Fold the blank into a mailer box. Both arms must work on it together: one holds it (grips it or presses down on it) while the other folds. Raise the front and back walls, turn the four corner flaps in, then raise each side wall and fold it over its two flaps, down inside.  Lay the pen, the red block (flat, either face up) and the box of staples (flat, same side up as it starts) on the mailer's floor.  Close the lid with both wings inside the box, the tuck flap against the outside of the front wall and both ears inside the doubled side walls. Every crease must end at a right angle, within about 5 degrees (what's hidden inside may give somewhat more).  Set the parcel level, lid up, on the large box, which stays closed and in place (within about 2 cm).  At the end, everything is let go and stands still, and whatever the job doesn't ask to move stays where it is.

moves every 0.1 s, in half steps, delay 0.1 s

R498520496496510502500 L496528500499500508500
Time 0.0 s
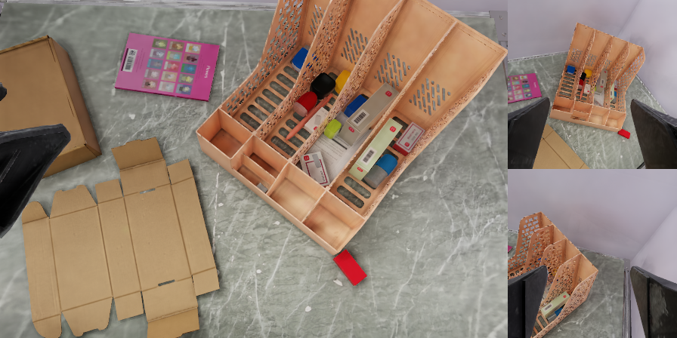C572 R579560293489504599597479511092 L461568284560507580577466445091

R495540492492520505500 L490556501497502516500
R465576482486524507500 L480606503490500527491
R442592472487526511500 L470634502488500535492
R413610463485522515492 L460662505486498539484
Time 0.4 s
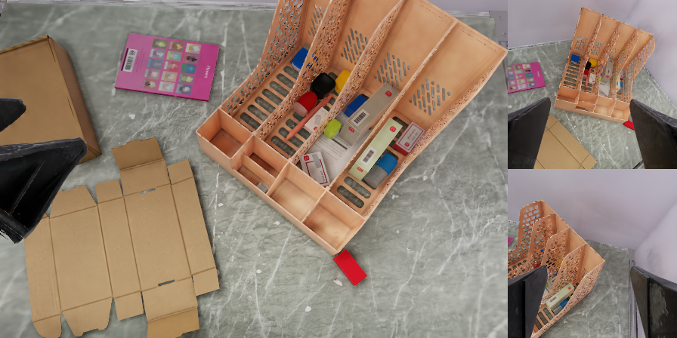C572 R571572292491513599597481512092 L459583285559519579580469448083

R406612464485522517492 L456678507485498543490
R396614471485520521489 L456686509485498545482
R388616479485518523494 L457682513485496545489
R383620481484516525491 L453678519489496545482
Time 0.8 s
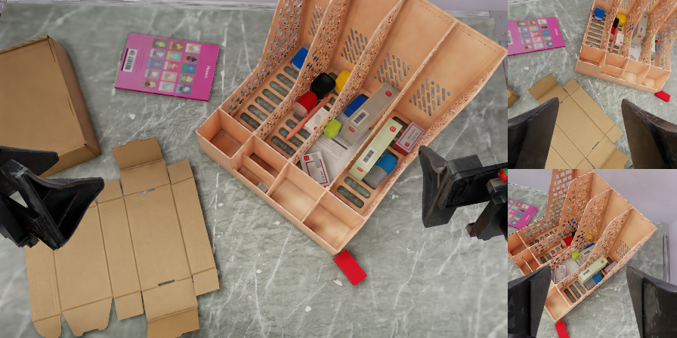C572 R548595284486528595597486518080 L453615285551543574586479453064

R376618480484512527495 L452670527491494543489
R368616480484512527492 L452662531495494540482
R360620479482508529495 L456656531494494538489
R356624477480508527491 L466630528494496532485
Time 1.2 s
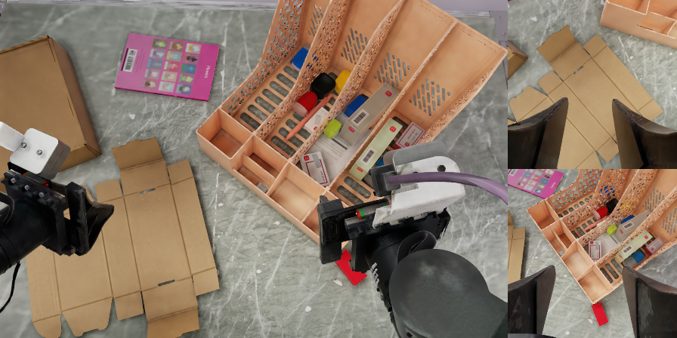C572 R526619279482541589597494523071 L447647285539563567590490457043

R354624477480506527494 L472604526496496524492
R354624475480506527491 L481568521499498516491
R352626473478506527495 L487550515501500512500
R356626471477506523492 L493522514505502508495
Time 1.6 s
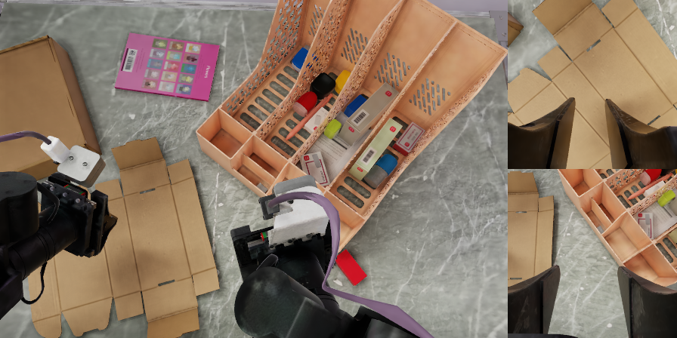C572 R504643273478554581597501526061 L444664284531573561591496459033

R358626471477504519495 L495504516506502504500
R380604476483502515493 L499494516508502501500
R395576481487500515500 L499490514508502501500
R411536490493500516494 L499492512508500501500
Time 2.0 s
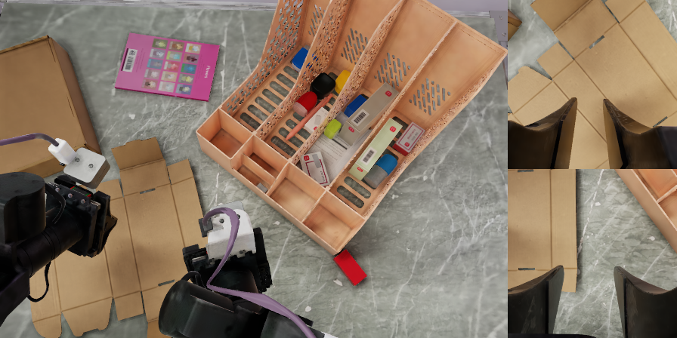C572 R490668268480566573597501525054 L444666285530574560591497458031

R420512495497500518500 L499492512508502501500
R438492498501500516500 L499494510506500502500
R454484499501500514500 L499496508
R464476500503500512500 L498498504
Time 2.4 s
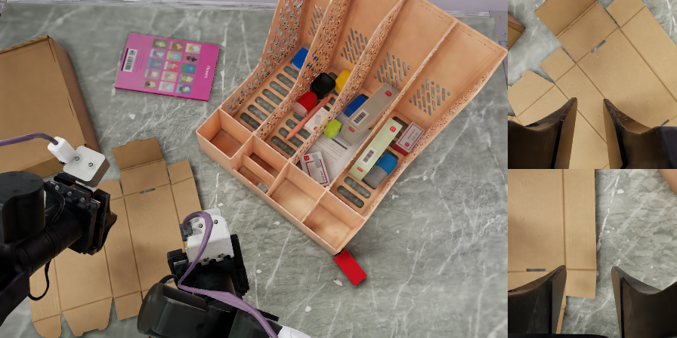C572 R484673267479567571597504525051 L444665286530572562591498458031

R468472500503500512500
R470474500505500512500
R472478500503500510500
R476480502503500510500
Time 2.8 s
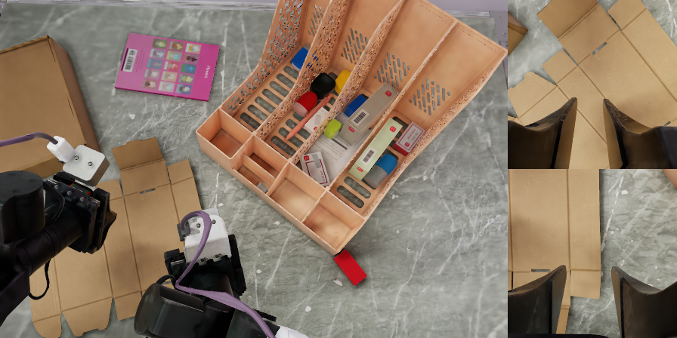C572 R482672267477567571597506525051 L443665286530572563591499458031

R484486503502500506500
R494496502
hold
hold
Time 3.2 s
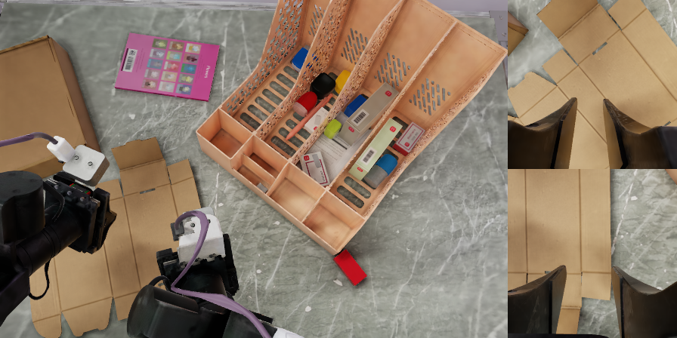C572 R479670267475565572596509525051 L443665286530572563591499458031

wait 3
R491506513503498508500 L512502523508496497500
R481512523503494516500 L521506547518492495500
R486528535501494518500 L542532559518492493486
R505550540499494512500 L556554561515494491486
R523566541496496504500 L559564550509496491481
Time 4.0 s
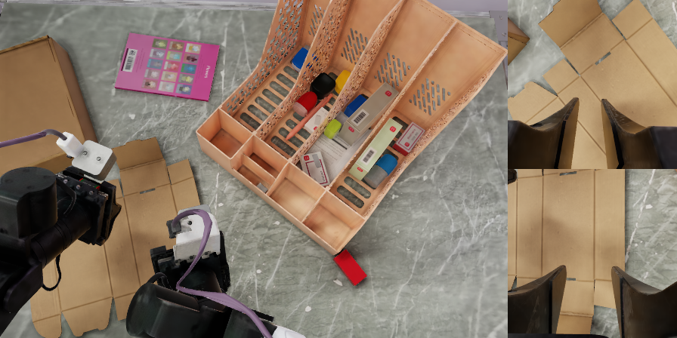C572 R475671270468561572595518527051 L447671291529571565591501459018

R526568534 L553562541508496494490
R521562521496496498500 L540544530508496494487
R519556511496498494500 L533534520506498494495
R516546503498498494500 L521524511506498494500
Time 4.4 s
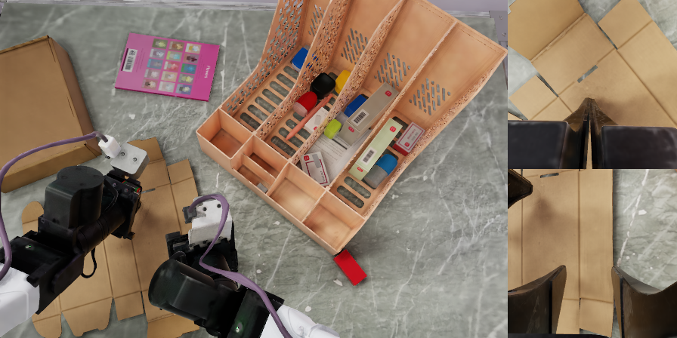C572 R478679275468562572595519526051 L453683294529572563591500458000

R518540499497498492500 L514520505504498496500
R520536497497498492500 L506520494502498496500
R522536497495500492500 L503518486500498498500
R516532493495500490500 L501516486
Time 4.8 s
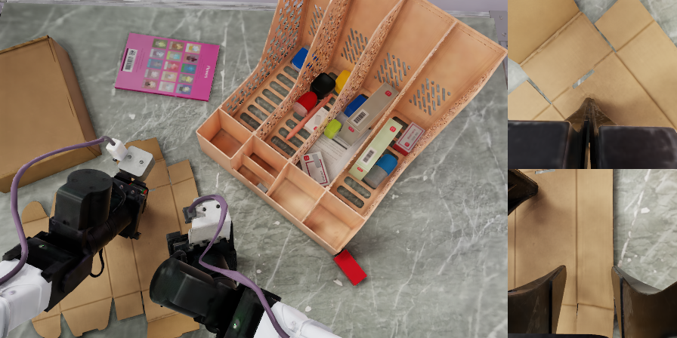C572 R477681275468562571595519526051 L453686295530571564591500458000

R509530489495500488500 L501516484
R507514488495500486500 L501516482492498499500
R503498486497500486500 L501516482492498501500
R501480490499502482500 L501516480492498501500
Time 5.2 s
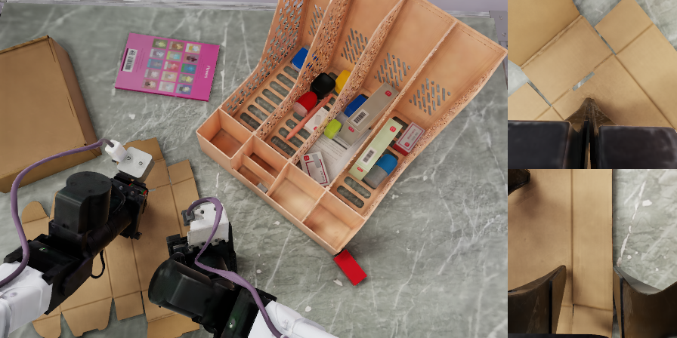C572 R477684273470565570595515526051 L454686295530570565591500458000

R504476494502504476500 L501516480492498501500
R496474494506504472494 L501516482492498501500
R488478493510502467494 L499514482492500501500
R490492495508502471483 L499514482492500501500
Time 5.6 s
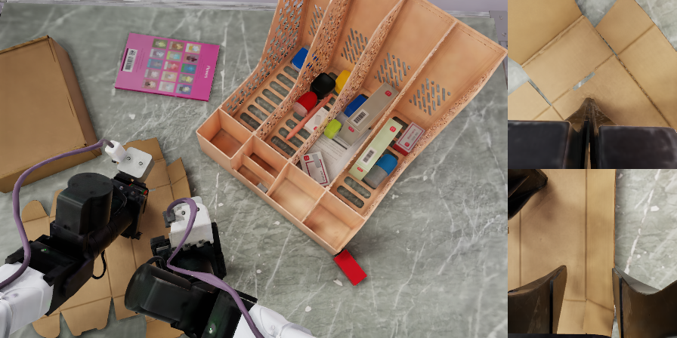C572 R472679273474565572596508527046 L454686295529569566592501460000

R494504500509500477487 L499514482492502501500
R518522505505502482481 L499514482492502501500
R532532506503504486490 L499514482492502501500
R532524506501502488490 L499514484492502501500
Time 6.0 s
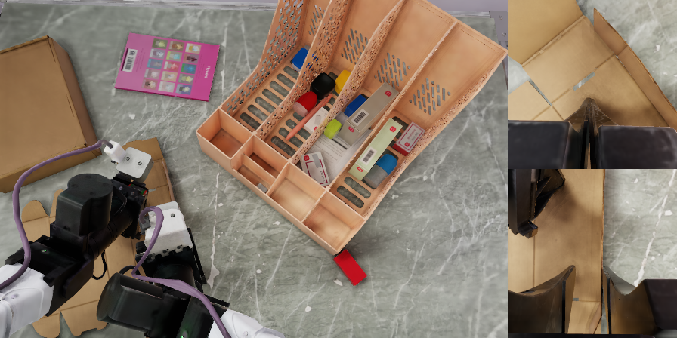C572 R469679272477565573596503528024 L454686295529569567592500460000

R530520506501502488500 L499514484490502501500
R530520504501502488500 L499514484490502503500
R528520504501502490500 L499512486492502501500
R530520506501502490500 L499512486492502501500
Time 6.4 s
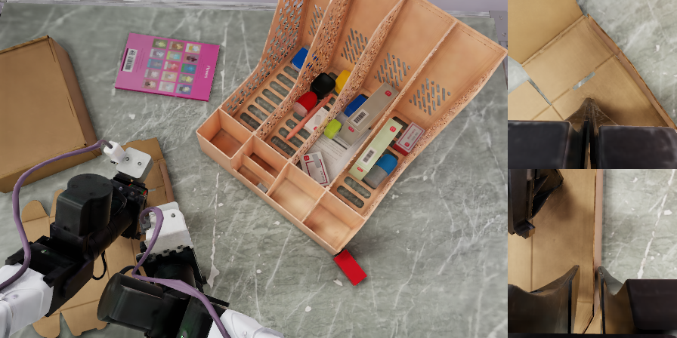C572 R469679272477565573596503527021 L454686295529569567592500460000

R530520504501502490500 L499510486492502501500
R528516506501502490500 L499512486492502501500
R518506507501502492500 L499512486492502501500
R508500507502502496479 L499512486492502501500
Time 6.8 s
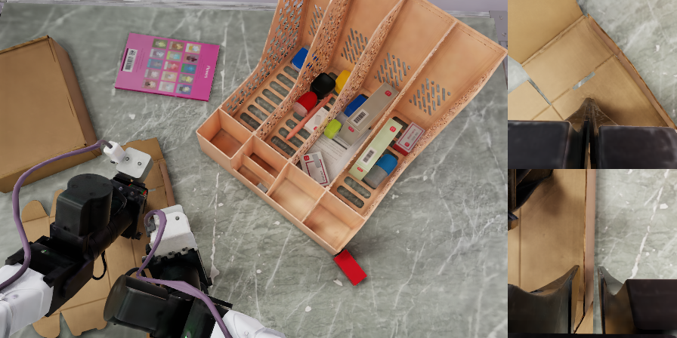C572 R471682271479566573596500528021 L454686295529569567592500461000

R506498506502502498479 L499512486492502501500
R506500504500502498487 L499510486492502501500
L499512488494502502500
L499512488494502502500
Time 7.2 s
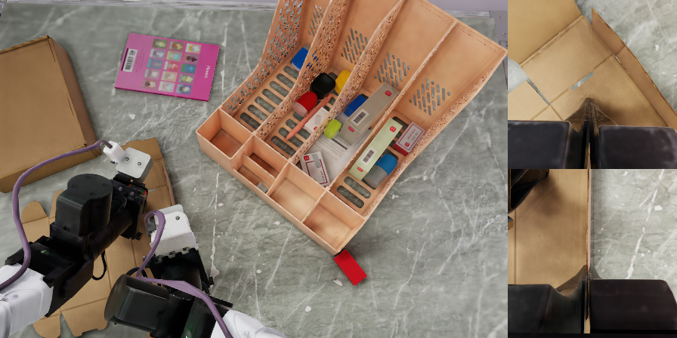C572 R472682272480565573596498528002 L454686295529569566592500461000

L497512488494502502500
L497510488494502502500
L497510488494502502500
L499510488494502502500
L497512488494502502500
L497510488494502502500
L497510488494502502500
L497512488494502502500
L497512488494502502500
L497510488494502502500
L497510488494502502500
L497510488494502502500
L497510488494502502500
L497512488494502502500
R504500498500500498499 L492496476486506505500
R510502497500504496499 L488482465479510509500
R521490489498514494499 L486456463482518507500
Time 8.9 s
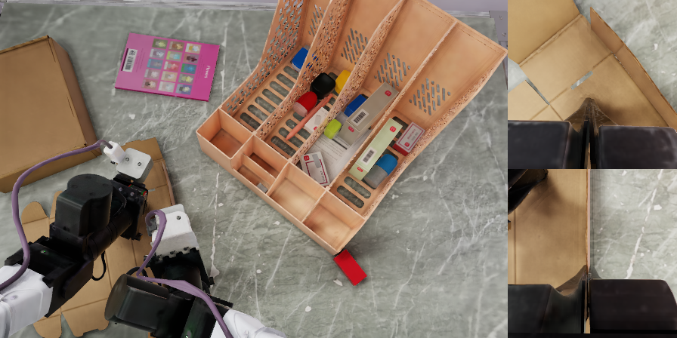C572 R472682272481565573596498527002 L454686292530572563591498459000

R535480480498522494499 L484430477494524504500
R540470465500532494499 L490424501512532499500
R539460453504536496499 L494418532530534494500
R519458453506528502499 L500428564544528491500
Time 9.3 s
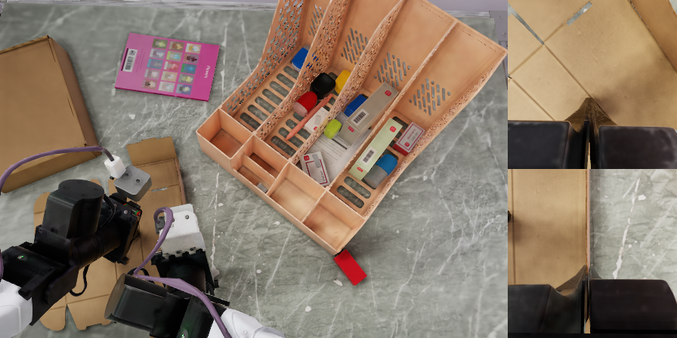C572 R478681270493568573599495514002 L451685280535582545586492449000

R497460454508518505499 L501440580550520491500
R488464471508508507499 L501460582548510493500
R483464485508504507499 L501472584546504495500
R484466493508500507499 L503472586544500497500
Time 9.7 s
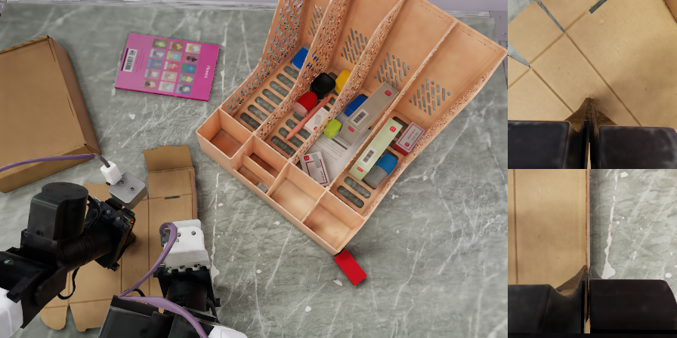C572 R479679266498568574600494508002 L450686279541579545582490443000

R483466491506500506499 L499480580540498499500
R483462491506498504499 L494486570534498502500
R483456489506498504499 L492492563530498502500
R479448487506498502499 L487496553528498504500
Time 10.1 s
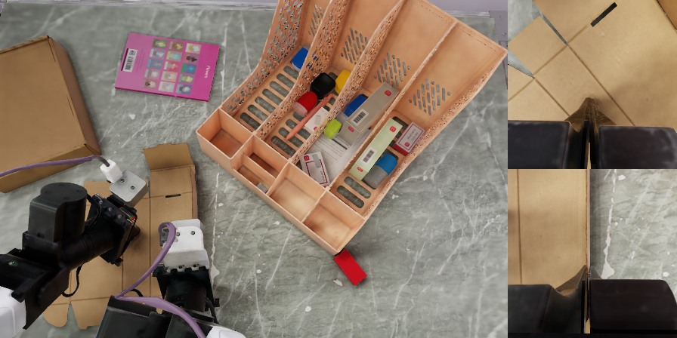C572 R479677266499568574600494507002 L452686282544575549581491442000

R475442488506498502499 L483502541524496506500
R467436486506498504499 L478504533521496509500
R461438484506498504499 L476506528517496511500
R453448483506498508499 L476506526515496511500
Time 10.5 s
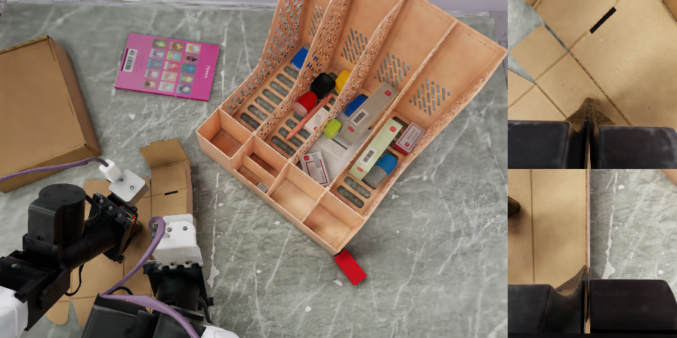C572 R476670266499568574600495507002 L453686284546572552580491441000

R447456485508496507499 L474506526513496511500
R459472487508496507499 L474506526513496511500
R467480486508496505499 L474506526511496513500
R473498490509496509499 L468496502499498514500
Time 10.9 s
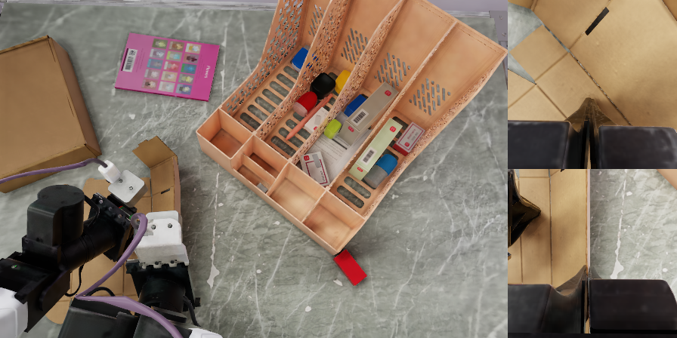C572 R473666266498568574600496507002 L453686284547571553580491441000

R475508492509496515499 L461488478487502517500
R486524493509496513499 L456450467477500510514
R494536492509496515499 L451420455468498500505
R492532495509496517499 L449386457457484479506
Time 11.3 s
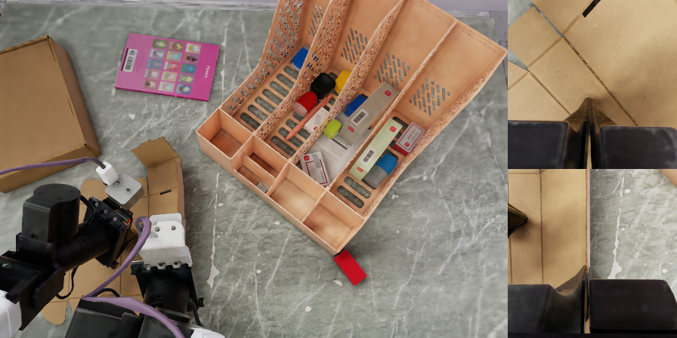C572 R475672266499567574600494507002 L448685275544581539581484444010

R490526495509496517499 L454354477457474459500
R490518497509496515499 L449344491459464451508
R490518497507496516499 L445350487457462449508
R496516496507496510499 L439364488457464451512
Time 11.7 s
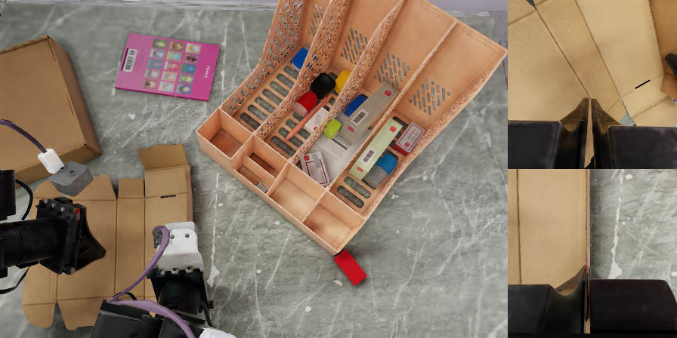C572 R477680265498567574600496507002 L439667270553581525584453472010

R502516494504496506499 L432370494461466454507
R497506492504496504499 L430390508474472466509
R497500492504496504499 L431410516486478477505
R497500492504496504499 L440438528503486490508
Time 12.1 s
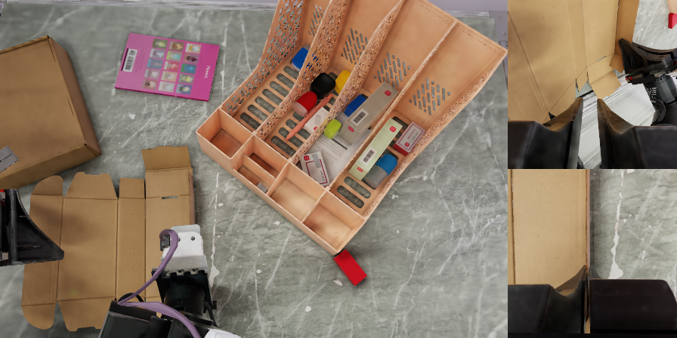C572 R477682265497566575600497507002 L429652268566573516573432508021

R497500492504496504499 L440456538514488499505
R495500492504496502499 L453472541522494507500
R495500492 L461480541527500510500
R498500494 L468486538529502514500
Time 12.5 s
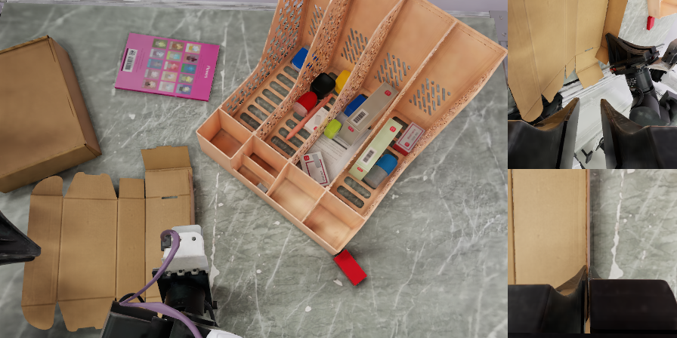C572 R477682265496566575600498507002 L425648268570570515568429517025

L468488538529504514500
L468490540531502514500
L468490540531502516500
L470492538529502514500
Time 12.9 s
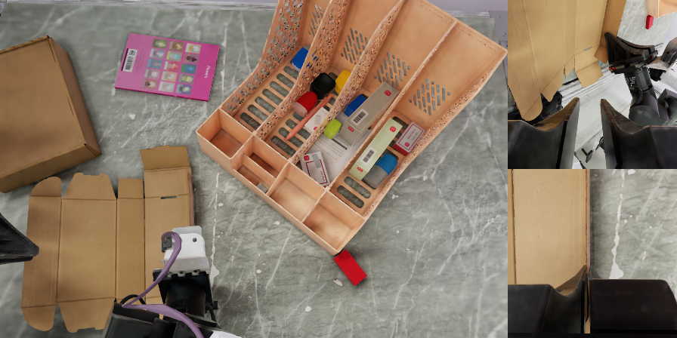C572 R477682265495565576600498508002 L424647269569570517569429515025

L478498529523502513500
L485500521517502509500
L493502512510500505500
L496500506506500504500
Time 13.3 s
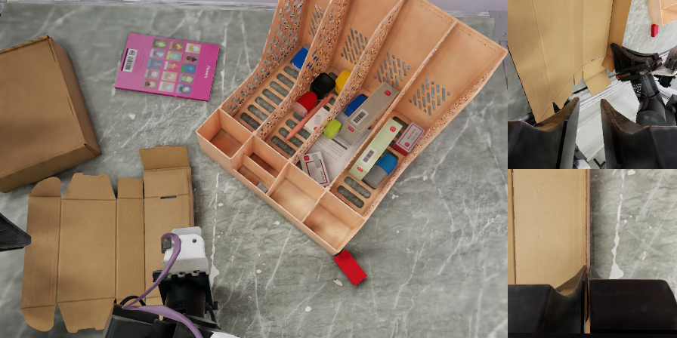C572 R477682265495565576600498508002 L422647272566572522572431508025

hold
hold
L502498498
L502498496
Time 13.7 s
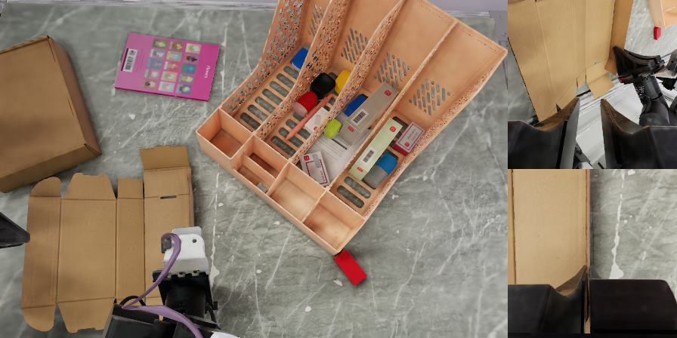C572 R477682265495565576600498508002 L421647273565572524573432506025

hold
hold
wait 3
L478524505508500503500
L455550513519502509500
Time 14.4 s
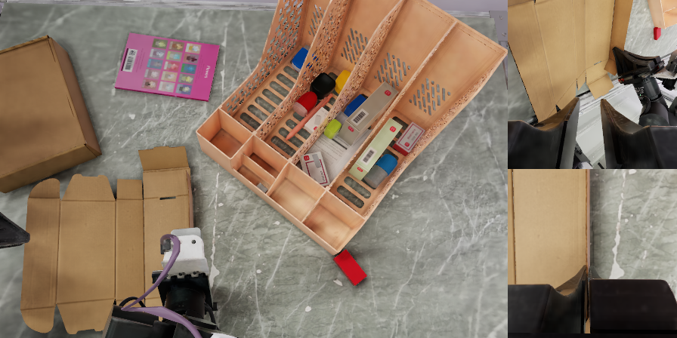C572 R477682265495565576600498508002 L421647273565572524573432506025

L433584512521498511508
L422610507521496509508
L444602504514496497511
L468584502509498487506
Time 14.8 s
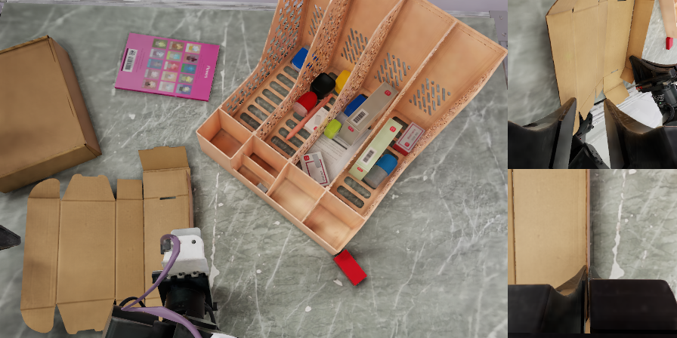C572 R477682265495565576600498508002 L411658273561571534574433506034

L519562509508506467505
L557550510505512448500
L579554511498514438500
L585558509494514436500
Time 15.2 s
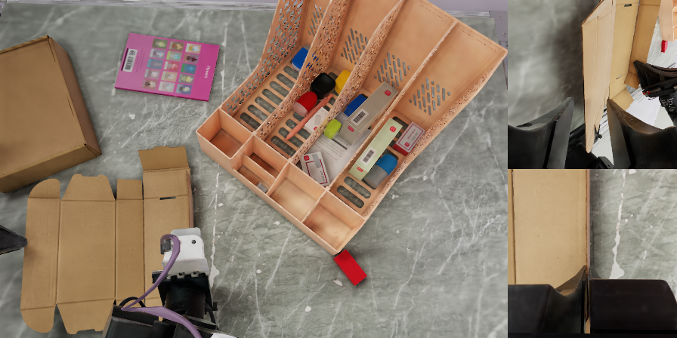C572 R477682265495565576600498508002 L413666274574558533561421504039

L580548499491512454492
L568538492490510475492
L546522491495506488489
L528514494498502494494
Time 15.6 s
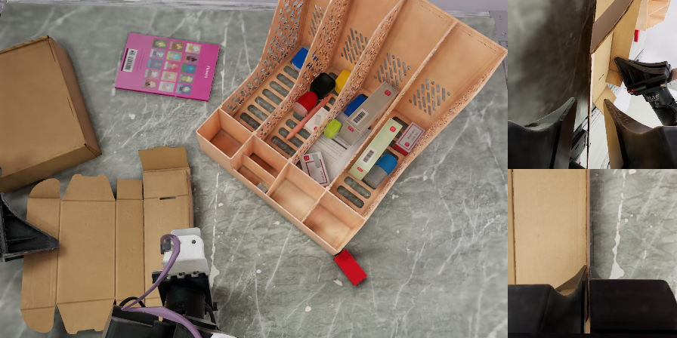C572 R477682265495565576600498508002 L423672274585546526547412503030

L516508495496500496500
L514506493494500494500
L513504491492500495500
L513504491492500495500
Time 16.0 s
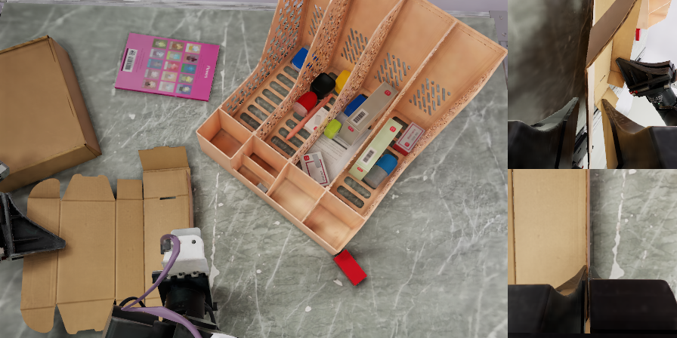C572 R477682265495565576600498508002 L424673274585545526547412502026

L511504491492500495500
L508504494494500496500
L506502498
L504502498
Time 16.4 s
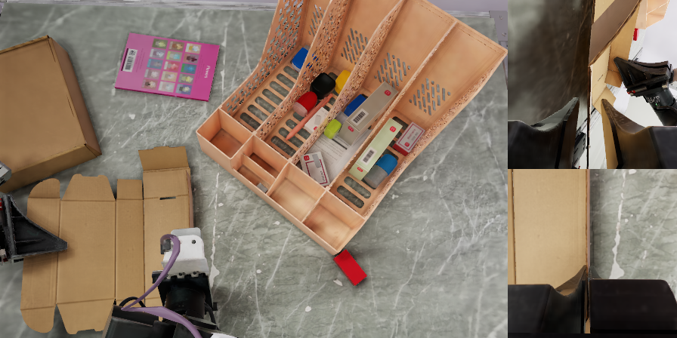C572 R477682265495565576600498508002 L425673274586545526545411505026

L502502498498500498474
L500502498500500500474
L500502500500500500484
hold
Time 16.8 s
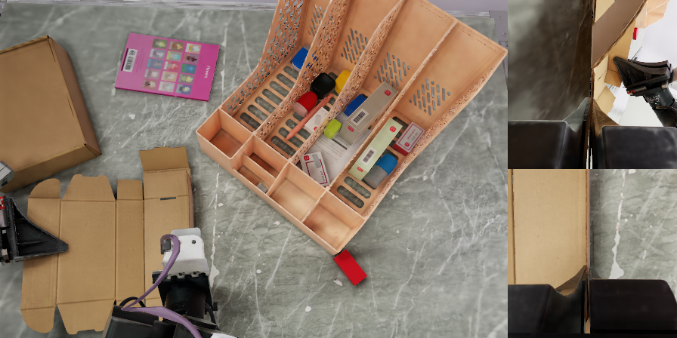C572 R477682265495565576600498508002 L425673273586545525545411505002

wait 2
L512486505503498488500
L527474508506496476500
L539474512508496467500
R496498500 L549476513508494463500
R490498501 L553482507504496466500
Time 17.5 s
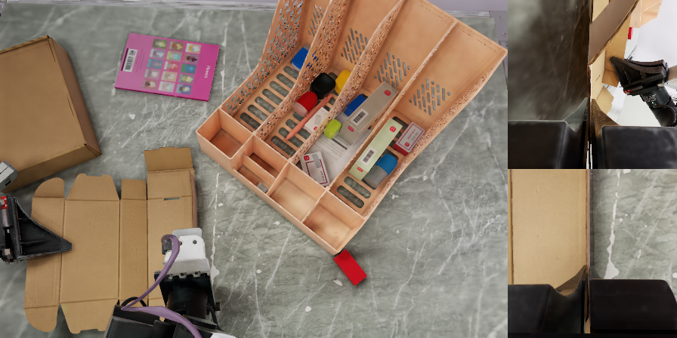C572 R479682265498565576600494508002 L428673274589537525538407504002

R482496499501500510499 L552488501500498470500
R478496499499498512499 L536494500501500480499
R476496500499498512499 L520498499499502490500
R478496499499498512499 L506502496
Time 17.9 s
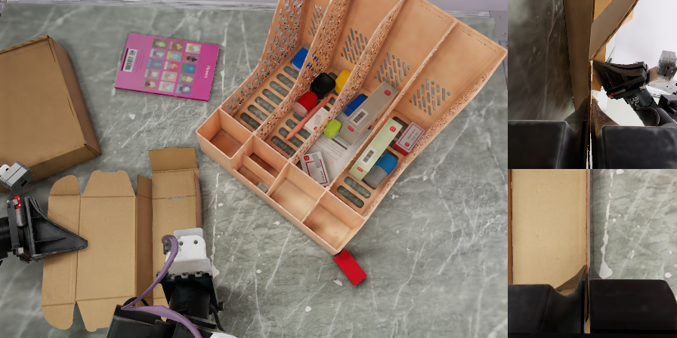C572 R480682265499565576599492508002 L434671275593525527525403504002

R478496499499498512499 L502502496
R480498499499500512499 L502502496
R486498499501500508499 L502504494
R496498498 L502504494
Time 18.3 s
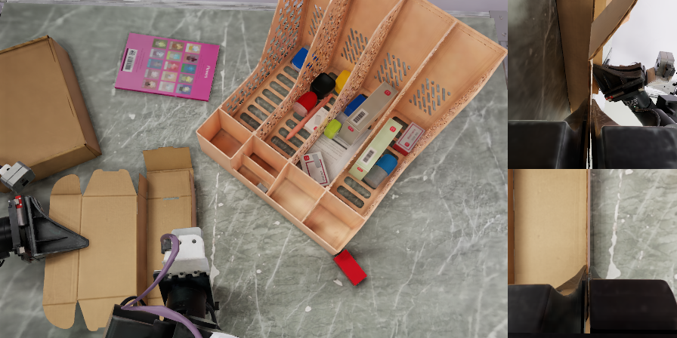C572 R477682265495565576600498508002 L434671275593524527524403504002

R504498500 L502504494
R510500499 L502504494
R512500499502500494499 L502504494
R512500499502500494499 L500504494
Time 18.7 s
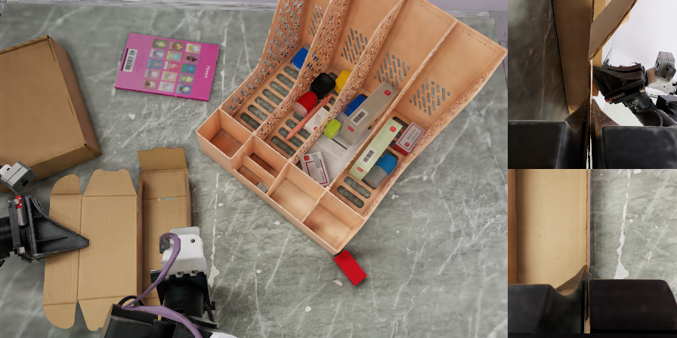C572 R476682265493565576600500508002 L434671275593524527524403504002

R512500499 L500504494
R512500499 L500504494
R512500499 L500504494
R512500499 L500504494
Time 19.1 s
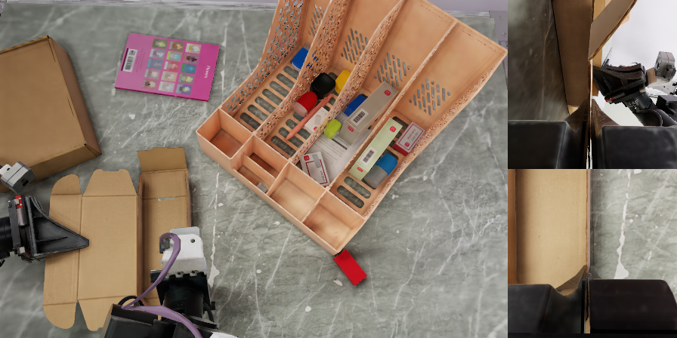C572 R476682265493565576600500508002 L434671275593524527524403504002

R512500499 L500504494
R510500499 L500502496
R510500499
R504498502500500502499 L498502496
R496496504501500510499 L496502496
R502496506501500510499 L494504496
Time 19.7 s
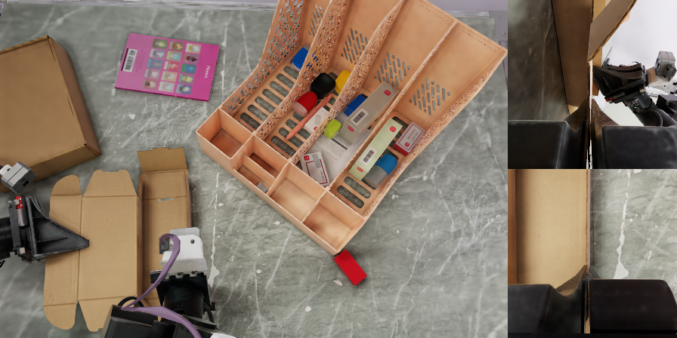C572 R476682265493565576600500509001 L434671275593524527524403503002

R508496507499500510499 L492504499
R508496507499500508499 L492508499
R506496508496500506499 L492510501
R505496508 L492510501
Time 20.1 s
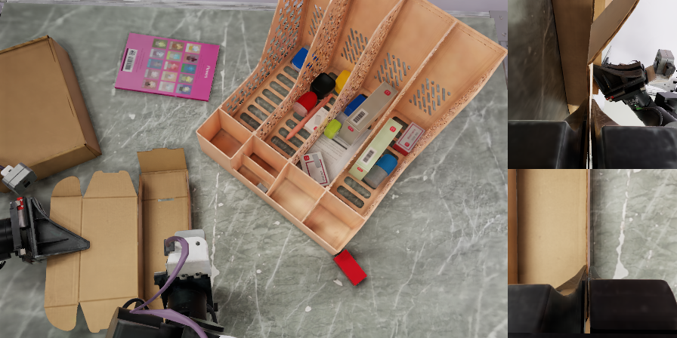C572 R476682264491564576600504509002 L435671274594523526523403504002

R505496508 L490508503
R505496508 L490506503
R505496508 L490506503
R502496504496500502514 L490506503
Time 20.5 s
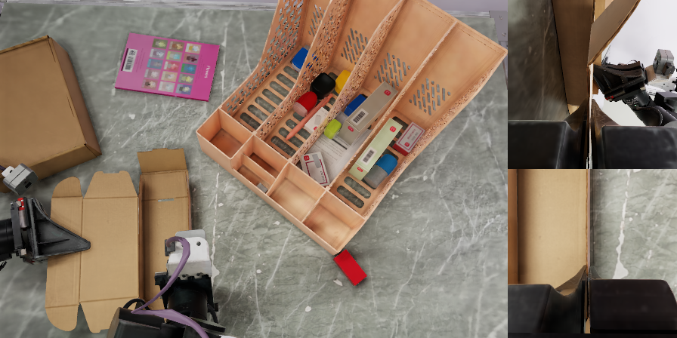C572 R476682264491564576600504509002 L435672274594523526523403504002

R502494504498500502509 L490506503
R502494504498502500525 L490506503
R500494500500502502516 L490506505
R499492484500504504523 L492506505
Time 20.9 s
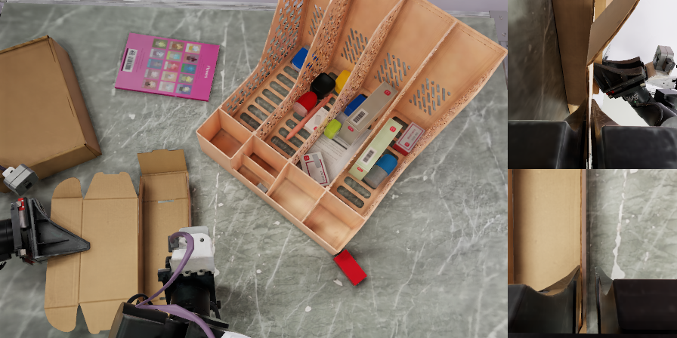C572 R477682265491565576600504508027 L435672274594523525523403505002

R500490470500506506511 L492506505
R505492446501508508509 L494506504
R505494420501508510500 L496506504
R504494404503504508500 L496506504
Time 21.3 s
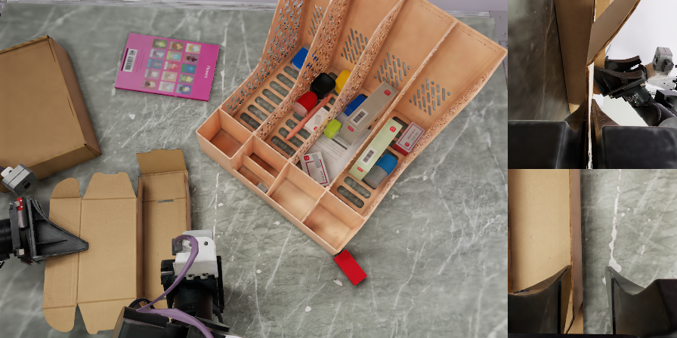C572 R478683260492566574600505507038 L434672274594524525524403505002

R504492404505502508500 L498506504
R494490434506502506500 L498504504
R486490463508504503500 L498504504
R469488490508504501500 L498504504
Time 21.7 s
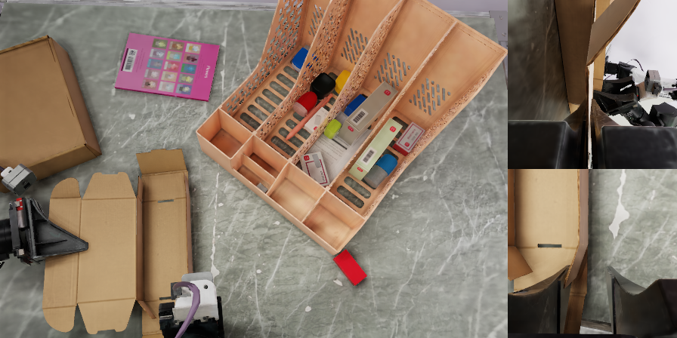C572 R478683246488568572599507510038 L434672274594524525524403505002

R452488505510504501500 L498504504
R437488510510502503500 L498504504
R437496512510502501500 L498502504
R449500519510502499500 L498502504
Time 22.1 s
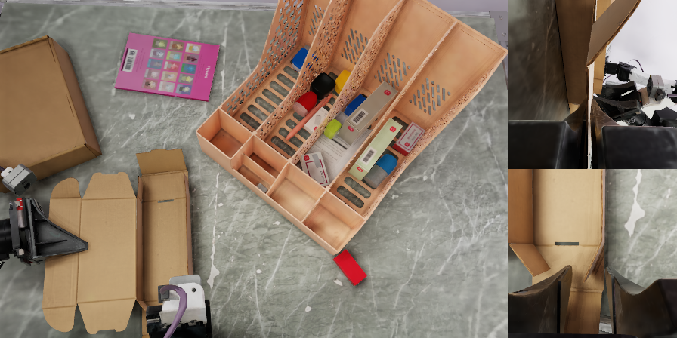C572 R471682247487568572599509510038 L434672274594524525524403506002

R456496527510502499500 L498502504
R466494536510504499500 L498502504
R475492542510504499500
R480494535508504499500
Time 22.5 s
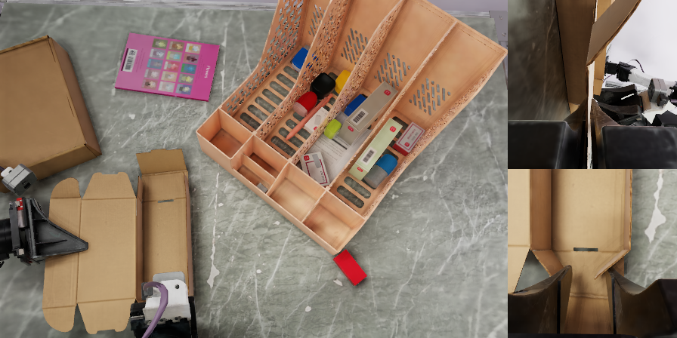C572 R467681249487567573599509510038 L434672274594525525524403506002

R483498523508504499500
R481498511508502499500
R478500507508502501500
R494498492508504497500
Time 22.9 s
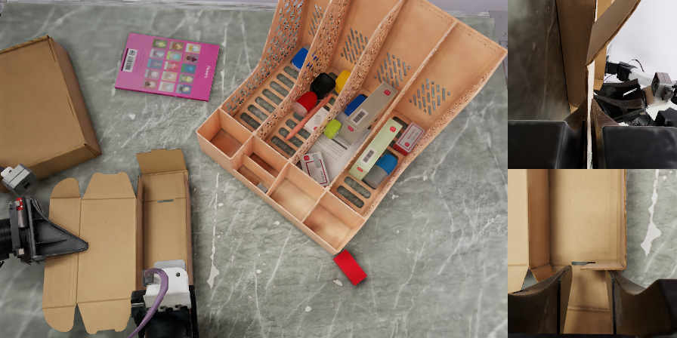C572 R468681252488567573599509508038 L434672274594525525524403506002

R509498479510508495500
R523490454515510487491
R532482434521508481491
R505476428526504474479
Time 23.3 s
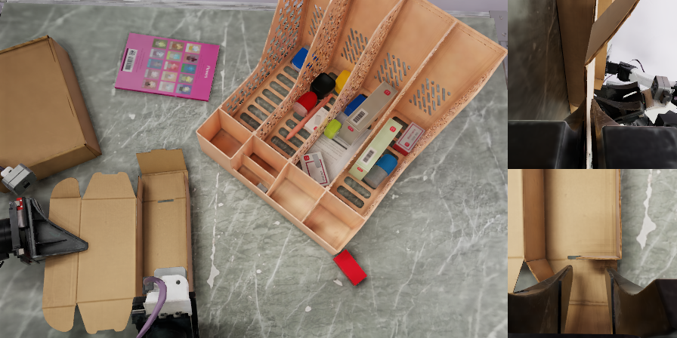C572 R470680247492565575600504507030 L434672274594525525524403506002

R482476431530502470486
R433488458525502478482
R403502480517500485491
R406502502514500493492
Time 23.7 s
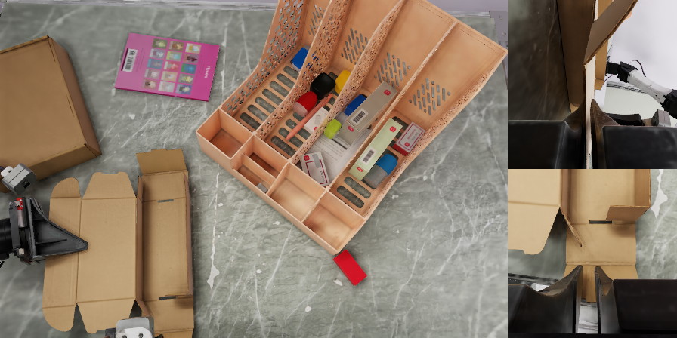C572 R458678237495560580599496510007 L434672274593525525524403505002

R419498511512500497500
R459482523510500495495
R482468531510500493500
R508458534505500490500
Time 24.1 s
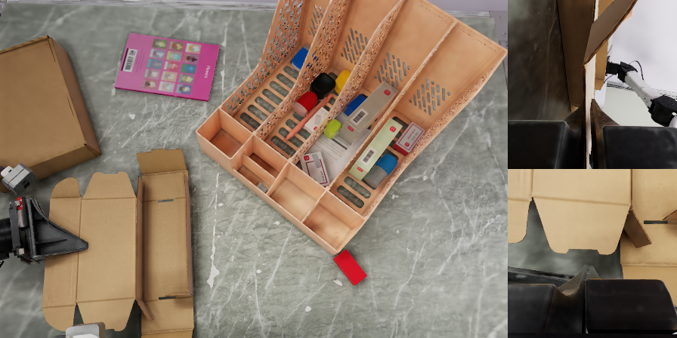C572 R445677237492560580599500510000 L434672274593525525524403505002

R518452533501500488500
R520450535491498487500
R518444533479496487500
R506442538476498494500
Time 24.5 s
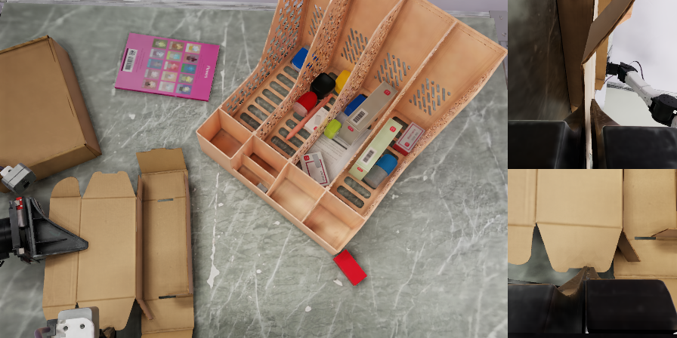C572 R446672242495562578599495511000 L434672275593525526524403505002

R503446552476500498500 L502500496
R499466554484502499500 L502498496
R503498542490502497500 L502498496
R503526516491500491500 L502498496
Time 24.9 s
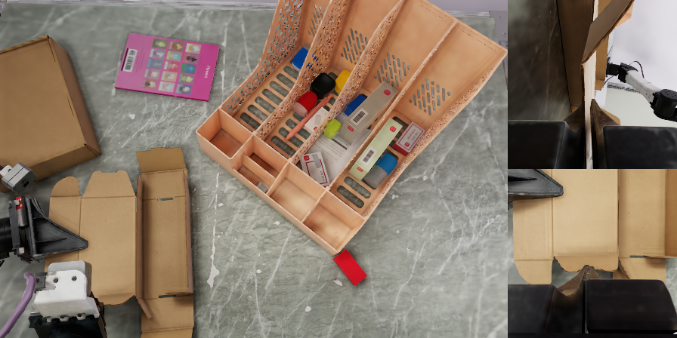C572 R445660253493567574600503507000 L434672275593525526524403505002

R504532496493498488500 L502498496
R499524488495498492500 L502498496
R501516488496498494500 L502498496
R501512488 L502498496
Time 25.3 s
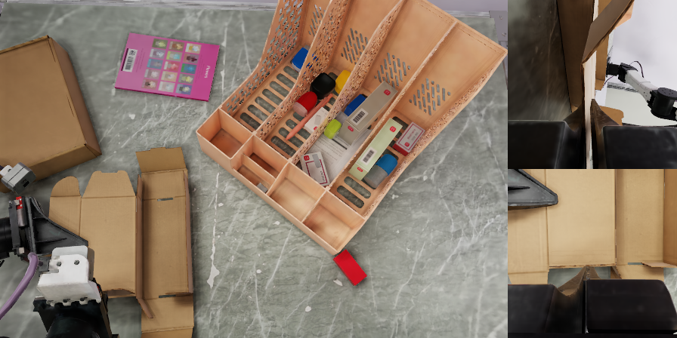C572 R446663254495569572600499507000 L434672275593525526524403504002

R499512488 L502498496
R499510490 L502498496
R499510492 L502498496
R499508492 L502498496
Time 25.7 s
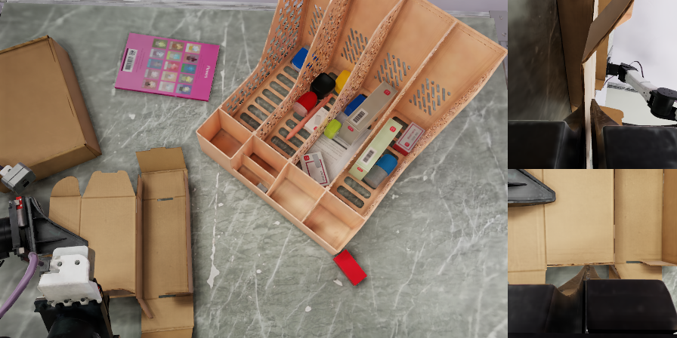C572 R446663254496570572600498508000 L434672275593525526524403504002

R498506494 L502498496
R498504494 L502498496
L502498496
L502498496
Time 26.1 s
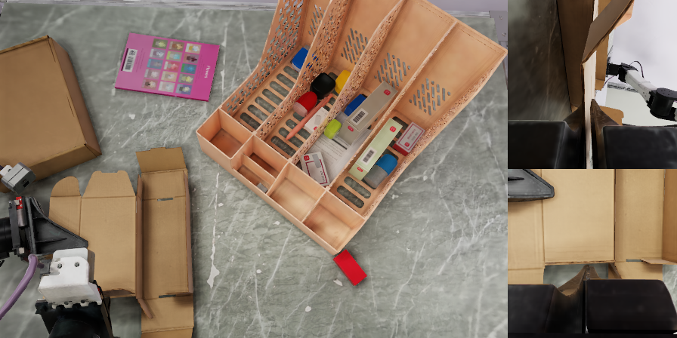C572 R446664253496570571600497508000 L434672275593525526524403504002

L502498496
R500496502
hold
hold
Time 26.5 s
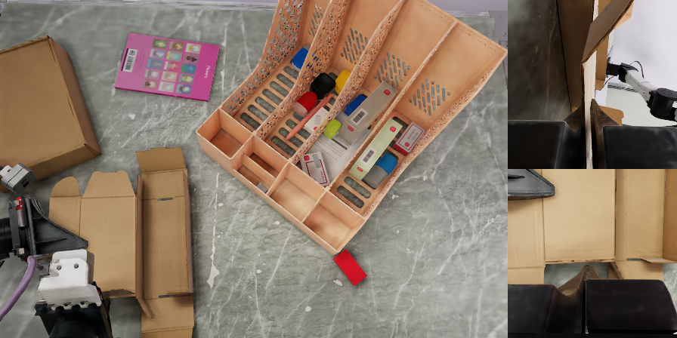C572 R446664252496570571600497508000 L434672274593524526524403504002

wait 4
R495506482503502508500
R492514462503504516500
R493536454503502516500
R487530455503500522500
R480526475504500526500 L498500498
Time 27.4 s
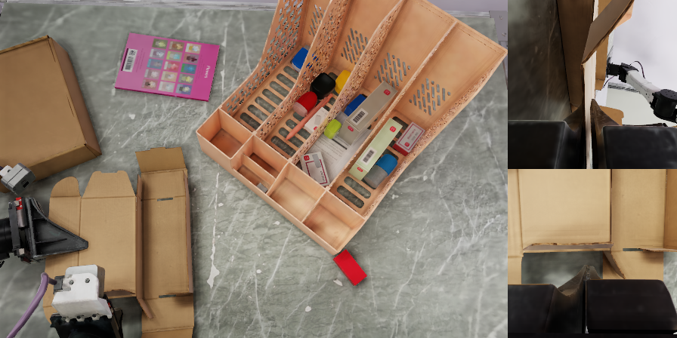C572 R449675246499571570599492509000 L434672274593524526524403504002

R484528495503502522500 L496500496
R499514512503502518500 L492500497
R513500517503502516500 L490500499
R528480524503502514500 L490500499
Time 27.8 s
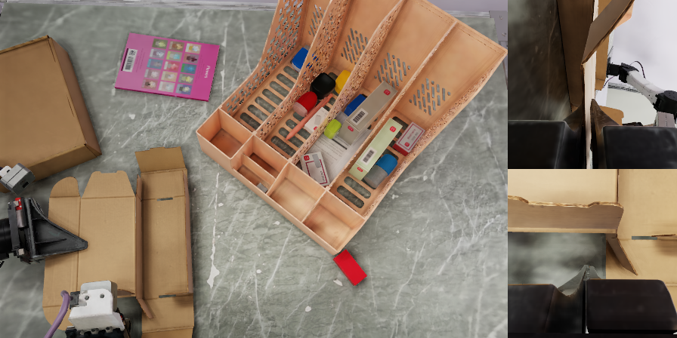C572 R451685244498571570599493510000 L433672274593525527525403504002

R530462530503500516500 L494502500
R526456532503500514500 L494502500
R527464538503500510500 L496502502
R527474540503502508500 L496502502
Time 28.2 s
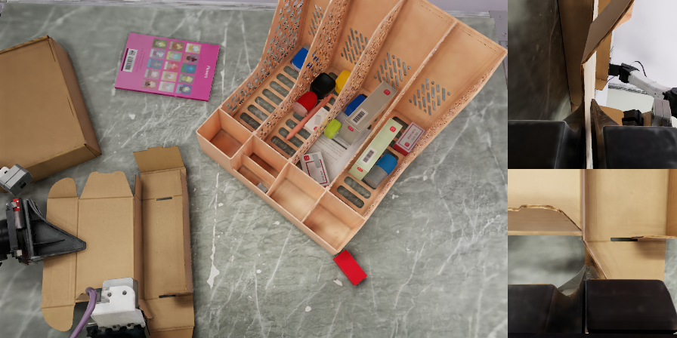C572 R457682246496571571599497510000 L433672274593525527525403503002

R534482538502502504500 L496502502
R526484528 L496502502
R511478519
R499474512503500508500
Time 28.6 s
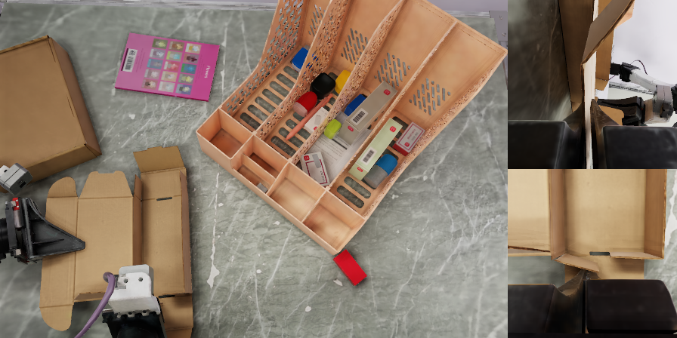C572 R461683250498570571600495508000 L432672274593525526525403504002

R499476510502500506500
R504470498500498506500
R507462486500494504500
R504444472496472504500
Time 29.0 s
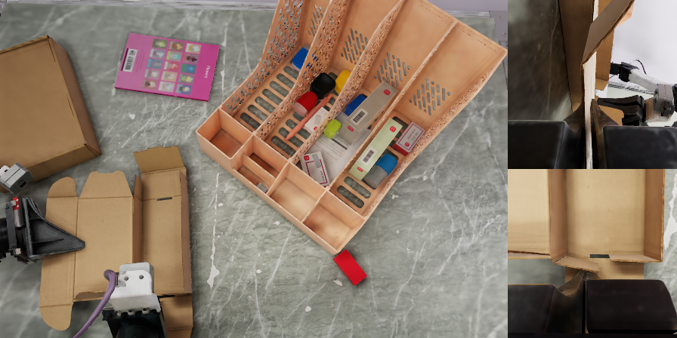C572 R462681250497570571600496508000 L432672274593525526525403504002

R497432458494448502500
R497428450494418500514
R489424451494396502506
R491444456494386500511
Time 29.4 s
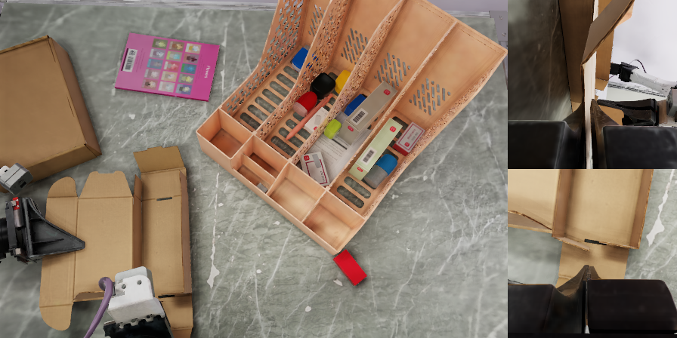C572 R465672245479573565593495535010 L432672274593525526525403504002

R491464460494384498500
R496486466496384496520
R506500468496386494515
R512502465494386494523
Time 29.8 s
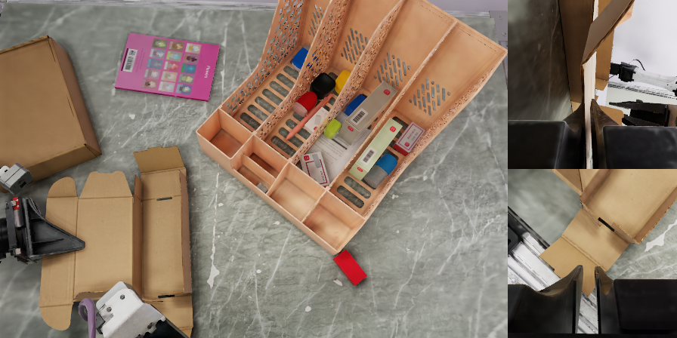C572 R469669239455578543563495577025 L432672274593525526525403504002

R512494461492384497514
R512490461490386501523
R516490461490388501514
R512492475492412503526
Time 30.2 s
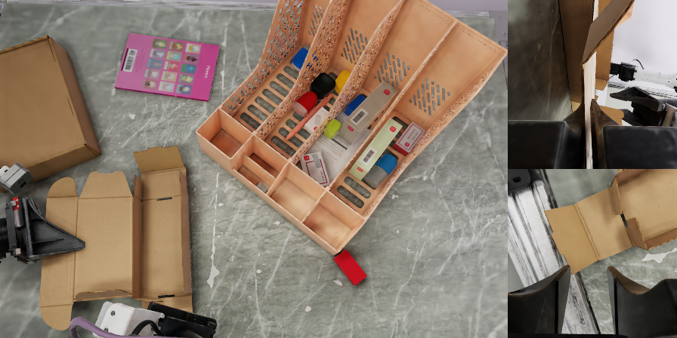C572 R472669237445582514520497598051 L432672274593525526525403504002

R511492487494434500517
R505492490494458502513
R497490492496474504500
R489488491496484506500
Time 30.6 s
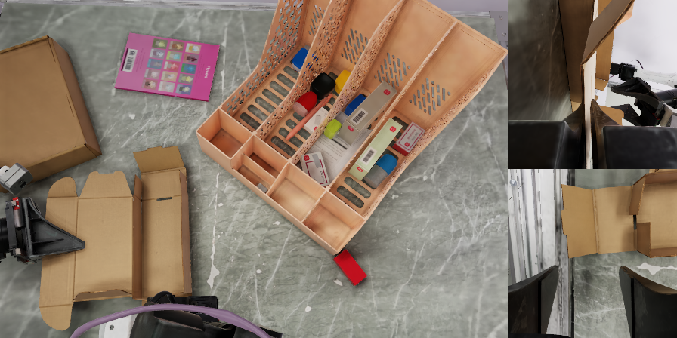C572 R476670236446584499497499600067 L432672274593525526525403504002

R488486493497490508500
R486486495497492508500
R486486497497494508500
R486486497496494506500
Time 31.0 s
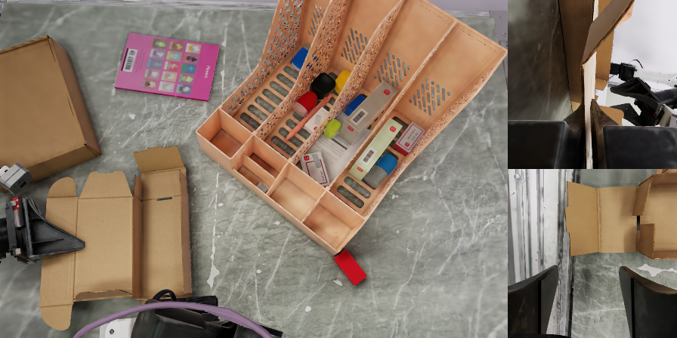C572 R475670235445584496493500600067 L432672274593525526525403504002

R488486499498496506500
R488488501
R494494502
R496498502
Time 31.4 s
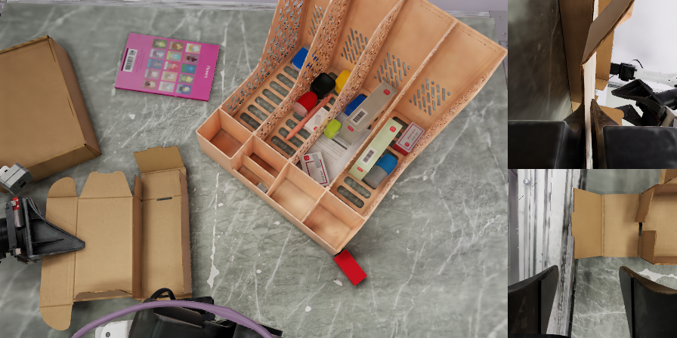C572 R474668234444582494491501600067 L432672274593525526525403504002

R496498502
R498498502
R498498502
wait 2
R480516501494500504500
R464532498487500509500
R458558501480500507500
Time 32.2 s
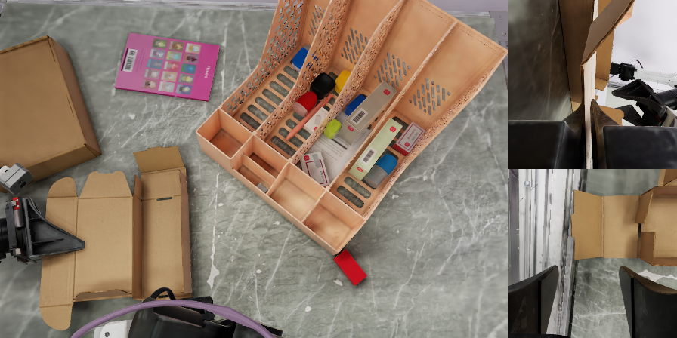C572 R473668235442581494491501600067 L432672274593525526525403504002

R462586500478500499500
R480582499482502495500
R494566496490502495500
R498544494494502498500
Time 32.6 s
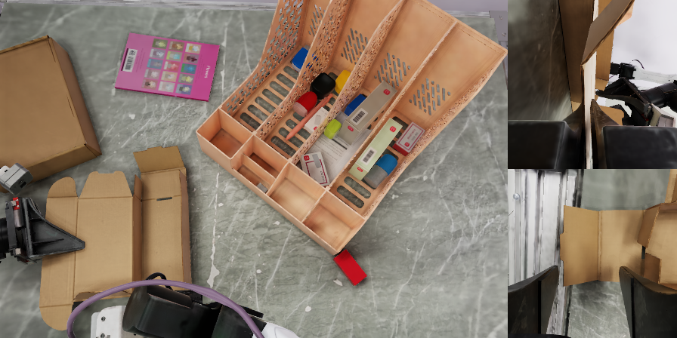C572 R468678236442581488491508599067 L432672274593525526525403504002

R502540494
R513554489494502492500 L498498498
R523566484491502487500 L498498498
R529566484491502485500 L496500498
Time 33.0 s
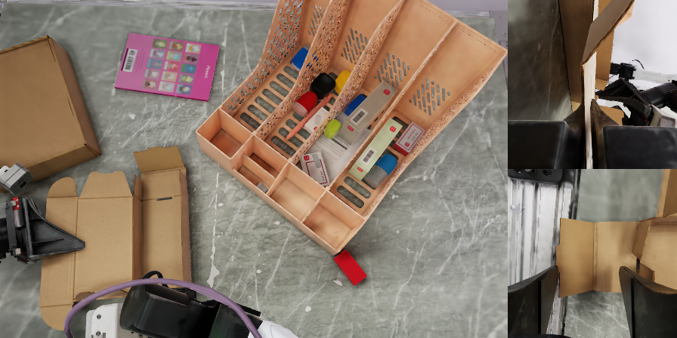C572 R466678237439578489490506599067 L432672274593525526525403504002

R529558484491502487500 L494500498
R525548484491502489500 L494500498
R523542486491502489500 L496500500
R523540486491502489500
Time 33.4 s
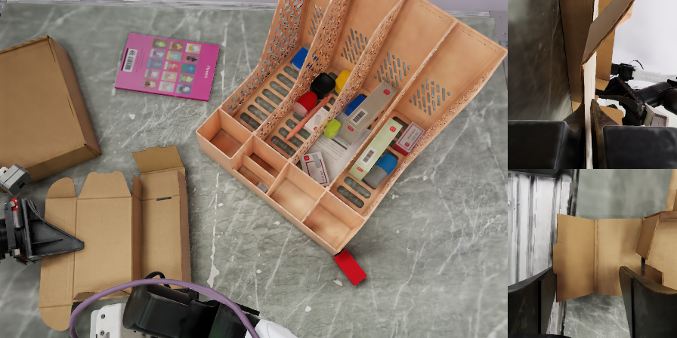C572 R466680237440579489490507599067 L432672274593524526524403504002

R523540484491502489500
R529530488497504486500
R532510494503504486500
R522476499511504489500
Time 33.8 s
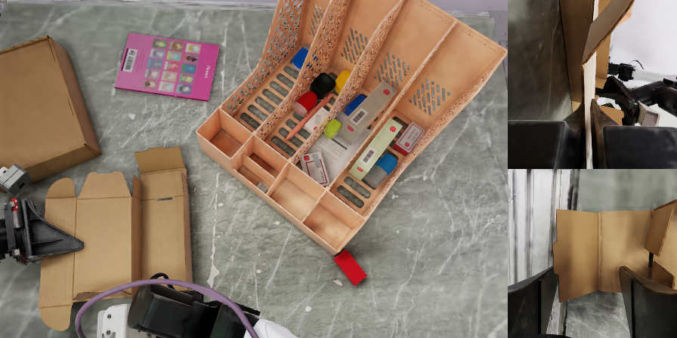C572 R469684236443581487491509599067 L432672274593524526524403504002

R518452503518504493500
R508434499518502499500
R492414497518500507500
R486424501515498509500
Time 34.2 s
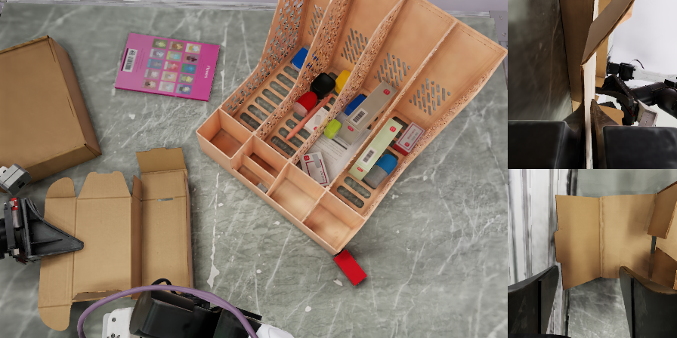C572 R472682235446584491492506600067 L432672274593525526524403504002

R484438505513500509500
R490456507510500505500
R494462504508500503500
R494462504508500503500
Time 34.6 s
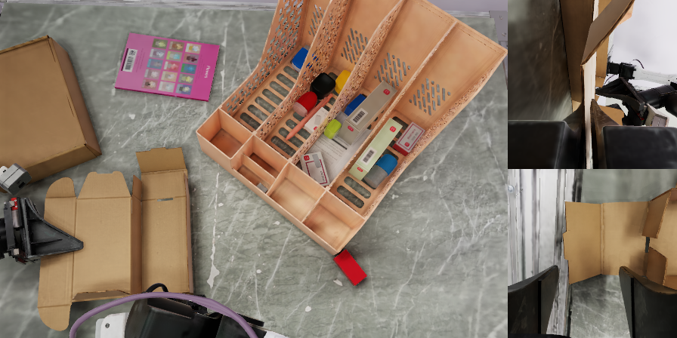C572 R471679235445583492492504600067 L432672274593525526524403504002

R492462505508500503500
R490464505508500505500
R490470503506500506500
R496486500
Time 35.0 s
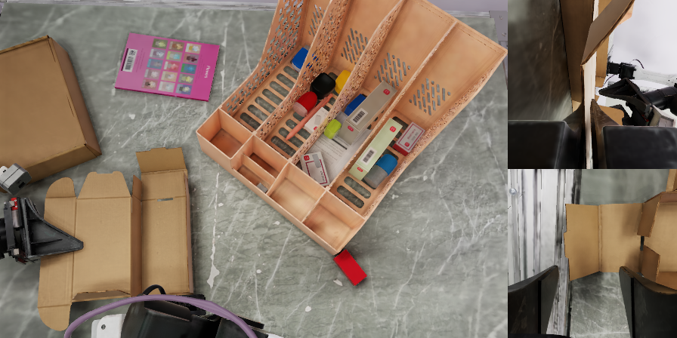C572 R470674236443582495493501600067 L432672274593525526524403504002

hold
R502508500
R502508500
R500506500
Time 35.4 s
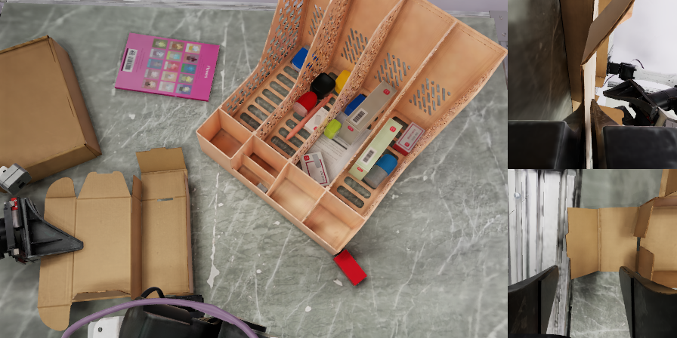C572 R470673236443582496493500600067 L432672274593525526524403504002

R500506500
R500506500
R500506500
R500506500
R500506500
R500506500
R478516497500500502500
R456528497500500504500
R454540497
R460544497502500504500
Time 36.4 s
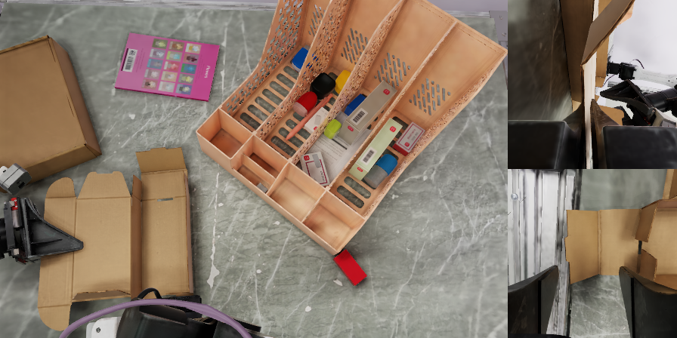C572 R467678235444583495491501600067 L432672274593525526525403504002

R476528500
R486514501500502504500
R490506503
R496508500
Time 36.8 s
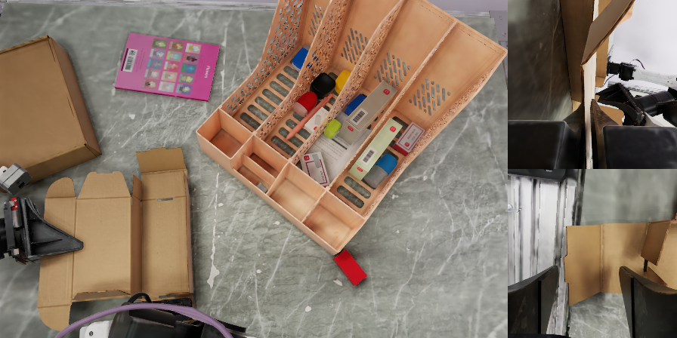C572 R465680234443582495491500600067 L432672274593525526525403504002

R496508504500502500493
R497508508500502500493
R497508512500502500477
R495506514500502502482
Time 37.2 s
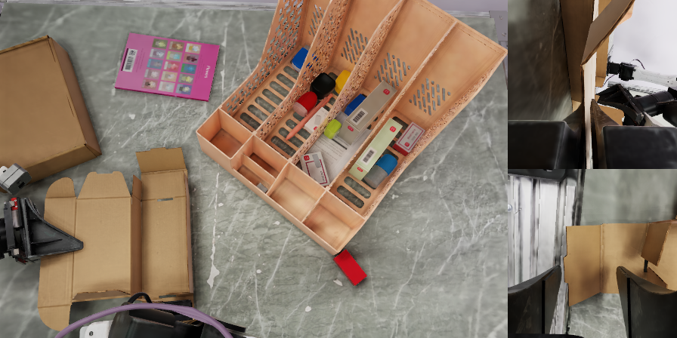C572 R465681234444583494491500600057 L432672274593525526525403504002

R495504518500502502470
R493502520500502502482
R493502520500502502470
R492502525500502502482
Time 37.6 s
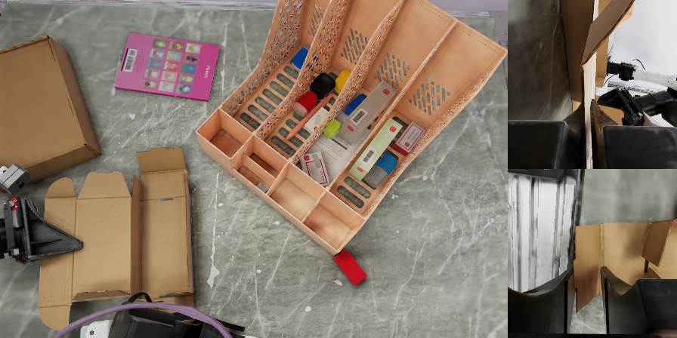C572 R465681235444583495491500600023 L432672274593525526525403504002

R493500520500502502478
R493500516500500502490
R495500510
R497502508
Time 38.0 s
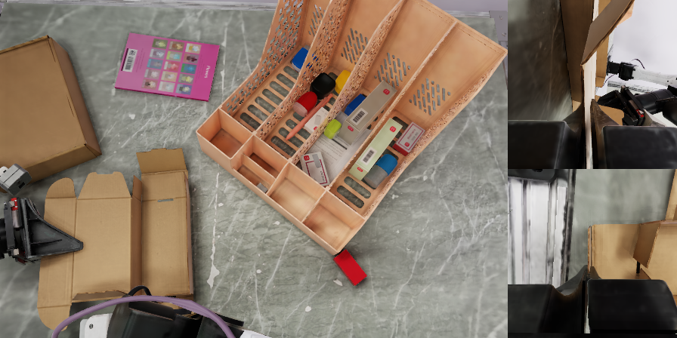C572 R464681237444583495492500600001 L432672274593525526525403504002

R497502508
R497502508
R497500508
R496500506
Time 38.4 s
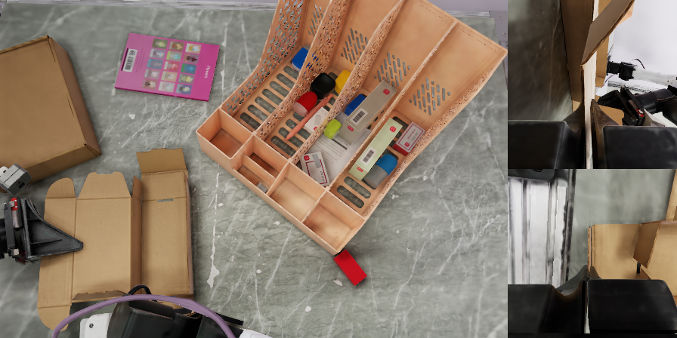C572 R464682237444583494491501600001 L432672274593525526525403504002

R496500506
R496498506
R496498506
R496498506
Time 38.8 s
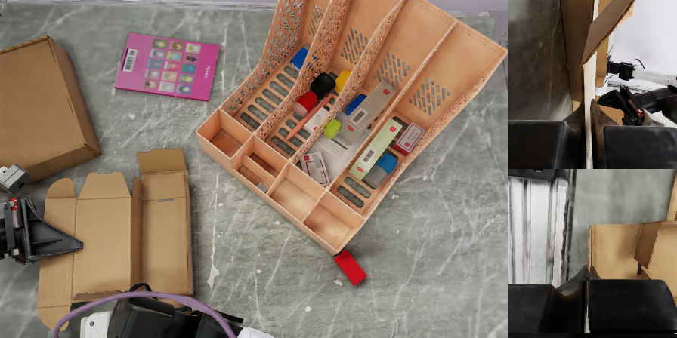C572 R464682237444583494491502600001 L432672274593525526525403504002

R496498506
R496498506
R496498506
R496498504
R496496504
R496496504
R496498504
R496496502
R496496502
R496496502
R496498502
R496498502
R496498502
R504484502500500498500
R512470503498498494500 L502500502
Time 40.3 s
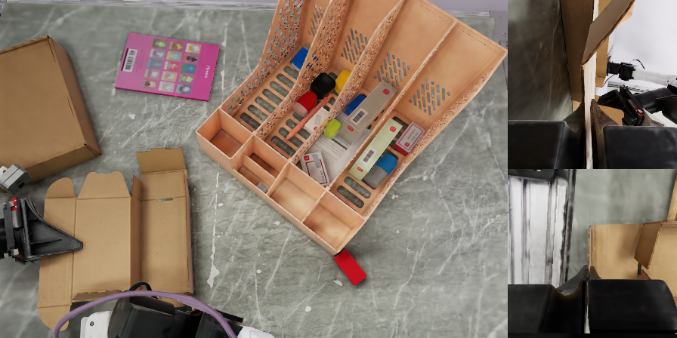C572 R464682237444583494491502600001 L431672274593525526525403504002

R511456509498498494500 L504500500
R511446515 L506500500
R509448515496496496500 L506498500
R508450524 L506498498
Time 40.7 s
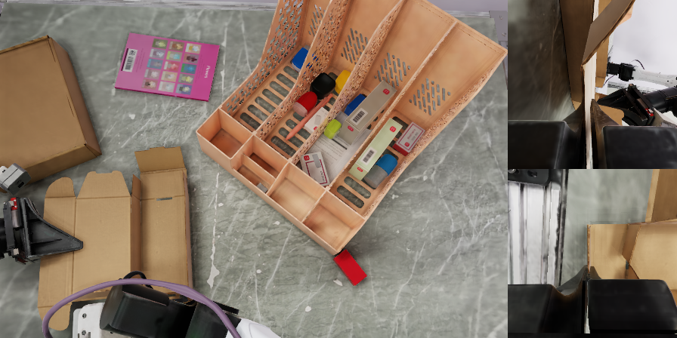C572 R464675241445583494491501600001 L431672274593525526524403504002

R506458534496496500500 L504498498
R504470536 L504498498
R502484528494500498500 L504498498
R501496516490500497500 L504498498
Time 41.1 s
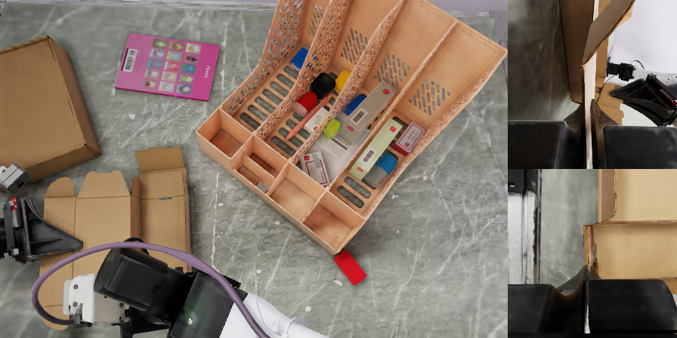C572 R462668253442581499492495600001 L431672274593524527524403504002

R504502494488500497500 L504500498
R503502486488500499500 L504498498
R503500486490498499514 L504498496
R503500490490498499511 L504498496
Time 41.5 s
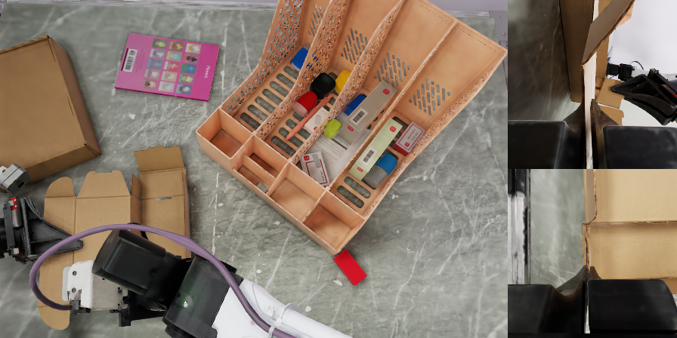C572 R462668254443582498492496600002 L432672275593525527524403505002

R502502494490498499532 L504498498
R507512490488496497522
R510526493486496495531
R510532501484494493516
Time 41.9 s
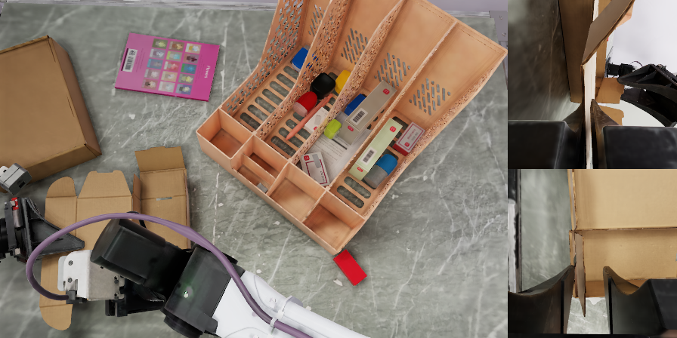C572 R460667258441580501492493599037 L432672274593525527524403504002

R509536509484496493512
R507536514484496495500
R512534501484498493495
R511532487482496493495
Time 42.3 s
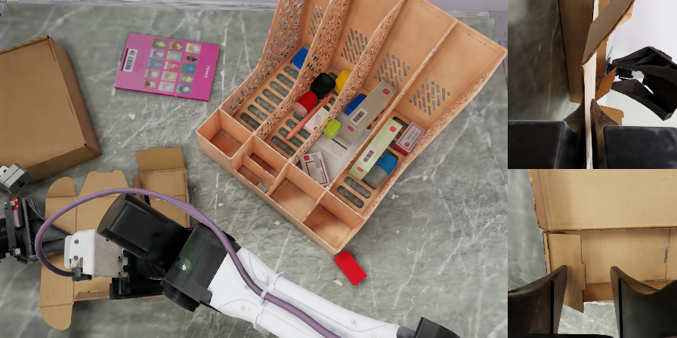C572 R460671266441581501493493600048 L432672274593525527524403504002

R512518469482498493494
R513508457482498493500
R513494447482498493500
R512484443482500495500
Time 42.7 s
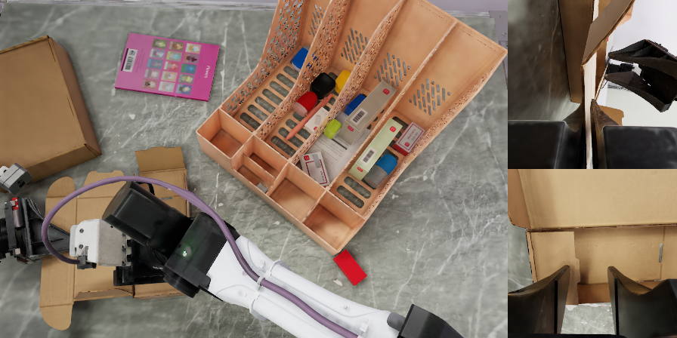C572 R461672268442581502493493600042 L432672274593525527524403504002

R511482425484500497508
R514484405484500497508
R519488393484498495512
R527494392484498493507
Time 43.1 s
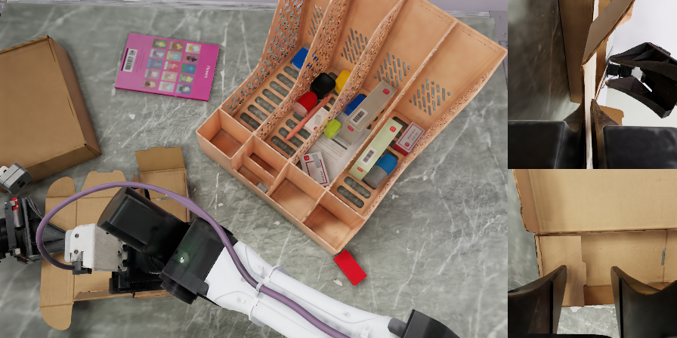C572 R459670263440580500492493599051 L432672274593525527524403504002

R529500416484500493507
R530506438483502491500
R531510452485504491500
R529508456485504491500
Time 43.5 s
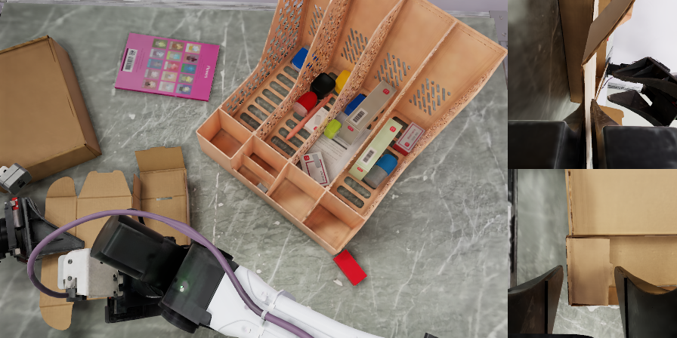C572 R459669258440580499490494599057 L432672274593525527524403504002

R529508454485504491500
R529508454485502491500
R520518463488502495500
R504526476492500501500
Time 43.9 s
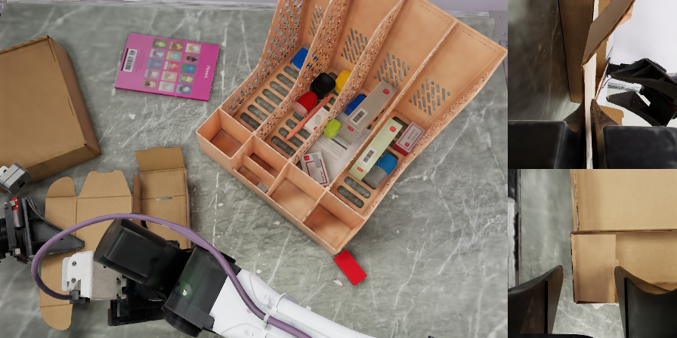C572 R461670255441581498492497600057 L432672274593525527524403504002

R499546490494500502493
R494560500496498504493
R498566498496498500481
R504572494494498496486
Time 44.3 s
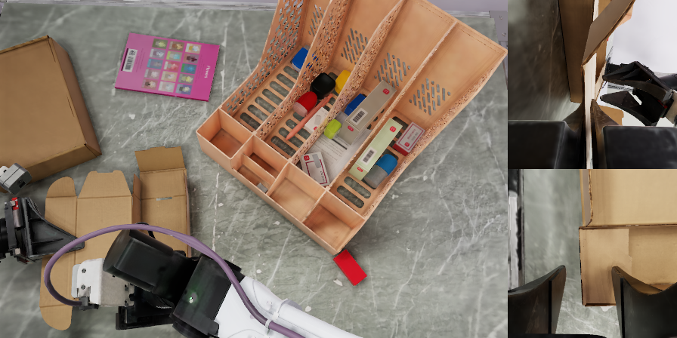C572 R462675254441581498493497600048 L432672274593525527524403504002

R504562494494498494482
R504552494492498493491
R502540496494498494493
R500532496494498496500
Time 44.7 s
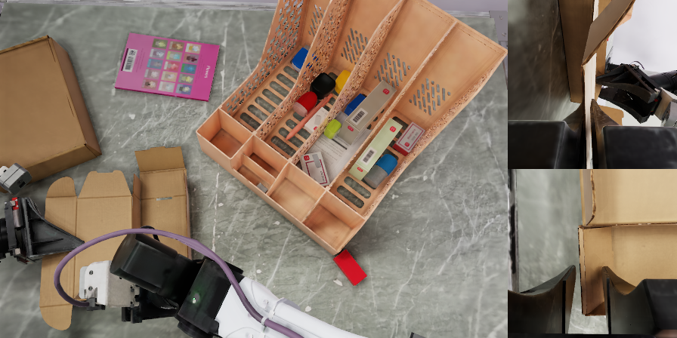C572 R463679254442581498492498600030 L432672274593525527524403504002

R500532496494498496500
R502532496494498496500
R503530492494498494492
R503520490494500496492
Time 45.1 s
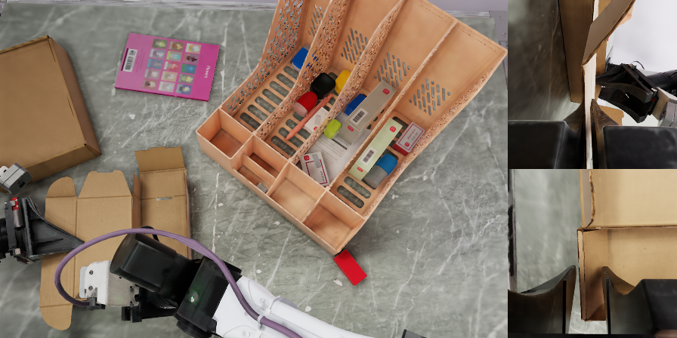C572 R462681254442582496492499600028 L432672274593525527524403504002

R503510490496500498481
R503502486498500500486
R503502488498498500482
R502498496502500500492
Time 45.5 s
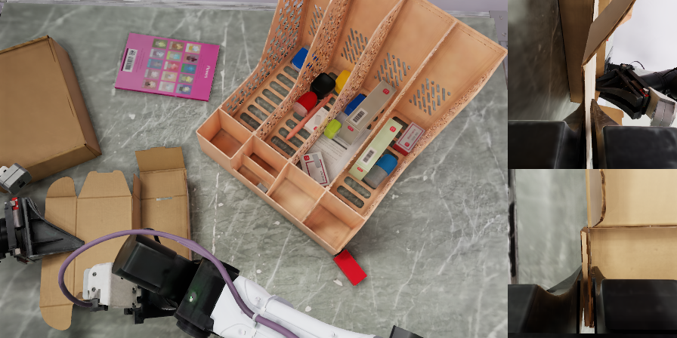C572 R463683252443582494492501600008 L432672274593525527525403504002

R502496496502500500493
R502496496502500500494
R502496496502500500494
R502500496
R502502496
R502502498
R502502498
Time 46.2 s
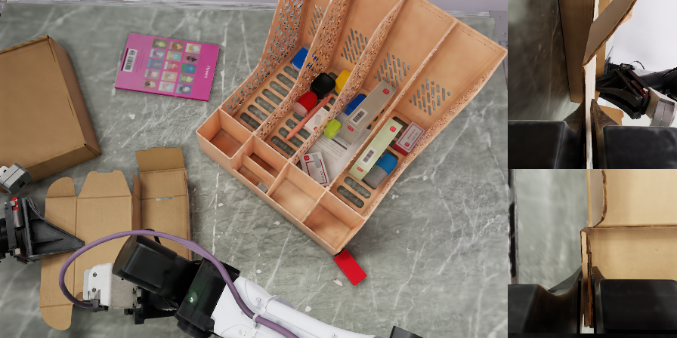C572 R463683252443582494492501600008 L432672274593525527525403504002

R502502498
R502502498
hold
hold
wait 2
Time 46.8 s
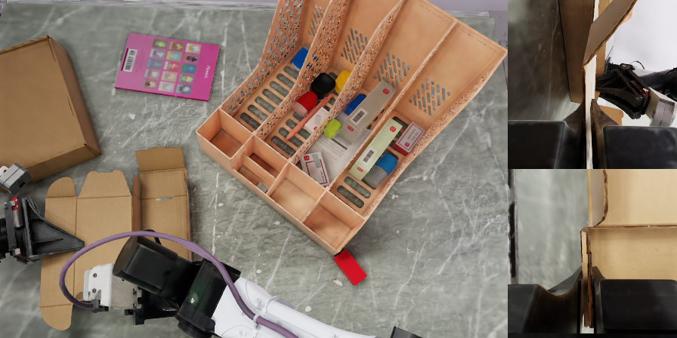C572 R463683252443582495492500600008 L432672274593525527525403504002

hold
hold
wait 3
L502484498496498500514
L506468494492498503508
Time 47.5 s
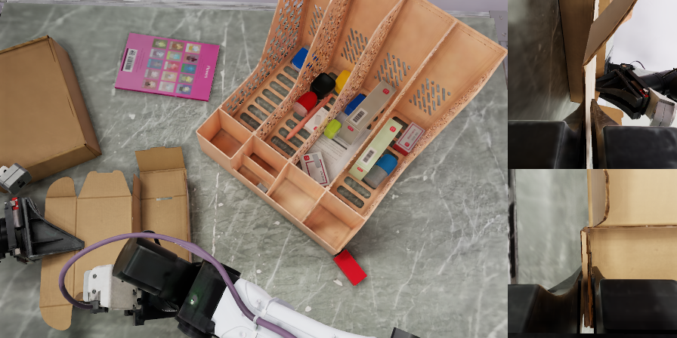C572 R463683252443582495492500600008 L432673274593525526525403504003

L501462490493498508522
L498450494493492508513
L469460492493484518526
L441474488492476531516
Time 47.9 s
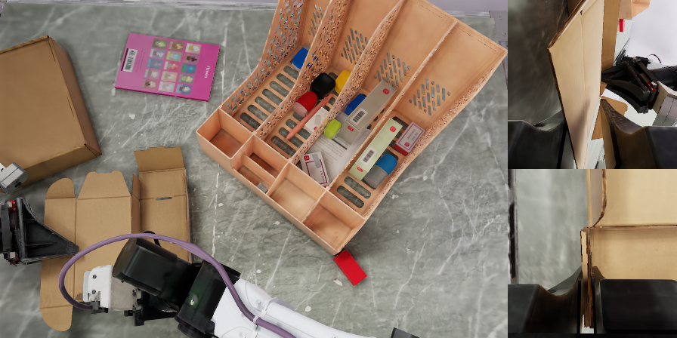C572 R463683252443582495492500600007 L430670271590539521540408501029

L407474494497462544520
L388470503504452556510
L409454520500456556500
L434442534493464553500
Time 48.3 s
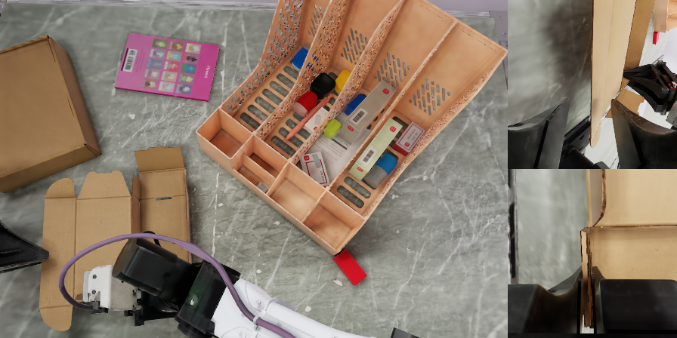C572 R463683252443582495492500600007 L413668269567565535567426509048

L474420564497486554482
L503406584500502556482
L542420588519550539475
L563442582533588520487
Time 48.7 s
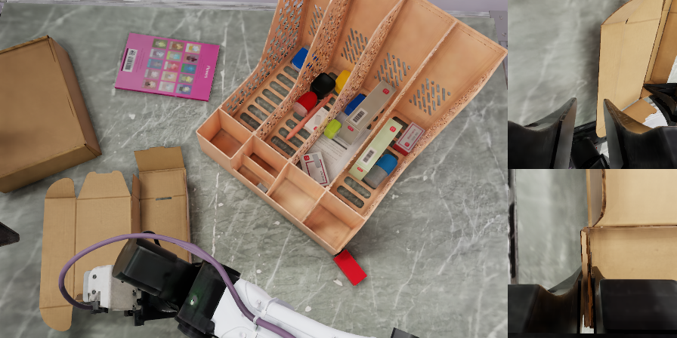C572 R463683252443582495492500600007 L410656280541584534590456501028

L578478567528608506487
L586504557520618503495
L592508554518622503492
L594502554520624503495
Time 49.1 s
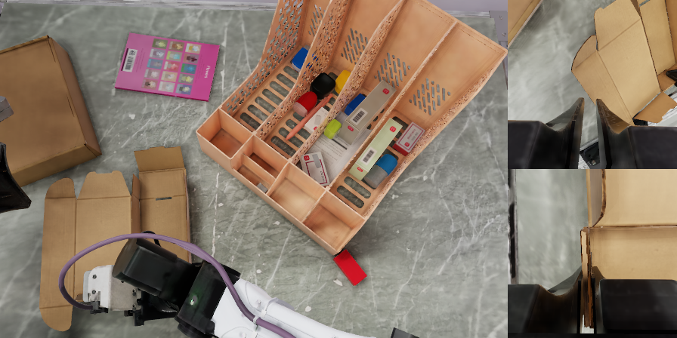C572 R463683252443582495492500600007 L419654291547587518579468448014

L590502552520622503495
L587504551518622503500
L589508548514614501500
L589514548512608501500
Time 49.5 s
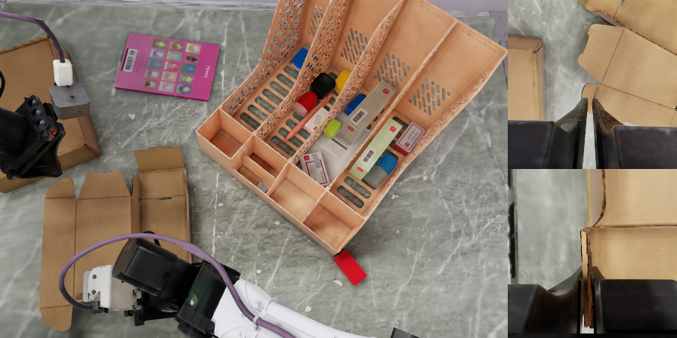C572 R463683252443582495492500600007 L431655303543590501536484408008

L576536535495566492493
L564558524479530483493
L545574511467504480500
L533578508465496480500
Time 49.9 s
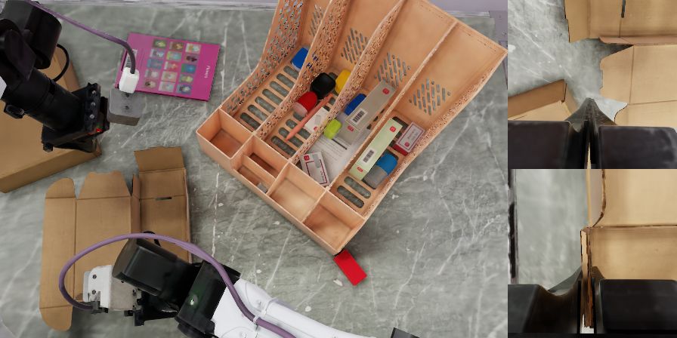C572 R463683252443582495492500600007 L439662311538592488508484402000

L532562500471494480500
L532542496477494479500
L532518492483494479500
L532502492487494479500
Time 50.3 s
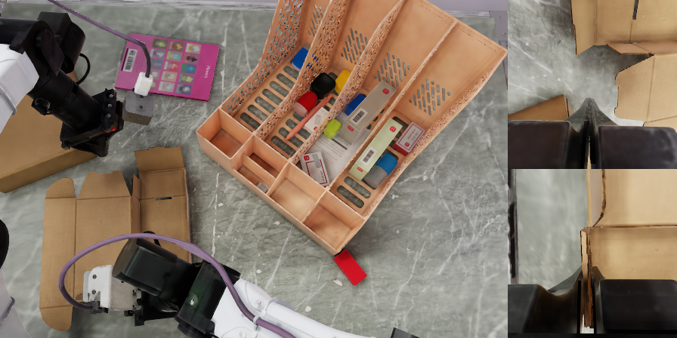C572 R463683252443582495492500600007 L439672312537591480509475404000

L531496488487494479500
L531496484487494479500
L531498482487494479500
L531500480485494479500
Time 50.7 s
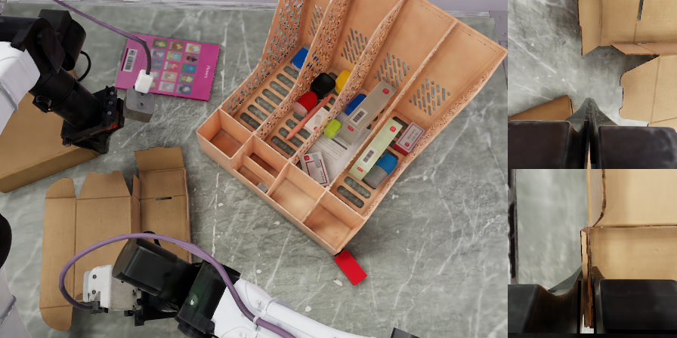C572 R463683252443582495492500600007 L439672313537591480509475403000

L529500482487494481500
L527498486489494483500
L522494495495494484500
L518492499497496488500
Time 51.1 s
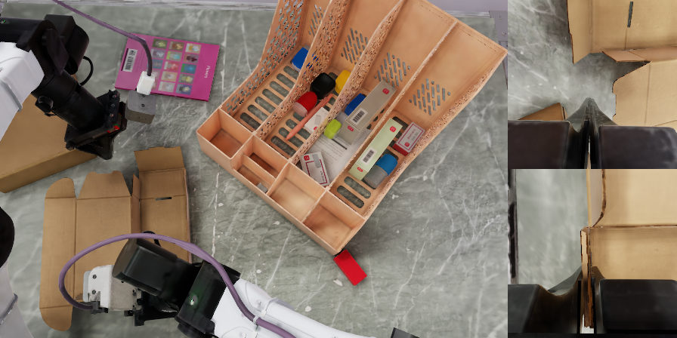C572 R463683252443582495492500600007 L442672311542588476508470405000

L512494501499496492500
L504496502
hold
hold
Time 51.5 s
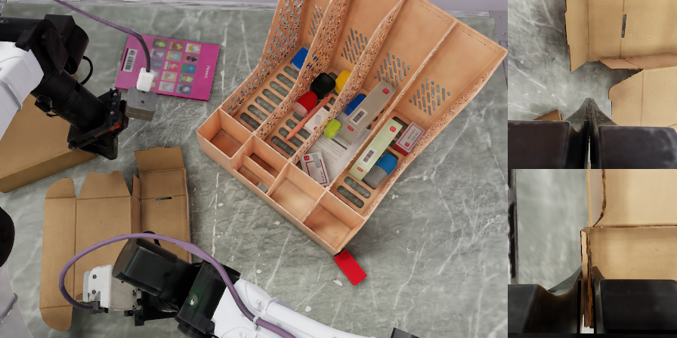C572 R463683252443582495492500600007 L443672311546586476508469405000

hold
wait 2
L494526506506500502500
L489550513510498501500
L488552499506498502500
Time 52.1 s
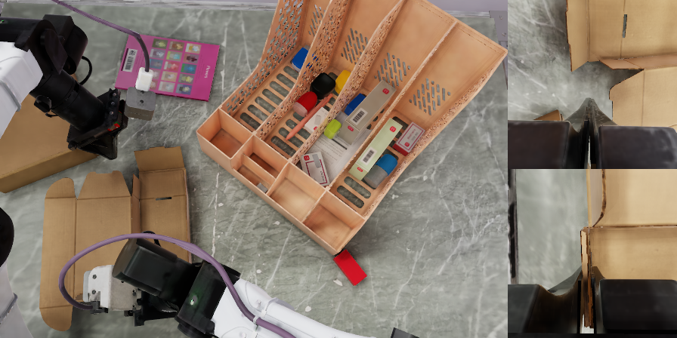C572 R463683252443582495492500600007 L443674310546585475508468406000

L487536489504498502500
L493498478504498502500
L498468466502500502500
L504438468
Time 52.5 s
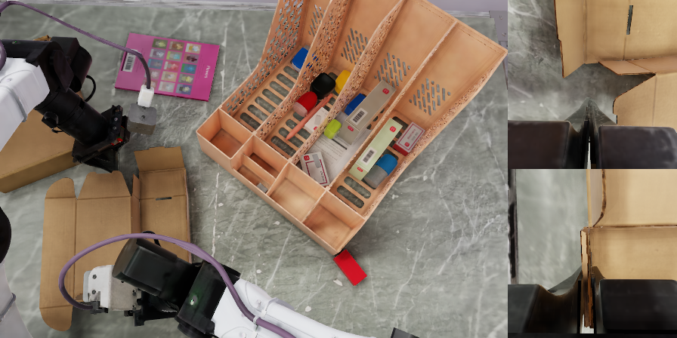C572 R463683252443582495492500600007 L442681306546584472510464407000

L508420471506500502500
L512418463506500502500
L515426455
L515440449504502500500
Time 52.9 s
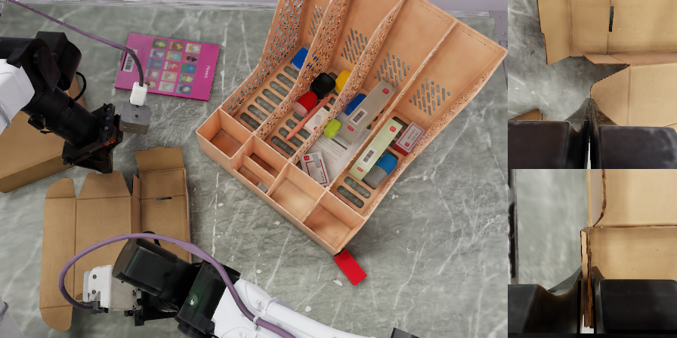C572 R463683252443582495492500600007 L441671304546586477511469406000

L514452439
L514466435
L512472443
L512480461
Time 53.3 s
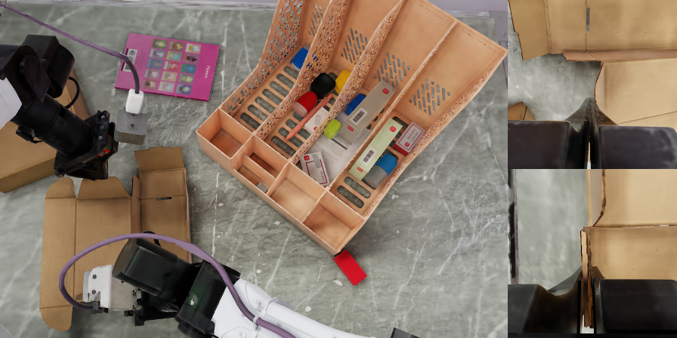C572 R463683252443582495492500600007 L442666297546586477511469406000

L510484475
L509488487
L509490489
L509490489
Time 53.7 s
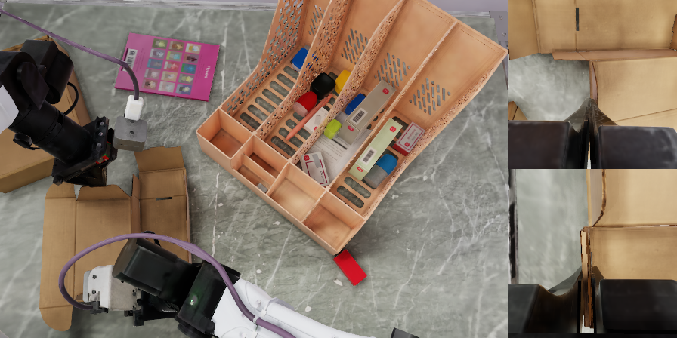C572 R463683252443582495492500600007 L443665295546586477511469406000

L509490489
L509490489
L506492494
L502494496
hold
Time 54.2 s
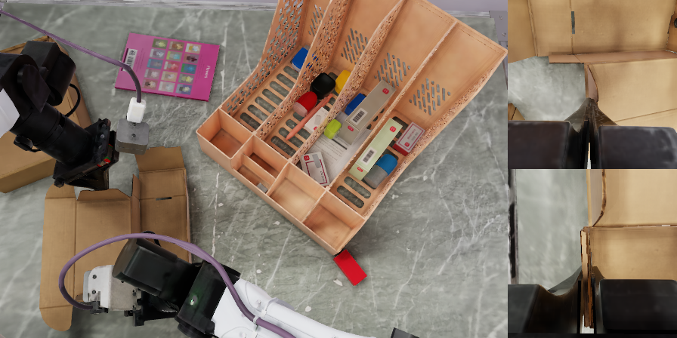C572 R463683252443582495492500600007 L444664294546586477510470405000

hold
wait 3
L500502496
L499504492
L500504494
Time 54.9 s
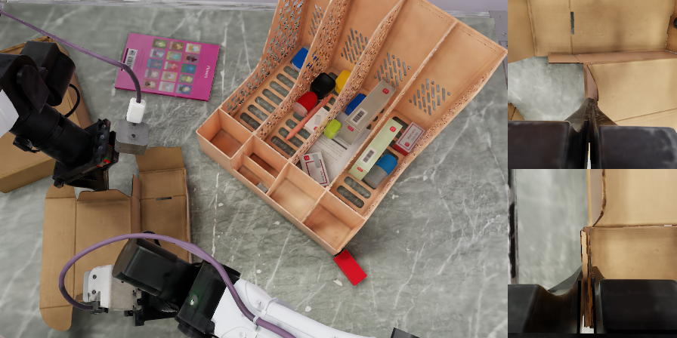C572 R463683252443582495492500600007 L444664293546586476510469406000

hold
L500496504
L500496504
L503502518
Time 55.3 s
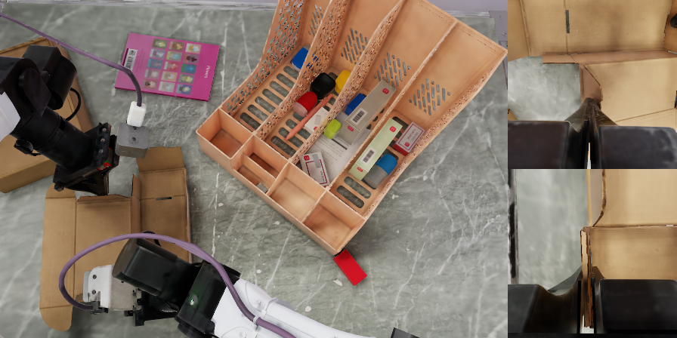C572 R463683252443582495492500600007 L444664292546585476510468406000

L504508532
L510522557506498500500
L513534583510498499500
L515566577508498499500
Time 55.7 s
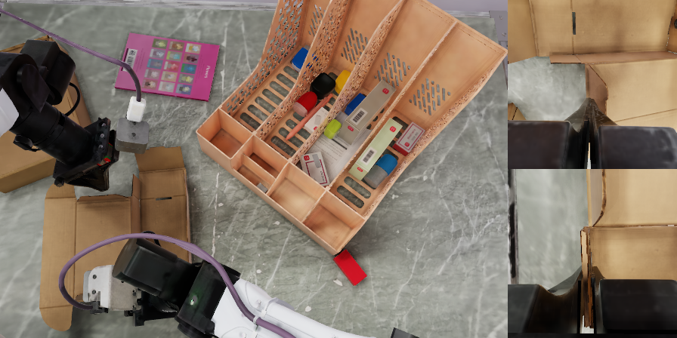C572 R463683252443582495492500600007 L444664297546586478511470405000

L514592561508500499500
L514590535504500500500
L515586517500498500500
L529564508496498500500
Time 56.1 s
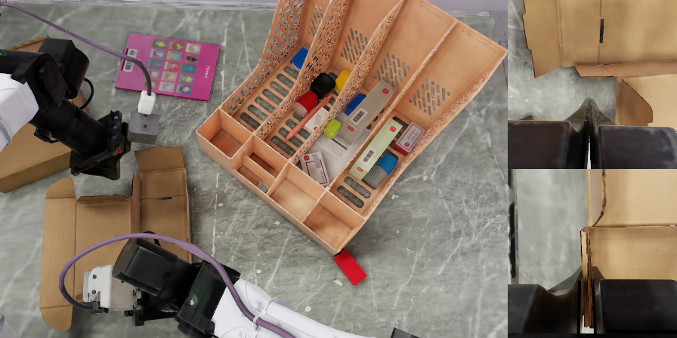C572 R463683252443582495492500600007 L446674301546586479511471405000

L540546505496496500500
L550532505
L554526501
L548524495
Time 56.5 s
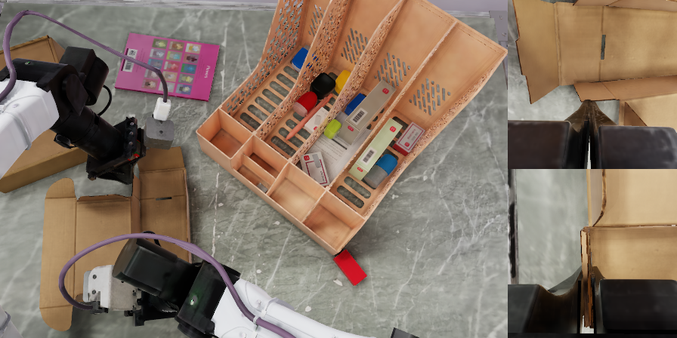C572 R463683252443582495492500600007 L452677301546586479511470405000

L540522493498498500500
L531518490500500500500
L529512488500502500500
L520508495
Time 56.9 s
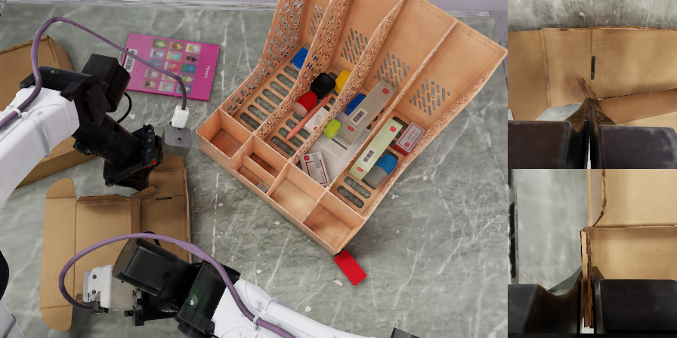C572 R463683252443582495492500600007 L457680297545586476511467406000

L514502503
L507500510506500498500
L505500510506500498500
L507492516502498500500
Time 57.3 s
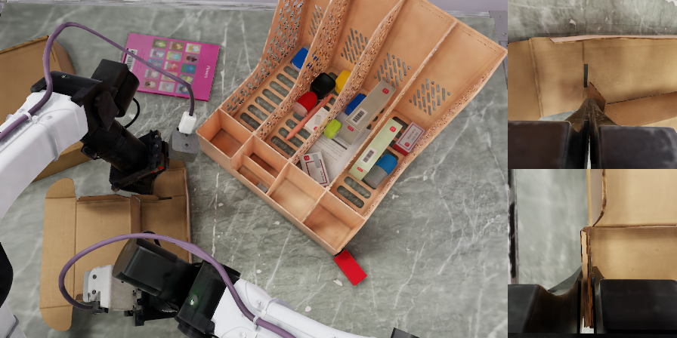C572 R463683252443582495492500600007 L458680296545586474511467406000

L507484520498498500500
L524462531498496500500
L540448537496494500500
L573454537500492500500
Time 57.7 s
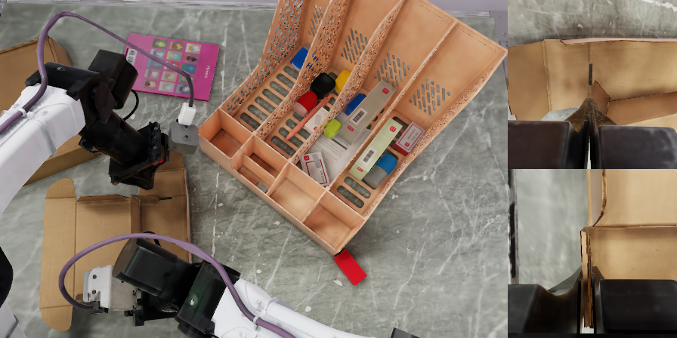C572 R463683252443582495492500600007 L461674301546586479512470405000

L600464530500494498500
L607488519504496496500
L608504521510498493500
L573534519508498495500
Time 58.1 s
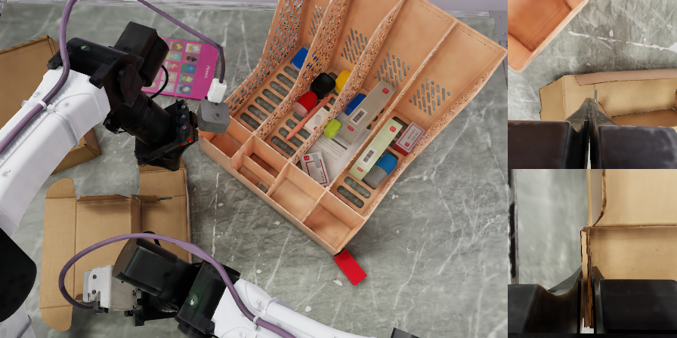C572 R463683252443582495492500600007 L476667303548586481511473404000

L550552529510500495500
L520574525504500498500
L501592512498500502500
L478582497490502507500
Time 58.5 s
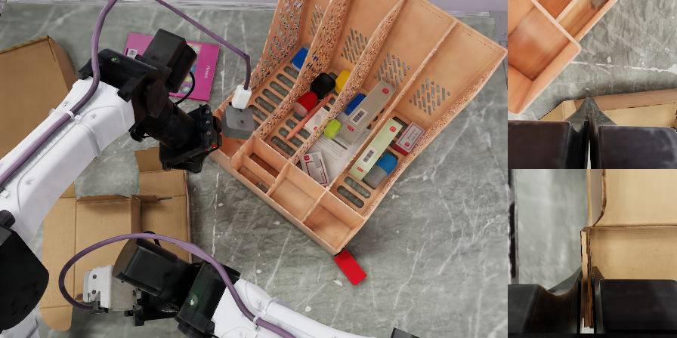C572 R463683252443582495492500600007 L481672303549586483509475404000

L462562494486504507500
L452540503490504507500
L442532506490504505500
L444532502494504504500
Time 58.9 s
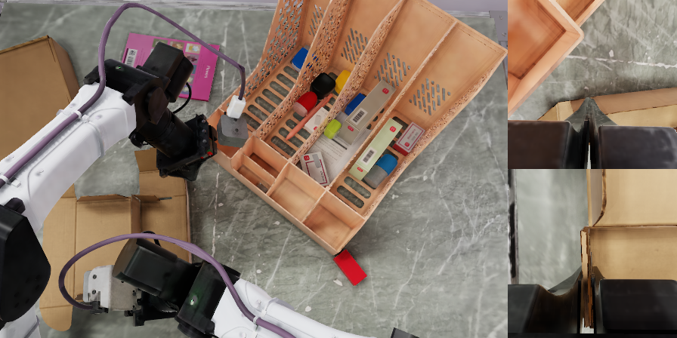C572 R463683252443582495492500600007 L477676302547586480511472405000

L448534497496504502500
L451536491498506504500
L447532489500506506500
L445534491501506508500
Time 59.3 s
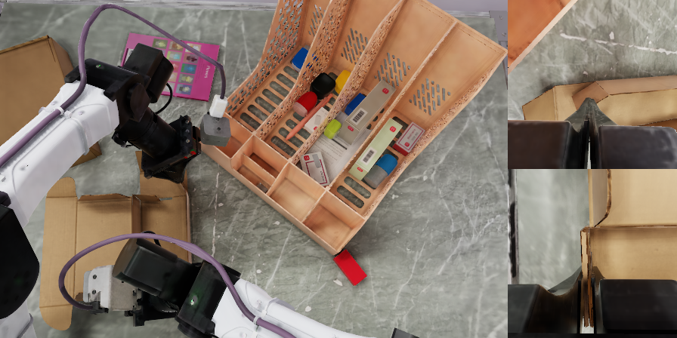C572 R463683252443582495492500600007 L471677300549584477511468406000

L445534493503504508500
L458520499506504506500
L470512496508504503500
L480504505510504503500
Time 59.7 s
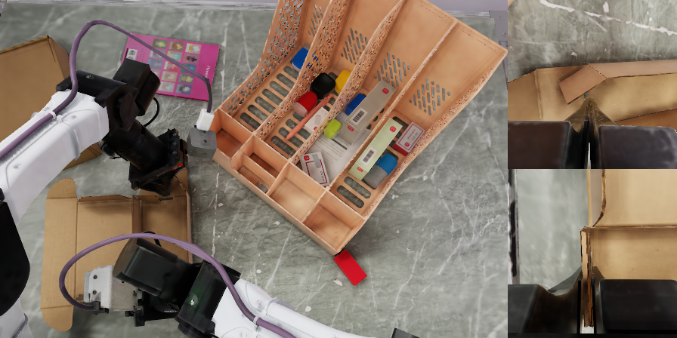C572 R463683252443582495492500600007 L465682295547584473512464408000

L487502513512504503500
L489502519512504503500
L489504519510504503500
L485494517506506504500
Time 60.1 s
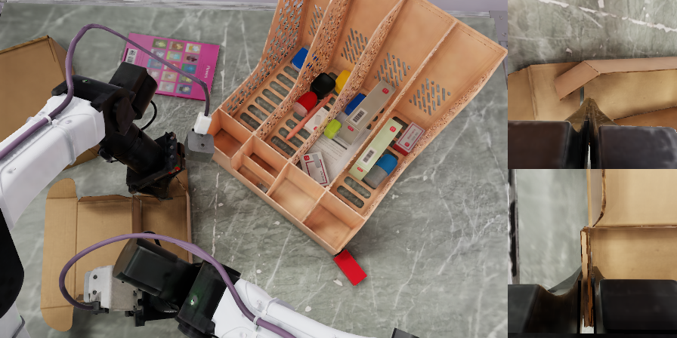C572 R463683252443582495492500600007 L465681295547584474512465407000

L481482519502506504500
L484466539508504499500
L490452557514502495500
L484446569527502488500
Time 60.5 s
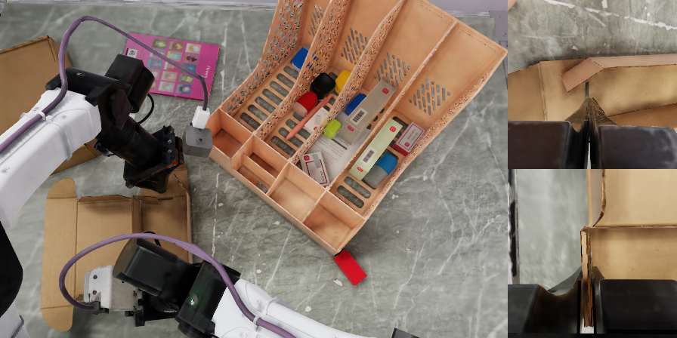C572 R463683252443582495492500600007 L465676300548585478511470405000

L479444574537500482500
L458458567545502487500
L444460568554502495500
L449476545544502499500
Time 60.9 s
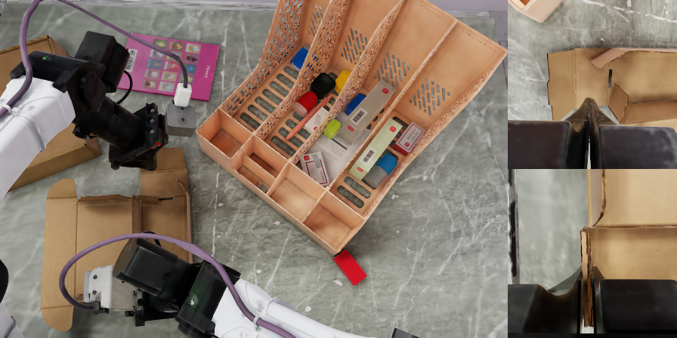C572 R463683252443582495492500600007 L459670307553585492511484402000

L456490529530502502500
L471504522518502503500
L481510519512502503500
L487508519510502503500
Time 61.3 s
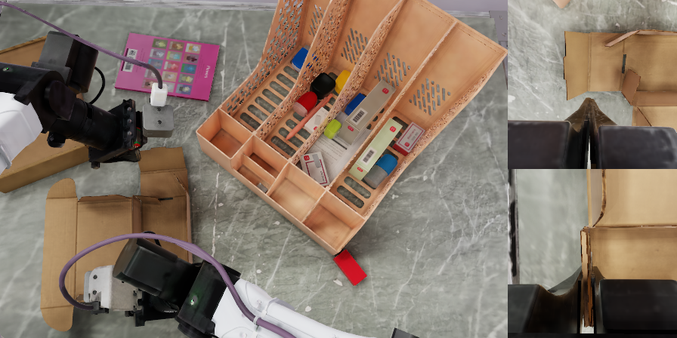C572 R463683252443582495492500600007 L455668309553585500511493401000

L491504519510502503500
L489502517508502503500
L491502517508502503500
L491500515506500504500
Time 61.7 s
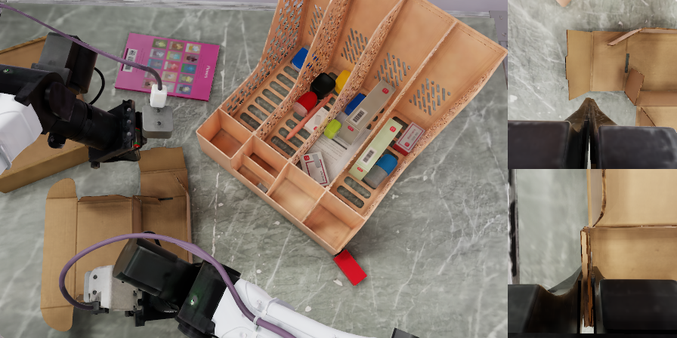C572 R463683252443582495492500600007 L454669309553585501511495401000

L493500510
L496500506
hold
hold
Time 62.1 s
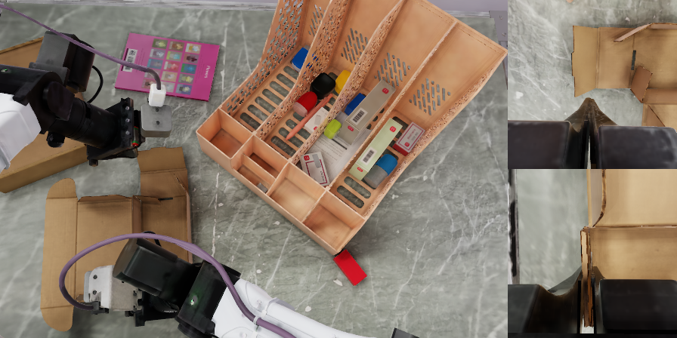C572 R463683252443582495492500600007 L453669311552586503511497401000

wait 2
L523500488498496498514
L547500479496490498509
L578500459494492496529
L603500443492494497519
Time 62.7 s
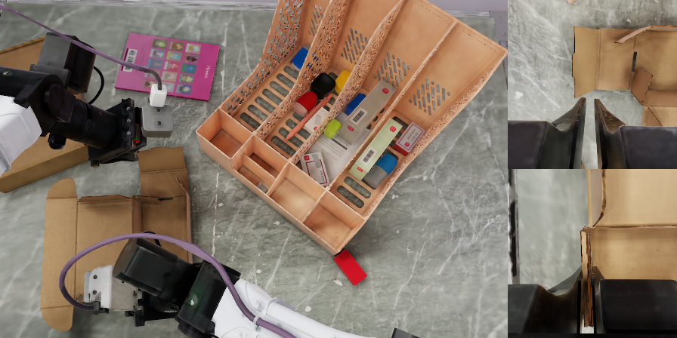C572 R463683252443582495492500600007 L456669309552586504513497401015

L595508450494498496533
L576518465498500496518
L541542487500498496518
L518564501502496498506
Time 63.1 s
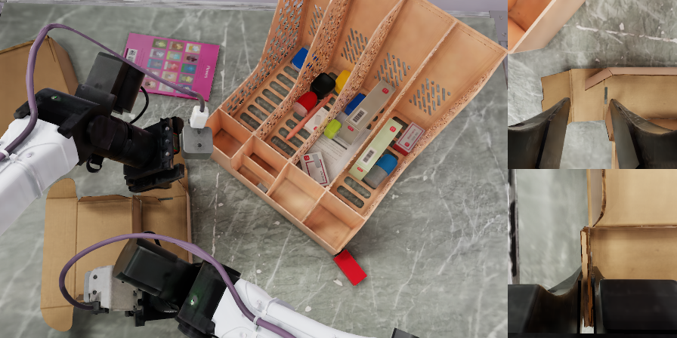C572 R463683252443582495492500600007 L470671302553585501508496400048

L506570494496496500500
L503572486490496503500
L503556488490496503500
L503544490490496503500
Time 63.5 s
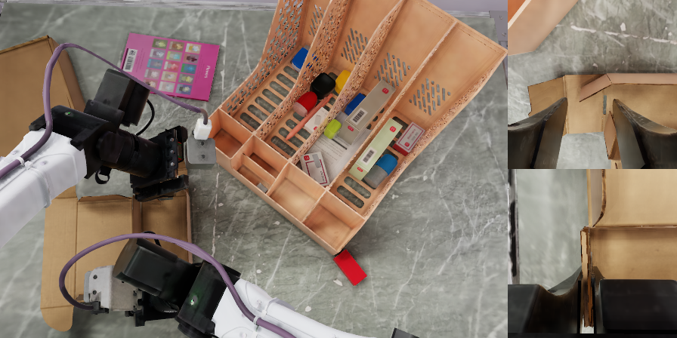C572 R463683252443582495492500600007 L469678301553585501508496400052

L503532492492496503500
L505526492492496501500
L503526484492496503500
L502526476492498503500
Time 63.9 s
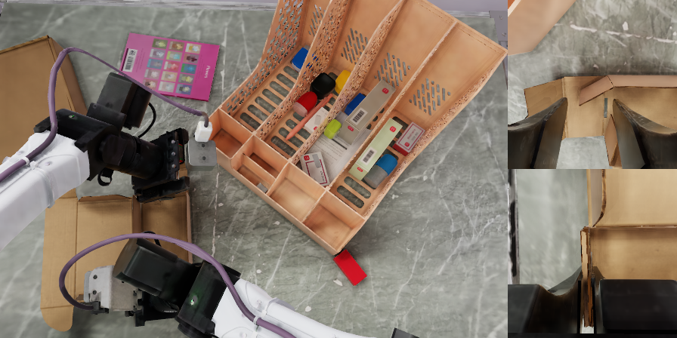C572 R463683252443582495492500600007 L469679301553585502509497400052

L496522470492498503500
L492514472
L488504473
L490496471
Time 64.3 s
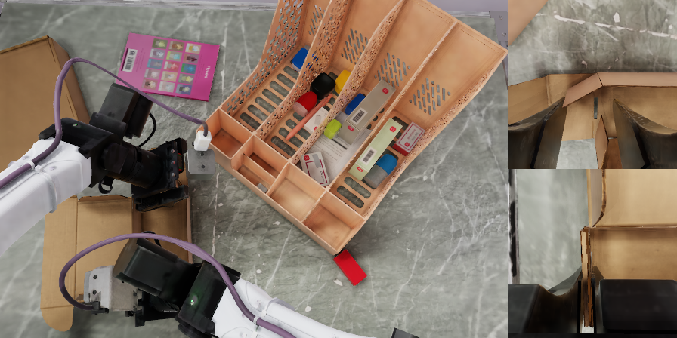C572 R463683252443582495492500600007 L467683296552586498510492401052

L492488472
L492488472
L497492482
L499494490
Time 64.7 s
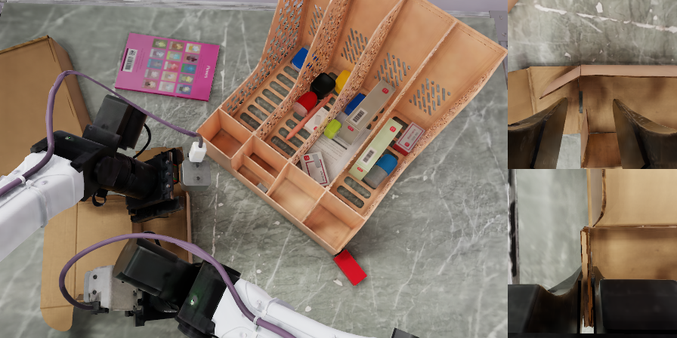C572 R463683252443582495492500600007 L466682292552586499509493401052

L502496498
L502496498
L502496498
L502496498
L502496498
L502496498
hold
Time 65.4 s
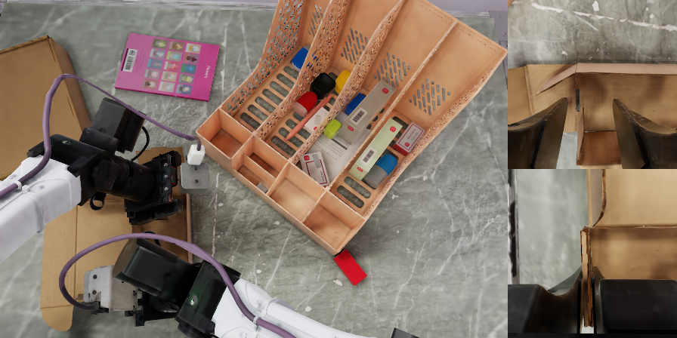C572 R463683252443582495492500600007 L466682292552585499510493401052

hold
hold
hold
hold
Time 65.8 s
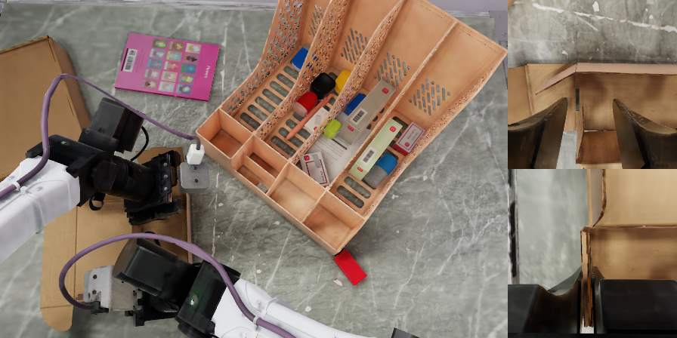C572 R463683252443582495492500600007 L466682292552585500510493401052

L490502507496502500500
L481500515492502499500
L480502527494502498495
L481504541494502498495
L491510541496504498492
L496514536496506498500
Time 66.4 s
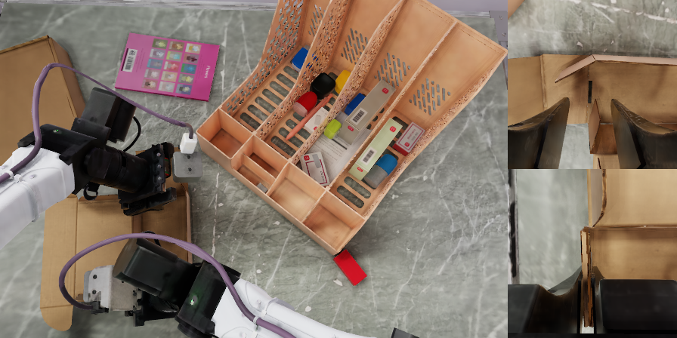C572 R463683252443582495492500600007 L463681297552586501513493401047

L500518528498506496495
L499520522498504496500
L499526512496504496500
L501528508496504496500
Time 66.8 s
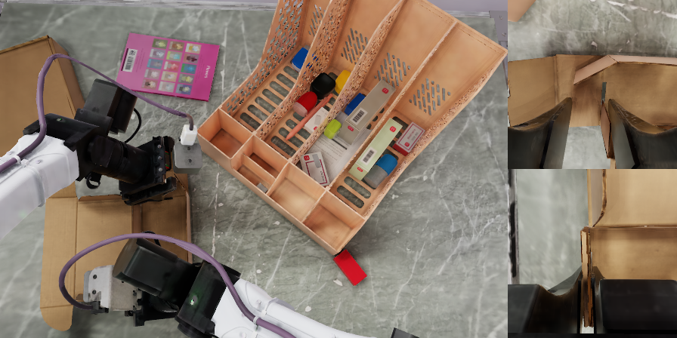C572 R463683252443582495492500600007 L462683299551586500513492401042

L503524508496504496500
L503518508498504496500
L500514506498504496500
L500512506498504496500
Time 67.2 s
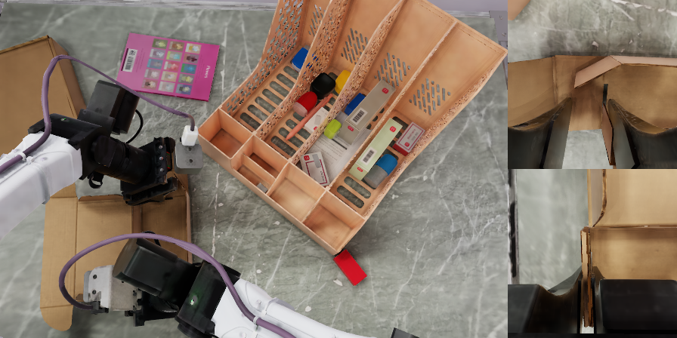C572 R463683252443582495492500600007 L463685300551586499512492401042

L504504494496512496500
L507496484494520496500
L518492475494544496508
L528490470494566496508
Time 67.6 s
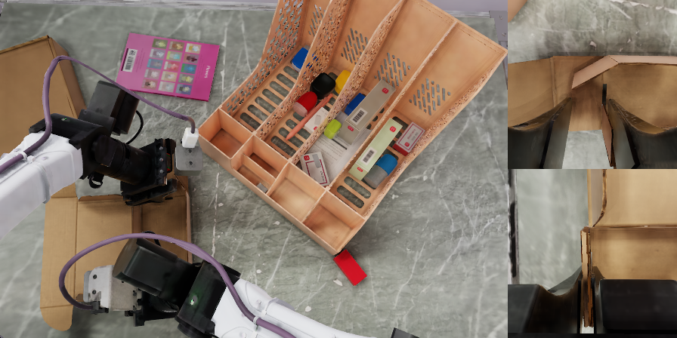C572 R463683252443582495492500600007 L463684299551586496507492401044

L535494482496564496517
L537502488496554498511
L525504484494536498508
L513502485494522498500
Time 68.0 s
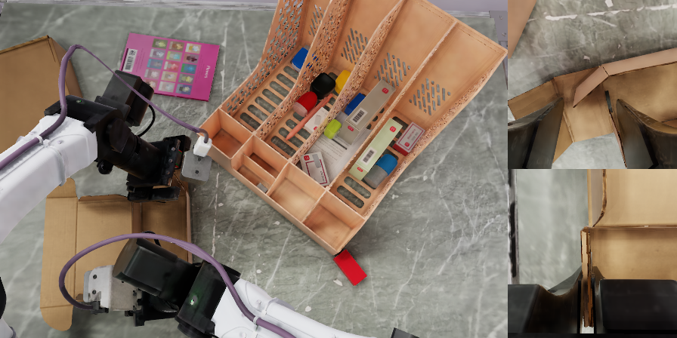C572 R463683252443582495492500600007 L467684300549586486482494402060

L505502484492512499500
L505502484492508499500
L505502486492506499500
L505502488492506499500
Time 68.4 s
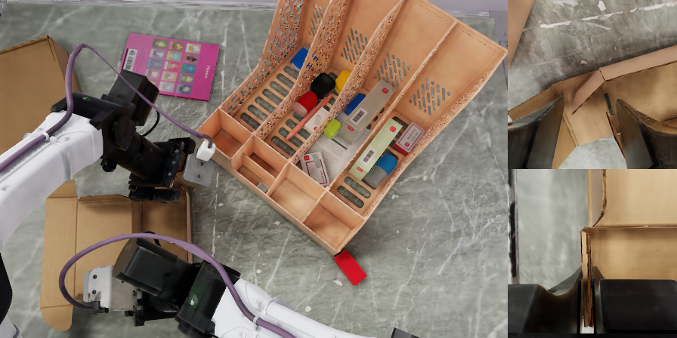C572 R463683252443582495492500600007 L467684300549586484478494403060

L505502490492504499500
L504500494494502498500
L504500494
L502498496
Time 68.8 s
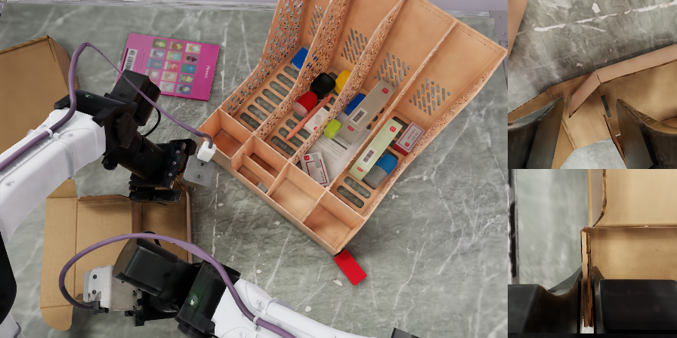C572 R463683252443582495492500600007 L468684298549585480477491403060

hold
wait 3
L506502498504498500500
L510506493
L505506488504490498500
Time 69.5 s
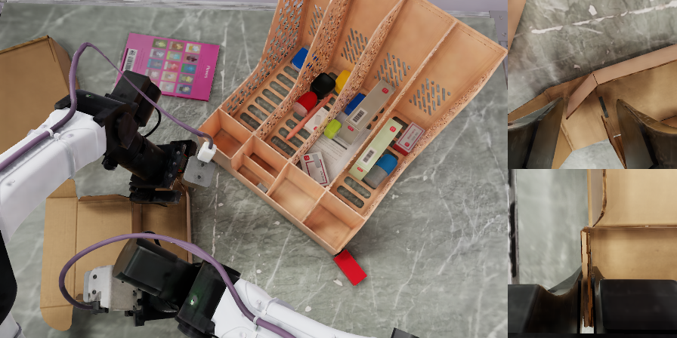C572 R463683252443582495492500600007 L468684298549585479476490403060

L499506482504482500500
L491498483504470498500
L491492485504460500500
L491490487506454500500
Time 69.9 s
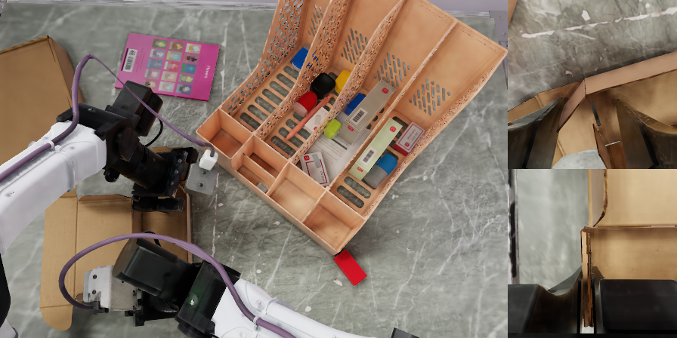C572 R463683252443582495492500600007 L468686294551585483483491402060

L495490486508450499500
L495492480508458501500
L494494472508466503500
L495496486510476503500
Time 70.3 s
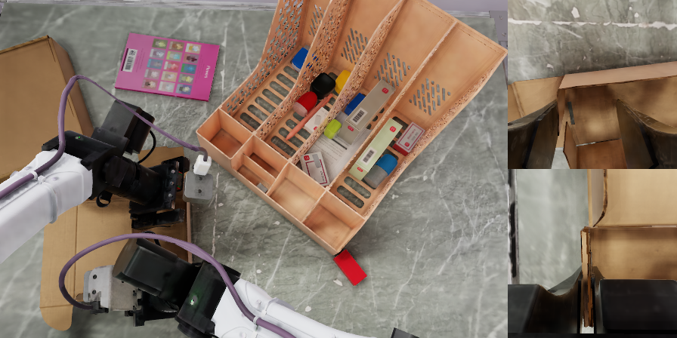C572 R463683252443582495492500600007 L468685288553584491500490400060

L494498500510482503500
L493496514510486503500
L493498516508488503500
L491498513508490503500
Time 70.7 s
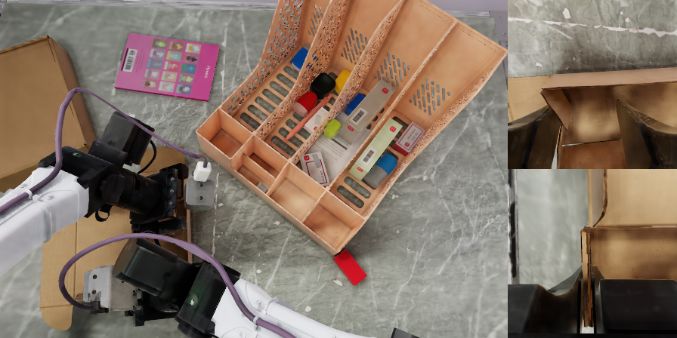C572 R463683252443582495492500600007 L468685286553584494504491401060

L491498513508492503500
L493498510508494501500
L495496510506496502500
L498498506
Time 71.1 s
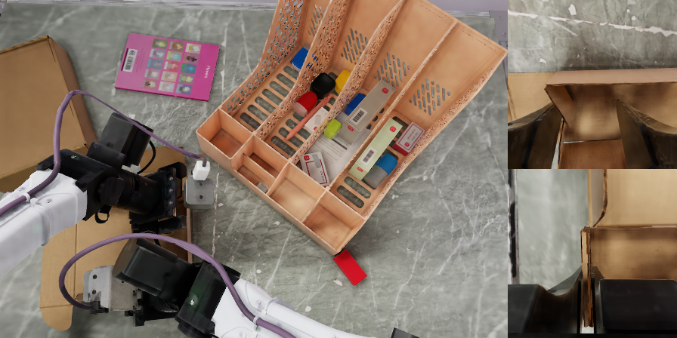C572 R463683252443582495492500600007 L467685287552585498507494400060

hold
hold
hold
hold
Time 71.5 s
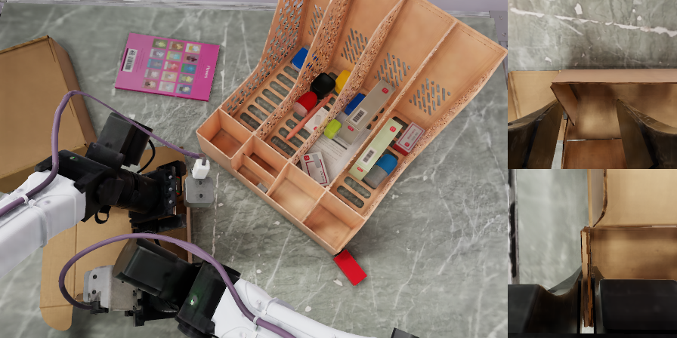C572 R463683252443582495492500600007 L467685288552585499507495400060

L497496508
L493494518502498500500
L492490529
L488488539504496502500
L489484549504496500494
L487490547504496502494
L488500531498498502494
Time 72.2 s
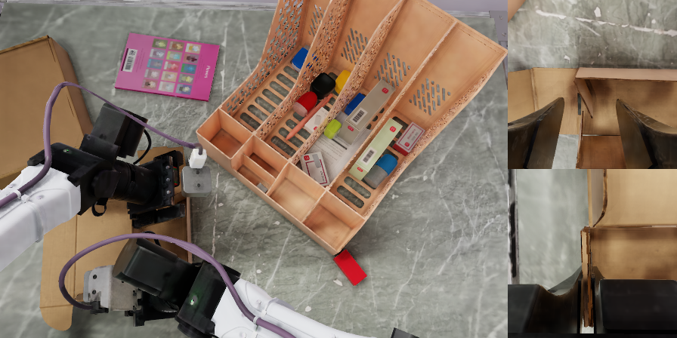C572 R463683252443582495492500600007 L467681294553585505510499401055

L489508515
L492510506
L492510503
L494508504
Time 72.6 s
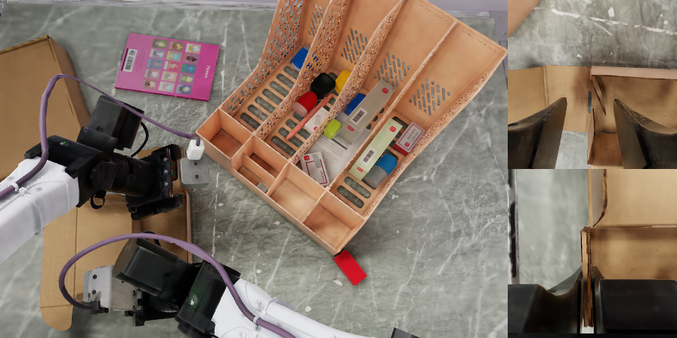C572 R463683252443582495492500600007 L466681295553585505511499401054

L494508504
L494508504
L494504502498502502494
L498502500500502500494
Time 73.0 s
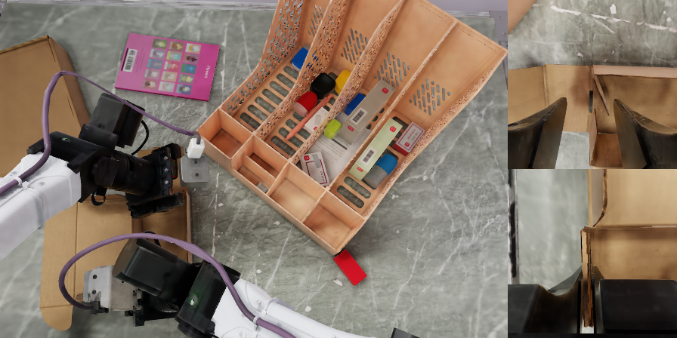C572 R463683252443582495492500600007 L466682296552585503511497401052

L500498502502500500485
L500498502502500500489
L502498502502500500482
L502500502500500500489
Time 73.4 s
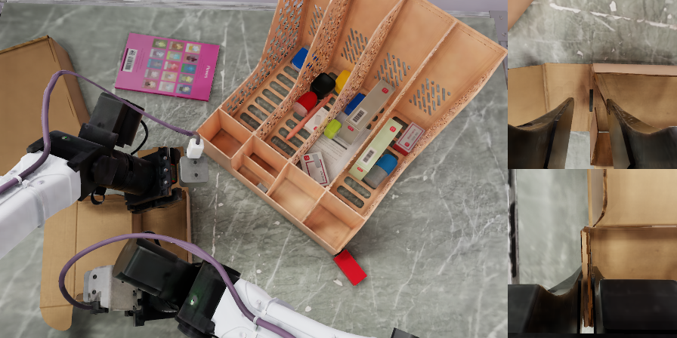C572 R463683252443582495492500600007 L465682296552585503510497401035

L500500502500500500492
L500498502
hold
hold
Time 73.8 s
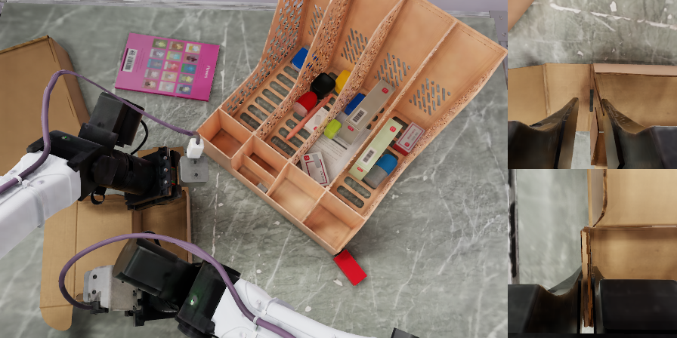C572 R463683252443582495492500600007 L466682296552585503510498401028

L500500500500500500489
L500502498500500500489
L500502498500500500492
hold
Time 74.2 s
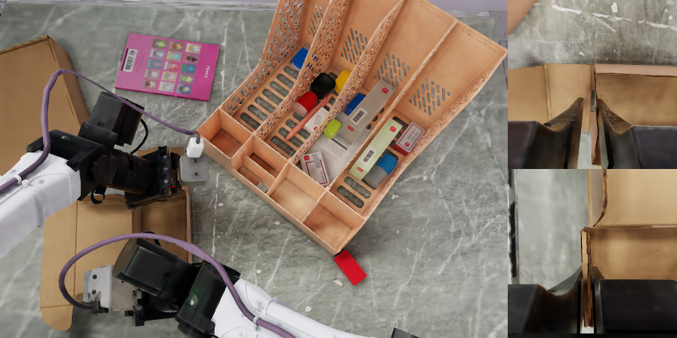C572 R463683252443582495492500600007 L466682296552585503510498401017

hold
hold
L500502498500500500491
L500502498500500500491
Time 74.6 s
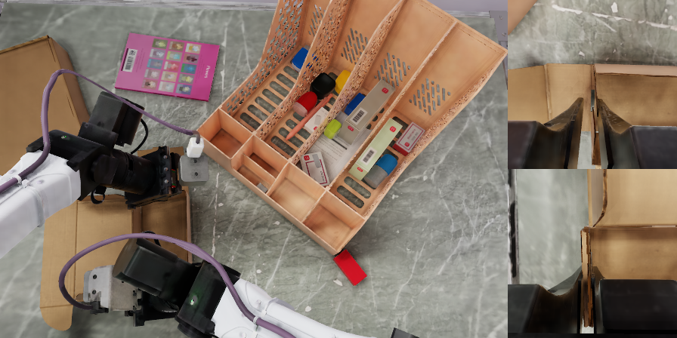C572 R463683252443582495492500600007 L466682296552585503510498401014

L500502498500500500487
L500502498500500500494
hold
hold
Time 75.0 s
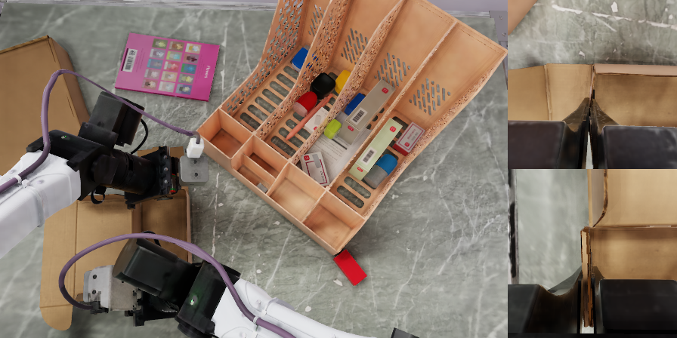C572 R463683252443582495492500600007 L466682296552585504509498400003

hold
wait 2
L500500498498498500514
L500498496498498500506
L499498492496498500511
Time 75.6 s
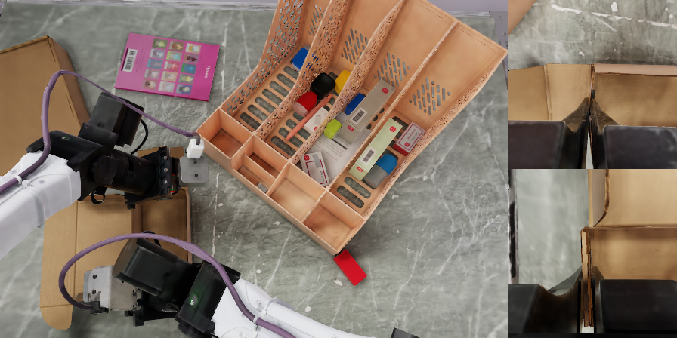C572 R463683252443582495492500600007 L466682296552585504510498400011

L497498488
L495482480492500503512
L492464474488500505506
L495432480492500503500
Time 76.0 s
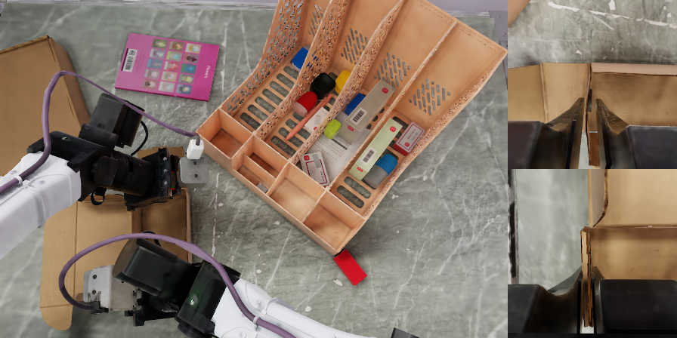C572 R463683252443582495492500600007 L465683294551586501510495401019

L499402492
L503398510506502498500
L501410514508504497500
L484444525506506498509
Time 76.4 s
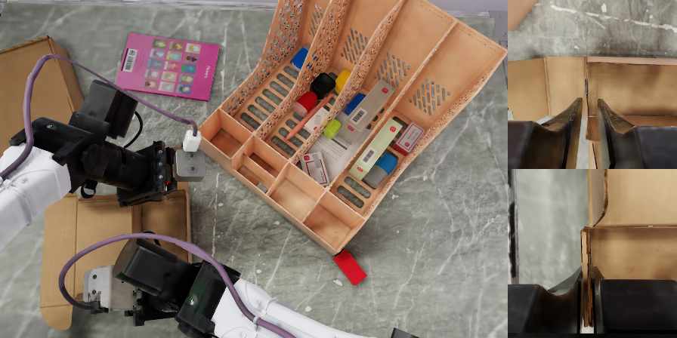C572 R463683252443582495492500600007 L465671296551586502510496401019

L468468534502508498509
L450482557502508498522
L441492574500508498516
L450500567500506498529
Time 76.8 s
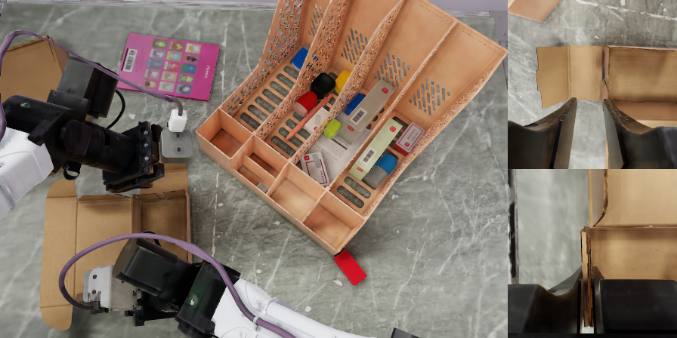C572 R463683252443582495492500600007 L458668304551586504512498401042

L462496559500504496519
L484490531500504496513
L499486514502506494500
L506488502500508494500
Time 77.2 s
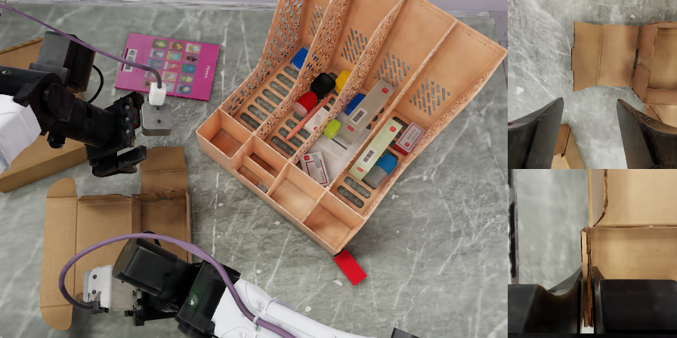C572 R463683252443582495492500600007 L452669312550587505514498401061

L508490497500508494500
L508490497500506494500
L508490499500506494500
L506492502500506496500
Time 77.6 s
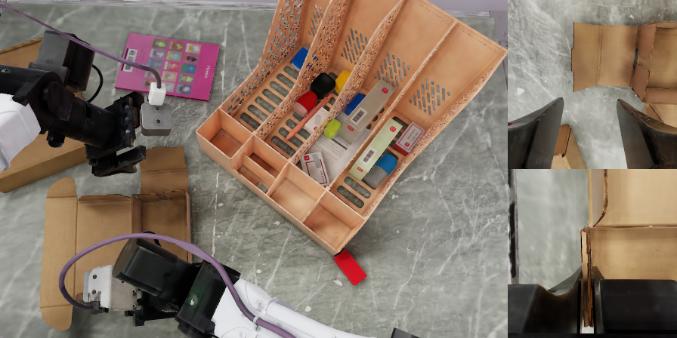C572 R463683252443582495492500600007 L453669311551586504512498401061

L504494502
hold
hold
hold
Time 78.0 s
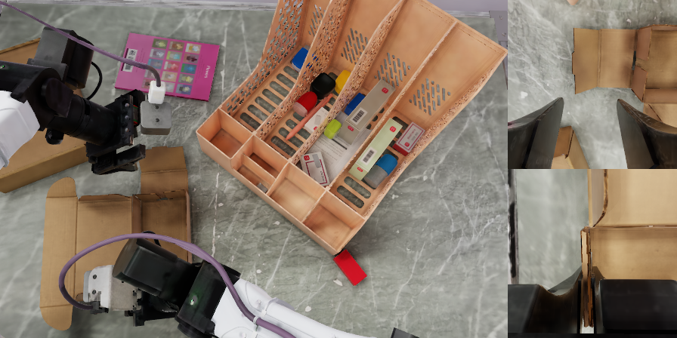C572 R463683252443582495492500600007 L454667311552585503510498400061

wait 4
L519508511502496500500
L538516524506496500500
L548532527508498497500
L554542529508498497500
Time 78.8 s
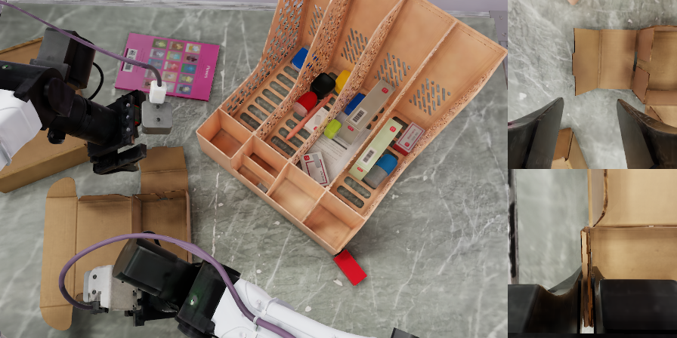C572 R463683252443582495492500600007 L455670313552585504510498401061

L545552519506500500505
L531564508504498500505
L518562497498498502500
L511552491
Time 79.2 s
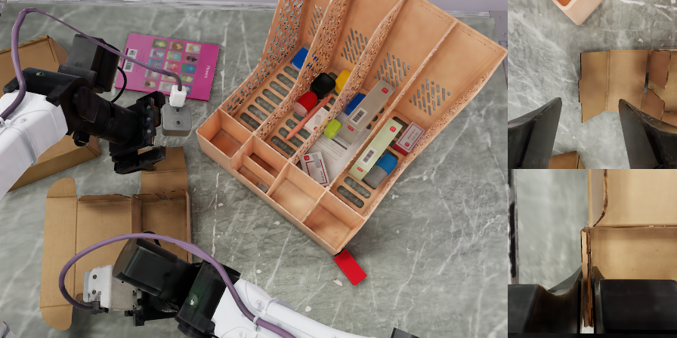C572 R463683252443582495492500600007 L460677314553585503509499400065

L510532495498498502500
L510520493
L508512495
L508512495
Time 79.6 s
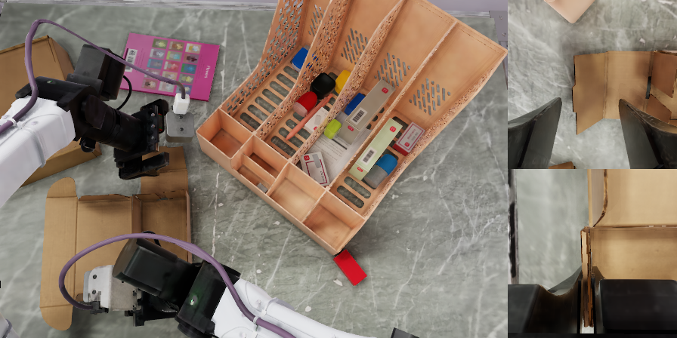C572 R463683252443582495492500600007 L460680314553585503509498400065

L507510492500496502492
L509510489500496502492
L509510485500498502478
L509506487500498502483
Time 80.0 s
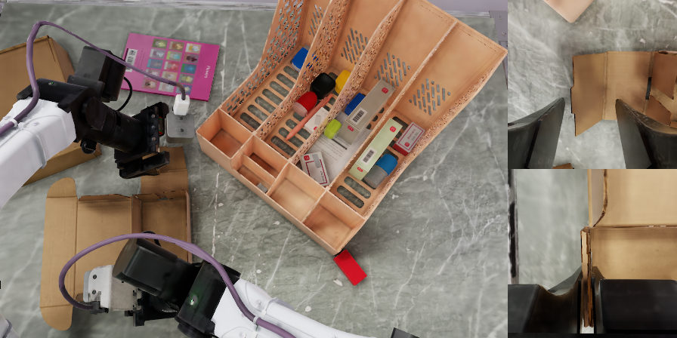C572 R463683252443582495492500600007 L460681313553585502509497400053

L509502487502498502472
L509498487502498502482
L509498483502498502473
L509492485504498502484
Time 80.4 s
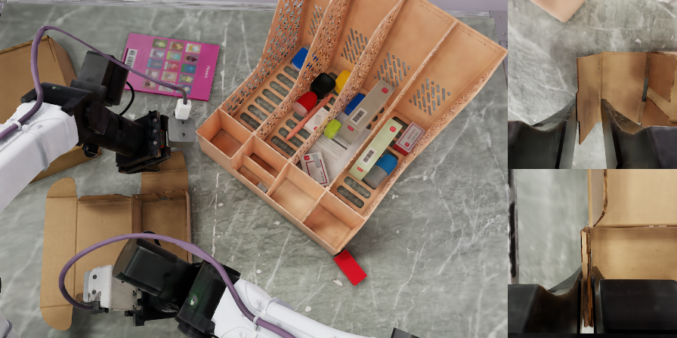C572 R463683252443582495492500600007 L461683311553585501509496400021

L507490490504498502480
L508486494506498502490
L506482500508496501500
L506482498508496501500
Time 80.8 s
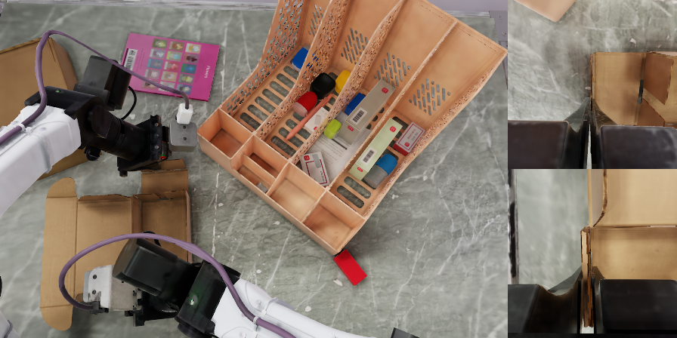C572 R463683252443582495492500600007 L461684310552585500509495401001

L506482498506496502500
L506482498506496502500
L506482500
L506488500
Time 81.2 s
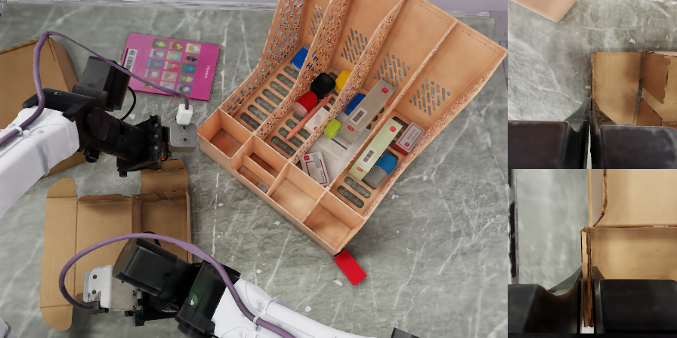C572 R463683252443582495492500600007 L461682310552585502509497400001

L506496500
L504502502
L502504500
hold
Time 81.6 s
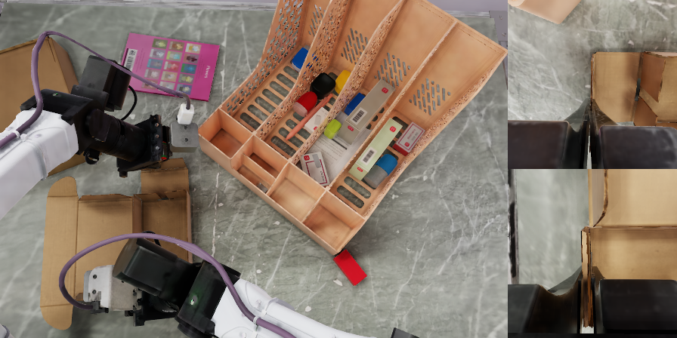C572 R463683252443582495492500600007 L461681310551586503510498401001

hold
hold
hold
L499484490496500498500
L499468480492500501500
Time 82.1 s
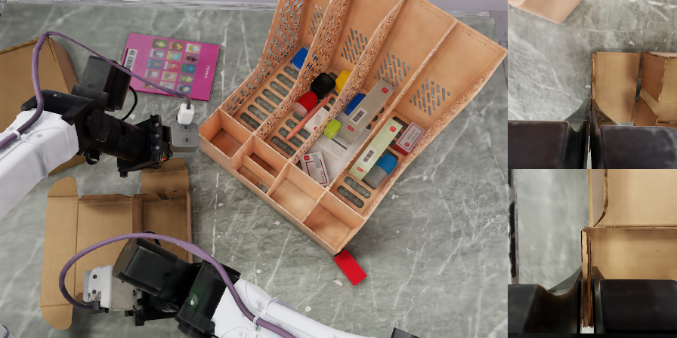C572 R463683252443582495492500600007 L461681310551586504510498401001

L500452474494500500500
L502438468
L504434464498500498500
L504438464
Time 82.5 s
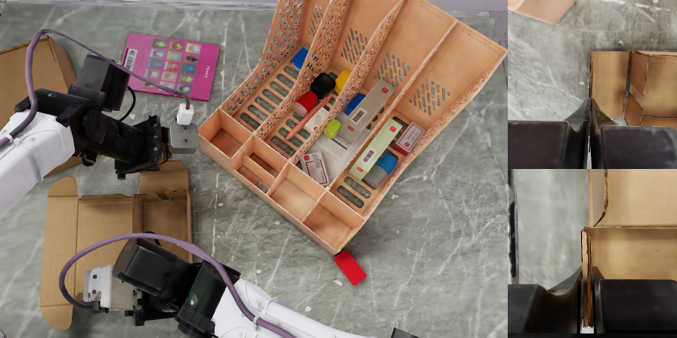C572 R463683252443582495492500600007 L462676306551586502510497401001

L505448460
L505460454502498498500
L507474449
L507482451500500498500
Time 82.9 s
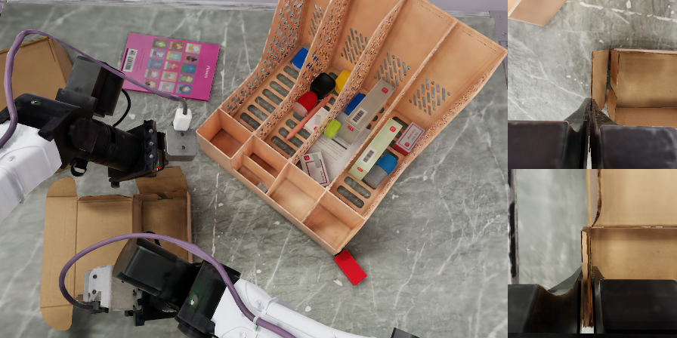C572 R463683252443582495492500600007 L462669299551586503510497401001

L504488474
L503494492
L504498498502500498514
L504500498502500498511
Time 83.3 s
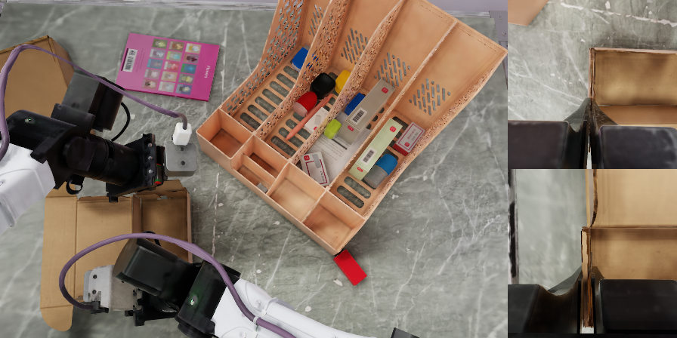C572 R463683252443582495492500600007 L463668296551586503511497401002

L506500496504500498531
L502500494506502498522
L501504482506504498531
L502508472506504498516
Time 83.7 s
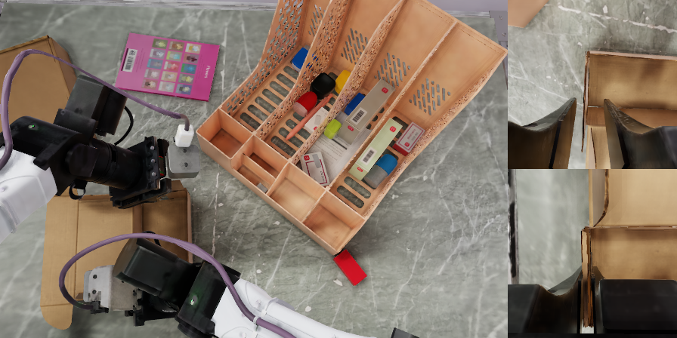C572 R463683252443582495492500600007 L464669294552585504514497401038

L502514462506506500512
L501518460506506500500
L498518468504506502495
L494518472502506502494
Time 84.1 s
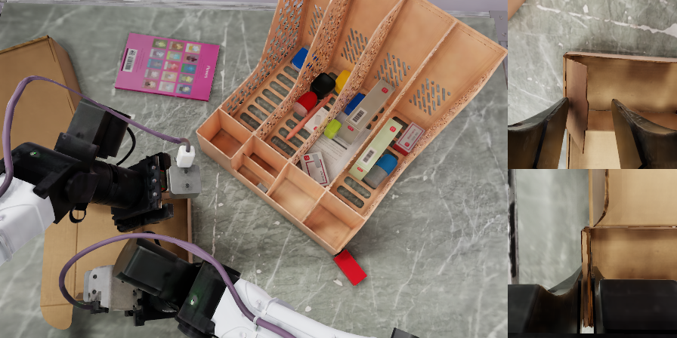C572 R463683252443582495492500600007 L465671286553585504513497401048

L491508489500506504493
L490498497500508504500
L491484511502508504500
L489474519502508504500
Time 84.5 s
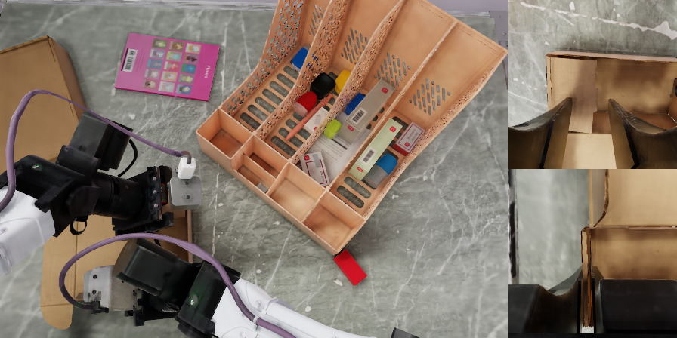C572 R463683252443582495492500600007 L465672284552585503513495401042

L489474543504508502508
L490482561504510502508
L486500563502508504513
L482512557500508504507
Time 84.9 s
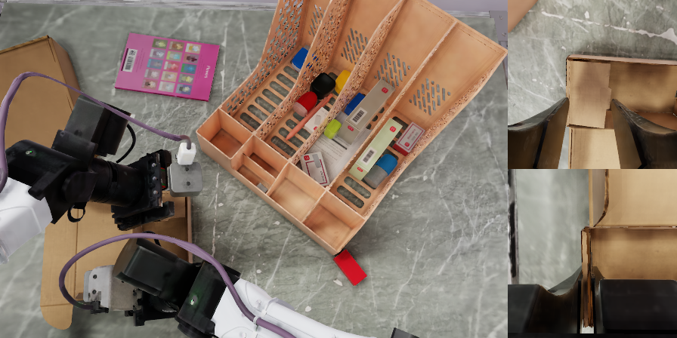C572 R463683252443582495492500600007 L466668291553585505513498401051

L484512535498508504507
L485506521500510502500
L487502513500510502500
L486504507500510502500
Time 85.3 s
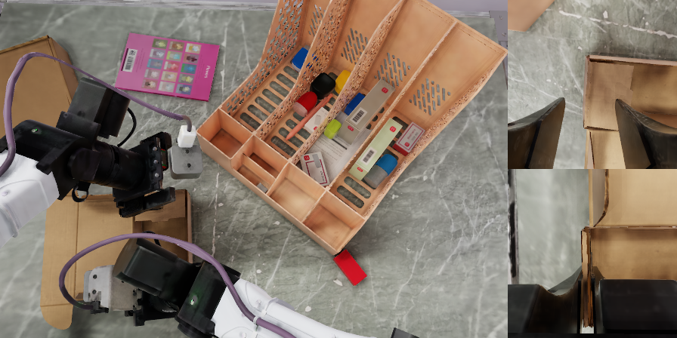C572 R463683252443582495492500600007 L465669294552585505514497401057

L488504507500510502500
L489504509500510502500
L493518516506508500500
L499532522510506497500
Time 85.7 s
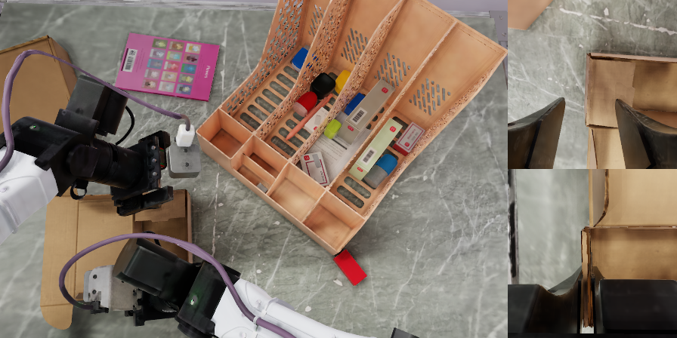C572 R463683252443582495492500600007 L464669295552585504512497401057

L505550512510506497493
L506566504508504497493
L501574490500504500481
L497570486496504502486
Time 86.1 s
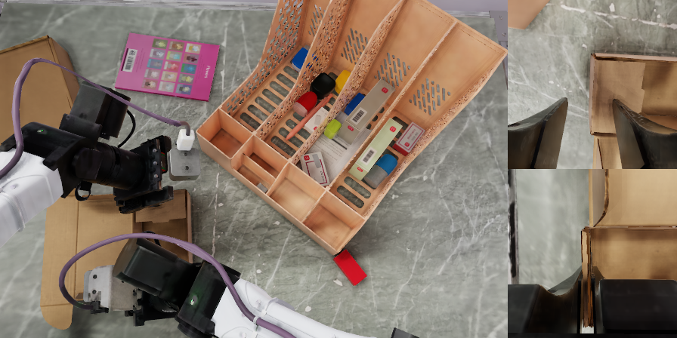C572 R463683252443582495492500600007 L464676295552585504511498401048

L499546492498504502482
L502528496502504500491
L502514500504502500494
L502512500
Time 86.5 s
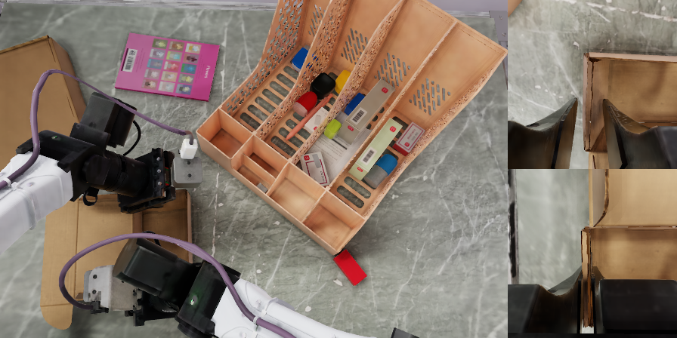C572 R463683252443582495492500600007 L463681295552586503511496401030

L502510498
L500510496
L500510498502502500492
L500506500502504500492
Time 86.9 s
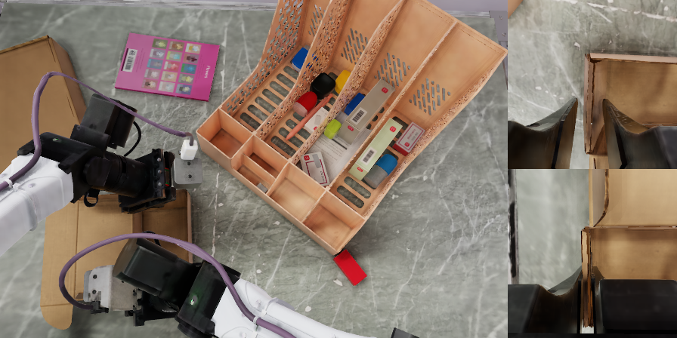C572 R463683252443582495492500600007 L463682294552585503511497401028

L500502506502502500481
L501500508502502500486
L501500508500500500482
L500500502498500500492
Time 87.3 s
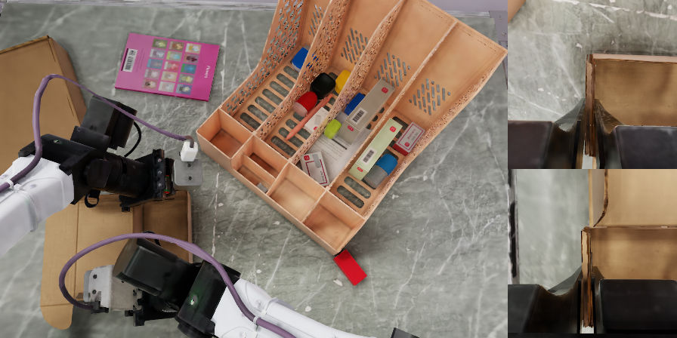C572 R463683252443582495492501600007 L463682295552585504509500400008

L500500500496498500493
L500500500496498500494
L500500500496498500494
L500502500
L500506500
L500506500
hold
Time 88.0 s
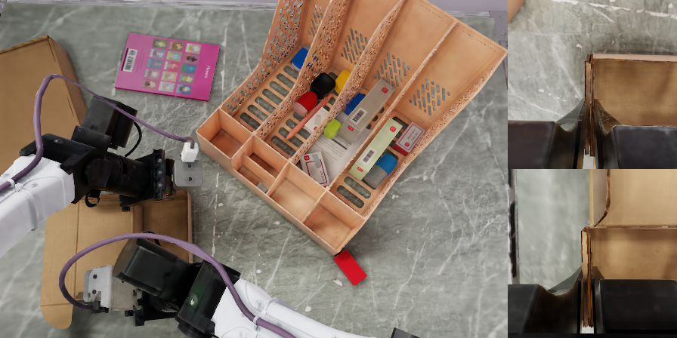C572 R463683252443582495492501600007 L463682296552585504508499400008

hold
hold
R500500500500500500514
R500500500500500500508
R500500500500500500506
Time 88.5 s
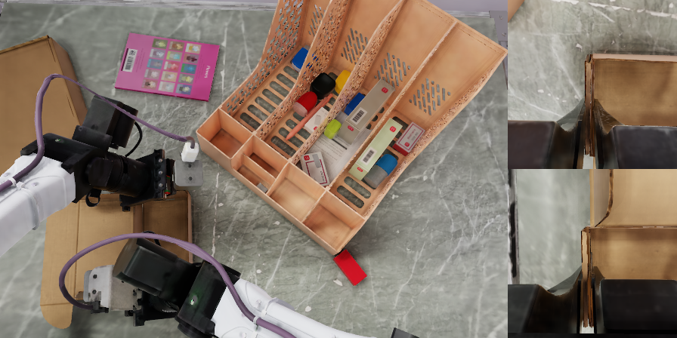C572 R463683252443582495492501600017 L464683296552585503508499400008

hold
R496498500
R496498500
R496498502
R496498500500500502513
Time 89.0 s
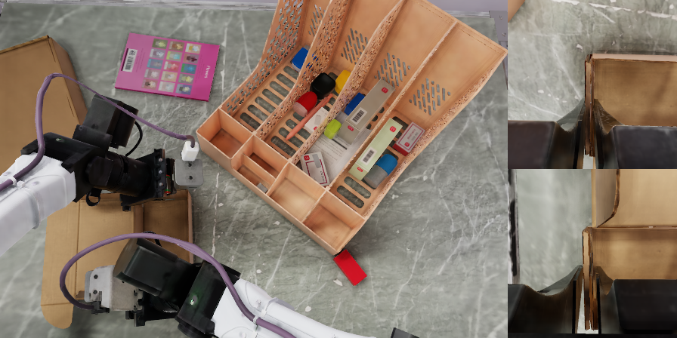C572 R463683252444582495492501600015 L464683296552585503509498400008

R496498500500500502513
R496498500500500502511
R496498502
R496498500
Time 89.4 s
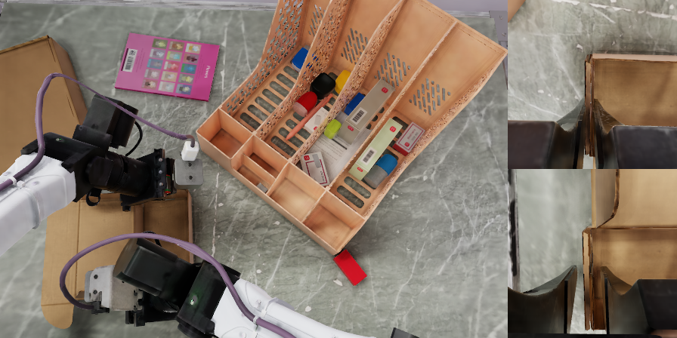C572 R463683252444582495492501600028 L464683296552585503509498400008

R496498502
R496498502
R506488496498500496500
R516476493497500492500
R517448491495500492500
R515418491497498492500
R508388499500498500500
R508370503502498506500
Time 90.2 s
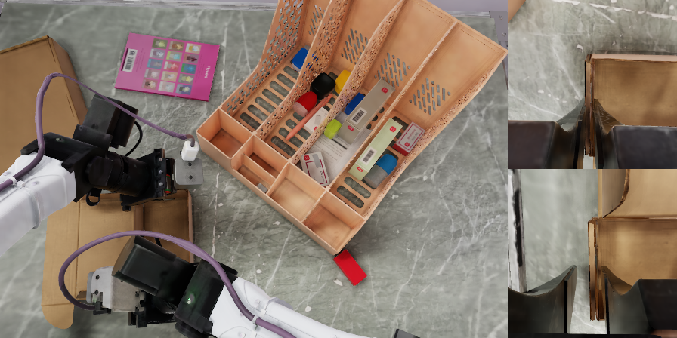C572 R465680251449585492492504600028 L464683296552585503509498400008

R549372511505506510500
R585378519507514512500
R630408522505536510500 L498498500500496500494
R662444526502558504500 L496494502500492500494
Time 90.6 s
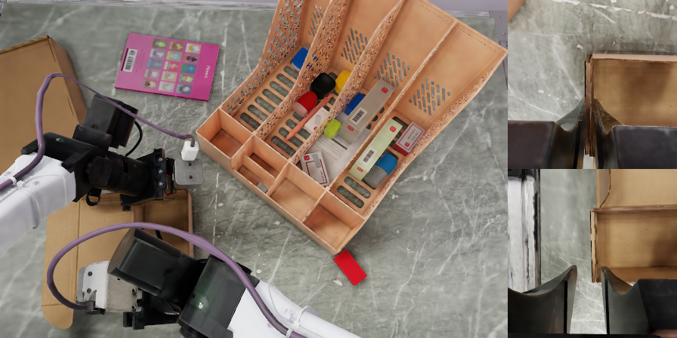C572 R472664252443582497497501600028 L464683296552585503509498400008

R680482519500568498500 L492494505500486500494
R677496517500572496500 L488494507500482500494
R673500517502570496500 L483494509502476500494
R673498517502570496500 L478496507502474502494
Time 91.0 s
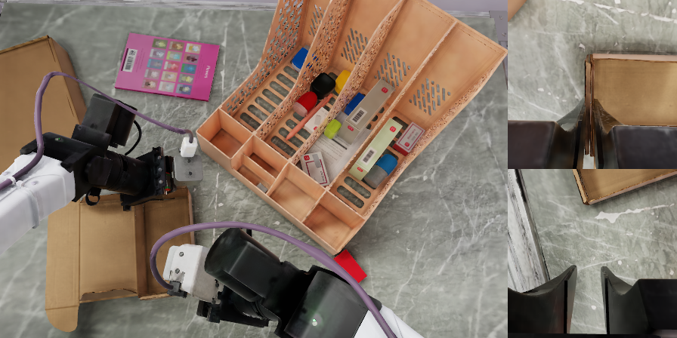C572 R500664253447584513527503596028 L463683296553585505515496401008

R673498513502568496500 L474496506504472502494
R679506505497566492500 L470496504504472504494
R677508505497566492500 L468496502502474506494
R673510507497564492500 L468496500503476508494
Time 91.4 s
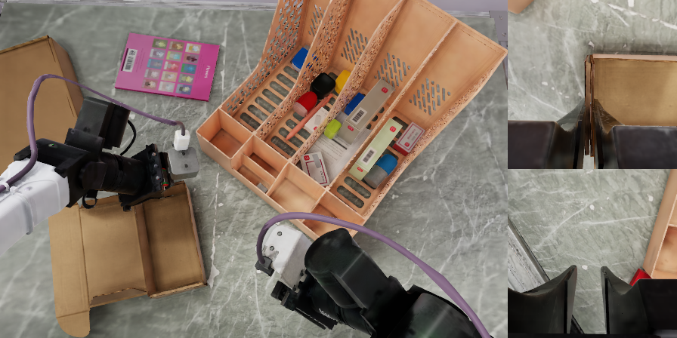C572 R525662256452582531556502583028 L462683297554584511526496403008

R650514520502562496500 L470500496503482508494
R626518532506556498500 L471502492503486508494
R573534537506536498511 L473502492501490508494
R529546544506520496511 L475502492501492508494
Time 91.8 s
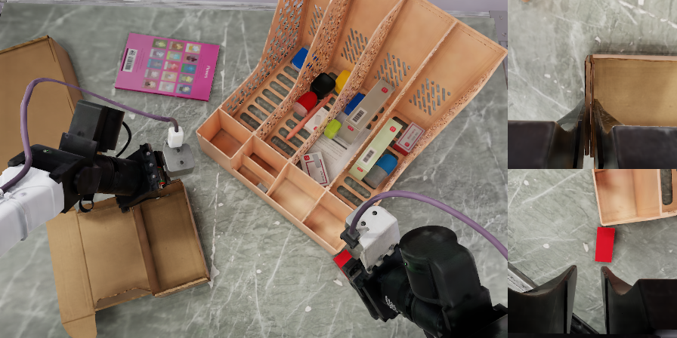C572 R546664260464581546580502560030 L461683297553583515531497405008

R502550532502506496521 L477502491501494510494
R497546522498502494514 L477502491501494510494
R501528512500502496510 L477502491501496510494
R503510510 L477502491501496510494
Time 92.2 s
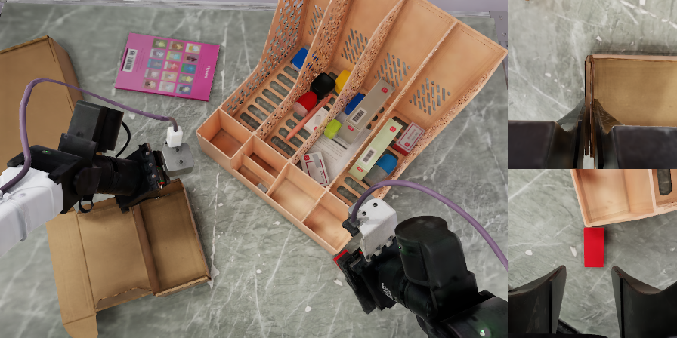C572 R546672262466584542581503559052 L461683297553584515532497405008

R503496510508502497500 L479502491501496508494
R503498508506502498500 L486500493498496506494
R504498504506502498500 L490500495
R506498504 L496500496
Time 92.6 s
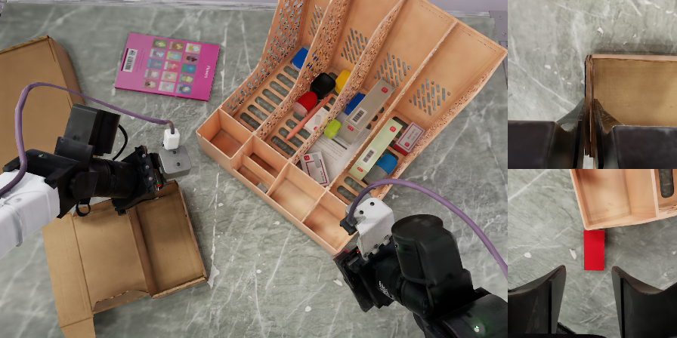C572 R545672263465583543580502559052 L459683297551585516533498406008

R506500504
R504500502
hold
hold
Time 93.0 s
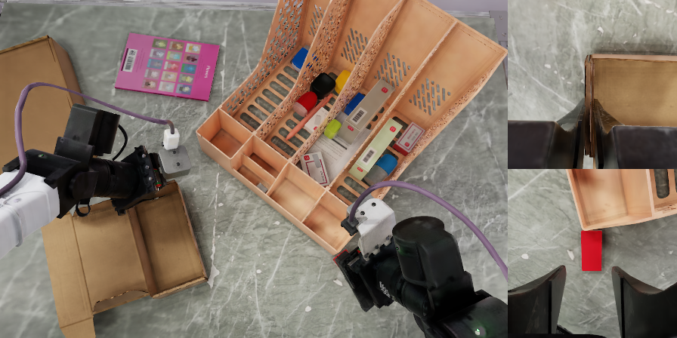C572 R546672264466583545581501559052 L459683297551585516533498406008

hold
hold
hold
R495516514504500502500
R490532529510500505500
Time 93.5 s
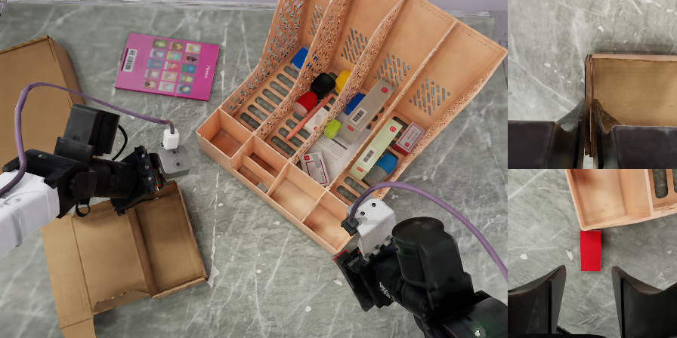C572 R546672264467582546581500559052 L459683297550585516534498406008

R492548527508500503495
R493552520506500502495
R499548510500500500494
R500544502496500498500
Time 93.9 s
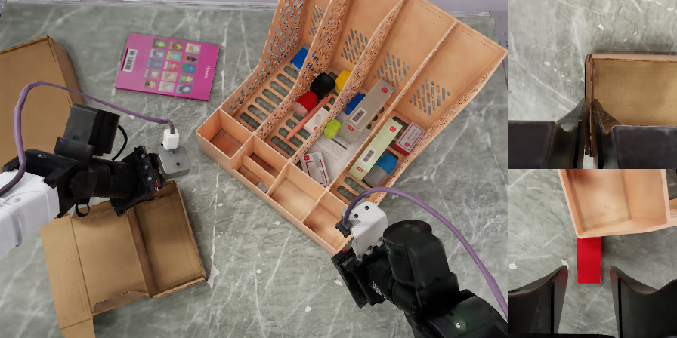C572 R545681265467582546581500559047 L458683297550585516534498406008

R500530500
R500516502
R498502504
R498500506
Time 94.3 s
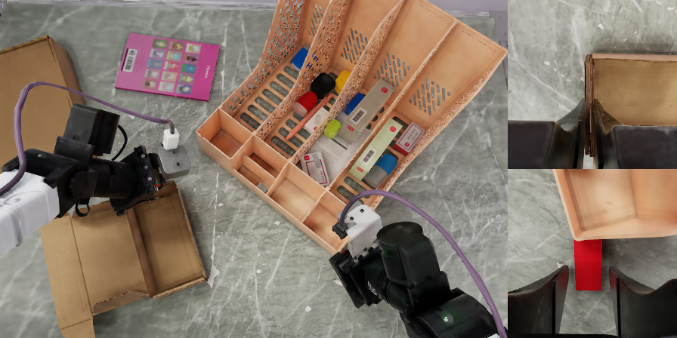C572 R546685264467583545581500559046 L458683296550585516534498406008

hold
hold
hold
hold
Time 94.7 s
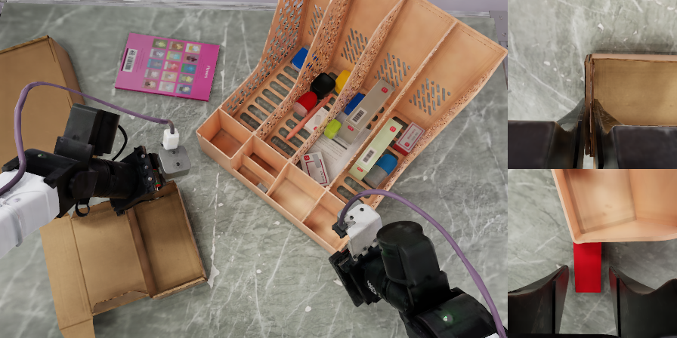C572 R545685265467583545581500559046 L458683296550585516534498406008

hold
R500498502502500502474
R500498502502500502474
R500498502502500502481
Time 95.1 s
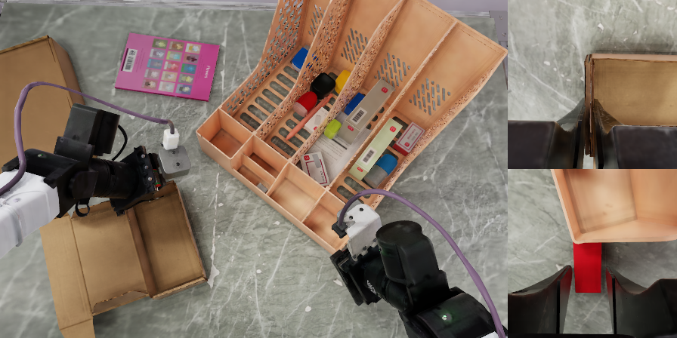C572 R545685265467583545581500559028 L458683296550585516534498406008

R502498500500500500492
R502498500500500500492
R502498500500500500492
R511492477492500497490
R519486453484498493490
R528460436480498493490
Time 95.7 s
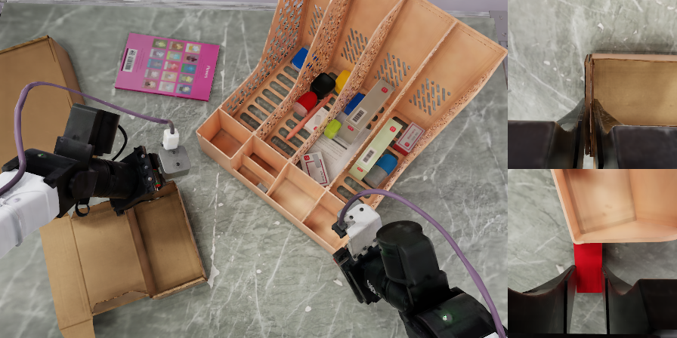C572 R546685263467584544581500559028 L458683296549585516534498406008

R532434430478498493490
R535396446488508497490
R532370460498516500490
R486388495508530503490
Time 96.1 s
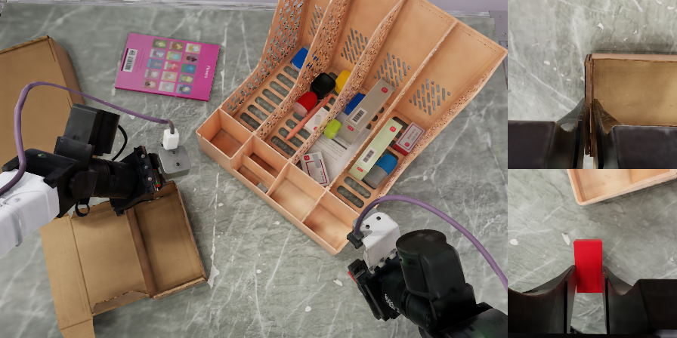C572 R550671258469584545583500556028 L458683296549585516534498406008

R441414524514540505490
R386458535508538505490
R356480543504536504490
R345484552506536504490
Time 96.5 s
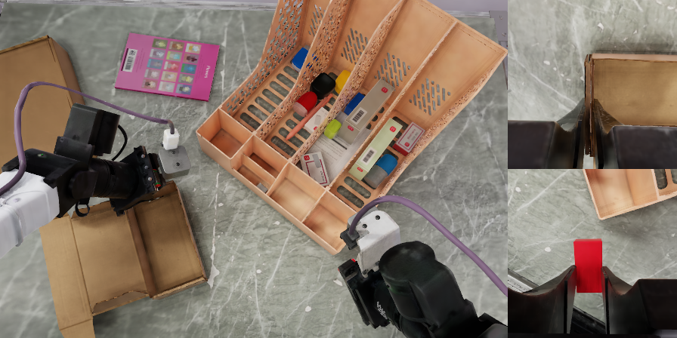C572 R537664258473583548586499551028 L458683296549585516534498406008

R339476554510534503490
R341472552512534503490
R343470550512532503490
R345476548510532501490
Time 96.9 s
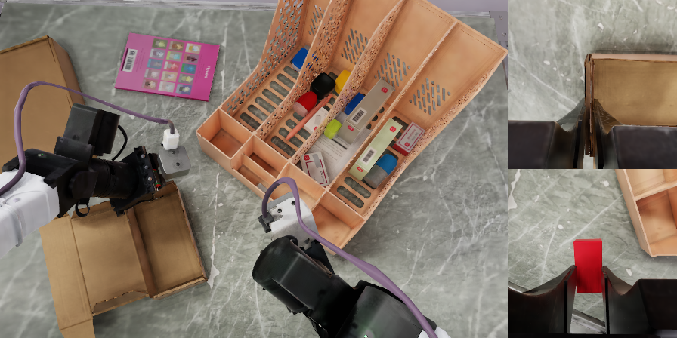C572 R512665263480585549590496544028 L458683296549585516534498406008

R348484544508530497490
R352490534508526495490
R355498523508522494490
R380508508506514496490
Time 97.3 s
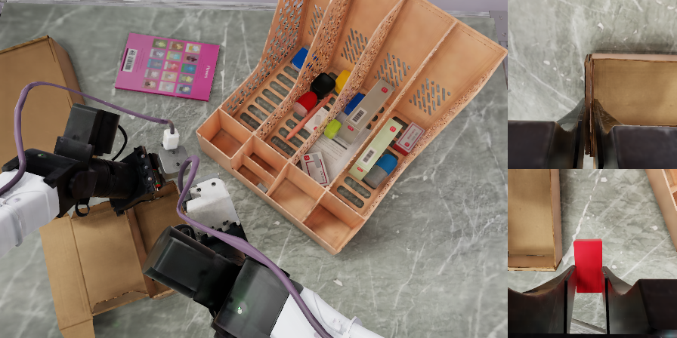C572 R484665269484583553593496535028 L458683296549585516534498406008

R404514498506508496490
R441514492504506494490
R460506495504504494490
R478498497506504496490
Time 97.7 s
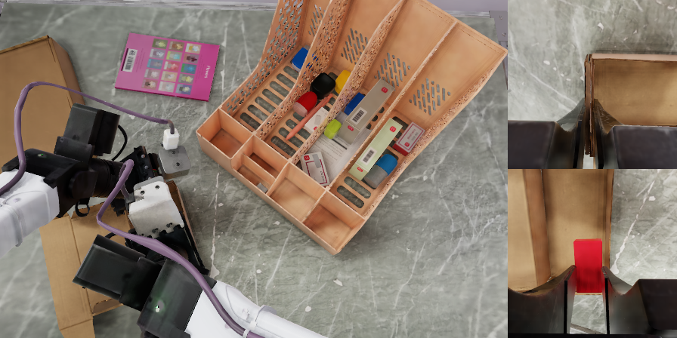C572 R470669269484584552594496535028 L458683296549585516534498406008

R494494500506504496490
R502492500506504494490
R502492502506504494490
R502492500506504494490
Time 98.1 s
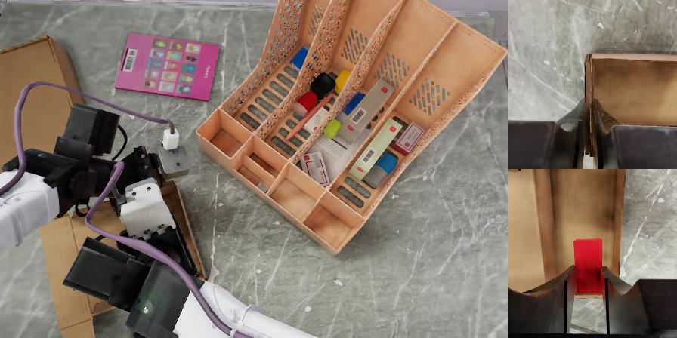C572 R469669269484584553594496535028 L458683296549585516534498406008

R502492502506504496490
R502494500504504496490
R504498500
hold
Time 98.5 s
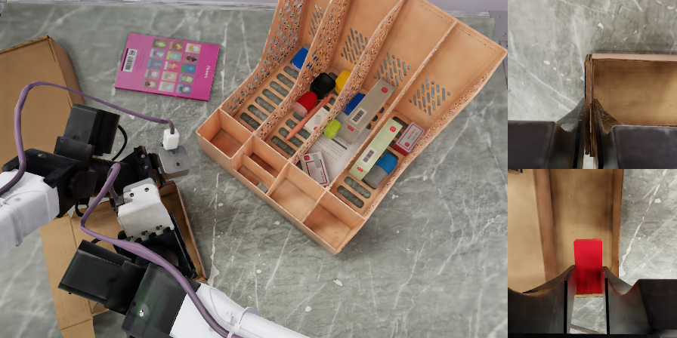C572 R469668269486583554594494533028 L458683296549585516534498406008

hold
hold
hold
hold
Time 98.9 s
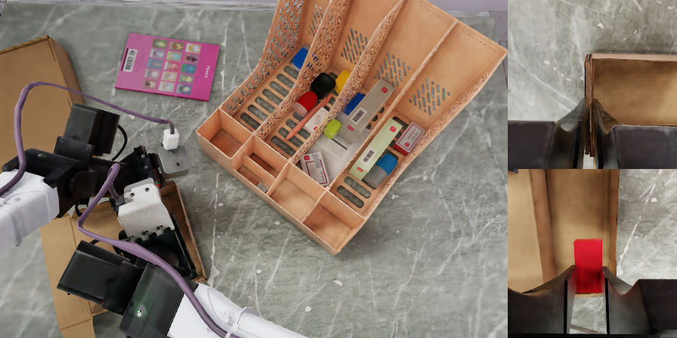C572 R469668269487583555594493533028 L458683296549585516534498406008

hold
R486516505502498506490
R477534512505498510490
R477560512505498510490
R487586509502498504490
R500588504
R504576502500498498490
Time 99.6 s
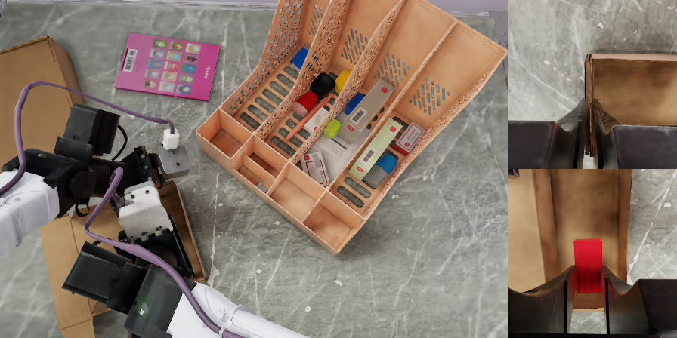C572 R467677270485582556594495533028 L458683296549585516534498406008

R506556502500498498490
R508546501500498498490
R508534499
R510530499
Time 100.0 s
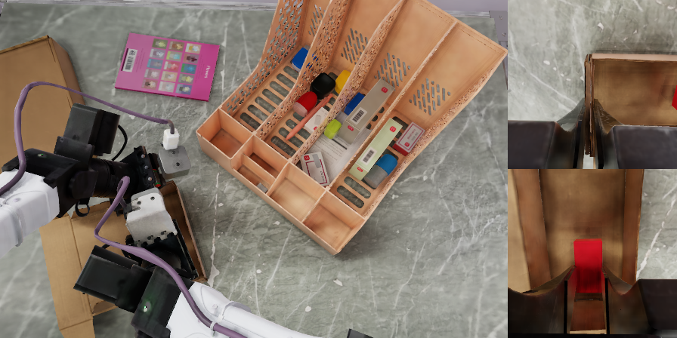C572 R468683270486582555594494533028 L458683296549585516534498406008

R508522499
R508518501
R508516499
R508518499
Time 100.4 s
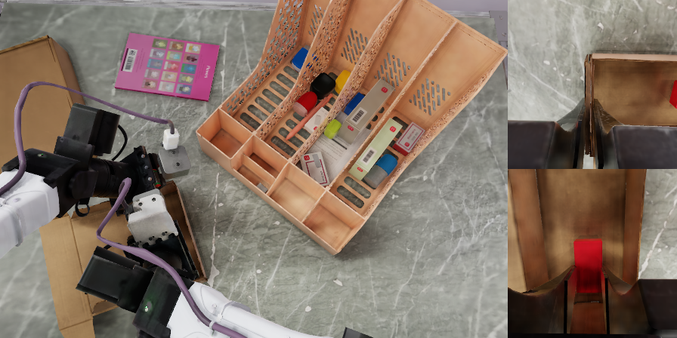C572 R468683270486582555594494533028 L458683296549585516534498406008

R508514499498500498514
R506510500500500498510
R506508500500500498508
R504504502
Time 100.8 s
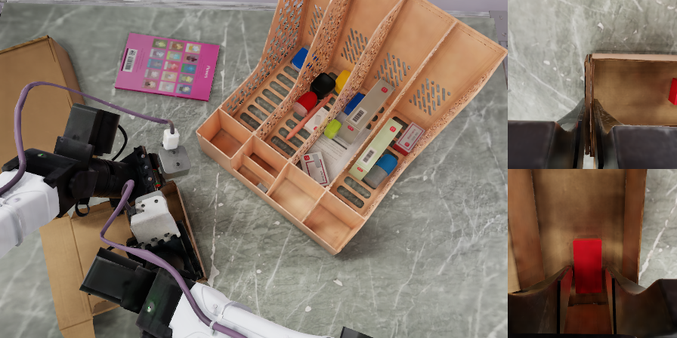C572 R469685269487582555594493533038 L458683296549585516534498406008

hold
hold
R514478495498500494500
R527458488495500488500
R527424484495500488500
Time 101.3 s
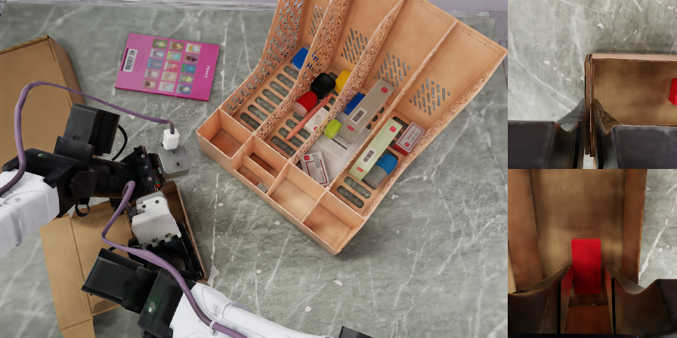C572 R469686269488583555594492533038 L458683296549586516534498406008

R521390485495498490500
R534364494 L500500500502502500522
R546348503500498504500 L500500500502502500522
R580354525497514508500 L500500500502502500519
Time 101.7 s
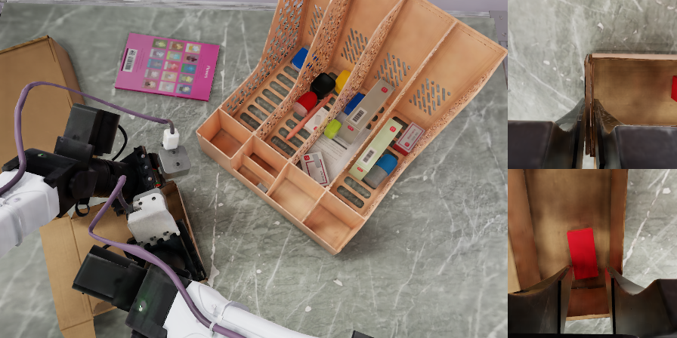C572 R473676268492584553593487534037 L458683296549586515534497406027

R599368546493528510500
R607406579484560507500 L497484490496500500500
R598438596478582505500 L493474478490500503500
R581456601474594506500 L492444472488500503500
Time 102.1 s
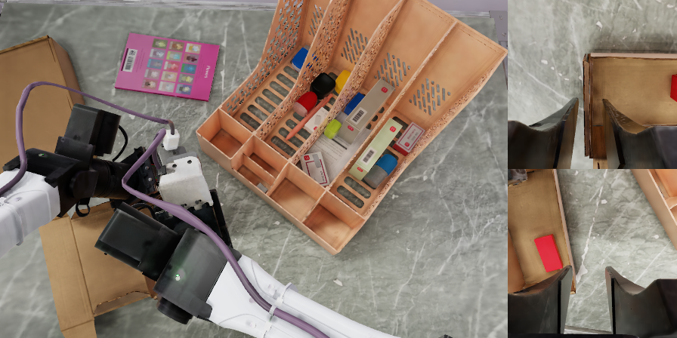C572 R487660281501585553599491512037 L458684294548587513534495406028

R576480597470598500500 L495414478490498503500
R578498595470594502494 L491380491492488499500
R574498595472590506494 L486360495490478497500
R584502589483574511494 L468352506485454491500
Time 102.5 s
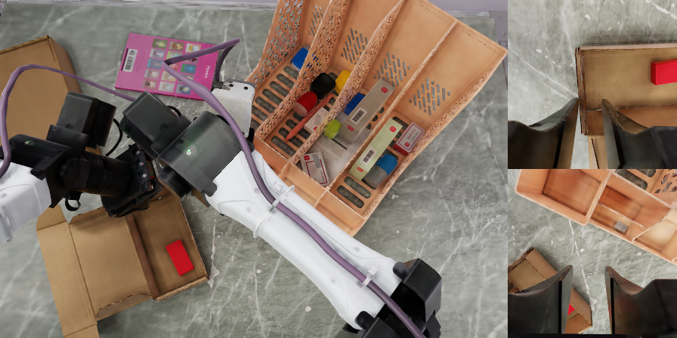C572 R495659305520588543594495467032 L457671294547587510536491407028

R591504582489562515500 L451354515481434487500
R591508548489546509500 L446386507478418475500
R578508529488538507500 L452412497478410465500
R555504511488526505500 L456444471475408461505
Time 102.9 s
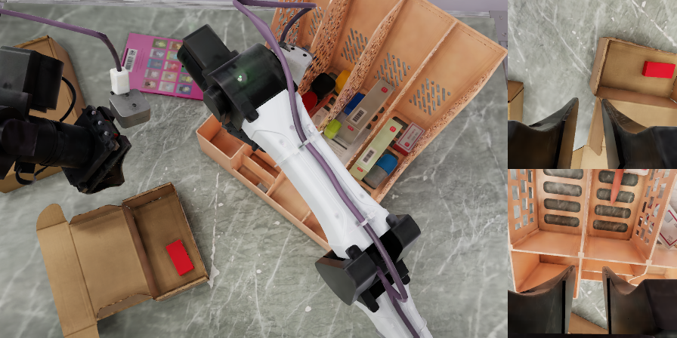C572 R510662321527589536581499442031 L448654299548585521565482426028

R534500500488518505500 L457458457473408460505
R515494491490512507500 L455470449471408460505
R505490488492508506500 L453472455473408460500
R499490486492506506500 L451472461475408459500
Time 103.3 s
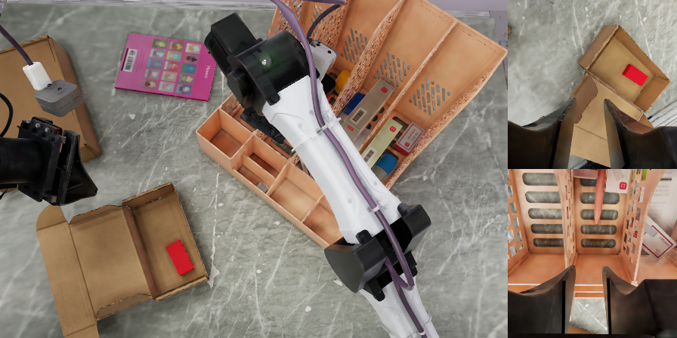C572 R514663322529590533578498438031 L438651291548582531586463466033

R497490486492506506500 L451472461477408459500
R499490486492506505500 L460472463481416459500
R499488486494506504500 L469472460485424457500
R499490488494504504500 L476478443503444452505
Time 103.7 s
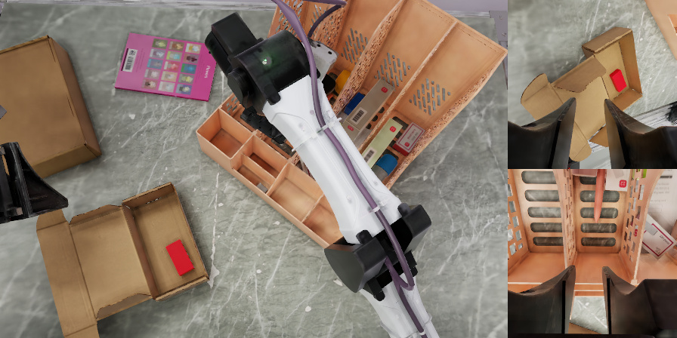C572 R514663322528590532578498437031 L429649286544579542586449506033

R499494492496504502500 L477484425521460449505
R500496494 L483496419533472454500
R502500496 L491498426538484464500
R504500498 L497504448530490474500
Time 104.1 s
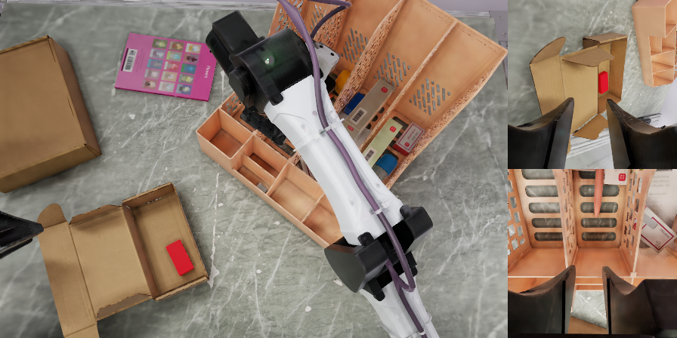C572 R513662321526591531577500436031 L421650273544565561566430527038

R504500498 L496508462521492481500
R504500498 L503504480513498489500
L509498491512504493500
L514492497512508497500
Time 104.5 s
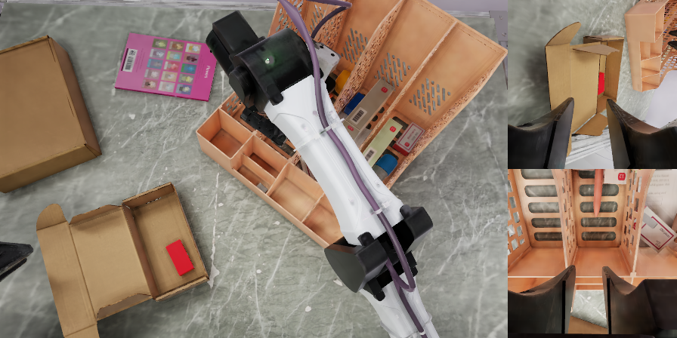C572 R514662321526591531577500436031 L419652268544559567559425528038

L514492499510506497500
L512492499508504497500
L512492499508504497500
L510494499506504498500
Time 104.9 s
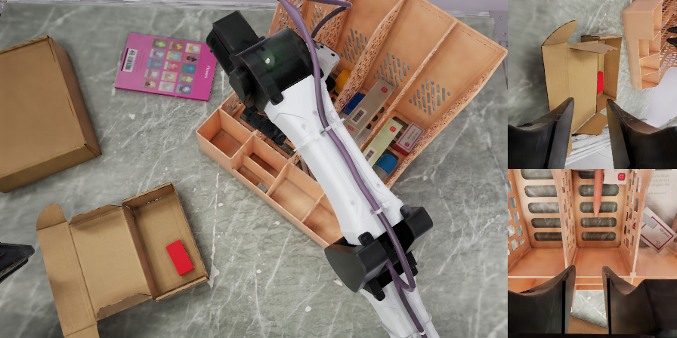C572 R514662321526591531577500436031 L420651268546558568560424525038

L506496500
hold
hold
hold
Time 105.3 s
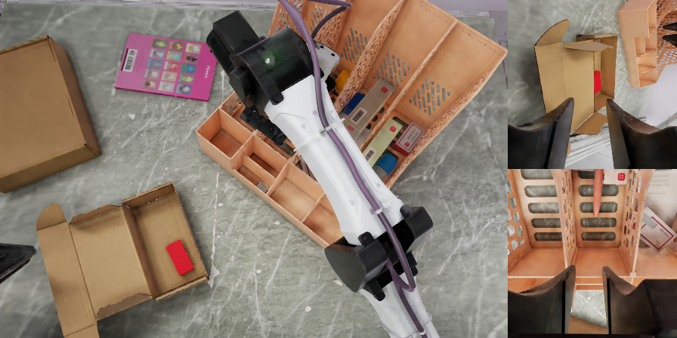C572 R514662321526591531577500436031 L421650268547556568560423522038

hold
hold
R501510516508498501500
R498518532518498503500
R509526519514498499490
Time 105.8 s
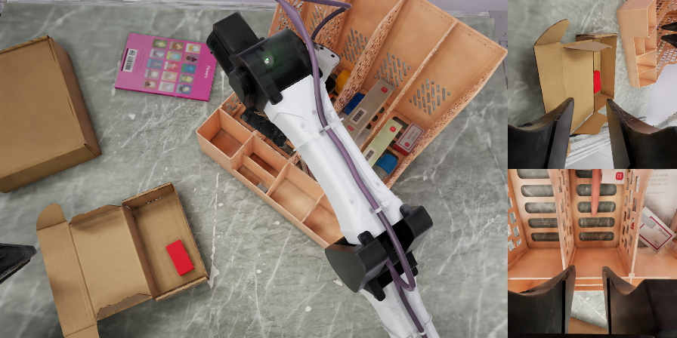C572 R516668318531592524576491436031 L421650268547556568559423522038

R509500521522498505490
R492468533527496510490
R486460535527496510500
R480460539527496510500
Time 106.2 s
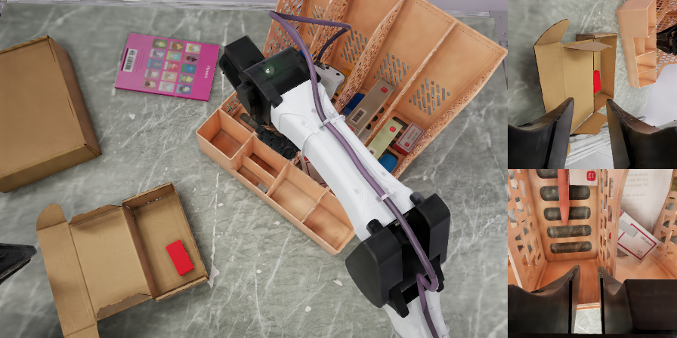C572 R520672316533592522576488436019 L421651268547556568559423522038

R482462537525498510500
R484462535525498508500
R484462533525498508500
R487476545525496510500
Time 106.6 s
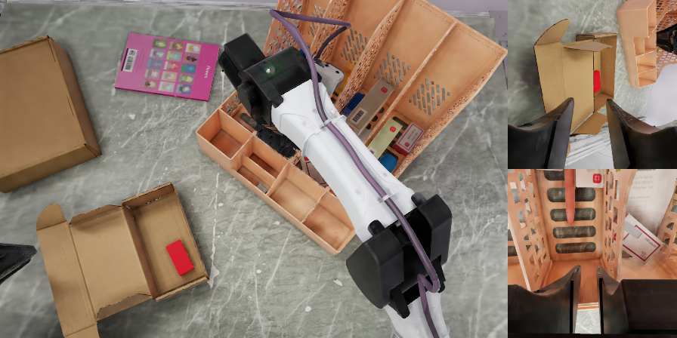C572 R519671317532591525576491436019 L421651268547556568559423522038

R491494555523496511500
R502524560519496509500
R512550559512496505500
R524564557506500502500
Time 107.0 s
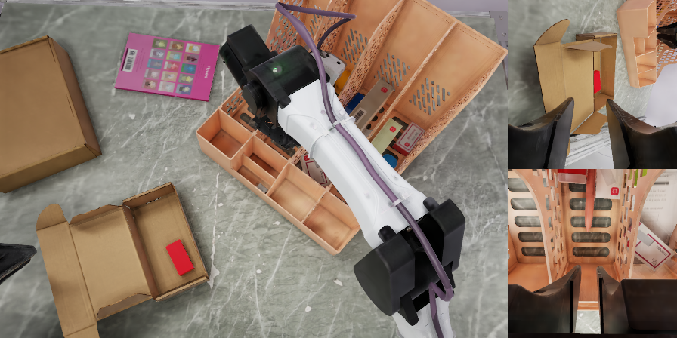C572 R519671322528590533578498437019 L421651268547556568559423522038

R524560557506500504500
R513560549506500504500
R506574536
R503582518496500498500
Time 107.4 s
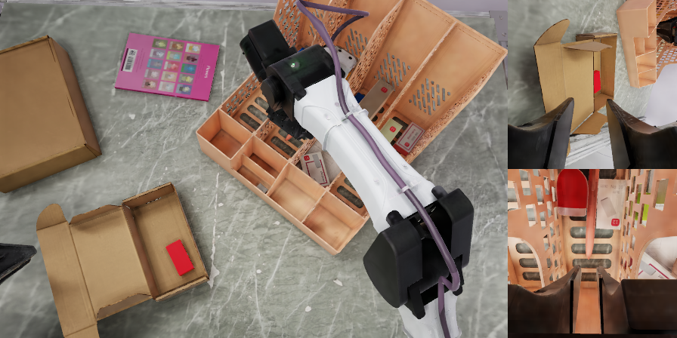C572 R524674328527589536577502437019 L421651268547556568559423522038

R505584508492502499500
R502572506494502498500
R502564504494500498500
R498556506
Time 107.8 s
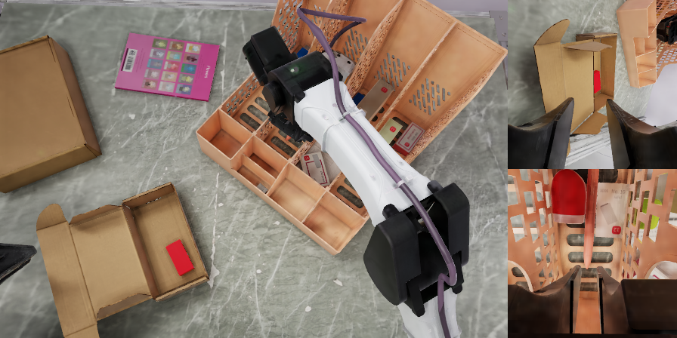C572 R525679328528589535578500437019 L421651268547556568559423522038

R498548506
R499546508
R498548506
R498544504
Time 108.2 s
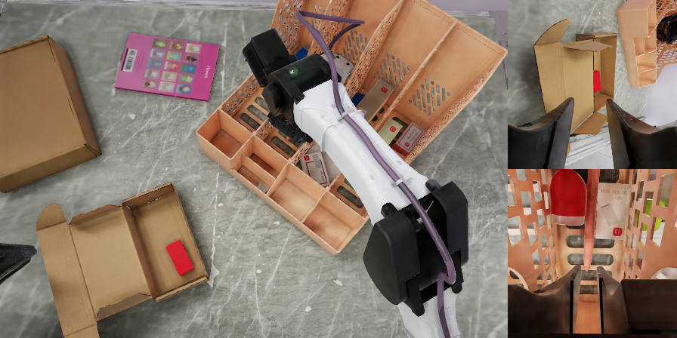C572 R524681329528589535578500437019 L421651268547556568559423522038

R500532502
R498514500
hold
hold
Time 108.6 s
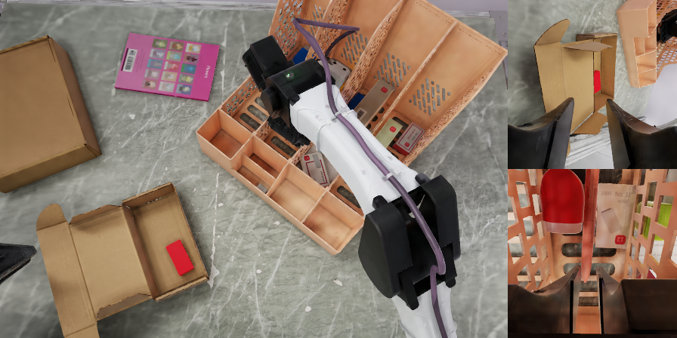C572 R525685329529590533577498437019 L421651268547556568559423523038

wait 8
R496500502500500502489
R496500502500500502489
R496500502500500502492
hold
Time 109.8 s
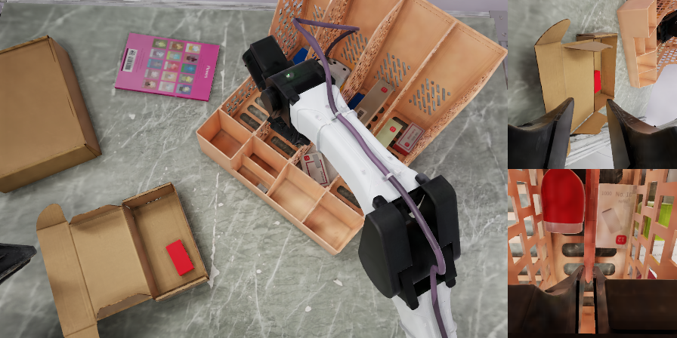C572 R525685329529590533578498437010 L421651268547556568559423523038

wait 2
R489498483488502507500
R482496463479502511500
R471494460473500522500
R461494458472498530500
R460494463478496527500
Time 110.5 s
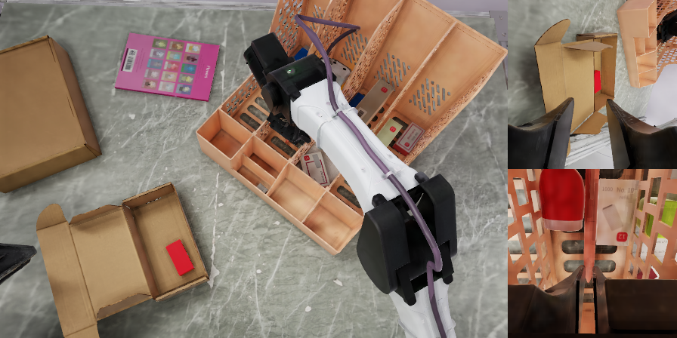C572 R523685327524593527578499437010 L421651268547556568559423523038

R458494467487496521500
R463494460489494515500
R467496452489494513500
R469496454489494511500
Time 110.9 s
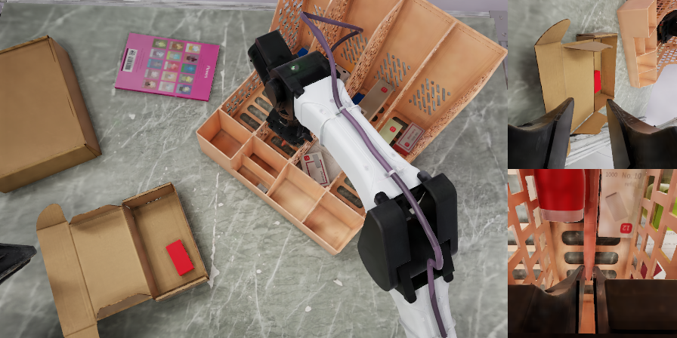C572 R522685326520595525578501437010 L421651268547556568559423523038

R469496454489494511500
R471494458489494509500
R471494460488494507500
R471494460488494507500
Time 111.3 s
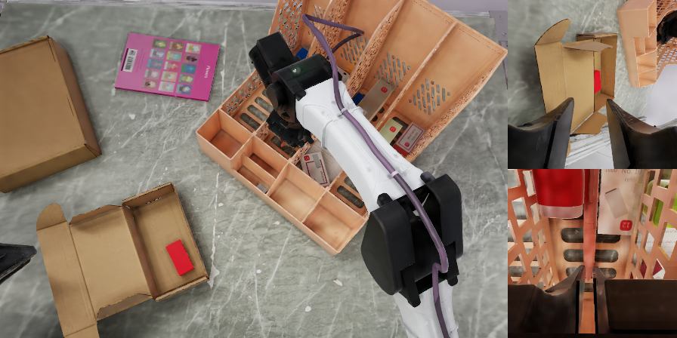C572 R522685326518595525578502437010 L421651268547556568559423523038

R471494460488494507500
R475494461488496507510
R482494469492496505510
R491494479494498502508
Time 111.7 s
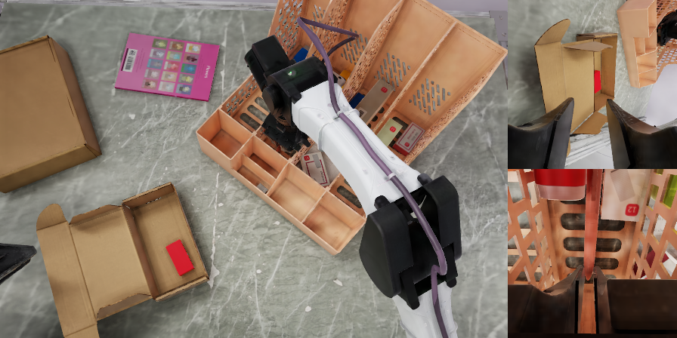C572 R517686321514597520580501440018 L421651268547556568559423523038

R502486498
R508486503
R508486505
R506486508
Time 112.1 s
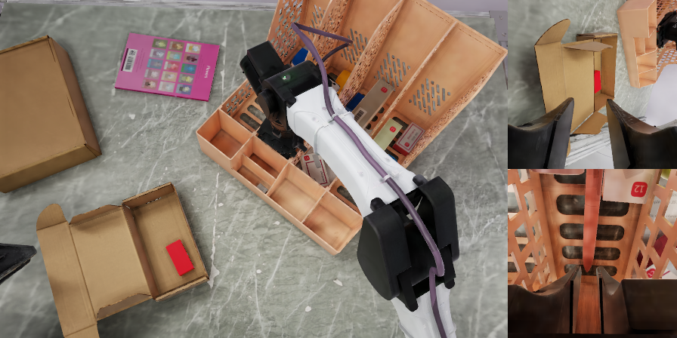C572 R517686320513597519580501440019 L421651268547556568559423523038

R512470505506502496500
R520454503505502490500
R515440509509502491500
R507430518516502495500
R503440522516500497500
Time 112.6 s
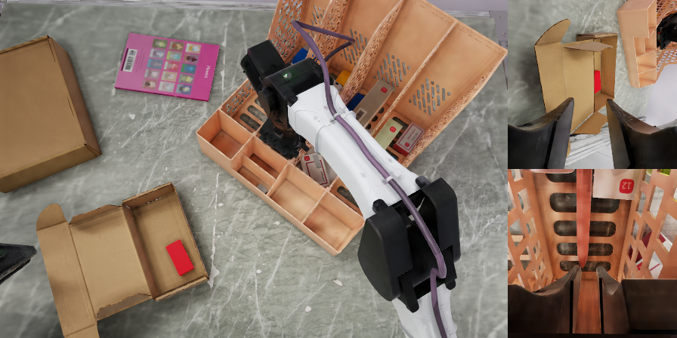C572 R518683319515597518579499439019 L421651268547556568559423523038

R503452522516500497500
R503466522514500495500
R503476522512500495500
R504476524512500495500
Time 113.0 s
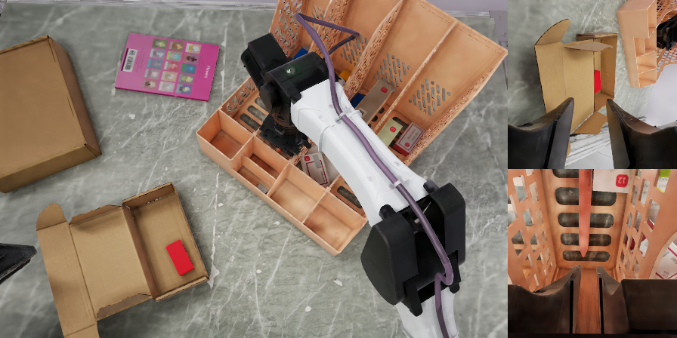C572 R518680319515597519579500439019 L421651268547556568559423523038

R504478524514500495500
R503484522512502495500
R503494514508500497500
R499496510
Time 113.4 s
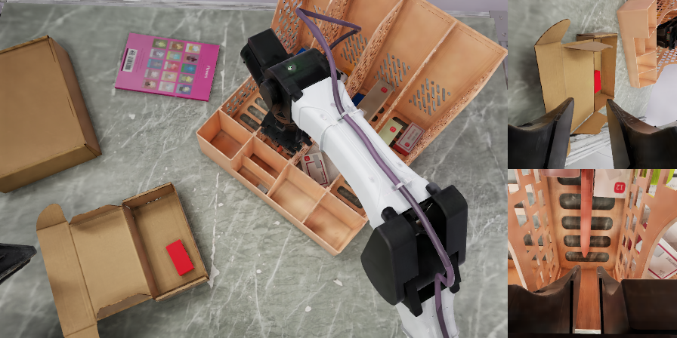C572 R519678320518596522579500439019 L421651268547556568559423523038

R495496508
R495496508
R494496506
R494498504
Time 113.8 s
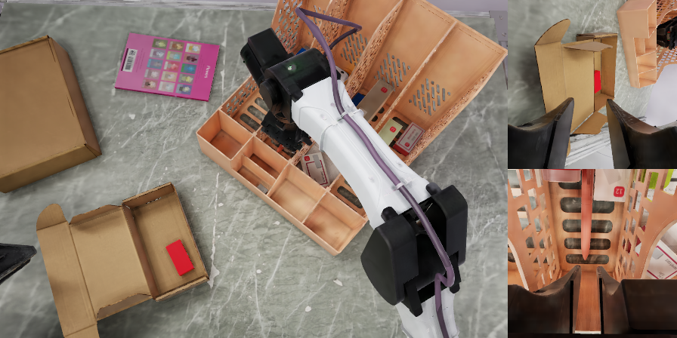C572 R519678321518596523579500439019 L421651268547556568559423523038

R496498502
hold
hold
hold
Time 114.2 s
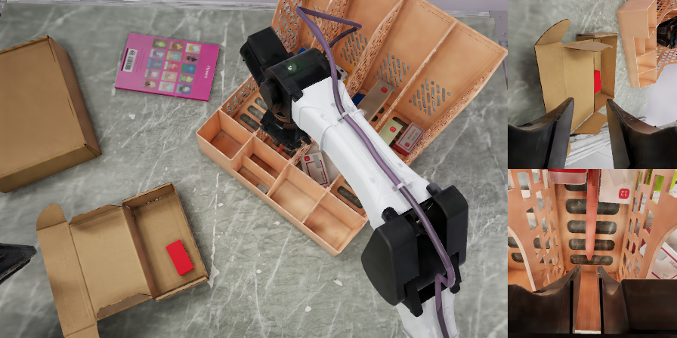C572 R519677322517595525579502439019 L421651268547556568559423523038

R500502496
R500504496
R500506496
R500506496
R500504496
R511512509500504496500
R522520525503506492500
R524528533503508492500
R525538539505508492500
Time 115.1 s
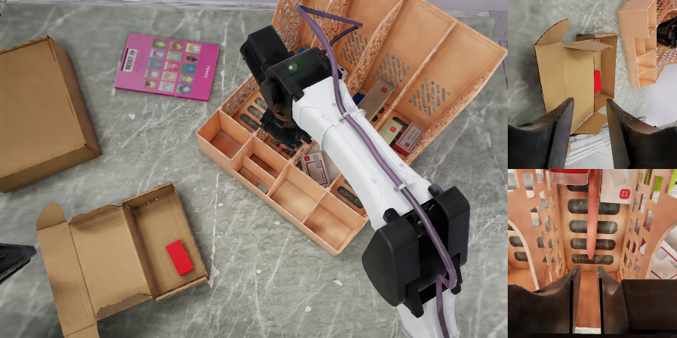C572 R519676323517595527579503439019 L421651268547556568559423523038

R524552535501508492500
R522566527499506492500
R525572518495506492500
R527572512494506492500
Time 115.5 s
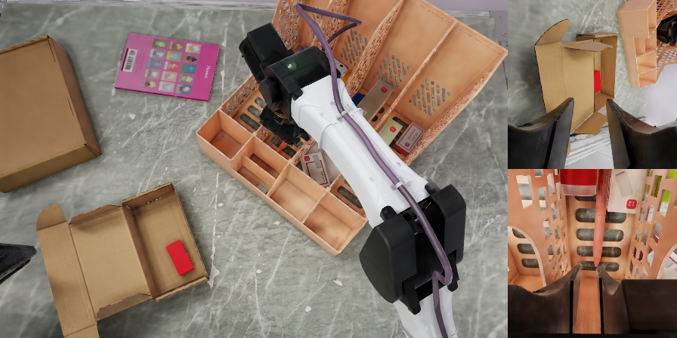C572 R518677326517594529579505438019 L421651268547556568559423523038

R528566506492506493500
R526564504492504493500
R524560502492504493500
R522558503492504493500
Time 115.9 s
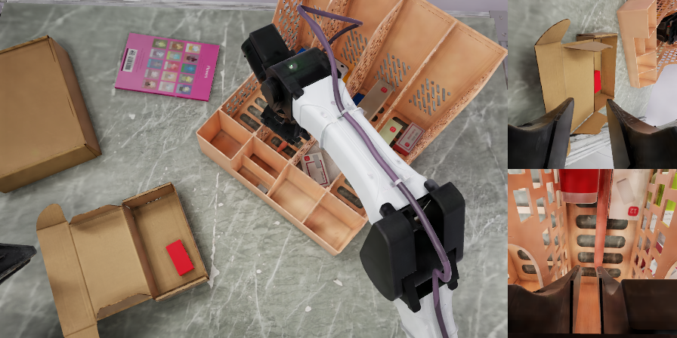C572 R519679326518594529578504438019 L421651268547556568559423523038

R522556503494504492500
R522554503494504492500
R520550503494504492500
R512536503496502494500
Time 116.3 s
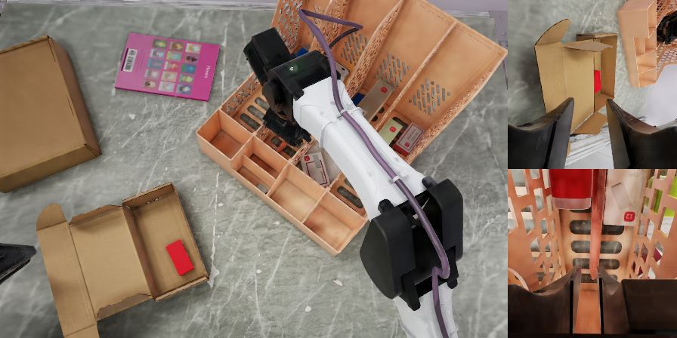C572 R521684326520594526578501437019 L421651268547556568559423523038

R504514502
hold
hold
R502500500500500498487
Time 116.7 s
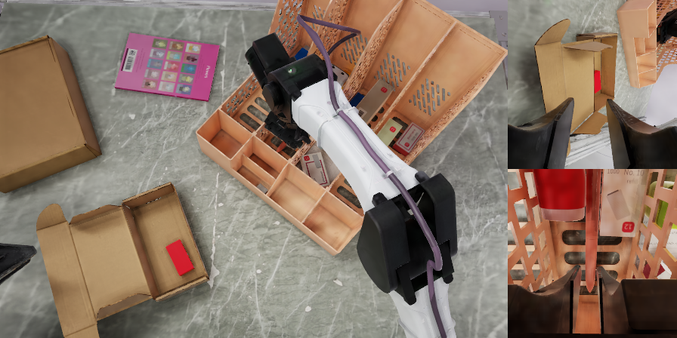C572 R522686326521594526578500437019 L421651268547556568559423523038

R502500502500500498487
R502498500500500498491
hold
hold
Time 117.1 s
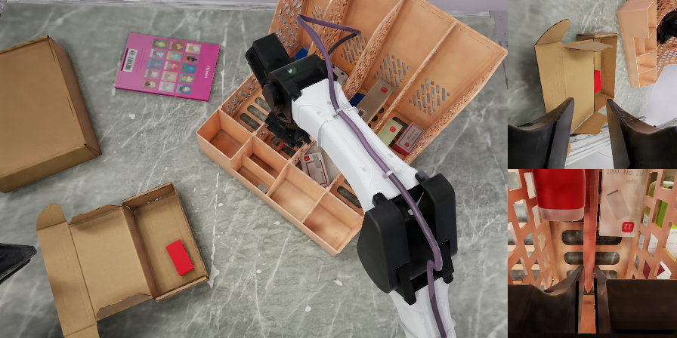C572 R522686326521594525577500437011 L421651268547556568559423523038

hold
R505484492498500496490
R511472481494502492490
R511452481493500490490
R511434481495500490491
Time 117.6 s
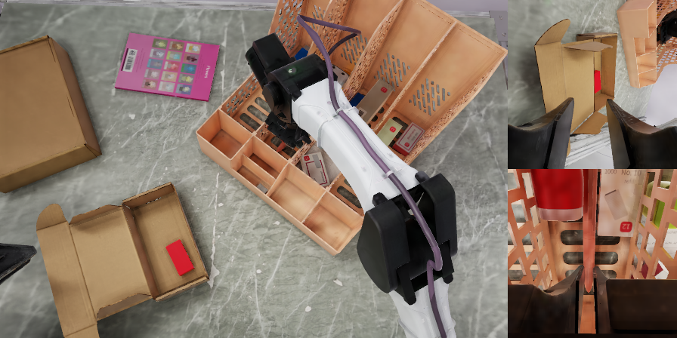C572 R523685326523594524577498437010 L421651268547556568559423523038

R505412486501498492491
R503400482505494492491
R492396476507490492491
R484392471511486491491
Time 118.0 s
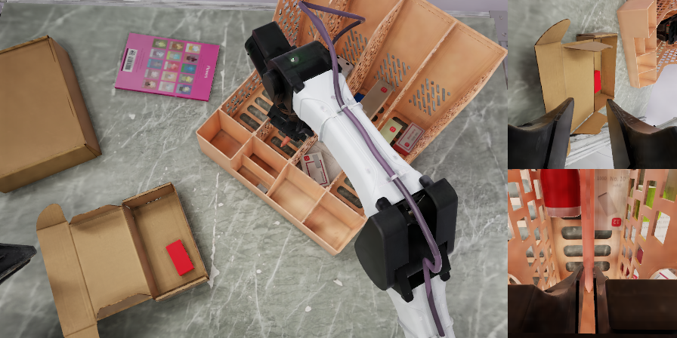C572 R524678326526593526577496436010 L421651268547556568559423523038

R476394471512484495491
R474396474514484499491
R481400481514488503491
R491408487514492503491
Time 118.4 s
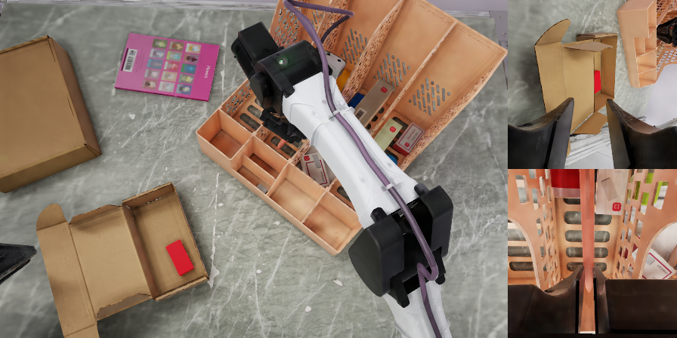C572 R520674324527592528581495441010 L421651268547556568559423523038

R495418488512494503491
R495430488508494503491
R495438486506494502491
R495438486506494502491
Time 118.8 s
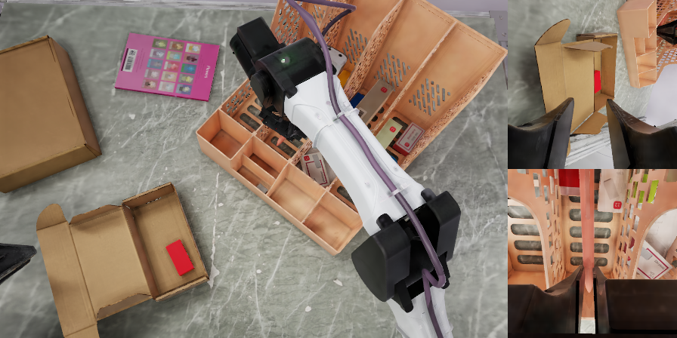C572 R521671324527592530581496441010 L421651268547556568559423523038

R493440488508496503491
R494446494508496503491
R496462498506498504491
R500490502
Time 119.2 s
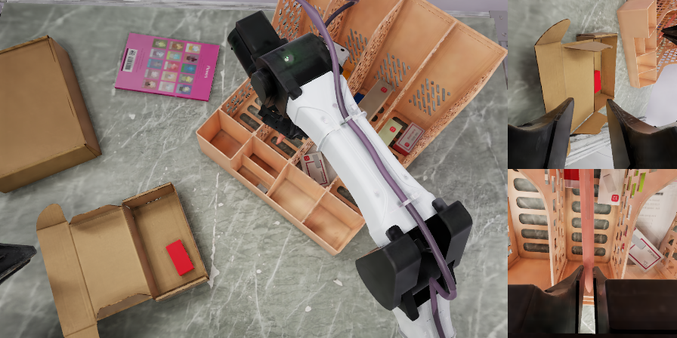C572 R519661323524591535582500443010 L421651268547556568559423523038

R502514500
R504524498494502496491
R502524500
R502524500
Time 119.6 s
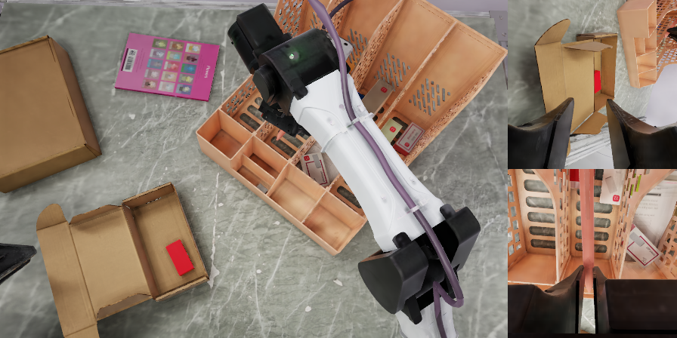C572 R520660322524591535582500443010 L421651268547556568559423523038

R500522504
R500520504
R500518504
R500510502
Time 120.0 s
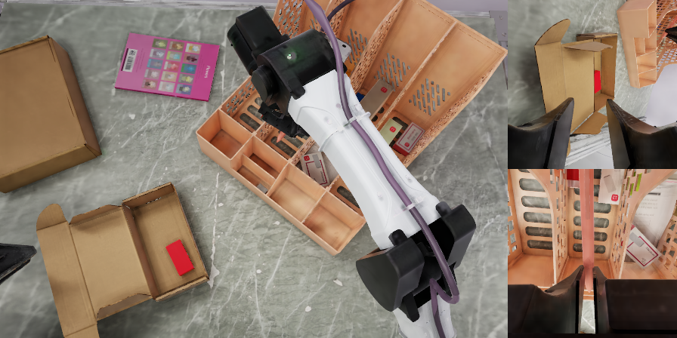C572 R520663322525591533582498443010 L421651268547556568559423523038

hold
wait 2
R500496502
hold
hold
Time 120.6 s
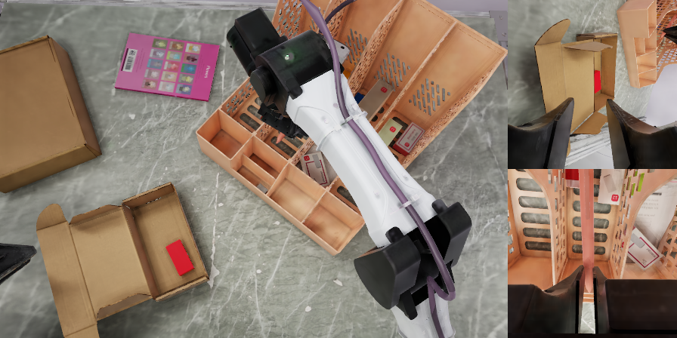C572 R519663323525591534582498443010 L421651268547556568559423523038

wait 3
R485494483500492502491
R470486464498484502491
R442478434494470504491
R414458409494456506491
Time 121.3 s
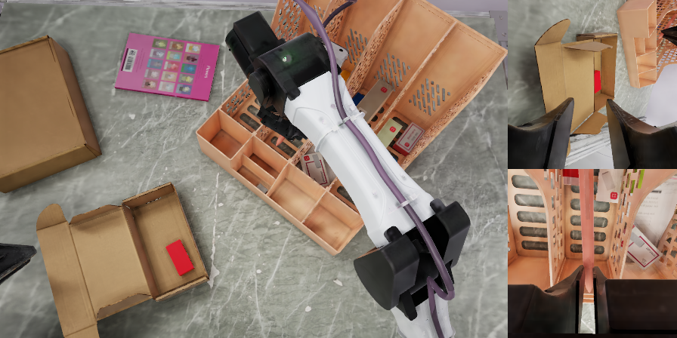C572 R519665320527591531583494445010 L421651268547556568559423523038

R381440397497432512491
R350438381491414519491
R340454382494408524491
R345470392496414528491
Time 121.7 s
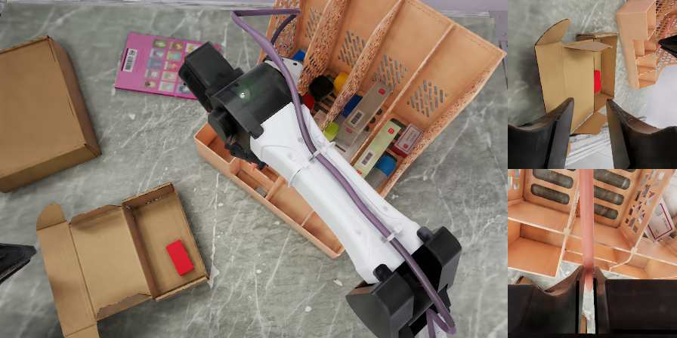C572 R500659305513592536597496475010 L421651268547556568559423523038

R357490391496424534491
R358494387496428538491
R360498379497430542491
R358492377497432544491
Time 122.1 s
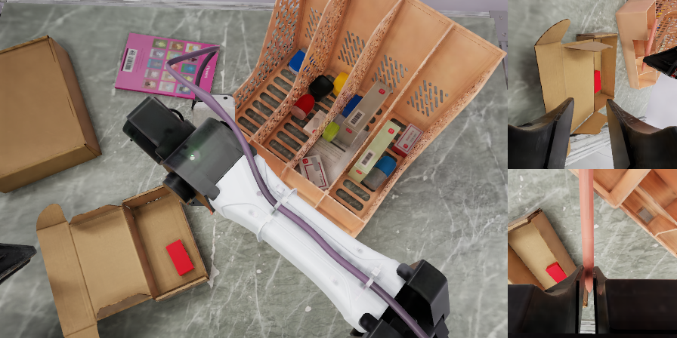C572 R482663288493595532600504508010 L421651268547556568559423523038

R363496389499438544491
R367498400501442544491
R393536431502460536491
R417570455504478528491
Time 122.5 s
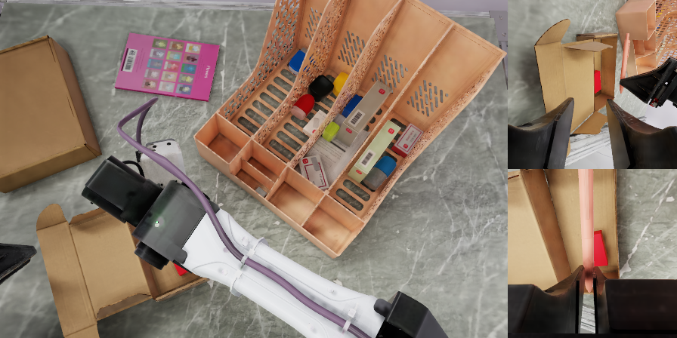C572 R466669272475593526593517531010 L421651268547556568559423523038

R442582472501488518491
R455586479499490512491
R465576478497492508491
R480576473494492502491
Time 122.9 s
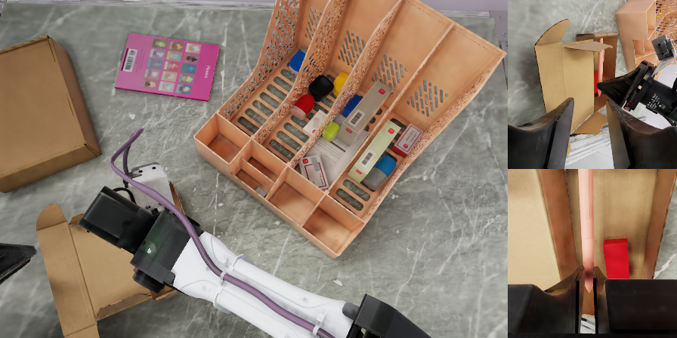C572 R461680270471592526592519535010 L421651268547556568559423523038

R486552473494494502491
R487530479496494504491
R485514483497494508491
R485510485497494508491
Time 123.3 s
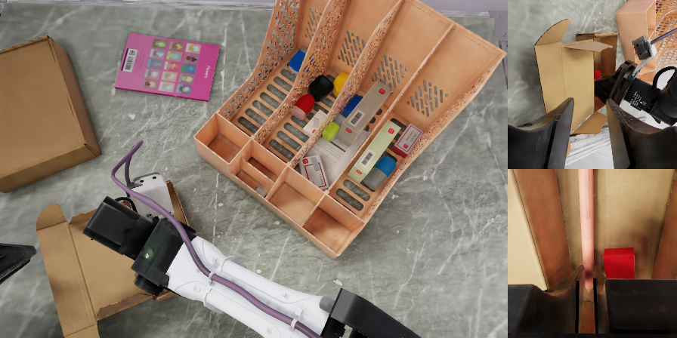C572 R461686269473593524592518535010 L421651268547556568559423523038

R489512485496494506491
R489510483496494506491
R491510483496494504514
R491504485496496504510
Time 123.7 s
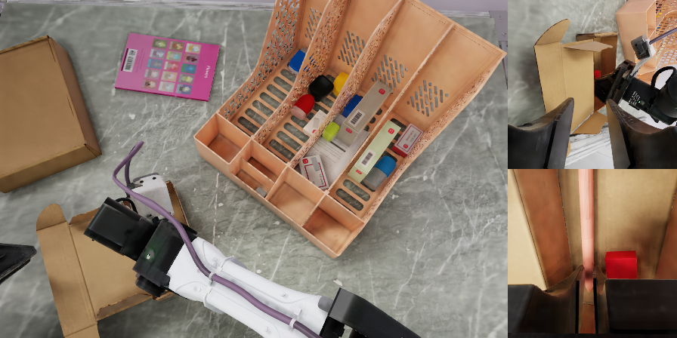C572 R461687269472593525592519535010 L421651268547556568559423523038

R493504486496496504509
R501506488
R503506492
R503506492
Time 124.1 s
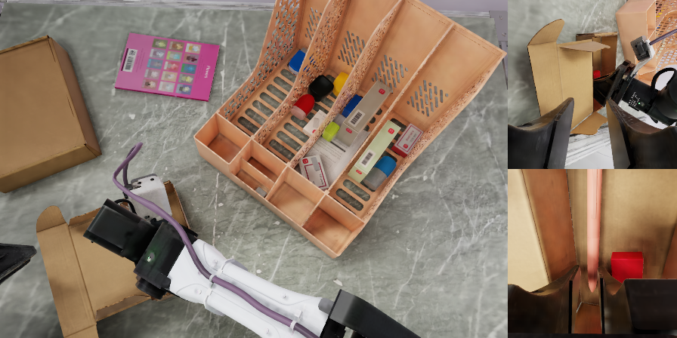C572 R459686268469592525591521536020 L421651268547556568559423523038

R513494487496498494500
R525482484493496490500
R537454482491496487500
R549428481489496485500
R563382490491494487500
R565336508498492494500
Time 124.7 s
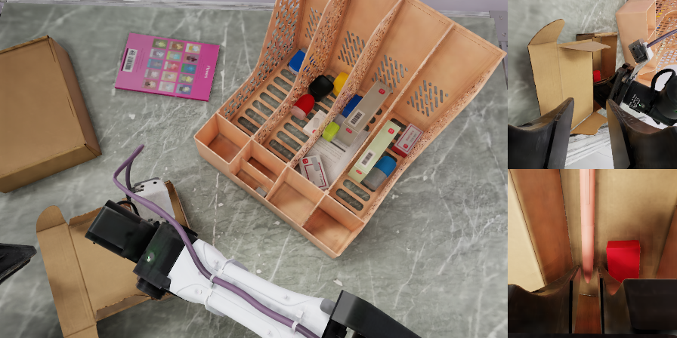C572 R464686264476595517592517537020 L421651268547556568559423523038

R569306546508488507500
R577298573517486517500
R604344596529474516500
R623392600537464510500
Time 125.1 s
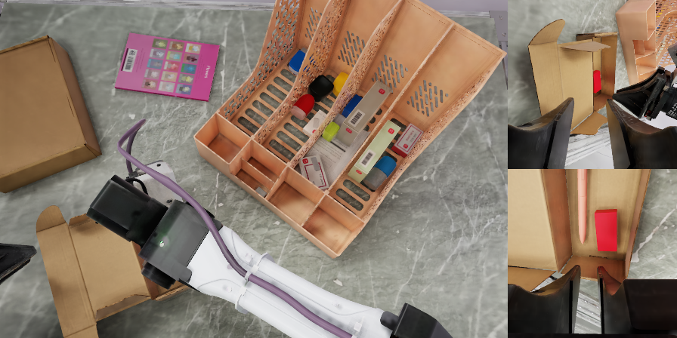C572 R472663271469593519588521542020 L421651268547556568559423523038

R640442589538454502500
R646470583538450498500
R644478585538450500505
R644472589538450502505
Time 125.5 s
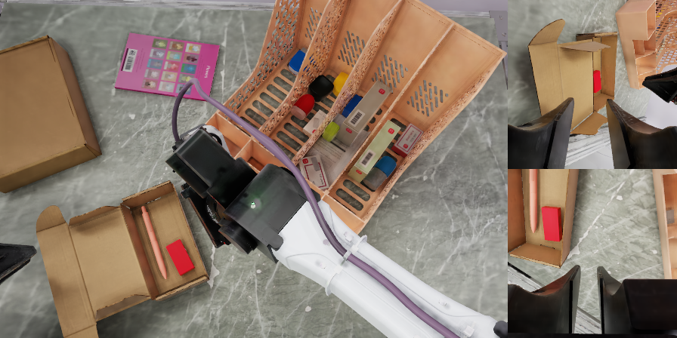C572 R495661281467591523579513560020 L421651268547556568559423523038

R640466591540452503507
R638466587540454503500
R617468575534464504500
R600472562528472502500
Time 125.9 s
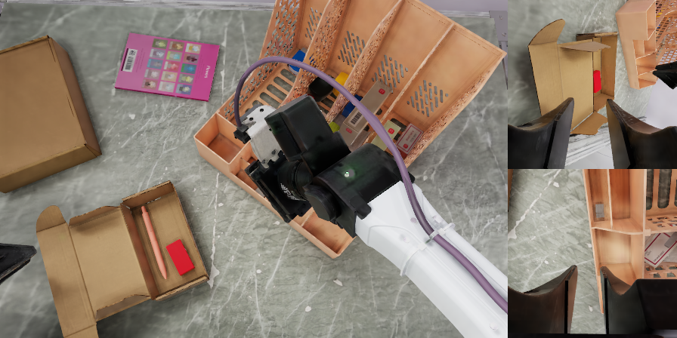C572 R518662292463589528569506572027 L421651268547556568559423523038

R571472548520482503500
R554472535516490503500
R531470522512494503500
R519470515512498503500
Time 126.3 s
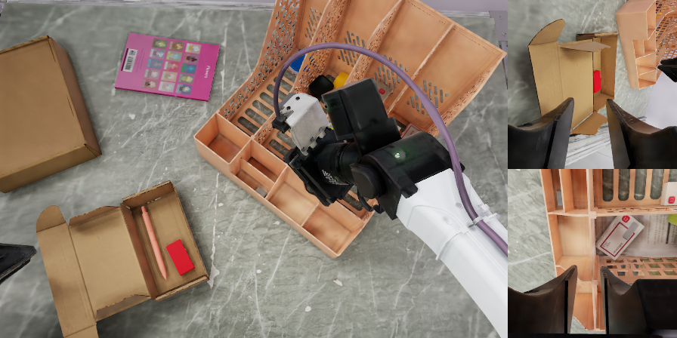C572 R528662297462588530565503576027 L421651268547556568559423523038

R511468511510498503500
R509468511510498503500
R509466511510500503500
R509466511510500503500
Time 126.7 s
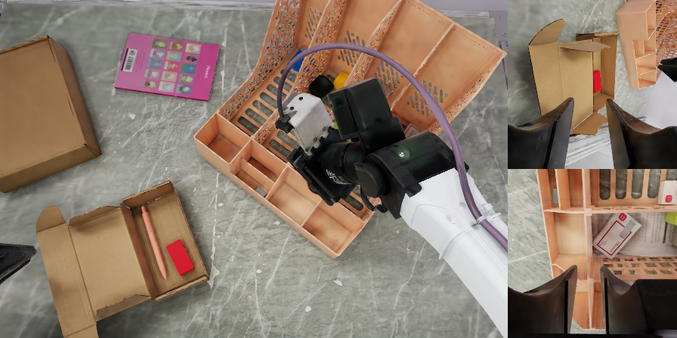C572 R528662297461587530564502577027 L421651268547556568559423523038

R507468510508500503500
R505476510506500504500
R503486508
R500492506
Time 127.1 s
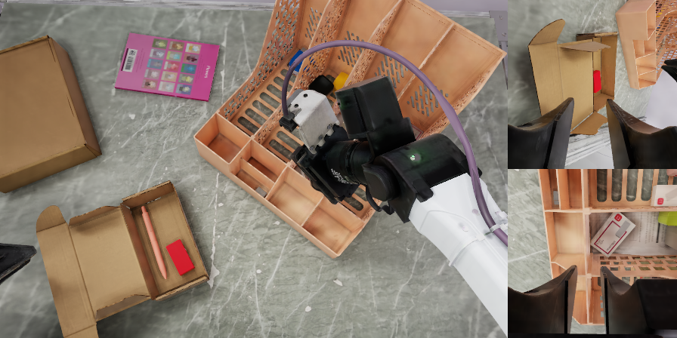C572 R529659298460586533564500577027 L421651268547556568559423523038

R498494506
R496494504
R498496504
hold
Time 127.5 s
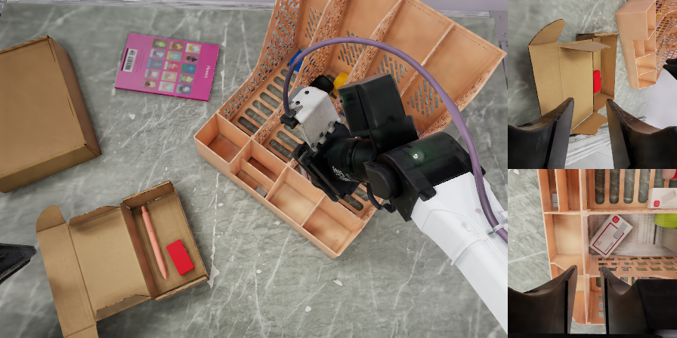C572 R529658299459585534564500577027 L421651268547556568559423523038

R500504498
R502506496
R502506496
R502506498
R500506498
R500506498
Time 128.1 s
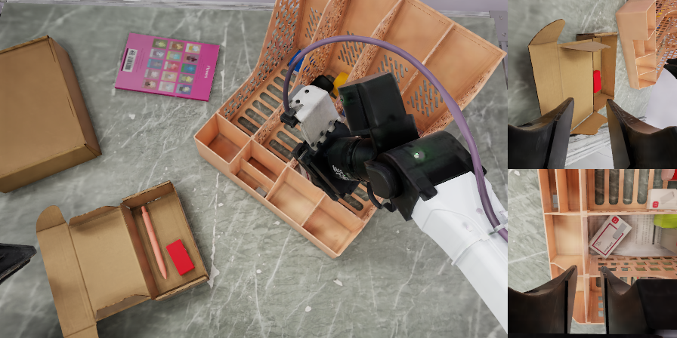C572 R529658299459585533564500577027 L421651268547556568559423523038

R500504500
R500504500
R484512507498502496500
R467520518498502494500
R457524523496500494500
R451526521498498494500
R467516512
R482506507
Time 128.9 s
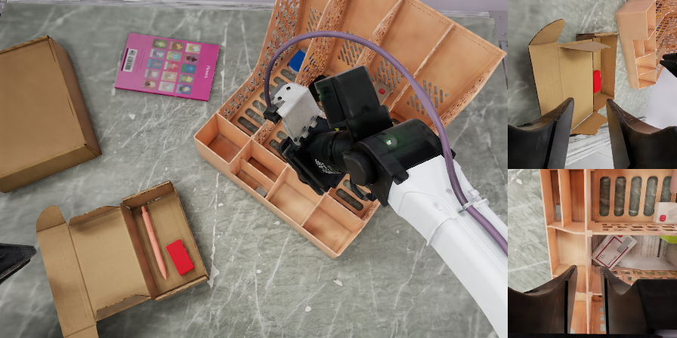C572 R523662301460587529562502579027 L421651268547556568559423523038

R493498508
R497496508504504498500
R495496508504504498500
R487508521510504501500
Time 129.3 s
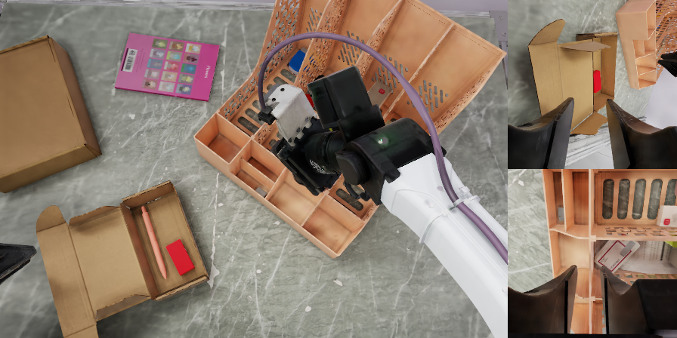C572 R522662301460587530562502578027 L421651268547556568559423523038

R480522531516504507500
R480548527517502509500
R485578517512502507500
R495594492500500502500
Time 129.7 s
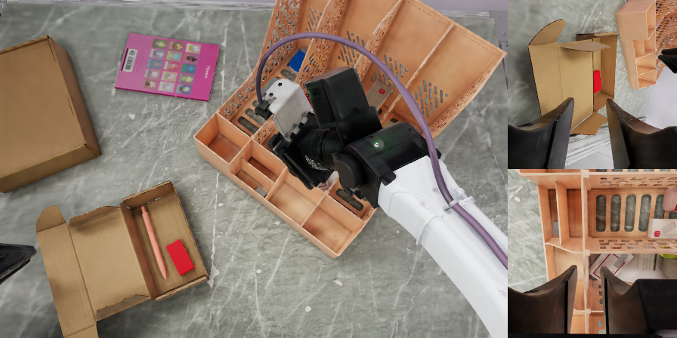C572 R520665305458584536563498578027 L421651268547556568559423523038

R501592480494500498500
R501564484
R499540488
R498522494
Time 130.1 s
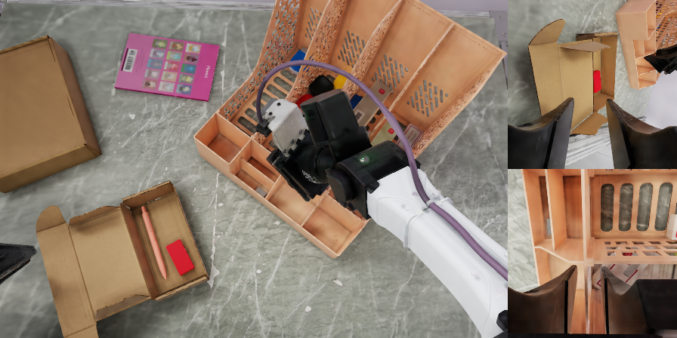C572 R521674303459585534563500578027 L421651268547556568559423523038

R498518494
R499520490
R498530494500500500500
R494534502502500502500
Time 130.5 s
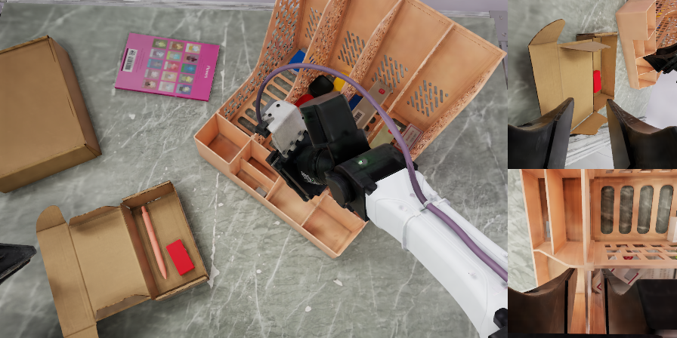C572 R520676303459584534563499578027 L421651268547556568559423523038

R498540500502500500500
R502544496498500498500
R502532494
R500518498
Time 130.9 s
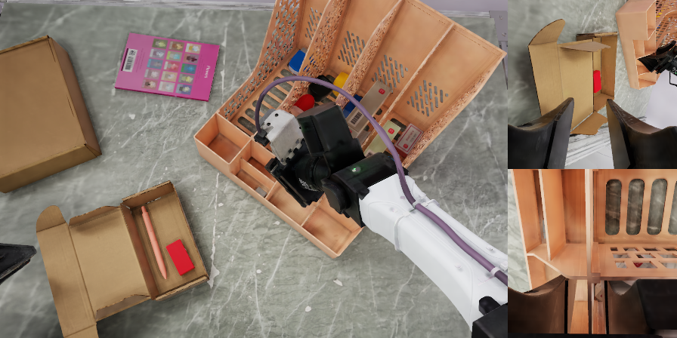C572 R520681302459584534563500578027 L421651268547556568559423523038

R502512498
R504514496
R504514494
R504514494
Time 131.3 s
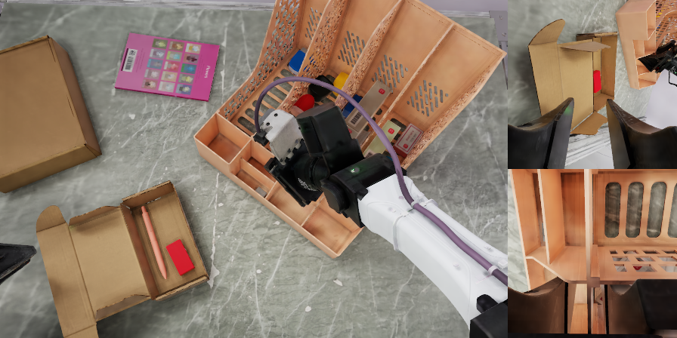C572 R520681303458584535563499578027 L421651268547556568559423523038

R504514494
R506512494
R504512494
R504512494
R504512494
R504512494
R504512494
R517516491492500493500
R529520486485498487500
R530516498485500485500
R533512508485500485500
R528510506489500489500
R524508506493498490500
R520506507498498494500
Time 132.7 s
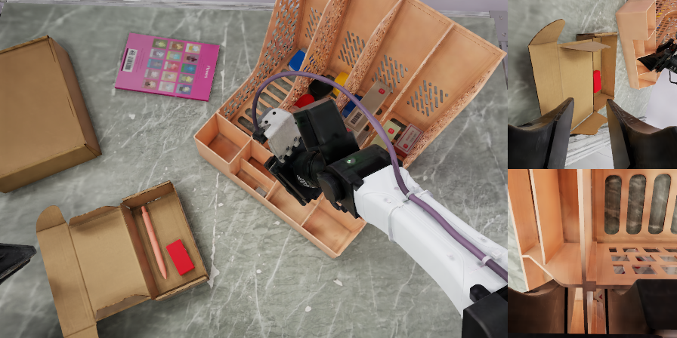C572 R521682302461587530563501578027 L421651268547556568559423523038

R520506507498498494500
R520506507498498494500
R520506507498498494500
R520506507498498494500
R531510484485500481500
R542514461474502470500
R532512460474500468500
R522506465478498469500
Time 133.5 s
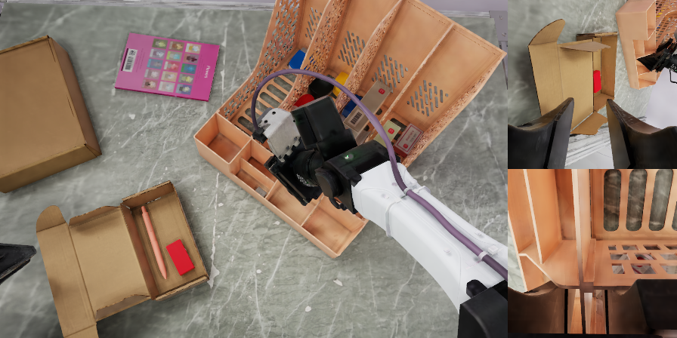C572 R522683302467590527564501577027 L421651268547556568559423523038

R516502469482496475500
R512498475487496483500
R523496477483496483500
R534496474479496479500
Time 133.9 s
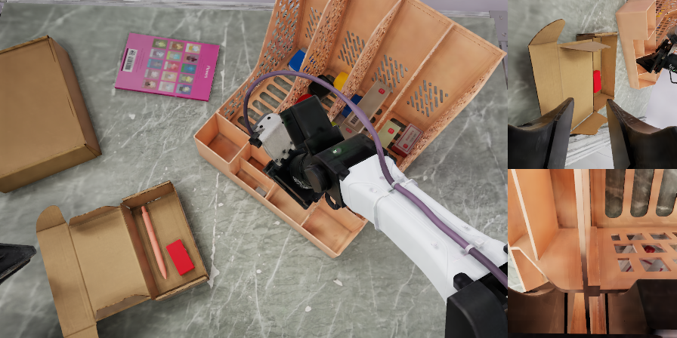C572 R524684299476594522564498577027 L421651268547556568559423523038

R541494479477496477507
R541490487479496477507
R534488504483496483509
R533488518489498485505
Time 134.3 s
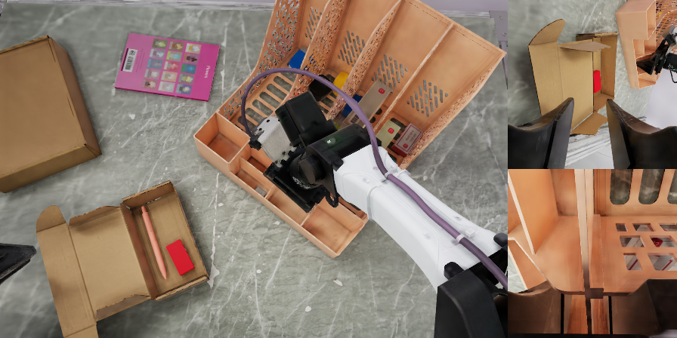C572 R527684297483598513563501578034 L421651268547556568559423523038

R525490516493498488506
R523492517497498492500
R521492513
R519494511
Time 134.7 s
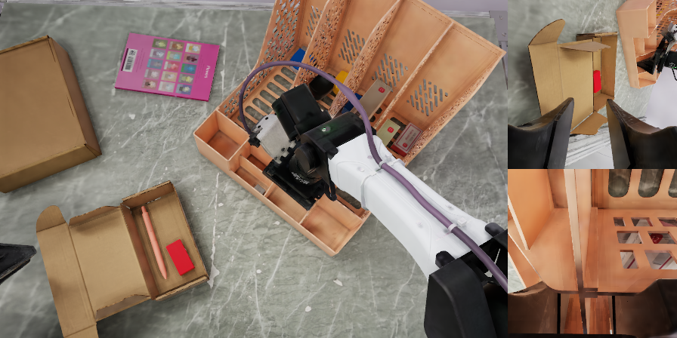C572 R527684298486598510563501578038 L421651268547556568559423523038

R519494511
R519494511
R519494513
R519494513
R515480509500498500500
R510468507502498504500
R506446508505498508500
R500426506507498512500
R499398510511498515500
R495370514515498521500
R489348523522496527500
R486336533530494530500
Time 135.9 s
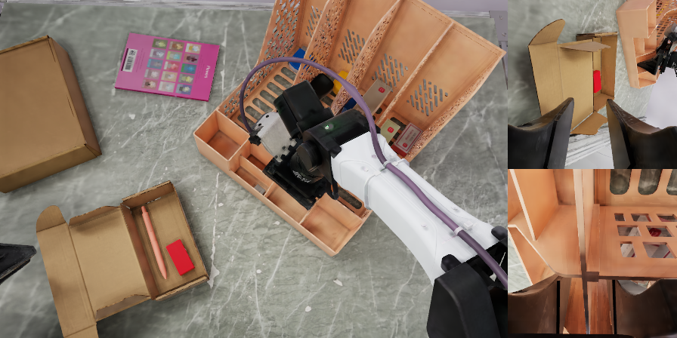C572 R527678298482598511563502578039 L421651268547556568559423523038

R501356544534492534500
R517382549534490536500
R539406550532492534500
R551424551530494532500
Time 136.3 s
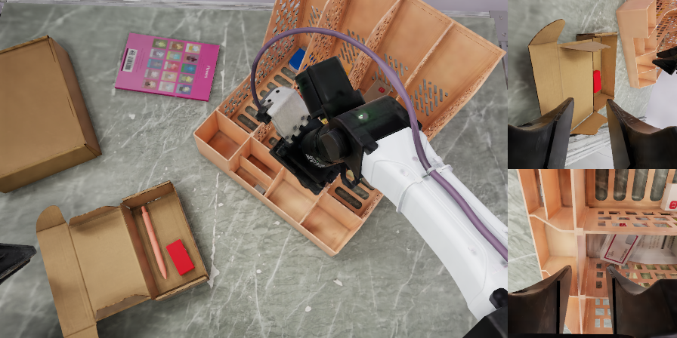C572 R528666304469593521562503578039 L421651268547556568559423523038

R550436537525496522500
R557438538527502514500
R546438535526502506500
R534440532526500504500
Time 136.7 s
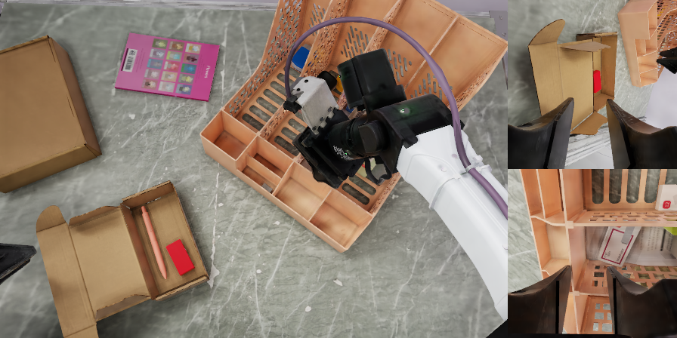C572 R533666305460589522563509577040 L421651268547556568559423523038

R524440529526500500500
R522440529524500500500
R522440529524500500500
R522440529524500500500
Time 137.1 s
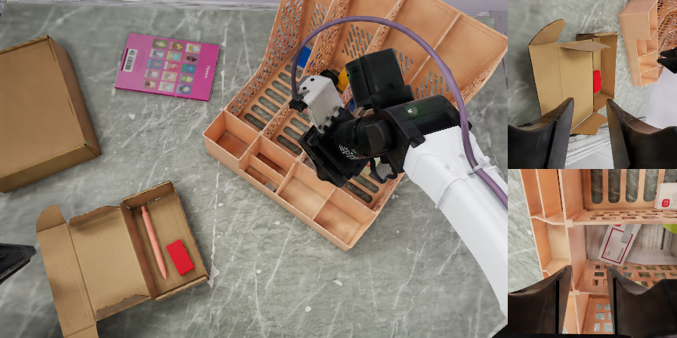C572 R534666305460589522562509578040 L421651268547556568559423523038

R520442527524500500500
R514448523520500501500
R497468510510498503500
R486492499
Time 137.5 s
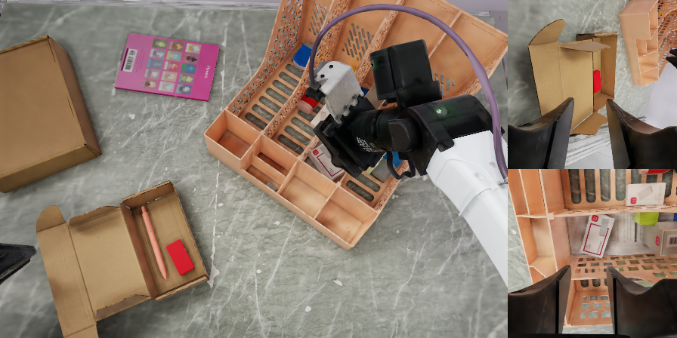C572 R539658310462586534564498577040 L421651268547556568559423523038

R482508493494496502500
R483512491492498503500
R485512491492498503500
R489514491492498503500
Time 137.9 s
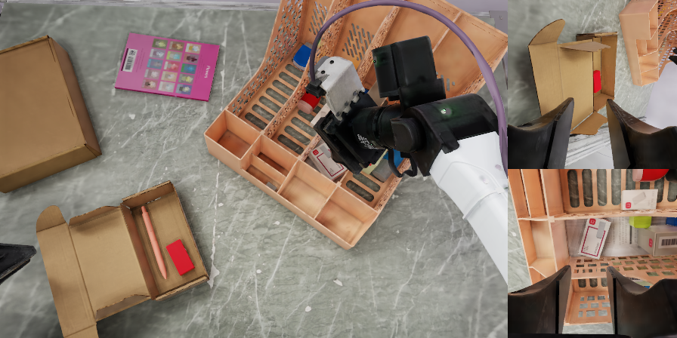C572 R538657310461585535563497578040 L421651268547556568559423523038

R494514492492500503500
R495514492492500503500
R497510492494500500500
R497504492
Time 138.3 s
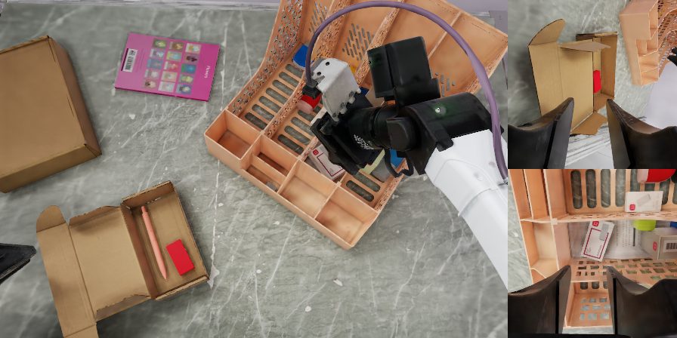C572 R537658310461586532563499578040 L421651268547556568559423523038

R500500494
hold
hold
hold
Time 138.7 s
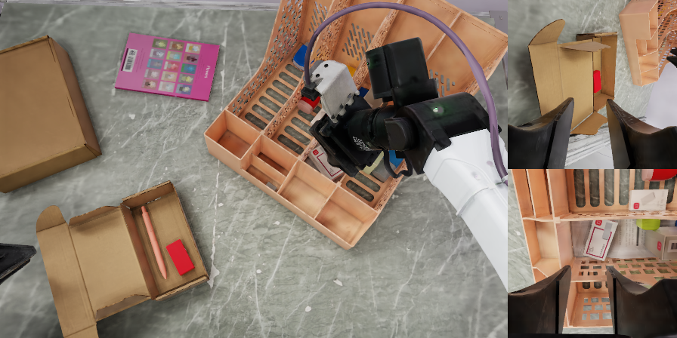C572 R537659309461586532563500578040 L421651268547556568559423523038

hold
R510516501489498487505
R520534503476494473505
R512538523478494471513
R506542536484492473509
R509532519491494479510
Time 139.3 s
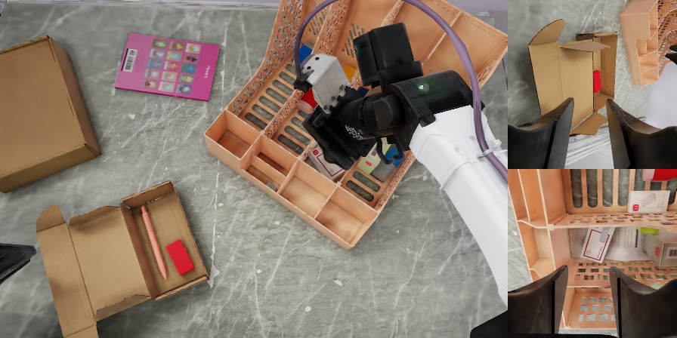C572 R536663313466591523562503579053 L421651268547556568559423523038

R513514509497496484500
R516502501499496488500
R516500501501496490500
R514500503501496492500
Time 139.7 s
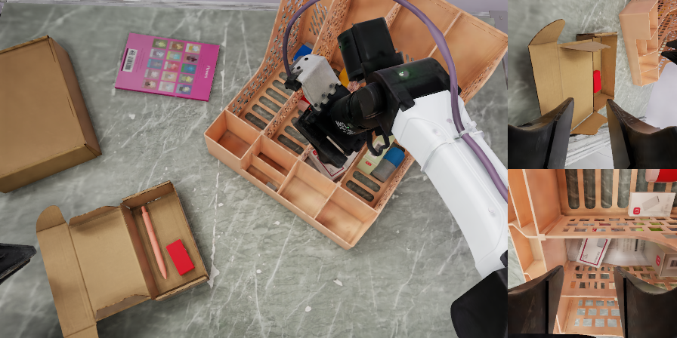C572 R536664314469593520561503579056 L421651268547556568559423523038

R514504503501498492500
R509514511506498494500
R503524522510498497500
R499544522510500499500
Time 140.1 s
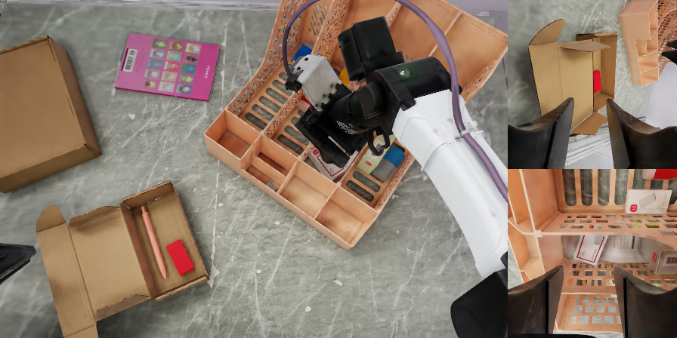C572 R537664314471593521560500580056 L421651268547556568559423523038

R497564520508500501500
R501582508
R500586504500500500500
R500576504
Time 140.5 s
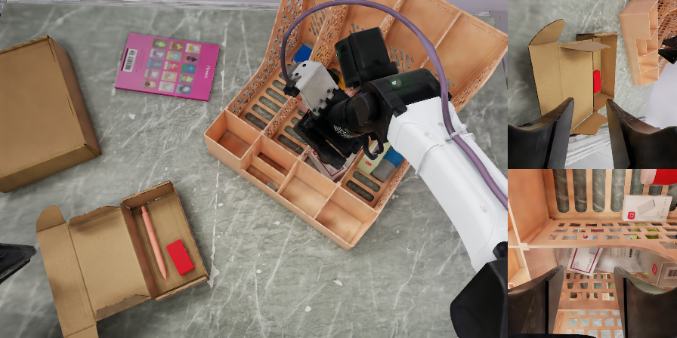C572 R537672315471593523560499580056 L421651268547556568559423523038

R500568502500500500500
R502558498498500500500
R503554492496500498500
R503544492
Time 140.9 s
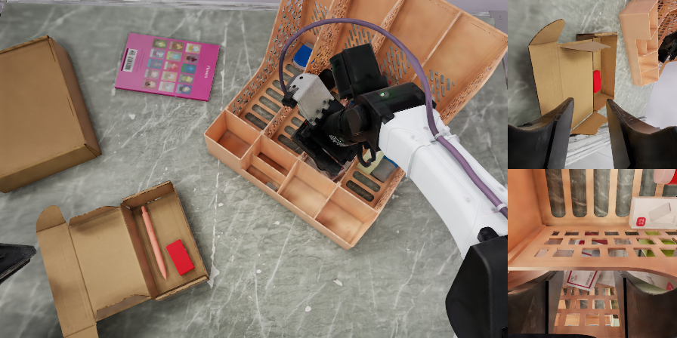C572 R537679315471593522560500580056 L421651268547556568559423523038

R503534492
R504526494
R504522496
R504520494
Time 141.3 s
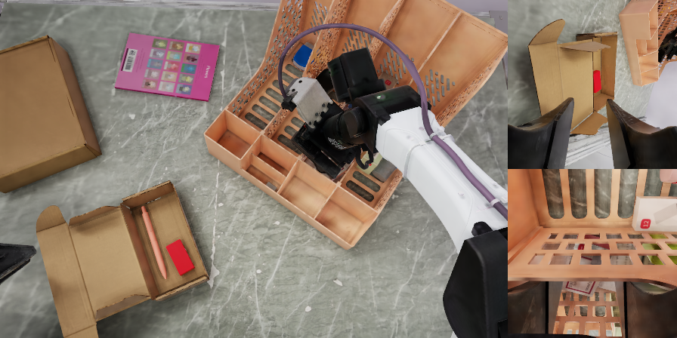C572 R537681315472594521560500580056 L421651268547556568559423523038

R504522494
R504518494500500500471
R502512498500500500471
R500504500502500500478
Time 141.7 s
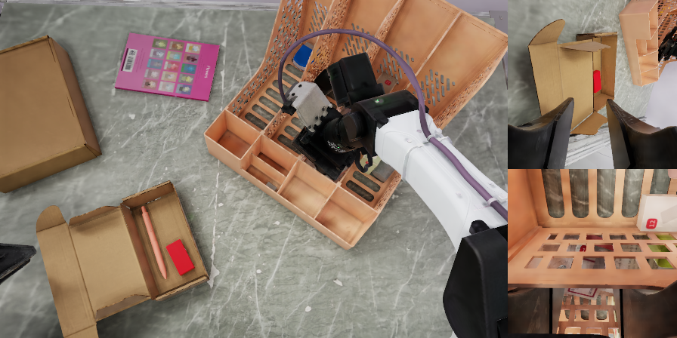C572 R538683314472594520560500580038 L421651268547556568559423523038

R500500502500500500490
R500500502500500500490
R500500502500500500490
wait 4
R497486492498502500490
R493472480
R487464479
R480460475500502500490
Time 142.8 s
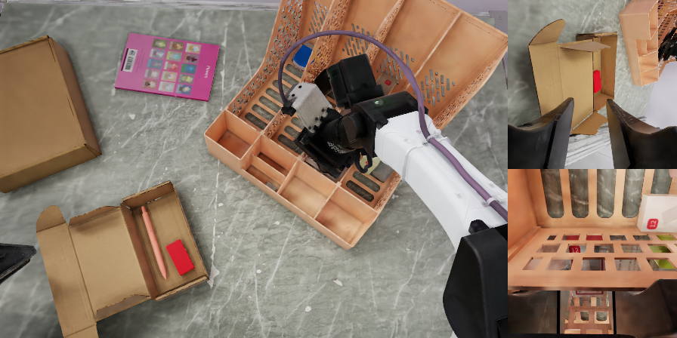C572 R538683314473594521560500580038 L421651268547556568559423523038

R476458471
R472456470
R470458468
R468458466
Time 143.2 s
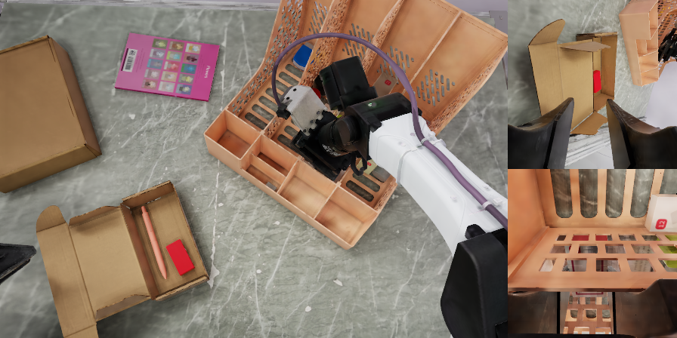C572 R536683312475595520559499580038 L421651268547556568559423523038

R470460468503500508490
R470462470501500508490
R479448461494500506490
R487436453488502505490
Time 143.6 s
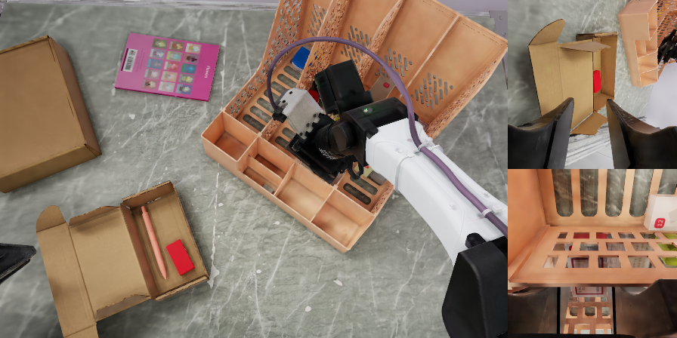C572 R535682311475595521559497581038 L421651268547556568559423523038

R489406451486502505490
R491374452486502505490
R482352475497502508490
R478346499509502511490
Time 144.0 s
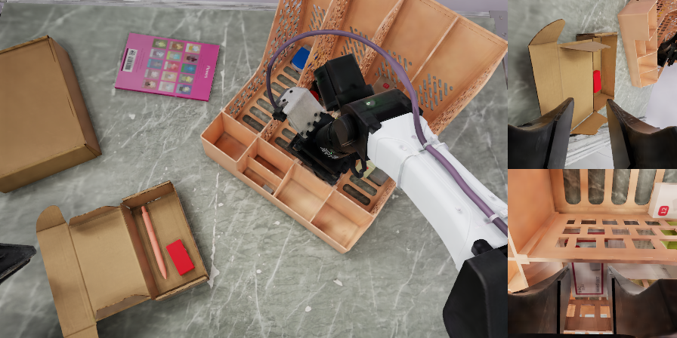C572 R535674308477596516559500581038 L421651268547556568559423523038

R482380499509502511490
R487416489505502510490
R487442487505502510490
R487448487505502510490
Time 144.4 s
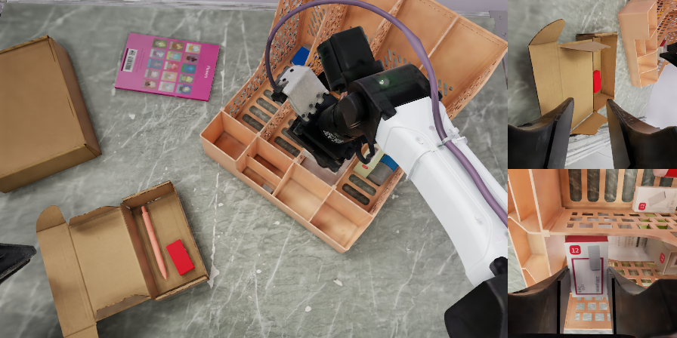C572 R534665310476595519559499581038 L421651268547556568559423523038

R487448487505502510490
R487448487505502510490
R487452491505502510490
R490462495505500508490
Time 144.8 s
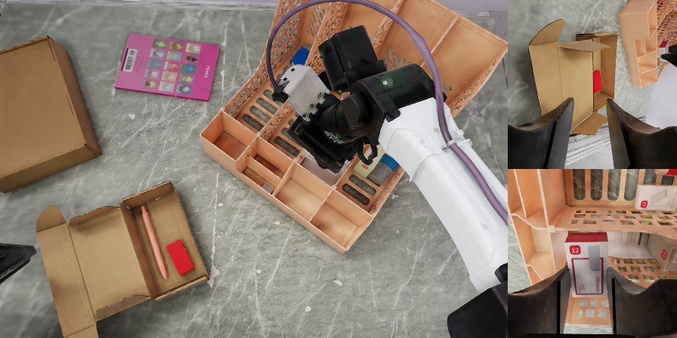C572 R533661309474594520559500580038 L421651268547556568559423523038

R494482498
hold
R502512498
R502512500
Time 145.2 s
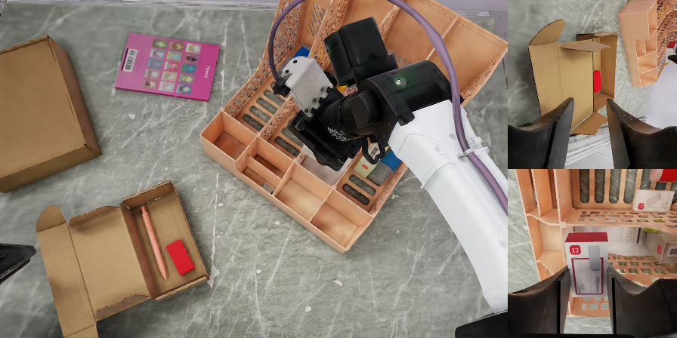C572 R532657309471593522559500580038 L421651268547556568559423523038

R502512502
R502512502
R502512502
R502512502
R502512502
R500512502
R500510502
R502510502
R502508502
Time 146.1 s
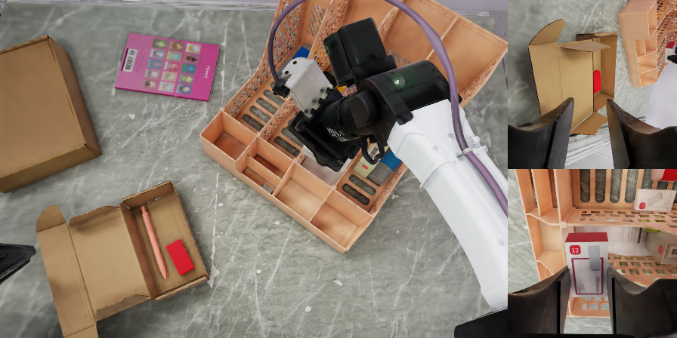C572 R532658309471594521559500580038 L421651268547556568559423523038

hold
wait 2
R482496493498516498490
R461492484498530498490
R422484469498544496490
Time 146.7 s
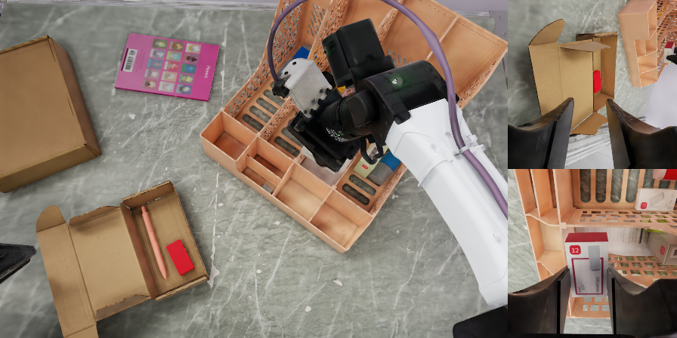C572 R531658308472594521562501578038 L421651268547556568559423523038

R391476461500550496490
R371474454506554496490
R367474454510558495490
R376488444509562491490
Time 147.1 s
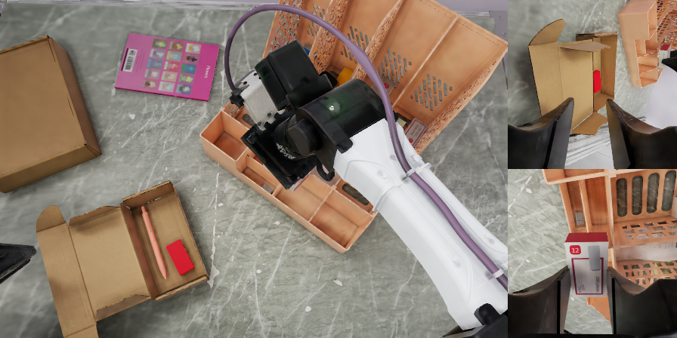C572 R510657299477594524574501568038 L421651268547556568559423523038

R384498439509564487490
R391506433507562484490
R397506428507560480490
R394510437509552483490
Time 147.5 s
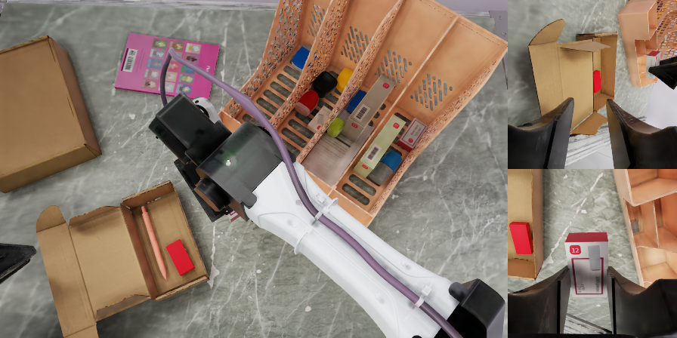C572 R487659287487595529586496551038 L421651268547556568559423523038

R392512445513544487490
R411524464512528493490
R431534482512516497490
R468532494508510495490
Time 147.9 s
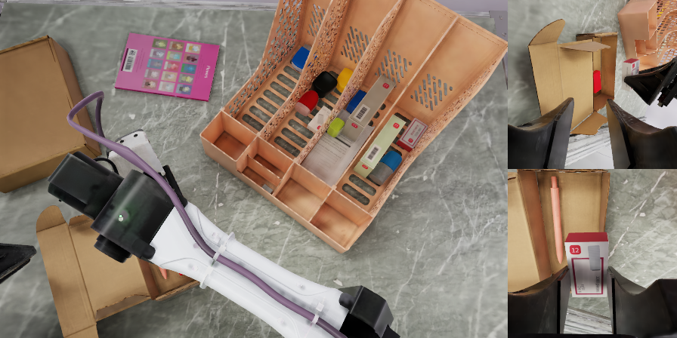C572 R466665277491594532590494542038 L421651268547556568559423523038

R486522505510508493490
R495502512510508497490
R499488512512506497490
R503482510510504497490
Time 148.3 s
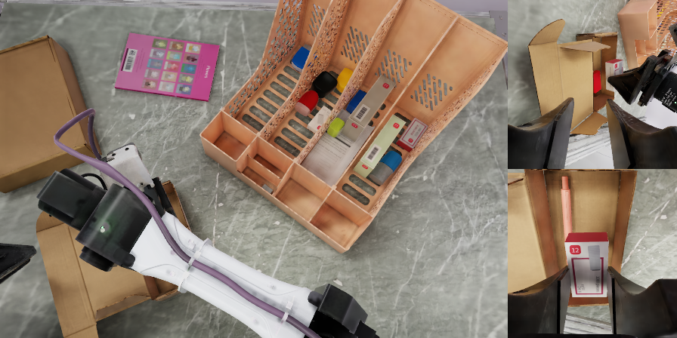C572 R464670277494595532591492541038 L421651268547556568559423523038

R503482510510504497490
R507486510510504497490
R510490507510504495490
R510490505508504495490
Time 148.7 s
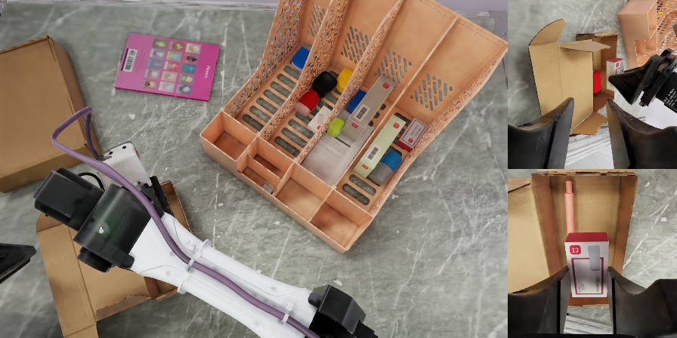C572 R464669278493594534591492540038 L421651268547556568559423523038

R508492503506504496490
R508492501
R504492502
R500492502
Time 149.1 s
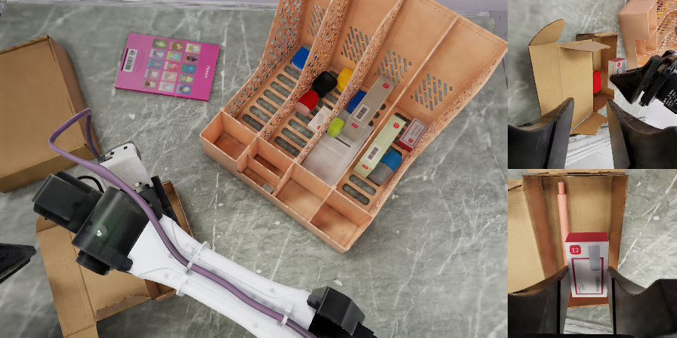C572 R465669278496593536592489539038 L421651268547556568559423523038

R496492502
R496494500
R496496500
hold
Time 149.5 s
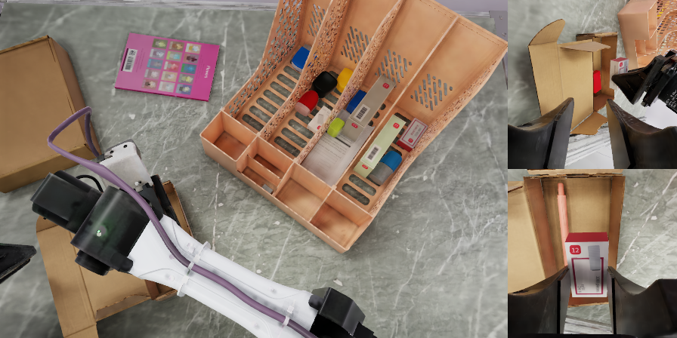C572 R465668278496593537592489538038 L421651268547556568559423523038

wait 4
R499508514498498498490
R500514530496496494490
R481526549500498502490
R476542558502498506490
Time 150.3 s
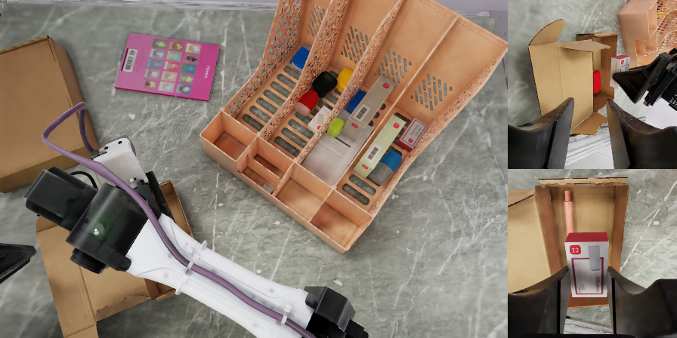C572 R460666281491591539592493539038 L421651268547556568559423523038

R493564543500500502490
R494566532
R493562520
R499562512500496504490
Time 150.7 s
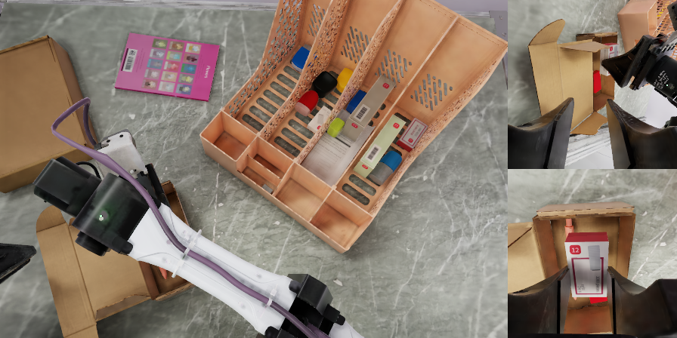C572 R460676286494592539592491537038 L421651268547556568559423523038

R512556503498496500490
R493512514503496512490
R491502515503496510490
R495502512501498508490
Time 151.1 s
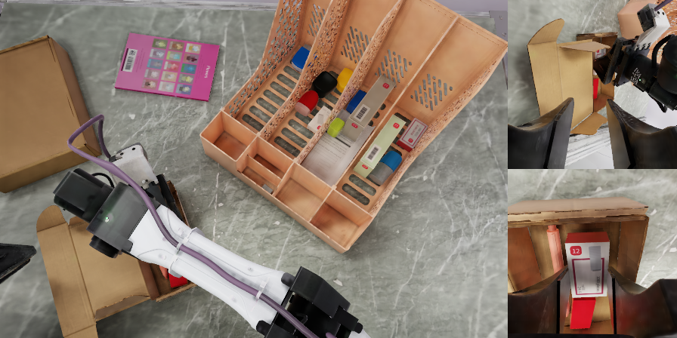C572 R464685284498593536592487538039 L421651268547556568559423523038

R495504512501498508490
R495502512501498508490
R495504512500498506514
R495504510500498506509
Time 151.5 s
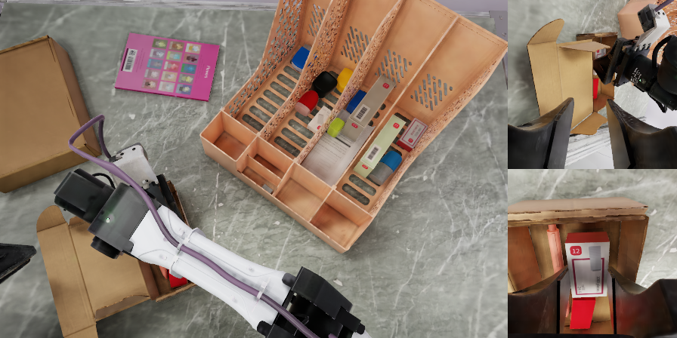C572 R463685284498593536592487538039 L421651268547556568559423523038

R495502508500498506507
hold
R502492502
R504492502
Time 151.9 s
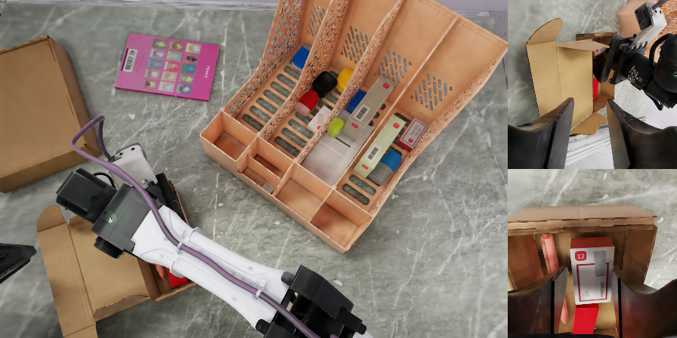C572 R462686284495593536591490539047 L421651268547556568559423523038

R504492502
R516480493498500494500
R527470486493500488500
R519446489495502492500
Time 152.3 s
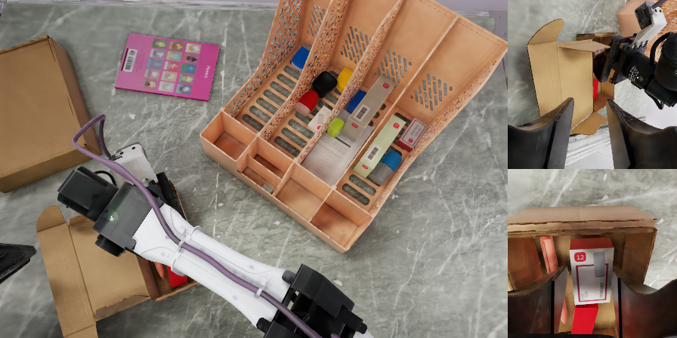C572 R463686284496594535591489539047 L421651268547556568559423523038

R508424494500502498500
R481424483505502514500
R468446466503502520500
R470480440490498531494
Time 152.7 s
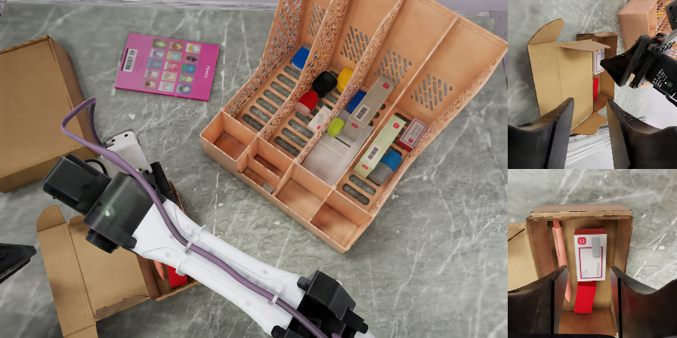C572 R463675285492593537592492539047 L421651268547556568559423523038

R453482427483496549494
R457490419479496553485
R455490427479498553489
R468500442482500539482
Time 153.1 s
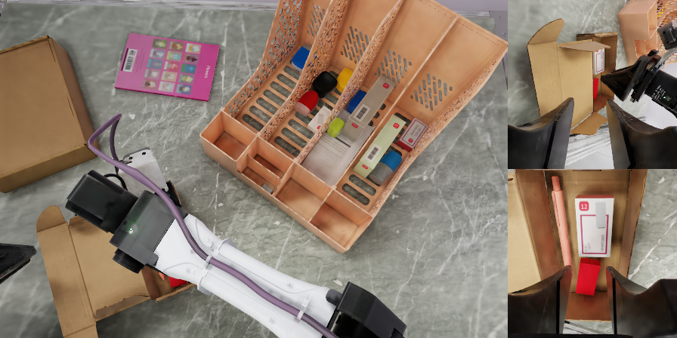C572 R465675274478594528591510539032 L421651268547556568559423523038

R489514449485500523489
R490512465491502513492
R486504477495502508500
R477492487497502508500
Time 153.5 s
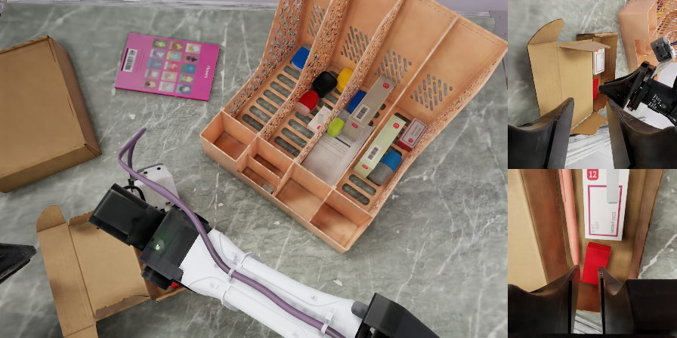C572 R466678269473594522591517539021 L421651268547556568559423523038

R477490489499502508500
R481490489498502506500
R481490489498502506500
R483490489
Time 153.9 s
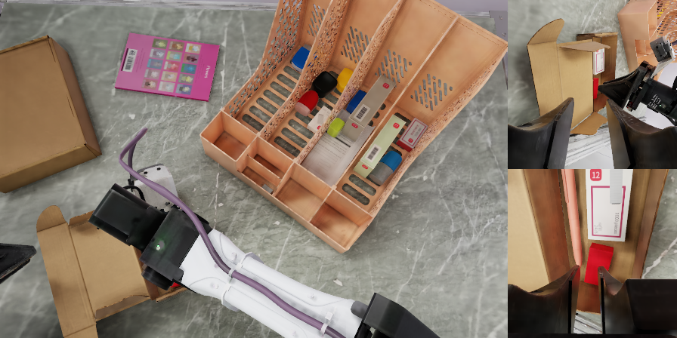C572 R465678269471593522591519538021 L421651268547556568559423523038

R485492491
R490492495
R494492500
R496492504
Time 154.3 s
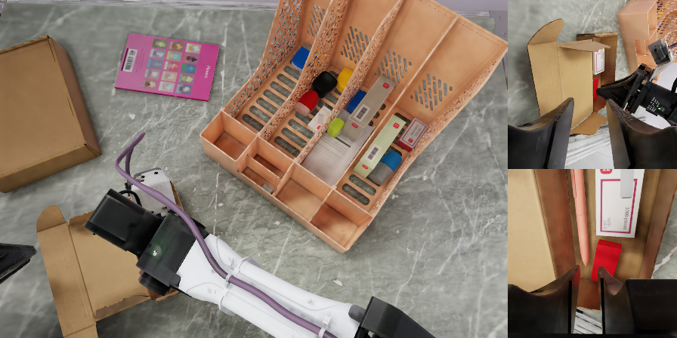C572 R464678267470593521590520537021 L421651268547556568559423523038

R496494506
R496494506
R498494504
R500498504
hold
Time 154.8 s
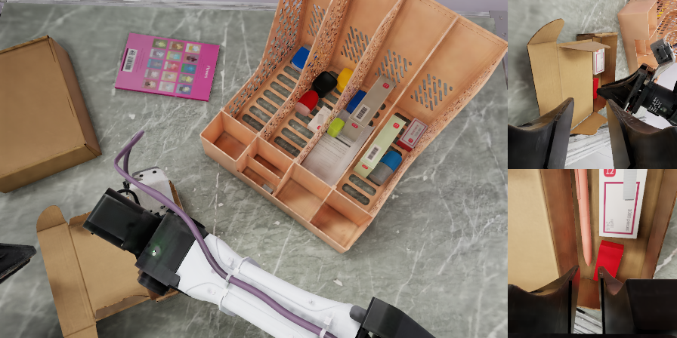C572 R463677267469593522590521537021 L421651268547556568559423523038

hold
R489514509502496500500
R477528516502492502500
R471542518502492502500
R471564518500492500500
R488588507497494492500
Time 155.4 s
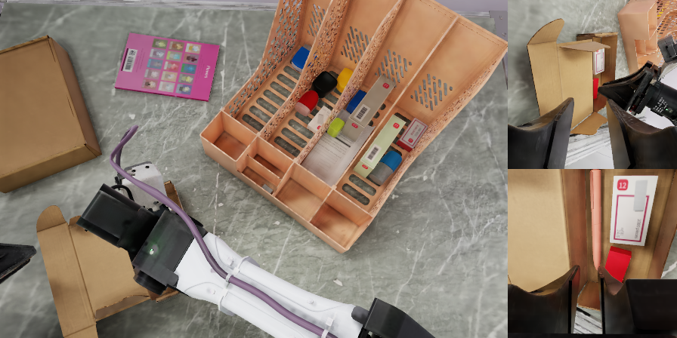C572 R458675270464590524588525539021 L421651268547556568559423523038

R502598498493496486500
R508580495495496486500
R510566493495496488500
R512558493495496490500
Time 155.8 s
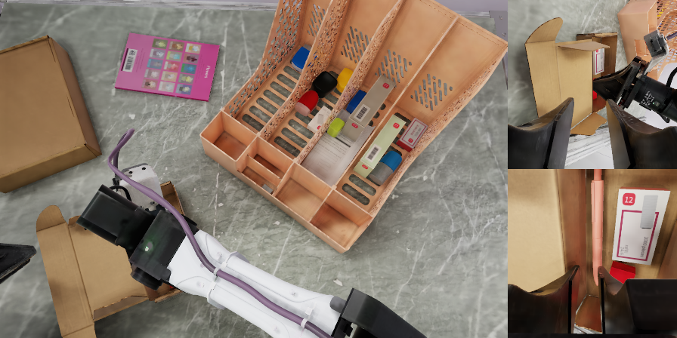C572 R457680270465591523589524540021 L421651268547556568559423523038

R512556493495496488500
R512556493495496488485
R513558491495496488485
R513552491495496488490
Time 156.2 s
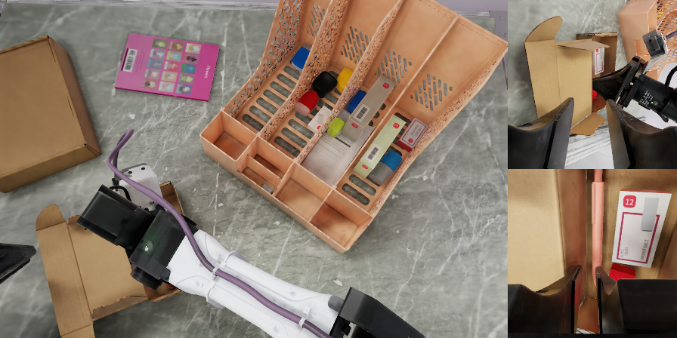C572 R457682271465591523588524540003 L421651268547556568559423523038

R513538491495498490500
R512524493498498494500
R512524493498500494500
R512524493498500494500
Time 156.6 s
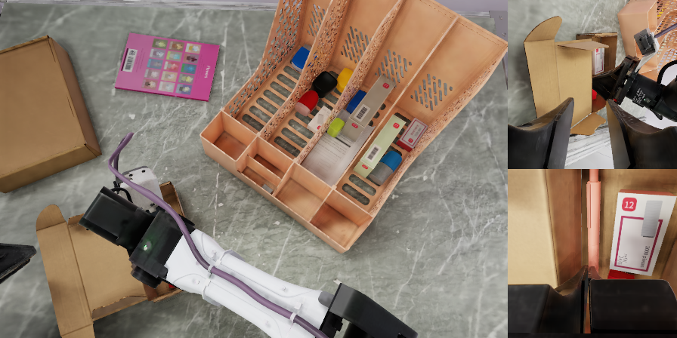C572 R457684270466591522588523541002 L421651268547556568559423523038

R513522489498500494500
R515520485498502494500
R521520479498502494500
R526520474497502490500
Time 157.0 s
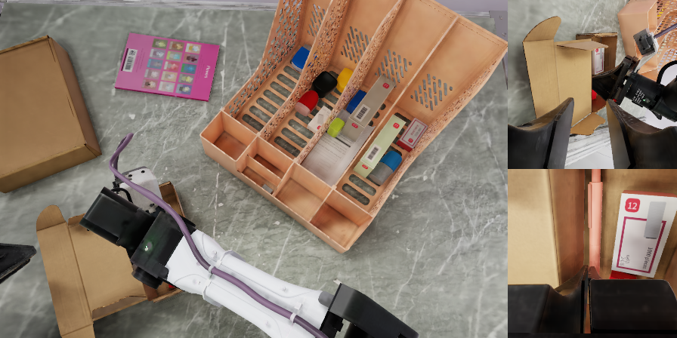C572 R456684270463590522587525542002 L421651268547556568559423523038

R531520476495502488500
R533512484495504486500
R524500492497504490500
R524500492497504490500
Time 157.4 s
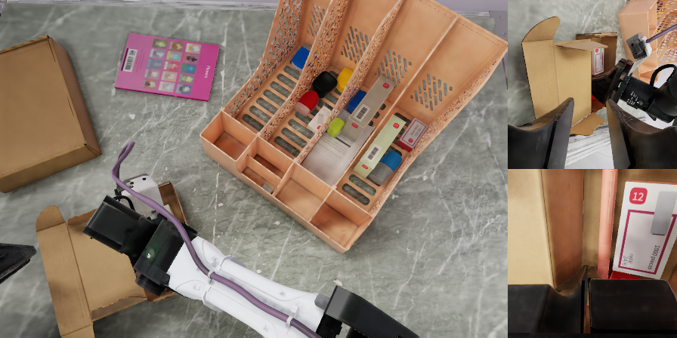C572 R457687268464591521587525542002 L421651268547556568559423523038

R524500492497504490516
R524500492497504490516
R526500492499504490513
R520504493497504492500
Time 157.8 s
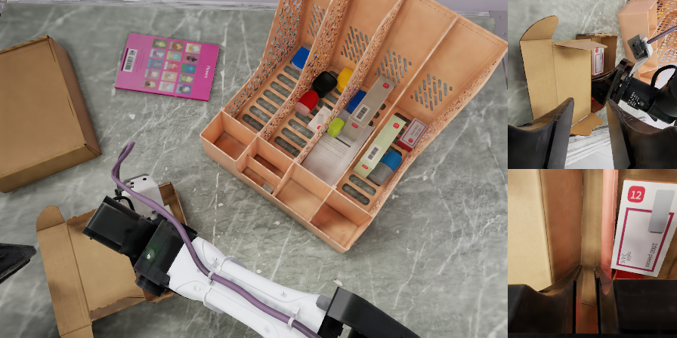C572 R457686268465591521588524542016 L421651268547556568559423523038

R518504493497502492500
R516502495498502494500
R514502495
R532490494499504488500
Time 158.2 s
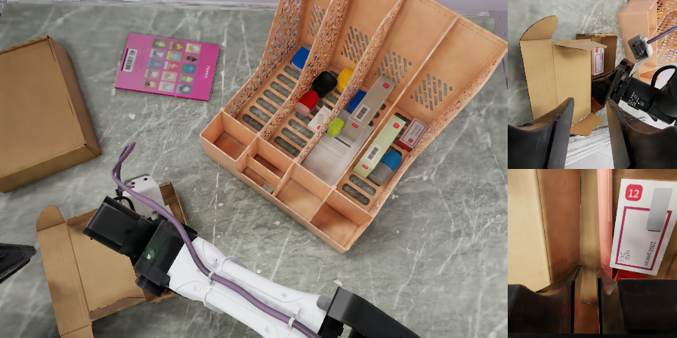C572 R458686268466591521588524541017 L421651268547556568559423523038

R548480495499508482500
R564472500506520468506
R569462508514532461506
R545458515520534465515
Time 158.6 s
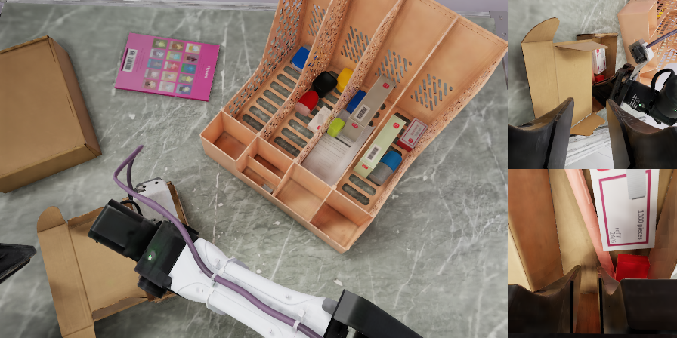C572 R468687265483596521593509536022 L421651268547556568559423523038

R515454521524530474512
R470458530522518499514
R446470530517508515506
R444492530513504521500
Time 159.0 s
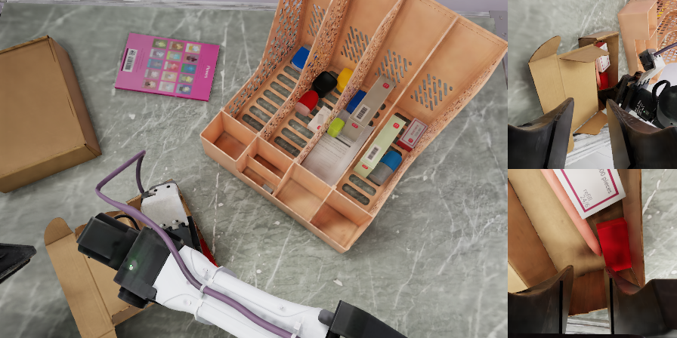C572 R474683264501596527596491527038 L421651268547556568559423523038

R440502530512502525500
R444514530512502523500
R452526525509502519500
R453520523509502517500
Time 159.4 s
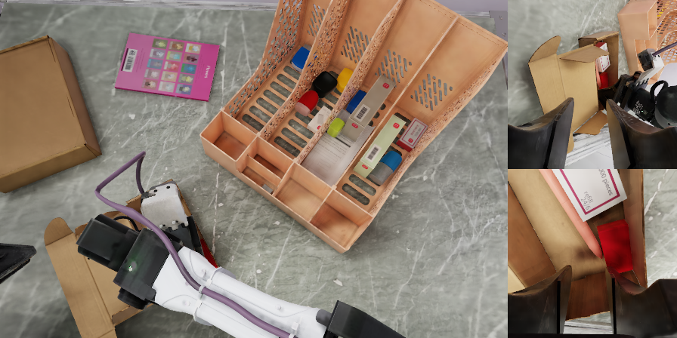C572 R474684265500596528596492527039 L421651268547556568559423523038

R453516523509502517500
R454514525509502519500
R453514523507502520500
R453516523507502520482
R453514523507502518482
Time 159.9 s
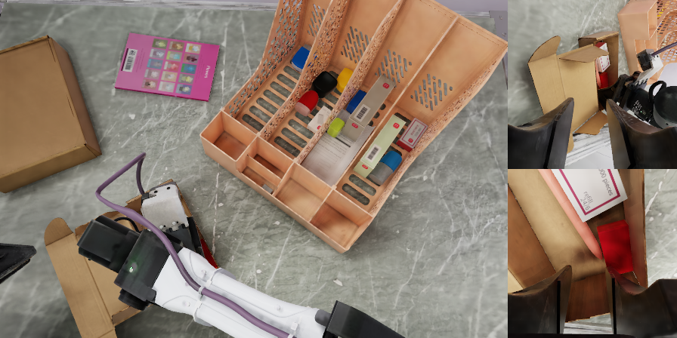C572 R474684265501596529596491527035 L421651268547556568559423523038

R451514523507502520485
R445516522505502522500
R445516522505502522500
R445514522505502522500
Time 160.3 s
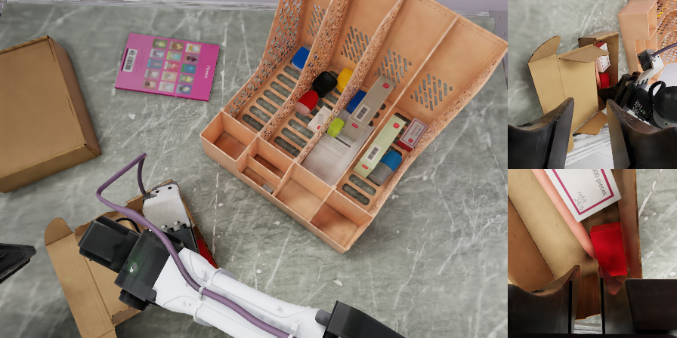C572 R474684265501596529596491526021 L421651268547556568559423523038

R451512521505502520500
R461494523505492518500
R462490528505484516500
R462490534505482516500
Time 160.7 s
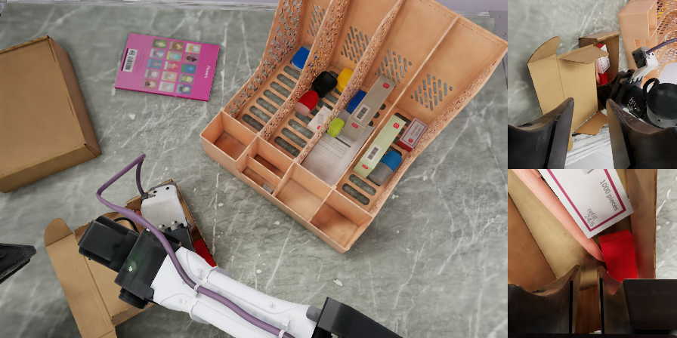C572 R473687266500596529596492528020 L421651268547556568559423523038

R462490538505484518500
R464490534505488518500
R464490534507492516500
R466490532509496515500
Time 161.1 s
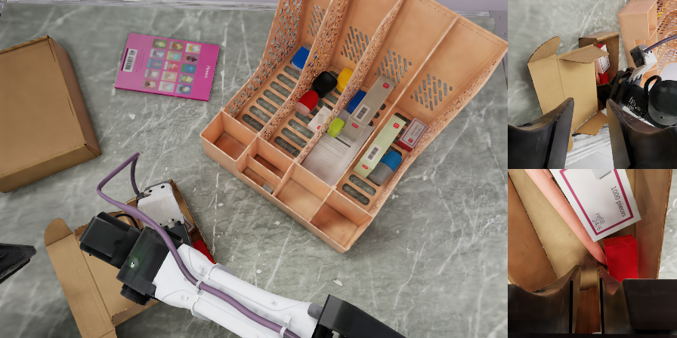C572 R472687266497596527594494533020 L421651268547556568559423523038

R468490532509498513500
R468490532509498515518
R468490532509498513518
R468490528509498513514
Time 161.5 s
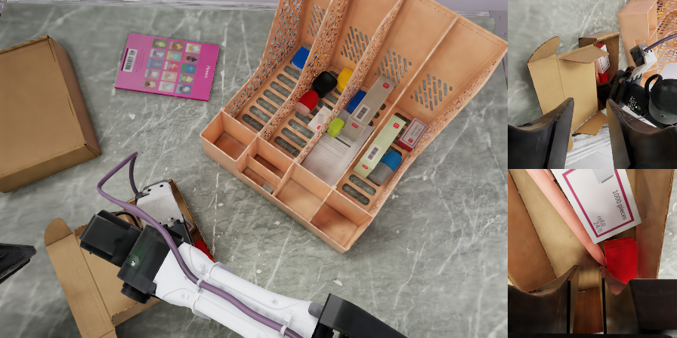C572 R471687268495596528594495534035 L421651268547556568559423523038

R473492520507500512500
R479492515505500510500
R481492513505500508500
R483492513505500508500
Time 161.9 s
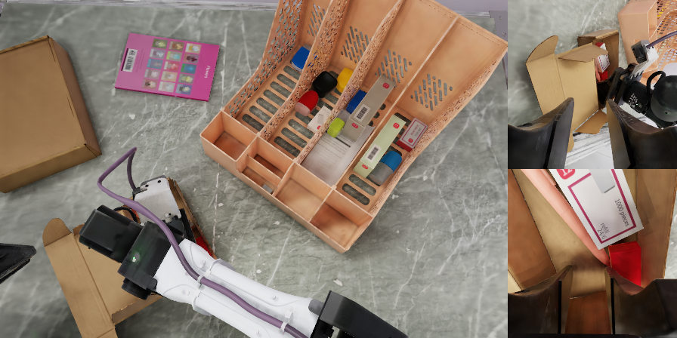C572 R470687269493595529594497534037 L421651268547556568559423523038

R496480504502500502500
R516466493498500494500
R523438488495500490500
R527412486495500488500
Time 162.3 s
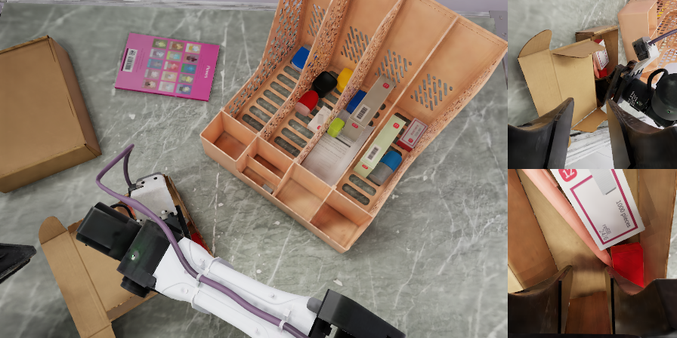C572 R467686271490595531594499534037 L421651268547556568559423523038

R517398489498500494500
R513398491500500498500
R521428487498500494500
R531452482495500490500
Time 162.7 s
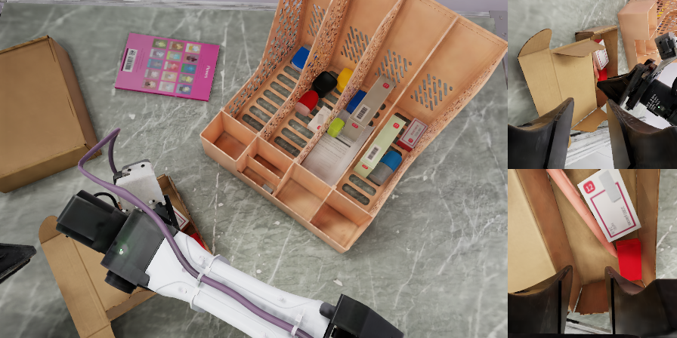C572 R463674273485593533594503534037 L421651268547556568559423523038

R537470480495500488500
R539478477493500486500
R535478480495500488500
R535478480495500488500
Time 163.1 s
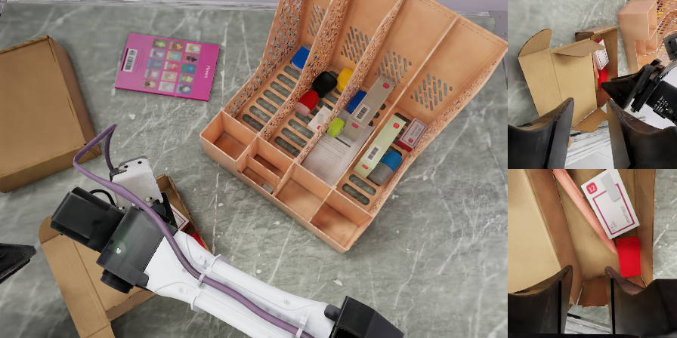C572 R464673272487594532594502534037 L421651268547556568559423523038

R531478482495500490500
R525476486498500494500
R517476491
R510476493
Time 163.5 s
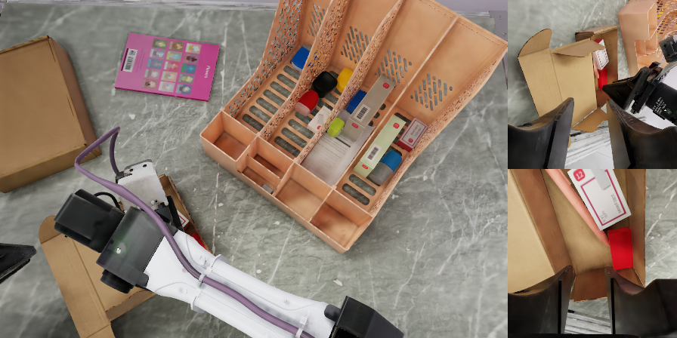C572 R467674270492595530594498534037 L421651268547556568559423523038

R504476498
R500482500
R500492502
hold
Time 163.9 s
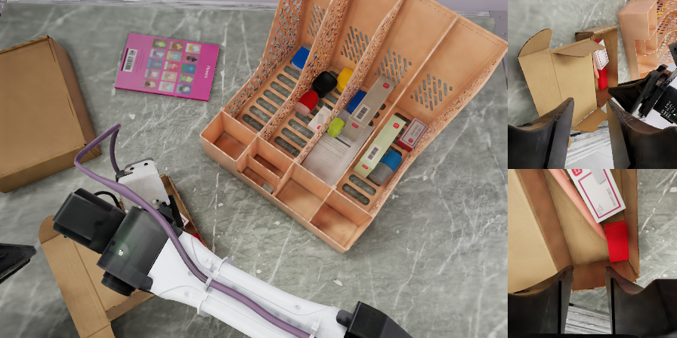C572 R468669270490595531594499534037 L421651268547556568559423523038

R500508500
R500508500
R500508502
R500508502
R500508502
R500508500
R500508500
R500508500
R498502500502458500500
R496496500504418504500
R506490494504394504500
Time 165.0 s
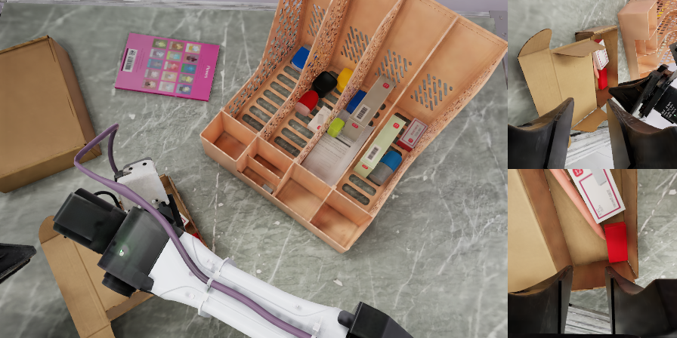C572 R469672270489595530590496544037 L421651268547556568559423523038

R505470490501386510500
R505458490501388514494
R505458486501388514494
R507472480499390512493
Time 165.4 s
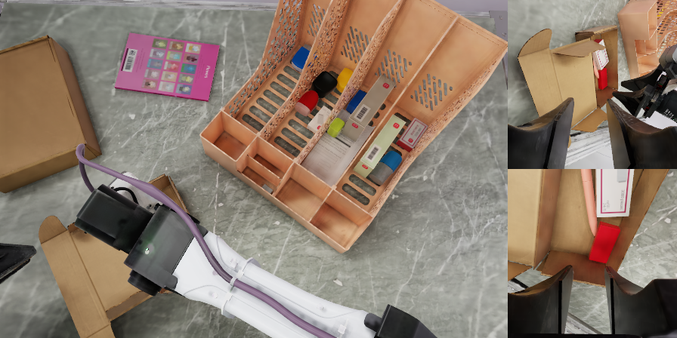C572 R473669270476595521558497581032 L421651268547556568559423523038

R506482476499390510500
R506490474497390510500
R506494472497390512500
R506498466497390512500
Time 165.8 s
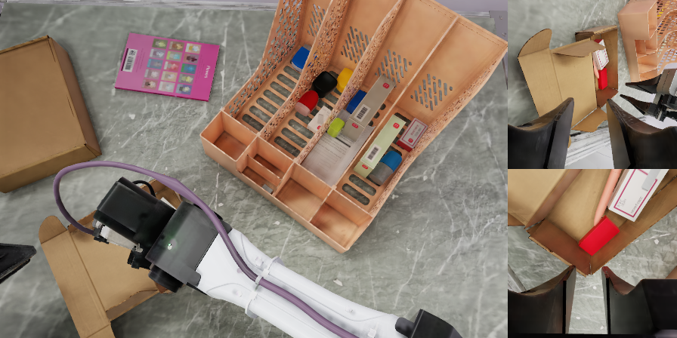C572 R476668268470595507515497599030 L421651268547556568559423523038

R507502459495392512500
R509508455495398510500
R511512451493404508500
R513510457490428507500
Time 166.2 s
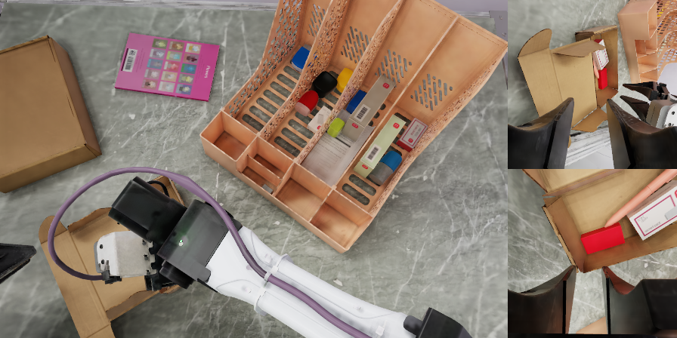C572 R478671265469595494469496595030 L421651268547556568559423523038

R510506461488450505500
R506500468488470505500
R502496472488482505500
R502496474486488505500
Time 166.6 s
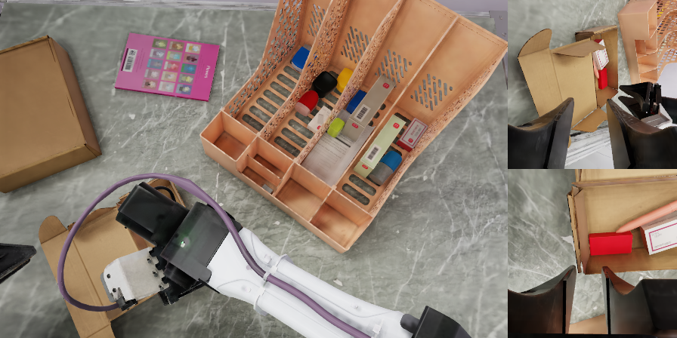C572 R479672264471595488453496588030 L421651268547556568559423523038

R500494474486492505500
R500494474486494505500
R500494474486494505500
R500494476488496505500
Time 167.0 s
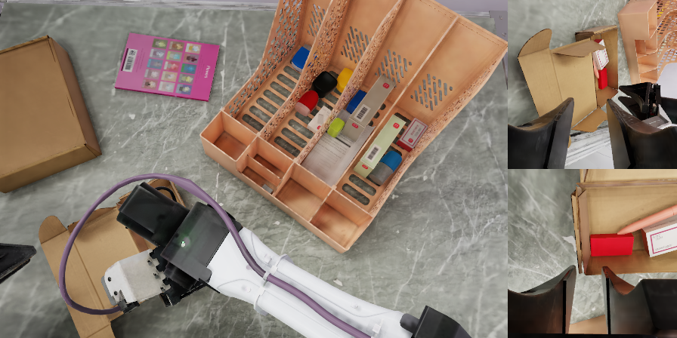C572 R479672263470594486451498587030 L421651268547556568559423523038

R501494482490496503500
R499494488494498502500
R500496496
hold
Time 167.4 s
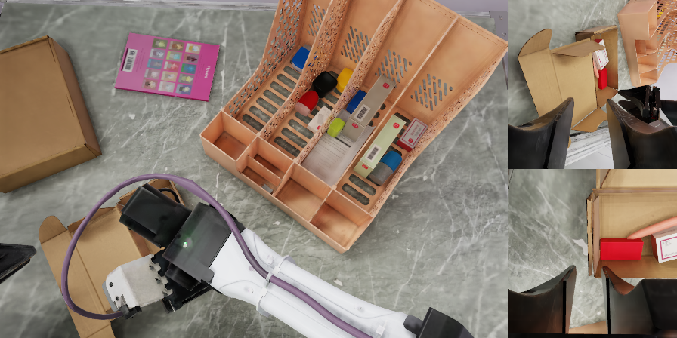C572 R480672260470593481449501586030 L421651268547556568559423523038

R498498502
R498498504
R498498504
R498498504
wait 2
R498498504
hold
R491514511504500504500
R485528519506500506500
R485546519506500506495
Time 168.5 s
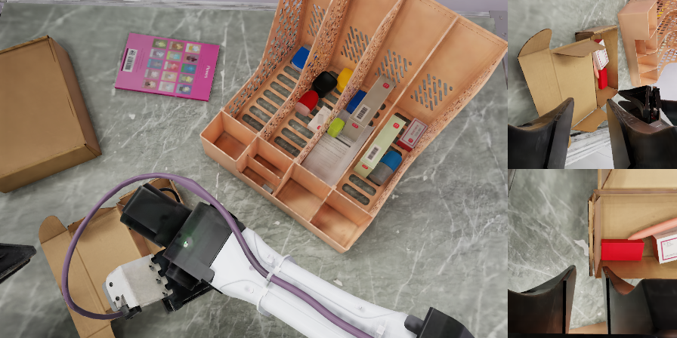C572 R479672260468593481449500586030 L421651268547556568559423523038

R491562515504500504495
R500568504500500498495
R506568500498500494500
R504554500
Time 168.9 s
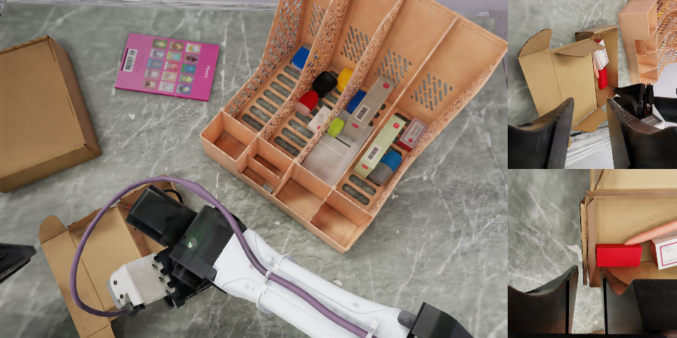C572 R479676261467593482449499586024 L421651268547556568559423523038

R504548500
R502544502
R502542502
R504540500498500494500
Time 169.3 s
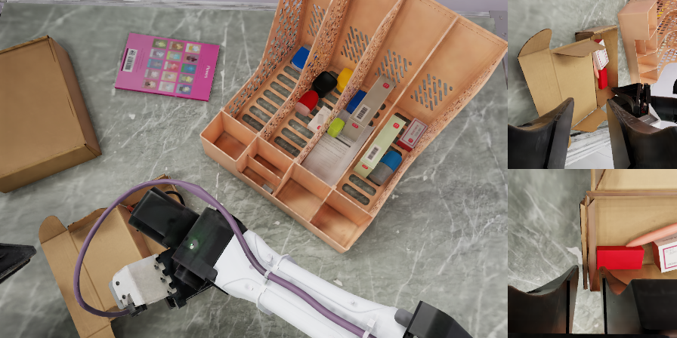C572 R479677261467593482449498586024 L421651268547556568559423523038

R504540500498500494500
R504538500498500494500
R504526500
R500512502
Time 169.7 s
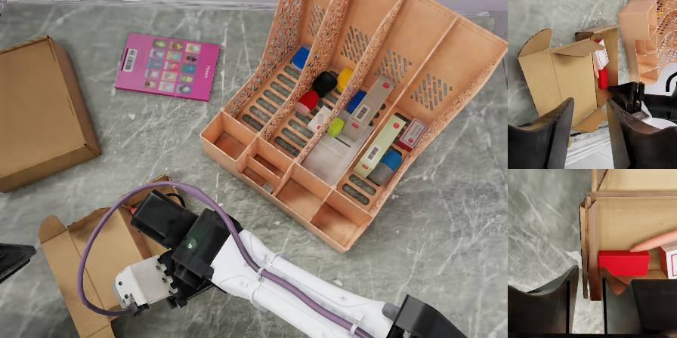C572 R480683261469593481449501586024 L421651268547556568559423523038

R500498502502500500493
R500496502502500500493
R500496502500500500494
R500496502
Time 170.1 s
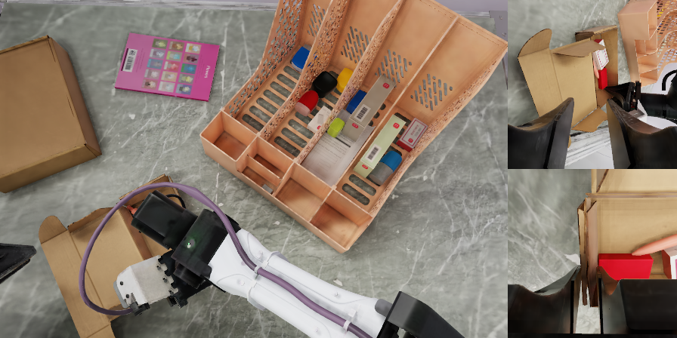C572 R480683261469593481449501586018 L421651268547556568559423523038

R500496502
R500496500
R500496500500500500494
R500496500500500500494
R500496500500500500495
R500496500
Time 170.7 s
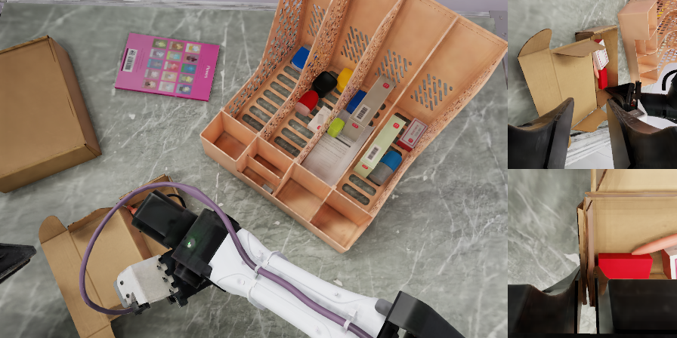C572 R480683261469593481449501586012 L421651268547556568559423523038

R500496500
R500496500
R500496500
R500496500
R500496500
R498496502
R498496502
R498496500
R498496502
R494506504502500502500
R490514507504500504500
R494524504502500502500
R498532502
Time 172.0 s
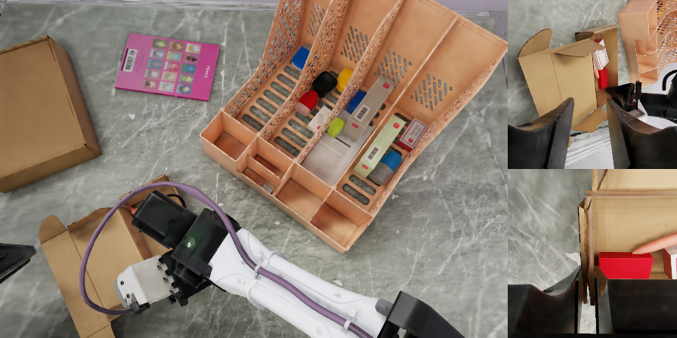C572 R480683261469593481449500586011 L421651268547556568559423523038

R502532498
R504532496
R506530496
R506528496
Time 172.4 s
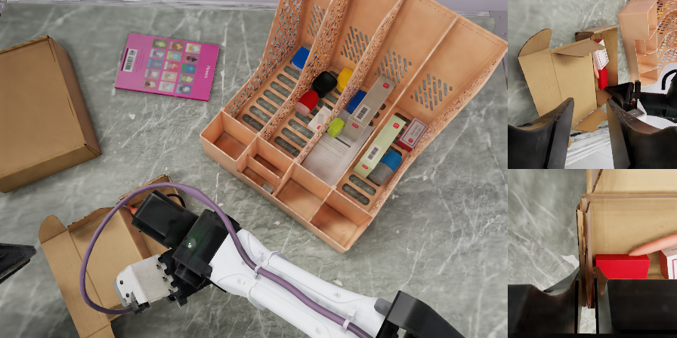C572 R479683262468593482449499586011 L421651268547556568559423523038

R506528496
R506528496
R506526496
R506526496
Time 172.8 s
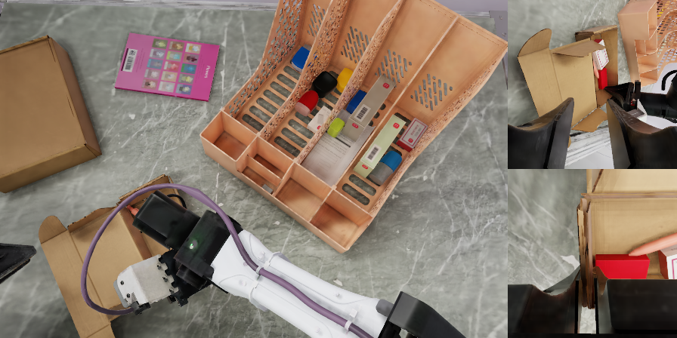C572 R479683262467593483449498586011 L421651268547556568559423523038

R506526496
R506526496
R506526496
R506526496
R506526496
R506510496
R506494496
R506494496
R506496496
R506496496498500496489
R506496496498500496489
R504496498498500496493
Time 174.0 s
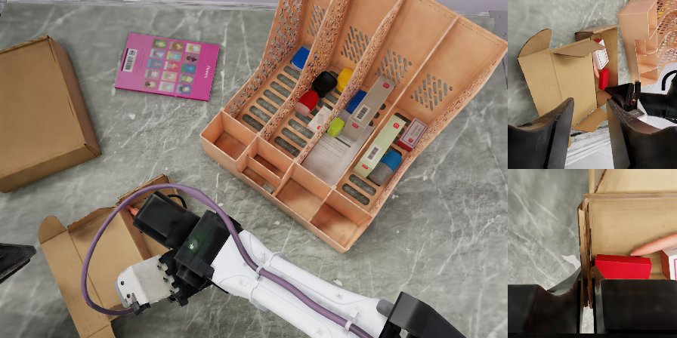C572 R479683261468593482449499586007 L421651268547556568559423523038

R504496498498500496494
R504496498498500496494
R500496498498504498494
R496498498500508498494
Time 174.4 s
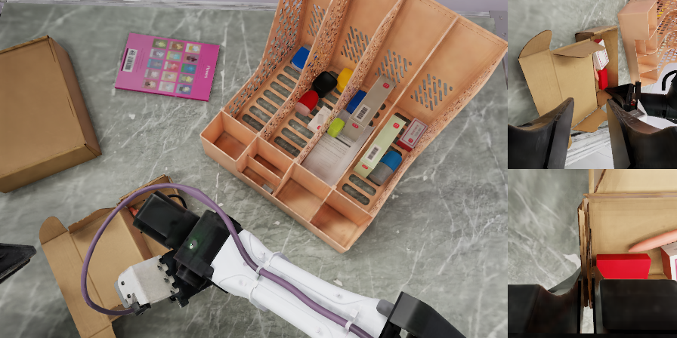C572 R480683261469593481449500586007 L421651268547556568559423523038

R490498497500514500494
R486498495500520500494
R482498493500524500494
R475498490502526502494
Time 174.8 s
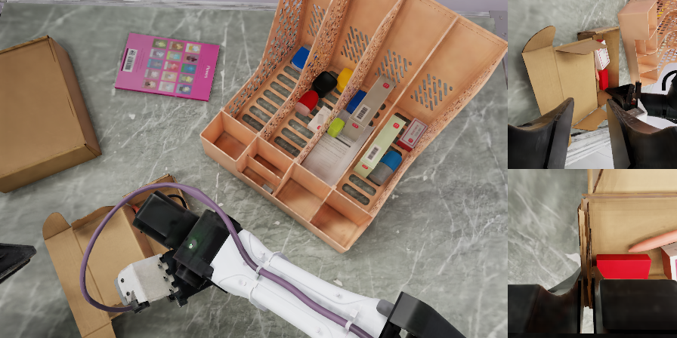C572 R480683261469593482455502589007 L421651268547556568559423523038

R471498488504524504494
R469498486504524504494
R469498486504520506494
R469498486504518506494
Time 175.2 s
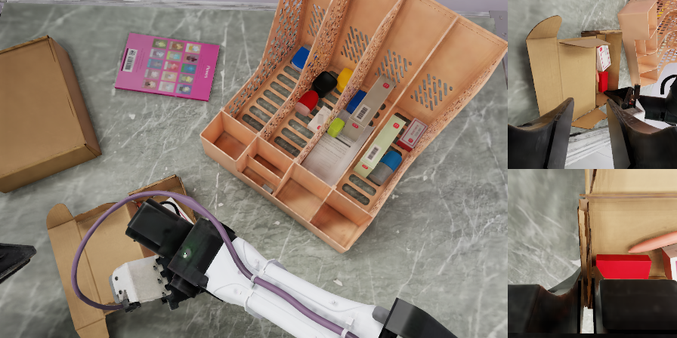C572 R478683259469594486464503593007 L421651268547556568559423523038

R473498488503512508494
R475498490503508508494
R479498491503504508494
R480498493503502508494
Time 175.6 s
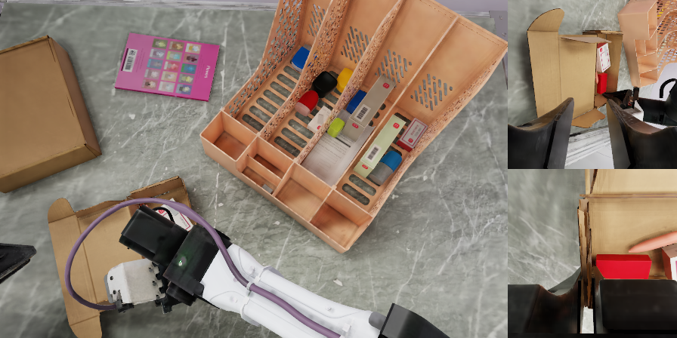C572 R477683258469594487468502595007 L421651268547556568559423523038

R482498493503502508514
R482498493503500508500
R482498493505500508500
R486498495502500506490
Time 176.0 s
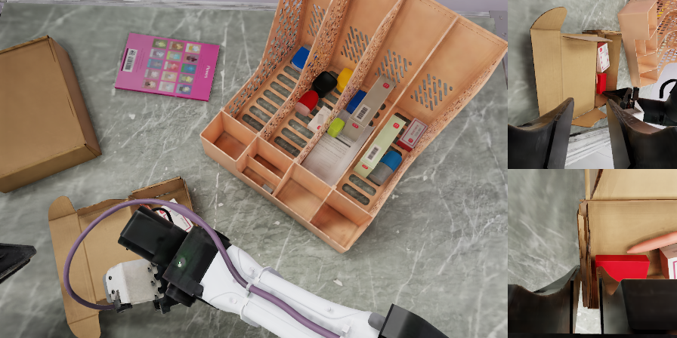C572 R476683258468594488468501595020 L421651268547556568559423523038

R494500496502500504489
R500498500500502502492
hold
R502496500
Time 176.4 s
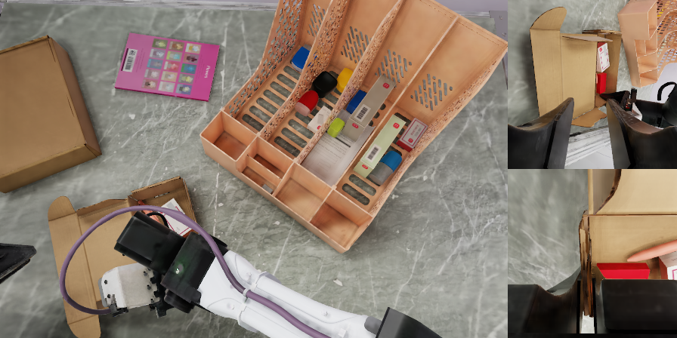C572 R475684257466593488468500595008 L421651268547556568559423523038

R502494502
R498500502
R494506504502500504500
R498514502
R502522500500500500500
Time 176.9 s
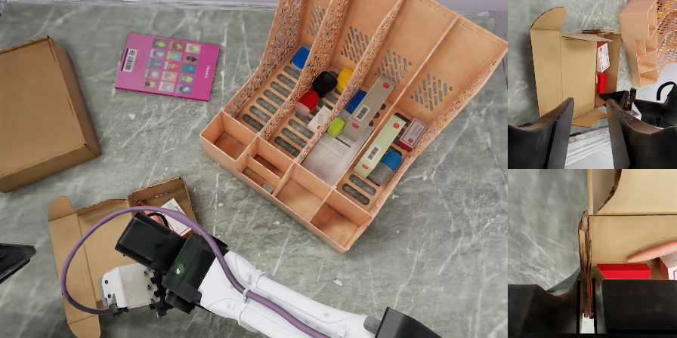C572 R475685257466593489468500595008 L421651268547556568559423523038

R502516500
R498506502
R498506502
R500506502
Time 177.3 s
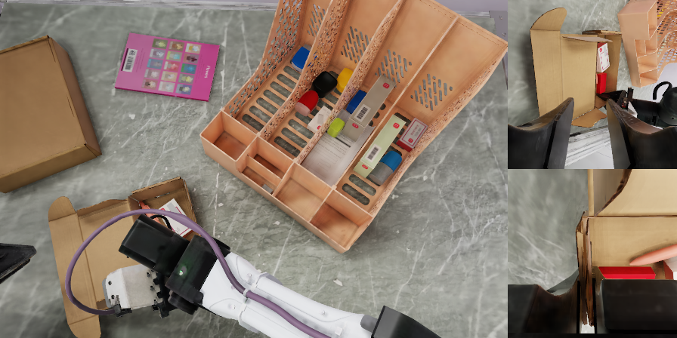C572 R475686257466593489468500595008 L421651268547556568559423523038

R500506502
R500506502
R500506502
R500506500
R500506500
R500506500
R500504500
R500504500
R500504500
R500504500500500500492
R500504500500500500492
R500504500500500500494
R500504500500500500494
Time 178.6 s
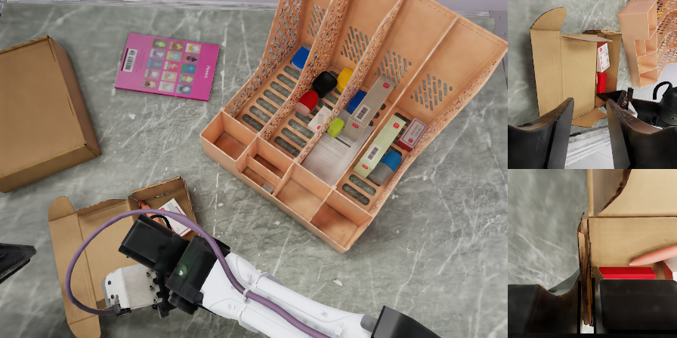C572 R475686257466593489469500595007 L421651268547556568559423523038

R500504500500500500494
R500504500
R500504500
R496504498
R492504497
R488504497
R482504495
R482504495
R482504495
R484502495500498500514
R484502497500498500508
R484502495500498500507
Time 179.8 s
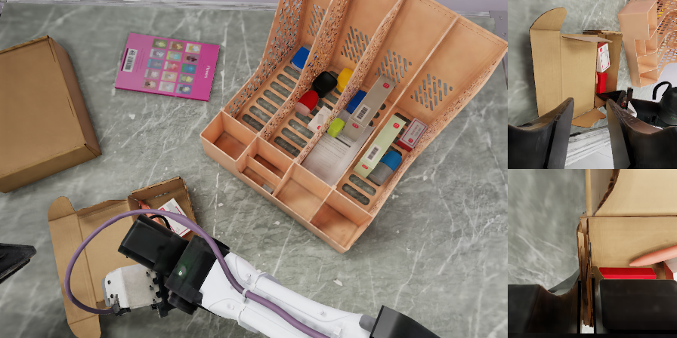C572 R474687256466593488469501595016 L421651268547556568559423523038

R486498499
R492498499
R498498498
hold
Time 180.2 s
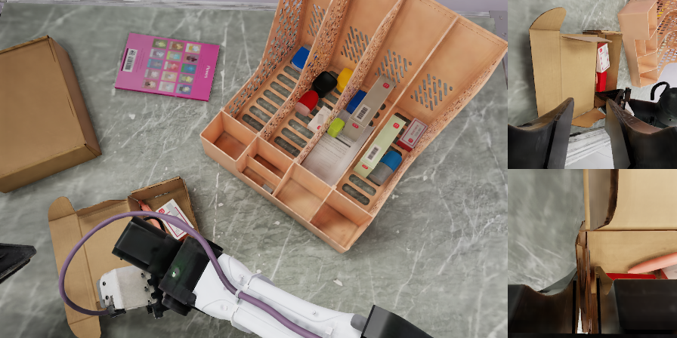C572 R473687257466593489469500595015 L421651268547556568559423523038

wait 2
R500498498500500500508
R500498498500500500508
R500498498500500500507
hold
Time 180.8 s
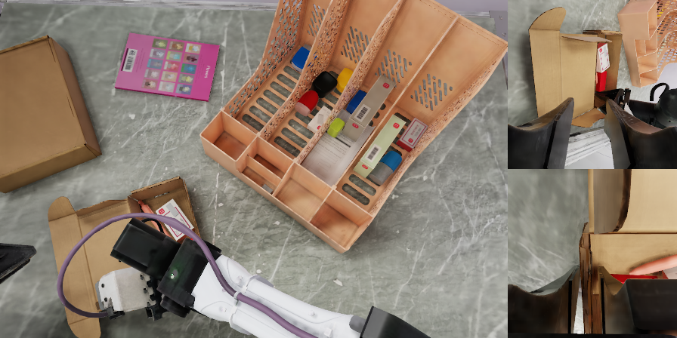C572 R473687256466593489468500595022 L421651268547556568559423523038

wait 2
R502498504500500500505
R502498504500500500505
R502498504500500500507
hold
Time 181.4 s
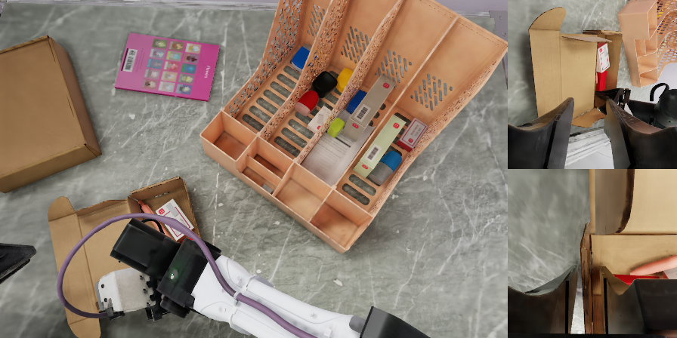C572 R472687256466593488468500595027 L421651268547556568559423523038

hold
R502500504
R502498504
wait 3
R510486495498500496500
R519474491495500492500
R519448491495502492500
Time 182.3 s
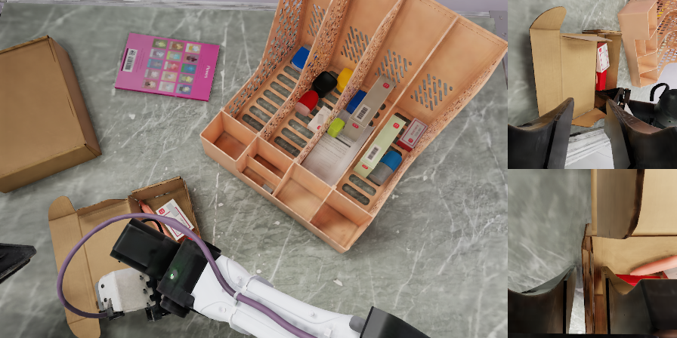C572 R473687256467594488468501595029 L421651268547556568559423523038

R515422491497502492500
R496406506502512504500
R483396521509522511500
R480410535514554527500
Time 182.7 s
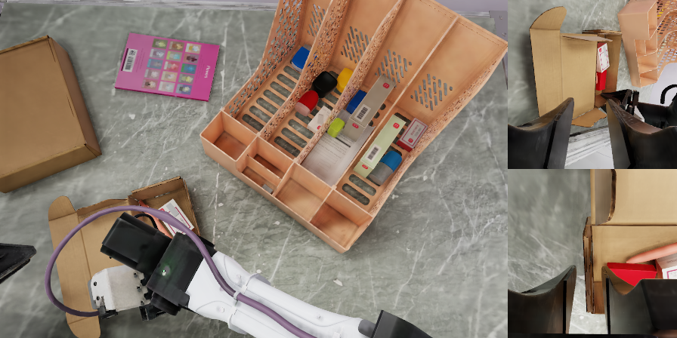C572 R471679257467594489470501595029 L421651268547556568559423523038

R479416545517584539500
R491426549519600545500
R499438550519606545500
R503452554519606545500
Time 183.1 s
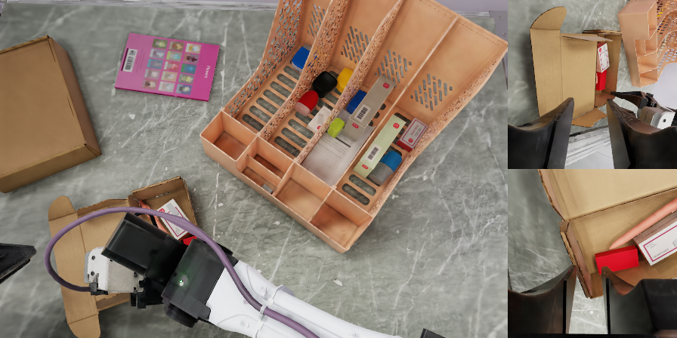C572 R471672261455589510506492600029 L421651268547556568559423523038

R507460554519608543500
R513462551519608543506
R513458549521608545506
R513456543523606545506
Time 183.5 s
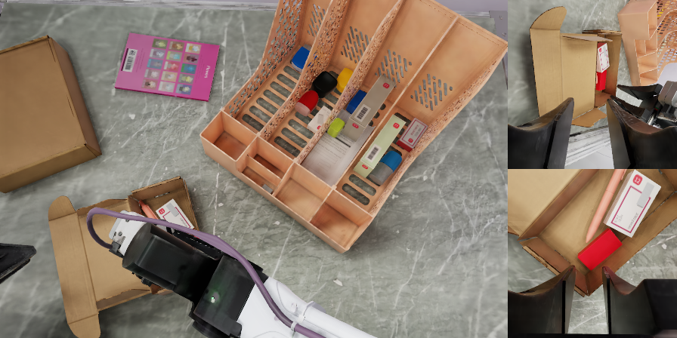C572 R475673268457582538553489584035 L421651268547556568559423523038

R513456539525604545500
R514458535525598543500
R518462533525594541500
R514466523520572533500
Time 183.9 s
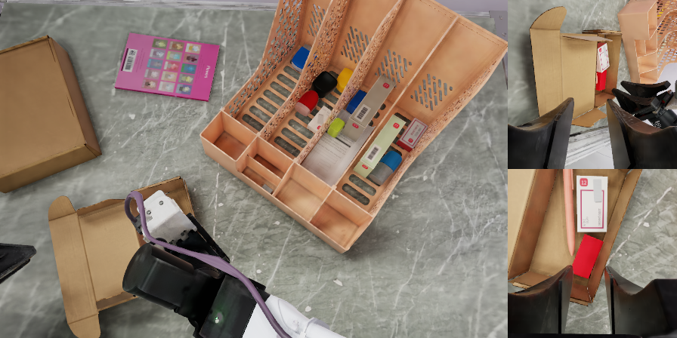C572 R477671272469572561585492553036 L421651268547556568559423523038

R507474514516552525500
R505480508511532517500
R502484506509520511500
R502486504508514507500
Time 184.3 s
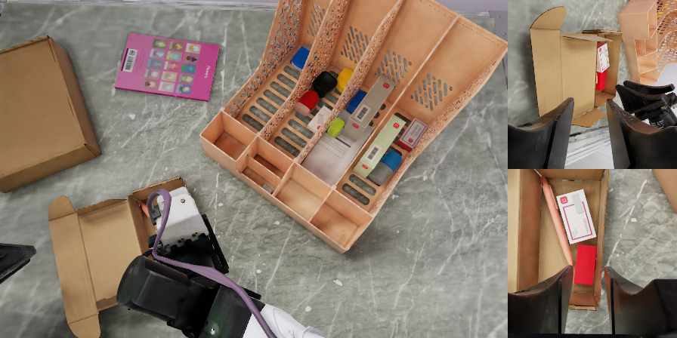C572 R477669273475567569593498536036 L421651268547556568559423523038

R502488504508510503500
R502488502508508503500
R502490502506506504500
R500490500506504504500
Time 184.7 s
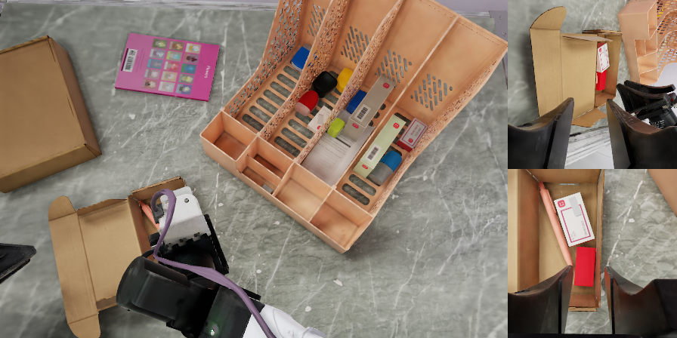C572 R477669274476566571594498534036 L421651268547556568559423523038

R500492500504504502500
R502494502
R502494500
R502496500
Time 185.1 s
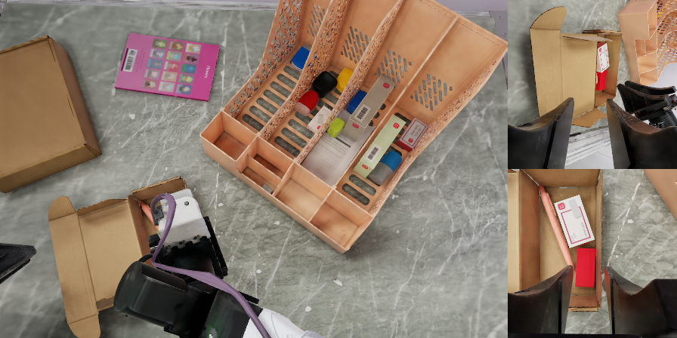C572 R477668274477565573595498532036 L421651268547556568559423523038

hold
R496510506502498506500
R493522510503498510500
R499540512503498508500
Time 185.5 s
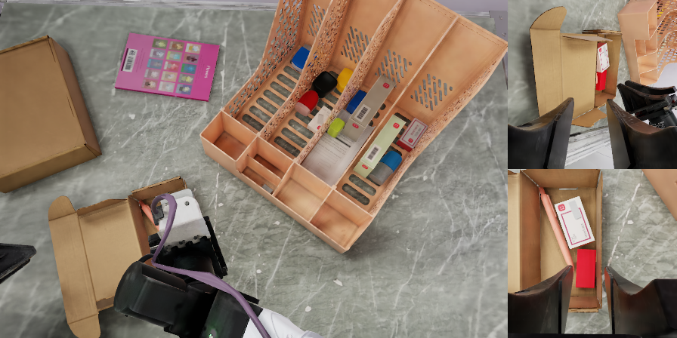C572 R477669274476564573595499532036 L421651268547556568559423523038

R507550514
R515554511498498498500
R518556507495498492500
R516546507495498490500
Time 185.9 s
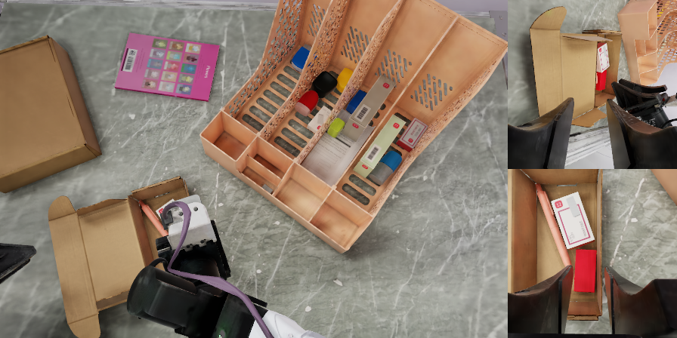C572 R478674274475562574595501531036 L421651268547556568559423523038

R512536505495496492500
R508526505496496494500
R508522505496496494500
R508520505496496494500
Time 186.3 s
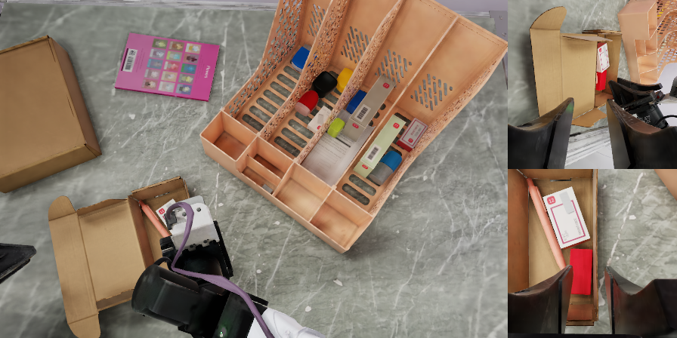C572 R479676274476563574595501531036 L421651268547556568559423523038

R508522503496496494500
R506520502496496494500
R504520496496496494464
R500512494496496496464
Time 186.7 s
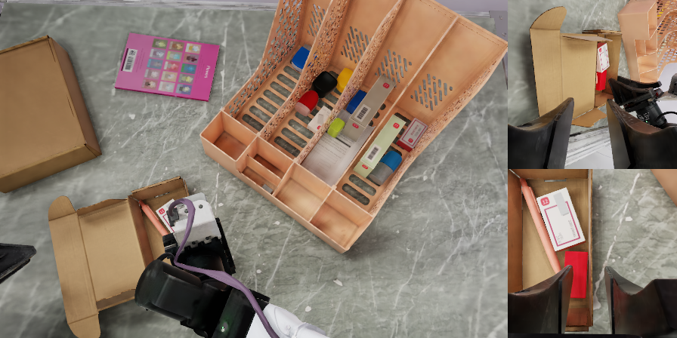C572 R480678275477564573595499531025 L421651268547556568559423523038

R498504496498498500476
hold
hold
hold
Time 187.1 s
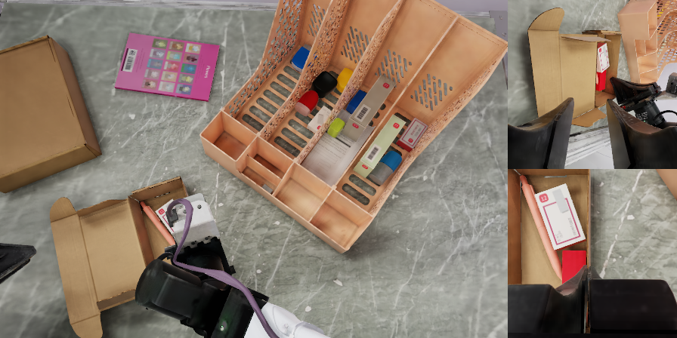C572 R480679275476564573595499532002 L421651268547556568559423523038

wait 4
R500500496
R500500494
R495500492
R491500491
R489500491
R485498489
R485498489
R485498491
R485498491
R485498491
R485498491
R485498491
R487498491
R492498493
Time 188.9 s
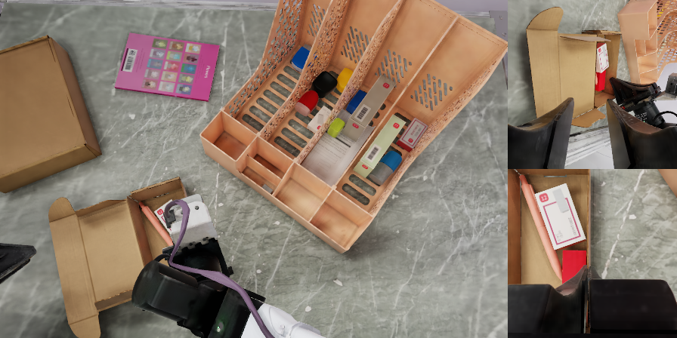C572 R478679275477564573595498532002 L421651268547556568559423523038

R496498496
hold
hold
hold
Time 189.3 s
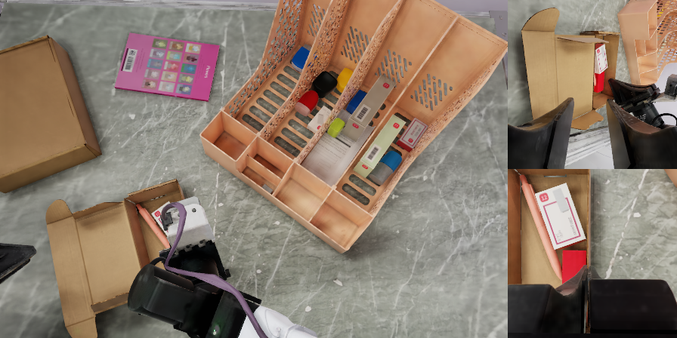C572 R478679274477564573595499532002 L421651268547556568559423523038

hold
L492518501516508501500
L484536501532516500500
L468578496537514486500
L455610493536512474500
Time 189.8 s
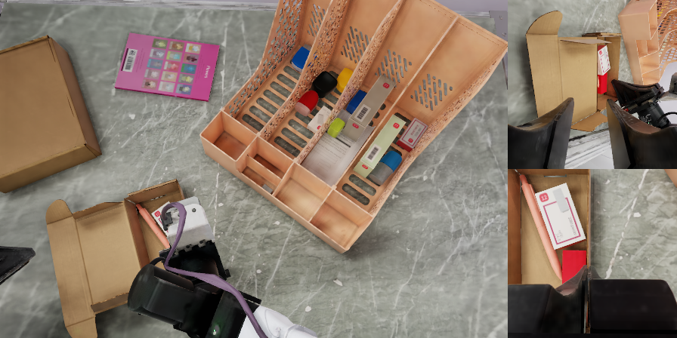C572 R478679274477564573595499532002 L418655267550551571558420516038

L455616493528504464500
L460602495524498466500
L478568507519494481500
L493542518513490489500
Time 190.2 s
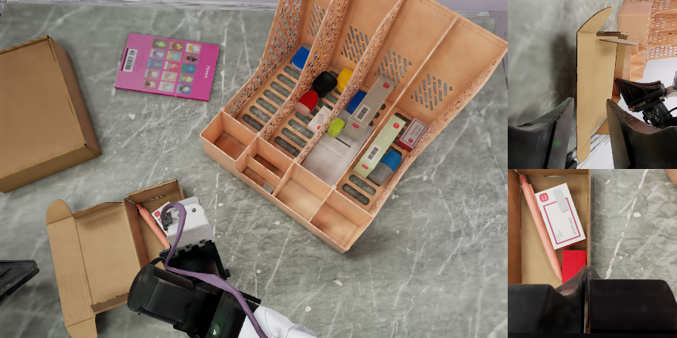C572 R478679274477564573595499532002 L412674265560533573533407515038

L514518529510490495500
L532506534503490492500
L548496537501492490500
L547488539504492494500
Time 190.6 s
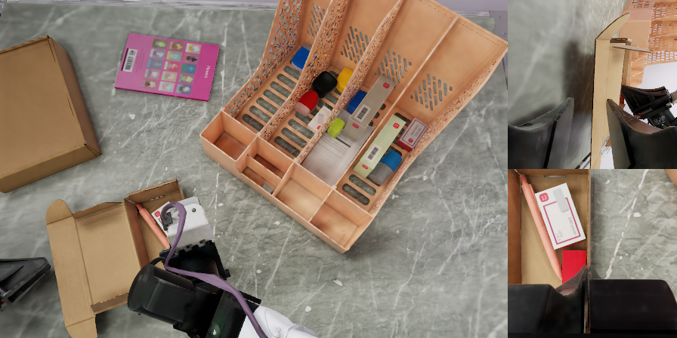C572 R478679274477564573595499532002 L417678268559532575532406515038

L554488527506498496500
L561490512504502496500
L542490505504502494500
L520490507501500492500
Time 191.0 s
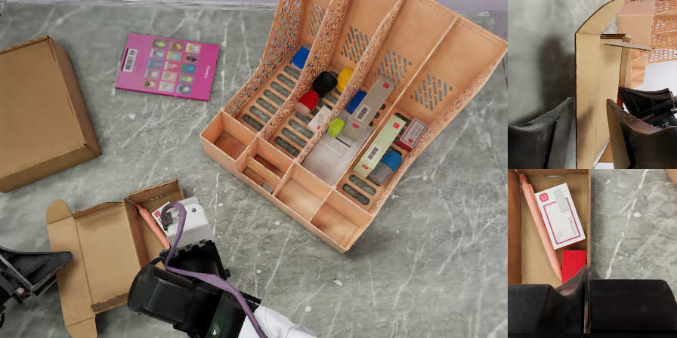C572 R478679274477564573595499532002 L427678269560532573534407513038

L501490510501496492500
L500492506501498492500
L502492504504498494500
L504492502504500494500
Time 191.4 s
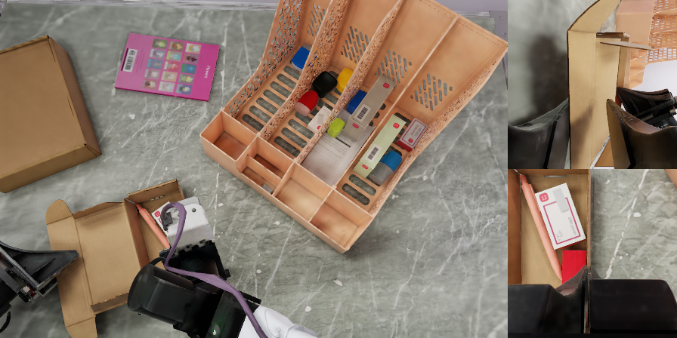C572 R478679274477564573595499532002 L426677270559532574533407514038

L504494502504500496462
L504496500502500496462
L504498498500500498475
L504500498
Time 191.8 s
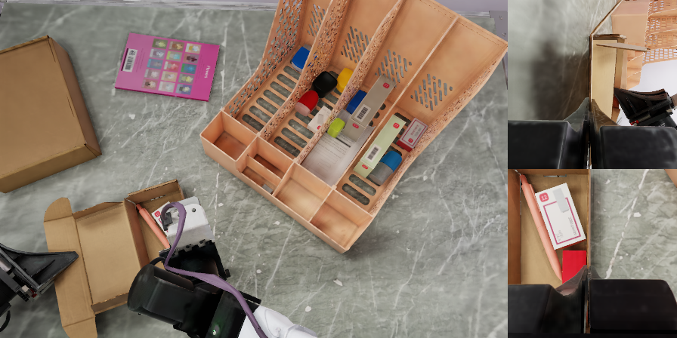C572 R478679274477564573595499532002 L426676271560530575532406512001

L504500498
L504500498
L508490494486498499500
L511482489472494500500
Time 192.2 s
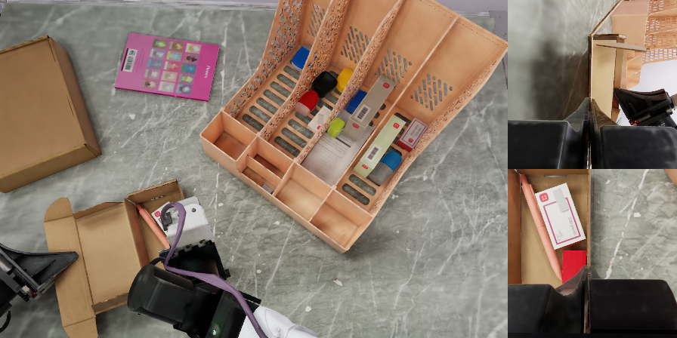C572 R478679274477564573595499532002 L427676271560530575532406512001

L509470489469492512500
L507466492465492520500
L506466496464490526500
L502464500464488530500
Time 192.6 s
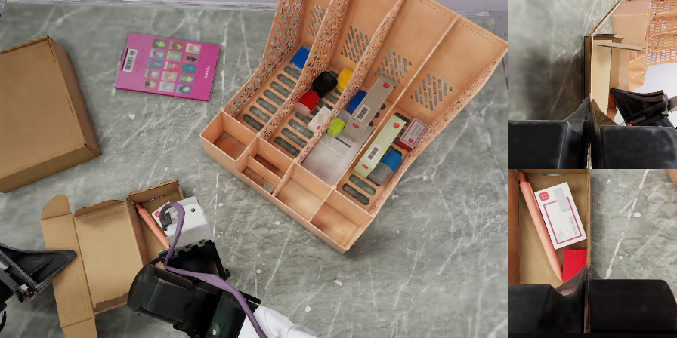C572 R478679274476565573595498532002 L428669271555539574542411516001

L504466504468486532500
L504464506472486534500
L510464507482492529500
L513460509492500527500
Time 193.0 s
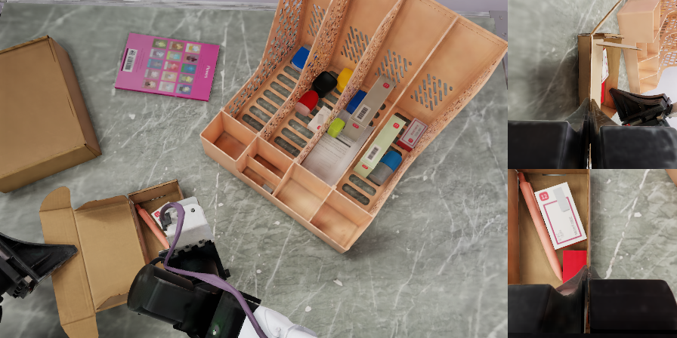C572 R478679274476565573595498532001 L432661272548552571556420521001

R500500500500502500520 L504476506495500518500
R500500500500502500520 L496490502495498512500
R500500502500502500517 L490498501495496508500
R500496504 L486496505499494510500
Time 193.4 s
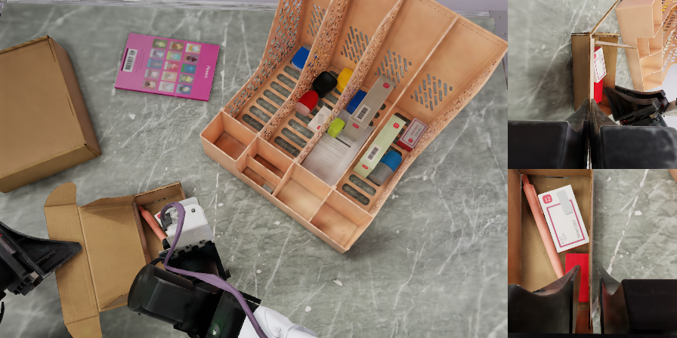C572 R478679273476565572595499532020 L435659272548555568560423521001

R500496504 L484494507499494510500
R500496504 L485494509501494510500
R498496504 L485492509501494510500
R508486501502500498500 L487492509503496508500
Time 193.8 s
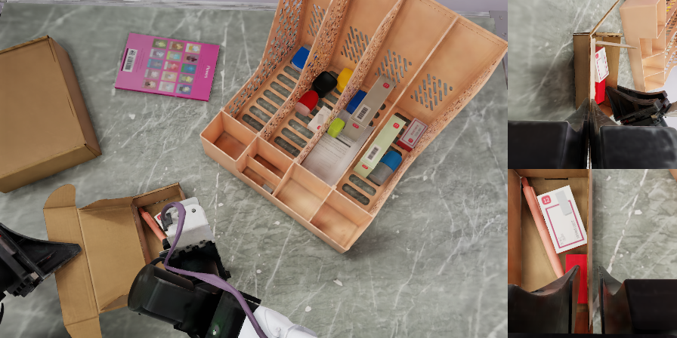C572 R478679273476565572595499532020 L434659272546557568561424523001

R516474497500500494500 L490496507502498506500
R514456497500498500500 L501496510500494502514
R506432500501496508500 L509496515498490500509
R491424509497500540500 L525492516498490498526
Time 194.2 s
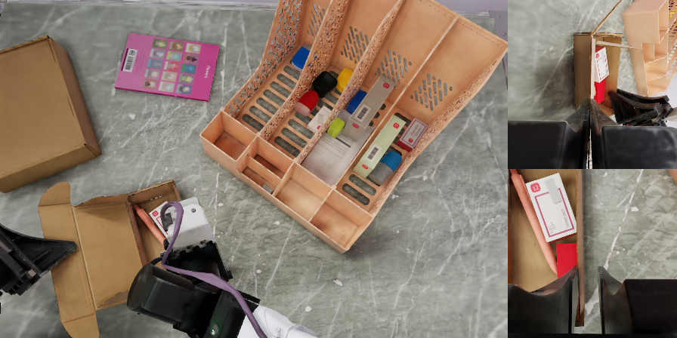C572 R479678273478567571595497532020 L434659272543559568562426526012

R479426517492502567500 L533490518500492498517
R477444519478508602493 L535488510500492498536
R483468519468512624493 L534486500500492500524
R495492512462512627490 L534484496502492500536
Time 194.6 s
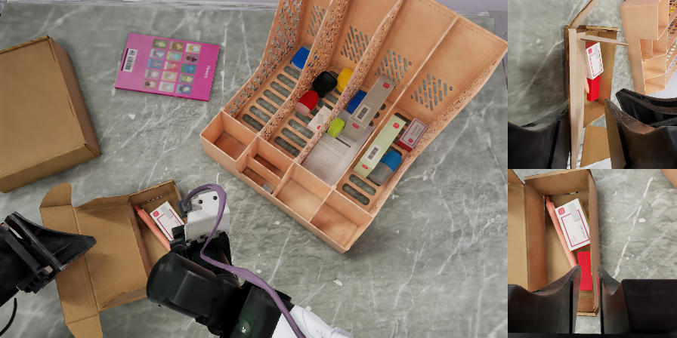C572 R479671275460561568591531526014 L440657272544561566562426527049

R499494510464512627494 L534482494504492500522
R497504508474512600493 L532482494504498500530
R497516508483512573500 L530484492506502500517
R486530501490504539495 L518488499504502500517
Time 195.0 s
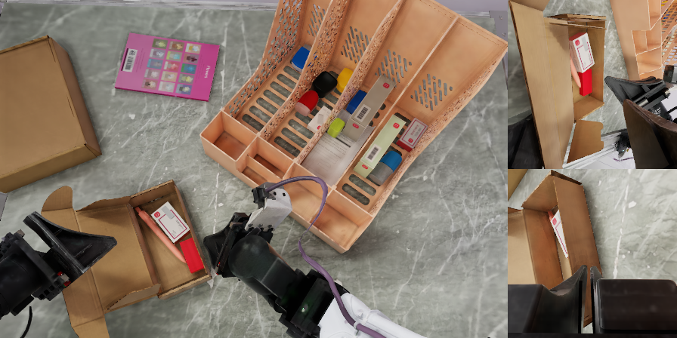C572 R484678278443551565570571506002 L447655269545560566563426524085

R487548491495500512500 L508490501504500500507
R494530492 L498494506504496500505
R497512492 L498496506
R498496494504498506500 L498496506
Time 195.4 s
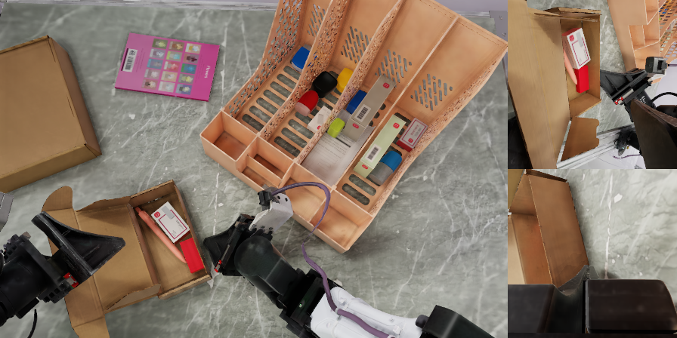C572 R482685277442552563568573502000 L448654269545559567563426523091

R498492496504498506500 L498496506
R500496496504498506500 L498496506
R500496494504498504500 L500496504
R500498494 L500496504
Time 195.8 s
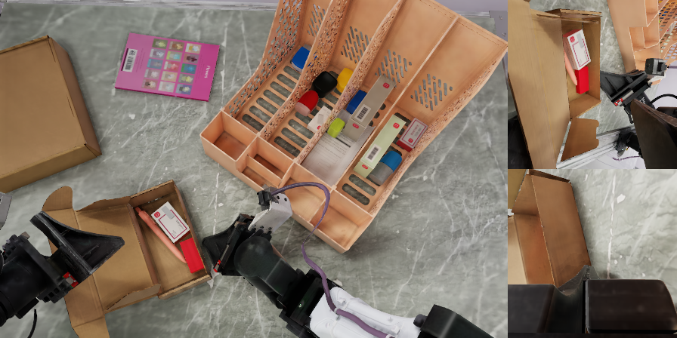C572 R482683278441550564567575503000 L448654269544559567563426524091

R503504492 L500496504
R504506494 L500498504
R504506498
hold
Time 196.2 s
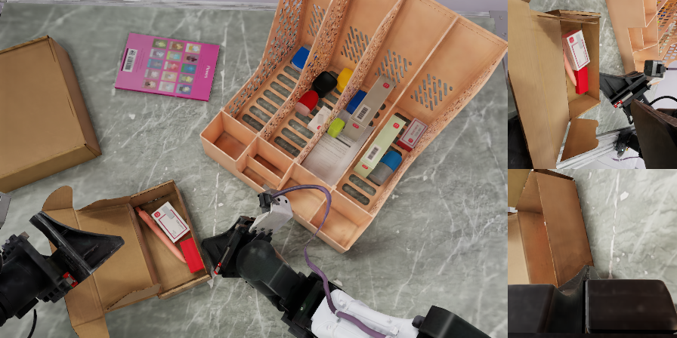C572 R482684277441549564566575504000 L448653269544558568563426523091

hold
hold
R502504500
R502504500
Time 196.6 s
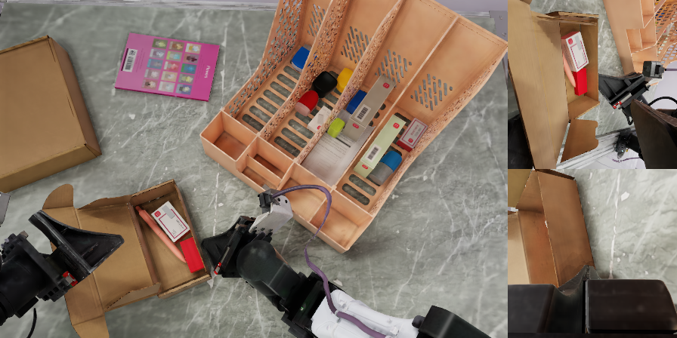C572 R482684277440549564566575504000 L448653270544558568563425522091

R502504500
R502504500 L505494514498486500500
L510484527498470500500
L528474530500472502500
L536464532500474502500
L542460537502480502500
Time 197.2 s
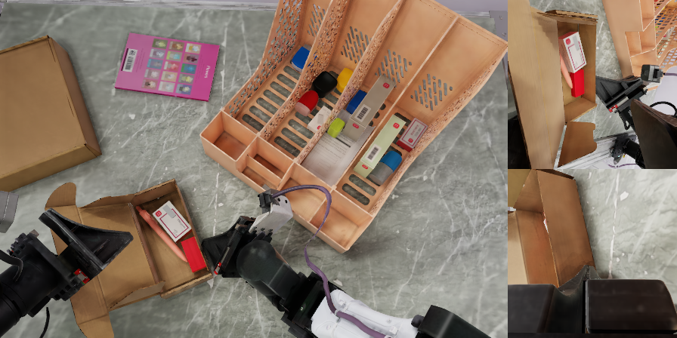C572 R482684277440549564566575504000 L453652271540560569563427526091

L548464537502486504500
L556476534500494504500
L560486530498500502500
L556496530494506502500
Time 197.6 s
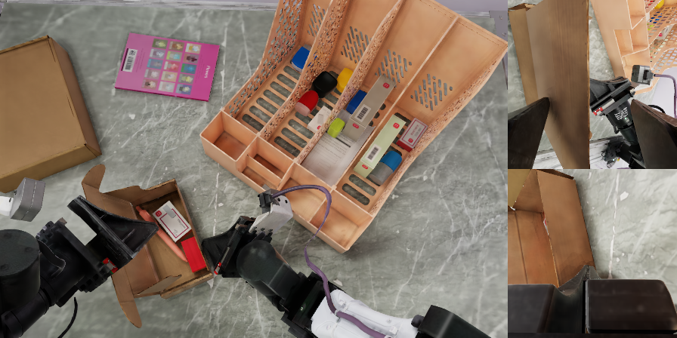C572 R482684277440549564566575504000 L463650274540562568565429527091

L556502528490508501500
L550510529488508505500
L550516525486510507500
L543518517488510507500
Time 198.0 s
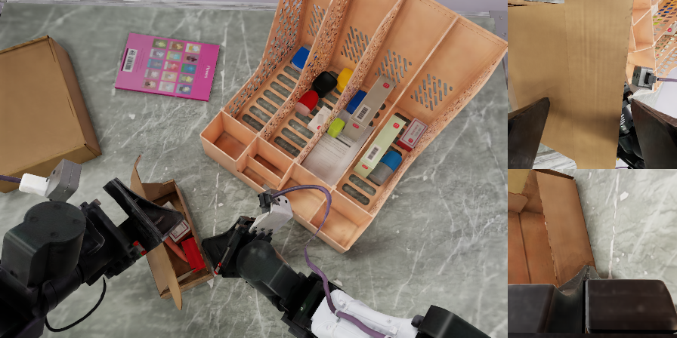C572 R482684277440549564566575504000 L470654278539570560569435530091

L537514514490508505500
R519506483498494496500 L525504508494506502500
R536512466497488492500 L516498505
R576524439500484470500 L510494503
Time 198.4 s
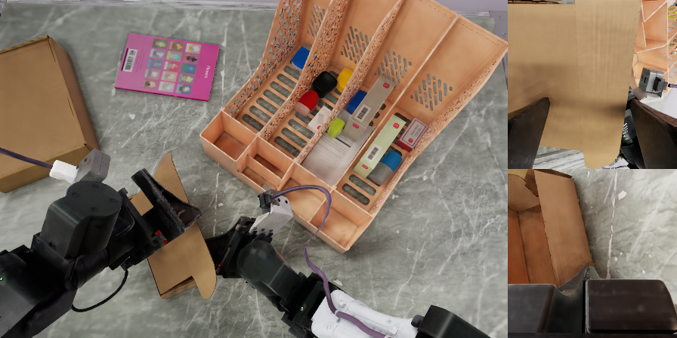C572 R484687275441552562568573504000 L474658279539574555572438532091

R601518425503480454500 L510494503
R619514414512476429500 L510496503498502500500
R623508414518476411500 L510498503
R603492421525476414500 L512496501498504500500
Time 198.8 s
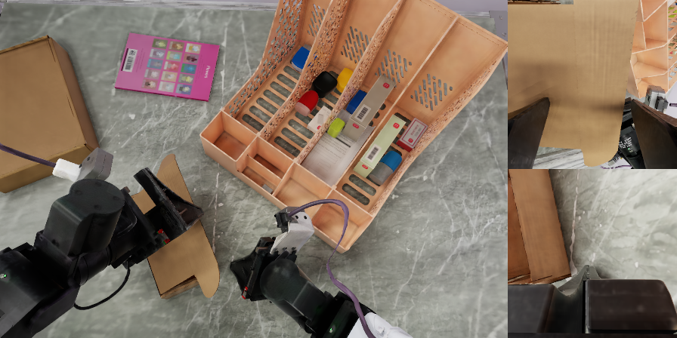C572 R497685263447562558582556516000 L474658280539574555572438532091

R594482432527480422500 L512496501
R567470458524492436514 L518508503494508502500
R541454477525502448507 L524524506488510507500
R513432489527504456510 L526536506485512509500
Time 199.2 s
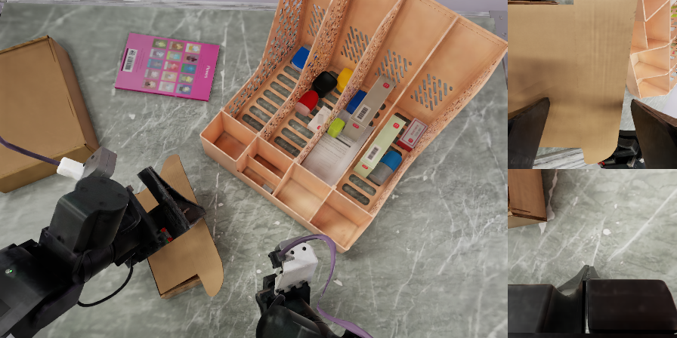C572 R506682252460570559592525531010 L476660280539576553573440533091

R503418492531504458500 L522540505483514511500
R499416488530504462512 L516534503487512509500
R497422486528504464509 L512526505490512507500
R489436489522504475512 L504524500494508506500
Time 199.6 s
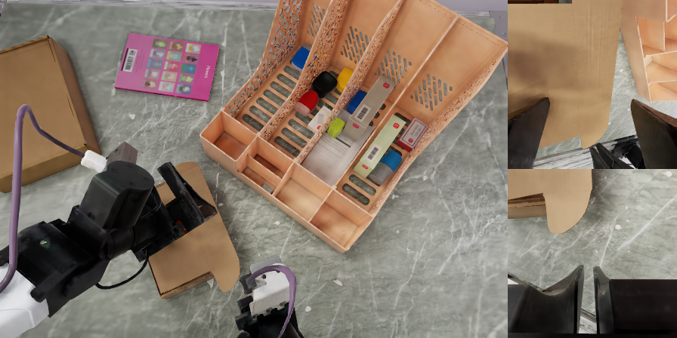C572 R501671248468568566592506538018 L478667281537581545576446535091

R479444489517502487506 L500522496496506504500
R488460499512506495506 L498512496498506504500
R496470506508508499500 L496512494498506504500
R503478510508510501500 L494514492496504506500
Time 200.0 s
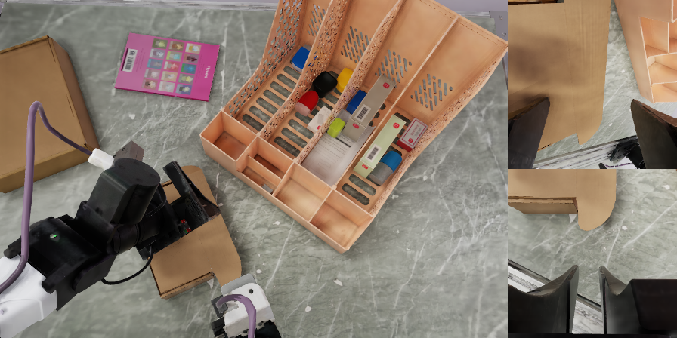C572 R498666245470567568591499541025 L479667282538581544576445534091

R501480512506508504500 L494514492496504506500
R499478510506508504500 L492516493496504506500
R497480510506508504500 L491516491496504506500
R497480508506508504500 L494514492496504506500
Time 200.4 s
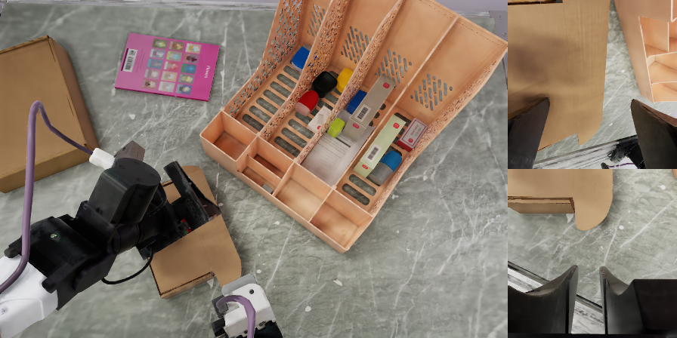C572 R499666246472566569592497540025 L479668282538581544577446533091

R496484506504506504500 L494512492496502504500
R500494502 L494510492
L494508492
L483500487493502508500
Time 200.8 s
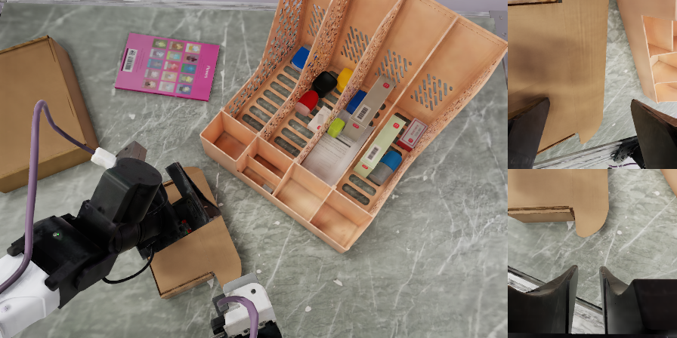C572 R498664247473564572593498537025 L479668282538582543578446533091

L475494484487504513500
L461474488483506519500
L452454497481506521500
R488502503496494498500 L437452524470512540495
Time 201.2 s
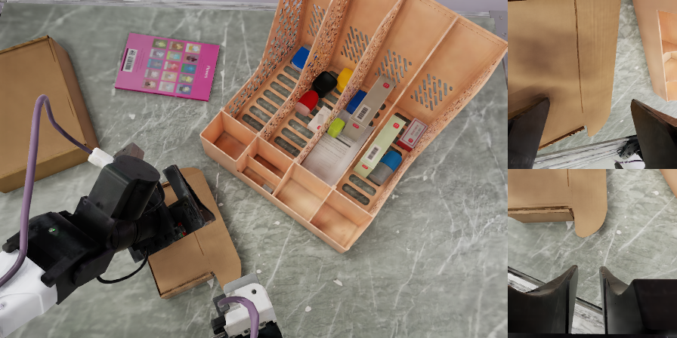C572 R498664247473564572593498537025 L475667281533587537582454534091

R476504508494490498500 L424466539458518557495
R467506516490486497500 L422486571446520570483
R457506521488484497500 L419500585441520576487
R454506527486486499500 L437510588450516559474
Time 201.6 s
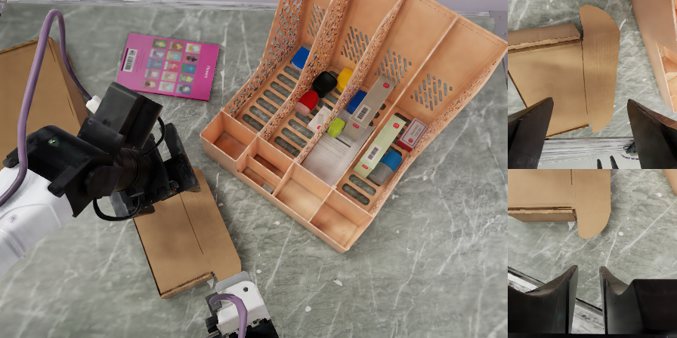C572 R496665248473566570592495539025 L469663297512598519592482534075

R450504527486486501500 L455514585463512540482
R455502525488488503500 L465518554475504520460
R461500525490492505500 L477516542484500507468
R471498516492492505500 L481506515490498503477
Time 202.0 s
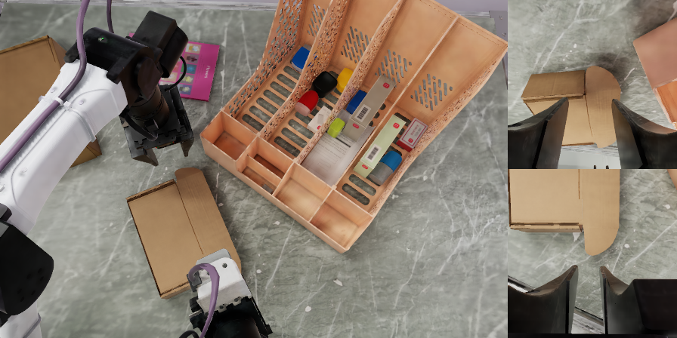C572 R491666253474570567591495541025 L466669312500600506595499532030

R478498507494494504500 L488494505
R482498503494494506500 L494488494
R484498501494494506500 L498484494
R486498501494494506500 L498484496
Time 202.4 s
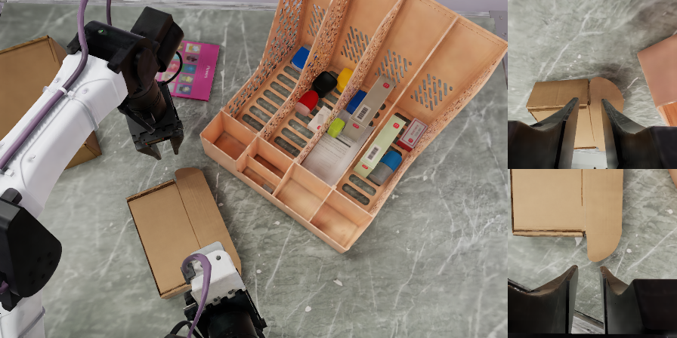C572 R490666254474570566591495541025 L465670313499600504595500532027

R486498501494494506500 L498486496
R486496503496496506500 L498488498
R490496501498496504500 L498494496
R492496501 L498496496
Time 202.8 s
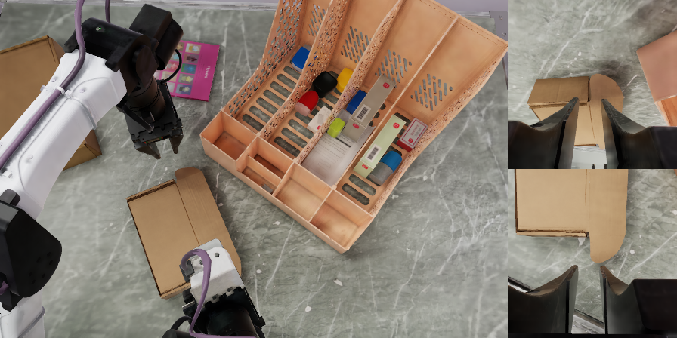C572 R489666254471571564590498543025 L465668313499600503595500532027

R496498500
hold
hold
hold
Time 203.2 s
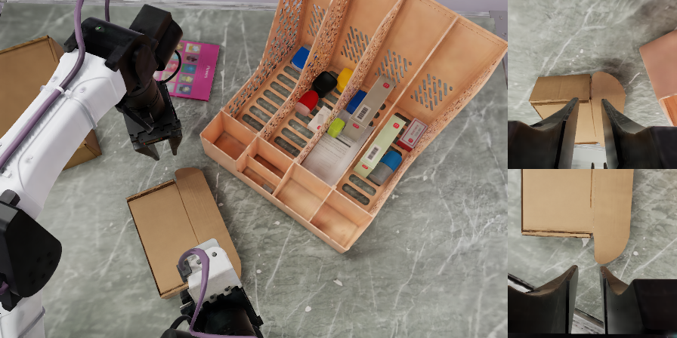C572 R488665254470571564590499544025 L465668312499600502595500532027

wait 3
R498506504502498502500 L504506500498496498500
R495514508502494506500 L506514498496494496500
R499524510502494504500 L508522494492494495500
R507540510500494502500 L507530492490494495500
R513552509498494496500 L507542488486496495500
R511554511498496496500 L509554483484498495500
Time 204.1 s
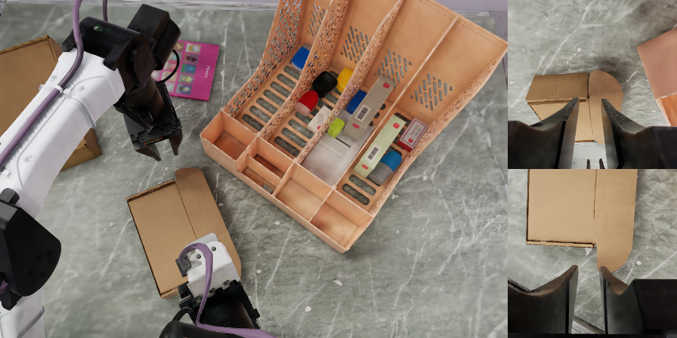C572 R487667256466568565589501545025 L465669312501600500594499534027

R508554507 L505560486486498497500
R510556497498498494500 L503560492490498499500
R511556491 L504556502
R509554489498498496500 L505554508
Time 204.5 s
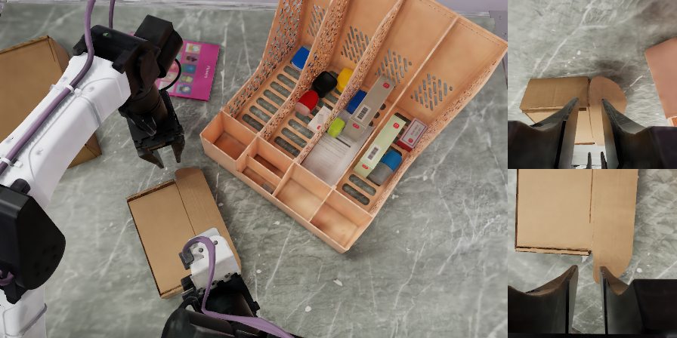C572 R487671258466568565589501545025 L466675311502600495594499534027

R508562495 L508560499500498498500
R506568504 L509568489
R509568509498498494500 L510564475
R511562513497496492500 L514548471500498500500
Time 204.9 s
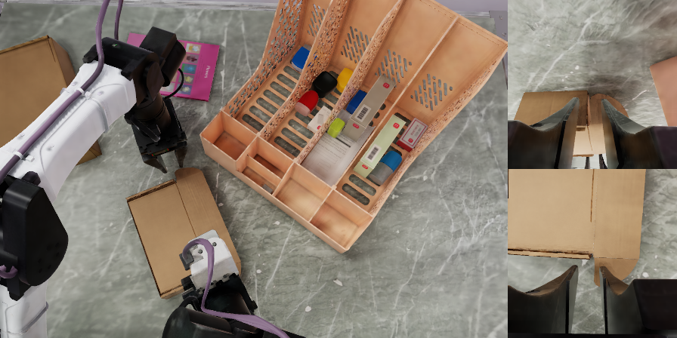C572 R486678259466569564589501545025 L465683309502600493594501535027

R513546511497498492500 L516526475
R512534507495498492500 L519508479504500498500
R512528505496498494500 L521492481506502498500
R508522507498498494500 L521484479506502498500
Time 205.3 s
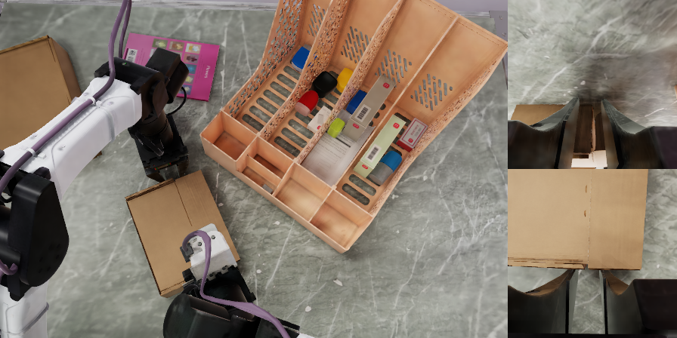C572 R486682262468570564589499545025 L465689306501599490593503536027

R506516506 L517482481
R504514502 L515484485
R504508502 L513486483
R502506502 L511488483
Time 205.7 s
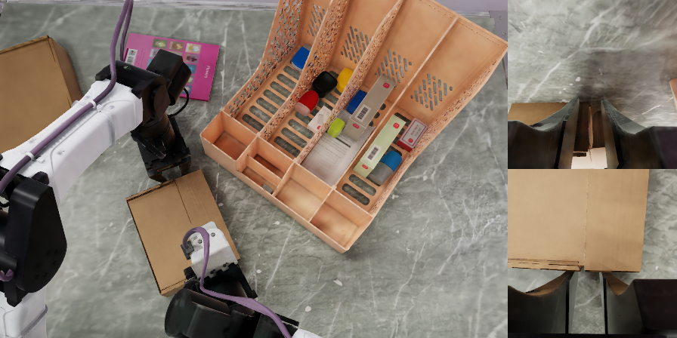C572 R487683262469571563589498546025 L466688306502600492593501536027

R509506491500502500500 L503486490498504500500
R517506481500504500500 L498484496496506500500
R522504471 L490478507496504500500
R528502464 L485474517494504500500
R527498458 L488478527498504500500
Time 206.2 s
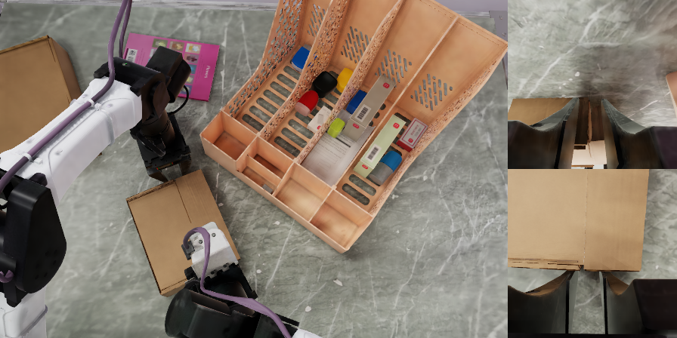C572 R487684261469571563589499546025 L467685307502600493593500536027

R526492460500502500500 L484486535498502500500
R526494472 L483502519
R531502482 L484510505492504503500
R533508486502504494500 L488514493492506505500
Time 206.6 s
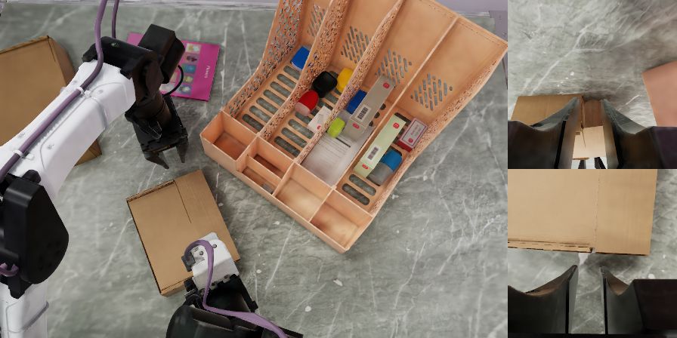C572 R486681258466570563588501547025 L466681313504600496593498537027

R531512486501504492500 L492516493492506503500
R531510486501504492500 L492516495494506502500
R527506486502504494500 L494516496494506502500
R525506488500502494500 L494514496496504502500
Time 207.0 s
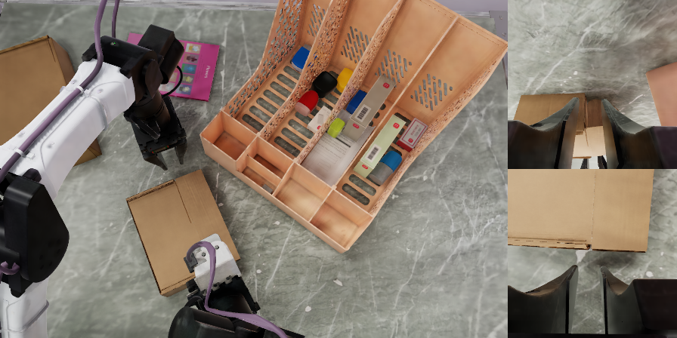C572 R488682257467570563589500546025 L466682312503600494593500536027

R518504493 L496508498
R510502499
hold
hold
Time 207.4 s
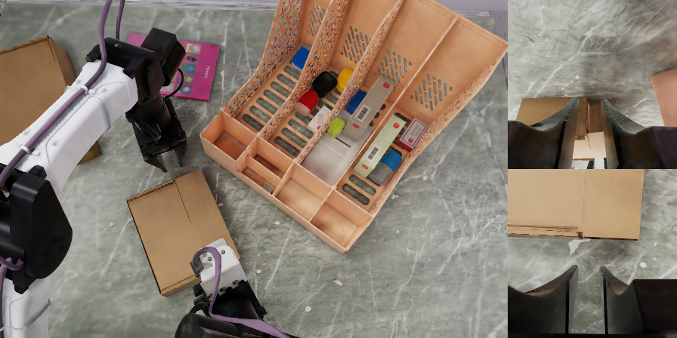C572 R490682256469571563589498546025 L465683312502600493594500535027

hold
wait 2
R517486487497500492500 L491478515502502502500
R535472476495500484500 L480458531506506506500
R523432479495494488500 L485426545538522506500
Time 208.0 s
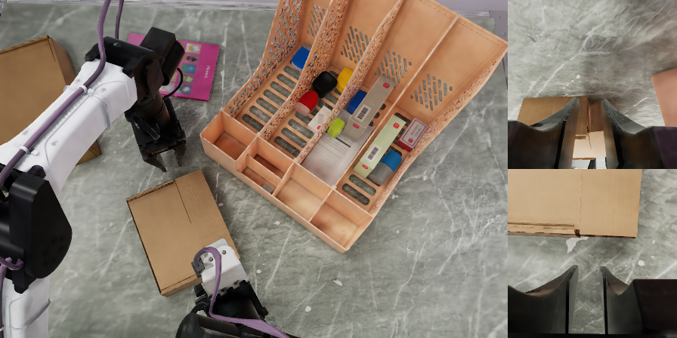C572 R493682255471573562589496546025 L465680313503600494594500534027

R499396490498490494500 L489406547568538506500
R466392532498480504500 L486406497571530483500
R448406563497470508500 L490388475575516455500
R459446605494466502487 L477394453567496426500
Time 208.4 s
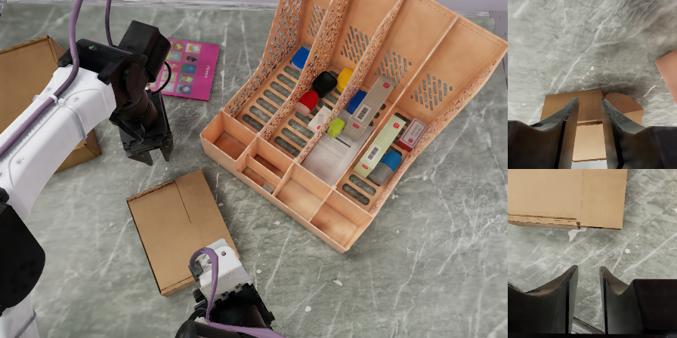C572 R491667257467572561587497550025 L459671309505599513597492522027

R470472632492466497487 L460414440556484406500
R461490645492472497484 L444440445552476400500
R447500648492476499493 L445454447556478398500
R435506640494482502490 L478480445566484406500
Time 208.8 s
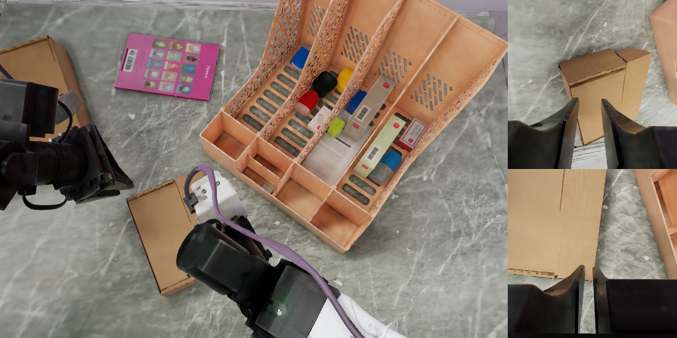C572 R491665280468575558585496552003 L446664293539585536580450533027

R429510637496486504500 L504498438575490413500
R433510613496488504500 L524516438568494432500
R442510594498490504500 L525518448557496444500
R454504569498490504500 L516514469540494461500
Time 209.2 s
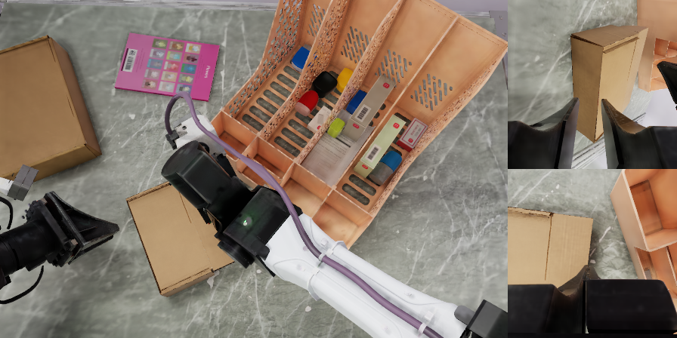C572 R483668300467576557585497553000 L444674277558558557553420529027

R462500557500492506500 L510518473524494472500
R470498536498492506500 L509502487519498485500
R477498523498492504500 L508488501517502491500
R483500513498492504500 L507478512518504495500
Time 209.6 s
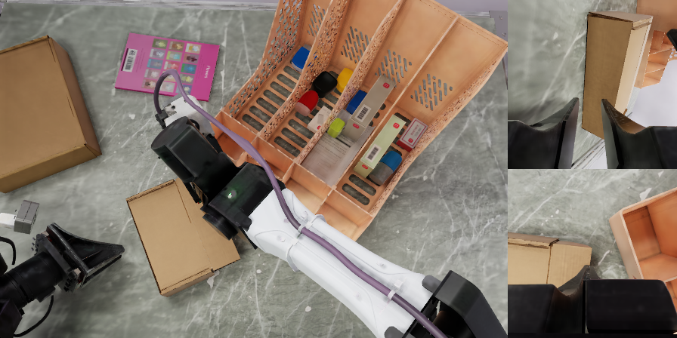C572 R480668305467575557585497553000 L445679272560551562544414528027

R483500511498490504500 L507478512516504495500
R481500513498492504500 L507482510514504495500
R481500513498492504500 L506484508512502495500
R485500511500494504500 L504486506510502495500
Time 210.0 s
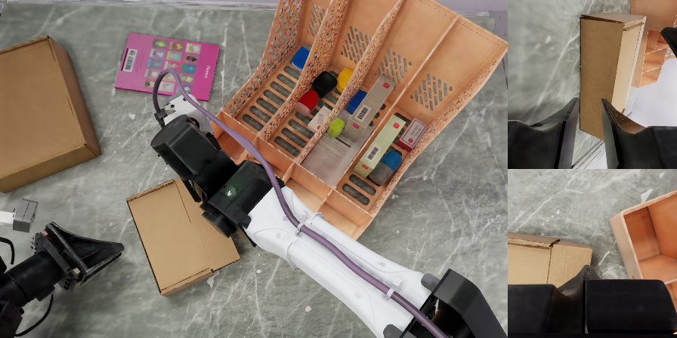C572 R479668305466575556584498554000 L445677273561547563543413524027

R492500506 L504492504508502497500
R496498502 L502494502
R496498502
R496498504
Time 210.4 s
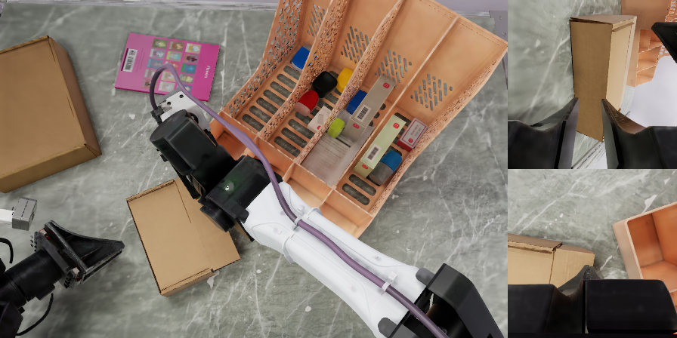C572 R478668306464576555583499556000 L445676274562544564542411520027

R496498504
R498498504
R498498504
R498498504
hold
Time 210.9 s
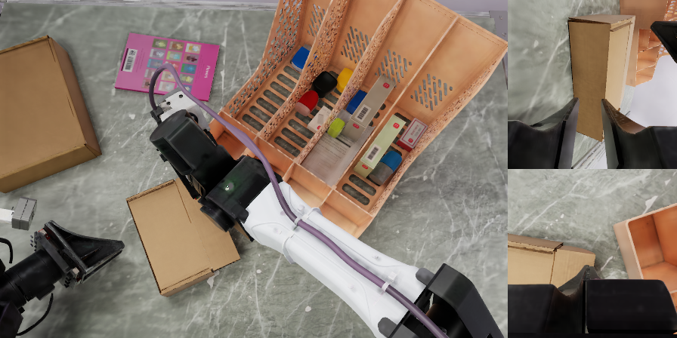C572 R478668306464575555583499556000 L445676274563544564542411520027

hold
hold
hold
hold
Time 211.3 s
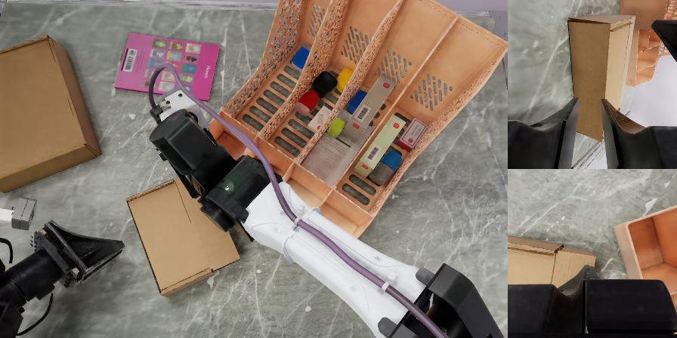C572 R478668306463575555583499556000 L445676274563544564542411520027

R507500484500502502500 L508508494500514496500
R512498469502504504500 L517512489503528492500
R524502436 L519520489499532490500
R538496411502506502500 L520518497499532490500
R528478410504504506500 L513502515508524494500
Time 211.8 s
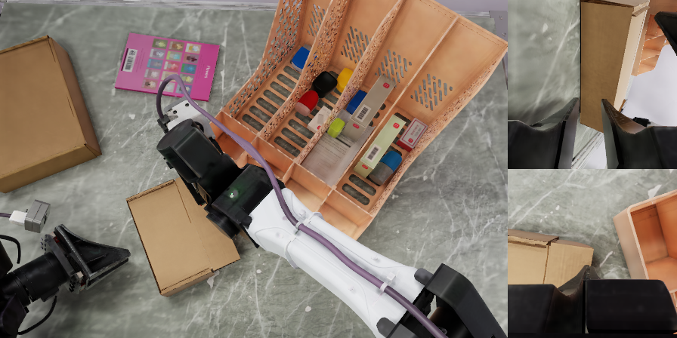C572 R483674300466578553583498555000 L448682269571546553538411527027

R511466425509502509500 L510492529514520497500
R499476456509502511500 L514492525514516497500
R500500476505502508500 L519494517510512499500
R501516484500502506500 L517492513510510499500
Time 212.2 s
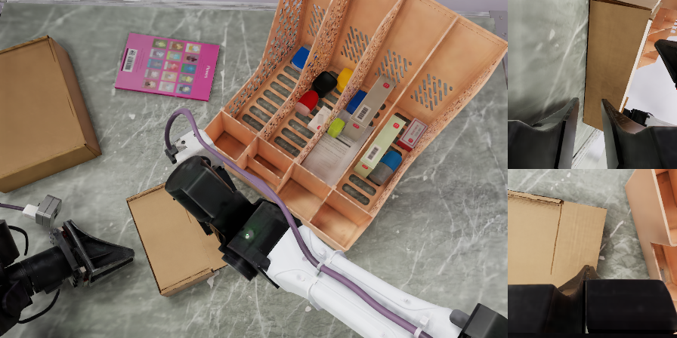C572 R483671292463575555583500556000 L450683271575544549537410524027

R501520486499502508500 L511488513510506499500
R499522486497502510500 L505492512506504500500
R501526484495502510500 L505494508
R499526486493500510500 L504494506
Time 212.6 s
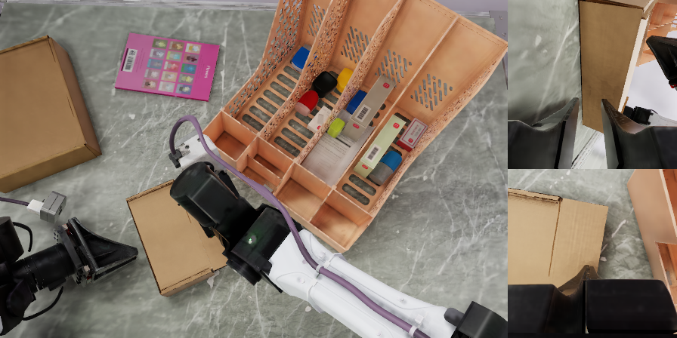C572 R483674292461574555583502556000 L451682272576543549538410521027

R497528486491500513500 L503494508
R501532484489500509500 L503494508
R507540482488502507500 L503494508
R509538481488502503500 L501494508
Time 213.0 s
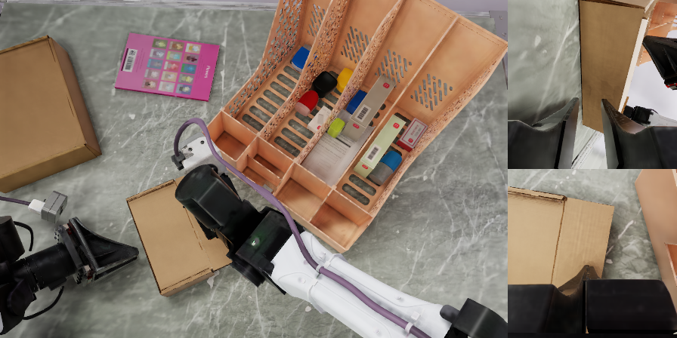C572 R482676292457572554582506556000 L451682272576543548538410520027

R509532481490502501500 L500494504
R507524484492500501500
R507518486492500501500
R507518486492500501500
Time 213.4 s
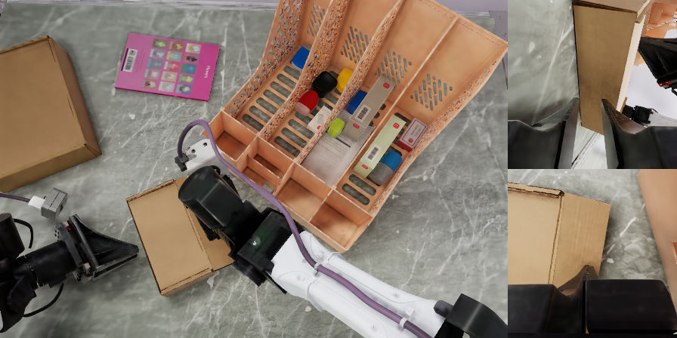C572 R482678291457573553582508556000 L451682272577543548538410519027

R509520485492502499500
R509518485494502498500
R505512490
R504506494
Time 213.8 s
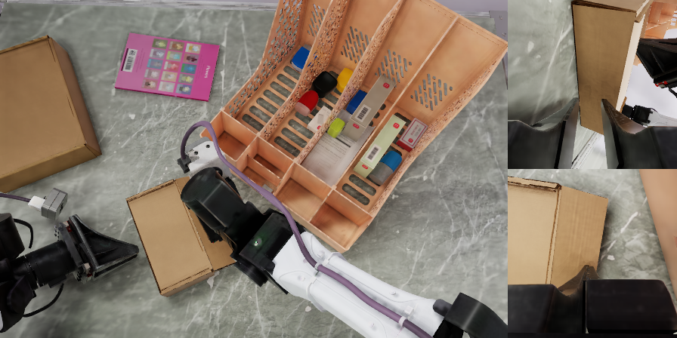C572 R483680290458574552583509555000 L451682272577542548538409519027

hold
hold
hold
R486502497497500508500
R474508494493500516500
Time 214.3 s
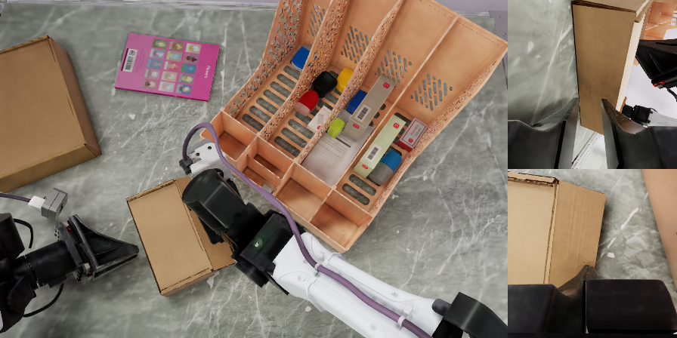C572 R483680289457575551583510555000 L451682272577542548538409519027

R469514492491500519500
R471520490491500517500
R475518490493500510500 L502500504
R477510491495500508500 L505500508500498500500
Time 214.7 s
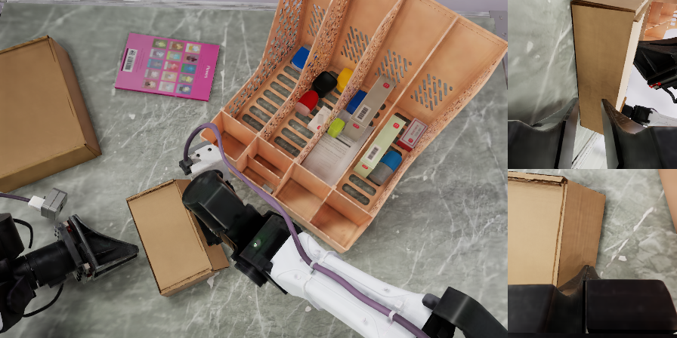C572 R480683288453574548582518554000 L451682272577542548538409519027

R476502494497500508500 L508500507
R471498492497500508500 L510502507500500500500
R467498490499498508500 L504504506
R465496488500496506500 L500508506
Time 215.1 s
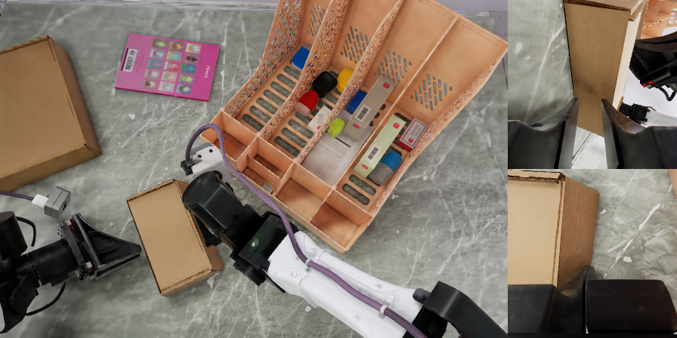C572 R479685287453575547583521551000 L453681273578541547537409519027

R465492490502496506500 L496508506
R470488496502496506500 L496508506
R474484500502498506500 L496508504
R476482504504498506500 L496508504
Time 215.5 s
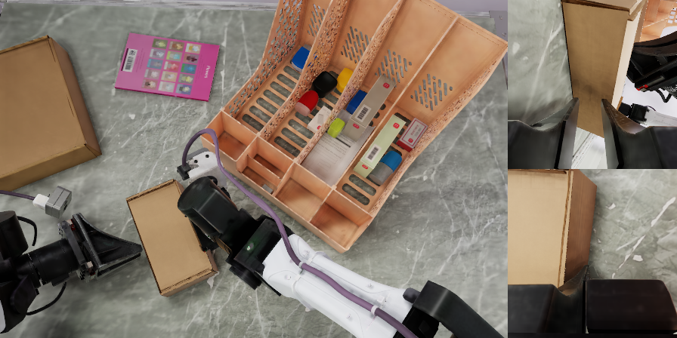C572 R478686286452575545583522552000 L453681273578541547537409519027

R478482503504498506500 L496508504
R478482503504496506500 L498508504
R478482503504496506500 L498506502
R480482505504498506500 L498504500
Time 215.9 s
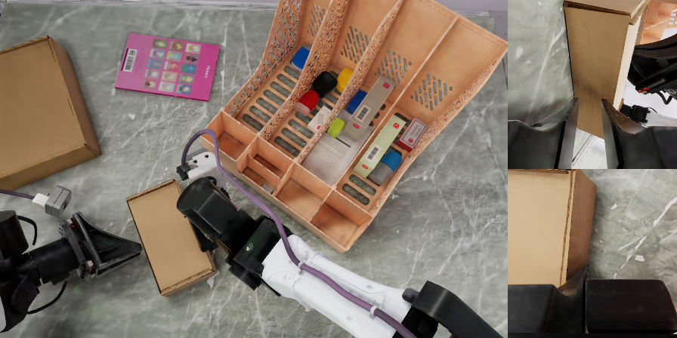C572 R477685285451575545582522552000 L452681274577542548537409519027

R486488505 L500504498
R492492505 L502502496
R496496502 L502502496
R496496502 L502502496
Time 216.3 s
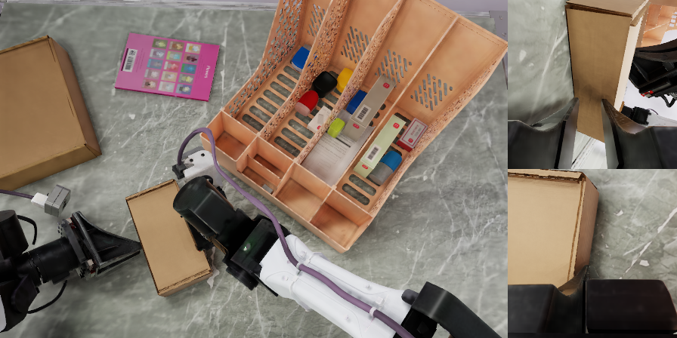C572 R476684286450573546582523553000 L452682274577542548538410519027

R496496502 L502502496
R496496502 L502502496
R496496502 L502502496
R496496502 L502500496
R498496500
R498496500
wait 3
R492498499 L500500500
R486498497
R486498497
R486498497
R488498495
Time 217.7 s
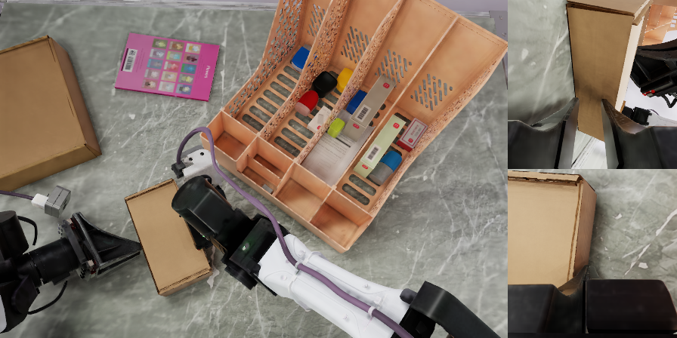C572 R476684287451573547583522552000 L452682274577542548538410519027

R488498493
R488498493
R488498493
R488498493
R487498491
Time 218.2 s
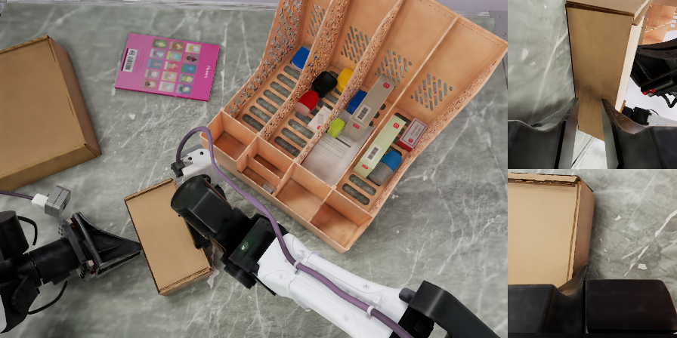C572 R475684287452573548583521552000 L452682274577543548538410519027

R490498493
R490498493
R490498493
R490498493
R490498493
R490498493
R490498493
R488498495
R486498495
R488498495 L500496502498498500500
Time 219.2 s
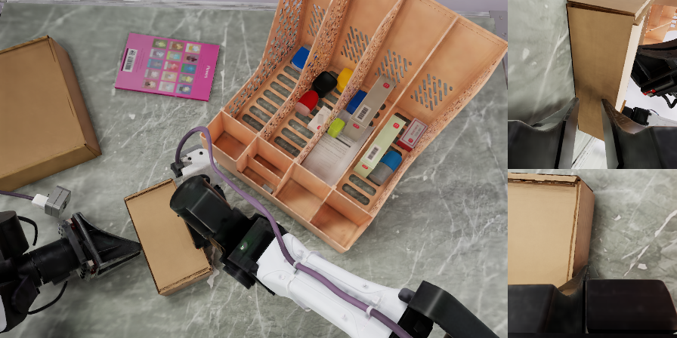C572 R475684287452574548583521552000 L452682274577543548538410520027

R490496497498496504500 L502494500
R494496498498496504500 L504488504496498498510
R498496498498494504500 L506480508498498498510
R504496502498494504500 L515460519506498494518
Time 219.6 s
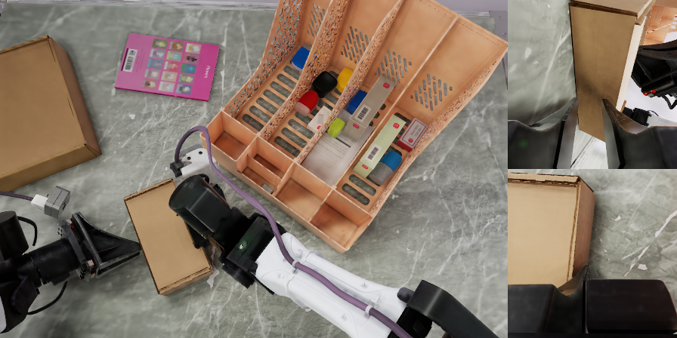C572 R475684287452574548583520552000 L452682273575544549539410522035

R510496503498494504500 L522438531517500489512
R514496505498496506500 L533416542537504478512
R512494501498494506500 L537400548554508470506
R510494497499494508500 L534420530552510463500
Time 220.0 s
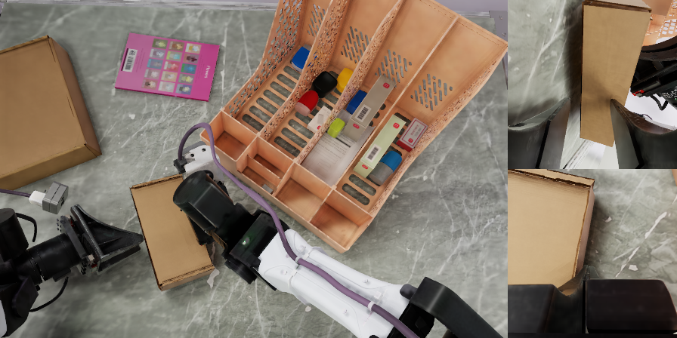C572 R478685289454574548584519551000 L454676278577536553533407515049

R510494495497492508500 L529446508544512461500
R516494495497492508500 L518488493518506471500
R522494497497492508500 L513514483499504480500
R524492498499494508500 L511508483499504488500
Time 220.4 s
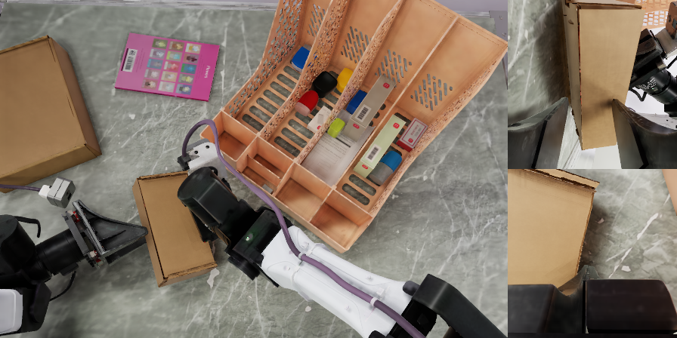C572 R479685290454575548584519551000 L457676278582521553517402512051

R524490498499496508500 L507494490506504496500
R522488499501496508500 L505488492508504497500
R524490498500496506500 L505488492508504499500
R524490498 L508488494504504500500
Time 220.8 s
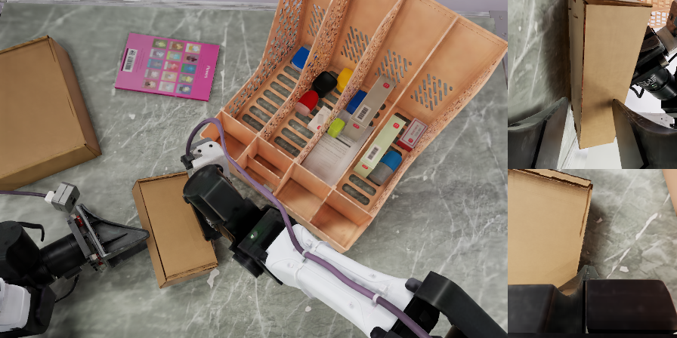C572 R479685290451574547583522552000 L458676277583519553515402513051

R526490498 L508486494500502500500
R526490498 L508482495500502500513
R526490498 L508482495498502500513
R528492500 L504480502500500500526
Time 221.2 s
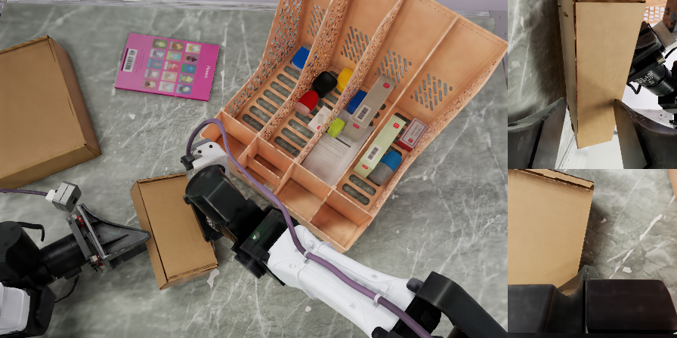C572 R478684289447572545580525554000 L459674276584518551515402511063

R530500504500504494500 L500476506504498500518
R530514506499506490500 L499480508504496500512
R526522504497504488500 L497486508
R522524499497504488500 L497494508
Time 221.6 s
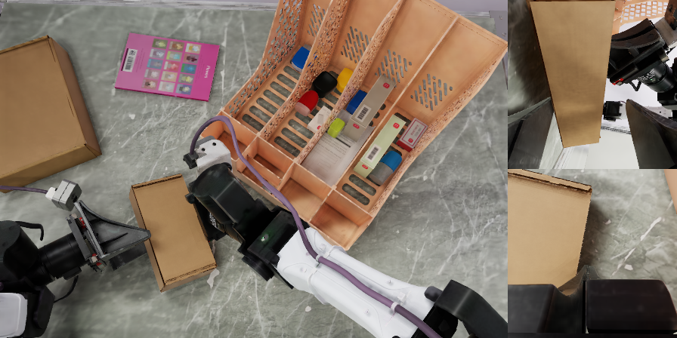C572 R479681290445570546580526555000 L460672276585517550515402509080

R514518497497502490500 L497496508
R512516497497502492500 L497496508
R510514497498502494500 L497496508
R506512500 L497496508
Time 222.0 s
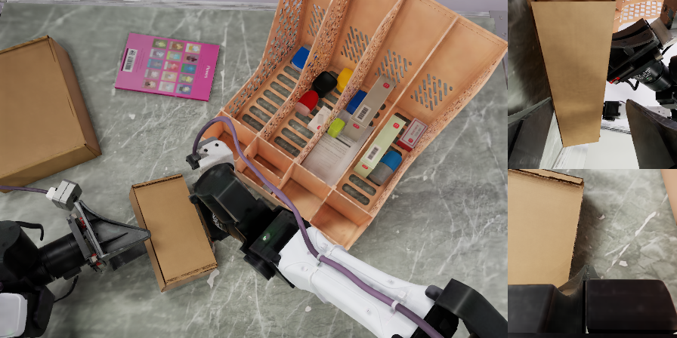C572 R481683289447572545580524554000 L460671276585517550514402510080

R504510500 L497496508
R502508500 L497498508
R500508500 L496500506
R500506500 L496502504
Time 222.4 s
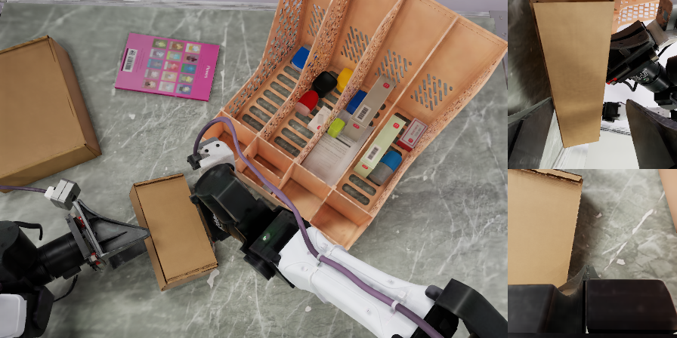C572 R481683289448572546581524554000 L460671277584517551514401509080

R500506498
R500506498
R500506498
R500506500
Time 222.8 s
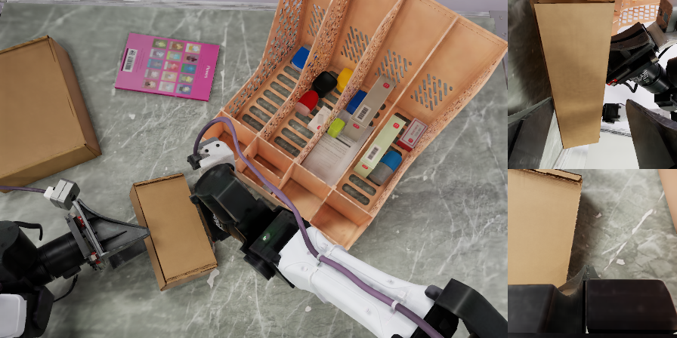C572 R481683289448572546581524554000 L459671277584517552515402510080

hold
hold
hold
hold
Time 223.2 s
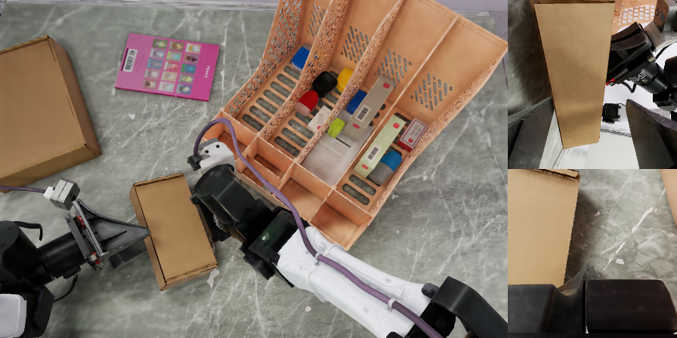C572 R481684289449573545581523554000 L459671277584517552515402510080

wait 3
R498498500500500500504 L504524498483498515500
L508548495468494528500
L516538507474494534500
L525530516486496533500
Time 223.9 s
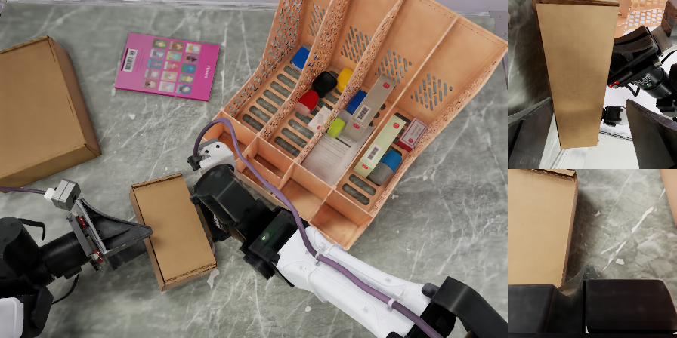C572 R481684289449573545581523554000 L461672277581526552522404515080

L525524516492500525500
L523516517499502516500
L511506515503502510494
L505502516506500506494
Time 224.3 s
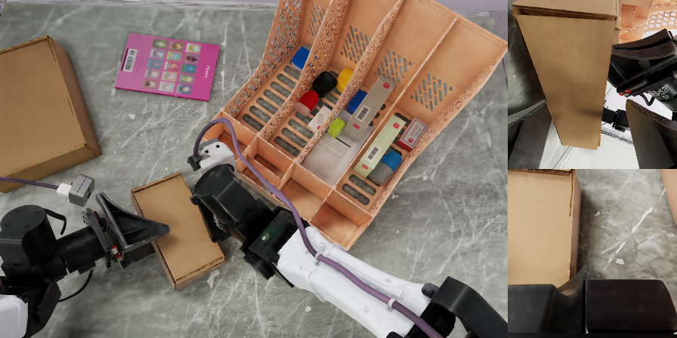C572 R481684289449573545581523554000 L465675278580536549530407519079

L501500514504500504495
L501500512506500504500
L501498512506502504500
L501498512506502502500
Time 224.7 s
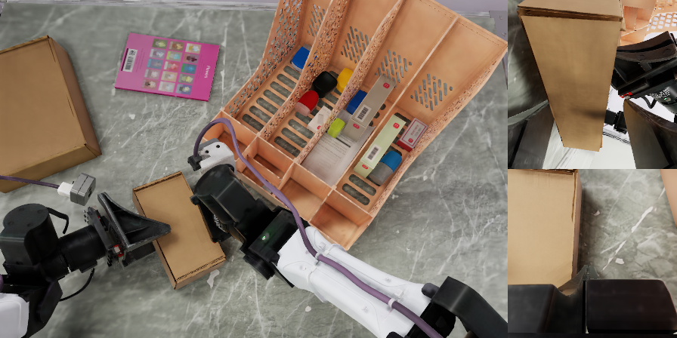C572 R481684289449573545581523554000 L465675278579537549531407519075

R498496502 L497504510508502501494
R498496502 L494512506508502501494
R498496502 L494510502506500500489
R498496502 L496504498506500500489
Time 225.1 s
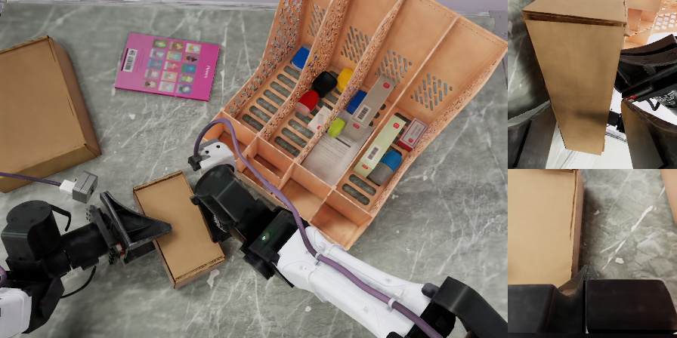C572 R482684289449573545581523554000 L465678279579538548533407519068

R510492495 L496498498506500498489
R521486489502502502500 L496498496504500498489
R545478475508508499500 L496498496504500498489
R568468462514514497500 L496498496504500498489
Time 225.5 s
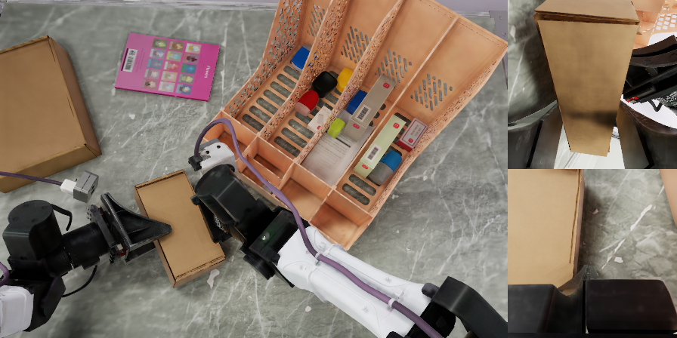C572 R484685288451575545582522553000 L465677279579537549533407518052

R580450431530524494500 L496498494502500498491
R576434411544532493500 L496500494502500500494
R562436380550528493500 L496504494500500500494
R556444368550524493500 L498504494500500500504
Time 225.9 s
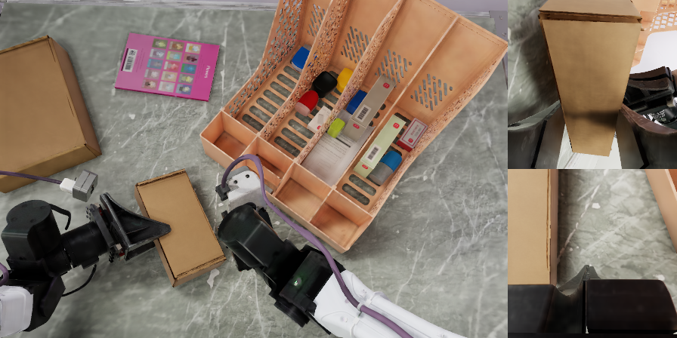C572 R496679272459571558587509549000 L465677280580536549532407516051

R549458393540520495500 L498504494
R547472413532518496500 L500504494
R536486440520512497500 L500504496
R527496448514504497500 L500504496
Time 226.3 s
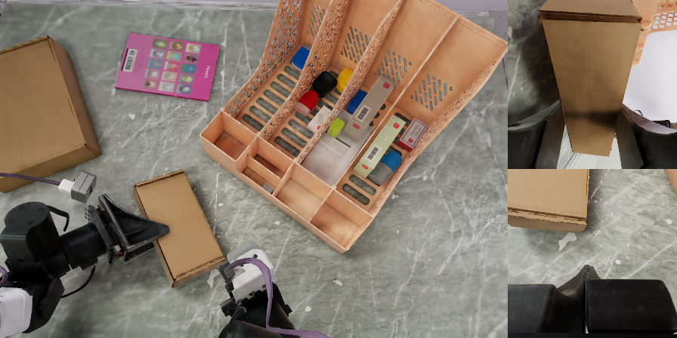C572 R497672255460559570587501549000 L465677279580535549532406516051

R524504470508504495500 L500504496
R523506486506506498500 L500504496
R524506498504506498500 L500504496
R524506500504506498500 L500504496
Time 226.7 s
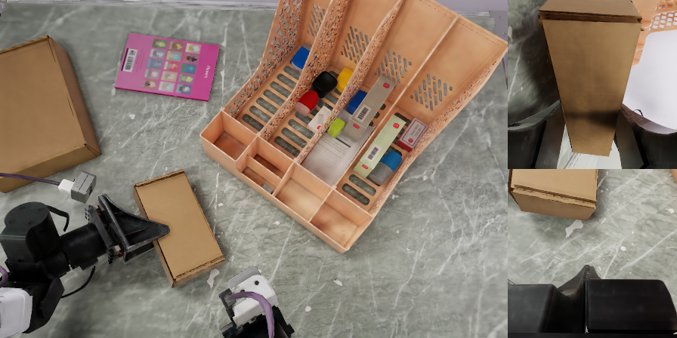C572 R498672251460558571587500550000 L465677279580535549532406516051

R522508499502504498500 L500504496
R522506499 L500504496
R518506497 L500504496
R510502497 L500504498
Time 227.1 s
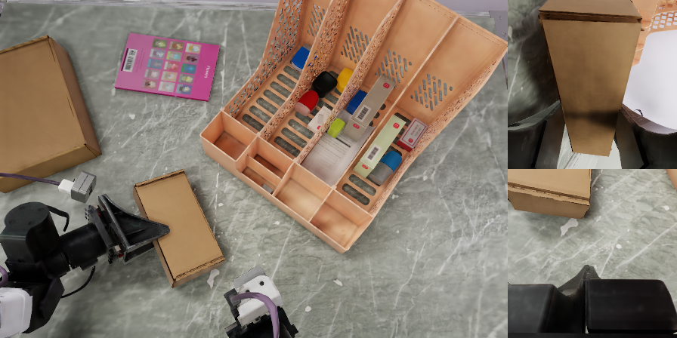C572 R500672251461558572588499548000 L465677279580535549532406516051

L500504496
L500504498
L500504498
L500504498
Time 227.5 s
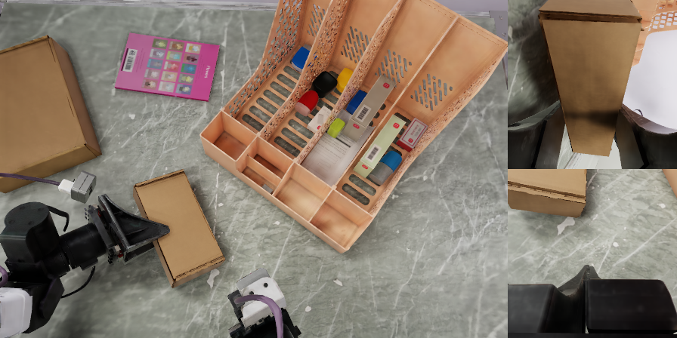C572 R500672251461557572588499548000 L465677279580535549532406516051

L500504498
L498500476480500501500
L495494456462502502500
L493450454462502502500
L492408462466502498500
L484364499484496495500
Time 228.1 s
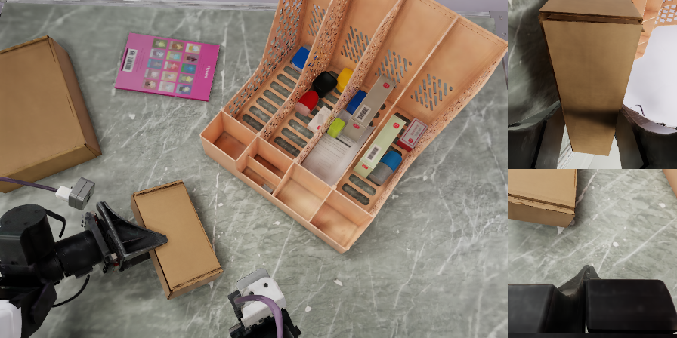C572 R500672251461557572588499548000 L464673273579543544536410525051

L476336532502494494500
L458352565510474493500
L443374582514456493500
L426412591513440491500
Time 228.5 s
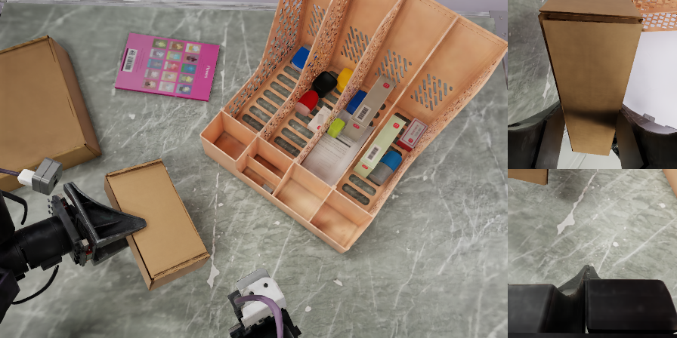C572 R500672251461557572588499548000 L457653280574542553535409523051

L410428604515430491500
L397434617517424491500
L390436623522420493500
L386436624522420493500
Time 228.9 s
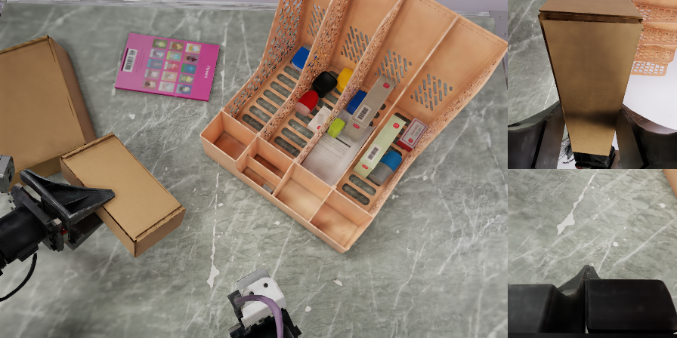C572 R500672251461557572588499548000 L444652291552544573528410534051

L382438622524418492500
L377436620524416492500
L373430620528416494500
L371424618530414494500
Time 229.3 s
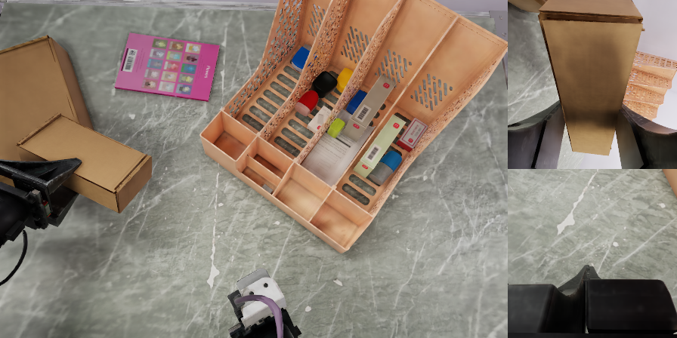C572 R500672251461557572588499548000 L429656302523547585517412545051

L367414621534414496500
L366404623538414498500
L368396623540414497500
L369396619542414499500
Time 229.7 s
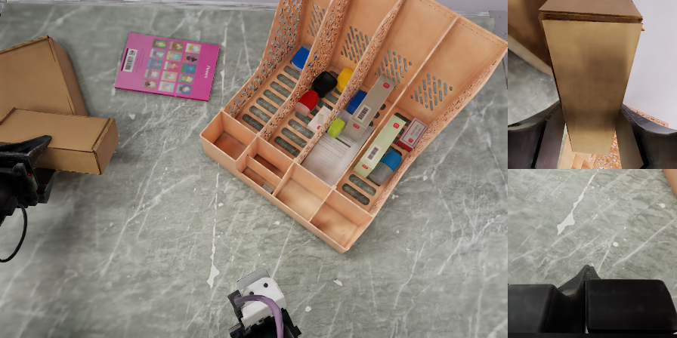C572 R500672251461557572588499548000 L413659314492550586504414551051

L371400614540414499500
L389406611542422499500
L405410608544428499500
L436426592546452497500
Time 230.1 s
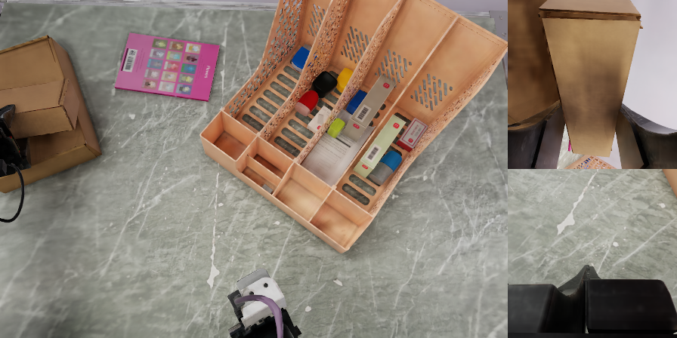C572 R500672251461557572588499548000 L399658326463548580492413549051

L459440577546474497500
L472464556540484495500
L479484545536488496500
L482496533528488496500
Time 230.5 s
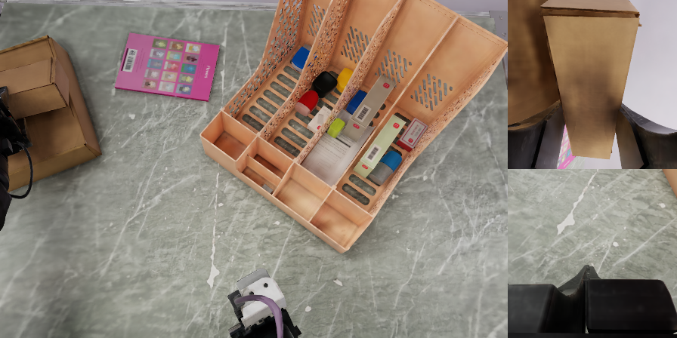C572 R500672251461557572588499548000 L396660334457541580490409541051

L483508523520490495500
L483508517512490495500
L483510515508490495500
L483508511506490496500
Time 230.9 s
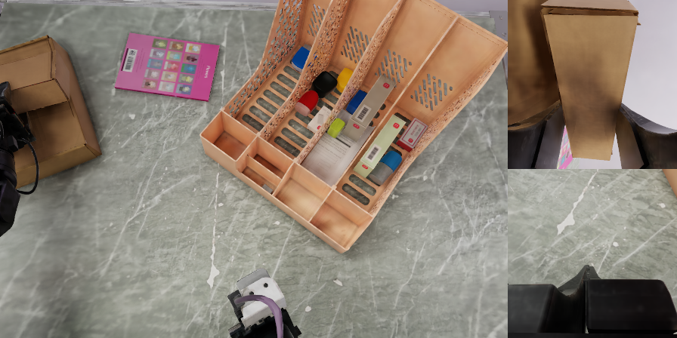C572 R500672251461557572588499548000 L396661336457537582490407536051

L485508509504490494500
L484506507502490494500
L484506505502490494500
L484510503494492492514
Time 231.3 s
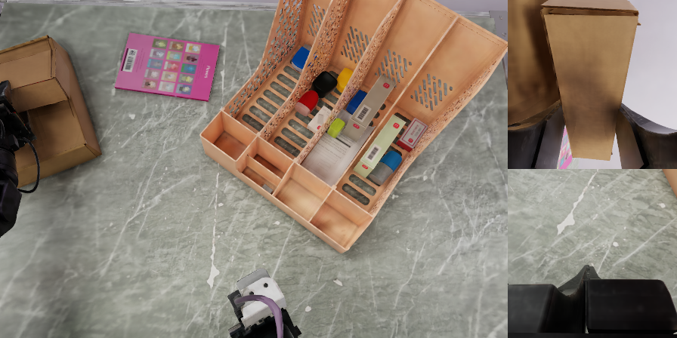C572 R501672251461557572588499548000 L396661337457536583490407535051

L484516501483492489506
L484508503481492489528
L487474515491492491520
L492492503483492487528
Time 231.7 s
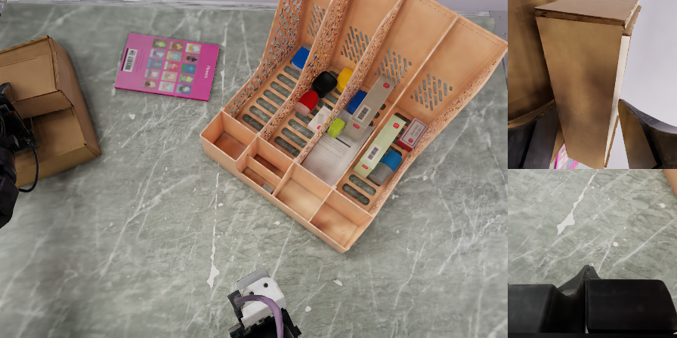C572 R501672251461557572588499548000 L394663337457544579487411543079

L497518486469492482513
L499526478458492477510
L502538470446492473500
L501528478452494475500
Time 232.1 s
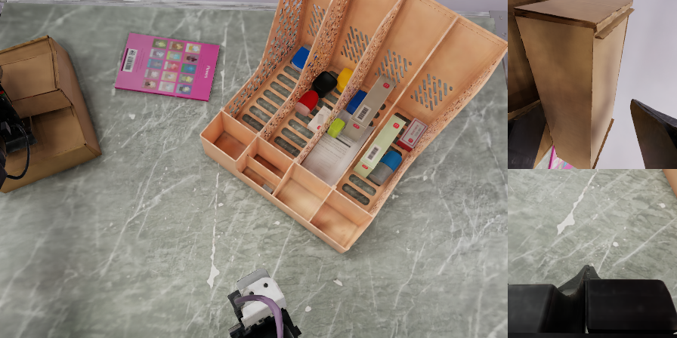C572 R501672251461557572588499548000 L394663338458556572483418554091

L499518490463494478500
L499508492479492483500
L503498490491492489500
L508498473493492488500
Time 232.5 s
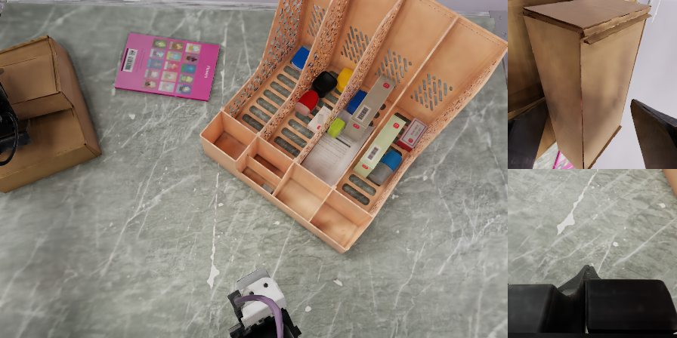C572 R501672251461557572588499548000 L394664337461568562479428566091

L514500461491492489500
L519490445489492489500
L524480434489492491500
L526458436495494492500
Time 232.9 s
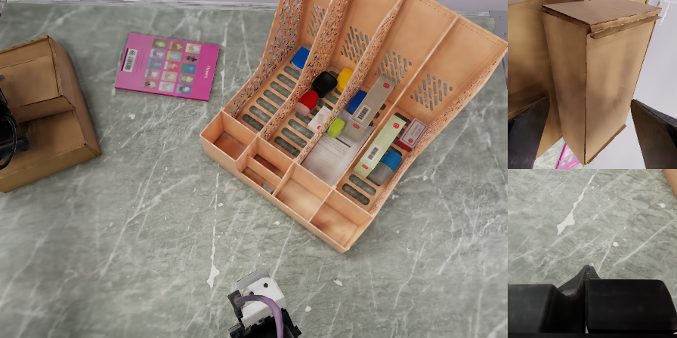C572 R501672251461557572588499548000 L395665331462573557476433570091

L526436444502494494500
L518420471514492497500
L515412491522494499500
L508432505522492499500
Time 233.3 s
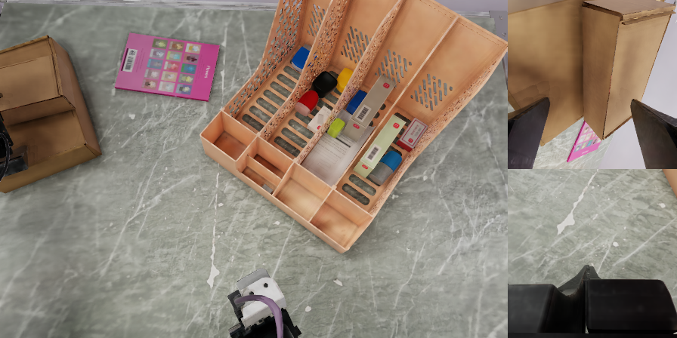C572 R501672251461557572588499548000 L398659322463575555477436573091

L503452512518492497500
L501462514518490497500
L501462516518490497500
L501460518520490497500
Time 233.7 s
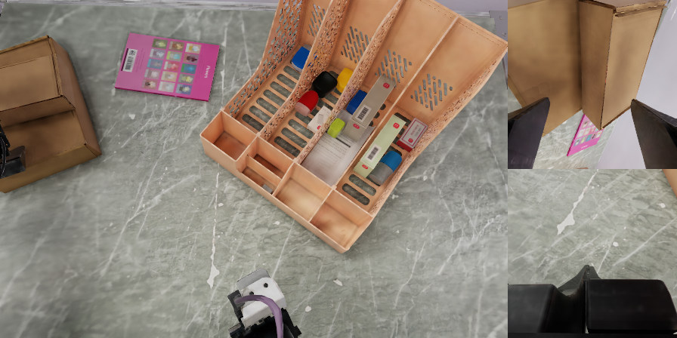C572 R501672251461557572588499548000 L398658321464575555477436573091

L501460518520492497500
L499460518518492499500
L497466516516494499500
L497476514512496501500
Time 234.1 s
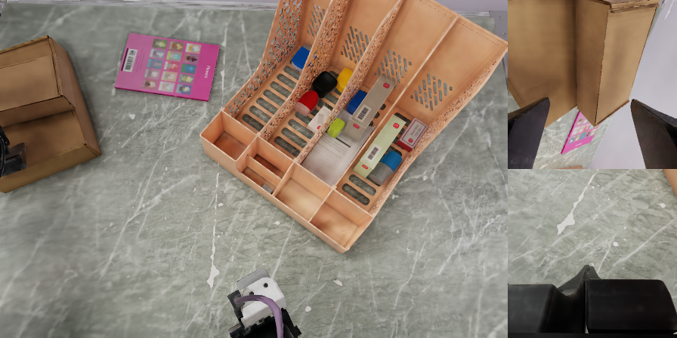C572 R500672251461557572588499548000 L398655322463573557474433569091

L497484512508498501500
L499490508
L498494504
L500498502
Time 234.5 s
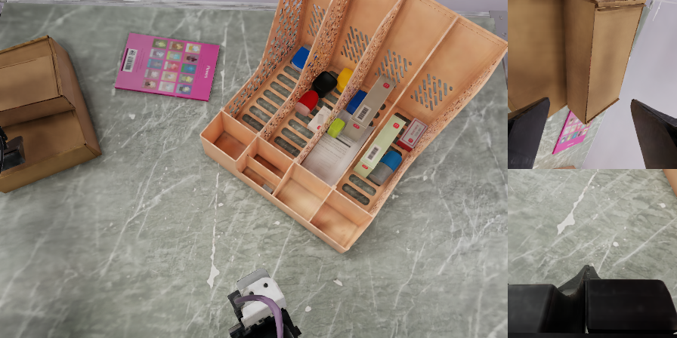C572 R500672251461557572588499548000 L398653324462571559473430566091

hold
hold
hold
hold
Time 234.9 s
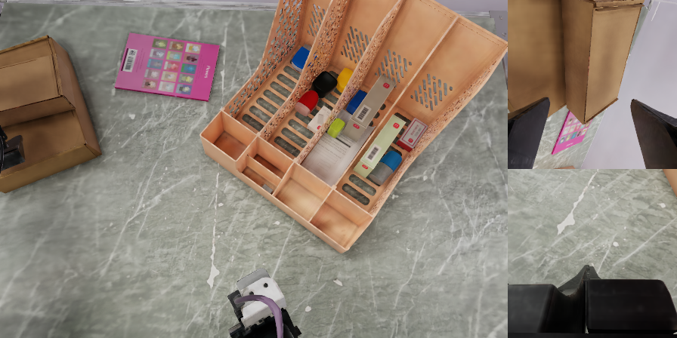C572 R500672251461557572588499548000 L398653324462571559473430566091

hold
hold
hold
hold
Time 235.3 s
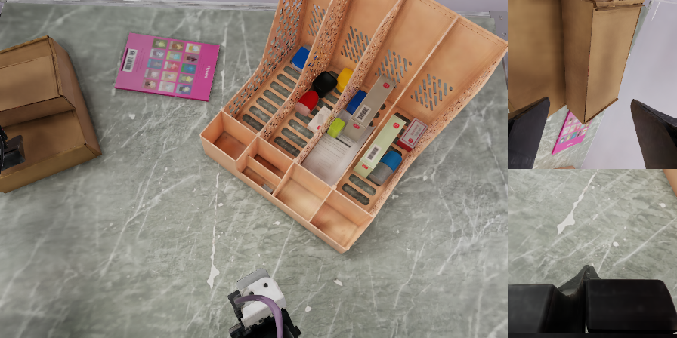C572 R500672251461557572588499548000 L398653324462571559473430566091

hold
hold
hold
hold
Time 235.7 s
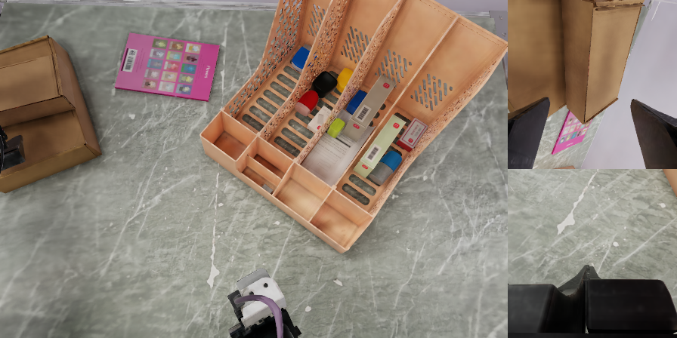C572 R500672251461557572588499548000 L398653324462571559473430566091

done
